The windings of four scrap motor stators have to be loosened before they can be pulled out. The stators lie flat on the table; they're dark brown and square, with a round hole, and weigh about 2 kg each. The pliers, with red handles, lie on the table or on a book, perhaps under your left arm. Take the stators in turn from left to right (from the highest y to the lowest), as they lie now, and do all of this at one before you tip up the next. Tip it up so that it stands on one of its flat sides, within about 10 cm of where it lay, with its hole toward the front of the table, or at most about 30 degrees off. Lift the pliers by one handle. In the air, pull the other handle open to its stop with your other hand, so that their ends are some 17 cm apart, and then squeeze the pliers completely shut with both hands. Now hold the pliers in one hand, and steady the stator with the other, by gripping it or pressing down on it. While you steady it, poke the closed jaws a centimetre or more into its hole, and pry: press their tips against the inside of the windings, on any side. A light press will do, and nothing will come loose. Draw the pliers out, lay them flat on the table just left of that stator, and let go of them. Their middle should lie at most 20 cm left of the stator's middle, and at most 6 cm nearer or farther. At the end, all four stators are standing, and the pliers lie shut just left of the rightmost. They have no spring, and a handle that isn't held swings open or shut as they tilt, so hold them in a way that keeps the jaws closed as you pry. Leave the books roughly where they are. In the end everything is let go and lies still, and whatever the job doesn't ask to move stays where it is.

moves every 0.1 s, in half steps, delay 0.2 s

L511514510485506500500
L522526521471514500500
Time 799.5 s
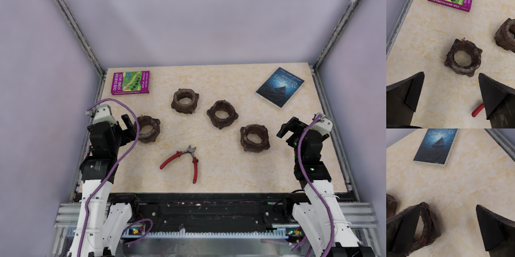C561 R590712362526536590589528463090 L422696357484545588596486525089

L532536532458520499493
L538528536456524500493
L541522532459526501490
L541520528457528502495
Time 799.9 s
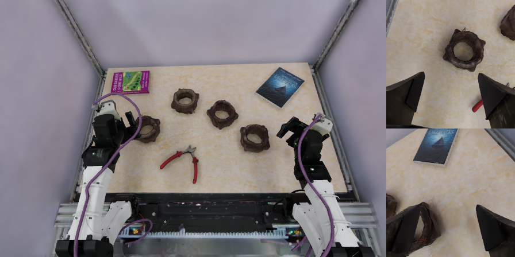C561 R590712362526536590589528463090 L424703360488561579597489523085

L540518526459528501493
L540522526456530500500
L540528521454530501493
L539528520452530502500
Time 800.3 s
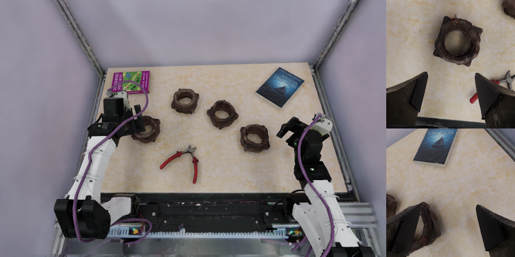C561 R590712362526536590589528463090 L430709367497578563599492515076

L539528520452530502493
L539528518452530500500
L536528512452530500493
L534524507456528500500
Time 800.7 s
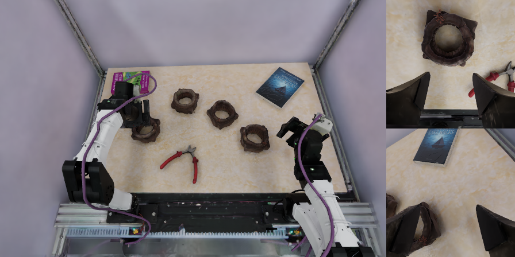C561 R590712362526536590589528463090 L435715373503591542600494505069

L528516498462524499500
L522512490471520500500
L517508488478516499500
L512506488482514499500
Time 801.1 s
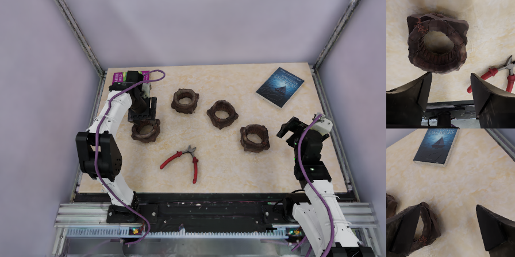C561 R590712362526536590589528463090 L440721377507597522600493496063

L512504492485512500500
L511504495487512499500
L512504497488512499500
L512506497488512499500
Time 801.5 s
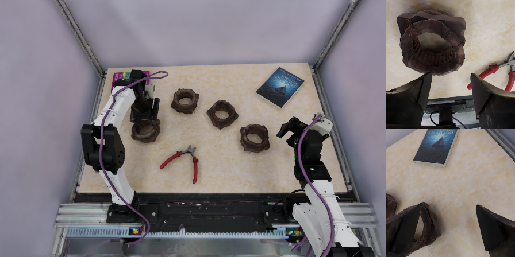C561 R590712362526536590589528463090 L441723377508599513599493493063

L511502495491510500500
L508496494493508499500
L507490492496508500500
L506488495497506499500
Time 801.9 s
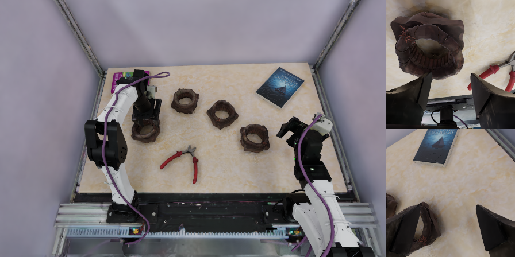C561 R590712362526536590589528463090 L442726378509599509599492491063

L505488496497506499500
L504490494497506499500
L505492496497506499500
L504496494
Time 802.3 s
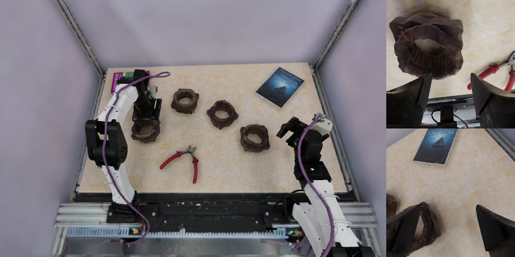C561 R590712362526536590589528463090 L442725378509599509599492490063

L502498495
hold
hold
hold
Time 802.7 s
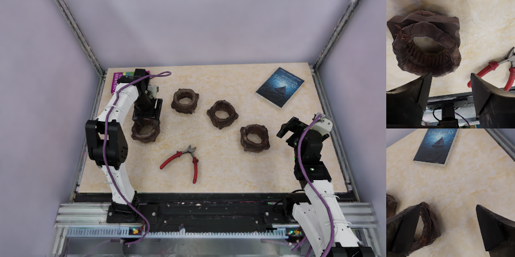C561 R590712362526536590589528463090 L443725377510599507599491488063

hold
L507516501500502500500
L513532501500506500500
L516556502500506500500
L514576502
L510580502
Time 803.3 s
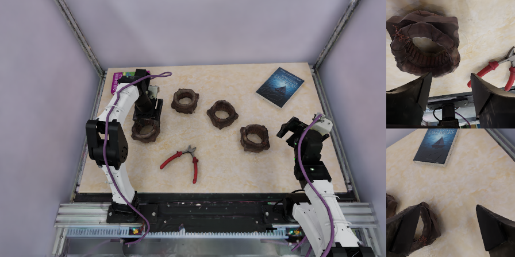C561 R590712362526536590589528463090 L443725377510599507599491487063

L506572508
L505556511
L506546513
L506536508
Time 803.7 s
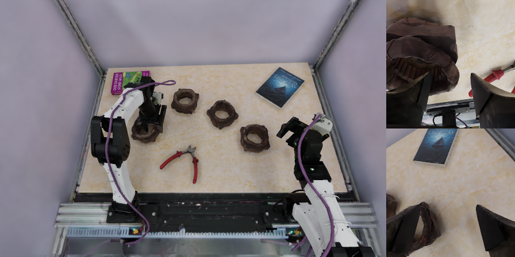C561 R590712362526536590589528463090 L445736376510599504599491485063

L503532503
L504524498501500502460
L501518497500500500460
L500516496500498500460
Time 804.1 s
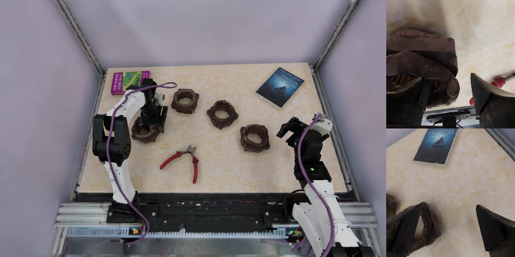C561 R590712362526536590589528463090 L446739378510599506598491485057

L504514494499498498471
L504514494499498498472
L504514494499498498472
L498498496499498492490
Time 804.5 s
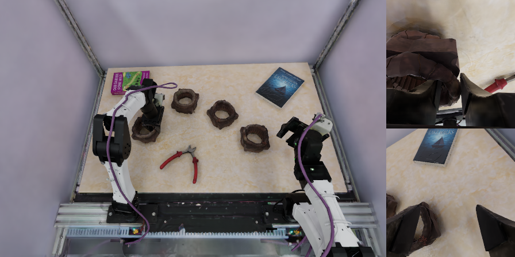C561 R590712362526536590589528463090 L445740378509599507598492484029

L492482497498498486490
L488466497497498479490
L487450499497500475490
L485438500497498473490
L481430502498496470490
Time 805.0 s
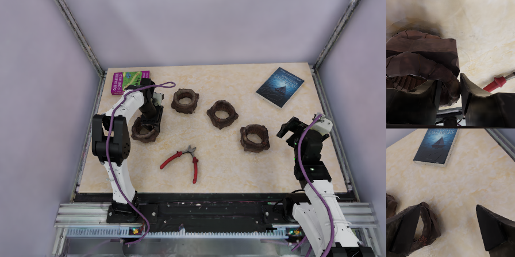C561 R590712362526536590589528463090 L445739378513599506598488484029

L480430505499488468490
L479430507502480466490
L480434509503470463490
L482438513502462462490
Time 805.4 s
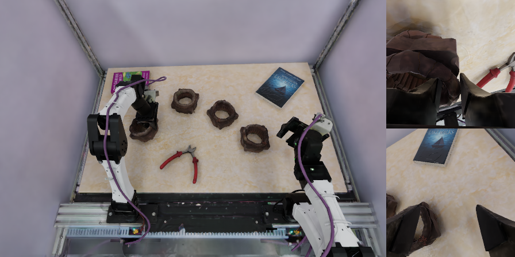C561 R590712362526536590589528463090 L442735380525597504596475487028

L481442515504456459490
L481442517503452457490
L481446517505450456490
L483448516505448456490
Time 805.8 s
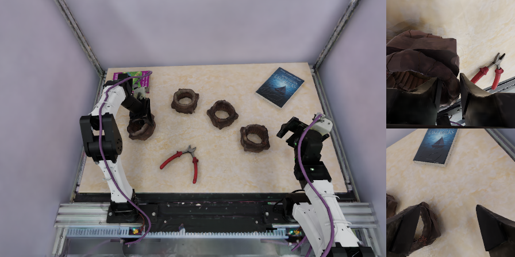C561 R590712362526536590589528463090 L439732382539591509592461499028

L484452514507446457490
L485456511511446460490
L486458508512446459490
L486460508512446459490
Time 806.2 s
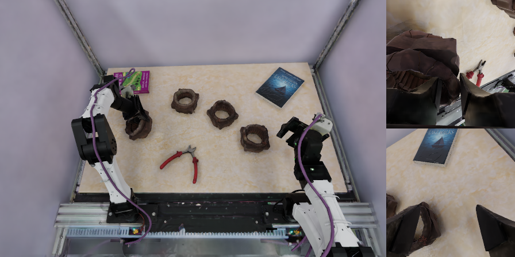C561 R590712362526536590589528463090 L435729385550584521583446518028

L488462508514446459490
L488462508514446459490
L489466505517446460490
L491468504518446461490
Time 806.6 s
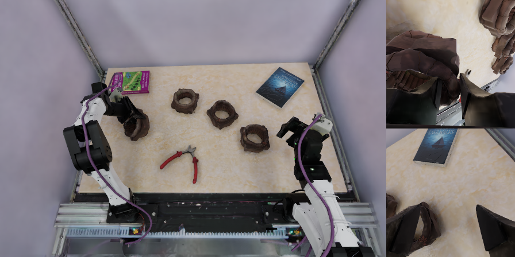C561 R590712362526536590589528463090 L431727387553575539569435532028

L492470501519448463490
L494472501520448462490
L493474499520450462490
L493474499523450463490
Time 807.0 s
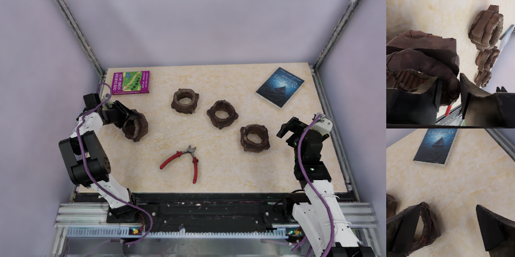C561 R590712362526536590589528463090 L427725386548565559552425541028

L492476497525450467490
L493478494526450471490
L495480494525452473490
L492482493523454474490
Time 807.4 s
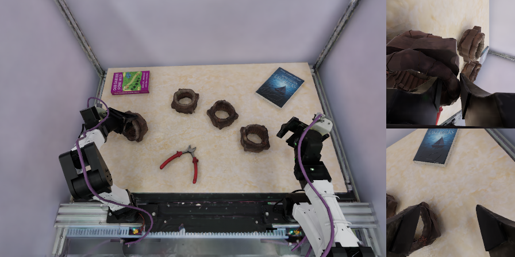C561 R590712362526536590589528463090 L424724385537553576533416543028

L496484495521462478490
L497484493521462479490
L498486490522462481490
L500486489522466486490
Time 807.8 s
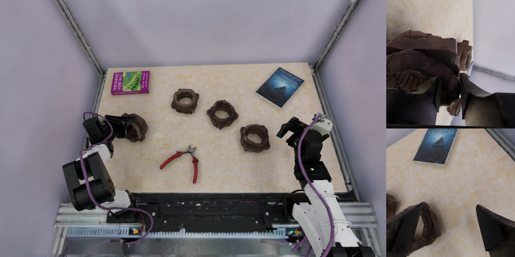C561 R590712362526536590589528463090 L422724383523543587518410539028

L501486493517476488490
L504488498510486489490
L506488499507492492490
L508488499506496495490
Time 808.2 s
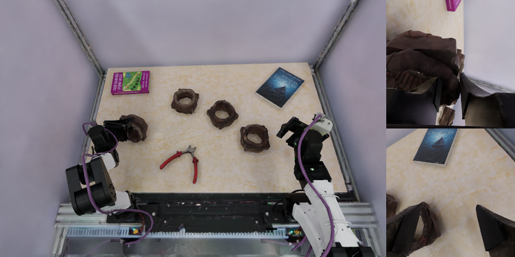C561 R590712362526536590589528463090 L421723382511536593509407535028

L508488499507498497490
L510488498507500497490
L510488498507500497490
L510488498507500497490
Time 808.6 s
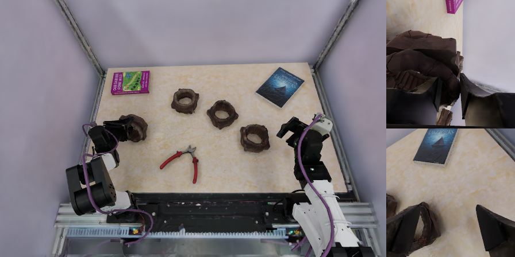C561 R590712362526536590589528463090 L420723382510536593507407535028

L510488498507500497490
L510488498507500497490
L510488498505500498490
L510488498505502498490
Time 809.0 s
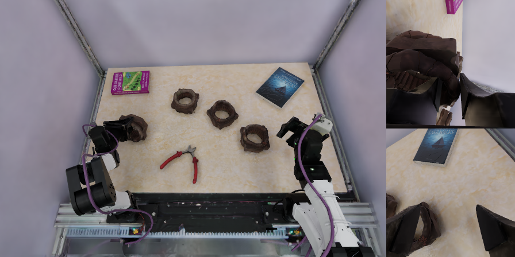C561 R590712362526536590589528463090 L420723382509535593507407535028

L510488498505502498490
L508494488504502498506
L506498480502502499500
L503504468497502499509
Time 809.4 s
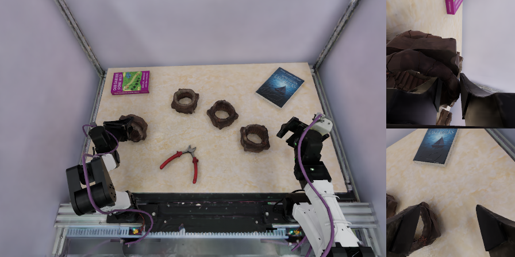C561 R590712362526536590589528463090 L420723382509535593507406535028

L499510459493504499500
L495514454491504500514
L493514455490506502500
L486506460494504505514
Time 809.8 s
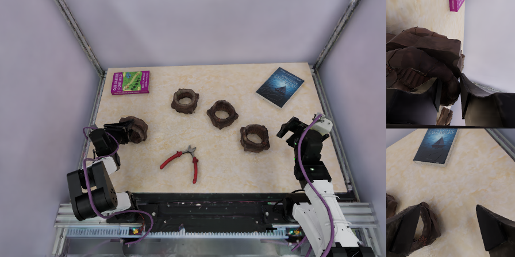C561 R590712362526536590589528463090 L421724379509537593506407536028

L488496464494506507500
L487494462494506507517
L485494463492504506514
L484494465492504506515
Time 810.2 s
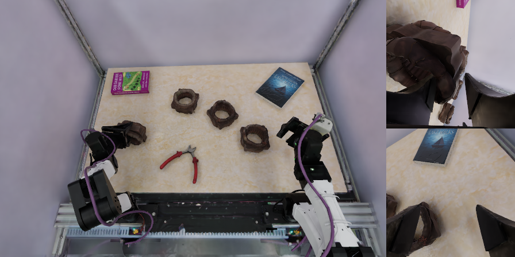C561 R590712362526536590589528463090 L420725373511541591506409540047

L485494467489504505506
L484490470490502507507
L484486474493502508500
L486486473493502508506
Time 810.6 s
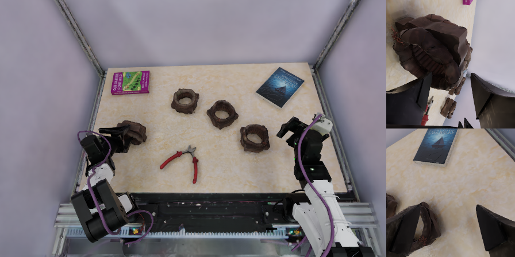C561 R590712362526536590589528463090 L419724368512545588507411545064

L483488472493502508500
L483486472490502507500
L484484470489502509500
L484480470486502508500
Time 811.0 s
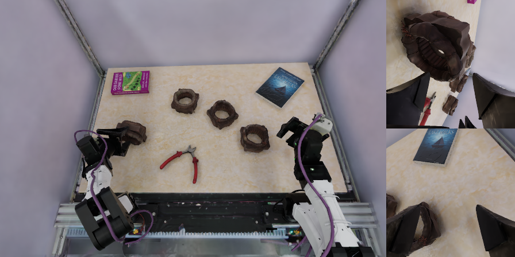C561 R590712362526536590589528463090 L418723364512550586508413549070

L485480467484502509500
L485480467482502508500
L488482464482502508500
L493486464483504510500
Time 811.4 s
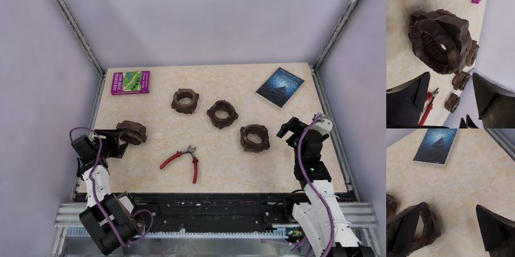C561 R590712362526536590589528463090 L417721361511554583510416553070

L495490465484506514500
L504496470488516518500
L508500474492522521500
L518504481497532528500
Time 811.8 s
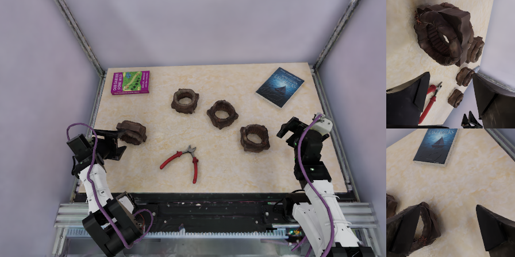C561 R590712362526536590589528463090 L417718357513561578514421559070

L527504486503538531500
L534504489507544534495
L535502491511548534495
L535504491511548534494
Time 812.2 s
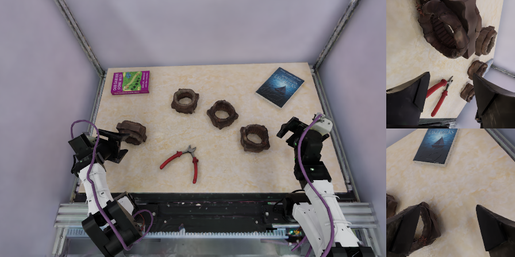C561 R590712362526536590589528463090 L421720354518564574530424558070

L535506491511550534500
L538506492513550534495
L538506492513550534500
L536508493513550534495
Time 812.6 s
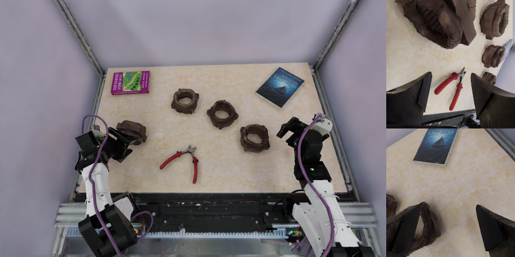C561 R590712362526536590589528463090 L428721353526565572553428545063

L536508493512550532500
L534510493511548534500
L532510494511546534500
L529510496511546534495
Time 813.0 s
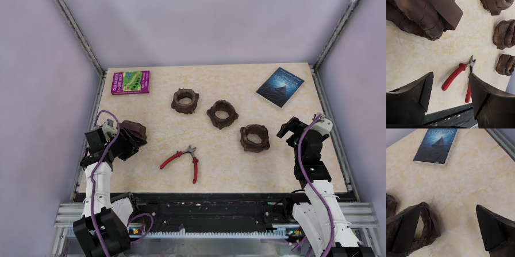C561 R590712362526536590589528463090 L436722352536565567571434525058

L526510499511546534495
L524508500513544534495
L525506502514546535500
L525506502514546535500
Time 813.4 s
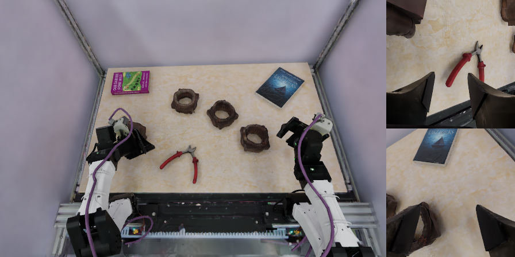C561 R590712362526536590589528463090 L443725350543568560583444504054

L526506504514546535500
L526508504513544534494
L525508502513544534494
L524506505515544533494
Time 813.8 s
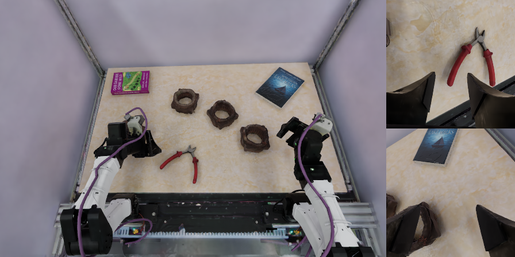C561 R590712362526536590589528463090 L450726349548571551587456479051

L524506505515544533500
L524506505515544533500
L524506505515544533500
L523506507515544533495
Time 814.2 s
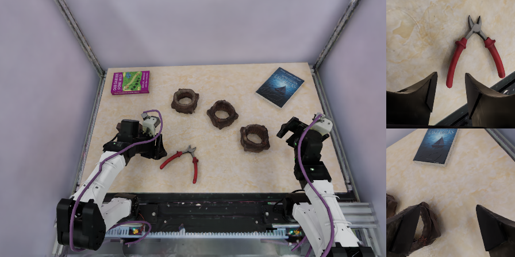C561 R590712362526536590589528463090 L457728347550576542584469456045

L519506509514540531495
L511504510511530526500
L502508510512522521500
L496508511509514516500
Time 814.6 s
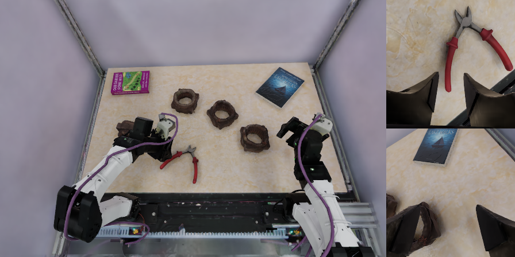C561 R590712362526536590589528463090 L463730346549580534575481437041

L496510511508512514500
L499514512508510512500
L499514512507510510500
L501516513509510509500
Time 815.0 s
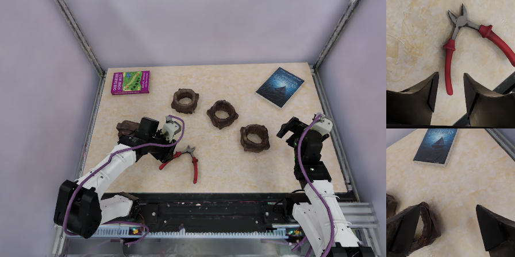C561 R590712362526536590589528463090 L464731346547582532571487430040

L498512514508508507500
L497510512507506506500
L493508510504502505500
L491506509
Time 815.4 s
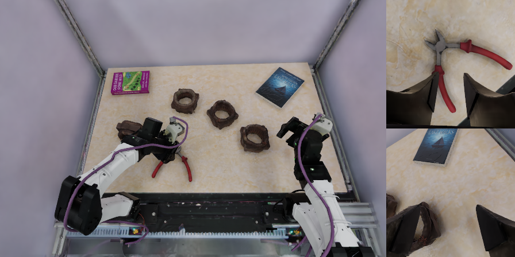C561 R590712362526536590589528463090 L466733346546583531567490426040

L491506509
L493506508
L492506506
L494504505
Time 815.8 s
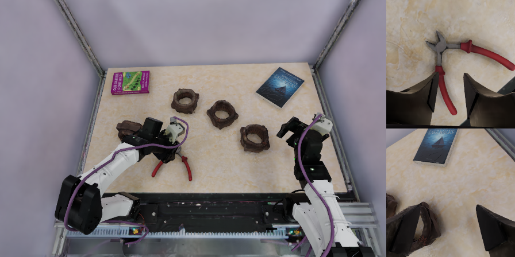C561 R590712362526536590589528463090 L466733347546583531567491426040

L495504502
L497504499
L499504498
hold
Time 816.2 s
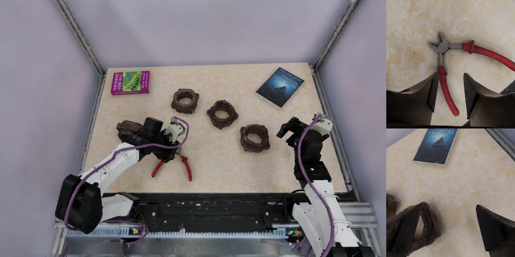C561 R590712362526536590589528463090 L465734348545583532566493425040

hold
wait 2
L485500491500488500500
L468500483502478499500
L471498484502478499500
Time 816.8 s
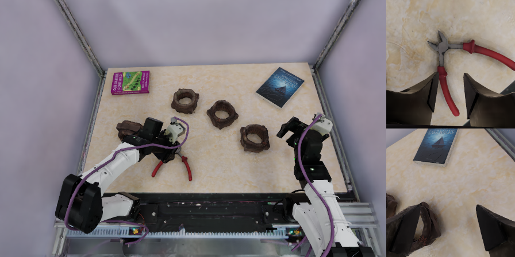C561 R590712362526536590589528463090 L465734347544584532566493425040

L468490488503472497500
L473488493503472497500
L467496486499470498500
L475496489499476498500
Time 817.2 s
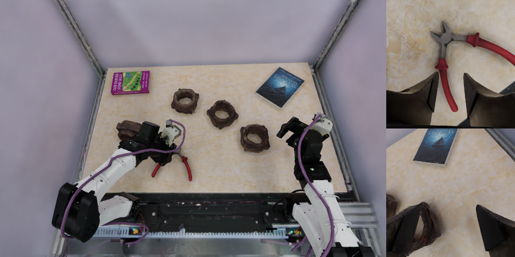C561 R590712362526536590589528463090 L461735345541583537572494431040

L478496490499480498500
L480498489497480499500
L476498486497480499500
L476496486499480498500
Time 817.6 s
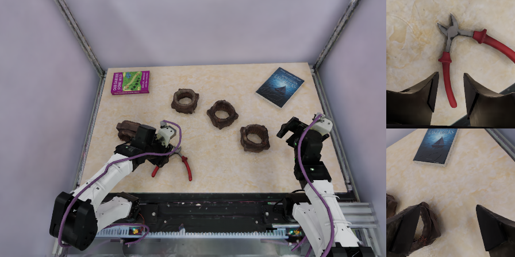C561 R590712362526536590589528463090 L458735344539583541578495437040

L476498486499480498500
L479498487497482499500
L484500489497486499500
L490500492496490500500
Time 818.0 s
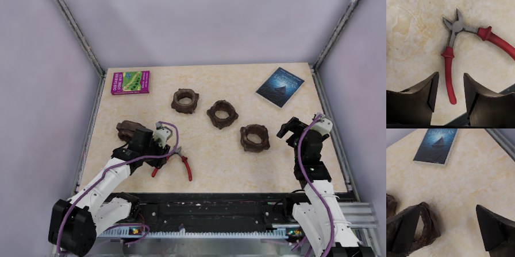C561 R590712362526536590589528463090 L456735343536582544582495443040

L492500493497492499500
L493498494497494499500
L493498494497494499500
L495496494497494499500
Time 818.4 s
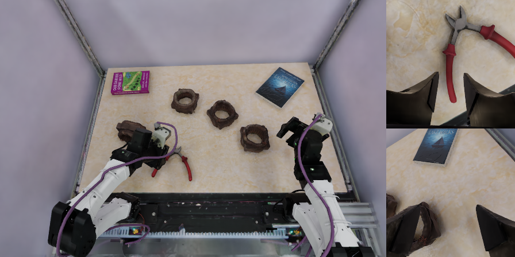C561 R590712362526536590589528463090 L455735342535582545584495445040

L496498495
L498498496
hold
hold
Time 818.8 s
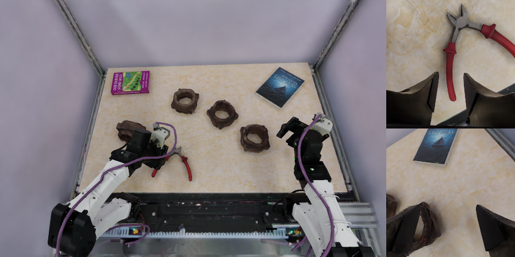C561 R590712362526536590589528463090 L454735342534582545585494447040

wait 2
L499516503502498499500
L498532501
L498542501501496497500
L501538506
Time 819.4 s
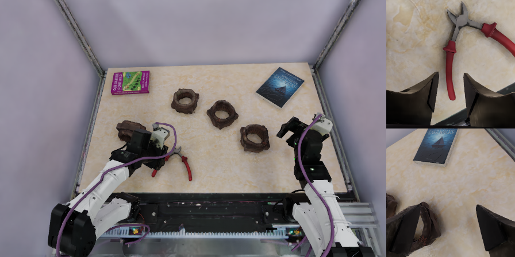C561 R590712362526536590589528463090 L454736341533583544585493448040

L504528514505498496500
L507522516505500496500
L507520515505500498500
L506518513505500498500
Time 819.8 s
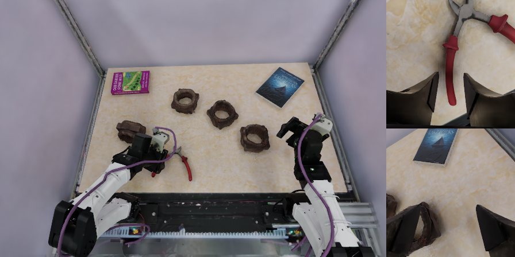C561 R590712362526536590589528463090 L453742339533584544586493450040

L505520511
L507520510
L507518510
L507510510
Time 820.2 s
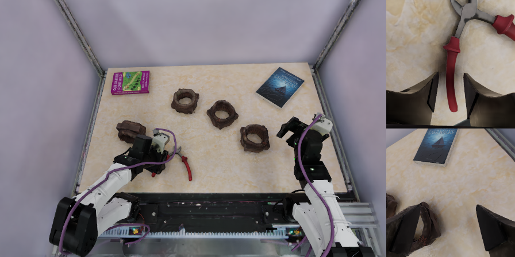C561 R590712362526536590589528463090 L453745340533584544586493450040

L507504510
L506502508
L505502506
L504504505
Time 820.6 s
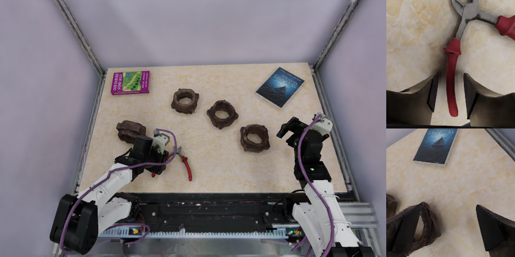C561 R590712362526536590589528463090 L453746340533583545587493450040

L503504503
L503502503
hold
hold
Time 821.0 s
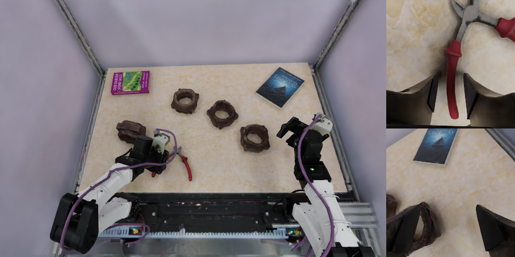C561 R590712362526536590589528463090 L453747341533583546587493450040

hold
hold
hold
L499500498500500500460
L499500498500500500460
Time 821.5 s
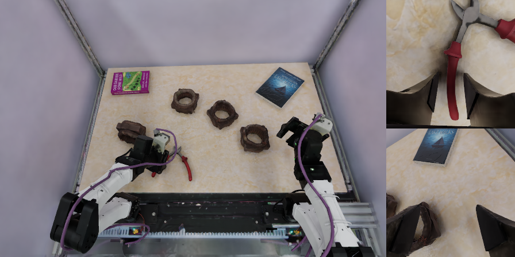C561 R590712362526536590589528463090 L453747341533582546587493450040

L499500498500500500475
L498500501500500500485
L498500501500500500485
L500500500500500500485
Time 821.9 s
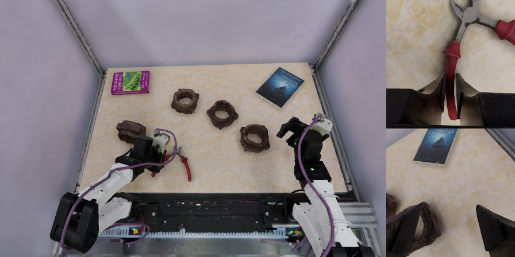C561 R590712362526536590589528463090 L454747341534582546586492450015

R471496493498498505500 L501486502501500493490
R441494487495494509500 L504472505502500486490
R417492480493492514500 L506458508504498479490
R444488483496498511500 L509460509506500480490
R454482481497506512494 L518446516508504474490
R452484480495508513494 L522436521510506469490
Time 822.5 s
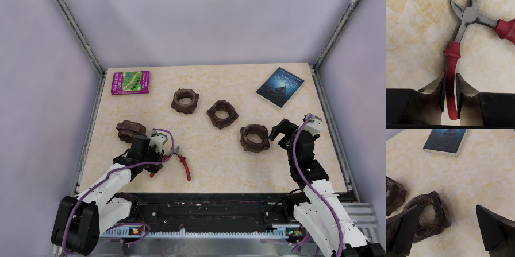C561 R579713361516540590590531470090 L451746340534583545588489454015

R430480476493504514495 L521426523511504466490
R451482483496504511500 L523428527516506471490
R460488483493508510500 L523422527516508471490
R457494482492508510500 L520422524513508470490
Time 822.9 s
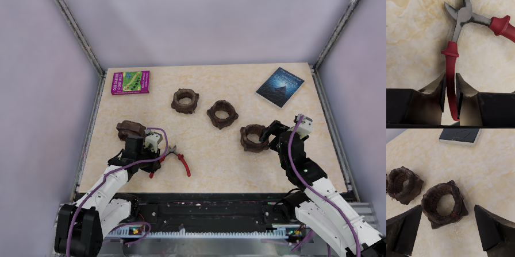C561 R569710358510542590589536473084 L451744339538581545588482457015

R436486479492504512500 L513418520511506466490
R451486485496504511500 L513426520514506472490
R456488485496508511493 L514424516514508472490
R453488484496508511493 L513422514511508471490
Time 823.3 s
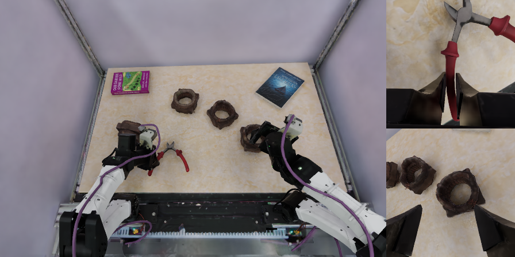C561 R556709355503546589588541475084 L450738341545576547588473461015

R434480479495504513495 L507414515510506469490
R452480486498504510500 L509422516513508475490
R457486487495506509500 L511424510512508473490
R452490486495506509500 L510424507509508472490
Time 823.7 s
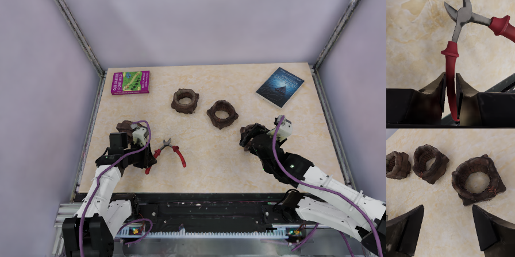C561 R545708352498549587586546477078 L447733341549572548587465465015

R432480480497502512500 L502418505509506467490
R450482487498504510500 L507424510512508473490
R453486488497504508493 L510424507511508471490
R450484487497504508493 L512426501508510470490
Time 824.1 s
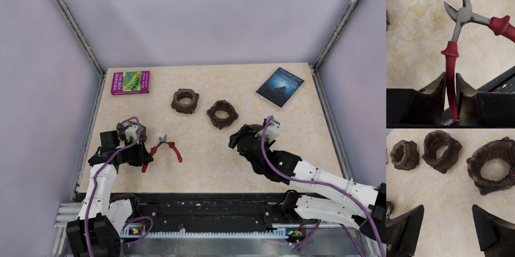C561 R534707349492552585584549477078 L445727341553569550585458469015

R431482483496500511495 L505418502507506466490
R450484487499502507500 L507426506509506472490
R453486488497502508500 L510426502510508469490
R446484487498502510500 L511424500509508467490
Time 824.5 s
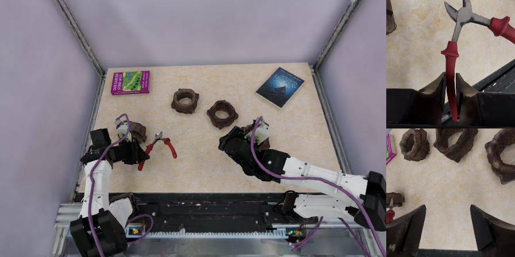C561 R525706347488554583582553477071 L443723341556566551583451472015

R426482483496498511500 L504418500508504464490
R446486487499500507500 L508426503510506469490
R449486488497500508494 L520438500513510475490
R443484486498500510494 L528450498513512479490
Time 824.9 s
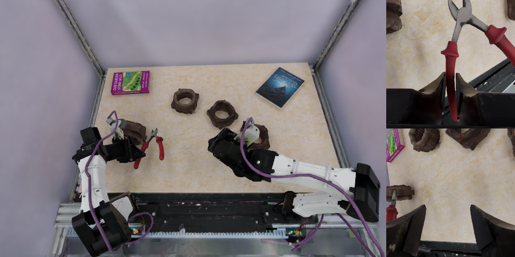C561 R514705345482555581579558478071 L439718342559562552579444476015

R422480482497496512495 L524454500512510482490
R441486485497496508500 L521454504514510483490
R439486486496496511500 L520456506512508484490
R432482485495496513500 L519460507513508485490
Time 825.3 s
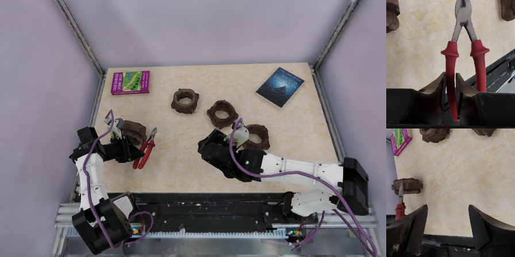C561 R503704342477556579576561479065 L439716341562560551577441476015

R411478478494494516500 L515472504509506487490
R430484481495494513500 L512484501506504489490
R430484481495494513493 L508492499501502493490
R428482482496494515493 L504498500
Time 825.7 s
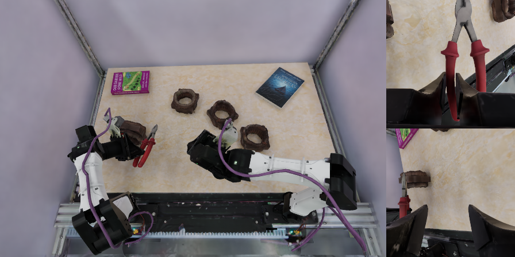C561 R492702340472557577574565479065 L441711342565555552574439471015

R409476477495492518495
R427482480496494515500
R429484479495494513500 L500502500
R425482479496494515500
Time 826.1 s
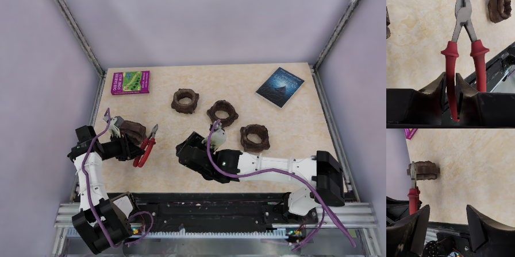C561 R482701337466557575570568480059 L441711341567553552573438471015

R408478476495492518500 L500504500498500501490
R427484480495492513500
R429484479495492513494 L499504498
R425480479494492516494 L499504498
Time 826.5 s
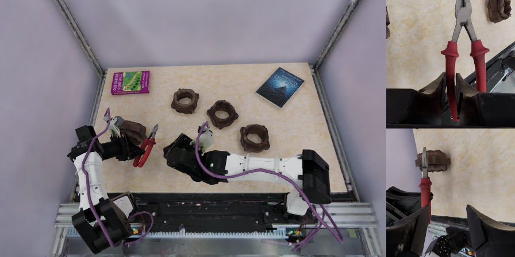C561 R470700335460557572566572480059 L441711342567553552572437471015

R410476475493490519495 L499506498
R426482476496492515500 L499506498
R450496487497494508500 L499506498
R469506499 L498506496
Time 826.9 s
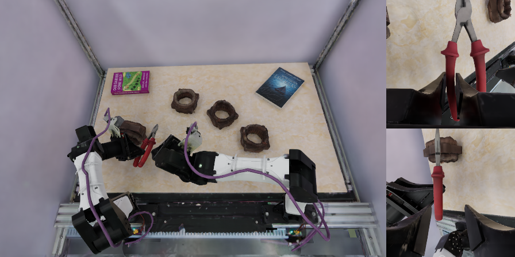C561 R459699332454556569562576481053 L441711342567553552572437471015

R467512510 L499506498
R464514518 L499506498
R464514523 L499506498
R475504518 L499506498
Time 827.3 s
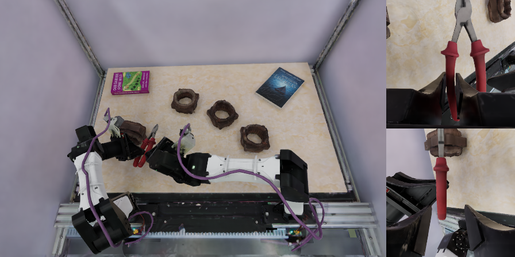C561 R454701331451556567562576481053 L441711342567553552572438471015

R479498522 L499506498
R484494523 L499506498
R482496523 L499506498
R484502523 L499504498
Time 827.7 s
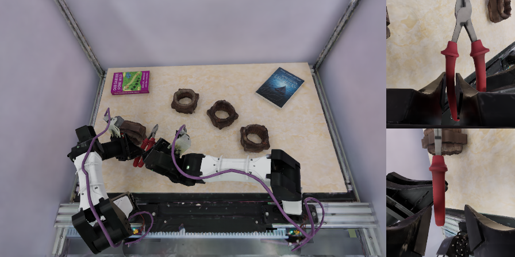C561 R451704332451557566561577480053 L441711342567553552572438471015

R483504521 L499504498
R483502521 L499504498
R485498520 L499504498
R490496517
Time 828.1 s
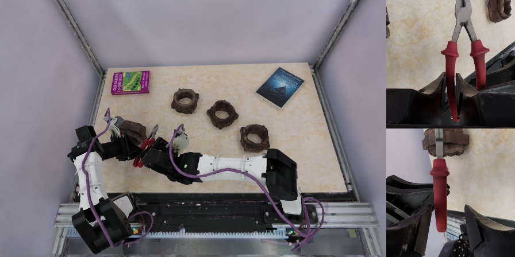C561 R449706334451556566561577480053 L441711341567553552572437471015

R494492516
R495492513
R495492513
R495492513
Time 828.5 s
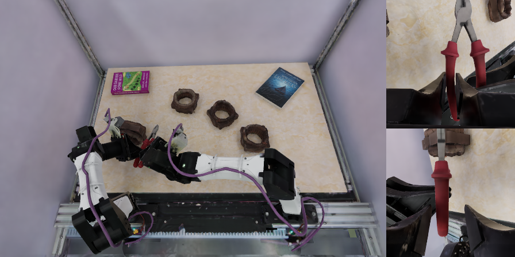C561 R448707335451556566561577480053 L441712341567553551572437471015

R496494511
R499496507
hold
hold
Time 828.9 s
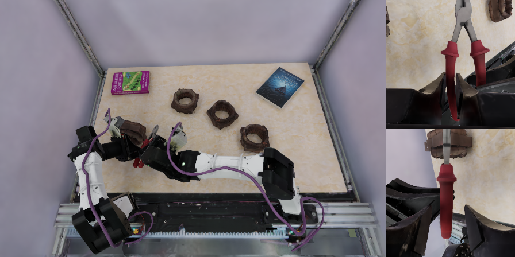C561 R447706336450555567560577481053 L441712341567554551573437471015

hold
hold
R503496503498504505488
R506492504495504509488
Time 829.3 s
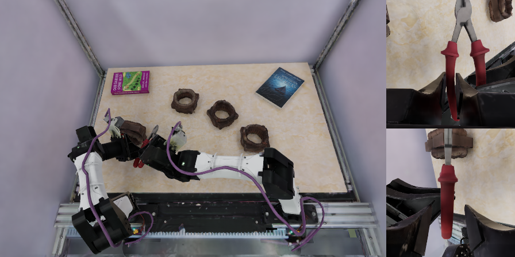C561 R447705336450555567561577481053 L441712341567554551573438471015

R506492504495504509460
R508494503496504506460
R508496499496504506469
R508496499496504506482
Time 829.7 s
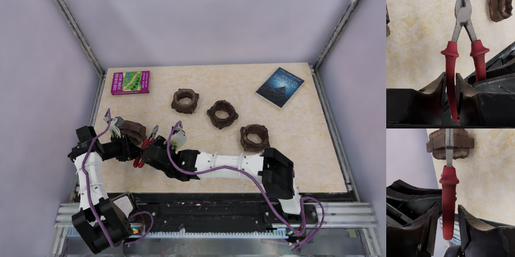C561 R447705337450555567560578481025 L441712341567554551573438471015

R508496499497504503482
R507496497497504503482
R516490497488490508490 L494506507507512497490
R525484497480478509490 L488512512517524494490
R533478500473468512490 L485514520525536491490
R537468503472462510490 L484508527534540487490
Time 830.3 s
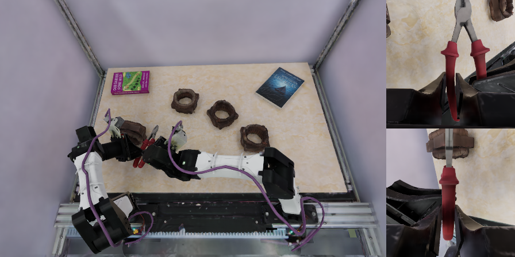C561 R447705337448556565559578480019 L441713341567554550572438469015

R528464503484470509490 L488492523529530491490
R525464502486472508490 L491488519531528491490
R523468498488472508490 L492488517530526493490
R524470500485472507490 L493490519527528492490
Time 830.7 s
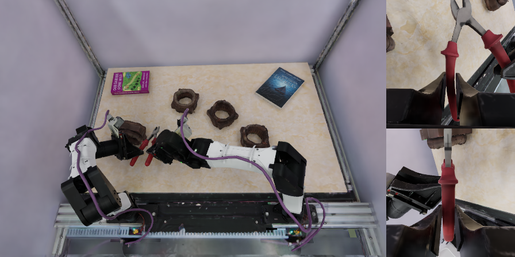C561 R451704338437561548558578476019 L438717344578546543563438453015

R521476497491478504490 L498490514521522493490
R520476495491480504490 L500488511521520493490
R520476495491478504490 L501488508521520493490
R523476496489476505490 L501490513520522491490
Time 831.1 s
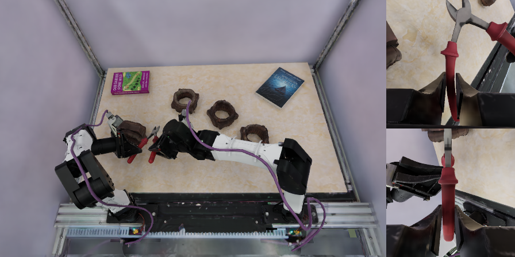C561 R453702339430562536557578476019 L436718347583541538556442441015

R523478498489474505490 L502490514519522489490
R518480496493480503490 L504486509516516491490
R515482493496484502490 L502488505514512496490
R514482496500490500490 L502490504512508501490
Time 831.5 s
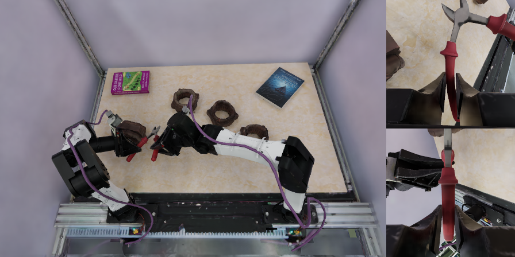C561 R455701339426562527557579476019 L436718348588535533548443433015

R515484500502494499490 L499492503509506500490
R514484502 L500492504507506501490
R515484504 L499492503507506501490
R515486504 L499494503505506502490
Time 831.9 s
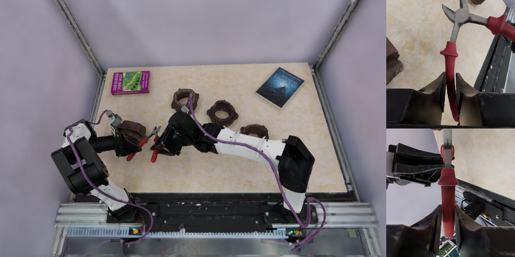C561 R455701338425561523557579477019 L436718348589533532546445431015

R515488504
R515490504
R513492505
R513492505 L498504501
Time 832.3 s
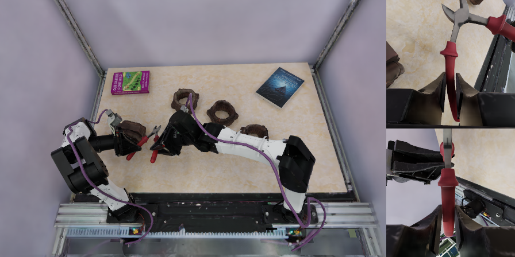C561 R455700338423561522557579478019 L437717349589532531545446428015

R514492507 L498504501
R514492507 L496504502
R503498503510514493490 L500500491491488504490
R495502498517526490490 L503496483484476507490
R487508495525538487490 L508492474474464510490
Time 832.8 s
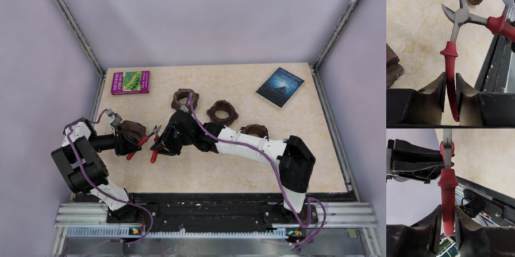C561 R455700338423561521557579478019 L437716349589532531544447428015

R478512499531548486490 L512486468467458510490
R473518503532552488490 L513488470459454507490
R469524509534554487490 L515492476456450504490
R467532515534556487490 L515498480453448503490
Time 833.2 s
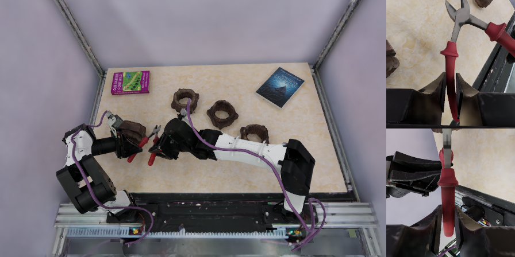C561 R453700336429561536558579480019 L438713345582539541557447436015

R464536518535558486490 L514500483451446502490
R467538519536556488490 L515500485451446502490
R469538518536556488490 L518500486452444500490
R481532515528542490490 L513506490459454496490
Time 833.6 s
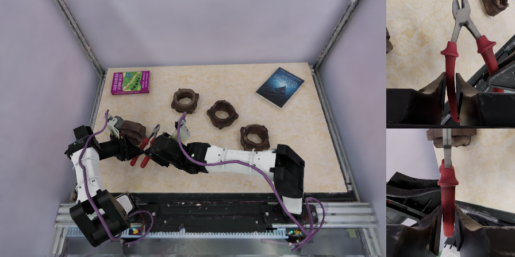C561 R449702335442558558558579479019 L441710342571549551570444456015

R490526511520528491490 L509512491465466491490
R489526505514516496490 L514510492470476483490
R488526503510512498490 L517510490476482480490
R487524501509512500490 L516510491478484481490
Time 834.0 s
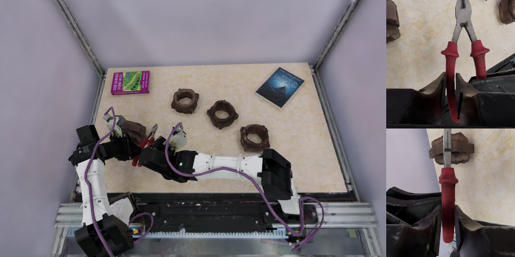C561 R447703337455553572558578478019 L441709342558559556580447472015

R487524499509510500490 L516508491480486480490
R498512496499496503534 L505514496491502480490
R512496492488480508534 L496514502503518477490
R529480481487478506531 L497508503506518480490
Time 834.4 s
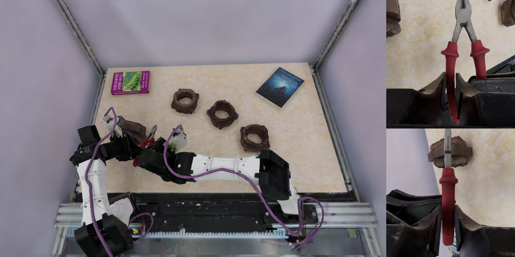C561 R447704338458552574558578478020 L441711341557561556581445478015

R544460467489480505500 L493500510513514490490
R547422463495484509500 L499490512516510497490
R550414460498484510500 L502480510519506498490
R526448489499478507500 L474490496507498501490
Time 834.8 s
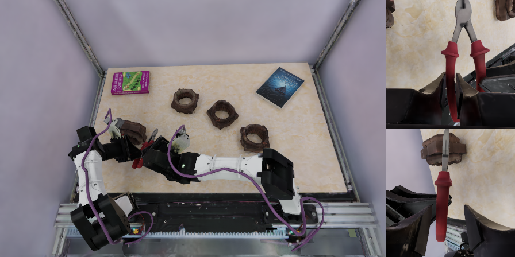C561 R450706337455554571559578477051 L440715340565558549574436478015

R497486512501470502500 L448498482495490504490
R473512528503468501500 L433502473487486506490
R460524547503468503496 L429506468482486508490
R446532551506464504500 L430510461477490512490
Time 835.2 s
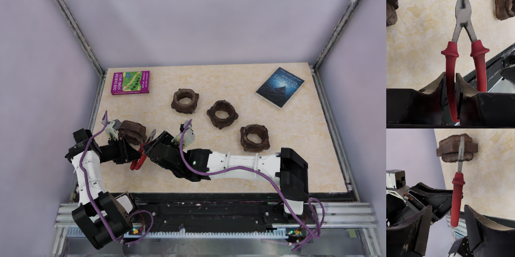C561 R453696337448550569554582481051 L437715339564558551574436479015

R437532550507462506500 L427516454473490514490
R446512531505466506500 L445514461477494512490
R442490533508466512500 L444516459476494511490
R437476535510464517500 L443516456474494510490
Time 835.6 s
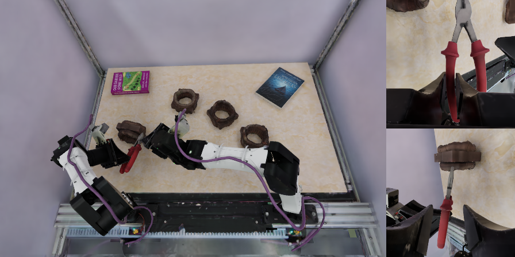C561 R447705348443550565557581487048 L426716335558564551577437492015

R427478548511462519500 L430516451469490509490
R446488540508468514500 L442514458474492510490
R447494539508468512494 L461524472475496509490
R444490536510464513494 L475534483479498507490
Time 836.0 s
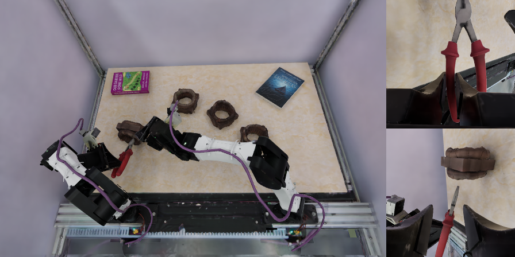C561 R439706356435546560554584495048 L417719331553570549579439502015

R436482542512462517500 L474542490480496505490
R450484536510468513500 L475540494482496504490
R460488529509470511500 L483530492484496503490
R463482519509472511500 L492520488486498502490
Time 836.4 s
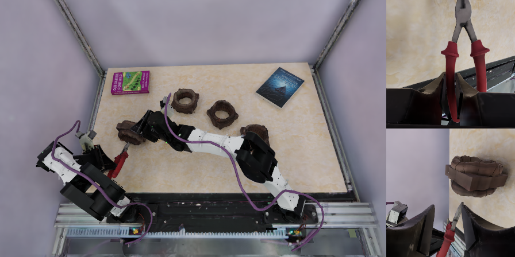C561 R432710365428542555551586502043 L413722330549574546581442507015

R460474514508472512500 L498514486487498499490
R466478513508474512500 L500512485487498499490
R476480511506476508500 L502512484488498499490
R483484506507478506500 L502512486488498499490
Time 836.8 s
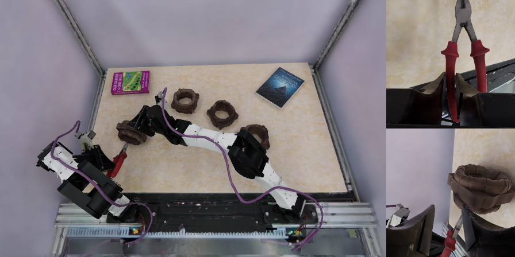C561 R427711370423539551549587507043 L411724330548575545582443508015

R485484505507480506500 L502510486488498499490
R486486502504480505500 L502506490490498498490
R486488502504482505500 L500504496
R486490504503482503500 L501500497
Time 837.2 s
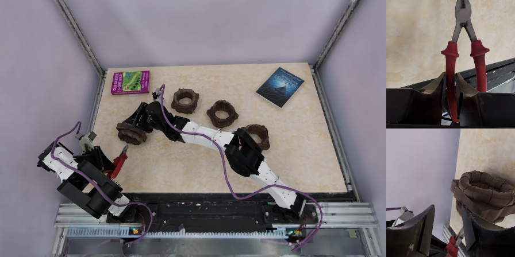C561 R424711374420536549546588510043 L411725329548577543582443511015

R493492499503484501500
R498490495503484501500
R500490491503486501500
R500488489503486501500
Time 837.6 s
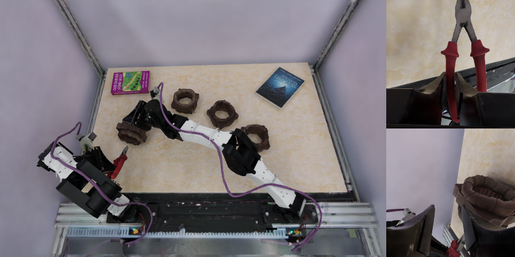C561 R422711375419534547544589512043 L411725328548578541581443513015

R500488491503488501500
R500488491503488501500
R501488493501490502500
R502488495501492502500
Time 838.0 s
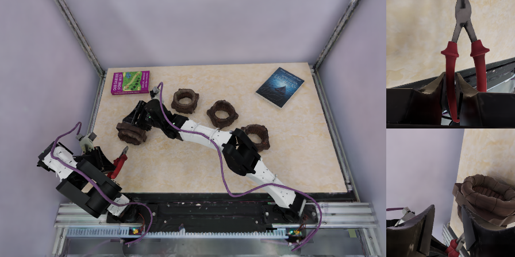C561 R422711375418534546544589513043 L411725328548578541581443513015

R500488496
R500488496
R500488496
R501488497
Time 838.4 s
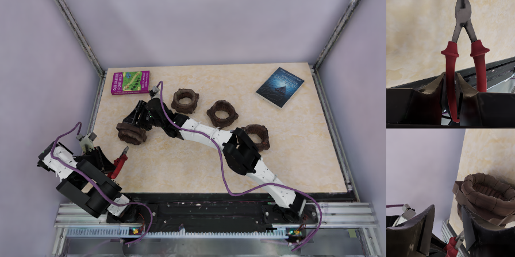C561 R422711375416534543544589515043 L411725328548578541581443513015

R500490500
R500490500
R500490500
R500490500
R500490500
R499490498
R499490498
R499490498
R500490500
R500490500
R500490500
R500490500
R500490500
R500490500
R500490500
R506508499501500502460 L503500501503500501490
R511524500501500502460 L503498501503500503490
R510544498500500500472 L504498500504498505490
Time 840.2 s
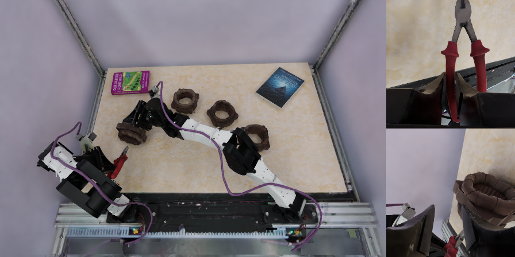C561 R422711374416534542544589515035 L411725328548578541581443513015

R506562499 L504498500507498506490
R507572501498500496500 L504500500507496506490
R509574500498500495500 L507504501506496504490
R513580499495500489500 L509506500505496502490
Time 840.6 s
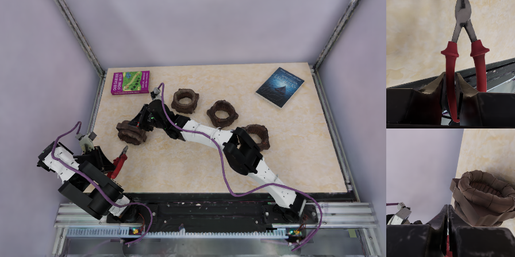C561 R423713374416534542544589515000 L411724328546578542583445512015

R514582498494500487500 L509508500504494500490
R518586496493500485500 L507514521503494501490
R520596495494500481500 L505522540
R524602496493500479500 L504528557
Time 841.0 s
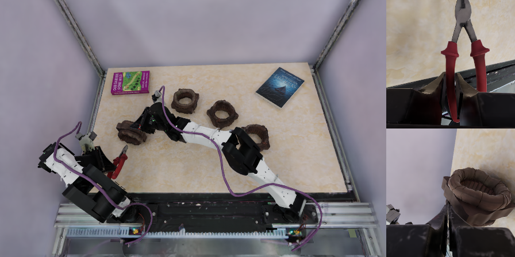C561 R424718373417536542546588514000 L411723328544578544584447511015

R527612492491500475500 L500532564501492497490
R527612492491500475500 L495536566500490496490
R527612492491500475500 L493536567500490496490
R527612492489500474500 L491528552501490497490
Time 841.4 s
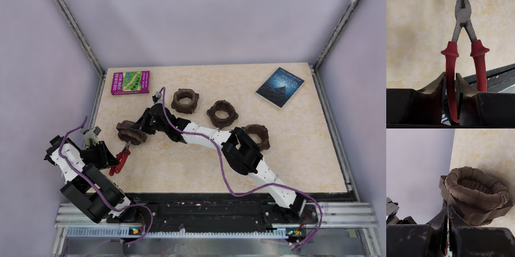C561 R424719373416536541545588514000 L413726335544579543585448509015

R527610492489500474500 L490518542504490498490
R527612492489500474500 L491508535504490500490
R527612492489500474500 L486512528501492502490
R525610491489500474500 L481518526496494502490
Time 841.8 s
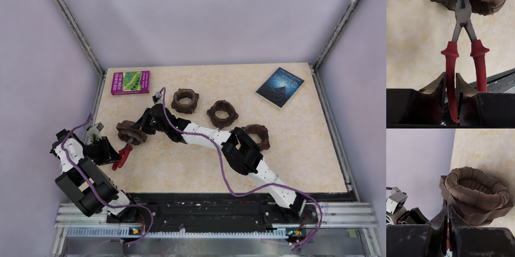C561 R424719373416535542545588515000 L413729341545579542584446511015

R525608491488500473500 L476522524492494501490
R525608491488500473500 L471522524492494506490
R525608491488500473500 L471520519493494508490
R525608491488500473500 L470522516492496510490
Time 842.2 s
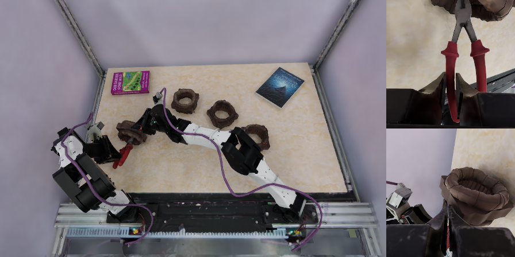C561 R424719373416534542544589515000 L413731343547579540582444513015

R525608491488500473500 L469522514491496509490
R525608491488500473500 L468524512489496509490
R525608491487500471500 L474520510493496508490
R525608493487500471500 L479516507495496509490
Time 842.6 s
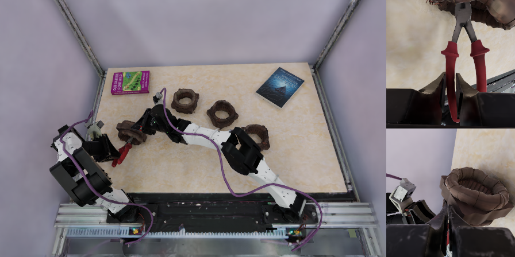C561 R424719373416534542544589515000 L411733345547580537582445515015

R525608491487500471500 L481512506497496508490
R525608491487500471500 L481512506498496510490
R525608493487500471500 L481512506498496510490
R525608493487500471500 L481512506498496510490
R523604492488500473500 L483512506497496508490
R523604492488500473500 L482512504497496508490
R523604492488500473500 L484512503497496508490
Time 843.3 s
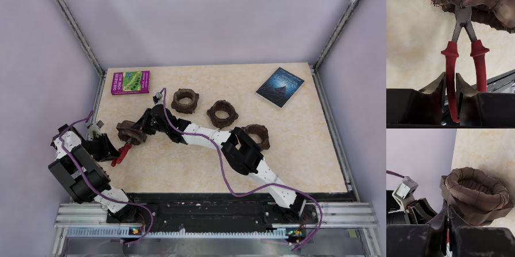C561 R424719373416534542543589515000 L410733345547581536582445516015

R523604492488500473500 L498488496506500508490
R523604492488500473500 L516462491516504506490
R524604494488500473500 L517462490517504508490
R523604492488500473500 L519466489515502504490
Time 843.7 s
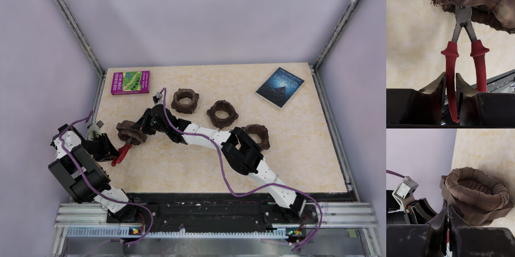C561 R424719373416534542543589515000 L410733345546581535582446517015

R523604492488500473500 L525480487509504496490
R523604492488500473500 L526494484502504490490
R523604492488500473500 L528498483500504489490
R523604492488500473500 L526498484500504489490
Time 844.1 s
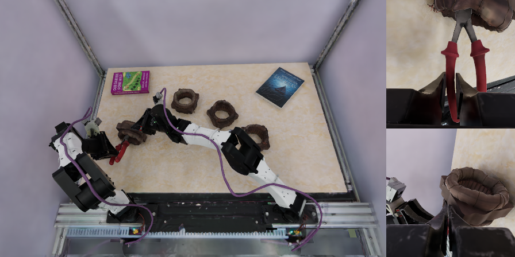C561 R424719373416534542543589515000 L409729346540582541586451513015

R523604492488500473500 L526498484501504488490
R524604494488500473500 L525496487502504490490
R523604492488500473500 L520492491503502492490
R523604492488500473500 L515482469504502494490
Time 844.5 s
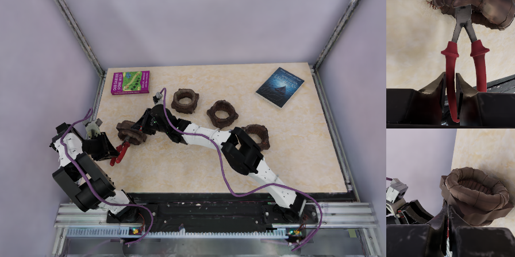C561 R424719373416534542543589515000 L410730345541582540586450514015

R523604492488500473500 L507474447507502497490
R524604494488500473500 L505474423
R524604494488500473500 L500476412504500498490
R522572495490500478514 L491484427504498500490
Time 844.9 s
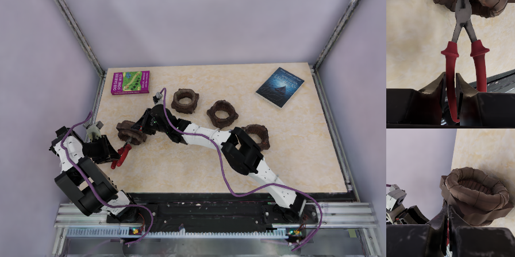C561 R424719373416534542543589515000 L412728340543581541585449512015

R519544498492500482507 L483488442510496502490
R518522501493500485506 L477494458511494504490
R521500502495500489500 L465498481517492510490
R521468504498500495505 L457500502523488512490
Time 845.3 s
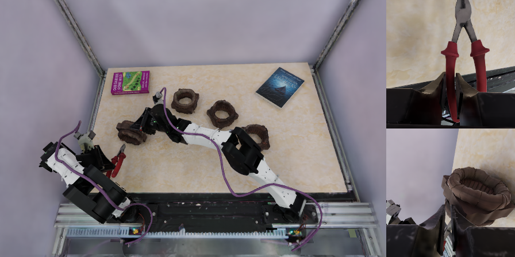C561 R424718372416534541543589515006 L408725329538580546586451514015

R520460504498500496506 L459502512522490510490
R529444502501500502509 L450506540524486514490
R539430500504502509507 L445510562524486515490
R537426499505502511500 L448510565522486514490
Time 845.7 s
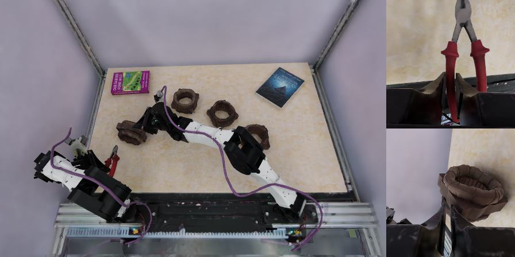C561 R427718372417538541547587514006 L404725327532578553587453516015

R549424498507500515506 L445508577524482514490
R553416496511500519505 L443508587523480512490
R551410492512498523500 L446508581522482510490
R551392497515500528506 L445508588520482511490
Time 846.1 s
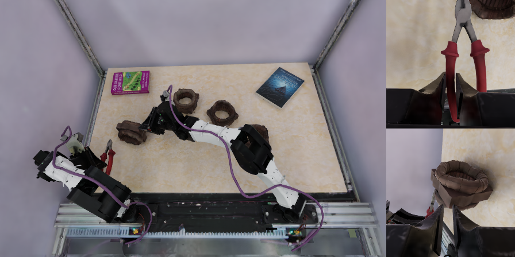C561 R436720371420545540553584510016 L397726335522575562590459517015

R549384498519498533506 L445510593520482511490
R554394493518498531505 L447510596520484511490
R558400493518498529507 L445510597518482512490
R559404495518498529506 L439510598517480514490
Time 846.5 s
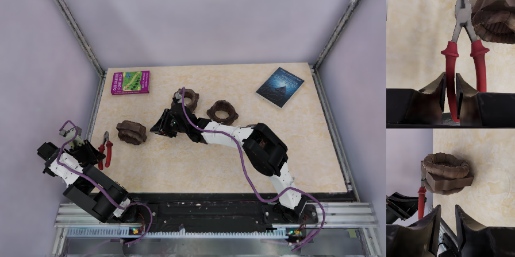C561 R447720368422547540555583508022 L393728343517571568590461519015

R555406495518496529500 L439510593516480517490
R557410494519496527506 L439512584513482518490
R558410493519496527506 L440516575512482521490
R555416491519496527500 L441514568512482521490
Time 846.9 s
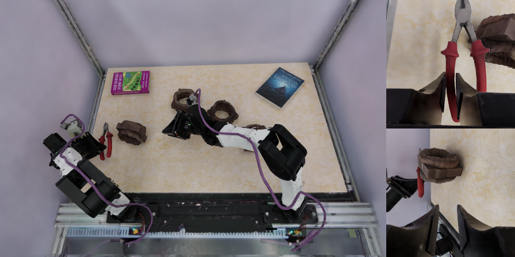C561 R463718365421546540554584507029 L390731356514567573590461520015

R558418492519496527506 L445518558511484524490
R556420492519496527506 L449520547509486525490
R552424494518496525500 L452520539507486525490
R530424498517496523500 L456512533508488523490
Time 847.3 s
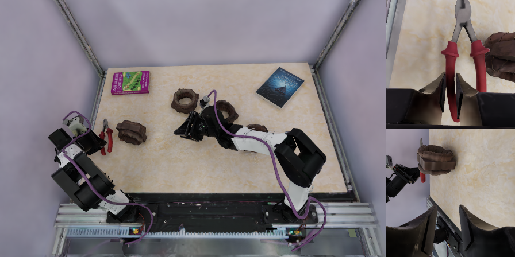C561 R476716362421545541552585508037 L388735363509567574591464522015

R520426500519494522506 L457508530508488523490
R515432500518494520506 L458506528508490523490
R519440498515496519500 L459506527507490521490
R516438502515496519500 L460506524507490521490
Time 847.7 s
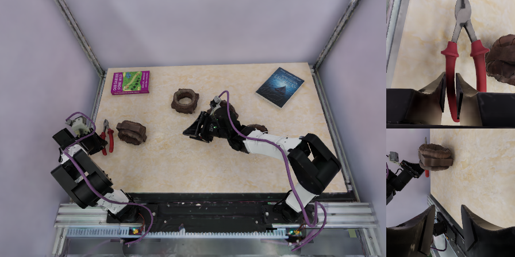C561 R484714361420543541551586508043 L387739364505567574592468523015

R508436503518496520500 L462504523506490519490
R503438503517496519500 L460502524506490519490
R503442503517496519500 L461500526508492518490
R502442505515496519500 L462500523508492518490
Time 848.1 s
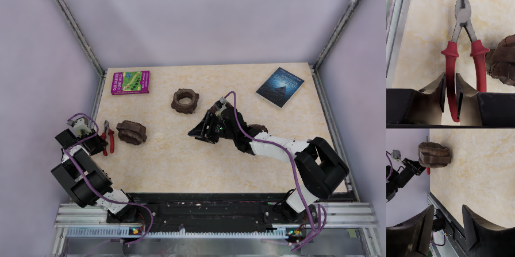C561 R489714360420543541550586508045 L387741364503568573593470524015

R502442505515496519500 L464500523508492518490
R499442507517496519500 L464498523508492518490
R493440508517496519500 L463496525508492518490
R488440508517496519500 L463494525507492516490
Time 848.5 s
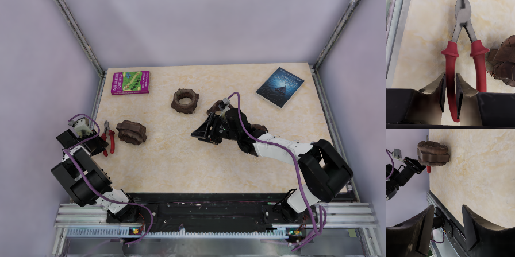C561 R492714359419543541550586508045 L387742364502568573593471524015

R485440511517498519500 L462492523507492516490
R485442511516498517500 L464492523507492516490
R485442511516498517500 L462492523507492516490
R485442511516498517500 L466490522508492514490
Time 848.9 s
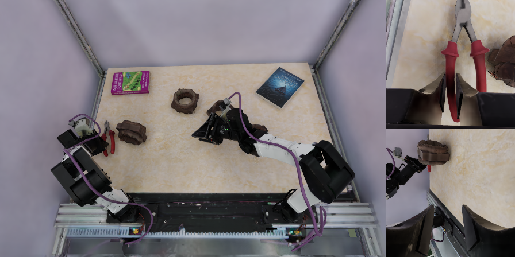C561 R493714358419543540550586508045 L387743364501568573593472524015

R485444511516498517500 L472488521508494512490
R487452510514498516500 L478484519509496509490
R489464509509500511500 L485484515508498507490
R493476508506500508500 L490488511506500504490
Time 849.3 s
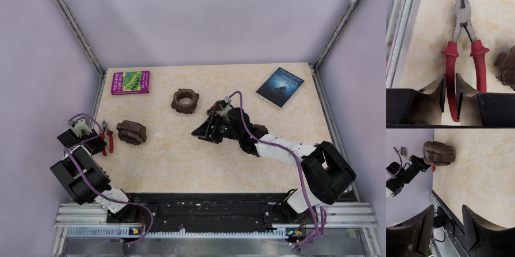C561 R492711359418539541547587511045 L384744365497568573593476526015

R496486506 L494492507
R497490503 L497494503
R499494503 L499496503
L499496503
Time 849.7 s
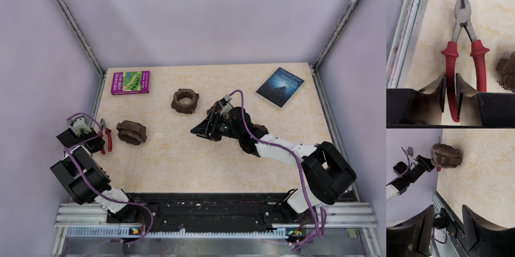C561 R491707359416533542543589516045 L382742367494566575594478526015

L499496503
L501496502
L501496502
hold
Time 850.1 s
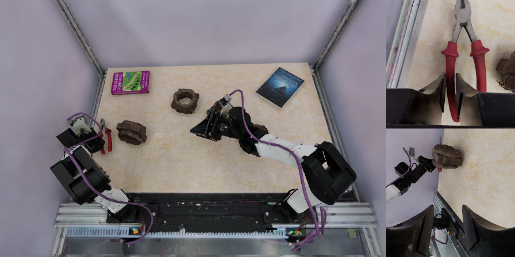C561 R491707360415533542542589516045 L382742367494566575594478526015

hold
R500504500
R500504500
hold
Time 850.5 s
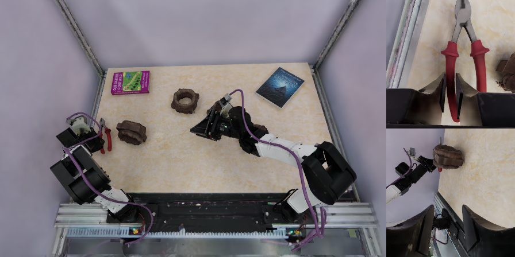C561 R491706360415532542542589516045 L382742367494566575594478526015

R500504500
R500504500
R500504500
R500504500
R502506499
R502506499
R502506499
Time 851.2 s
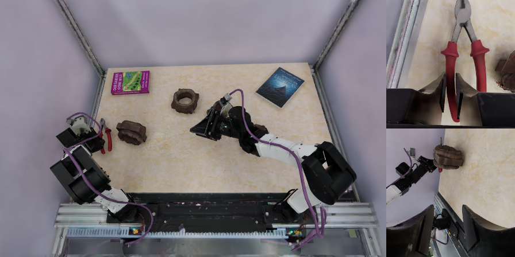C561 R491706360415532542542589516045 L382742367495566575594478526015

R502506499 L498508501494500511490
R500504500 L498518501490500522490
R500504500 L496524500485500524490
L492526497482498523490
L487526491482498519490
L484526488483496516490
L486522489485498515490
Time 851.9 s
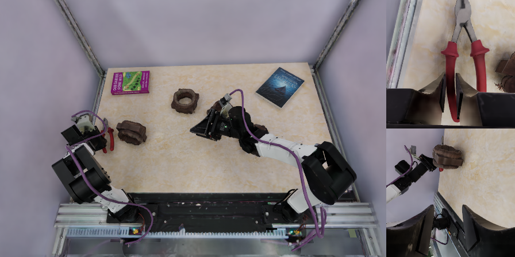C561 R491706360415533542542589515045 L384743368492569572596485525015

L486516493489498516490
L487512495491500515524
L488510497494500511524
L489510494493498510522
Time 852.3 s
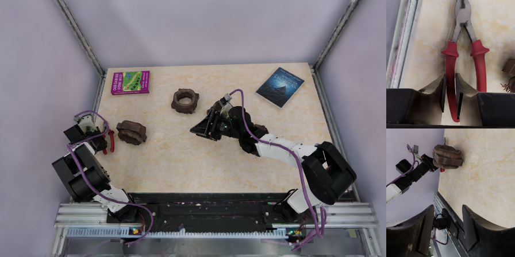C561 R491706360415533542542589515045 L383745367489572569596489526015

L493516490493498508500
L497520484490498507500
L497522484489498505500
L500520485490498502500
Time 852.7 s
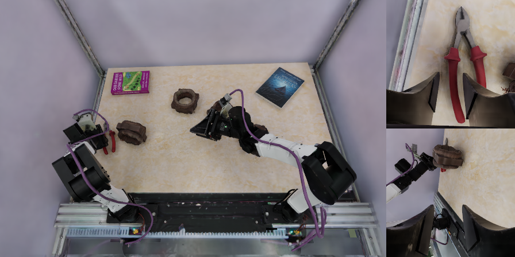C561 R491706360415533542542589515045 L382744369487570570596492526038

L502498486489498500500
L505472487488498499500
L507450490479496496500
L501426497475492498500
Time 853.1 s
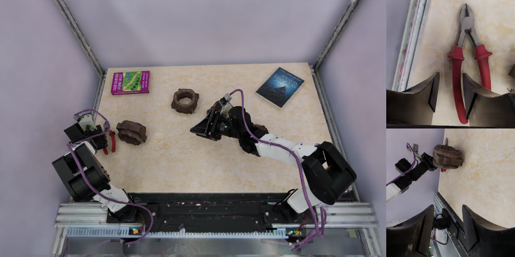C561 R491706360415533542542589515045 L381745368485573567596495527038

L499406512473498499500
L501404513471502493500
L510400522473512488500
L514406531473522484500
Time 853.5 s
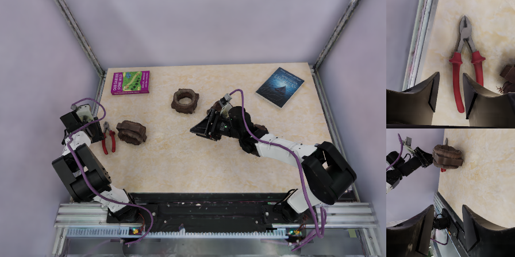C561 R491706360415533542542589515045 L380733372483577561596500527038

L545428532473530479500
L571444532474534477500
L601470520479532477509
L611484514481528478509
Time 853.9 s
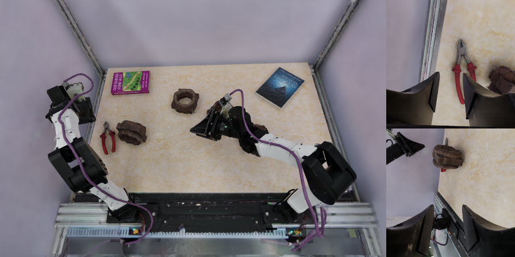C561 R491706360415533542542589515045 L378715383489581558598501518038

L612494509482522480507
L576496503486514484500
L572494509491510484506
L575494510492508486506
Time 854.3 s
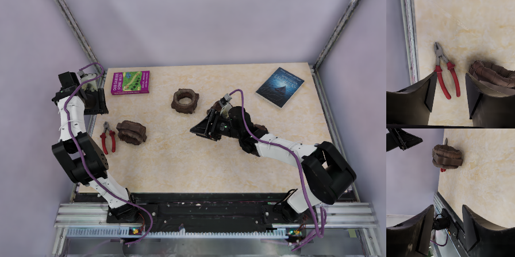C561 R491706360416533542542589515045 L391712388501585553600496504046

L590490521493510485500
L579490519494508487500
L577494516493506485500
L574496513492504486500
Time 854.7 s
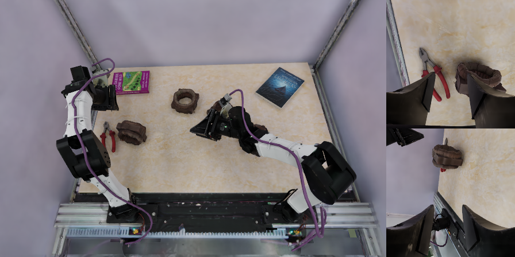C561 R491706360416533542542589515045 L401711392507586551600494496052

L584498517492506486500
L571498512492504488500
L575500510493504490507
L573500511491504491507
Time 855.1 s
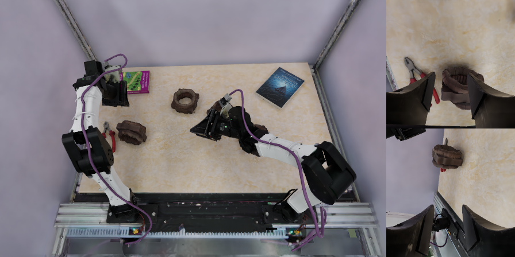C561 R491706360416533542542589515045 L414711397514586549599491488052

L584502517493504490505
L569500513494502492500
L569506506492502493500
L566506510494500492500
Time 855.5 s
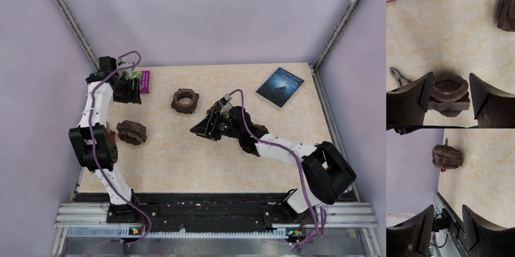C561 R491706360416533542542589515045 L426712400519586547598488482059

L579506515494500492500
L567508512495500494500
L569508513495500494500
L568508515498498495500
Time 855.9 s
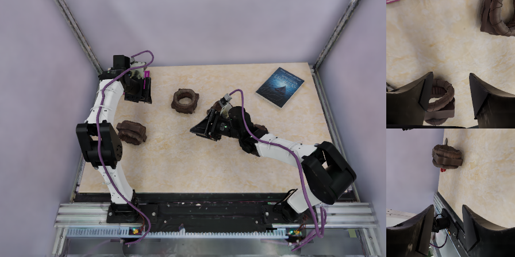C561 R491706360416533542542589515045 L436713402522587544597486479059

L578508522498498495500
L566506516499498494500
L569506517499498494500
L567506518499498492500
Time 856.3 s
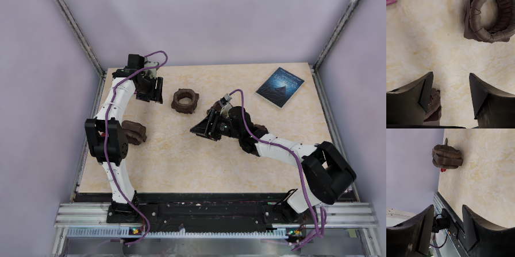C561 R491706360416533542542589515045 L449716404525588541596485474059

L579508524499500492500
L568506520499500494500
L571510516498500495500
L570508515498498495500
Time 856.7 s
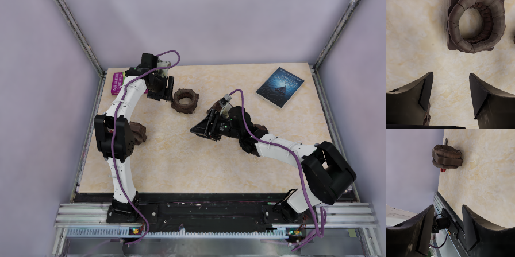C561 R491706360416533542542589515045 L460719407527587540594484471059

L573504520498498495500
L565506513496498495500
L553512507496498495500
L538514501494496496500
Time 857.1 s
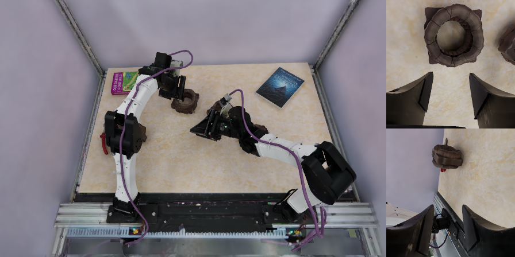C561 R491706360416533542542589515045 L472721410530587540593482468059

L527516501494496496500
L524512505496496495500
L522508505496496495500
L522504505498496496500
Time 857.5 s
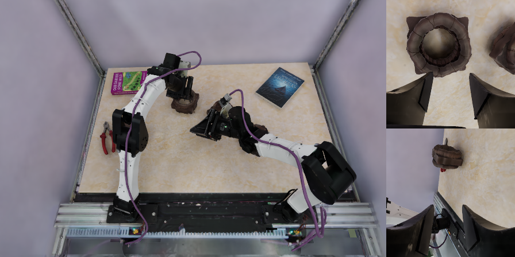C561 R491706360416533542542589515045 L478724411532587538592481466059

L522500505498496496500
L521502504
L520502504498496496500
L514502502498496496500
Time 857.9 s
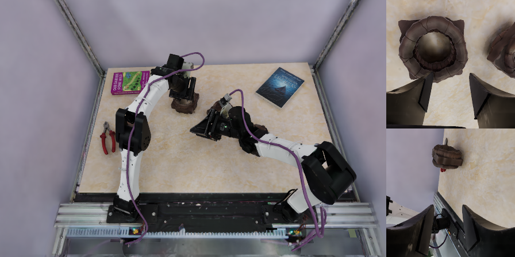C561 R491706360416533542542589515045 L481726412532587537592481466059

L509500500497496497500
L505496502498494496500
L505496502498494496500
L504496500498494496500
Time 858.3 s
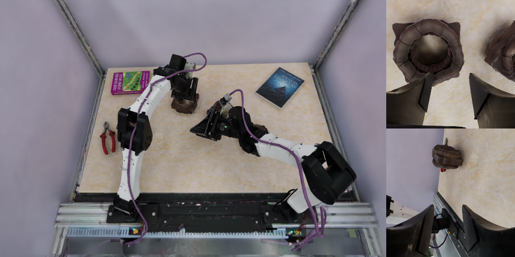C561 R491706360416533542542589515045 L483727412532587537592481465059

L504496500
L503496501
L503496501
hold
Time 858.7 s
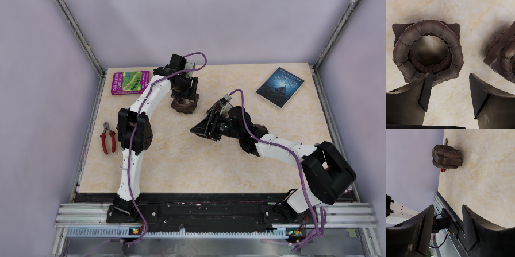C561 R491706360416533542542589515045 L483727412532587537592480467059

hold
hold
hold
hold
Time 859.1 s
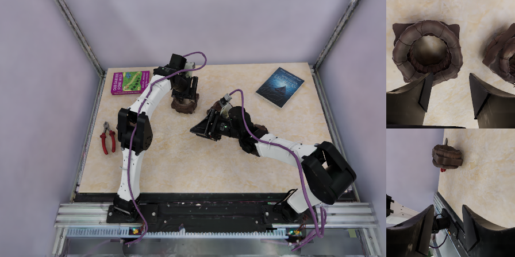C561 R491706360416533542542589515045 L484726412532587538592479468059

hold
L512514503
L527526507498498501500
L534546518
L533560525
L522560525
L514550527
L510532526
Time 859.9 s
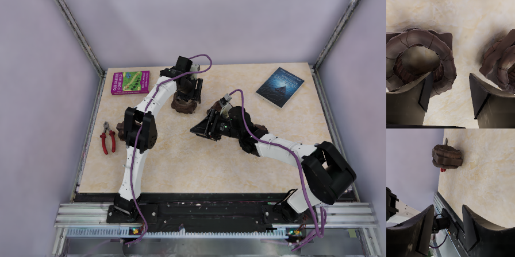C561 R491706360416533542542589515045 L489733414533587536592479468059

L511520524506496499500
L508512518506498499500
L508510514
L504508509502500499460
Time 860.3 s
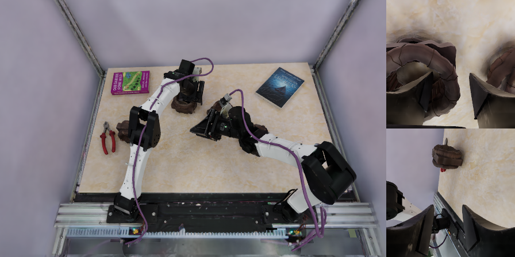C561 R491706360416533542542589515045 L491740417532588536593479469059

L501508506500498500460
L500504504500498500460
L507502501500502496471
L507502501500502496471
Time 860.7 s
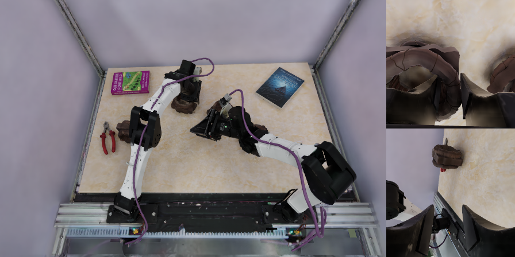C561 R491706360416533542542589515045 L490741418529588538594481471030

L507502501500502496471
L501486502500502496490
L493470503499502494490
L486454504499502492490
L480440505500504491490
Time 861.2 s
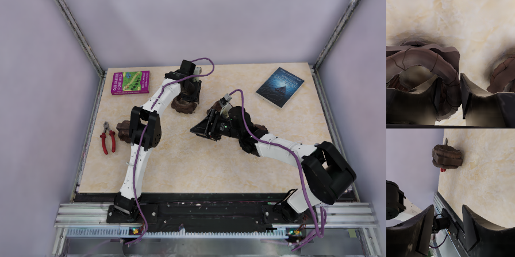C561 R491706360416533542542589515045 L490740418529588538594481471029

L482430504501504488473
L479422507503502488474
L478420514504492480475
L474416520504482474475
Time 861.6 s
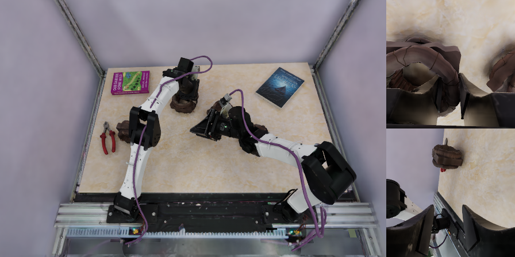C561 R491706360416533542542589515045 L488738418530589535594480471025

L471414528504470465475
L467412534505458458490
L464414538506452454490
L463416539505448452490
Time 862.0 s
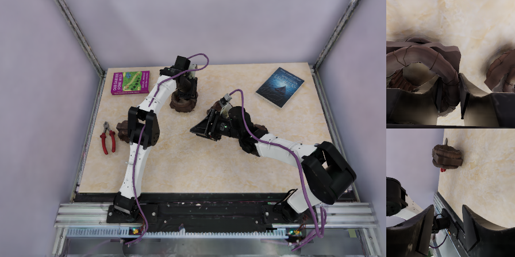C561 R491706360416533542542589515045 L488737419535587534593472476025

L460420538504446454490
L460422538504444454490
L458428534505442456490
L455430531508442459490
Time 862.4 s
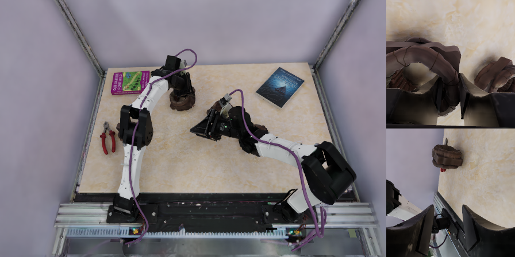C561 R491706360416533542542589515045 L485733423543580542589455494025

L453434528511440460490
L452438526511438462490
L450440525511436462490
L450442525510436463490
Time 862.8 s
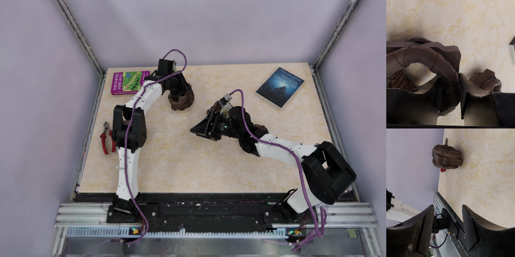C561 R491706360416533542542589515045 L482730426545571554580441512025

L453446521512438464490
L454448519515438465490
L455452512518438468490
L458454508519438469490
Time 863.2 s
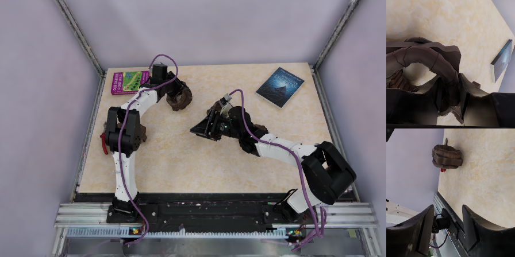C561 R491706360416533542542589515045 L477728428539563567565430528025

L459456505522438470490
L456460504523438472490
L463462501523440474490
L467464500525440478490
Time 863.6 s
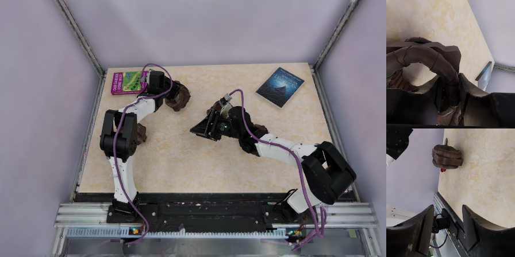C561 R491706360416533542542589515045 L472726429527554580547421538025

L470466496526438480490
L473468493528438483490
L474470490526436484490
L474472485527436486490
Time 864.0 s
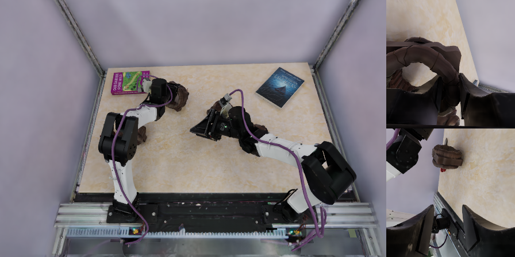C561 R491706360416533542542589515045 L468725428508545589531414541026

L473474484527440486490
L474476481527442486490
L477476484525452487490
L484478488519466489490
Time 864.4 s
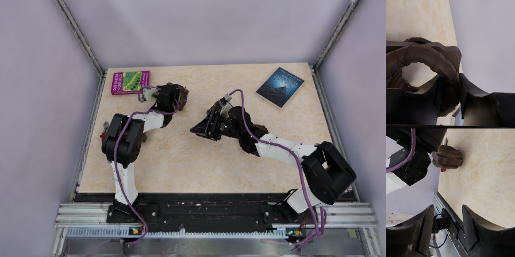C561 R491706360416533542542589515045 L466724427485537592518410539026

L488480492516478491490
L489480496514486492490
L492480497512490492490
L492480497513492494490
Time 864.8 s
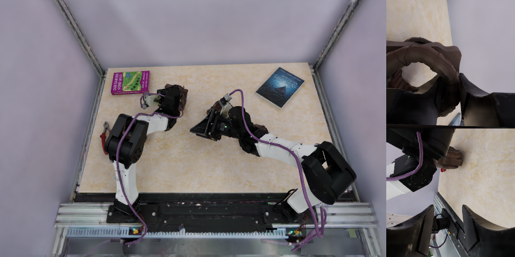C561 R491706360416533542542589515045 L465724425474533591511408537026

L495480498511494495490
L496482500507496497490
L496482502505496498490
L499482503
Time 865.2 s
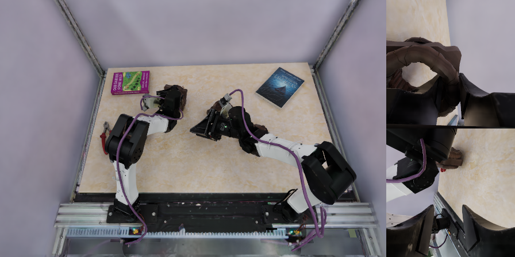C561 R491706360416533542542589515045 L464724425472531591509407535026

L499482503
L498486495
L495490485503500501490
L492494473500500500507
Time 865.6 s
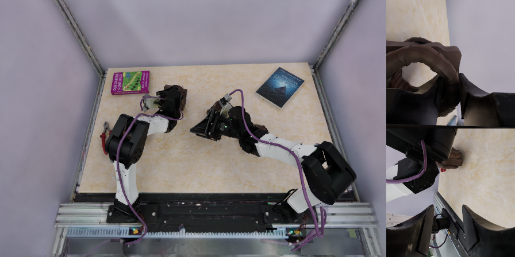C561 R491706360416533542542589515045 L464724425471531591508406535026

L493498464496502502500
L493504455491502504500
L495508450489504505500
L497512449487506506514
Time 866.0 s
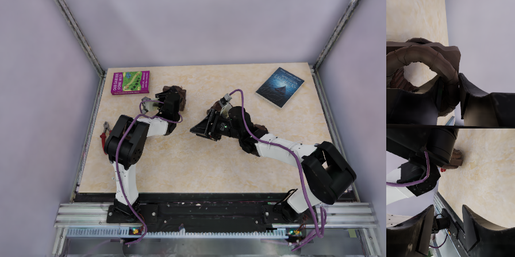C561 R491706360416533542542589515045 L462724422470529591505406532025

L497514449485506507500
L494518448484506509496
L499522448484506507489
L496516451485504507509
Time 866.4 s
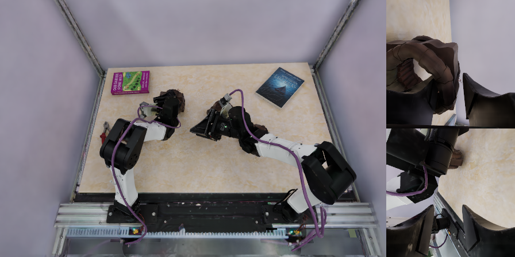C561 R491706360416533542542589515045 L461725416470531590505406534037

L495520445480502509509
L492522444477502512525
L487534442473500514517
L486540439467500515518
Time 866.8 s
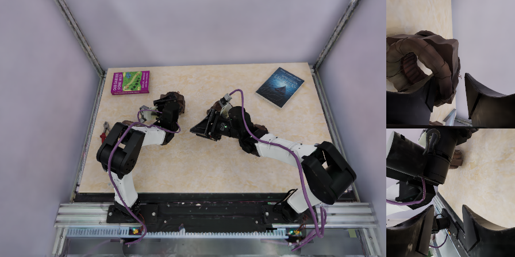C561 R491706360416533542542589515045 L463723411471531591504406533047

L477546434464498516507
L470546432460498518509
L467548431459500521500
L467550431455500522500
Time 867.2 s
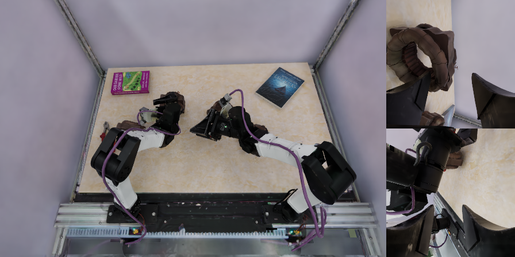C561 R491706360416533542542589515045 L464720406472533590503406535067

L467550431453500523500
L470550432449500523500
L469542435451500522500
L466530443452504524500
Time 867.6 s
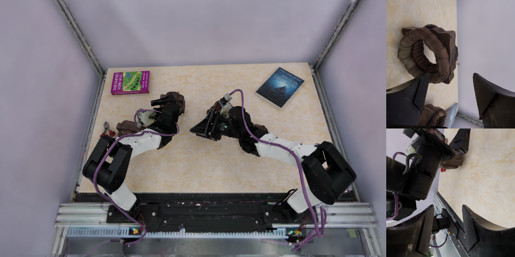C561 R491706360416533542542589515045 L462718400471540587504410543071

L459520448454506525500
L442510458451514528500
L427502469449522534500
L402494482447530539500
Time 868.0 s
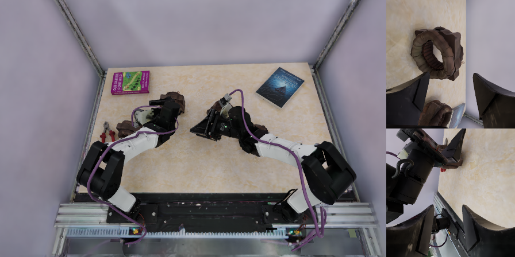C561 R491706360416533542542589515045 L461717396470547583507414551071

L390488490445538544500
L397498485445546544500
L407508478445550542500
L432524467447548537500
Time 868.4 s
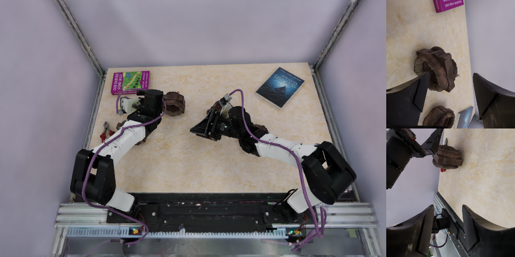C561 R491706360416533542542589515045 L446707399469552580520422559071

L433530458448548535491
L430534452448548535491
L437538452452542530493
L431542448454542529490
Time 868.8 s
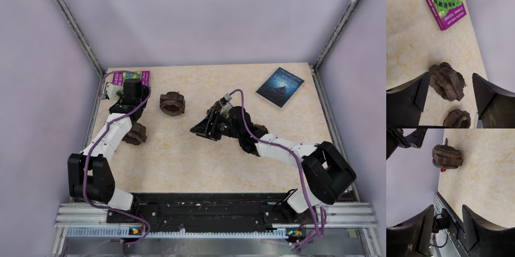C561 R491706360416533542542589515045 L434703401473557577540434563066

L433546443453546528490
L440546444456542524493
L434546440456540524491
L437550438456544524492
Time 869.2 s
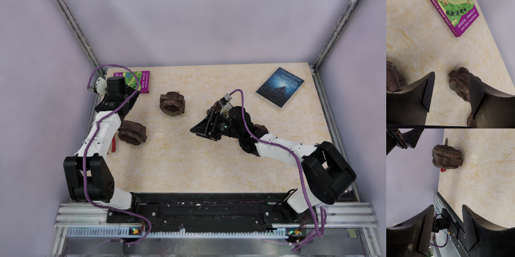C561 R491706360416533542542589515045 L421704399475562574556447563053

L446550439457540521494
L440558435456540520494
L442564430456540520495
L447568430457540517500
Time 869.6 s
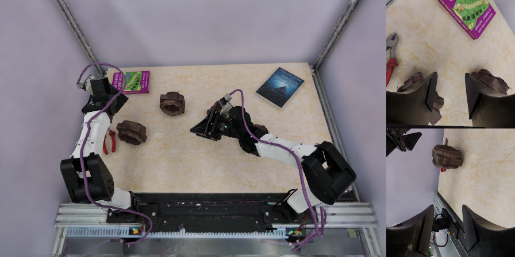C561 R491706360416533542542589515045 L410706395476566571570461560044

L446576423459538516500
L452586417458538514500
L453598409456538513500
L456602406457538511500
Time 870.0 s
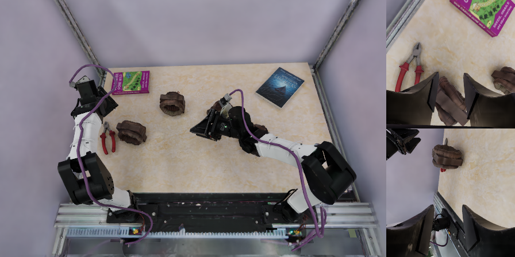C561 R491706360416533542542589515045 L399708390476569568580474554040

L456596408461538511500
L463592413464536507500
L475580426469532505500
L487572438472528502500
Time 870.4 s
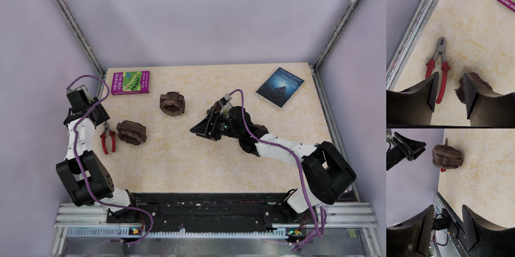C561 R491706360416533542542589515045 L389717380476575562587488548040

L495572445476526500500
L499572448477522497500
L499572450476518495500
L503564453477516493500
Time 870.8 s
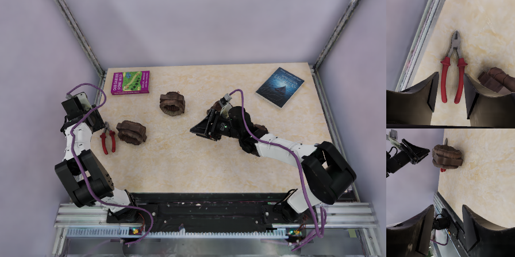C561 R491706360416533542542589515045 L384723375476576560591497541040

L507560457479516492500
L509558457480514489500
L511560456480514489500
L510560454479512487500
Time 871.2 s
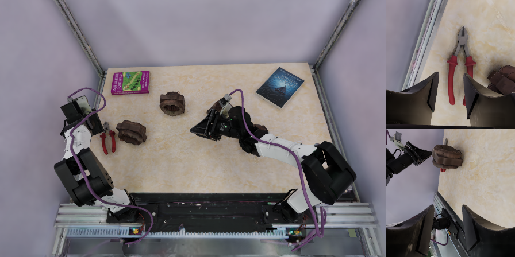C561 R491706360416533542542589515045 L381726374475577559593501537040

L513558455479512487500
L516552458479510487500
L520548461481510487500
L522546462481510487500
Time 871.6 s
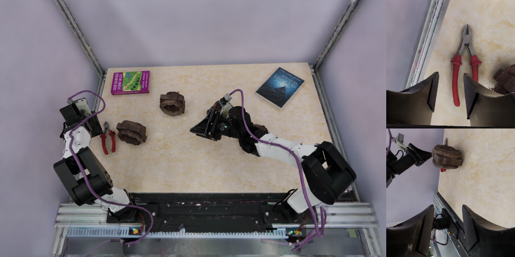C561 R491706360416533542542589515045 L380728373475577559593502536040

L522546462480510485500
L523546459480508485500
L522544462480506485500
L522534466484504488500
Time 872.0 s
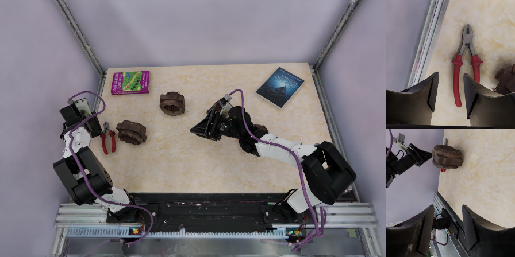C561 R491706360416533542542589515045 L379729372476577559594503534040

L518520477487504491500
L512510484493502494500
L507504490
L502502495
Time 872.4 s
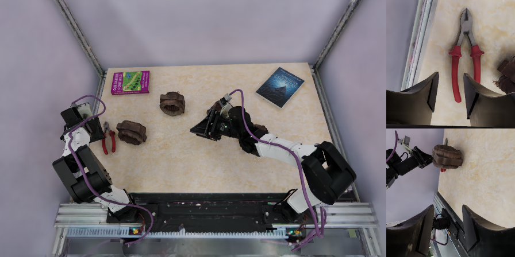C561 R491706360416533542542589515045 L382734368482582554595500531040

hold
hold
L496496502
L496496502
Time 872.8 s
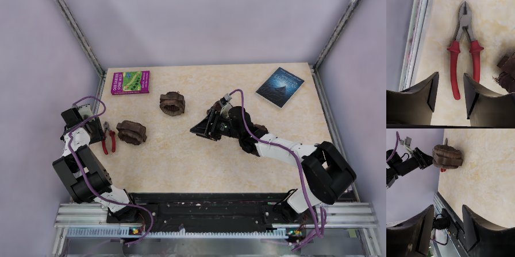C561 R491706360416533542542589515045 L382735367483583553595499531040

L497496503
L497496503
L499496503
L499496503
L499496503
L499496503
L499496503
L499496503
L499496503
L499496503
L504516505500496500500
L507532506
L509540505502494499500
L507544506
L504540509
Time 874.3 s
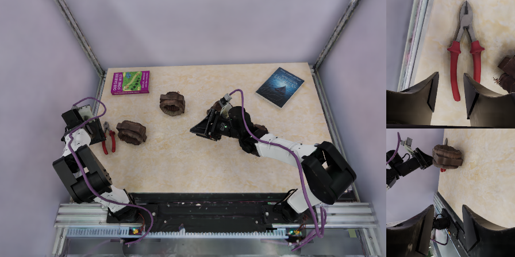C561 R491706360416533542542589515045 L382736367483583553595499532040

L500538511
L500534509
L501532506
L502530505
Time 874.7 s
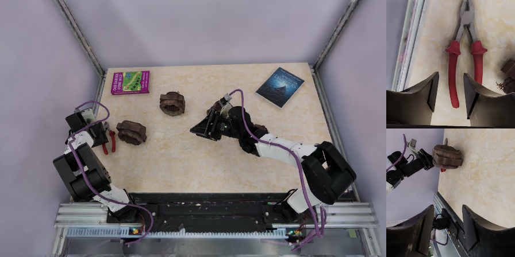C561 R491706360416533542542589515045 L383741367482582554594498534040

L503530503
L503530503
L503526503
L503520503
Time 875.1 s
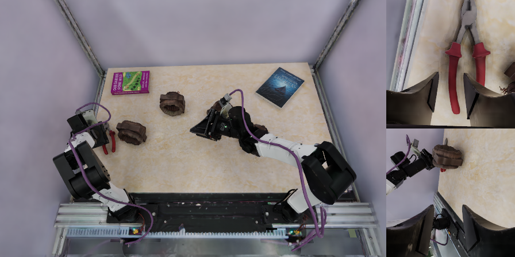C561 R491706360416533542542589515045 L383744367482582554594498534040

L503516503
L504514500
L506516499
L506516499
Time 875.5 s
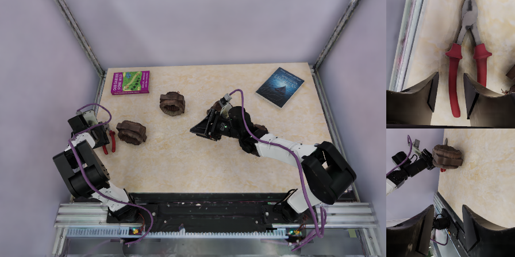C561 R491706360416533542542589515045 L383745368482582555594499534040

L506514499
L502510499
hold
hold
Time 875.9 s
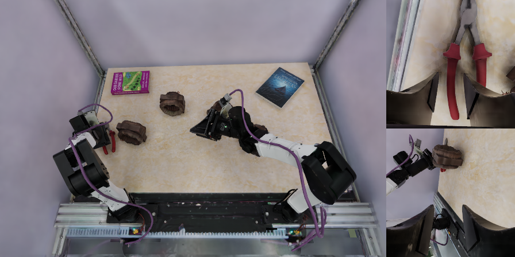C561 R491706360416533542542589515045 L383746368482583554594498534040

hold
hold
L500500500500500500460
L500500500500500500460
L500500500500500500475
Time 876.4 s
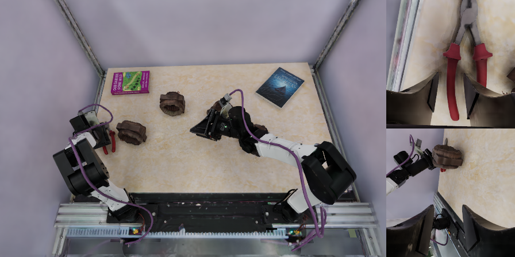C561 R491706360416533542542589515045 L383747368482583553594498534033

L499498498499500503485
L499498498499500503485
L497498499499500503485
R480488489498504495500 L499470503512498492490
R460478479496510491500 L501440506524496485490
R446468472492514488500 L502410505530500480490
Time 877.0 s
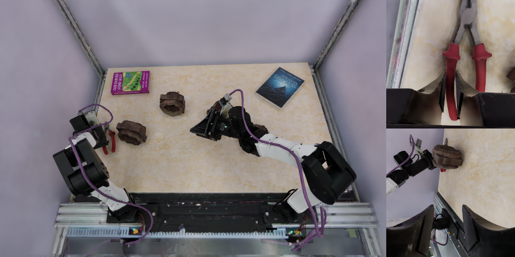C561 R491706360416533542542589515045 L383747368482583553594498534015

R441464467491516489500 L505382511538502477490
R462476480489518490500 L506382519536506484490
R471484484487520486500 L511374524534512483490
R469488485486520484500 L512366523530516484490
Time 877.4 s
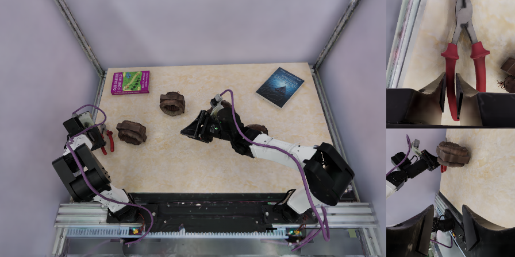C561 R482701355418536544546588515045 L383741365487581557592489537015

R468488483487518486500 L511372519528516485490
R465492481487518486505 L517364510527520486490
R467500480486520484505 L528364503524524485490
R470504483486518484500 L533374500522526486490
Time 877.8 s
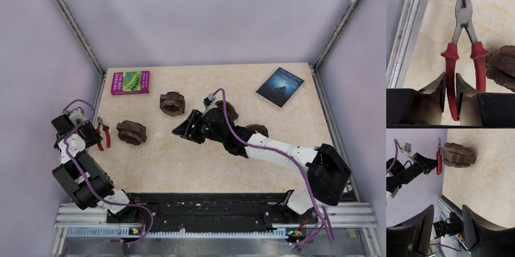C561 R475695352422540548550586510045 L384730365495578563591478535015

R467496480486518484500 L547376497521528484490
R467494480486520484500 L561380490522530481490
R469496481488520483500 L565390488520528482490
R470498478488518483500 L576392488522528481490
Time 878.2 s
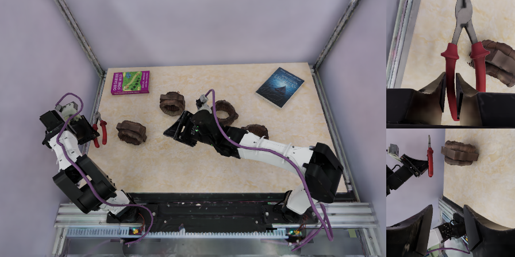C561 R469692349426545551555584505049 L387718364505576565591470528015

R473502479488518483500 L586396486524528480490
R474502481488520483500 L593400487524530480490
R485508487491516484500 L604406486525530478490
R500516491492512488500 L609414488525530478490
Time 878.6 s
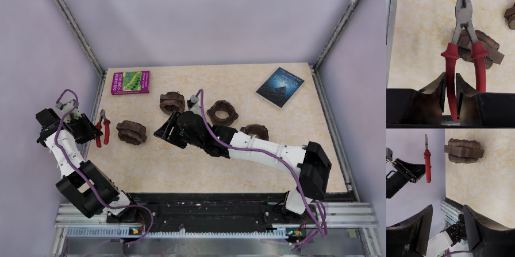C561 R462688346431550553558581499049 L395710361516574565590462520015

R513522499493510490500 L611422488525530478490
R513520501494508492500 L614436486522528477490
R509516500495508494500 L620452484519526474490
R507512501496506495500 L619468482516522473490
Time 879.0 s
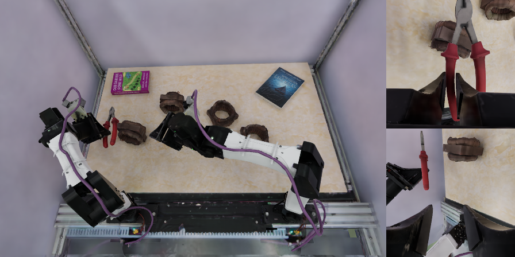C561 R460687345434553554561579496049 L405704358526570566589456511015

R504510500498506496500 L617476483514520472490
R502506499 L612480487515518474490
L609480495518518477490
R498500496 L608480497521516478490
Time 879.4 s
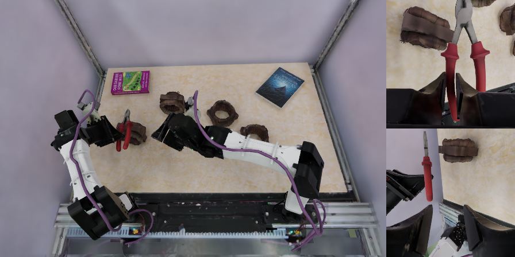C561 R461689345437555555562578493049 L422704354538567564586449502015

R498500496 L605480499521514478490
L595478501521512478490
L565472508519508483490
R493504503 L535466515517504488490
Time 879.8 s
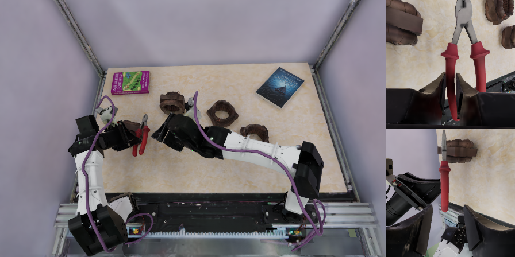C561 R461689345438555556563578493049 L438708351548563561582442495015

R485508507 L513462520516500493490
R475516513 L507464516517502494490
R468516517 L508466514517504494490
R466512517 L509466511515506495490
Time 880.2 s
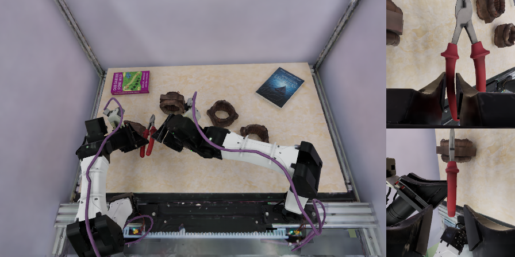C561 R460691345439556555564577492049 L443708351551560561579439494015

R473500514502498505500 L509468509515506495490
R476492515503498507500 L509470509515506495490
R478486514504498509500 L510472507514506496490
R476488515504498509500 L509478505509504496490
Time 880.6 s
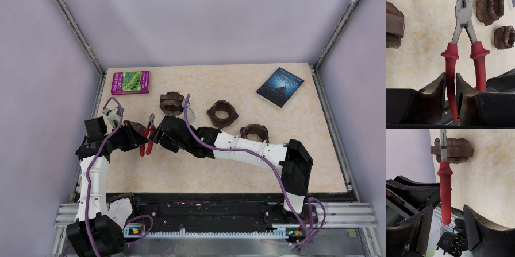C561 R457696346440559555566575491049 L443707352551559563579439493015

R478492514503498507500 L505486502505504498490
R479494516503498507500 L503492501
R479494516503498507500 L501494502
R482490514503498507500 L498496501
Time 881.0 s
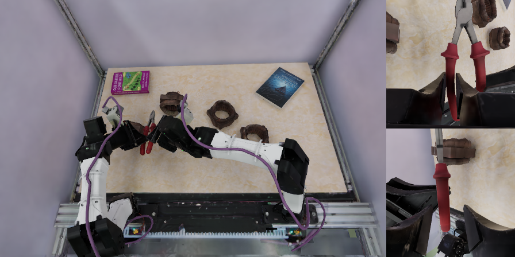C561 R454698347440558555565575492049 L444705352553555564578438489015

R486486513503498507500 L498496501
R490482511503498507500 L496496502
R492480510503498507500
R492482510503498507500
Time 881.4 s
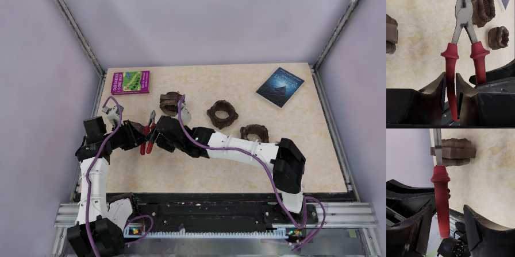C561 R453699348440558555566575492049 L445705352554555564577438488015

R493486508503498507500 L499504498
R495492504 L501506497
R499498503 L499506498
R502502504 L499506498
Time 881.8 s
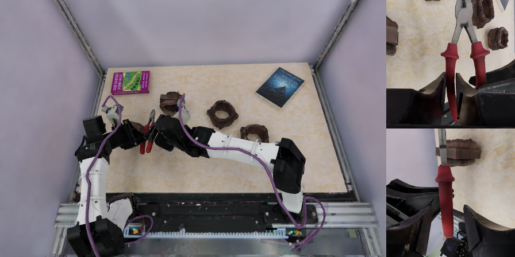C561 R452697348438556555563577492049 L445703353554554565578438487015

R505506502 L499506498
R505506502 L501504497
R505506502 L499504498
R504506500 L499504498
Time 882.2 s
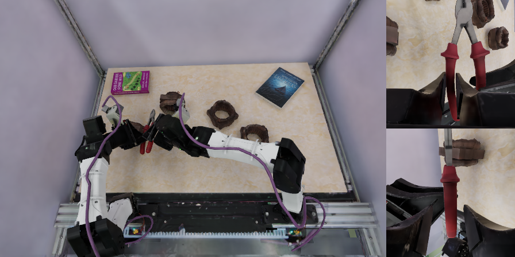C561 R451696348437554555562578494049 L444704352554554565578439487015

R504506500
R504506498
R504506498
R504506498
R504506498
R504504498
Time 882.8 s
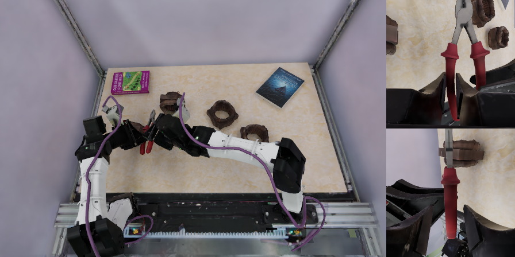C561 R451696349437554555562578494049 L445704352554555564578438488015

hold
hold
hold
hold
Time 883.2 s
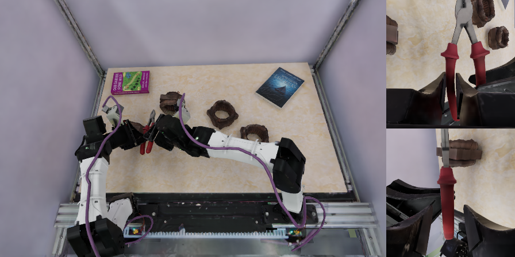C561 R451697349437555555563578494049 L445704352554555564578438488015

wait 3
R501496497501498502491
R501496497504496505491
R499494498504496505460
R498484501503496507460
R501480502503498503470
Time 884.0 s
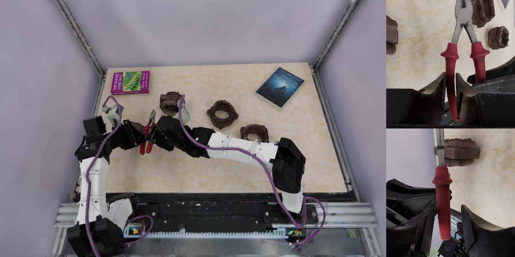C561 R451699348437556554563577494036 L445704352554555564578438488015

R507490501502500499482
R507490501502500499482
R507490501502500499482
R517484503493488499490 L493504508511512500490
R524478505485476500490 L486510513520524500490
R529474507476466500490 L483516516528538498490
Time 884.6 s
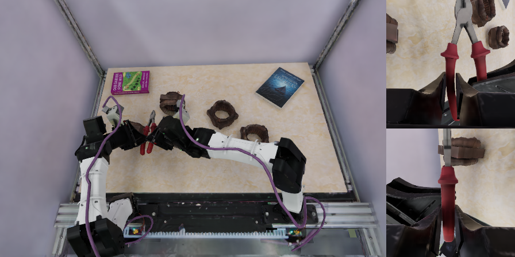C561 R451698348435554554561579495019 L445704352554555564578438488015

R529476507471460500490 L480520518531542497490
R522482501478470499490 L485516511523532498490
R518484501478472501490 L486514508522528499490
R512486501478476501490 L485512507520524500490
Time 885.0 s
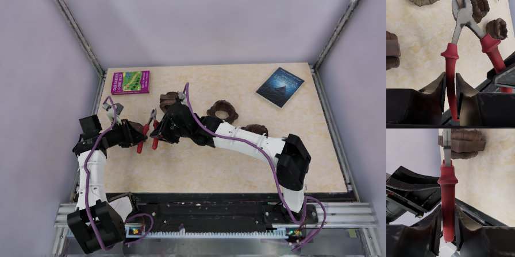C561 R455695350428558538561579496019 L443706355565547560573440468015

R508484503478474501490 L484510507522524499490
R499490503481482502490 L485506507514518502490
R495492504482482504490 L485506505512514503490
R497492503482484504490 L485506505512516503490
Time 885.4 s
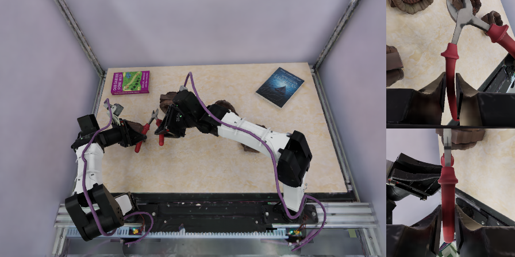C561 R459692351424561524562578497019 L442707357573539556567442453015

R497492508479482503490 L484508507514518502490
R498492510477480504490 L484510509514520502490
R497494503481484502490 L486508504512514503490
R503492501486488504490 L490504498511510504490
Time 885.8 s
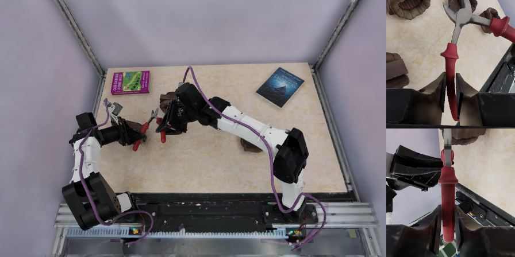C561 R460691352423562514562578497019 L440708358578536552562444445015

R503488501491494504490 L491502495511506504490
R502486505493496503490 L492500497509504505490
R501486508495498504490 L491500500509502505490
R502486510495498504490 L489502500507502506490
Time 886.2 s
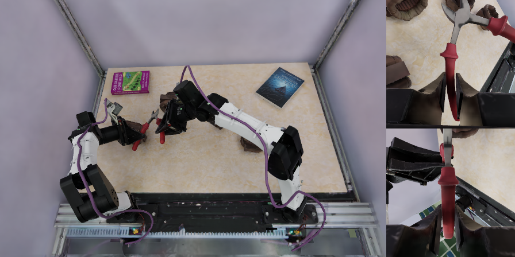C561 R459692351423563507563578497019 L440709358580534549560445441015

R500486511495500504490 L489502500507502506490
R500488511495500504490 L489502500507502506490
R500488511 L489504500507502506490
R501490513 L490504502505500506490
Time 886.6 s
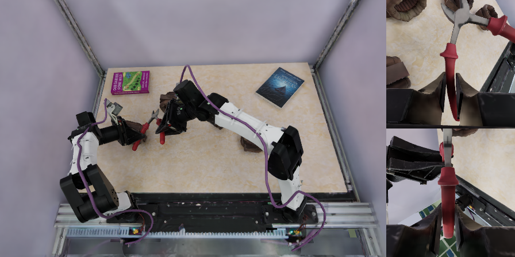C561 R460692351423563506563578497019 L440708358580534549559445441015

R501490513 L490506502505500506490
R499490513 L490506502505500506490
R493496508505512502490 L496502495496490506490
R486500502514524502490 L500498489488478508490
R479506496522536501490 L505494482479466507490
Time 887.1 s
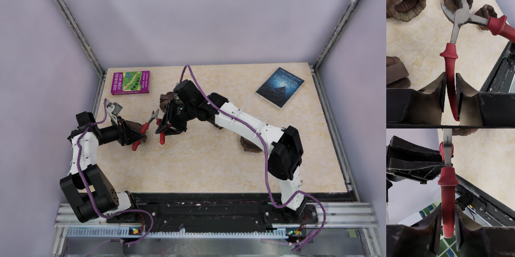C561 R460692351422563506563578497019 L440708358581533549559445440015

R473510493529546500490 L515490474469460503490
R469510499530552499490 L519488478464458499490
R467518504530554499490 L519492483462454498490
R466524507530554499490 L519498485459452496490
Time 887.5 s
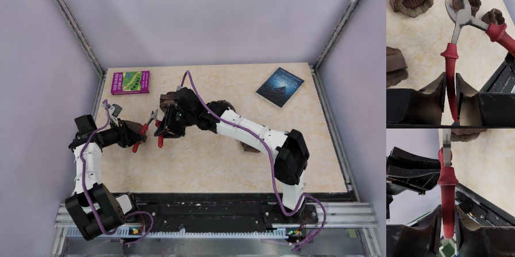C561 R458693349423561520562579499019 L441706356572540558569446451015

R465526505531552501490 L519498485456452495490
R466524507533552500490 L520494487458452495490
R468522508535550500490 L520494487458450495490
R467522508536550501490 L519488489458448495490
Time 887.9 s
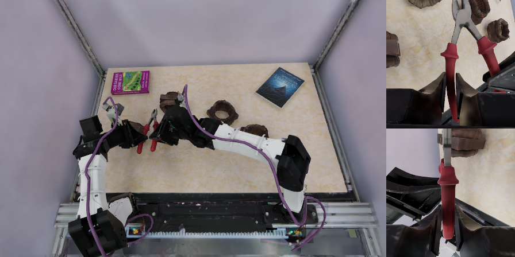C561 R454696348431557544562578496019 L444703353559550563577442473015

R459522512538550502490 L514488492457444497490
R459522507528536505490 L507492492464456494490
R460522498519522507490 L508494490474470492490
R461516491509510511490 L514488492485484487490
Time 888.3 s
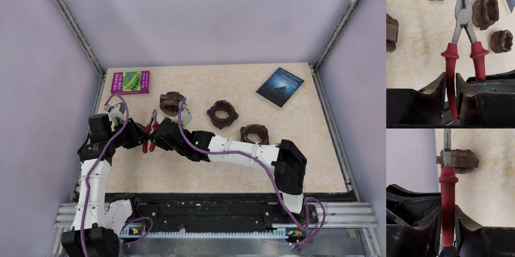C561 R453697350445551566565576496018 L446703352545561566582443497015

R462510489506506513490 L517480494492490488490
R464508488504506514490 L518478496495494489490
R464510488503504512490 L517480494497496488490
R475502487492492512514 L510488498505510487490
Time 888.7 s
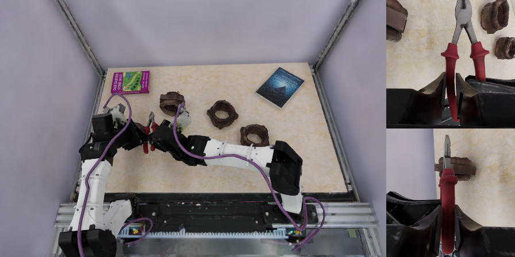C561 R452698351449549571566575496018 L446704352539565565582443508015

R487496486482478513508 L503494501516524486490
R500486485473466512534 L500498504525538487490
R512480484467458510524 L493510508531546491490
R534468474474466505518 L501514508526540495490
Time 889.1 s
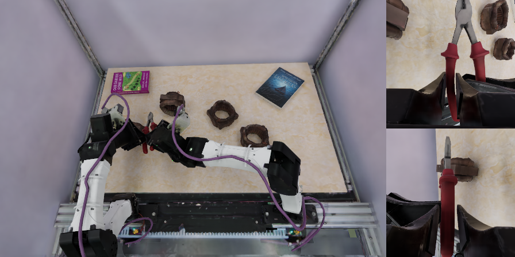C561 R450699351447547571564577496031 L445703351540565565580441509015

R552452464484476503500 L504514505521530497490
R571442462492484501500 L508508503516520502490
R582440472496490500500 L503508503513514501490
R568466511497494499500 L501510502510510502490
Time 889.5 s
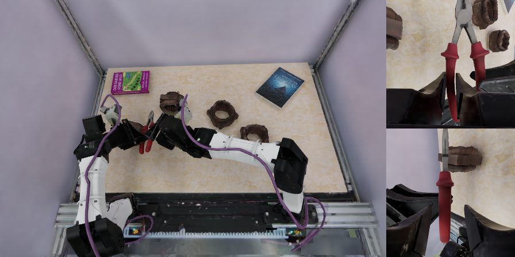C561 R452697351438552559561579494051 L443704352550558564578438495015

R553496549 L500512500507508501490
R537522569498500495500 L498512501505504502490
R525538576498498495500 L498506501
R509542575498496495500
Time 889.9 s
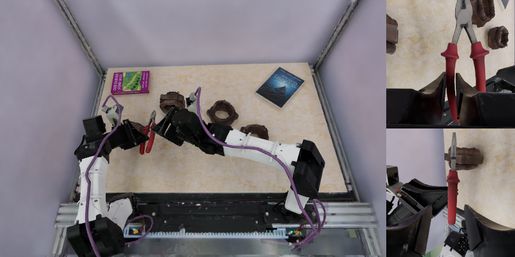C561 R462688352435550558558581495051 L444704352554555564577438488015

R503544580498496496500
R499528562
R496506565502496505494 L512510508491498504490
R494492570506494508494 L524522515480494509490
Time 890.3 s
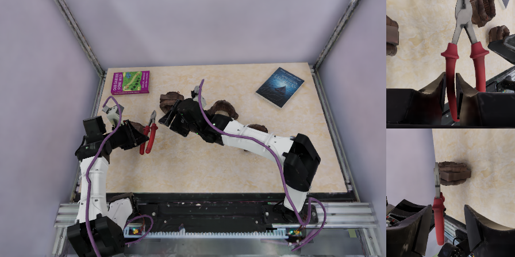C561 R465697364439555558562578491051 L444705353554554564578439486015

R495492588507496510500 L532532523471490513490
R499496575505496506500 L523528522474488511490
R500504572504496505500 L512520532476482515490
R496504570504496505500 L511512539478478519490
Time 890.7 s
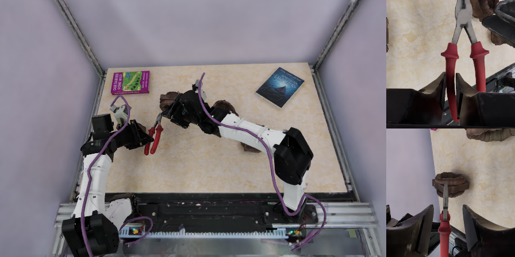C561 R465700375439554559560579490046 L450709353555561557579439489015

R496504583505496506500 L518516545474480520490
R499502571505498506500 L516512535479482516490
R502504574504498505500 L512518532480480518490
R500502574504496505500 L512518532478478519490
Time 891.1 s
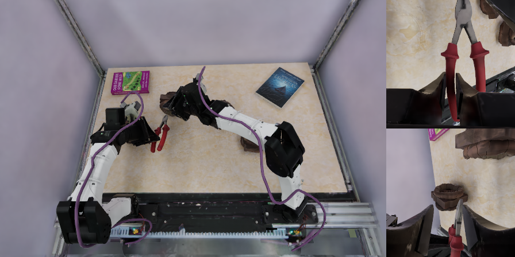C561 R465703386439553559560580490046 L454713356550571550582443498015

R497500582505496506500 L520518535474480520490
R505504570504498505500 L518516529478482519490
R507508560502498504494 L505522526481482517490
R502502549502496504494 L496522521487484515490
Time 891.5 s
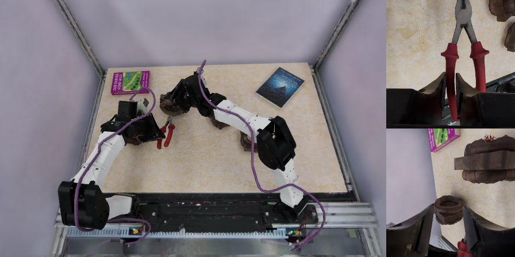C561 R465706397440551561558581490046 L458717360544578544586449506015

R499494547504494505500 L494522525491486513490
R504496542503496503500 L495518524492488512490
R507502534 L498510525496490511490
R507500530 L499504527500490509490
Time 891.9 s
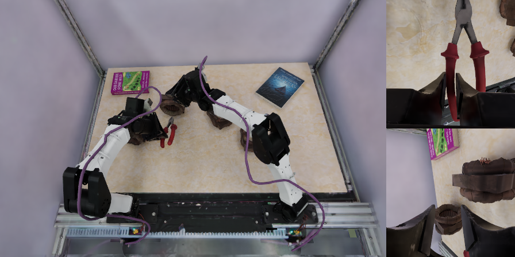C561 R465708405439550562557582490041 L459721361539583539587453513015

R504500524 L500500529502490510490
R506500524 L500500529502490510490
R508502523 L501502526500492511490
R510506522 L499502527500492509490
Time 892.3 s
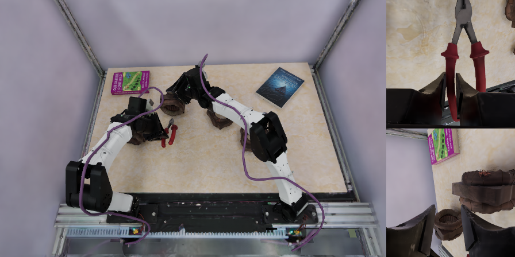C561 R465709409439549563556582490041 L460724362538585537587454515015

R510506517 L498498525500492509490
R509506511 L496496521501492508490
R510504507 L496492520503492507490
R508502503 L497492517503492507490
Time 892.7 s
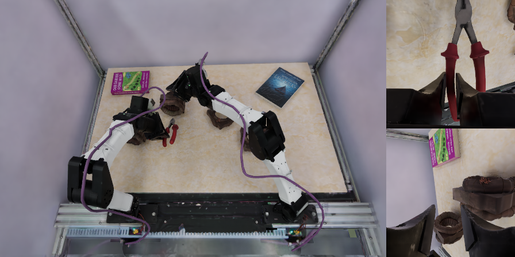C561 R465709412439548563556582491041 L460725364537586536588455516015

R508500503 L496492515501492508490
R509500505 L496492515501492508490
R509500505 L495494513501494508490
R506502504 L495498504501496506490
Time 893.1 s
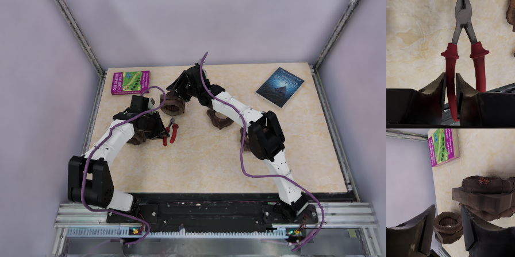C561 R465709412439549562556582491041 L460725365536585537588455517015

R504504498 L495504498
R498504496 L498504495
R497502497 L498504495
L499504494
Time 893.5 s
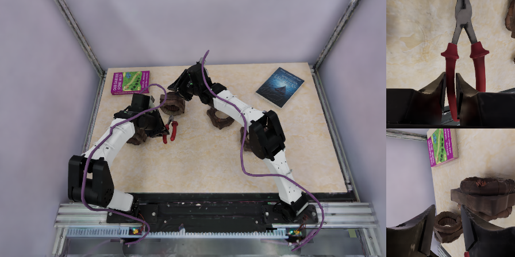C561 R467709413439549562557582491041 L460724367533586539589458518015

L500502496
hold
hold
hold
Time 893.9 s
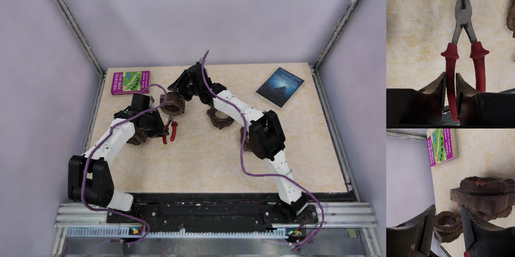C561 R467709413439550561557582491041 L460724366532586539589458519015

hold
R508518499500502500460 L504502498
R516538497500502500460 L505502498500500500490
R516554497500500500475 L507502497
R512550497 L507502497502498499490
R510522502504500505500 L505504498
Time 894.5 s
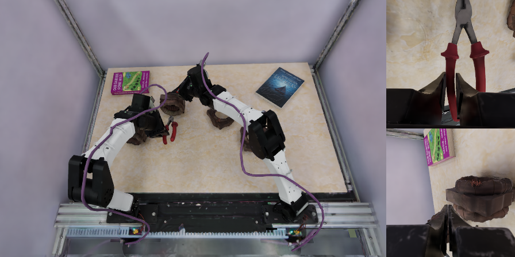C561 R467715412439552560558581489000 L460724366533586539589458518015

R514522502503502501500 L504504500503494501490
R520536495498502495500 L504504500504494500490
R528550490492504488500 L504504500505494502490
R535564486486504484500 L498510521504494500490
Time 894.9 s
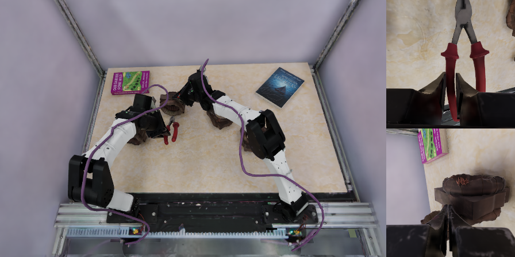C561 R467719411438551560557582490000 L461724366533586538589458519015

R539578480482504480500 L494514540504494500490
R544592476479504477500 L489518560506496499490
R549606472476504471500 L490520570506496499490
R549606472476504471500 L487510583510498498490
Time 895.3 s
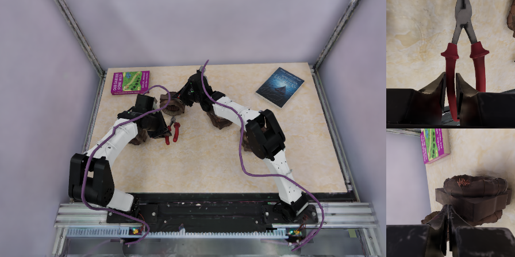C561 R466719411436548560556583492000 L462727367532587537589459520015

R549604472474504472500 L488500585513500499490
R549604472474504472500 L493492567514502498490
R549604472474504472500 L498490549512502497490
R549604472474504472500 L500488533510502498490
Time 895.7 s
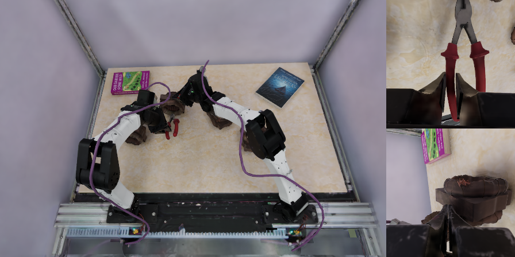C561 R466719411436548561555583493000 L461731374530588536589460523015

R549604472473504470500 L493494529503502497490
R549604472473504470500 L485502526498502496490
R549604472473504470500 L481508522494502496490
R549604472473504470500 L479512512492502497490
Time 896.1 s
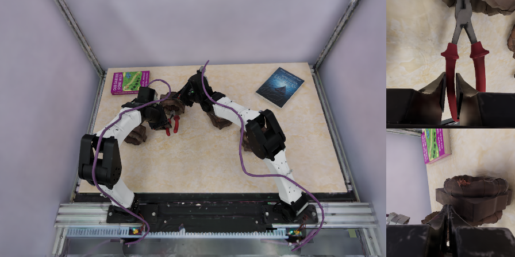C561 R466719411436547561555583493000 L461731379531587538589460522015

R549604472473504470500 L483510506492502497490
R549604472473504470500 L486508504492504497490
R549604472473504470500 L485510505490504498490
R549604472473504470500 L480516505488502499490
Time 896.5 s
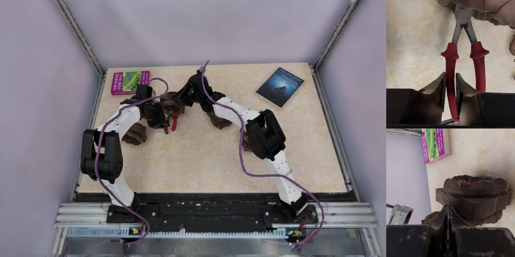C561 R466719411436547561555583493000 L458733381531588535588459523015

R549604472473504470500 L482518504491502500490
R549604472473504470500 L484520503494500501490
R549604472473504470500 L486522502
R547600472474504472500 L486522502
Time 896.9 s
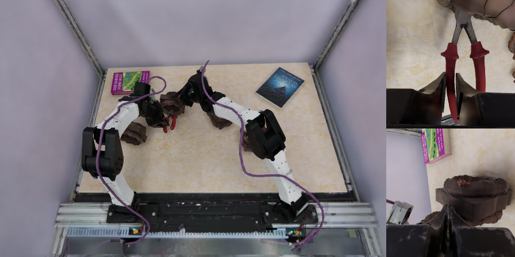C561 R466719411436547561555583493000 L458732382534589532588458523015

R547600472474504472500 L486522502
R547602472474504472500 L486522502
R547600472474504472500 L487520501
R547600472474504472500 L487520501495498504490
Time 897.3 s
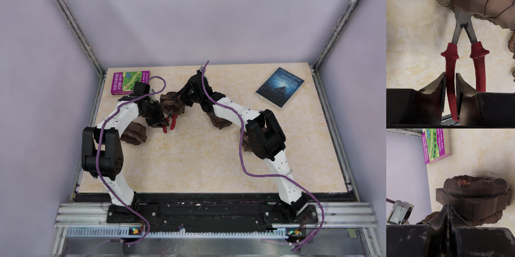C561 R466719411436547561555583493000 L458732382535588531588457523015

R547600472473504470500 L487520501496498506490
R547600472473504470500 L504494498502500504490
R547600472473504470500 L521470493507502501490
R547600472473504470500 L523466492507504501490
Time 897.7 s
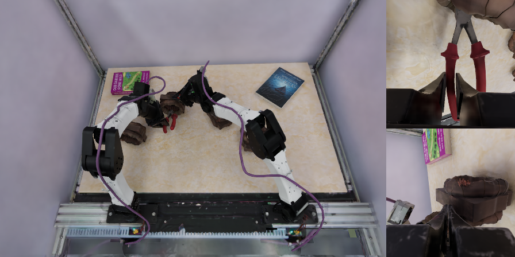C561 R466719411436547561555584494000 L458732382535588531587457523015

R547600472473504470500 L517468494507502501490
R547600472473504470500 L512468497506500499490
R547600472473504470500 L504468498508498499490
R547600472473504470500 L500468500508498499490
R547602472473504470500 L502468499508498499490
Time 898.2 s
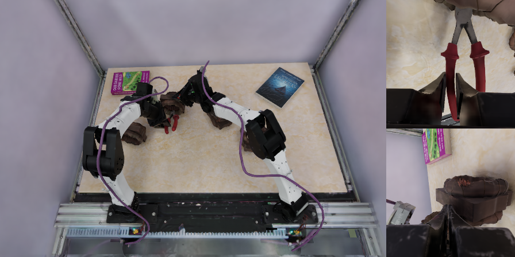C561 R466719411436547561555584494000 L460733381534589530589459521015

R547600472473504470500 L502468499508498499490
R547600472473504470500 L502470499508498499490
R547600472473504470500 L502480499
R547600472473504470500 L506486469
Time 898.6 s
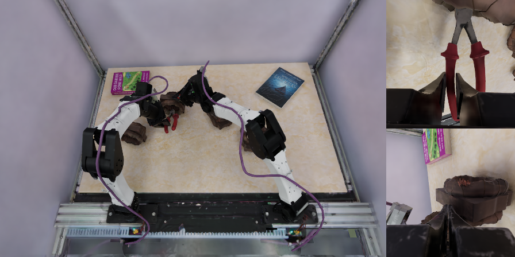C561 R466719411436547561555584494000 L459730381534588532588458521015

R547600472473504470500 L508490439
R545570478478504475514 L506486431
R543540483481504478507 L502480440498502501490
R541512488484504483507 L497480460
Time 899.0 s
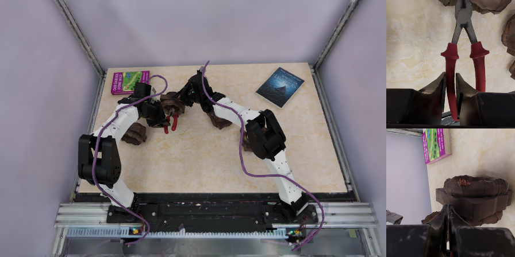C561 R466719411436547561555584494000 L460726377534587535588457520015

R540514491484504483500 L495498469
R538480496491504484505 L489488474495504502490
R539446500497502488505 L482470480497506503490
R547436503502500484505 L474448496501510502490
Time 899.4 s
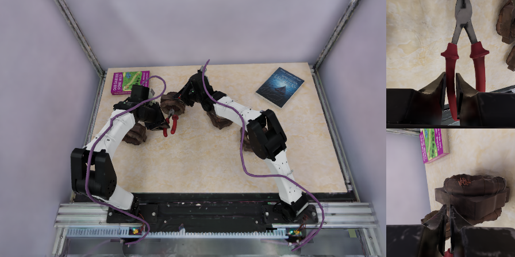C561 R468719411437549560556582492005 L461720372535586538588456518015

R554430504506498480500 L471422518509512500490
R553426505510498483500 L470420531513512499490
R555432501514494478500 L468426532511514500490
R554428498517492475500 L468436527507516501490
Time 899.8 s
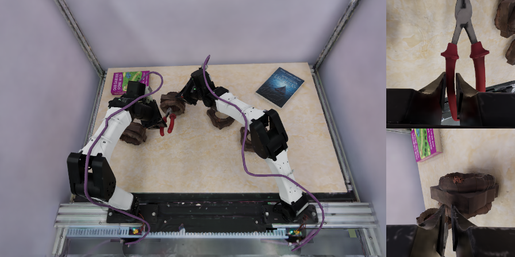C561 R472719410441557557564576490009 L458712371535586538589457516015

R551432497517490475500 L472448526503518501490
R556434497518488472500 L463464541504520500490
R562436496519486469500 L457480550504522500490
R554430498520488476500 L461496544502520499490
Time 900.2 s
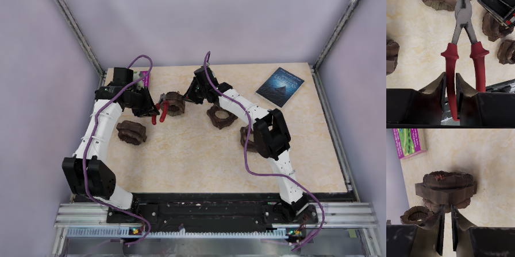C561 R479720410447564555574567493009 L453698376535582544589456509015

R553426500520488476511 L458508552508524499490
R553424500519486474511 L456516559513526499490
R549426502520486476507 L457518561514528498490
R555432500517484475511 L452532570516526497490
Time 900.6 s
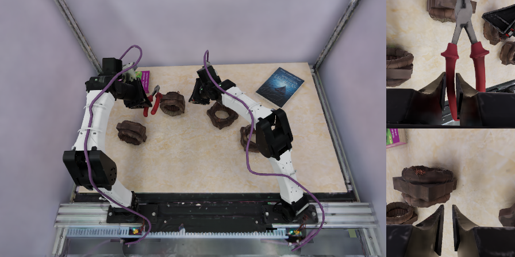C561 R487723408455573552585552501016 L446694383537581546590457501015

R560440497516482471511 L454542573518528496490
R555438500514484476508 L464542567518526496490
R555436501515482474513 L467554568520524495490
R556444499514482472512 L470564566523524496490
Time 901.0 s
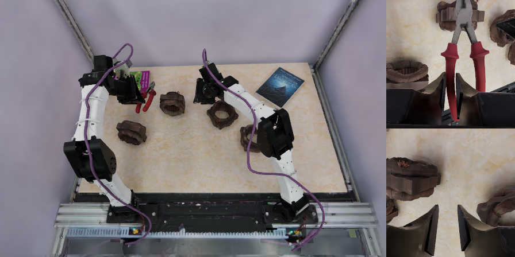C561 R495723406462579549592538511030 L438697390540579546590458492015

R552448499513482475509 L474564560520522495490
R553456496510482474510 L474586554515520495490
R556458497510480474510 L474602549513518494490
R553458500510482474507 L477604546511518495490
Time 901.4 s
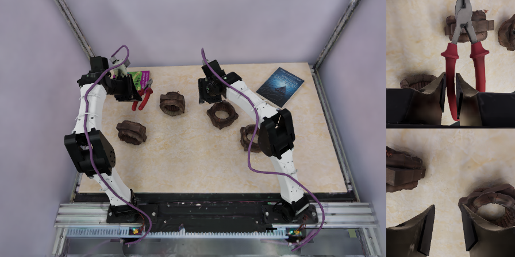C561 R502723405469583546595524521043 L433703397543575550590460482015

R556462499507480473507 L477604546513518494490
R558464498507478471507 L477602547515518495490
R552470499506480473505 L480590539515516495490
R560480497501476469500 L481594537514514498490
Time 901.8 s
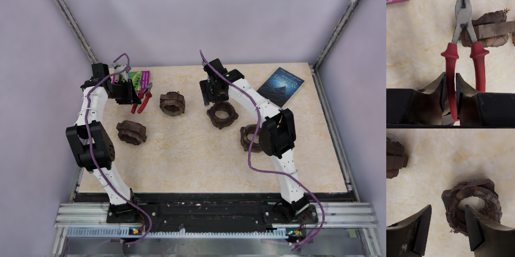C561 R509722404476587543594510531055 L429716402545574550589461477015

R562486496499474468500 L484592533513514499490
R550486499499480474500 L491578528512514497490
R553496496497480473500 L492574521511512500490
R552500494497480473500 L493570514509510500490
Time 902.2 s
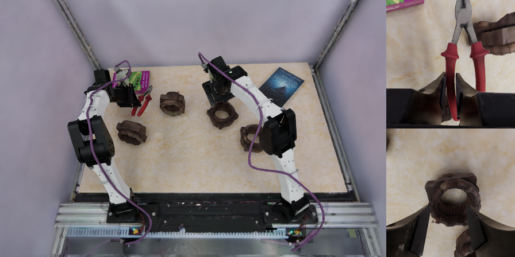C561 R516721403482590540591499542058 L426725406545573552589464473015

R550498495497478473500 L494566511508508503490
R537492499498486481500 L496556511506508499490
R529496500500490485500 L497554508505506502490
R523500503500492489500 L498552505503506503490
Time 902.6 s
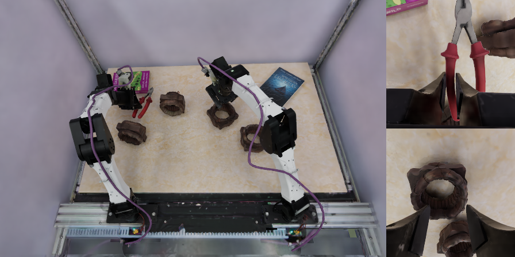C561 R524723402491593535584488553058 L425732408545571554589467469015

R521500504500494491500 L497552503502506504490
R522504501500494491500 L495550502
R523508498500496489500 L495550502500504504490
R523512496498496490500 L496554500
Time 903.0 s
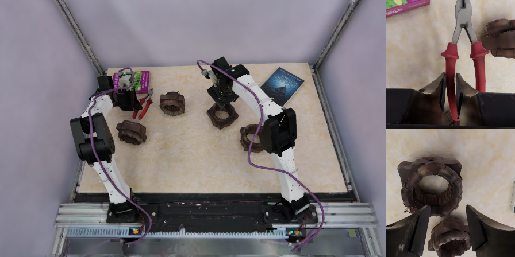C561 R526723402494594534580484558058 L424734409544571555590470467015

R520506500500496491500 L497558497497502503490
R516500502502498495500 L499552498
R512500503 L499548498
R509494505 L502542499
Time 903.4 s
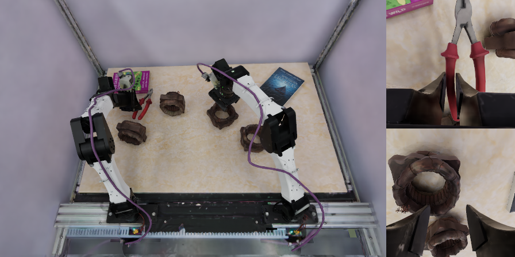C561 R529726401497595532577482561058 L424736409542571556590472468015

R505488506 L502542499
R503488507504504500500 L504542498
R503488507504504500500 L504542498497506499490
R503488507505504502500 L505538496497506499490
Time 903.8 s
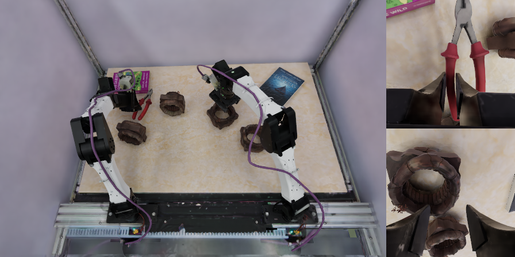C561 R529727401498595531576481562058 L423736409541572556591473468015

R502488505 L505524496
R500490504 L504504500
R499490503 L502492505
R498490501 L502490505
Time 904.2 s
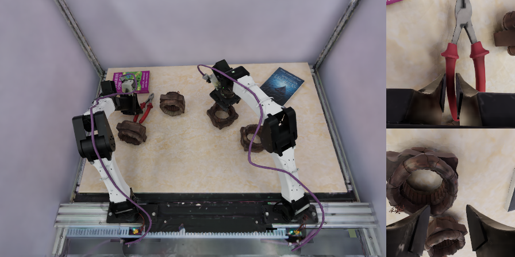C561 R530727401499595532576480562058 L423742408542573554590472467015

R497490499 L503490503
R497490499 L503492501
R497490499 L503492501
R499490498 L501492502
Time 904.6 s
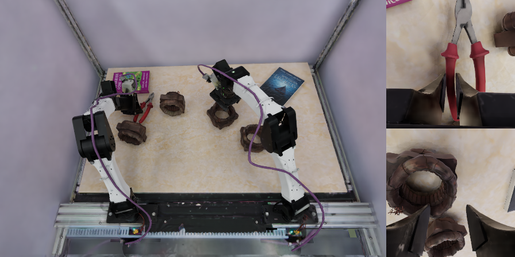C561 R530727402499595532576480561058 L423742408542573554590473466015

R499490498 L501494502
R497492499 L501494502
R498496501 L498494501
L498494501
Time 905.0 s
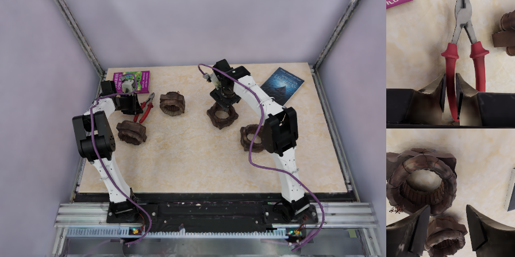C561 R530726402498594533577480561058 L424742408543572554590472466015

L498494501
L498494501
L498496501
L498496501
L499494503
L498496501
R503514503500506500500 L498506501503498507490
R507524506500512500500 L498518501504496514490
R507546515499512498500 L497524499502496519490
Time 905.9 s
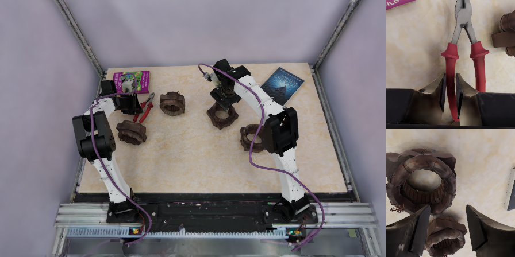C561 R530725402498594533577480561058 L424742409543572554590472466015

R507568521499508498500 L497528497497498523490
R509580525497506497500 L496526495495498522490
R511592524494504496500 L491524495494498520490
R509588520494502496500 L489524494495496518490
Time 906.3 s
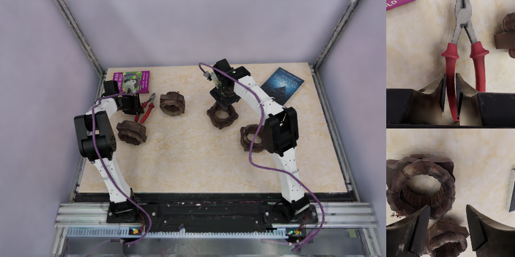C561 R530727403498593536579480557058 L425743409540574554591476465015

R507580515494502496500 L487522495497496517490
R506566508494500496500 L488520497498496514524
R503558507494500496500 L489518496499498512524
R506552504494500496460 L491500495499498512522
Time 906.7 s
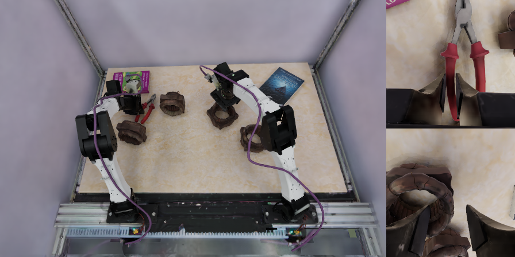C561 R530734406498593536580480556058 L424744409536576554592481465015

R509550500493500494460 L492486493495496513500
R504532494493500494460 L491472491493494519500
R502514490494500492476 L488458488494492525500
R498498486495500489476 L486456482491488533500
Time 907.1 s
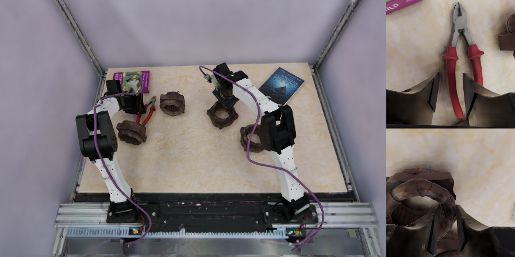C561 R529735407497593536581481556025 L425743410536576555592482465038

R494484481495500489476 L482462475487484539500
R493470479497500488490 L480484474484486533500
R487456475501498487490 L478506470485488524500
R474452477508492483481 L473522470484488518500
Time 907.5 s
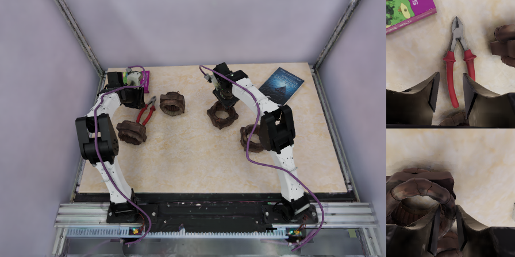C561 R530735407498594535581481555022 L426732412527577557594493465038

R466444482515486480481 L473528470484488514500
R457444487523478474481 L475526474486490513500
R453444488530470469490 L479524477488492512500
R449444490534464467490 L482520480489492509500
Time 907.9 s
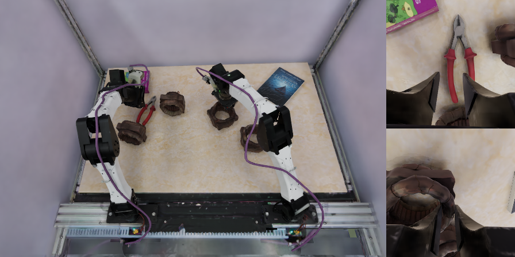C561 R530733404506593536579473555019 L425731411523580556594496467038

R448446491535460467490 L486518484493494508500
R449450490537460466490 L492514488495496504500
R452452491537458466490 L498512490
R456456489538458468490 L501508493
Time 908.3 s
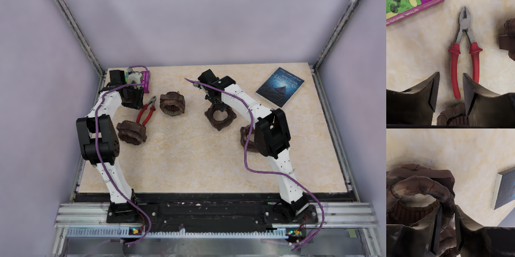C561 R525729404515586549567455559020 L423733409517582554595499470038

R457460491539456469490
R460462489539456469490 L503496503
R463464490539458469490 L502494505
R467468491539458469490 L502494505
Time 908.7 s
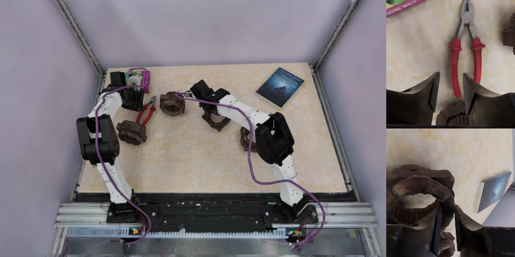C561 R520726402514575565549438561020 L422735408516584552596499471038

R469472490540458471490 L502496505
R470474487542458470490 L502496505
R472476486540460471490 L502496505
R474480485541462473490 L503496503
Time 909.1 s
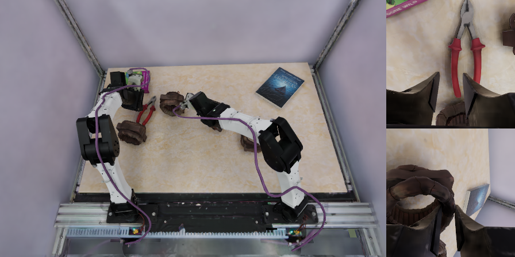C561 R516724400506562578533425557020 L422735408516584552596500471038

R477482484541462475490 L503498503
R481486482540462478490 L503498503
R484488479539464478490
R486490478537468479490
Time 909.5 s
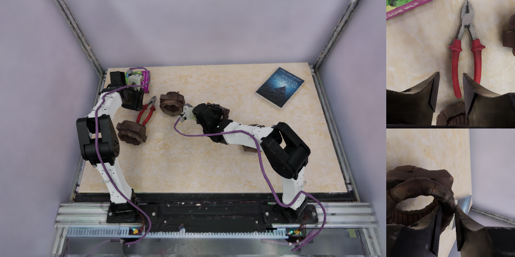C561 R513722397495547588518414547020 L422734408516583553596500471038

R491494480533474481490
R494496483529478482490
R497498484526484484490
R499500483524488485490
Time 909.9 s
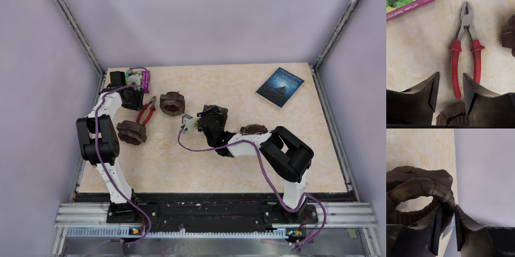C561 R511721393483532593509406534020 L423734408517583553596500471038

R501500482525490487490
R502502486523494488490
R505502491518498487490
R505504498513500490490
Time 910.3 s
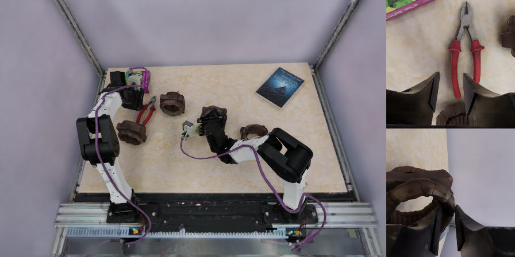C561 R510720390476524594504403526020 L423734408517583553596499471038

R507504501509502491490
R507504501508504494490
R507504501508504494490
R507504501506504495490
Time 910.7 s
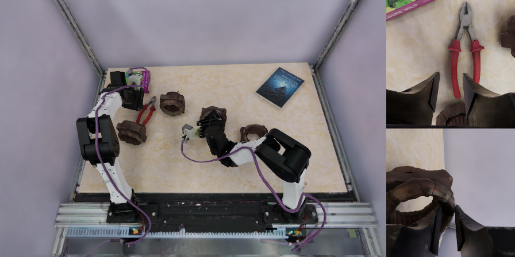C561 R509720389474521594502403522020 L423734408517583553596499471038

R510504502506504495490
R511504504504504498490
R512504503
R511504504
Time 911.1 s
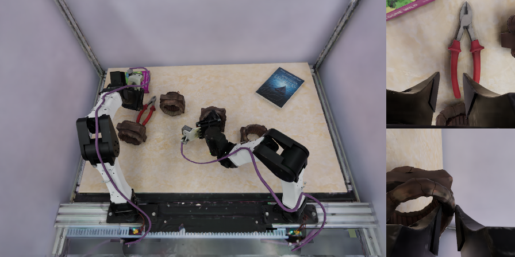C561 R508720389474519595500402520021 L423734408517583553596499471038

R511504504
R511504504
R512504497499504498507
R512506488
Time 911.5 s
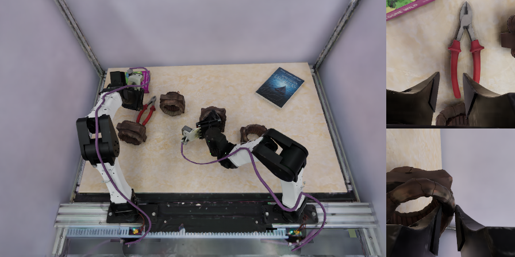C561 R508720389474518595500402519021 L423734408517583553596499471038

R512508477
R510508469
R509510461497504497500
R510514454495506494500
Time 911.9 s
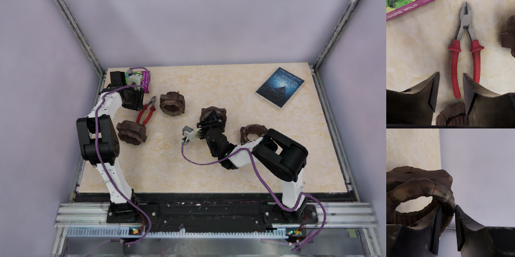C561 R509720388473516595501402517021 L423734408517583553596499471038

R508514450493504494500
R505516447492502493500
R506518449490500493500
R504520450491500495500
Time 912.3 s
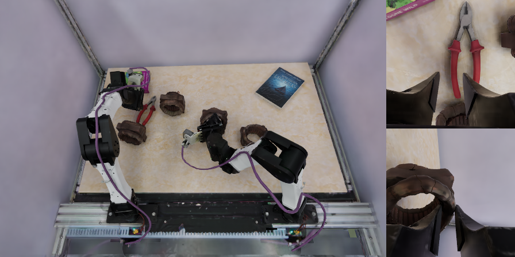C561 R510720384476514596502401515020 L423734408517583553596499471038

R504518470491500495500
R502514490492502497500
R501512508490502498500
R503512516491504500500
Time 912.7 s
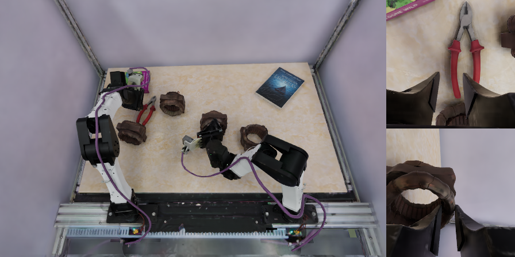C561 R510720378476514596500401515020 L423734408517583553596499471038

R502510523491504500500
R501510530491506500500
R501510537491506500506
R499510538493504499500
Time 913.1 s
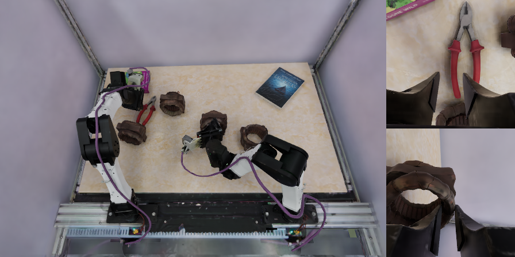C561 R510720379476515596500401515020 L423734408517583553596499471038

R499512536493504499500
R498512534493502499500
R496512535493502499500
R498512534490502498500
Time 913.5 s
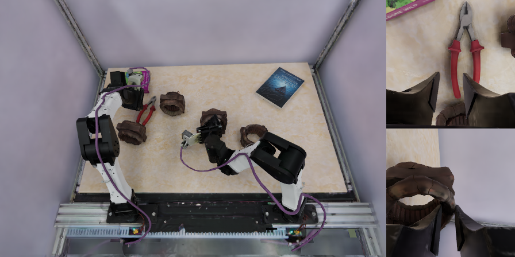C561 R510720383480515597501401515020 L423734408517583553596499471038

R498512534490502498505
R498512534490502498500
R498510534493502499500
R499510536493502499500
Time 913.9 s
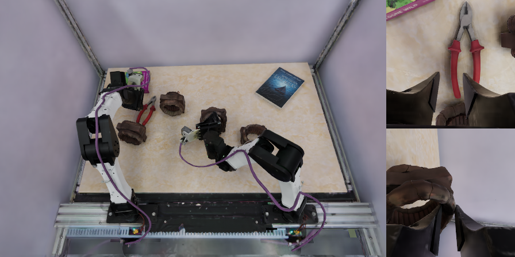C561 R510720387481515597501401515020 L423734408517583553596499471038

R500512520491500500500
R501514502488498499500
R500518485488496499507
R500522471486494498500
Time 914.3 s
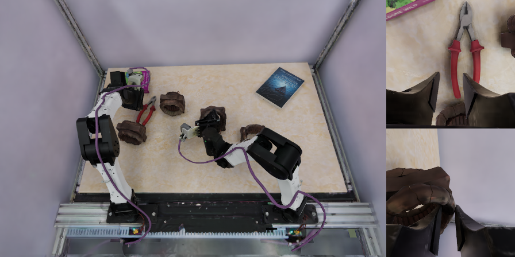C561 R509720390482515597502401516021 L423734408517583553596499471038

R500526461482492499509
R500532447479490498500
R498536442479490496514
R490540439477488497500
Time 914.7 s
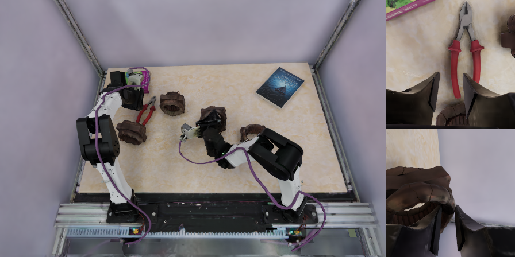C561 R510720389482516597502401517020 L423734408517583553596499471038

R480536454477486497520
R470516472480484505510
R470498487479486507524
R475506494476488504518
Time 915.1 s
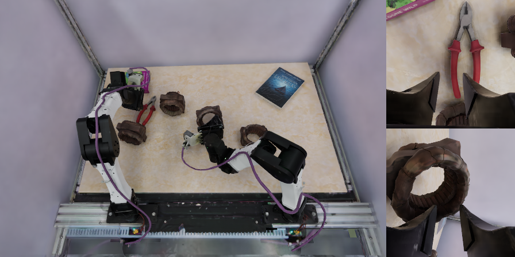C561 R511724383481522596498403522039 L423734408517583553596499471038

R477510488473488503515
R474512481471488504500
R473502475473488508505
R469488475474488511500
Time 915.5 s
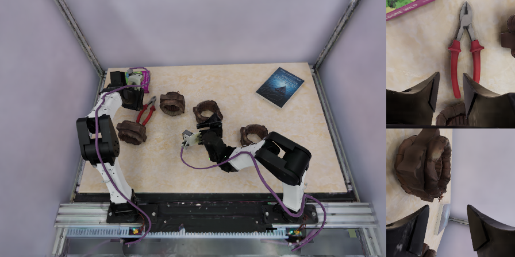C561 R511725383480528594497404528061 L423734408517583553596499471038

R467482471473488514505
R466484469473488514500
R467488466473488512500
R468492464473488512500
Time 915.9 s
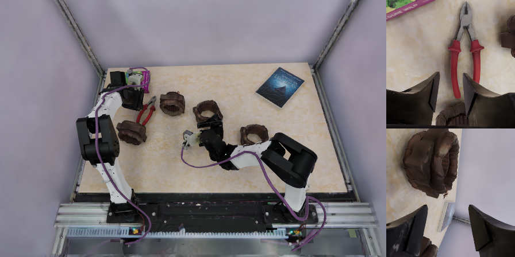C561 R512725381481536591497407536067 L423734408517583553596499471038

R466492458471488513500
R465488456471488513500
R463480451469488514505
R465476446469488514505
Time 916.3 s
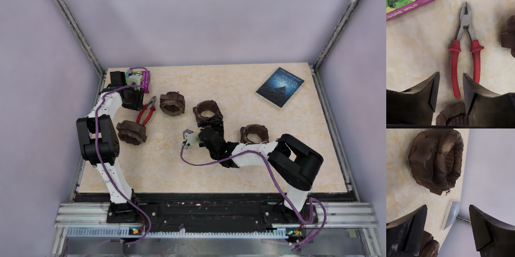C561 R512725379482543588498410544068 L423734408517583553596499471038

R467474440466490513500
R471476436466490511500
R473476435463490510500
R479480433463490510500
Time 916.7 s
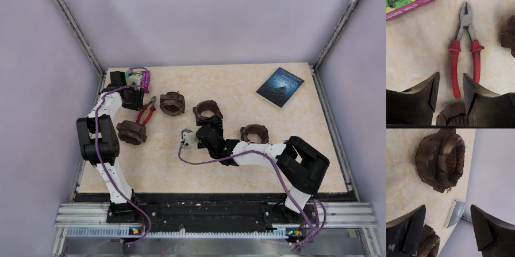C561 R510722376480550584500414551072 L423734408517583553596499471038

R480486441469492509500
R482492449475492509500
R481496458480492509500
R482494464483492510500
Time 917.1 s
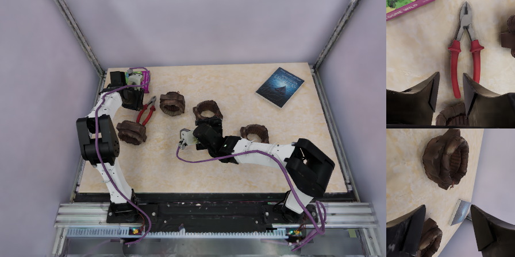C561 R509719372479557579500419559072 L423734408517583553596499471038

R479490468485492511500
R478486470488492512500
R480486474490492511500
R487490482493494508500
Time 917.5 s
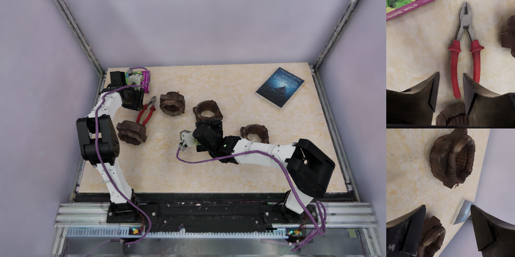C561 R509720370479561576500422562072 L423734408517583553596499471038

R495500489495498502500
R500508496
R502508499
R501504502
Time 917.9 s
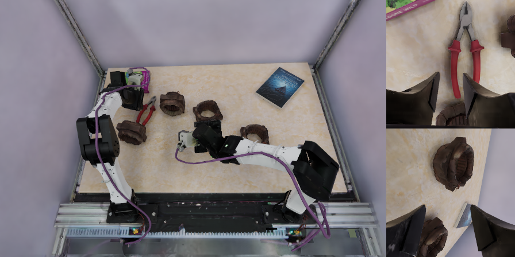C561 R507718367474562574503424565072 L423734408517583553596499471038

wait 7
R501504502
hold
hold
hold
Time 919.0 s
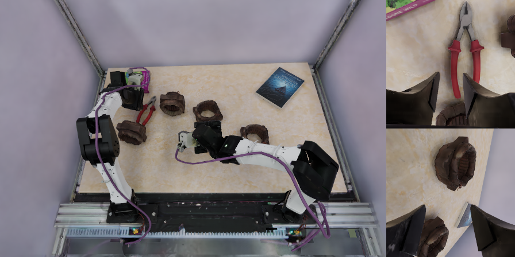C561 R507718367474563573502425566072 L423734408517583553596499471038

hold
hold
R515488504 L519478498501506502500
R530476508 L540456497500514504500
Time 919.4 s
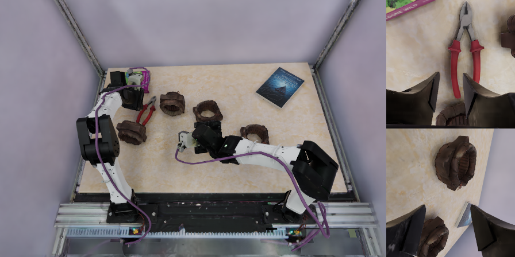C561 R507719367475563573502425566072 L423734408517583553596499471038

R545464513 L560436497501520506500
R542464510 L547444497503516507500
R552462508 L543442489501516508500
R554470504 L538438483502516510500
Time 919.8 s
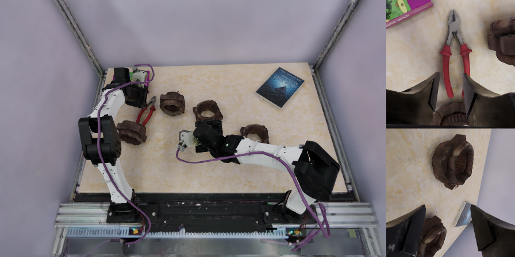C561 R508717368475563574501424565072 L428730409519583552594499467038

R561472503494496496500 L547418488505520511500
R553482500494496496500 L540428491507518510500
R554482498493496494500 L547430488507520510500
R554484498491494495500 L547436483506520513500
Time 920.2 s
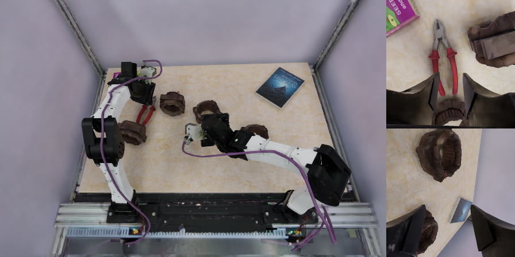C561 R515709371475560576504422563072 L438723410522583550590502457038

R562480501491496495500 L556432484504524514500
R567470503492496497500 L570434486507528515510
R564466500495494498500 L575446486507530515511
R559464500495494498500 L574464484503530516508
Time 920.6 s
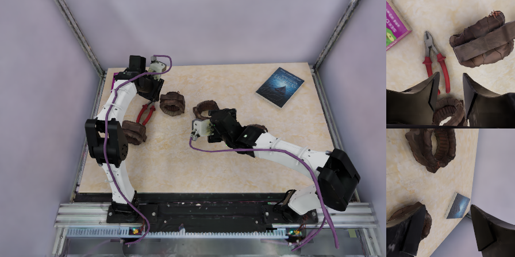C561 R522705373475561575504423563072 L448714409525583550585506448039

R558462502495494498500 L576484483501530517508
R556460503493494499500 L576496488499530518507
R556458503494494501500 L577510490499532518505
R555456501494494501500 L575526491498532521505
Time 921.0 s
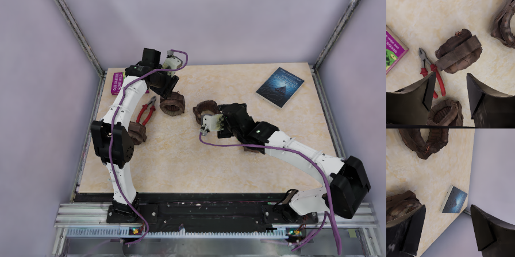C561 R530700375476561575503423564072 L462706409529581550575513436052

R556456499496492500500 L574532493500530520500
R553458500496492500500 L569534493502528519500
R552460499496492500500 L566544497503528516500
R550460499495492502500 L563550498503526516500
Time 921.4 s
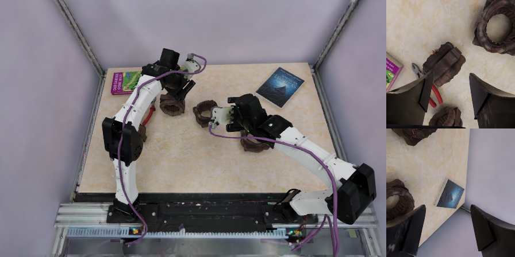C561 R538693377477562575503423564072 L477708407532583545563517424059

R547462497495492502500 L559550504505524515500
R536470493495492502500 L544540511508520512500
R529474491496492502500 L535534515509516509500
R524480489496492502500 L524528515510512507500
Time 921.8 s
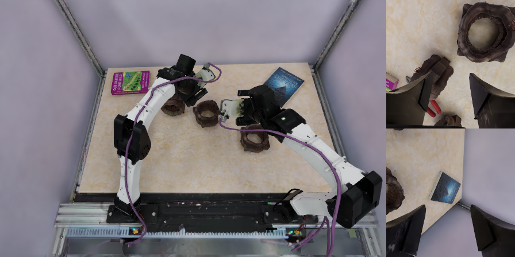C561 R545688380477562575504423564072 L487714405533586540552519417059

R526480490496494502500 L521528517509510505500
R525478491496494502500 L521532513507510506500
R519478489497494503500 L517536508504510505500
R517480488497494503500 L513538505502508505500
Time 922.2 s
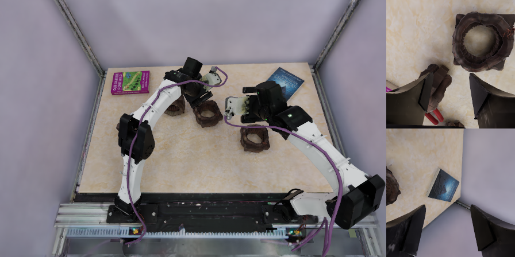C561 R549685381477563575503424565072 L492718405534585540546522414059

R515486489497494503500 L511538504501506506500
R517486488497494503500 L508540503501506508500
R515484489497496503500 L509540500501506508500
R512484488498496505500 L507536501501506506500
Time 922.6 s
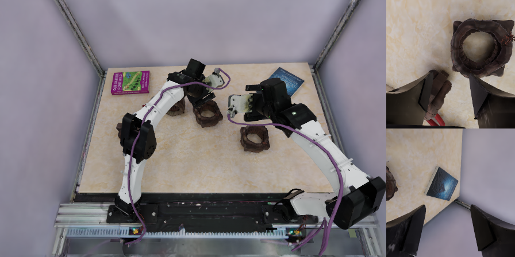C561 R552683381477563574502424565072 L495720406535585540543523413059

R509486487498496505500 L503532501501506506500
R508490488498496505500 L497528503501504506500
R507492486 L495528502501502506500
R505490487 L495526502500502504500
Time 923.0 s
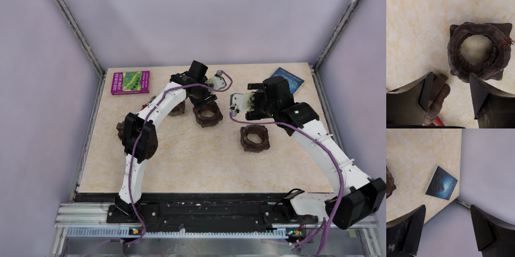C561 R553682382477563574502424565072 L497721406535585540541524412059

R505490487 L496526500
R505490487 L496526500498502505500
R504490489 L493522499498502505500
R501494493 L496514502
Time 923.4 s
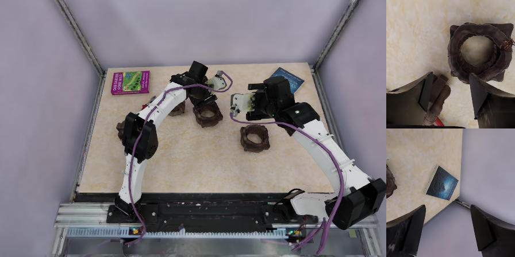C561 R553682381476563573502425566072 L497723406535585540540525412059

L498506501
R500504500
R500504500
hold
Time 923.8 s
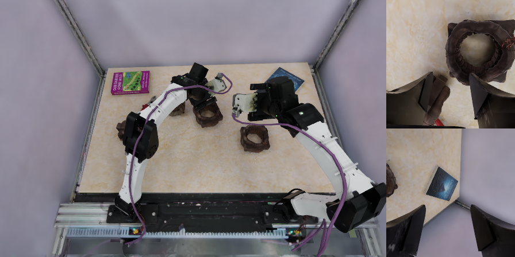C561 R554681380474563573503425566072 L497725406534586539539525411059

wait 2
L505516506500494500500
L513532514500490500500
L520550524500490500500
L527560530499492498500
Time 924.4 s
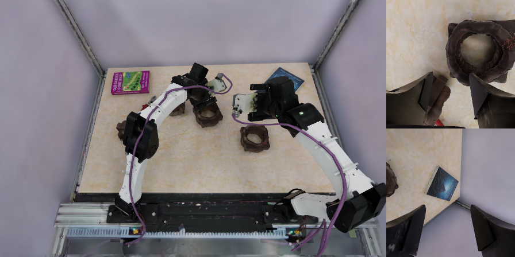C561 R554681380474563573503425566072 L497726407533586539539525412059

L529548531501494497500
L531526534506496495500
L525508531506496495500
L523500527506496493500
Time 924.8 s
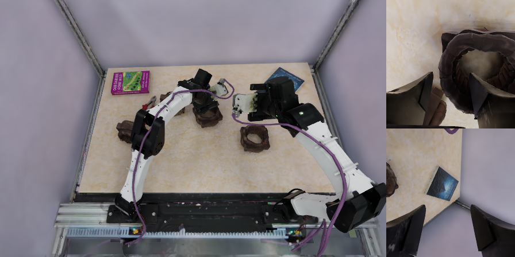C561 R554681380474563573503425566072 L499738409530588537540524412059

L519494522506496493500
L517490519506496493500
L513484514506496493460
L513480514506496493460
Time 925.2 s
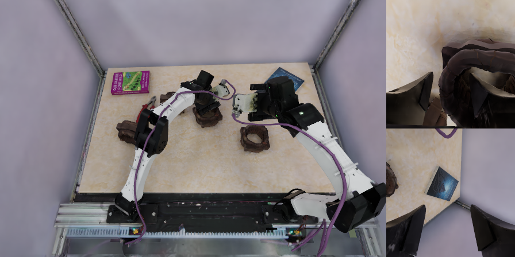C561 R554681380474563573503425566072 L501742412530588538540524412059

L512478512504496494460
L508478514507496497470
L508478514507498497470
L508478514507498497470
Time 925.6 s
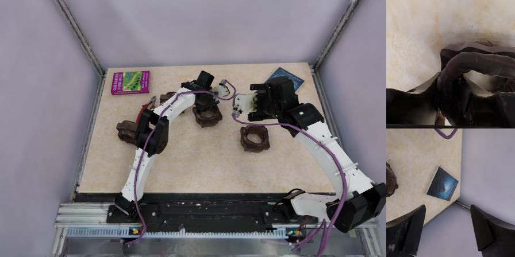C561 R554681380474563573503425566072 L501743412531587537542523412030

L504474524509498496490
L501472537512498497490
L497468547514496496490
L494466555516496497490
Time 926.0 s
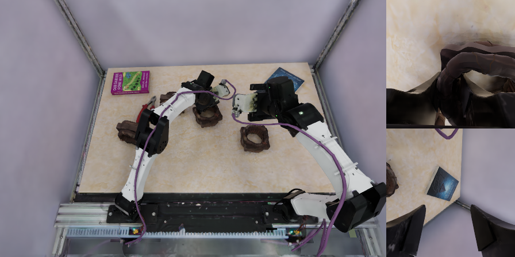C561 R554681380474563573502425566072 L501743412531588537542523412030

L494462564520496495490
L493458573524496494490
L489454584528494494490
L485452592532494492490
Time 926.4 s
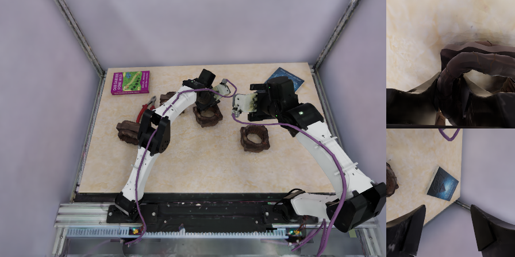C561 R554681380474563573502425566072 L502743412529589534541521411030

L485446594533494492490
L483440595535494491490
L488430580533494492490
L490422566532494492490
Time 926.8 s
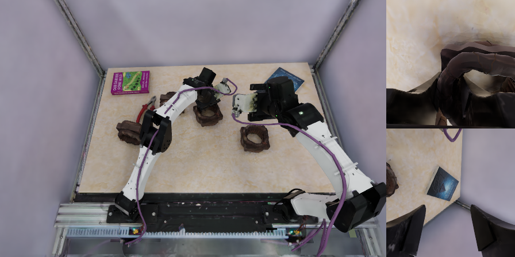C561 R554681380474563573502425566072 L502743413529590532541519411029

L495412553529494491490
L500402539525496493490
L503394527525498493490
L509384516524498494490
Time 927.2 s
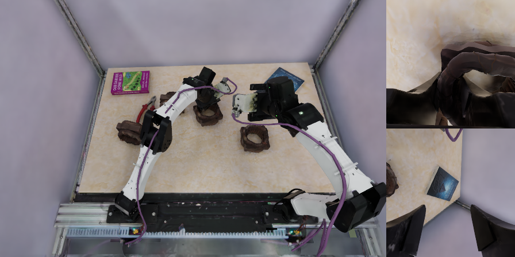C561 R554681380474563573502425566072 L502743413529590532541519410029

L510378508534500498490
L510372502543500503490
L514368496556504508490
L519366494564508511490
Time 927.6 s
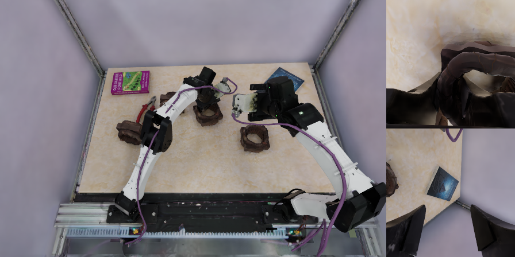C561 R554681380474563573502425566072 L502743413529590532541519411029

L522372490567512514490
L524378489568514515490
L524386489568514515490
L524394489568514515490
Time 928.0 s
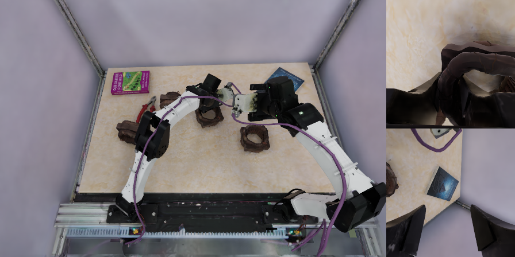C561 R554681380474563573502425566072 L503738411522585548537538416028

L521402488568512515490
L519410489567512514490
L517418488567510514490
L513426490567510514490
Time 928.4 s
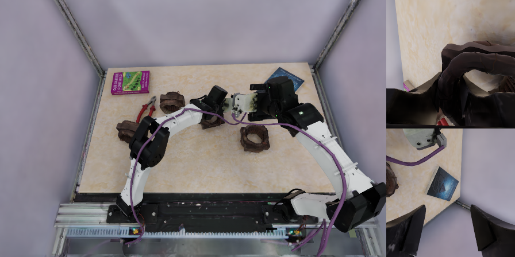C561 R554681380474563573502425566072 L507731406519570569524564427028

L510432489567508512490
L508440490566506510490
L505446491562504505490
L501452493554504502490
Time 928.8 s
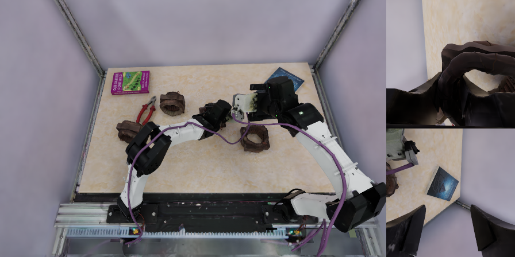C561 R554681380474563573502425566072 L510728402520555581512581442028

L498458496547502501490
L500464496539502498490
L499466498536502497490
L498468496534500498490
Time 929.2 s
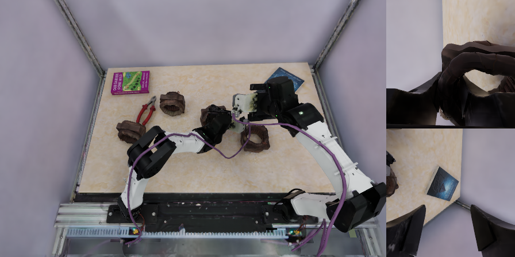C561 R554681380474563573502425566072 L513725397523536591503593463028

L498470496534500498490
L496472500527500497490
L494474505522500495490
L491474509515498493490
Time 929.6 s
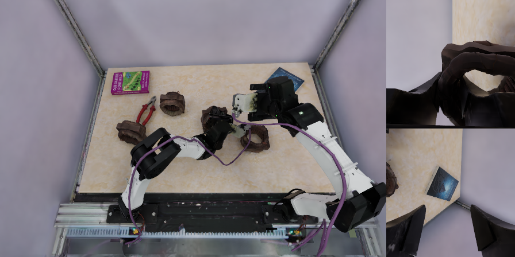C561 R554681380474563573503425566072 L514724394523525594500597474028

L490476511512498492490
L490476511509498491490
L490476511509498491490
L489476509509498491490
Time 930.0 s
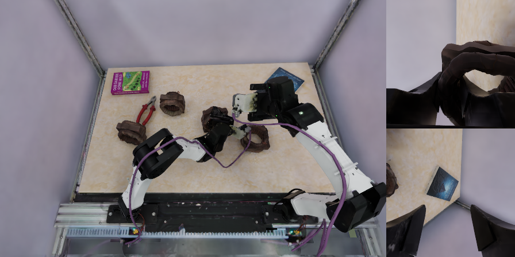C561 R554681380474563573503425566072 L514724394524522595499597478028

L489476509509498491490
L490476511509498491490
L492478510508498494490
L492478510506498495490
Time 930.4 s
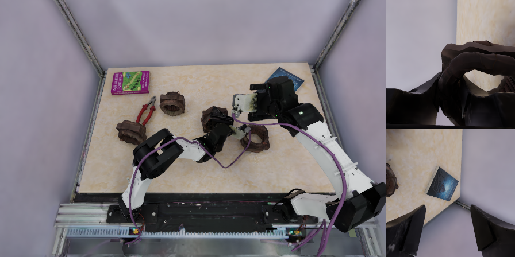C561 R554681380474563573503425566072 L514724394524521595500598478028

L492478512506498495490
L493478510506498495490
L493478510506498495490
L493478510506498495490
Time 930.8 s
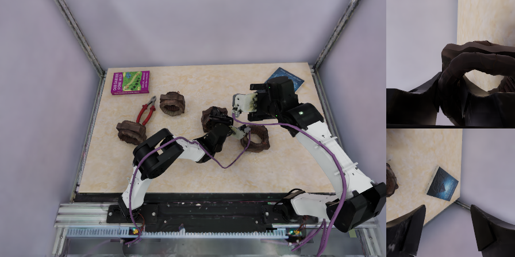C561 R554681380474563573503425566072 L514724394524520595500598479028

L493478510505498496490
L495478509505498496490
L494480507505496498490
L495480504505496498490
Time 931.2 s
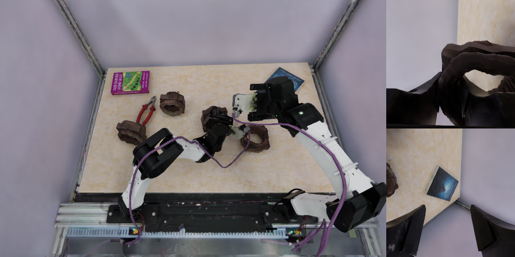C561 R554681380474563573503425566072 L514724394525520595501598479028

L496480502505496498490
L496480502505496498490
L499486494503496497506
L502492484500496496500
L503500472496496495509
L507506462493496494500
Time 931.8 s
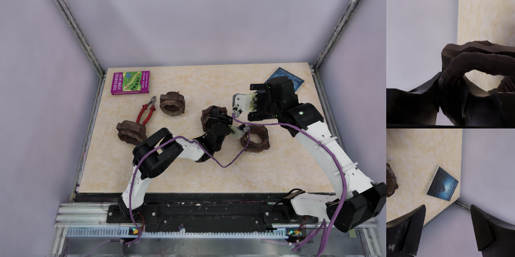C561 R554681380474563573503425566072 L514724395525520595501598479028

L509512452490496493514
L515516445486498493500
L522520437484504494507
L524534432480508496500
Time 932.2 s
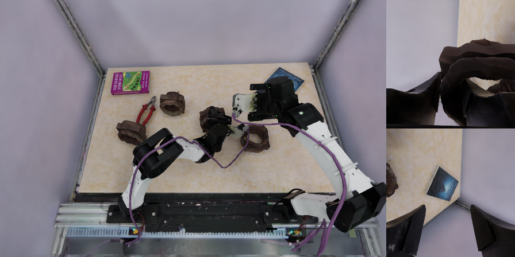C561 R554681380474563573503425566072 L511723394520519596503598480036

L524534430480512496507
L520528432481512493509
L513524437481510493516
L513534435479508496510
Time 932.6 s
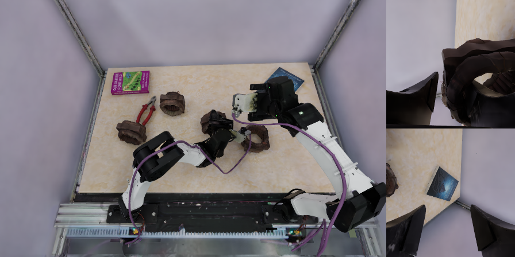C561 R554681380474563573503425566072 L513724388520520596504598479045

L514538433476508500510
L517544431470510502500
L520546432466512502505
L519550435464512503500
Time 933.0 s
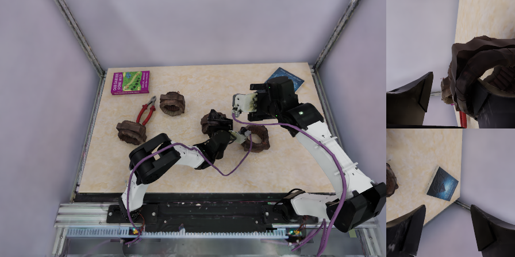C561 R554681380474563573503425566072 L512721386520519596509597479059

L519550435462512504500
L521554436460514505500
L523552435460514505505
L524554437459514505505
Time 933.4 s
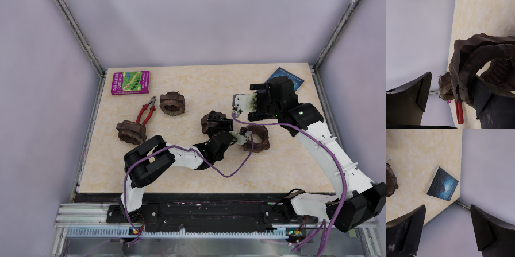C561 R554681380474563573503425566072 L513720382520524595513595473065

L525554434458514504505
L524556432456514504500
L524552426454514505500
L523550419452514506500
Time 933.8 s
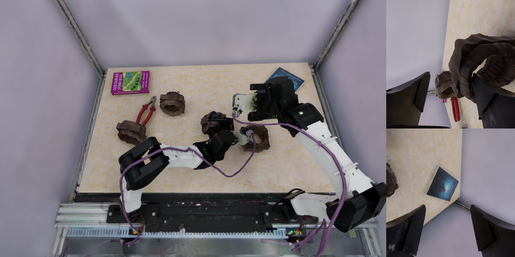C561 R554681380474563573503425566072 L514718379522530593517593466070

L519548415450514507500
L513546413448512506500
L489556413444508508500
L470568413442502508500
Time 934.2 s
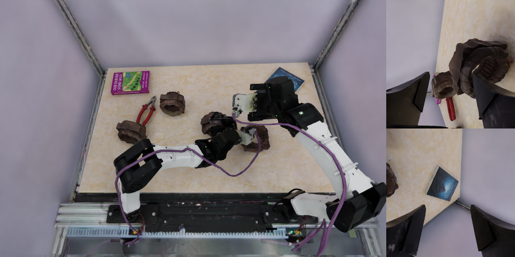C561 R554681380474563573503425566072 L517715376525535590521589459071

L436578417441496509500
L414580420437490506500
L422582428445492509500
L407592434445488509500
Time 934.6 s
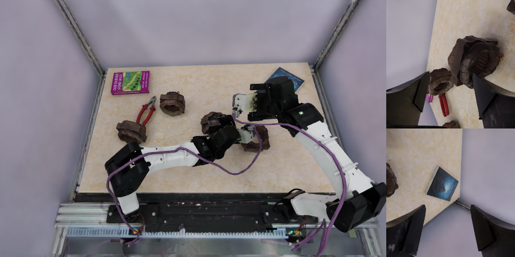C561 R554681380474563573503425566072 L516711372528543586527582450071

L395604437443484510500
L412608436447490515500
L410604437447488513500
L411602439447488509495
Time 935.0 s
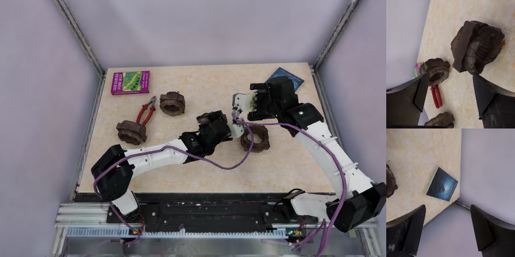C561 R554681380473563573503424565072 L507708371526549583538574444071

L394604445443484506495
L411600443447488509500
L417596443448490506500
L422602443445490505492
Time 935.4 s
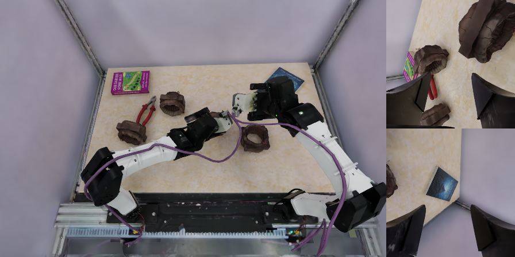C561 R554681380473563573503424565072 L494710373521554581549566443066

L407608450442488502492
L398606458440484498494
L401606459440482494490
L412606456439486490491
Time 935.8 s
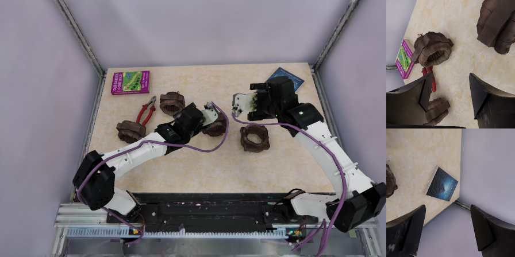C561 R554681380473563573503424565072 L482710377517558580558560444059

L420608453438486488494
L425608455437488487493
L432606456438488484493
L440602459438488480495
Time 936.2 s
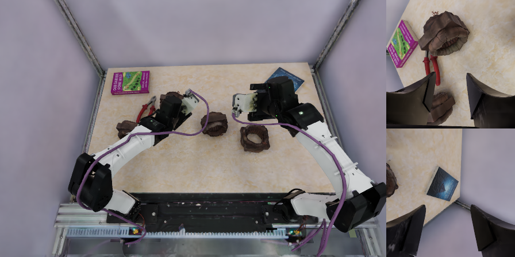C561 R554681380474563573503425566072 L466712385512562578570551449049

L448600466439488477500
L457600473438488475500
L463600477439488472500
L490598458441494476500
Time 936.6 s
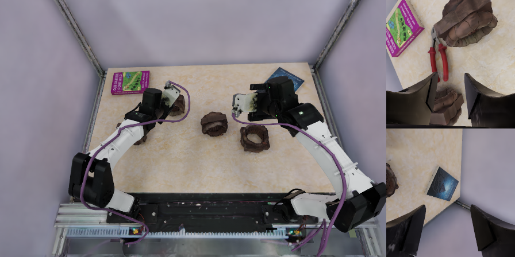C561 R554681380474563573503425566072 L450714391508565575579542455043

L493598459444494473495
L494596463443494471495
L484596479443490466500
L493596466445490470500
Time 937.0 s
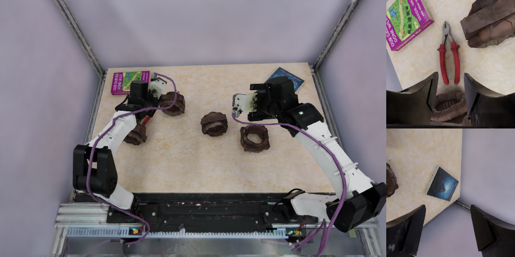C561 R554681380474563573503425566072 L440716399507568573585535460040

L497598464444490468500
L508598464445492465500
L506594475446492463500
L506596469446490463500
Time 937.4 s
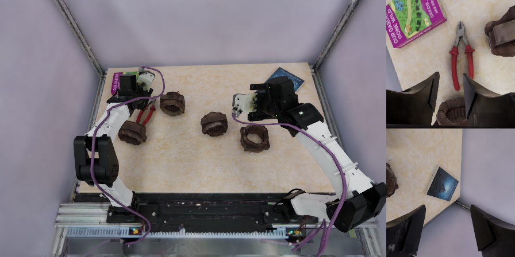C561 R554681380474563573503425566072 L430717406506569572590528466039

L513604457445492465500
L531606447446496467500
L540606443448498466500
L543604439449498468500
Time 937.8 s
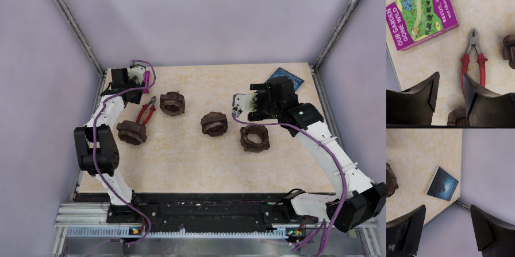C561 R554681380474563573503425566072 L423719414506570571593522471039

L543598439449498470500
L543594439451498469500
L545592438451498469500
L546594436451498469500
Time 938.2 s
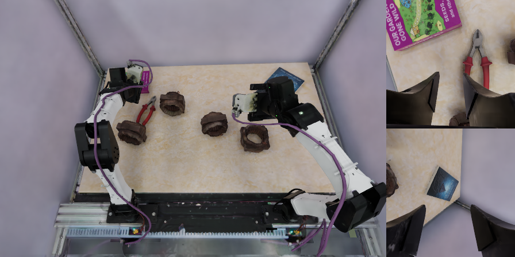C561 R554681380474563573503425566072 L421722416506571570595518473039

L546594437452498471500
L551592433452500471500
L555590432453502473500
L557586431453502473500
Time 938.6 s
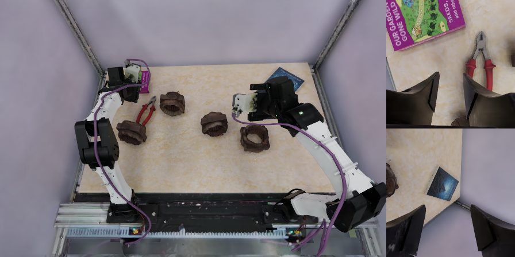C561 R554681380474563573503425566072 L419723418506572570595516475039

L557584431453502473500
L557584431453502473500
L556584429453502473500
L552580426454502477500
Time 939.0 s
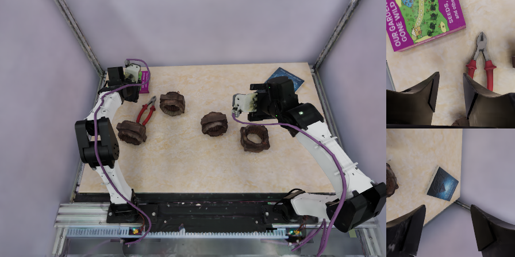C561 R554681380474563573503425566072 L419724418507572569596515475039

L541562431461500480500
L529542439467500486500
L523530448474502492500
L513526455479502496500
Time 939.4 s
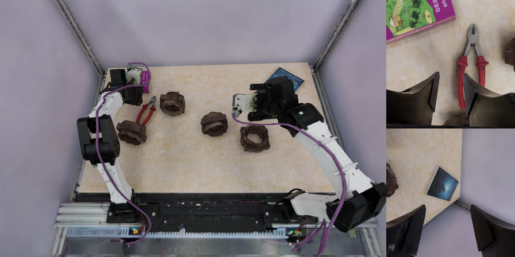C561 R554681380474563573503425566072 L422730415512577563596506474039

L505522463482502499500
L500518471486500502500
L499514478490500502500
L497508488
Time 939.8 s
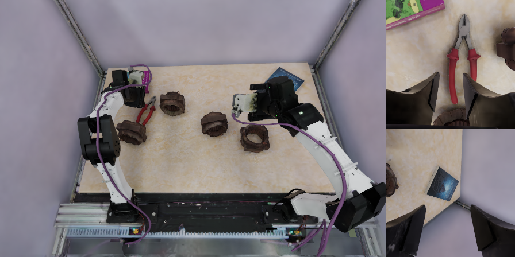C561 R554681380474563573503425566072 L425733411516581556596499474039

L496504495
L495502498
L496502500
L496500502
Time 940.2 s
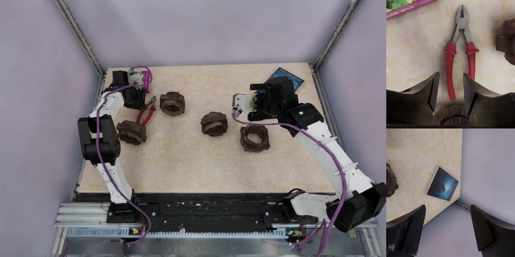C561 R554681380474563573503425566072 L425734409517583553596498473039

L495498504
L498496505
L498496505
L498496505
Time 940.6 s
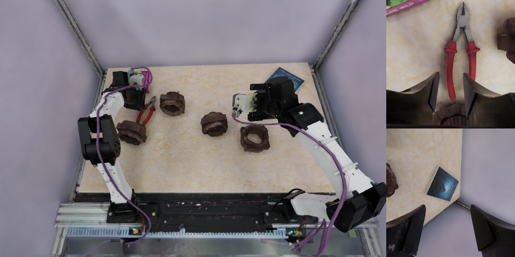C561 R554681380474563573503425566072 L425734408516584553597498474039

L500496504
L500496504
L500496504
L500516504
L499532503
L498542501
L498544501
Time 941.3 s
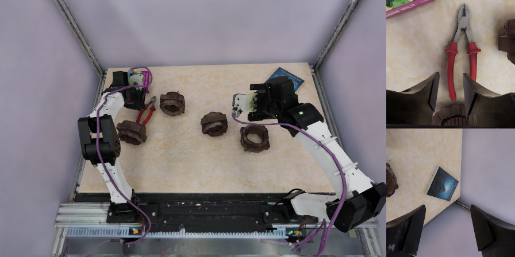C561 R554681380474563573503425566072 L425735409515583554597499474039

L500542504
L500538504
L499534503
L499530503
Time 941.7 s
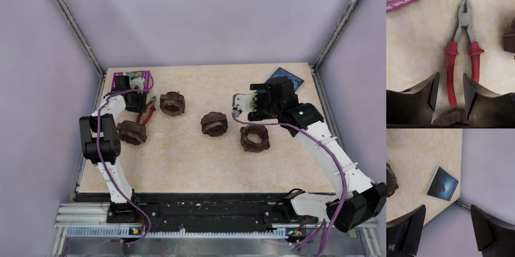C561 R554681380474563573503425566072 L425740408515583554597499474039

L499528503
L499530503
L500528500
L499524498
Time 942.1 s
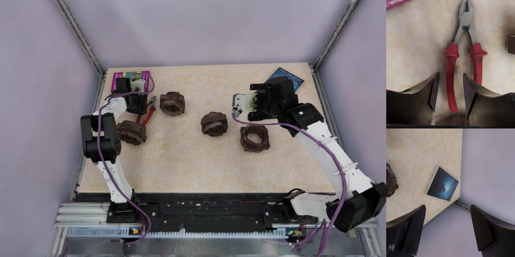C561 R554681380474563573503425566072 L425743409515583554597499474039

L499518498
L500514500
L499514498
L499514498
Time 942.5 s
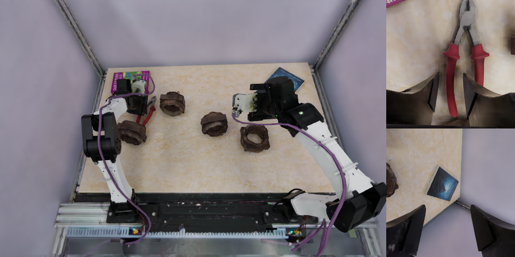C561 R554681380474563573503425566072 L425745409515582555597499474039

L500512496
L500508496
hold
hold
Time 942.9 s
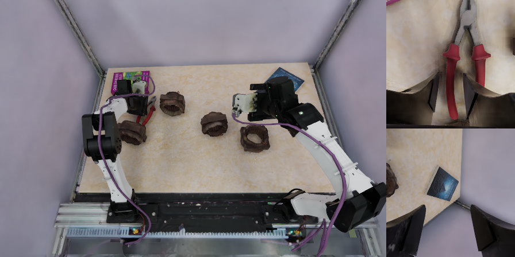C561 R554681380474563573503425566072 L425746409515583554596499474039

hold
hold
L498498501500500500462
L500498500500500500462
L500500500500500500476
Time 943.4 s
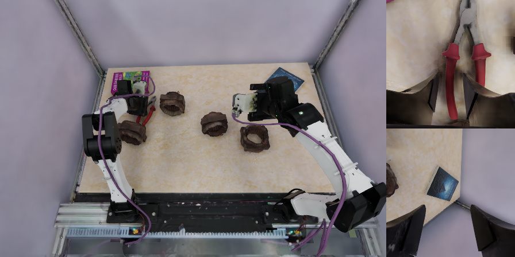C561 R554681380474563573503425566072 L425746408515583554596499474031

L500498500500500500485
L500500500500500500485
L500500500500500500485
R487504495493508510500 L503476503504498489490
R475508489486516522500 L505450506510496478490
R464512483478524534500 L511424506513496470490
R456510480474530540500 L522398505519496463490
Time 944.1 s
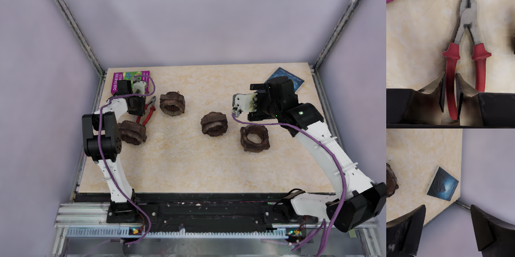C561 R553681380474564573504426567072 L425746408515583553596499474015

R458502479474534545500 L529374502521496464490
R457500478475534546500 L535352500522496466490
R461504476474536545495 L542342496522496470490
R458504475472534545495 L546344490518496472490
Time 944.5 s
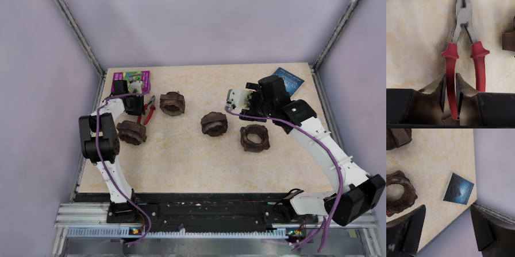C561 R547684378471567568523436573072 L426742406524581554596488476015

R465500481479526536500 L540370495516496477490
R466500482479526536500 L541370495515498480490
R463500481480526538500 L544362496516498482490
R464496483482522534500 L543366498519500483490
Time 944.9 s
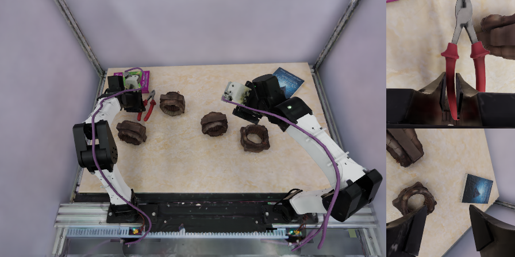C561 R543686375470570565541448575068 L429731403529578556596480478015

R460496483481522535500 L549352498521500484490
R457496482480522538500 L550346495523500483490
R460494485482520534500 L545360497519500485490
R459496481481520535500 L551360490519500483490
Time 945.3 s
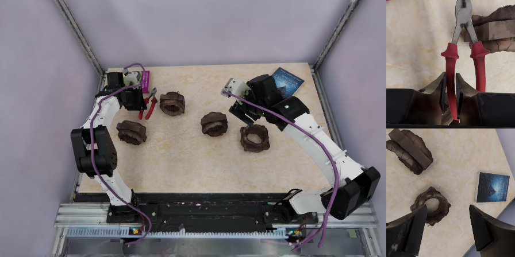C561 R539688373467571562557462573068 L434721400531577556595476480015

R454496481480522538500 L554360483518498481490
R460494483482520532500 L549376482518498481490
R456494485481522535494 L557372476520498480490
R454496486480524539494 L563370474519498478490
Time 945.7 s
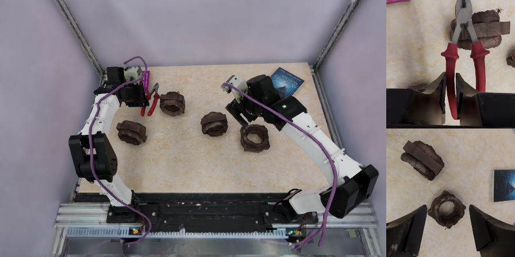C561 R535689371464572560569477569068 L439712398533576556594472481015

R459492488484520533500 L554382483520498480490
R455494487483520536500 L561384475519498478490
R452498486482522539500 L566384471520496476490
R456498489484518533500 L558394474519496478490
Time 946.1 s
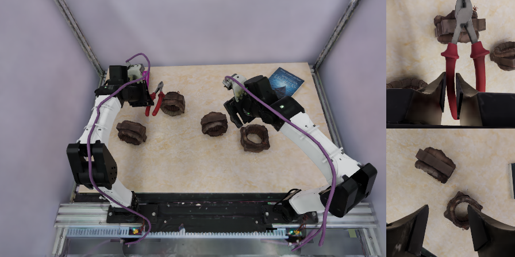C561 R531690369461572557577491563062 L445705393536574556593468482015

R455504487481520537500 L566400466520496476490
R452502486480522538500 L568412461517494475490
R458502488484520533500 L555428466514494478490
R452500486481522537500 L562436468516494477490
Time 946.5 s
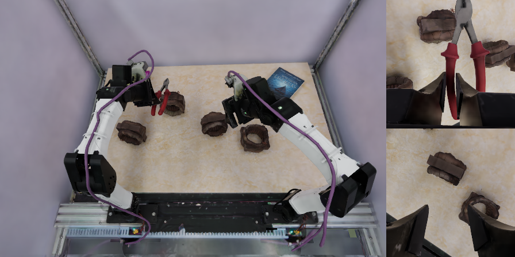C561 R527691367456571555583508555062 L454696388541570558591462482015

R450500485481524541500 L565440469518492477490
R444500483478528545495 L571456464519490474490
R442496482478530549495 L578460465520490471490
R442488484479530551495 L570472475522488470490
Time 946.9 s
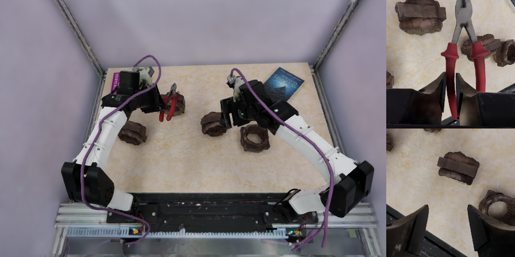C561 R522694365453570553587525543062 L464696380545569557588455484015

R445482485481530550500 L563480485523486472490
R456476489487524543500 L548474500522488475490
R456472489488522542500 L546478504522488477490
R456474489488522542500 L547480507526488475490
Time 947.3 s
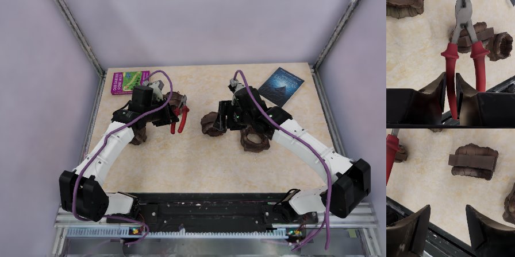C561 R516698362449569552586542528057 L473702371548567556586450486015

R460476489489520538500 L544478506526490475490
R459476486487520539500 L550484499524490476490
R458476488488522541500 L553482505525490473490
R460476489489520538500 L550474508527490472490
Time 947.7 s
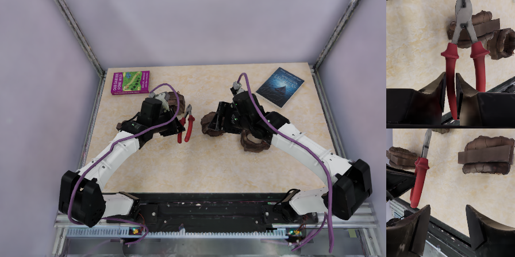C561 R511699360445565552581557514057 L479713365549567555584447490015

R457478487486524541500 L536460517524490476490
R453474488485526544500 L524440529525490478490
R456478495490522537500 L519426537526490480490
R462480508497516528500 L517428534527494481490
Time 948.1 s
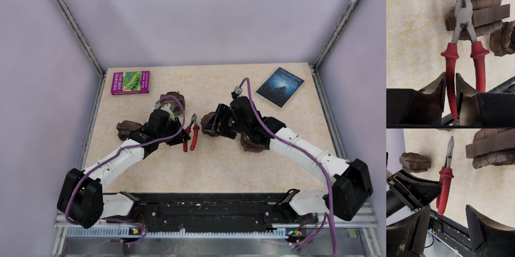C561 R506700358441562552573569500057 L483721360550567555583445492015

R463484521502512519500 L516432530523496483490
R461496526504508514500 L517434528523496483490
R460510522501504508500 L516434526523496483490
R469506518502504505500 L516434526521496484490
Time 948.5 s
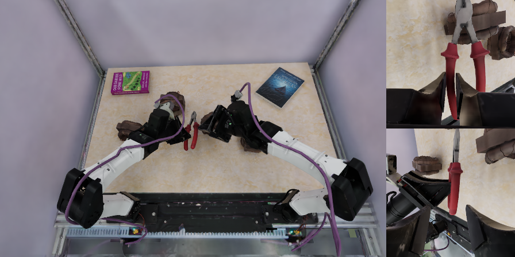C561 R501700357438558553565576493057 L483720362550565557582444492015

R474496516505504506500 L515438524522496486490
R476488515506504508500 L513452520517498488490
R474490516506504508500 L510466517512500492490
R474496516505502506500 L506480513507500497490
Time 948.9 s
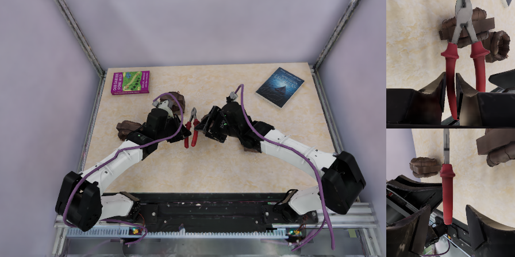C561 R498704359438559553565576491057 L484715363552560561580441490015

R474496516504502505500 L503488507
R474494516504502505500 L502492505
R476488515505502506500 L502492504
R480480513508502507500 L502494504
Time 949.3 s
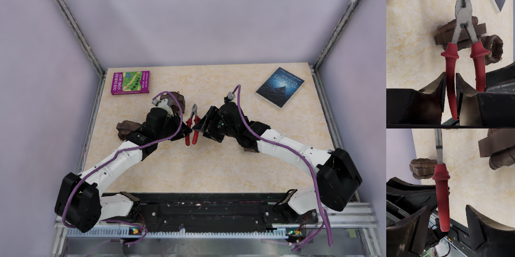C561 R496706360438559553565576491057 L485712365553556564579439488015

R482472513508504507500
R483472512508504507500
R484474509506502508500 L499506498
R485474511506502508500 L499506498
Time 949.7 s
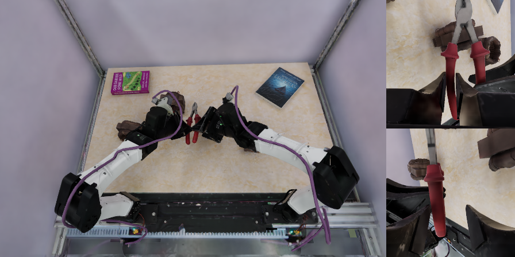C561 R495707360439559553565575491057 L485711365553555564578439488015

R487476510505502506500 L499506498
R490480507504502505500 L499506498
R495488504 L499506498
L499506498
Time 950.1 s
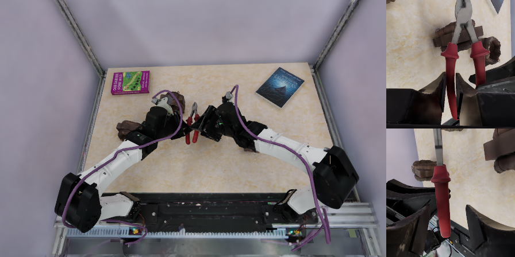C561 R494706361438557554563577492057 L485711365553555564578439488015

L499506498
L499506498
L499506498
L499506498
L499506498
L499506498
L499506498
L499506498
L499504498
L499504498
hold
L499504498
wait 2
R499502498502496499484
R499502498504492498484
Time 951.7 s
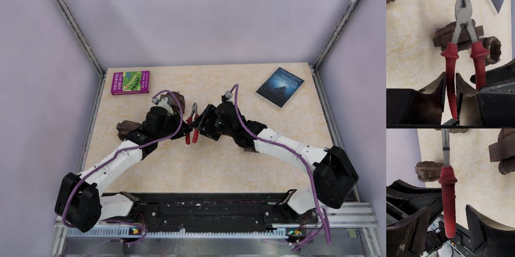C561 R493704362437555555562578493057 L485711365553555564578439487015

R499502498504492498460
R498502496504492498460
R499502498504494498468
R497500499502494499482
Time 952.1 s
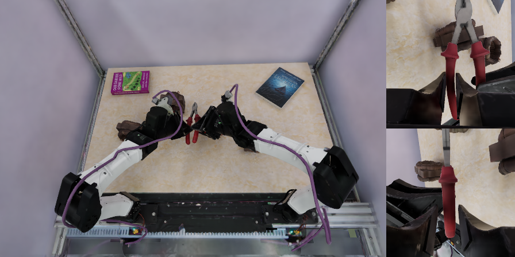C561 R493704362437555555563578493026 L485711365553555564578439487015

R497500499502496499482
R498500501503496501482
R505494502492486501490 L494506505508512499490
R515488504481474502490 L487510510519524498490
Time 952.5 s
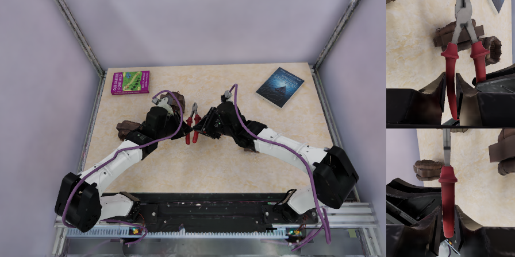C561 R493704362437555554564577495019 L485711365553555564579439488015

R520482506472466502490 L481516517528534498490
R524476505468460501490 L483516516534544498490
R519480498477472502490 L493508510527536497490
R519480494477474502490 L496508506527536497490
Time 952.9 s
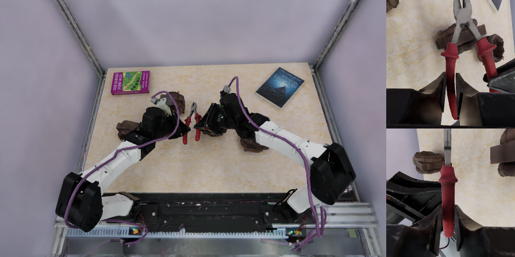C561 R494703363431559542563577497019 L483713367558551564577440478015

R518482492477476502490 L497508503525534497490
R518482496477476502490 L495506504525534497490
R510486493481482502490 L498504501519526498490
R510486489481484502490 L501504497519526498490
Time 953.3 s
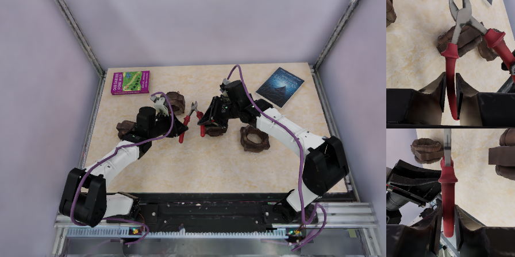C561 R497701365426562527564577498019 L481715370567544560573443462015

R511484491478484501490 L502504499519526498490
R510484493477480502490 L499504503521530497490
R510486493475480503490 L499506503522532499490
R509488485479484503490 L502504495517526499490
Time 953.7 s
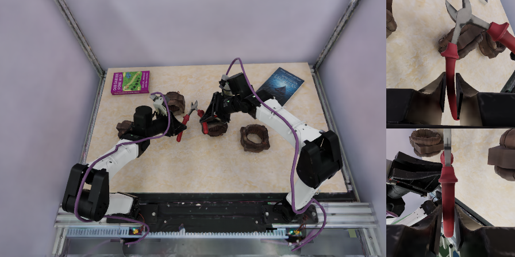C561 R499699367424563517564577499019 L480716372571539558569445452015

R507488481484490503490 L505498491514522498490
R505488478487494501490 L504496489511516500490
R505488478487496501490 L506496489511516500490
R505488478487496501490 L507498486509516500490
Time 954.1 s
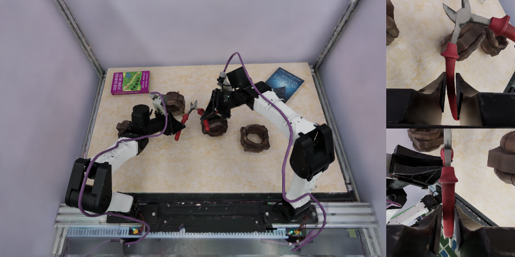C561 R500699369423564509564577499019 L479717373574537556566447447015

R504490480488496503490 L505498487509514500490
R503492483490498502490 L504500489509512500490
R503492488492498501490 L504502489506510499490
R501494493 L501502493503508501490
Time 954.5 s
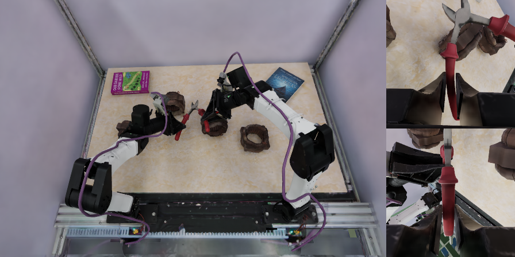C561 R500699367423564507564577498019 L479716373577535554564448443015

R501494497 L500502496
R499496503 L499504498
R501498506 L497506499
R501498506 L497506499
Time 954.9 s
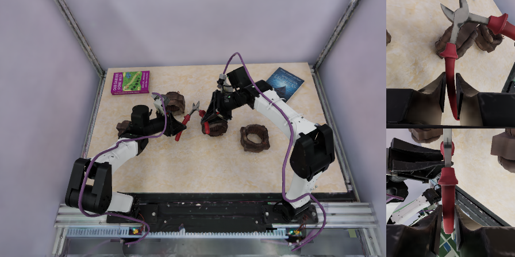C561 R500698365423564503564577496019 L480716372579533551561449439015

R499498507 L497506499
R500498509 L496506500
R499498507 L496506502
R499498507 L498506501
R501498506 L498506501
R501498506 L498504501
R501498506 L498506501
R501498506 L498504501
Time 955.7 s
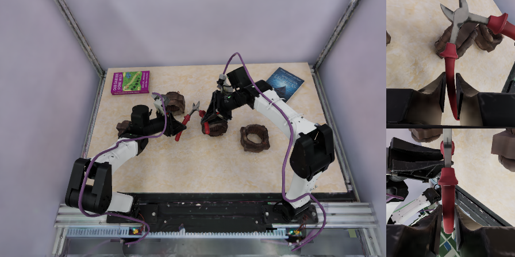C561 R500698365423564502564577496019 L480716372579533551561450438015

R501498506 L498504501
R501498506 L497504499
R501498506 L497504499
R501498506 L497504499
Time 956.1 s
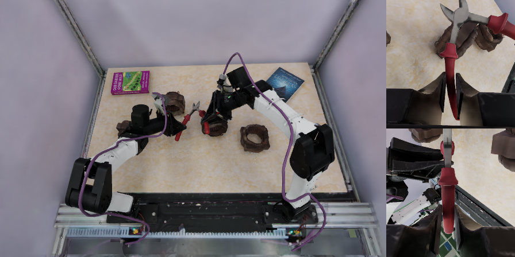C561 R500698365423564503564577496019 L480716372579534551561450438015

R494504501513514501490 L503500492489486500490
R486510493522526499490 L509496485478474501490
R478514490530536499490 L513490479470462501490
R475508489539542498490 L516478477466454498490
R470506501543544498490 L512468484465448496490
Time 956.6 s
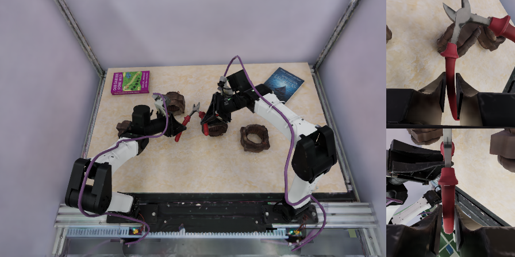C561 R500700363423564507563577493019 L480717371577538552564450442015

R468510506544544500490 L513470490463444495490
R466512513544544500490 L515470493460442494490
R466512513546544499490 L515468495462440493490
R466510513547544501490 L514464496464440492490
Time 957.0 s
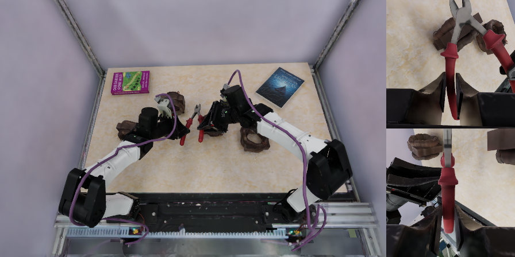C561 R496703360428563530564576492019 L484715366567548557573445460015

R468506512548544500490 L514460498466438493490
R470504511549544502490 L517458499466440493490
R471502513548546500490 L524452500466438489490
R475498513538534502490 L531446506478450479490
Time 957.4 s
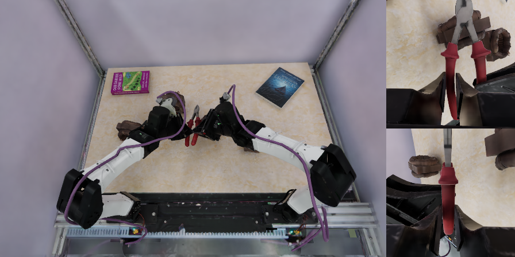C561 R492707360437559550565576492019 L486714365553559561581445482015

R480494509528522505490 L539444509491464471490
R481492506519510507490 L544442511500476467490
R480494505515506509490 L546442514504482465490
R482494504513504509490 L546440514506484464490
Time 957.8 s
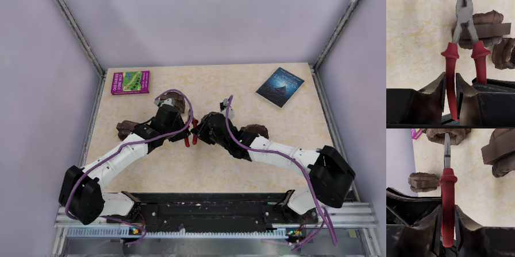C561 R491708361449552568567574493018 L483716363534573560588454506015

R481494502511504510490 L548442514507486466490
R492486501500492511514 L540450515515498465490
R502480499489480509508 L531456519523512463490
R510472498481468511534 L522464521530524465490
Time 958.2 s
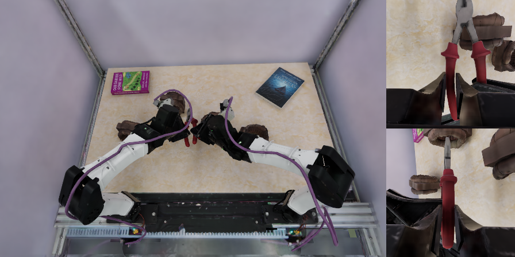C561 R491708362450550571566575494019 L482715363532573561588454509015

R519468494475460507524 L504474523537528470490
R528460474481466502518 L499470522531520477490
R540468452487470495500 L504462523527510481490
R547468439492478493500 L509458520520502482490
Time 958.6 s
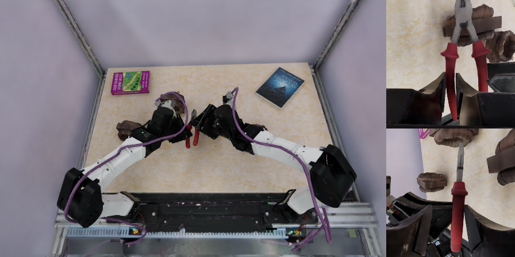C561 R493704366441551563561579493052 L484717362547566559583445495015

R556468444494482492500 L509458520517496484490
R556490464492490488500 L516462493511490484490
R551512477488494483500 L524464465507486486490
R541526484487494482500 L528466450501482488490
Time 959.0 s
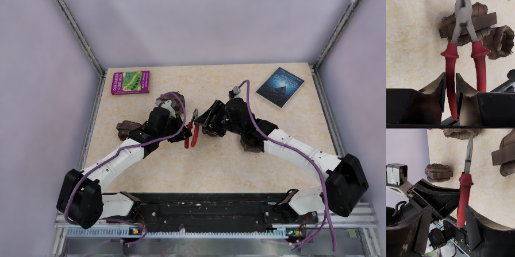C561 R498695362436550558558581495052 L485716363552563558582444487015

R535534495485496481500 L534472434495482489490
R533536505484498479500 L525484434490478492490
R529540511482500480500 L515494441487472495490
R528552518479500477495 L519502441483470497490
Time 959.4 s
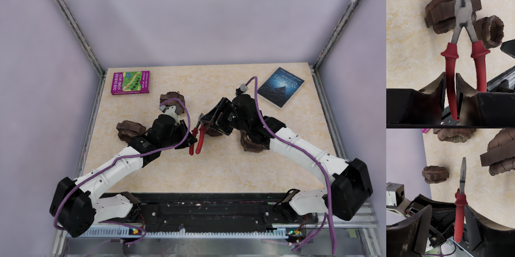C561 R504694364439554558560579491052 L491712352555561557580442485015

R528564518476502476495 L525504443481468497490
R527564516476502476500 L526502451481466497490
R529562516476502476500 L537498459481464497490
R531558519477502478500 L548494470479460496490
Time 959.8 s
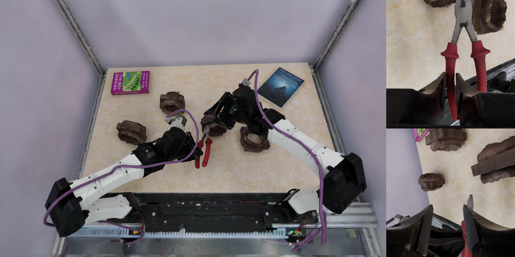C561 R507696370445560558563576483048 L496714339552567553582443491015

R530554517477502478500 L551490482480460496490
R531558519475504478495 L556500503479460496490
R531558515474502477495 L555506526479460496490
R530558513475502478500 L555510539479460498490
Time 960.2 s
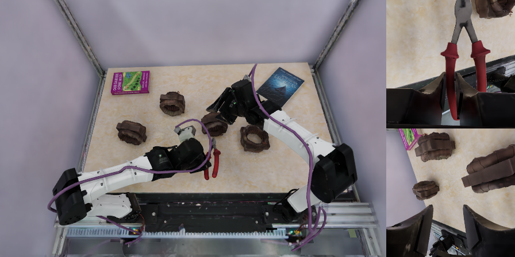C561 R509699376450566557565571475048 L503716330547574547584446501015

R531554506478502479500 L541512543486466498490
R528550498478502481500 L525510541491472495490
R525546493480500480500 L515506539497478493490
R524542494481500482500 L513502538499480492490
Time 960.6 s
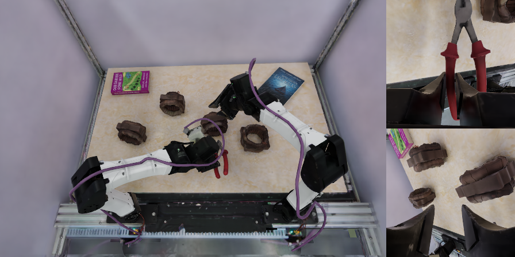C561 R512703383456572554567566467043 L512721331539582542585450516015

R523540492484500483500 L515498539500480491490
R523540488484500483500 L519496537502482490490
R523540488485498485500 L522494539502482490490
R521538488485498485500 L522492539501482488490
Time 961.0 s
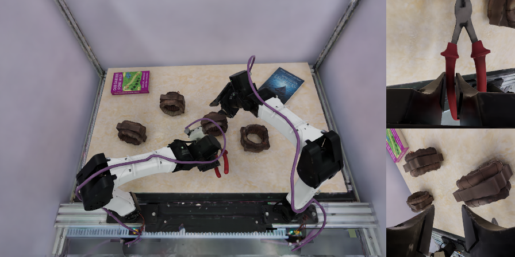C561 R513705385459575552568563463043 L512725332537584540586453520015

R521538488485498485500 L521492541503482488490
R519536485485498487500 L519486537503482488490
R518534481485496487500 L517484534506484489490
R517532479486496489500 L515482528507484490490
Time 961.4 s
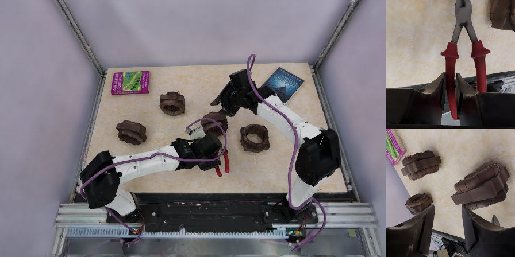C561 R514706387461576552569561461043 L513727334536585539586453522015

R514532478486496489500 L515480528507484490490
R514532478488496488500 L512480527505484491490
R514532476488496488500 L512480527505484491490
R513530479489496490500 L511482526505486491490
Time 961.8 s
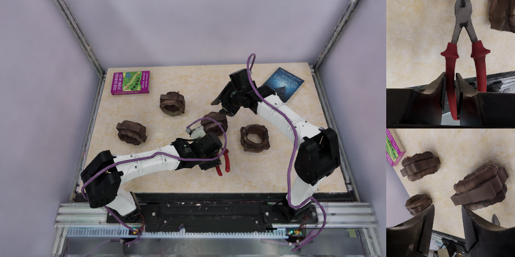C561 R514706387462577551569561460043 L513727334537584539585453522015

R511522484491496491500 L506488524506488495490
R506516489495496494500 L501496517505492498490
R504508494 L498500510
L497500503
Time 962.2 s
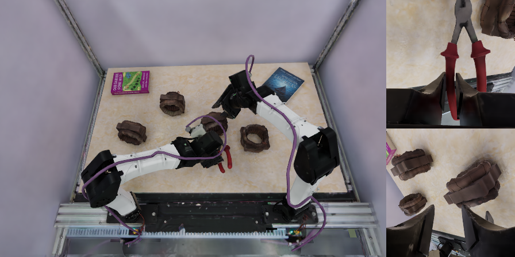C561 R515709385464581547572556458043 L515725337538582542582449526015

hold
hold
hold
hold
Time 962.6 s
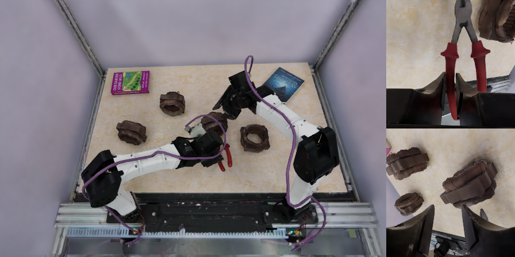C561 R516710384465582546573555459043 L515725338538582544581448527015

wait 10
R499516498501502502460
R498532495501502502460 L498502496499498503490
R499550492500502500471 L500500496
R499554492 L499500494
R501544493499502498500 L498500496498494505490
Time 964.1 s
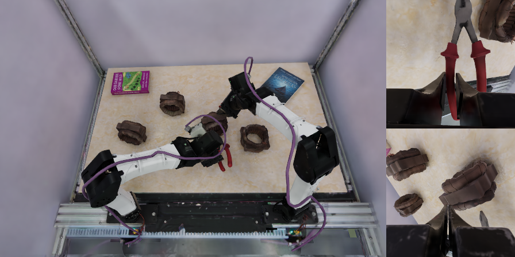C561 R516711384465581546573555459000 L515725338538582544581448526015

R505540491497502497500 L499500498498494505490
R511542484493500494500 L501498497498492505490
R514548478489500490500 L506494495497494503490
R516552473486500489500 L505500515499494503490
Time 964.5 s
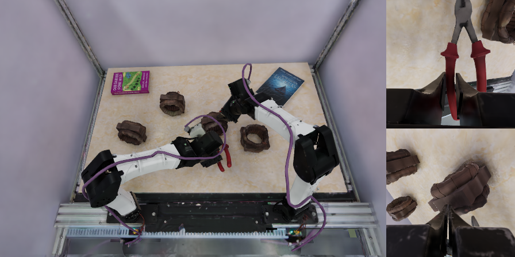C561 R517719383466583545574553458000 L514725338536582544582450527015

R523560468483500486500 L500508535
R528572461478500481500 L495518553
R534584454475500478500 L494520564
R534584454475500478500 L499516566
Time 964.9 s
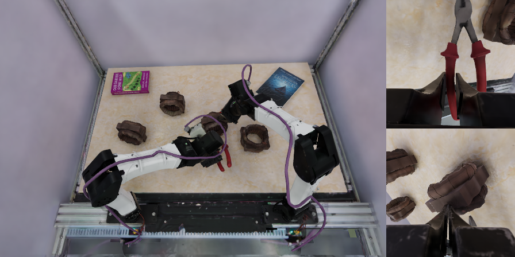C561 R517720383467583545574552457000 L513726339533583544583452529015

R534582454475500478500 L507510558500504496490
R534582454475500478500 L514502540501506493490
R532582455475500478500 L519494529501508493490
R534582454475500478500 L522488521501506493490
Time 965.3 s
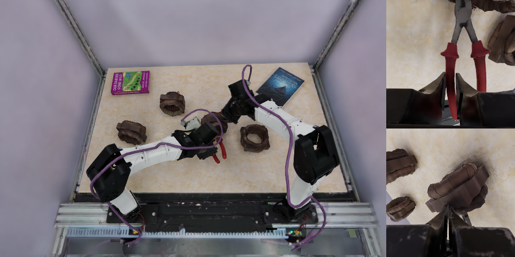C561 R517720383467583545574553458000 L509731348529585545583454532015

R534584454474500477500 L515496515497506493490
R534584454474500477500 L508504512490504492490
R534582454474500477500 L506504508490504493490
R534582454474500477500 L503510503489504494490
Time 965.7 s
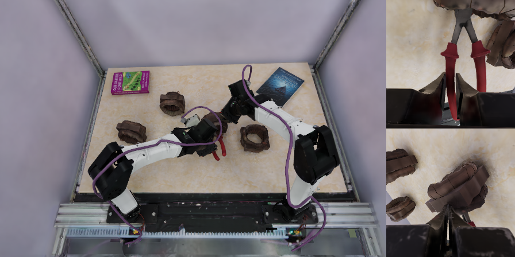C561 R517720383467583545574553458000 L509731351531584544583453531015

R534582454474500477500 L505512498489504494490
R534582454475500478500 L505514496489504494490
R534582454474500477500 L500518496487504495490
R534584454474500477500 L498522495485504496490
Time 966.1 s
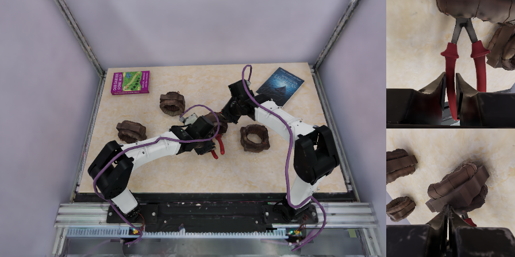C561 R517720383467583545574553458000 L508731352533585541582452533015

R534582454474500477500 L495528494485504496490
R534582454474500477500 L498526490486504498490
R534582454474500477500 L497526488488504499490
R534582454474500477500 L498526486490502502490
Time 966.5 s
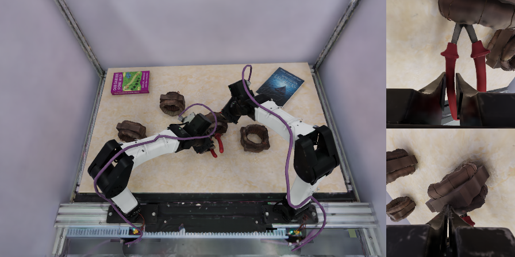C561 R517720383467583545574553458000 L508732353535585538580451534015

R534582454474500477500 L498526486490502502490
R534582454474500477500 L496524486490502502490
R534584454474500477500 L496524486490502502490
R534582454474500477500 L496524486490502502490
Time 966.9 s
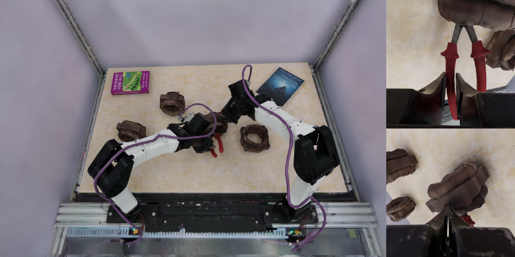C561 R517720383467583545574553458000 L508732353536585538580451534015

R534584454474500477500 L494520487491500504490
R534582454474500477500 L492516488494500505490
R534582454474500477500 L491514489494500505490
R534582454474500477500 L489514490494500505490
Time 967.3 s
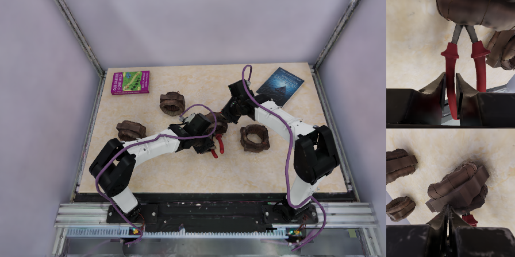C561 R517720383467583545574553458000 L509733353538585536580450534015

R534582454474500477500 L489512490494500505490
R534582454474500477500 L489512490494498505490
R534582454474500477500 L490512492494498505490
R534582454474500477500 L490512492494498505490
R534582454474500477500 L490512492494500505490
R534584454474500477500 L490512493495500504490
R534582454474500477500 L492510493495500504490
R534582454474500477500 L492510493
R534582454474500477500 L492510493
R534582454474500477500 L492510493
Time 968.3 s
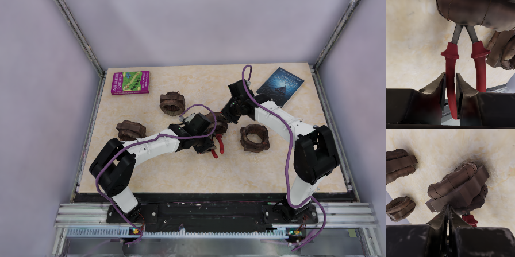C561 R517720383467583545574553458000 L509733353538585535580450534015

R534584454474500477500 L492508493
R534582454474500477500 L492508493
R534582454474500477500 L493508494
R534584454474500477500 L493508494
R534584454474500477500 L493508494
R534584454474500477500 L493506494
R534582454474500477500 L493506494
R534582454474500477500 L493504494
R534582454474500477500 L509480496503502501490
R534582454474500477500 L526454495506506499490
R534582454474500477500 L527452497506506499490
R534582454474500477500 L522454501508504499490
R534584454474500477500 L523458503508504494490
R534582454474500477500 L525458506509504491490
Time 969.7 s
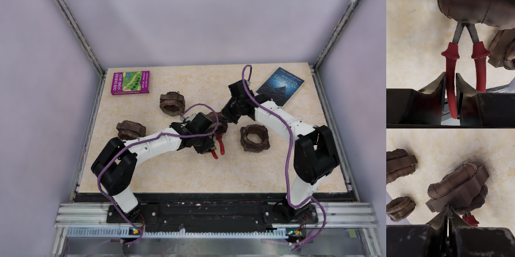C561 R517720383467583545574553458000 L509733352535587533582454535015

R534582454474500477500 L525458506511504491490
R534582454474500477500 L526460508511504491490
R534582454474500477500 L526460508510502489490
R534582454474500477500 L526460510510502489490
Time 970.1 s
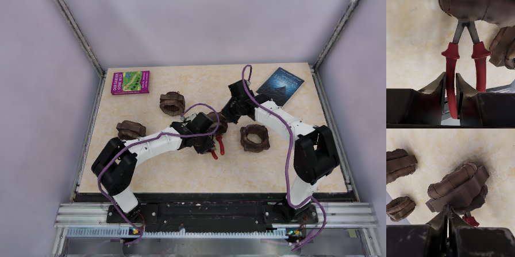C561 R517720383467583545574553458000 L509733352534588533582455534015

R534582454474500477500 L526460515512502488490
R534582454474500477500 L532452492513500485490
R534582454474500477500 L538448468513500485490
R534582454474500477500 L537448466515498485490
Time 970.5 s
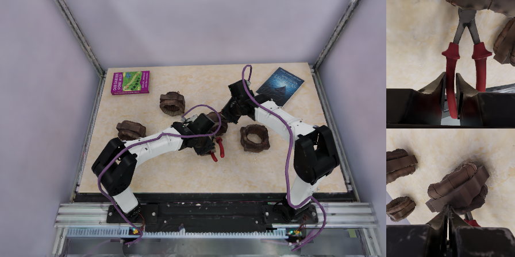C561 R517720383467583545574553458000 L508733349532590530584458534015

R529554463478500481514 L532442468517500484490
R526526471483500486507 L524438480519498483490
R522504477486500489506 L518438487521498484490
R526480480489498490500 L500418491527506486490
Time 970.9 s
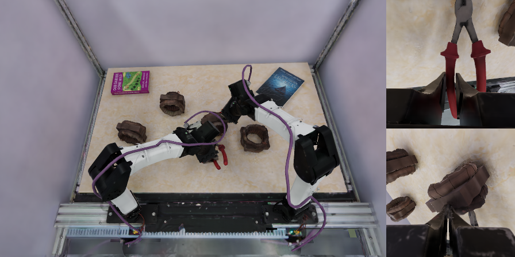C561 R517720383466582545573553458005 L510729339532590528586460532015

R523450492498496495505 L480402496532514488490
R525440497503492497510 L459400516535520491490
R530444493504488494509 L448406535541524493490
R530458484501486493505 L458428543537524494490
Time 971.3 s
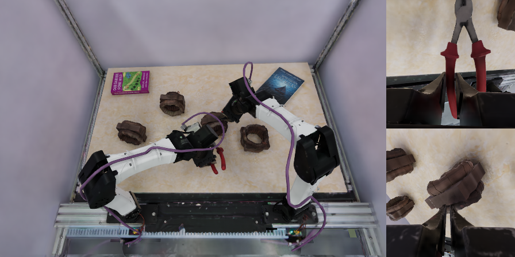C561 R519717382469584543575550457008 L507721333533589531587459526015

R537468475500482489508 L459454565536524497490
R545478469498480486507 L458474578537528499490
R548484465497478484505 L463480583536530497490
R553490463498476481508 L467484587537532494490
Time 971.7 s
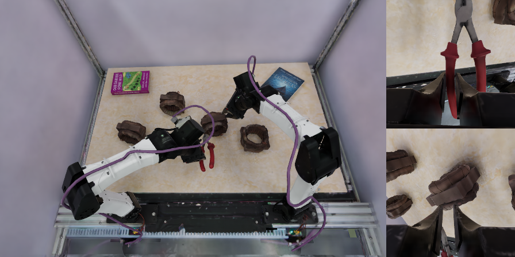C561 R523713383470585544578548460016 L498712334534587536590459514015

R554494460497474479507 L477482591540534491490
R556498459496474477505 L484484597541534488490
R561506455496474476508 L490490605542532486490
R566514453494474472507 L496494614544532485490
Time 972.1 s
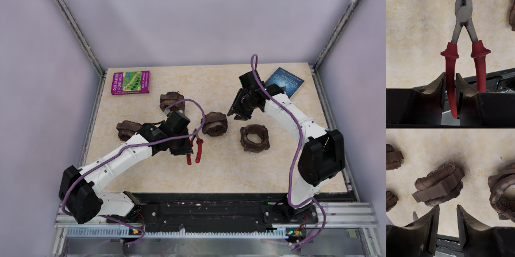C561 R530713380474588540586540468027 L485716343531588537594466502015

R568518452492476473505 L500498616544532485490
R570522451491476471507 L503510619542530486490
R570522451491476471507 L506516620540528486490
R569522449491476469506 L507518622540526486490
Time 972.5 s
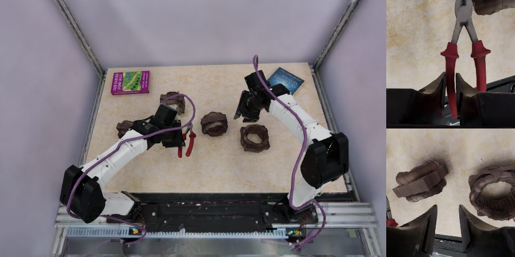C561 R538714377479590538593531478035 L477720353533585540594467492015

R573520448491474469508 L505520623541526488490
R577520448492472467508 L505520623543526489490
R570520451491476471505 L507514613542524490490
R571520453491476469507 L510514601542522492490
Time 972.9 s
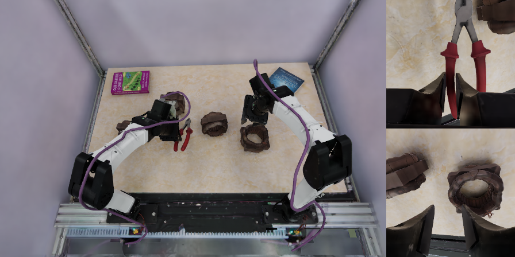C561 R547717373487593534598518487046 L473728363535585540594469483015

R567518454491476471507 L514510590541518495490
R565518455492478473505 L516508585541516495490
R552512459492482477500 L516498579536514493490
R544512465492486482506 L515496572537510494490
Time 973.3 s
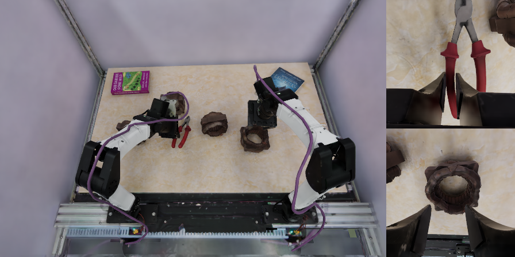C561 R555720369495595532600506498054 L471736370536584541593473475015

R534516469493488485506 L514494566535508495490
R534520467492490486500 L514492561535506495490
R529518472493492490500 L515494559533506496490
R525512478498492490500 L515494557531504495490
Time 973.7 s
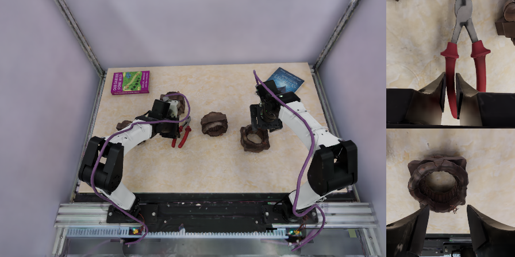C561 R561722367501595530600498504060 L470739373535584542593476471015

R522512481499494492500 L515492559531504495490
R522512481499494492500 L517492558531504495490
R520510487499496494500 L518490555531504495490
R517506488499496494500 L519486553530504493490
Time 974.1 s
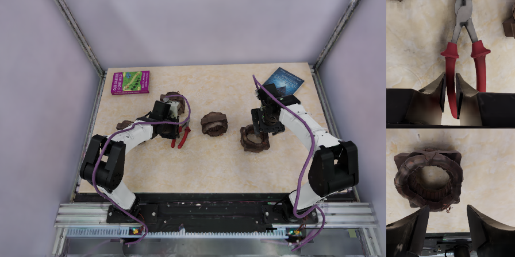C561 R563724365504596528600494508060 L469742373533584543593478471015

R512502488 L521482552529506491490
R510500489 L522478554529506491490
R508500488 L522478554528506490490
R508500488 L521478552528506490490
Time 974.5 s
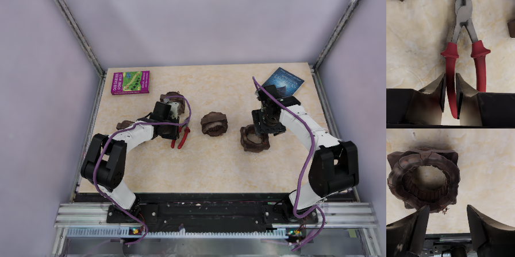C561 R565725364505596528599492509060 L469743374531584544594480471015

R506500489 L521476552528504490490
R505500491 L522476549528504490490
R504502494 L520476546526504489490
R502502495 L519476542522502490490
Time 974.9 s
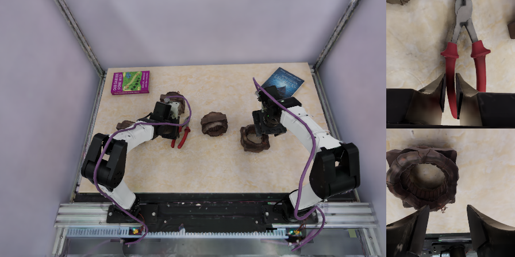C561 R565725364505596529599491510060 L469744375532583545593481470015

L516476536518502492490
L514478531516500493490
L511482526513500494490
L508486518509500496490
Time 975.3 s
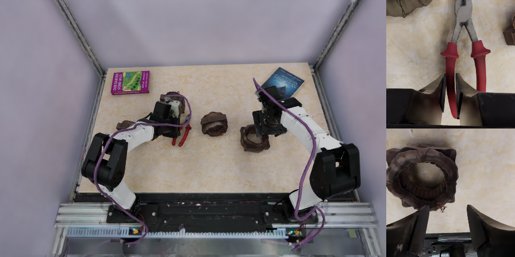C561 R565725363506596529599491510060 L470743377534580549593481467015

L505490511505500498490
L502496505
hold
hold
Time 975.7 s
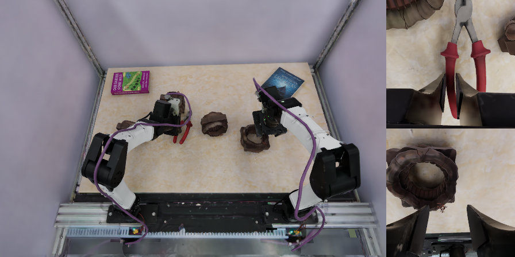C561 R565725363506596529599491510060 L471741380536577553592481466015

hold
hold
hold
hold
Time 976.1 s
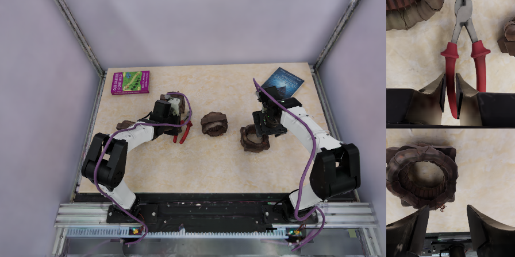C561 R566725363506596528599491510060 L472741380536577553592481466015

R503514512 L499510498499500507490
R507528521 L499518498498500514490
R508550527 L497522499496500520490
R504570533 L496520502495500522490
R499574536 L494510505496500520490
R495566537 L492504506497498517490
R493550538506498504500 L491502504498498514490
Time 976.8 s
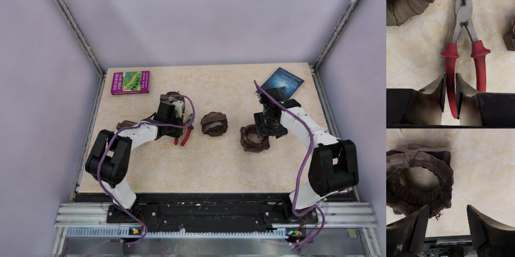C561 R568731364507596526599490508060 L473745379532580550592485465015

R492540536507498506500 L489502500499498513490
R492532530506498504500 L491502500499498512524
R491528524504498505500 L493498499500498509524
R488522518504496505460 L493478499500498509522
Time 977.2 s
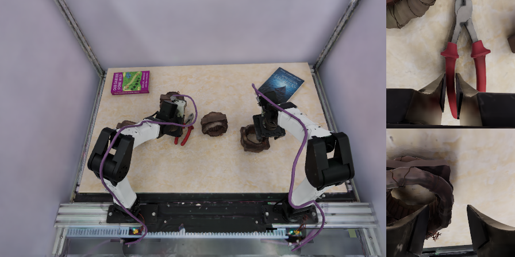C561 R569738366508596526599490508060 L472746380529582550593489465015

R489516516502496504460 L488464492499496512500
R483498512503496497460 L484442488497490519500
R490480507502498486475 L479424483498486525500
R485466507502498479475 L477440478497486523500
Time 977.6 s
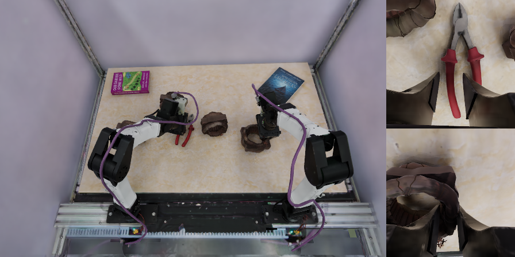C561 R567740368505596528599493508025 L474743382529580552593489465038

R483450506502500475475 L472468473494486520500
R480440505502500475490 L464502468488488516500
R482434504504500474490 L464514468487490515500
R479434507507492473490 L470510472488492512500
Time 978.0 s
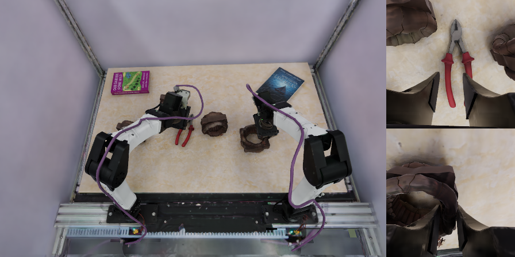C561 R566737368512595528598485510024 L475732384524579557594496466038

R475432513510484469490 L473508475490492511500
R474436520513474466490 L477508478492492510500
R473438528517468464490 L483504481494494507500
R472440535519462463490 L490500487
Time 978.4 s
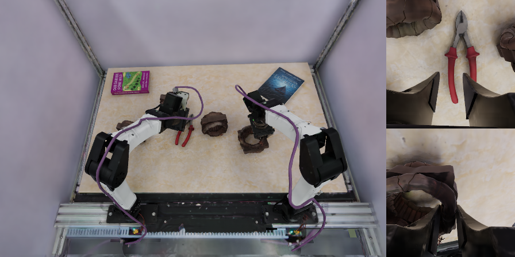C561 R563734367523593528595472513024 L473734382519582554595499468038

R472440539521458460490 L497500493
R472440541523456459490 L500502496
R471442544523454459490 L503506497
R471444542526452460490 L503506497
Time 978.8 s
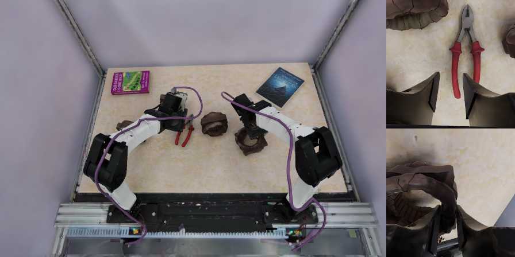C561 R560732367530589534588461525024 L471733381516583554596500471038

R472446539528450461490 L502506499
R473448536534450463490 L500506500
R475452533536450464490 L500506500
R476452529537452466490 L500506500
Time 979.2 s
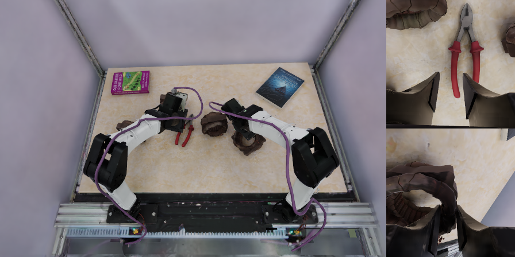C561 R555729369533582546572446543024 L471733380516583553596500471038

R475454527535452467490 L500504500
R474456525536452468490 L500504500
R474458520537452470490 L500504500
R477460517540452471490
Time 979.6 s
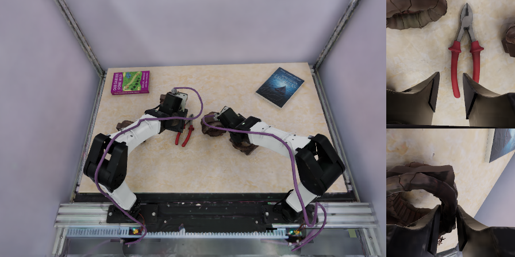C561 R551727370528573562555435552024 L471733380516583553596500471038

R475460513541454473490
R476462511539454474490
R475464509539456474490
R478468505538456477490
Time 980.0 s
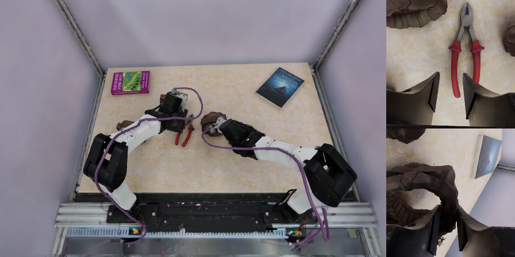C561 R548726370517564575539425554025 L471733380516583553596501471038

R479470503539454478490
R480472500536456482490
R479474498532458483490
R482478499528466485490
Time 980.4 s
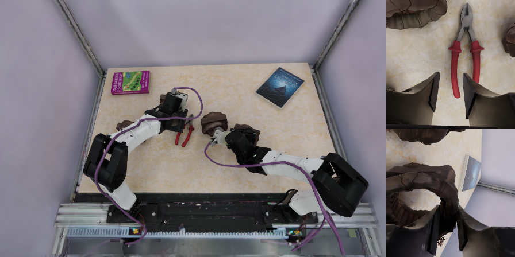C561 R545725368502551586521416549025 L471733380516583553596500471038

R483480497527466486490
R486480493527466488490
R488482492526468489490
R489484496519476489490
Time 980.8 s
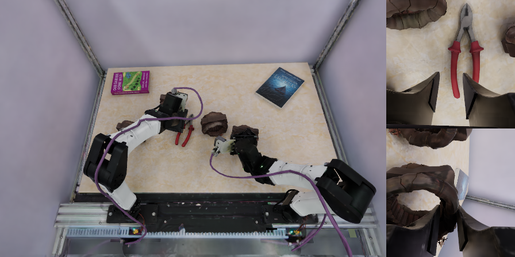C561 R543724367486539591510409541025 L471733380516583553596500470038

R492486501514486492490
R494486507510492493490
R499488507509498496490
R499488507507498497490
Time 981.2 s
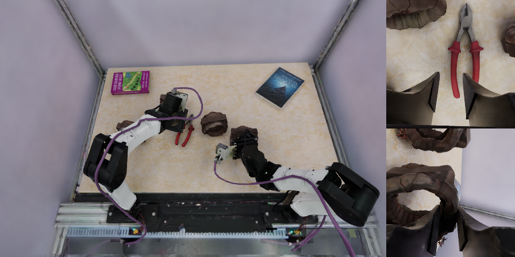C561 R542723365476534591502407536025 L471733380516583553596500470038

R501488506506500499490
R501488508506502499490
R501488508506502499490
R503488507505504502490
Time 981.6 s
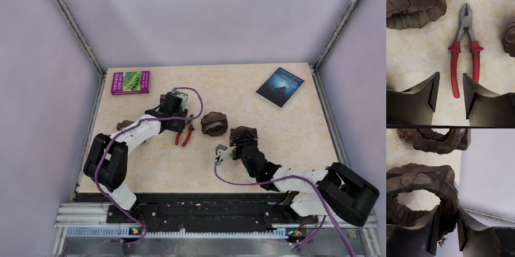C561 R542723365475534591500406535025 L471733380516583553596500470038

R503488507505504502490
R503488507505504502490
R503488507505504502490
R504488505503504503490
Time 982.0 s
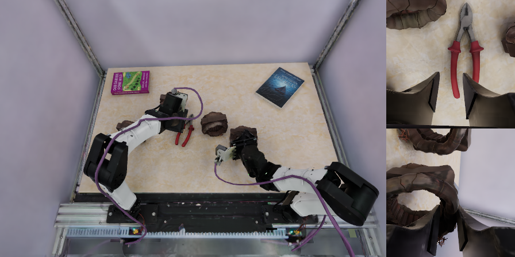C561 R541723365474534591499406535025 L471734380516583553596500470038

R504488505503504503490
R503488503503504503490
R504492494
R502496486502504504490
R501500473499504503507
R501504462497504503500
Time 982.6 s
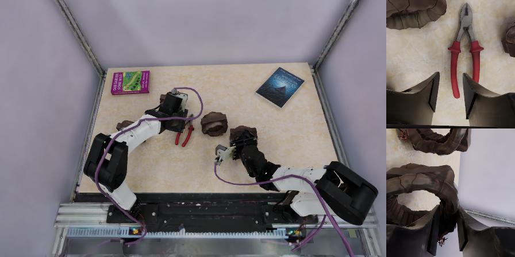C561 R541723365474533591499406534025 L471734380516583553596500470038

R501508453495506502500
R499514448491504504500
R495518445488502503509
R494524443486500504514
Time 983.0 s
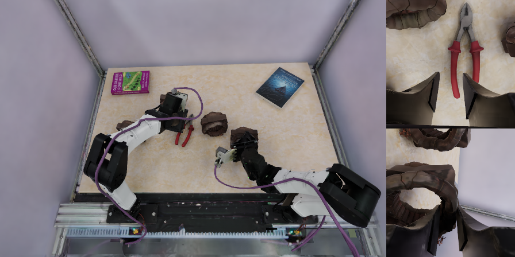C561 R542723362477532592499406533025 L471734380516583553596500470038

R496528443486500502500
R497534444483500501500
R495536450479502498509
R489528457480502500508
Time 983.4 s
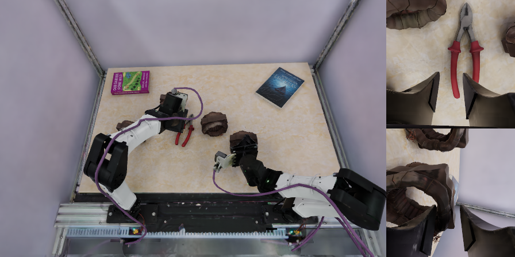C561 R541722356477532592502406534038 L471734380516583553596500470038

R485518461480500500520
R477510462479498503515
R478510460477494504514
R480516456477494502505
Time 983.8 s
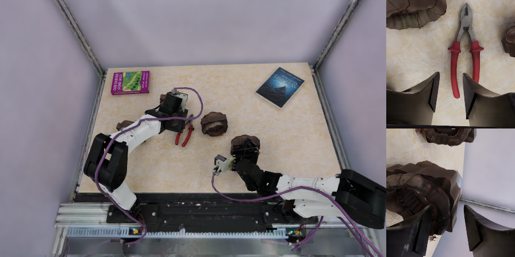C561 R542723353481535592501407536050 L471734380516583553596500470038

R486520454476492500506
R488522453476492500500
R489520452476492500506
R489518452476494500500
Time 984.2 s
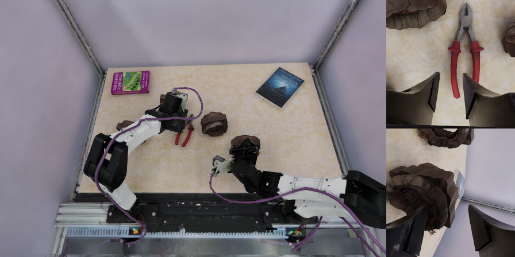C561 R540721350481538590504408539065 L471734380516583553596500470038

R489516450473494499500
R490514449473494499500
R494512448471494500500
R497510444469494499500
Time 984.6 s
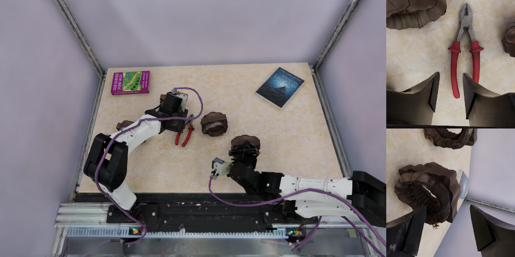C561 R539720346480543588504411545070 L471734380516583553596500470038

R499508444466494498500
R500508441464494499500
R501512443463496501500
R502516442460496503500
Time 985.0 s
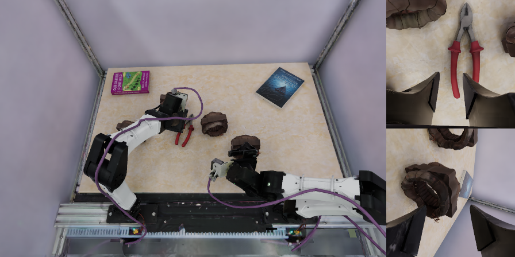C561 R538717342479548585507414550070 L471734380516583553596500470038

R502516446458500510500 L502510499
R501514449457504517500 L504520500
R499512454457510526500 L506530499500498500500
R499512459455514531500 L509534500
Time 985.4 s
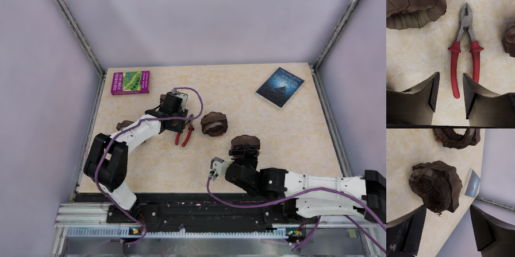C561 R537714339478554581512419558070 L471734380516583553596500470038

R500512461453518537500 L509532500
R501510462454520538500 L510528502504496498500
R497510460453520541495 L508528503
R495508459453518541495 L507528506
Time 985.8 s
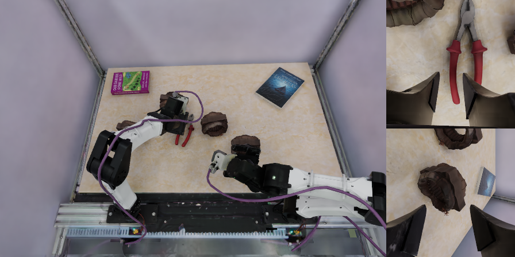C561 R536712338476560577530429564070 L472740380516584552596500471038

R494508457453518543494 L505528506
R492506458453518543500 L503528507
R491506456452518544500 L502518505
R488504455452518544500 L502508505
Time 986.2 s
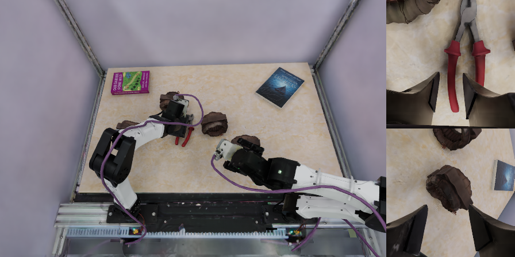C561 R536710338473563573549444566065 L472744379516584552596499472038

R488504453452518544500 L502498505
R485502452452518545500 L502496505
R485502452451518546495 L502498504
R484500450451518546495
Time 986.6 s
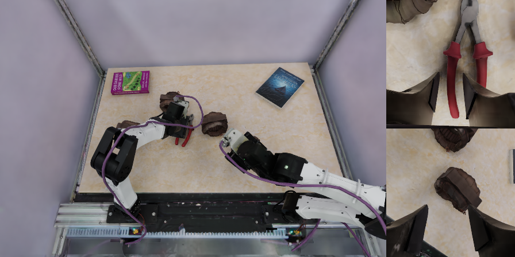C561 R535708339468565569569466564064 L472746380516584552596499472038

R484498450451516548494
R482496449451516548500
R482496449451516548500
R477494449451516548500
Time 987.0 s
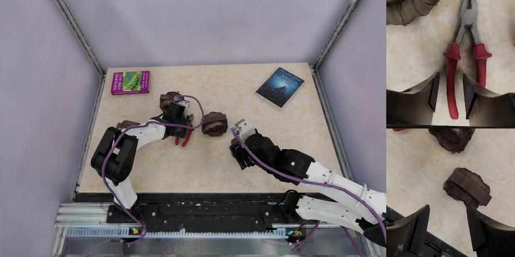C561 R535706339463565566582490556058 L473746380516583554596500472038

R476494447451514548500
R474490448452514550500
R475488450453516552495
R473488451453516552495
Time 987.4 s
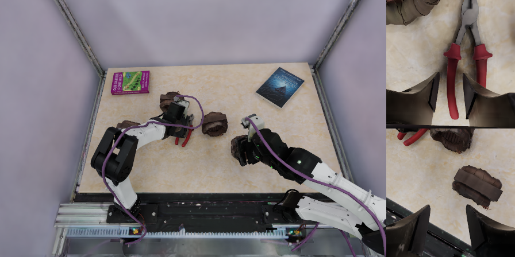C561 R535704339457565563588514545057 L472746380515583554596500472038

R472488451453516552494
R470490452454514554500
R470490452454514554500
R470494452452514554500
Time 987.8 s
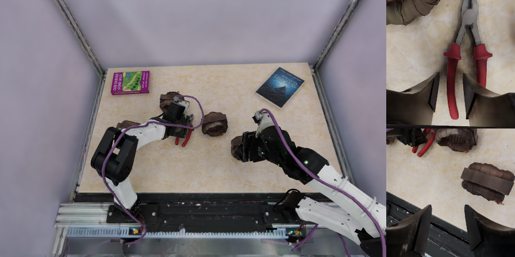C561 R534701338452562562588537530051 L472746380515583554596500472038

R470498452451514553500
R470502452451514553500
R470500452451514553495
R469498455451514553495
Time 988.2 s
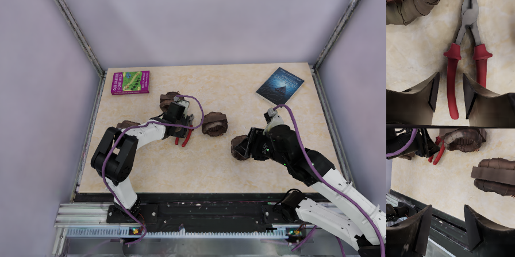C561 R533697338447557563579559514051 L472746380515583554596500472038

R472502458459506540500
R473508459465498529500
R478514460471492518500
R479516459474488511500
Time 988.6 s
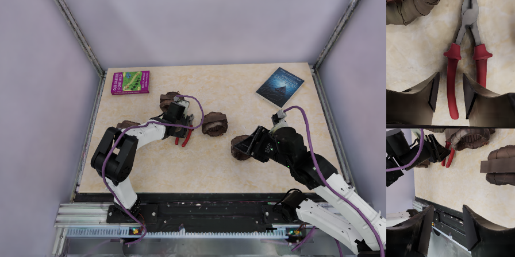C561 R532695338443552564567574499046 L472746380515583554596500472038

R482518460475488509500
R482520460477488508500
R484520464478488505500
R488520468484490503500
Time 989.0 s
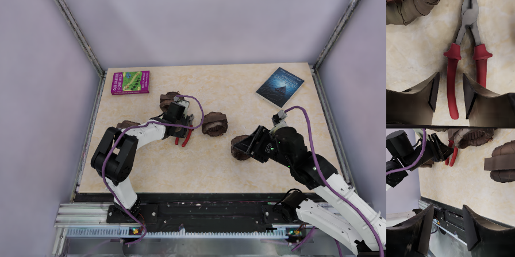C561 R531694337441551562563577496046 L472746380515583554596500472038

R493514475489492500500
R496510482493494499500
R498506490
hold
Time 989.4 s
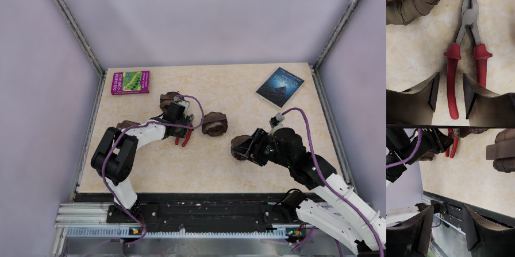C561 R530696334438554557561578492046 L472746380515583554596500472038

hold
R501496502
R502496504
R502496504
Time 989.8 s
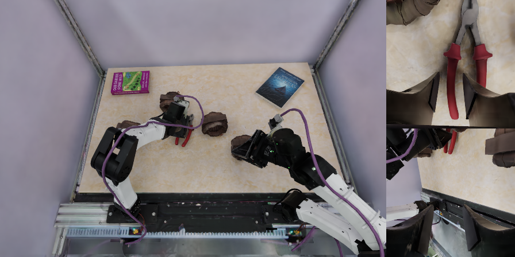C561 R530697332438556555562578491046 L472746380515583554596500472038

R502496504
R502496504
R501496502
R501496502
R501496502
R499496503
R499496503
R499496503
R501494502
R500494500 L500500500500500500462
R498494501 L500500500500500500462
R498496501 L500500500500500500476
R499496503 L498500501500500500485
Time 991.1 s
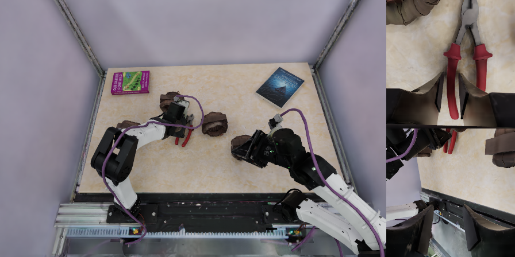C561 R530697332437556555562578492046 L473746380515583554596500472020

R498494501 L498500501500500500485
R500494500 L498500501500500500485
R500496500 L503472501506498484490
L506444504510496469490
R500502500500500500506 L506416499514496459490
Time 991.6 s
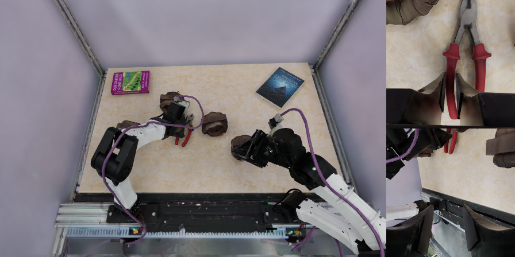C561 R530697332437555555562578492046 L473746380516583554596500472016

R500502500500500500506 L509386500516496453490
R500502500500500500505 L516380512522496457490
L520372511522496462490
L516376497518496466490
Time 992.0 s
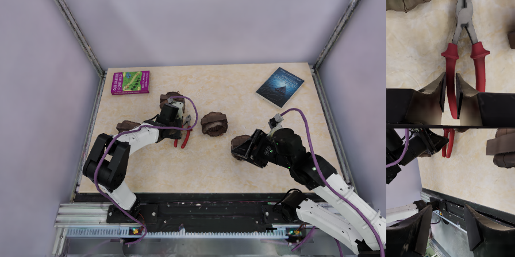C561 R530697332437555555562578492051 L471741376524581554596488475015

L509384487513496470490
L507382477511496471490
L510380474511496471490
L514380472511496471490
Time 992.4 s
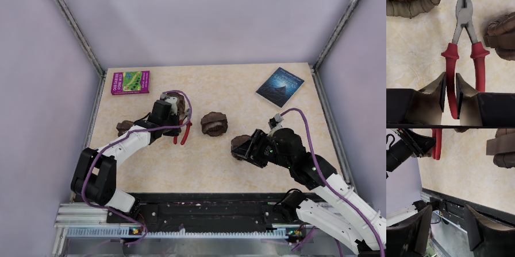C561 R530697332437555555562578492051 L472728374532575558595478476015

L529382467512494468490
L543384463512494468490
L551386466514494467490
L564396462513494466490
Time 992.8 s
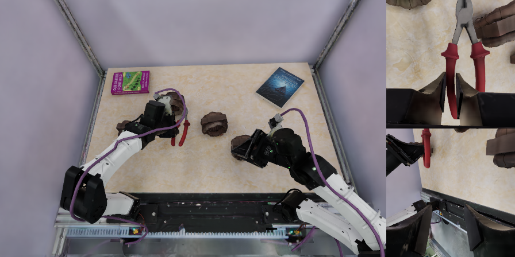C561 R530697332437555555562578492051 L472718366536573558593470480015

L569402463513492466490
L572408465513488466490
L577424466513488466490
L580438468511486466490
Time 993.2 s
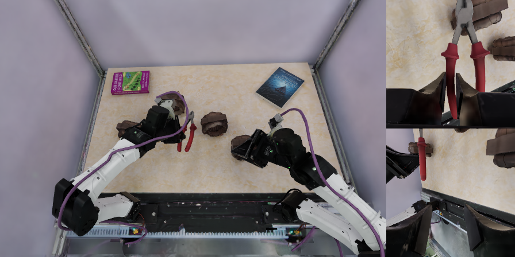C561 R530696332437555555562578492051 L480711357543570557590460480015

L577450476512484468490
L580464484513482470490
L584468493515482469490
L591472498514482467490
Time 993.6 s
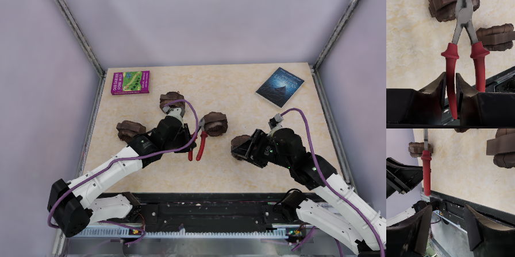C561 R530696332437555555562578492051 L491710346547568556587454482015

L572468514515482469490
L574472513515482469490
L579470510515482469490
L593474502517484468490
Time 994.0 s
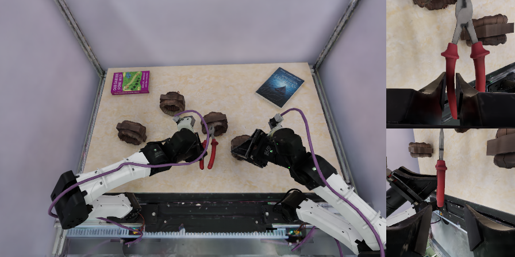C561 R530696332437555555562578492051 L500714340549567556586451485015

L581468505515488469490
R493506503 L555458519514488472490
R486514508 L534444531515486474490
R475522513 L526440534515486476490
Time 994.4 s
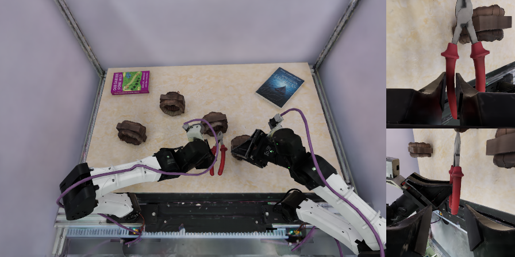C561 R530697332437555555562578492052 L509719336550566557584448486015

R470522516 L526444532516488477490
R467522519 L523446531514490478490
R478512519 L525446531514492478490
R481506517502506504500 L523450527513494479490
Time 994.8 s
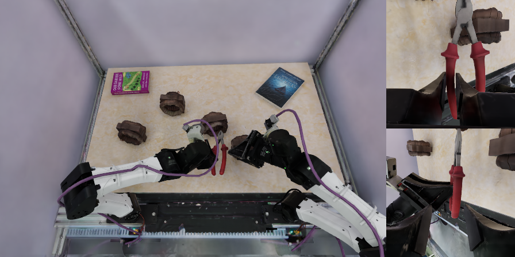C561 R527699333436555554562578494052 L510718336549564558584447488015

R483504516502506504500 L522454519510496483490
R482506514500504504500 L517462514509498485490
R482508514 L511472510505498491490
R484508514499506503500 L509476505504500494490
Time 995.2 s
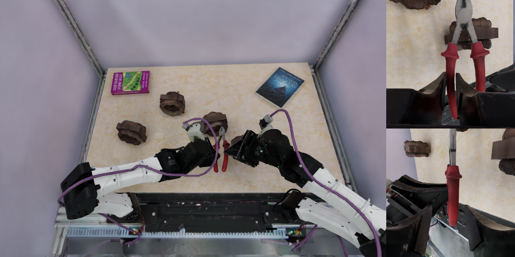C561 R524702335437555554563577495052 L512715339551559562581443488015

R483510512 L505482502
R486508508 L503488501
R491504509 L499496498
R496500506
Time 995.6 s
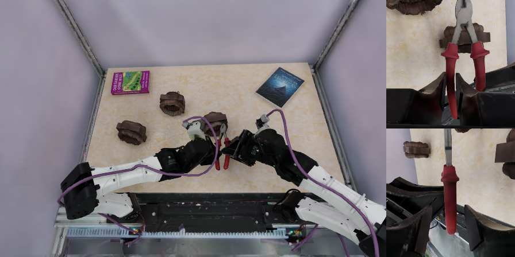C561 R521704336437556554563577494052 L513712340553556564579440487015

R498500505
R497502503
hold
hold
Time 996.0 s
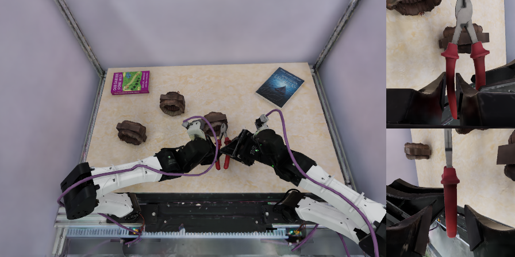C561 R521704337437555555563578494052 L513712340553556564579440487015

hold
L499504498
L499504498
hold
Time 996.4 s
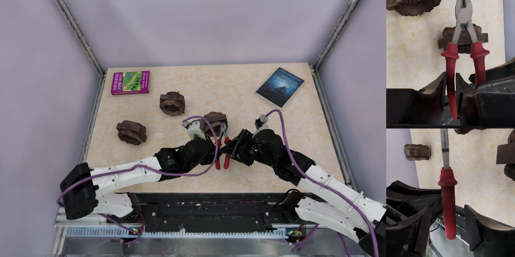C561 R520705337438555555562578492052 L513711340553555564579440487015

L499504498
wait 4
R500500496503494503488
R499502494508490507489
R501502493508490507460
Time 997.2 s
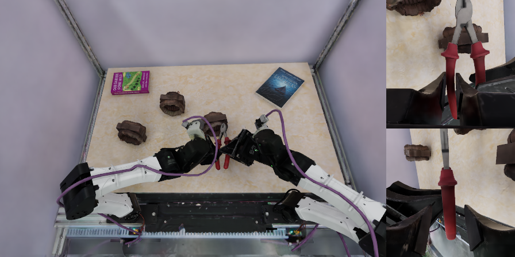C561 R520705337438555556562578492050 L513711340553556564579440487015

R501500493507490506460
R502492499508494503470
R503494501505496502482
R503494503505498502482
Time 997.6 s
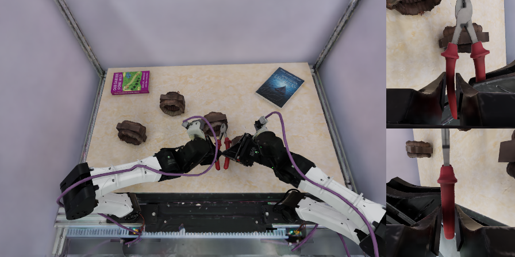C561 R520706336435553554560579495019 L513712340553556564579440487015

R503494503504498500482
R512488503496486500490 L494504505508512499490
R520482506487474501490 L487510510519524498490
R526476508478464501490 L481516515525534497490
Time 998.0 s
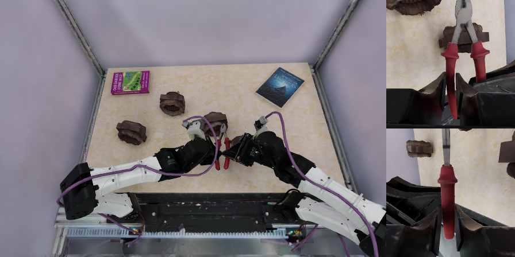C561 R520706336434552554560580496019 L513712340553556564579441486015

R526474504473458499490 L475518513529540496490
R518478496479468498490 L483516506521532497490
R518484492479470498490 L489518500520534500490
R519486489479472496490 L492520497518532501490
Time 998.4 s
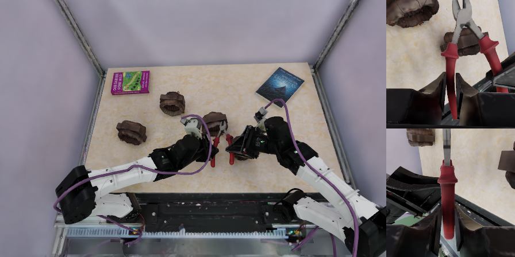C561 R523703339427554540559581497019 L511712343560549563576442472015

R519488494479470496490 L490522498518534501490
R513492490481476497490 L492520493513528501490
R511492486481478497490 L493518490513528501490
R513490485481480497490 L495518489513528501490
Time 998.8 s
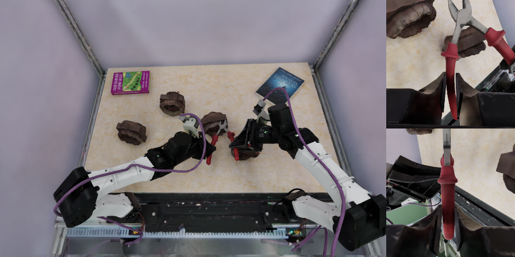C561 R526701341422557525559581498019 L508713346569543559571444458015

R513490490479476496490 L493518494515530500490
R515490489477474497490 L493520494518530501490
R512494484481480497490 L498520490513526501490
R511498480484488498490 L503520483509522500490
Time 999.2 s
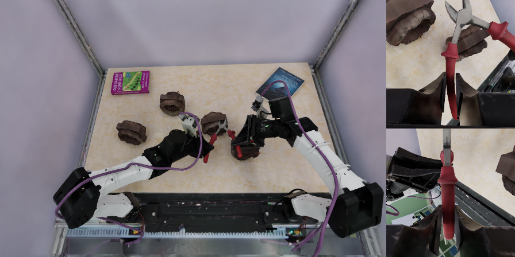C561 R527699342420558515559581499019 L507714348573539556568447449015

R508500474488494497490 L506518480505518502490
R507500477488496497490 L506520480503516501490
R509500481488498497490 L505520482503516501490
R507500481488498497490 L505520482503514501490
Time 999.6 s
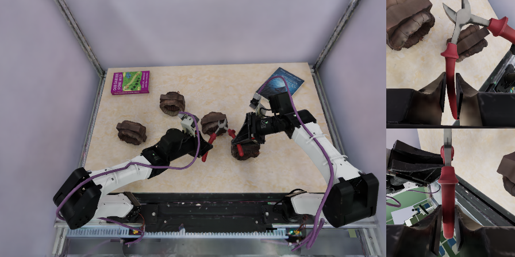C561 R527699343419558509558581501019 L506714349575537554565449444015

R506498484488498497490 L503520483501514502490
R506498489490500498490 L501518487501510502490
R504498494491502500490 L500518489500508504490
R503500497493502499490 L496518491498504505490
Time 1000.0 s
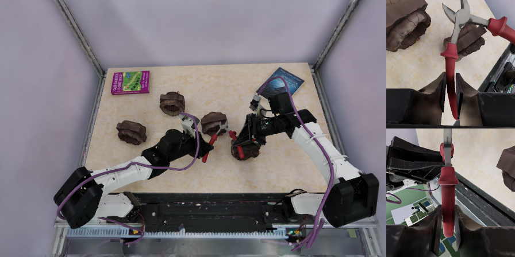C561 R528699341420559507560580500019 L507714348578535552562448441015

L495518494497502508490
L493518494497500508490
R500498504 L494516496497500508490
R501498506 L494518496497500508490
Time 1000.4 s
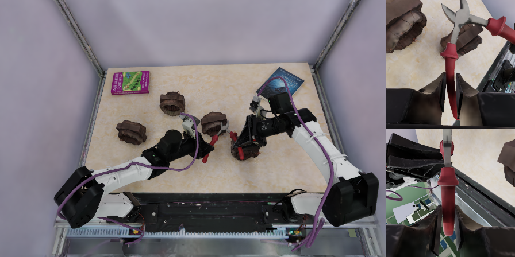C561 R528699339420560504560580499019 L508714347580533550560448439015

R501498506 L492516497497500508490
R491504500511516500490 L500512489488486508490
R483510492520530500490 L506506480476472506490
R475516487530542499490 L510500478466458507490
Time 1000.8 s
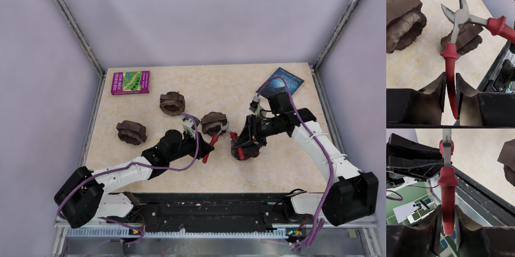C561 R528699339420560504560580498019 L508714347580534550560449439015

R466512498542550501490 L515482480461446502490
R457504517550552504490 L514466496460436498490
R453504528551552506490 L511462506460428494490
R453504532551552506490 L513460509459426492490
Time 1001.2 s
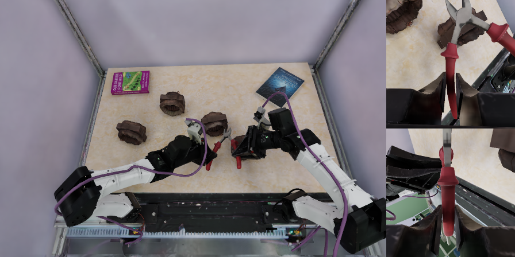C561 R527703333425563521563578493019 L511717340573545551568448449015

R456506533551552506490 L518460512460424489490
R458506534551554506490 L522458514460424489490
R462502532552554508490 L523454516462424489490
R472492530542540510490 L513458520475438487490
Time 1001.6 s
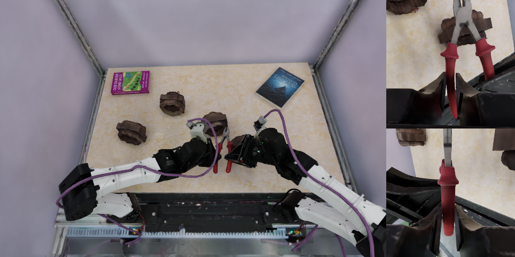C561 R521708333434558548563577494019 L514714338558557558580445475015

R480478529533528514490 L519446522487450475490
R481466526523516516490 L528434527498460466490
R483466521520510515490 L529432526502466466490
R484468518518508516490 L531434525502470466490
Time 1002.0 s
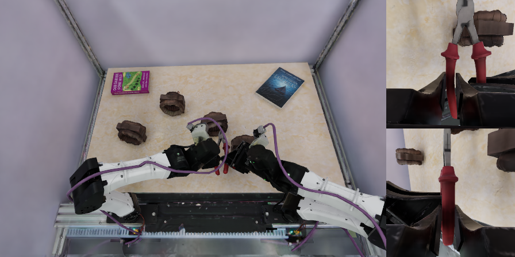C561 R519712334445554564566575494018 L512717336540570559588453496015

R486468517518508516490 L534434526504472465490
R494464516507498516514 L528442527510484465490
R505462511498486514508 L520452526515496465490
R511458506487474515533 L513462525519508465490
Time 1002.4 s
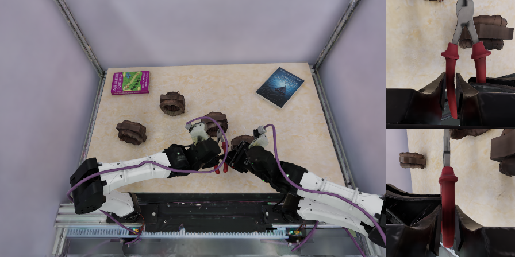C561 R519711335446551567565576495019 L511716337538570560588453499015

R512460492482462508524 L488484518522518475490
R517460468486460502518 L481498511516516486490
R523462448488462499500 L483500512509508491490
R536468438492468497500 L495496509506504493490
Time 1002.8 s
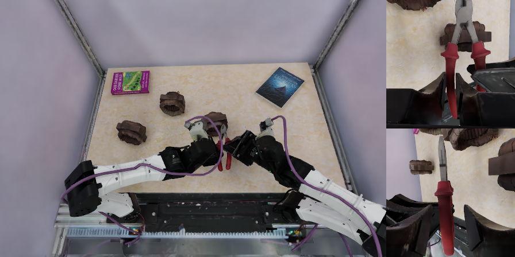C561 R523705341442548566559581492051 L514712339549559564581443491015

R547464444494474496500 L495498504501500493490
R546476460492480493500 L499502474496498495490
R538492472488480488500 L504506446489496496490
R527504477485480487500 L509506428488494497490
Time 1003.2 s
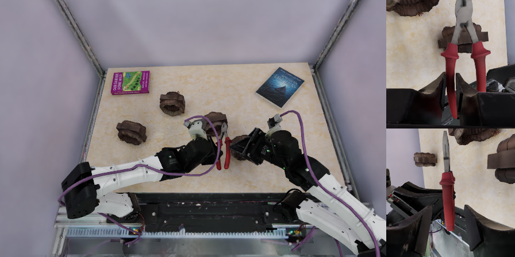C561 R529698337438548562558581494051 L514711340553556564580442485015

R523516492482480484500 L512506415484492498490
R521522502479480483500 L508504420483488501490
R519518507482480484500 L504498435485482500490
R520518511482480484494 L512494440483480501490
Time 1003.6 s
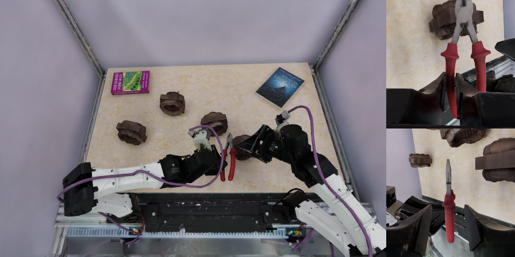C561 R536698339441555559562578490051 L518712327556558559579440484015

R520516511483480486494 L517502440481480502490
R518514512484482488495 L517514446481480506490
R517512514484482488500 L519524445478480510490
R518514516484482488500 L524526445476480511490
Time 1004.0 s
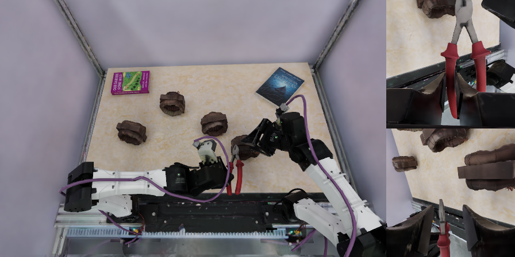C561 R540703345447567552569570482046 L524710315557561554577437489015

R518512516484484488500 L524524452476480511490
R522514519482484488494 L533530472474480510490
R523514518482484488494 L536536493472480510490
R523512516483486490500 L533540505472482510490
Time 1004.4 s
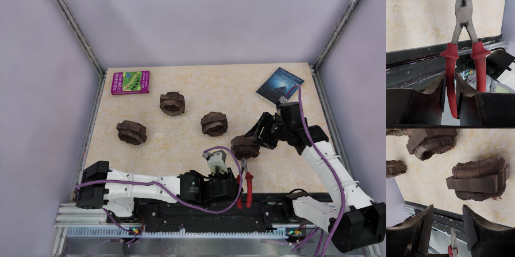C561 R544706351453575546575562477045 L531711304555568548579438498015

R511506500487486495500 L519544513475486509490
R502498486491486500500 L502544523480488509490
R497492479495488502500 L494540527486490508490
R496490482496488502500 L498534525490492507490
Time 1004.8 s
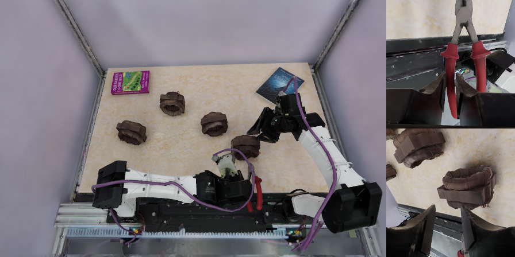C561 R548710356457581540579555474040 L538716302552574542580440508015

R495488485497490503500 L500532520492492506490
R495488485497490503500 L499530518493494503490
R494490487497490503500 L497528519494494505490
R495494489497492503500 L498528521494494505490
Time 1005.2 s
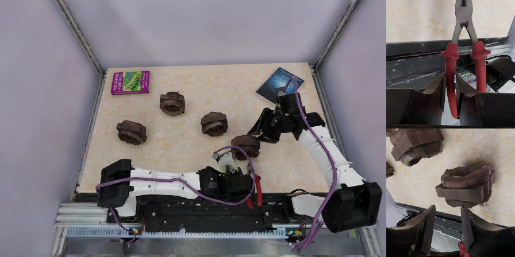C561 R548709355457581539580554475040 L539719305550577540580442511015

R496496491497496503500 L496532520494494507490
R496500495 L492530517494494507490
L491522513496494506490
L490518511498496505490
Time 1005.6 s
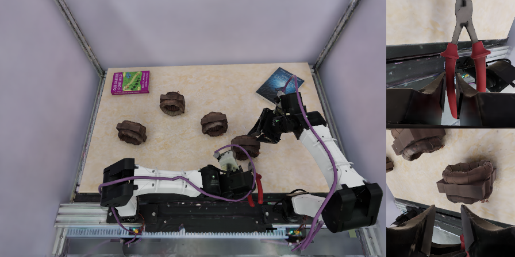C561 R547708354455581537580555477040 L540721307550577538580441513015

L489518509498496505490
L487518510499496507490
L485520511499494507490
L484520509499494507490
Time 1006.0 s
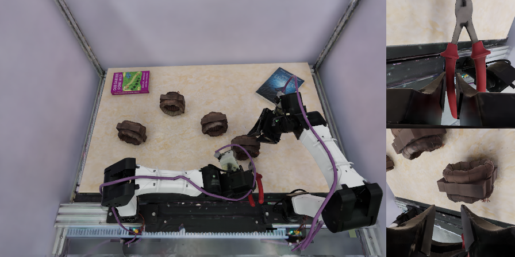C561 R547708354454581536580555477040 L541721307551577538580441514015

L487518506499496507490
L488518503499496507490
L487516501499498507490
L487512501498498505490
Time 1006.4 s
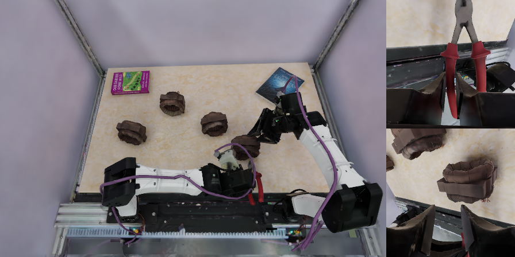C561 R547708354454581536580555477040 L541721308550578538580441515015

L492506501
L496502500
hold
hold
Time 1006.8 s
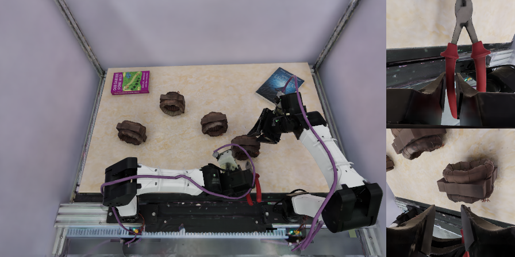C561 R547708354454581536580555477040 L539723308547579538581444516015

hold
hold
hold
hold
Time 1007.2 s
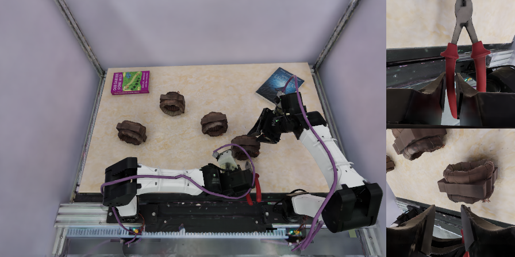C561 R547708354454581537580556477040 L539724308547579538581444516015

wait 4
R500518500500500500460
R498536501500500500460
R499554498498500501475 L500498500498502501490
R499558498
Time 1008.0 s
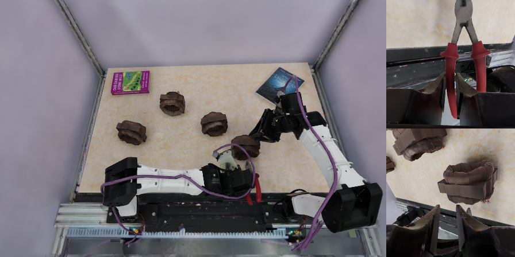C561 R547709354454581537580556477013 L539724308547579538581444516015

R506552495496500495500 L502498499496502500490
R511544491494500492500 L502498499
R517542484491500489500 L502500499496502500490
R522544477487500486500 L500498500496502500490
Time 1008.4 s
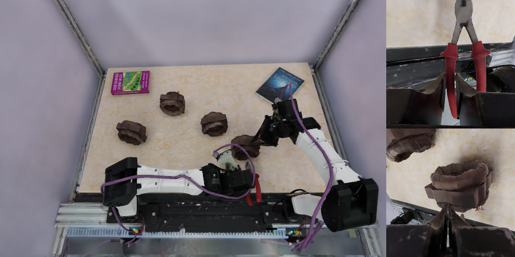C561 R547717353455582535580554475000 L539724308547580538581444516015

R526548471484500483500 L500504520
R531560462479500479500 L499512538
R531560462480500480500 L500518555
R531558462480500480500 L501522561
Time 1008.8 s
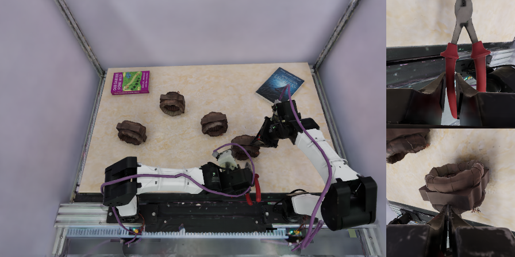C561 R548720352457584534581552474000 L539724309547581535581445518015

R531558462480500480500 L504528557500506500490
R529558463478500479500 L505534550500508500490
R529558463478500479500 L508528532500508500490
R529558463478500479500 L510520517502508499490
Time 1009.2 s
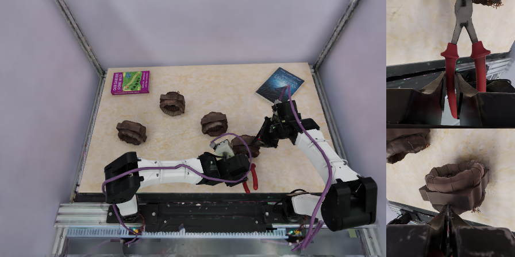C561 R548720352457583534581553474000 L537725319546581536581445520015

R531558462480500480500 L512512508501508497490
R531556462480500480500 L505516506497508497490
R531558462478500479500 L499522503492506497490
R531558462478500479500 L499524503493504499490
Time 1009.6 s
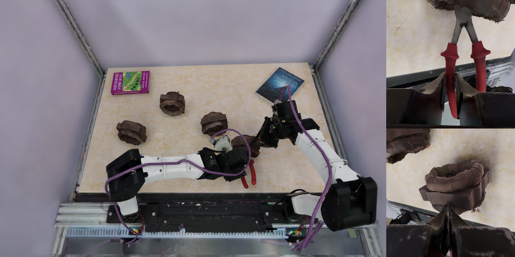C561 R548720352457583534581553474000 L537728323546581535582445519015

R529558463478500479500 L496526500491504500490
R531558462478500479500 L498522496490504498490
R531558462478500479500 L497524497488504499490
R531556462478500481500 L495524498488504499490
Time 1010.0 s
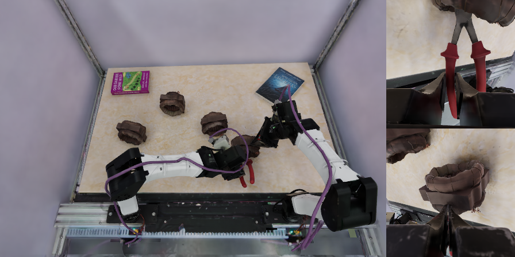C561 R548720352457583534581553474000 L536729324546583532582446521015

R529556463480500480500 L496524500488504499490
R529556463478500481500 L495526498488504499490
R531558462478500479500 L496524495491504500490
R531558462478500479500 L496522495494504501490
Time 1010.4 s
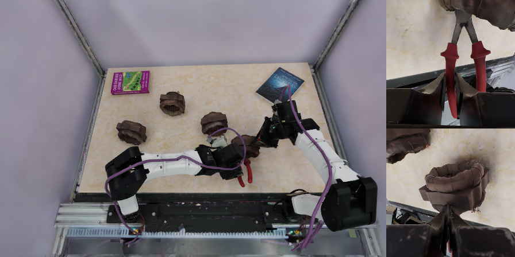C561 R548720352457583534581553474000 L534731324546584528582447523015

R531558462478500479500 L496522495495504502490
R529558463478500479500 L495522494
R529558463478500479500 L495522494
R531558462478500479500 L495522494
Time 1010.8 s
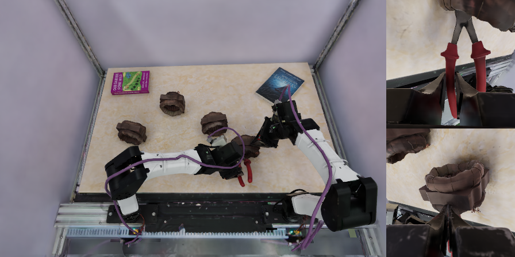C561 R548720352457583534581553474000 L535731324548584526581446524015

R531556462480500480500 L494520496
R531556462480500480500 L494518496
R529558463478500479500 L492516497
R529558463478500479500 L492514497
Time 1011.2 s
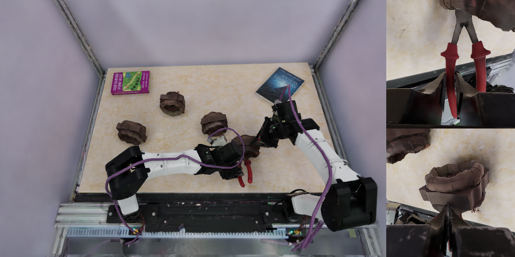C561 R548720352457583534581553474000 L535732324549583525581445523015

R531558462478500479500 L492514497
R531556462480500480500 L493514499
R531556462480500480500 L493512499
R531558462478500479500 L493512499
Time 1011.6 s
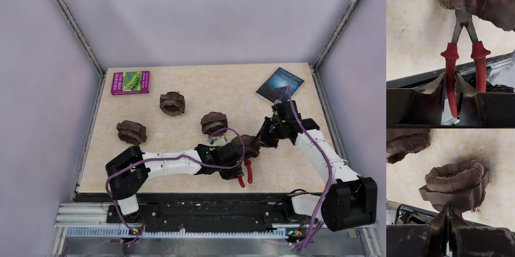C561 R548720352457583534581553474000 L535732324550583525581445523015

R531558462478500479500 L493510499
R531558462478500479500 L491510500
R531558462478500479500 L491508500
R531558462478500479500 L491508500
R529558463478500479500 L491508500
R531558462478500479500 L491508500
R531558462478500479500 L491506500
R531556462480500480500 L491506500
R529556463478500481500 L491506500
R531558462478500479500 L492506501
R529558463478500479500 L494504501
R531558462478500479500 L494504501
R531558462478500481500 L508480499502508505490
R531556462478500481500 L524454496506516508490
R529558463478500479500 L527450497506516508490
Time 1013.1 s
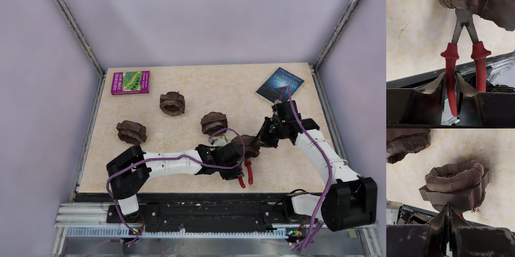C561 R548720352457583534581553474000 L535733324550583524581445523015

R529558463478500479500 L524454496505514502490
R531558462478500479500 L522458495506510493490
R531556462480500480500 L524458494507508490490
R531556462480500480500 L526456495506508489490
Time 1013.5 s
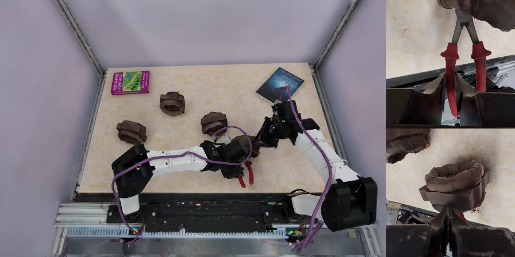C561 R548720352457583534581553474000 L535732324543588521586453520015

R529558463478500479500 L526456495506508489490
R531558462478500479500 L529456496505506487490
R531558462478500479500 L527458497505506487490
R531558462478500479500 L527460501505504487490
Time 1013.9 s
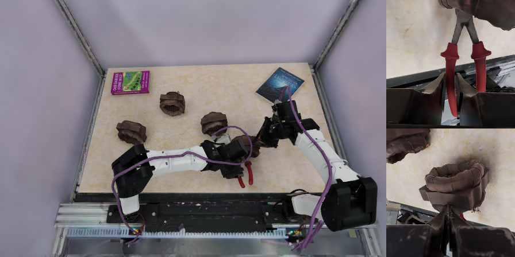C561 R548720352457583534581553474000 L535732324542588521587454519015

R531558462478500479500 L528454474504504485490
R531558462478500479500 L528448446506504484490
R531556462478500481500 L528450446506502484490
R526528471485500485514 L511446447505502482490
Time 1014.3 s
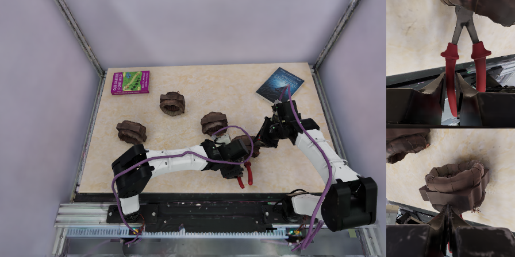C561 R548720352457583534581553474000 L534731322540589520588456518015

R523502479489498490507 L491444460507500481490
R522478486492498493508 L458450479511500484490
R518456492497498497500 L433460493511504486490
R510450498 L449470499508504490490
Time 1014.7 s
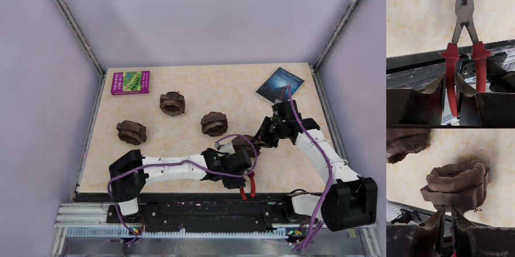C561 R549719352458584534581552473007 L534728312543588519588454513015

R509446500503496503511 L446478511510508489490
R513452494504494505511 L444484521511510491490
R515446493503494507508 L426490531511512491490
R521444493505494506519 L423484534512514488490
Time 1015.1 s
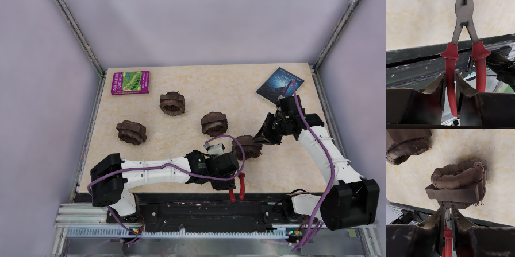C561 R551714353459584535582551473014 L524725311543588521588454510015

R523444488505492506518 L428482530512518488490
R526446484505492506513 L429486523512522488490
R534450478502492505525 L431492527513526490490
R541450475502490505525 L429496532514528492490
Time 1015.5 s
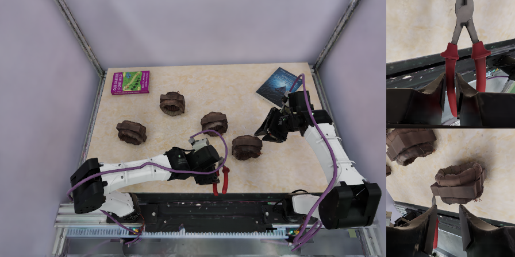C561 R555708355458583537580553473035 L509724316544587523589454506015

R541454473504490505517 L440498531515528493490
R525466473502488504500 L447500537519534494490
R506478473502488504500 L451504542522540495490
R494482476500488504500 L463506539521538493490
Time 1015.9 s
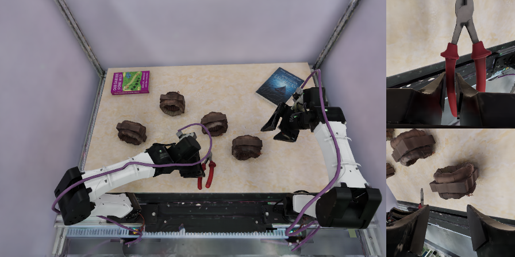C561 R562703355457582539579554472060 L496724322545586525589454497015

R493482484502490504500 L476508548525542493490
R493482485502492504500 L490510555529548491490
R494482487502494504500 L524510568533552492490
R495484489502494504500 L553516579535550491490
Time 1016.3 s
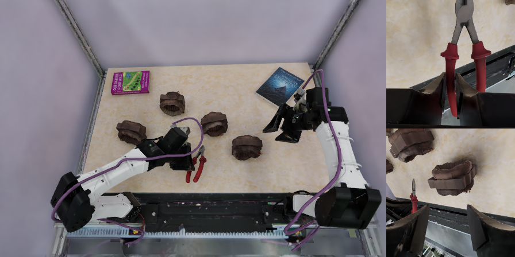C561 R562703353456582537580554474060 L488726329544586525590458486015

R499488492 L561508558530542489490
R500492496 L583492559532536483490
R501496497 L600478562535532480490
L610478565535530480490
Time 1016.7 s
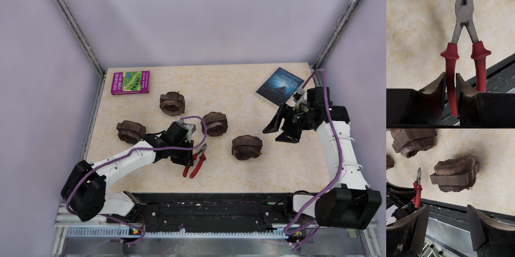C561 R562701352454581536580556476060 L487733337544587523587465465015

L603494559533524485490
L585502552532520488490
L573502546528516490490
L563494542526512489490
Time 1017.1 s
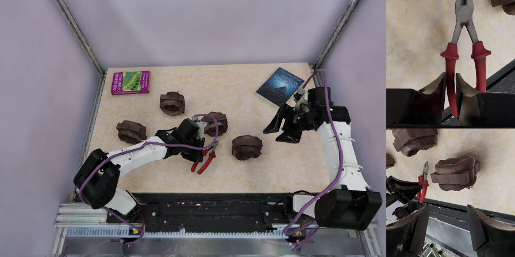C561 R562700352453581536580556477060 L496734342548585524582468452015

L555492539525508487490
L548490533523506488490
L544492529521506488490
L540498526519506489490
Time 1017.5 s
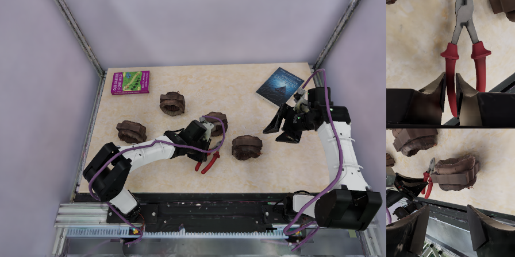C561 R562700352453581536580556477060 L501739345546585527580474446015

L537498525517506490490
L537500523517506488490
L536502521517506490490
L535498519515504489490
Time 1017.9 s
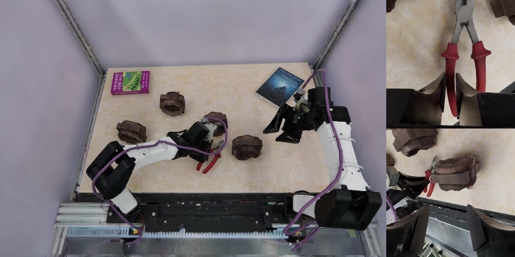C561 R562700352453581536580556477060 L502741346544585529580478444015

L533494516512504488490
L530492513511504486490
L529488516511504486490
L530488513511504486490
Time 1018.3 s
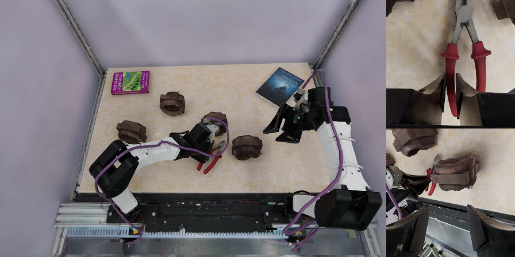C561 R562700352453581536580556477060 L503743346543585531579480443015

L527490512509504487490
L526490510508504488490
L519494509506502489490
L514496507505502491490
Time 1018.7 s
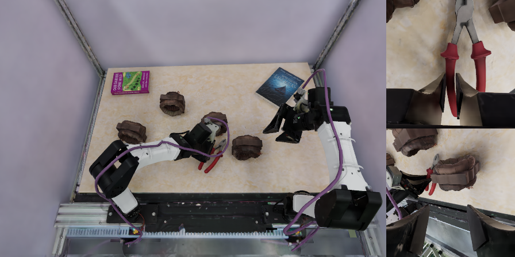C561 R562700352453581536580556477060 L504742347545583532579480442015

L509498505502502495490
L505498502
L504498500
hold
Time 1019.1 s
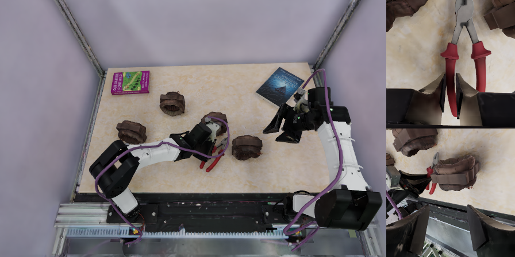C561 R562700352453581536580556477060 L506741349548581535578479441015

hold
hold
hold
hold
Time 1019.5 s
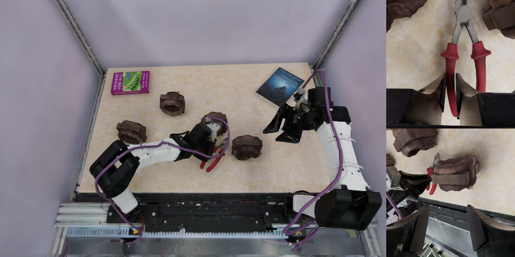C561 R562700352453581536580556477060 L506741348549580534577479440015

L499508503503498507490
L499516503504496514490
L499520503505496520490
L500516504503498521490
L498504510504498518490
L497498512503496516490
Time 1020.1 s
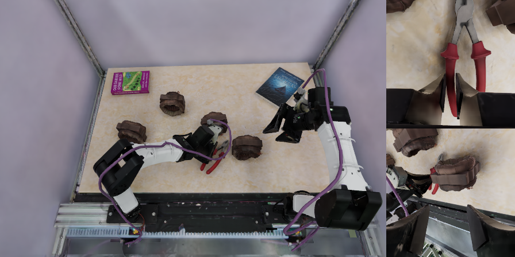C561 R562700352453581536580556477060 L507745347545583533578482440015

L493496510504496514490
L494498507504498514490
L493498503505498511524
L493498503504498509524
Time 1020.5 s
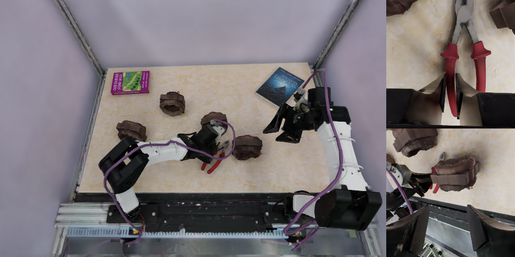C561 R562700352453581536580556477060 L507746348540585533579486440015

L491498504503498507522
L486502502501498508500
L485504500500498509500
L486504498500498509500
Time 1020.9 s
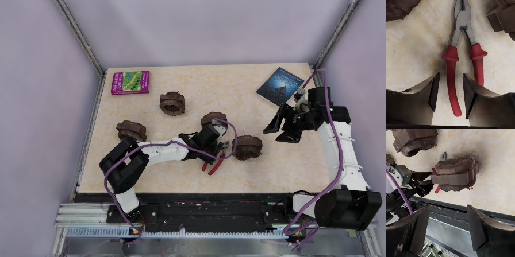C561 R562700352454581536580556477060 L508745349540585535579488439038

L487506495497498508500
L489488494498500505500
L493468494
L496444495509496505500
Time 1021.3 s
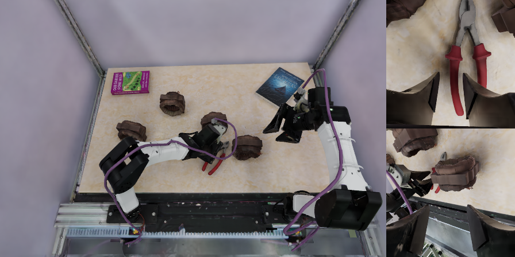C561 R562700352454581536580556477060 L507745349537586536580491440038

L497422497518492505500
L483402497521490504514
L470390501518488501514
L450384505511488500528
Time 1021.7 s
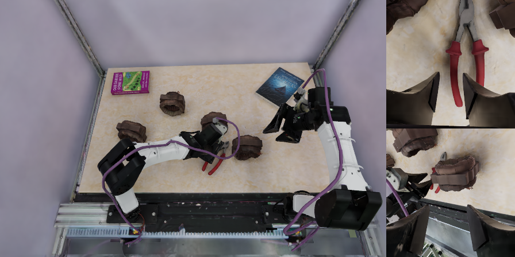C561 R562700352454581536580556477060 L506741348534586538580495440038

L440384503504490500519
L452422500501492502513
L462460498499494503500
L472494497496496506500
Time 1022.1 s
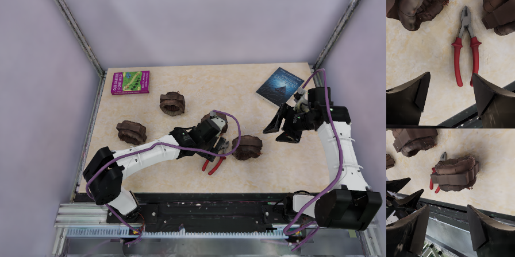C561 R562700352454581536580556477060 L504724348534582545581500441069

L481506497495498504500
L486502502
L491500504
L493498503
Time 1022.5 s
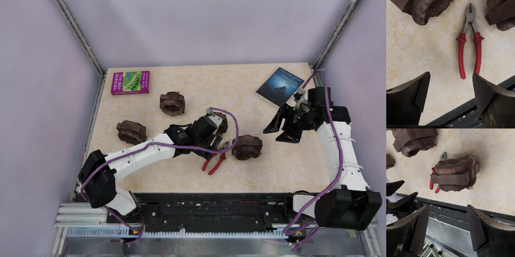C561 R562700352454581536580556477060 L500719348532583546582501442070

hold
hold
hold
hold
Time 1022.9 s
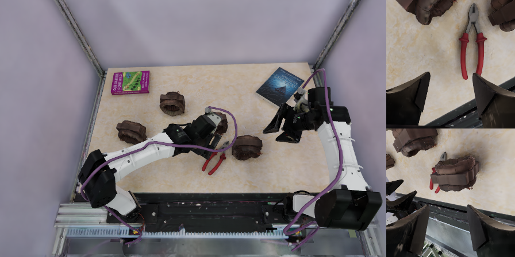C561 R562700352454581536580556477060 L499719348531583546582501443070

hold
L501504497
L501506497
L499506498
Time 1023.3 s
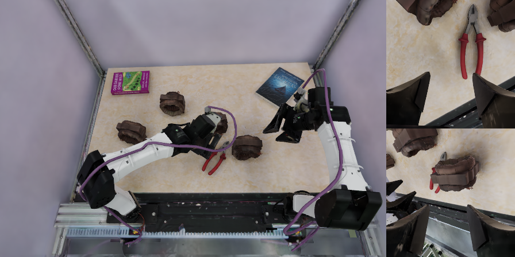C561 R562700352454581536580556477060 L499718348532583546582500443070

L499506498
L499506498
hold
hold
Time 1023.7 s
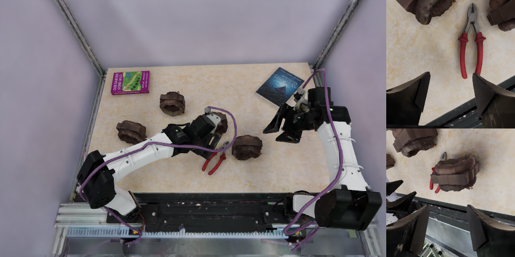C561 R562700352454581536580556477060 L499718348532583546582500443070

hold
hold
hold
hold
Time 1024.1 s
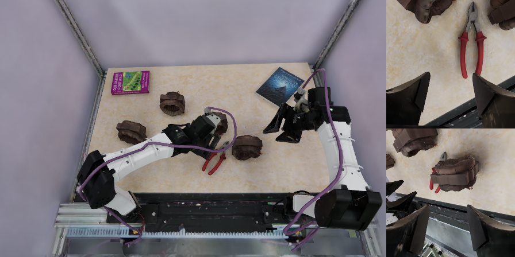C561 R562700352454581536580556477060 L499719348531583545582500443070

hold
hold
hold
hold
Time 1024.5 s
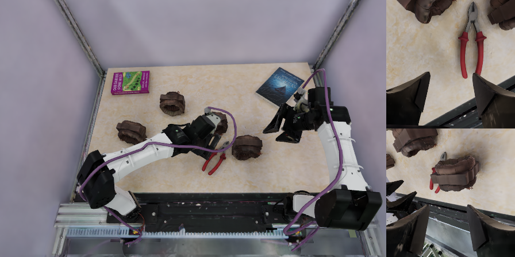C561 R562700352454581536580556477060 L499719348531583545582500443070

hold
hold
hold
hold
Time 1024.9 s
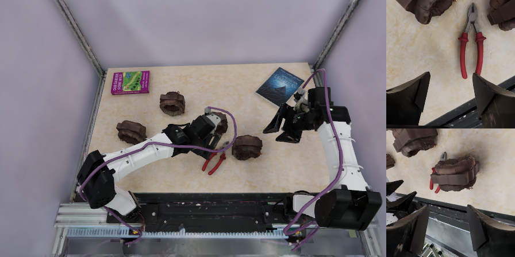C561 R562700352454581536580556477060 L499719348532583546582500443070

done
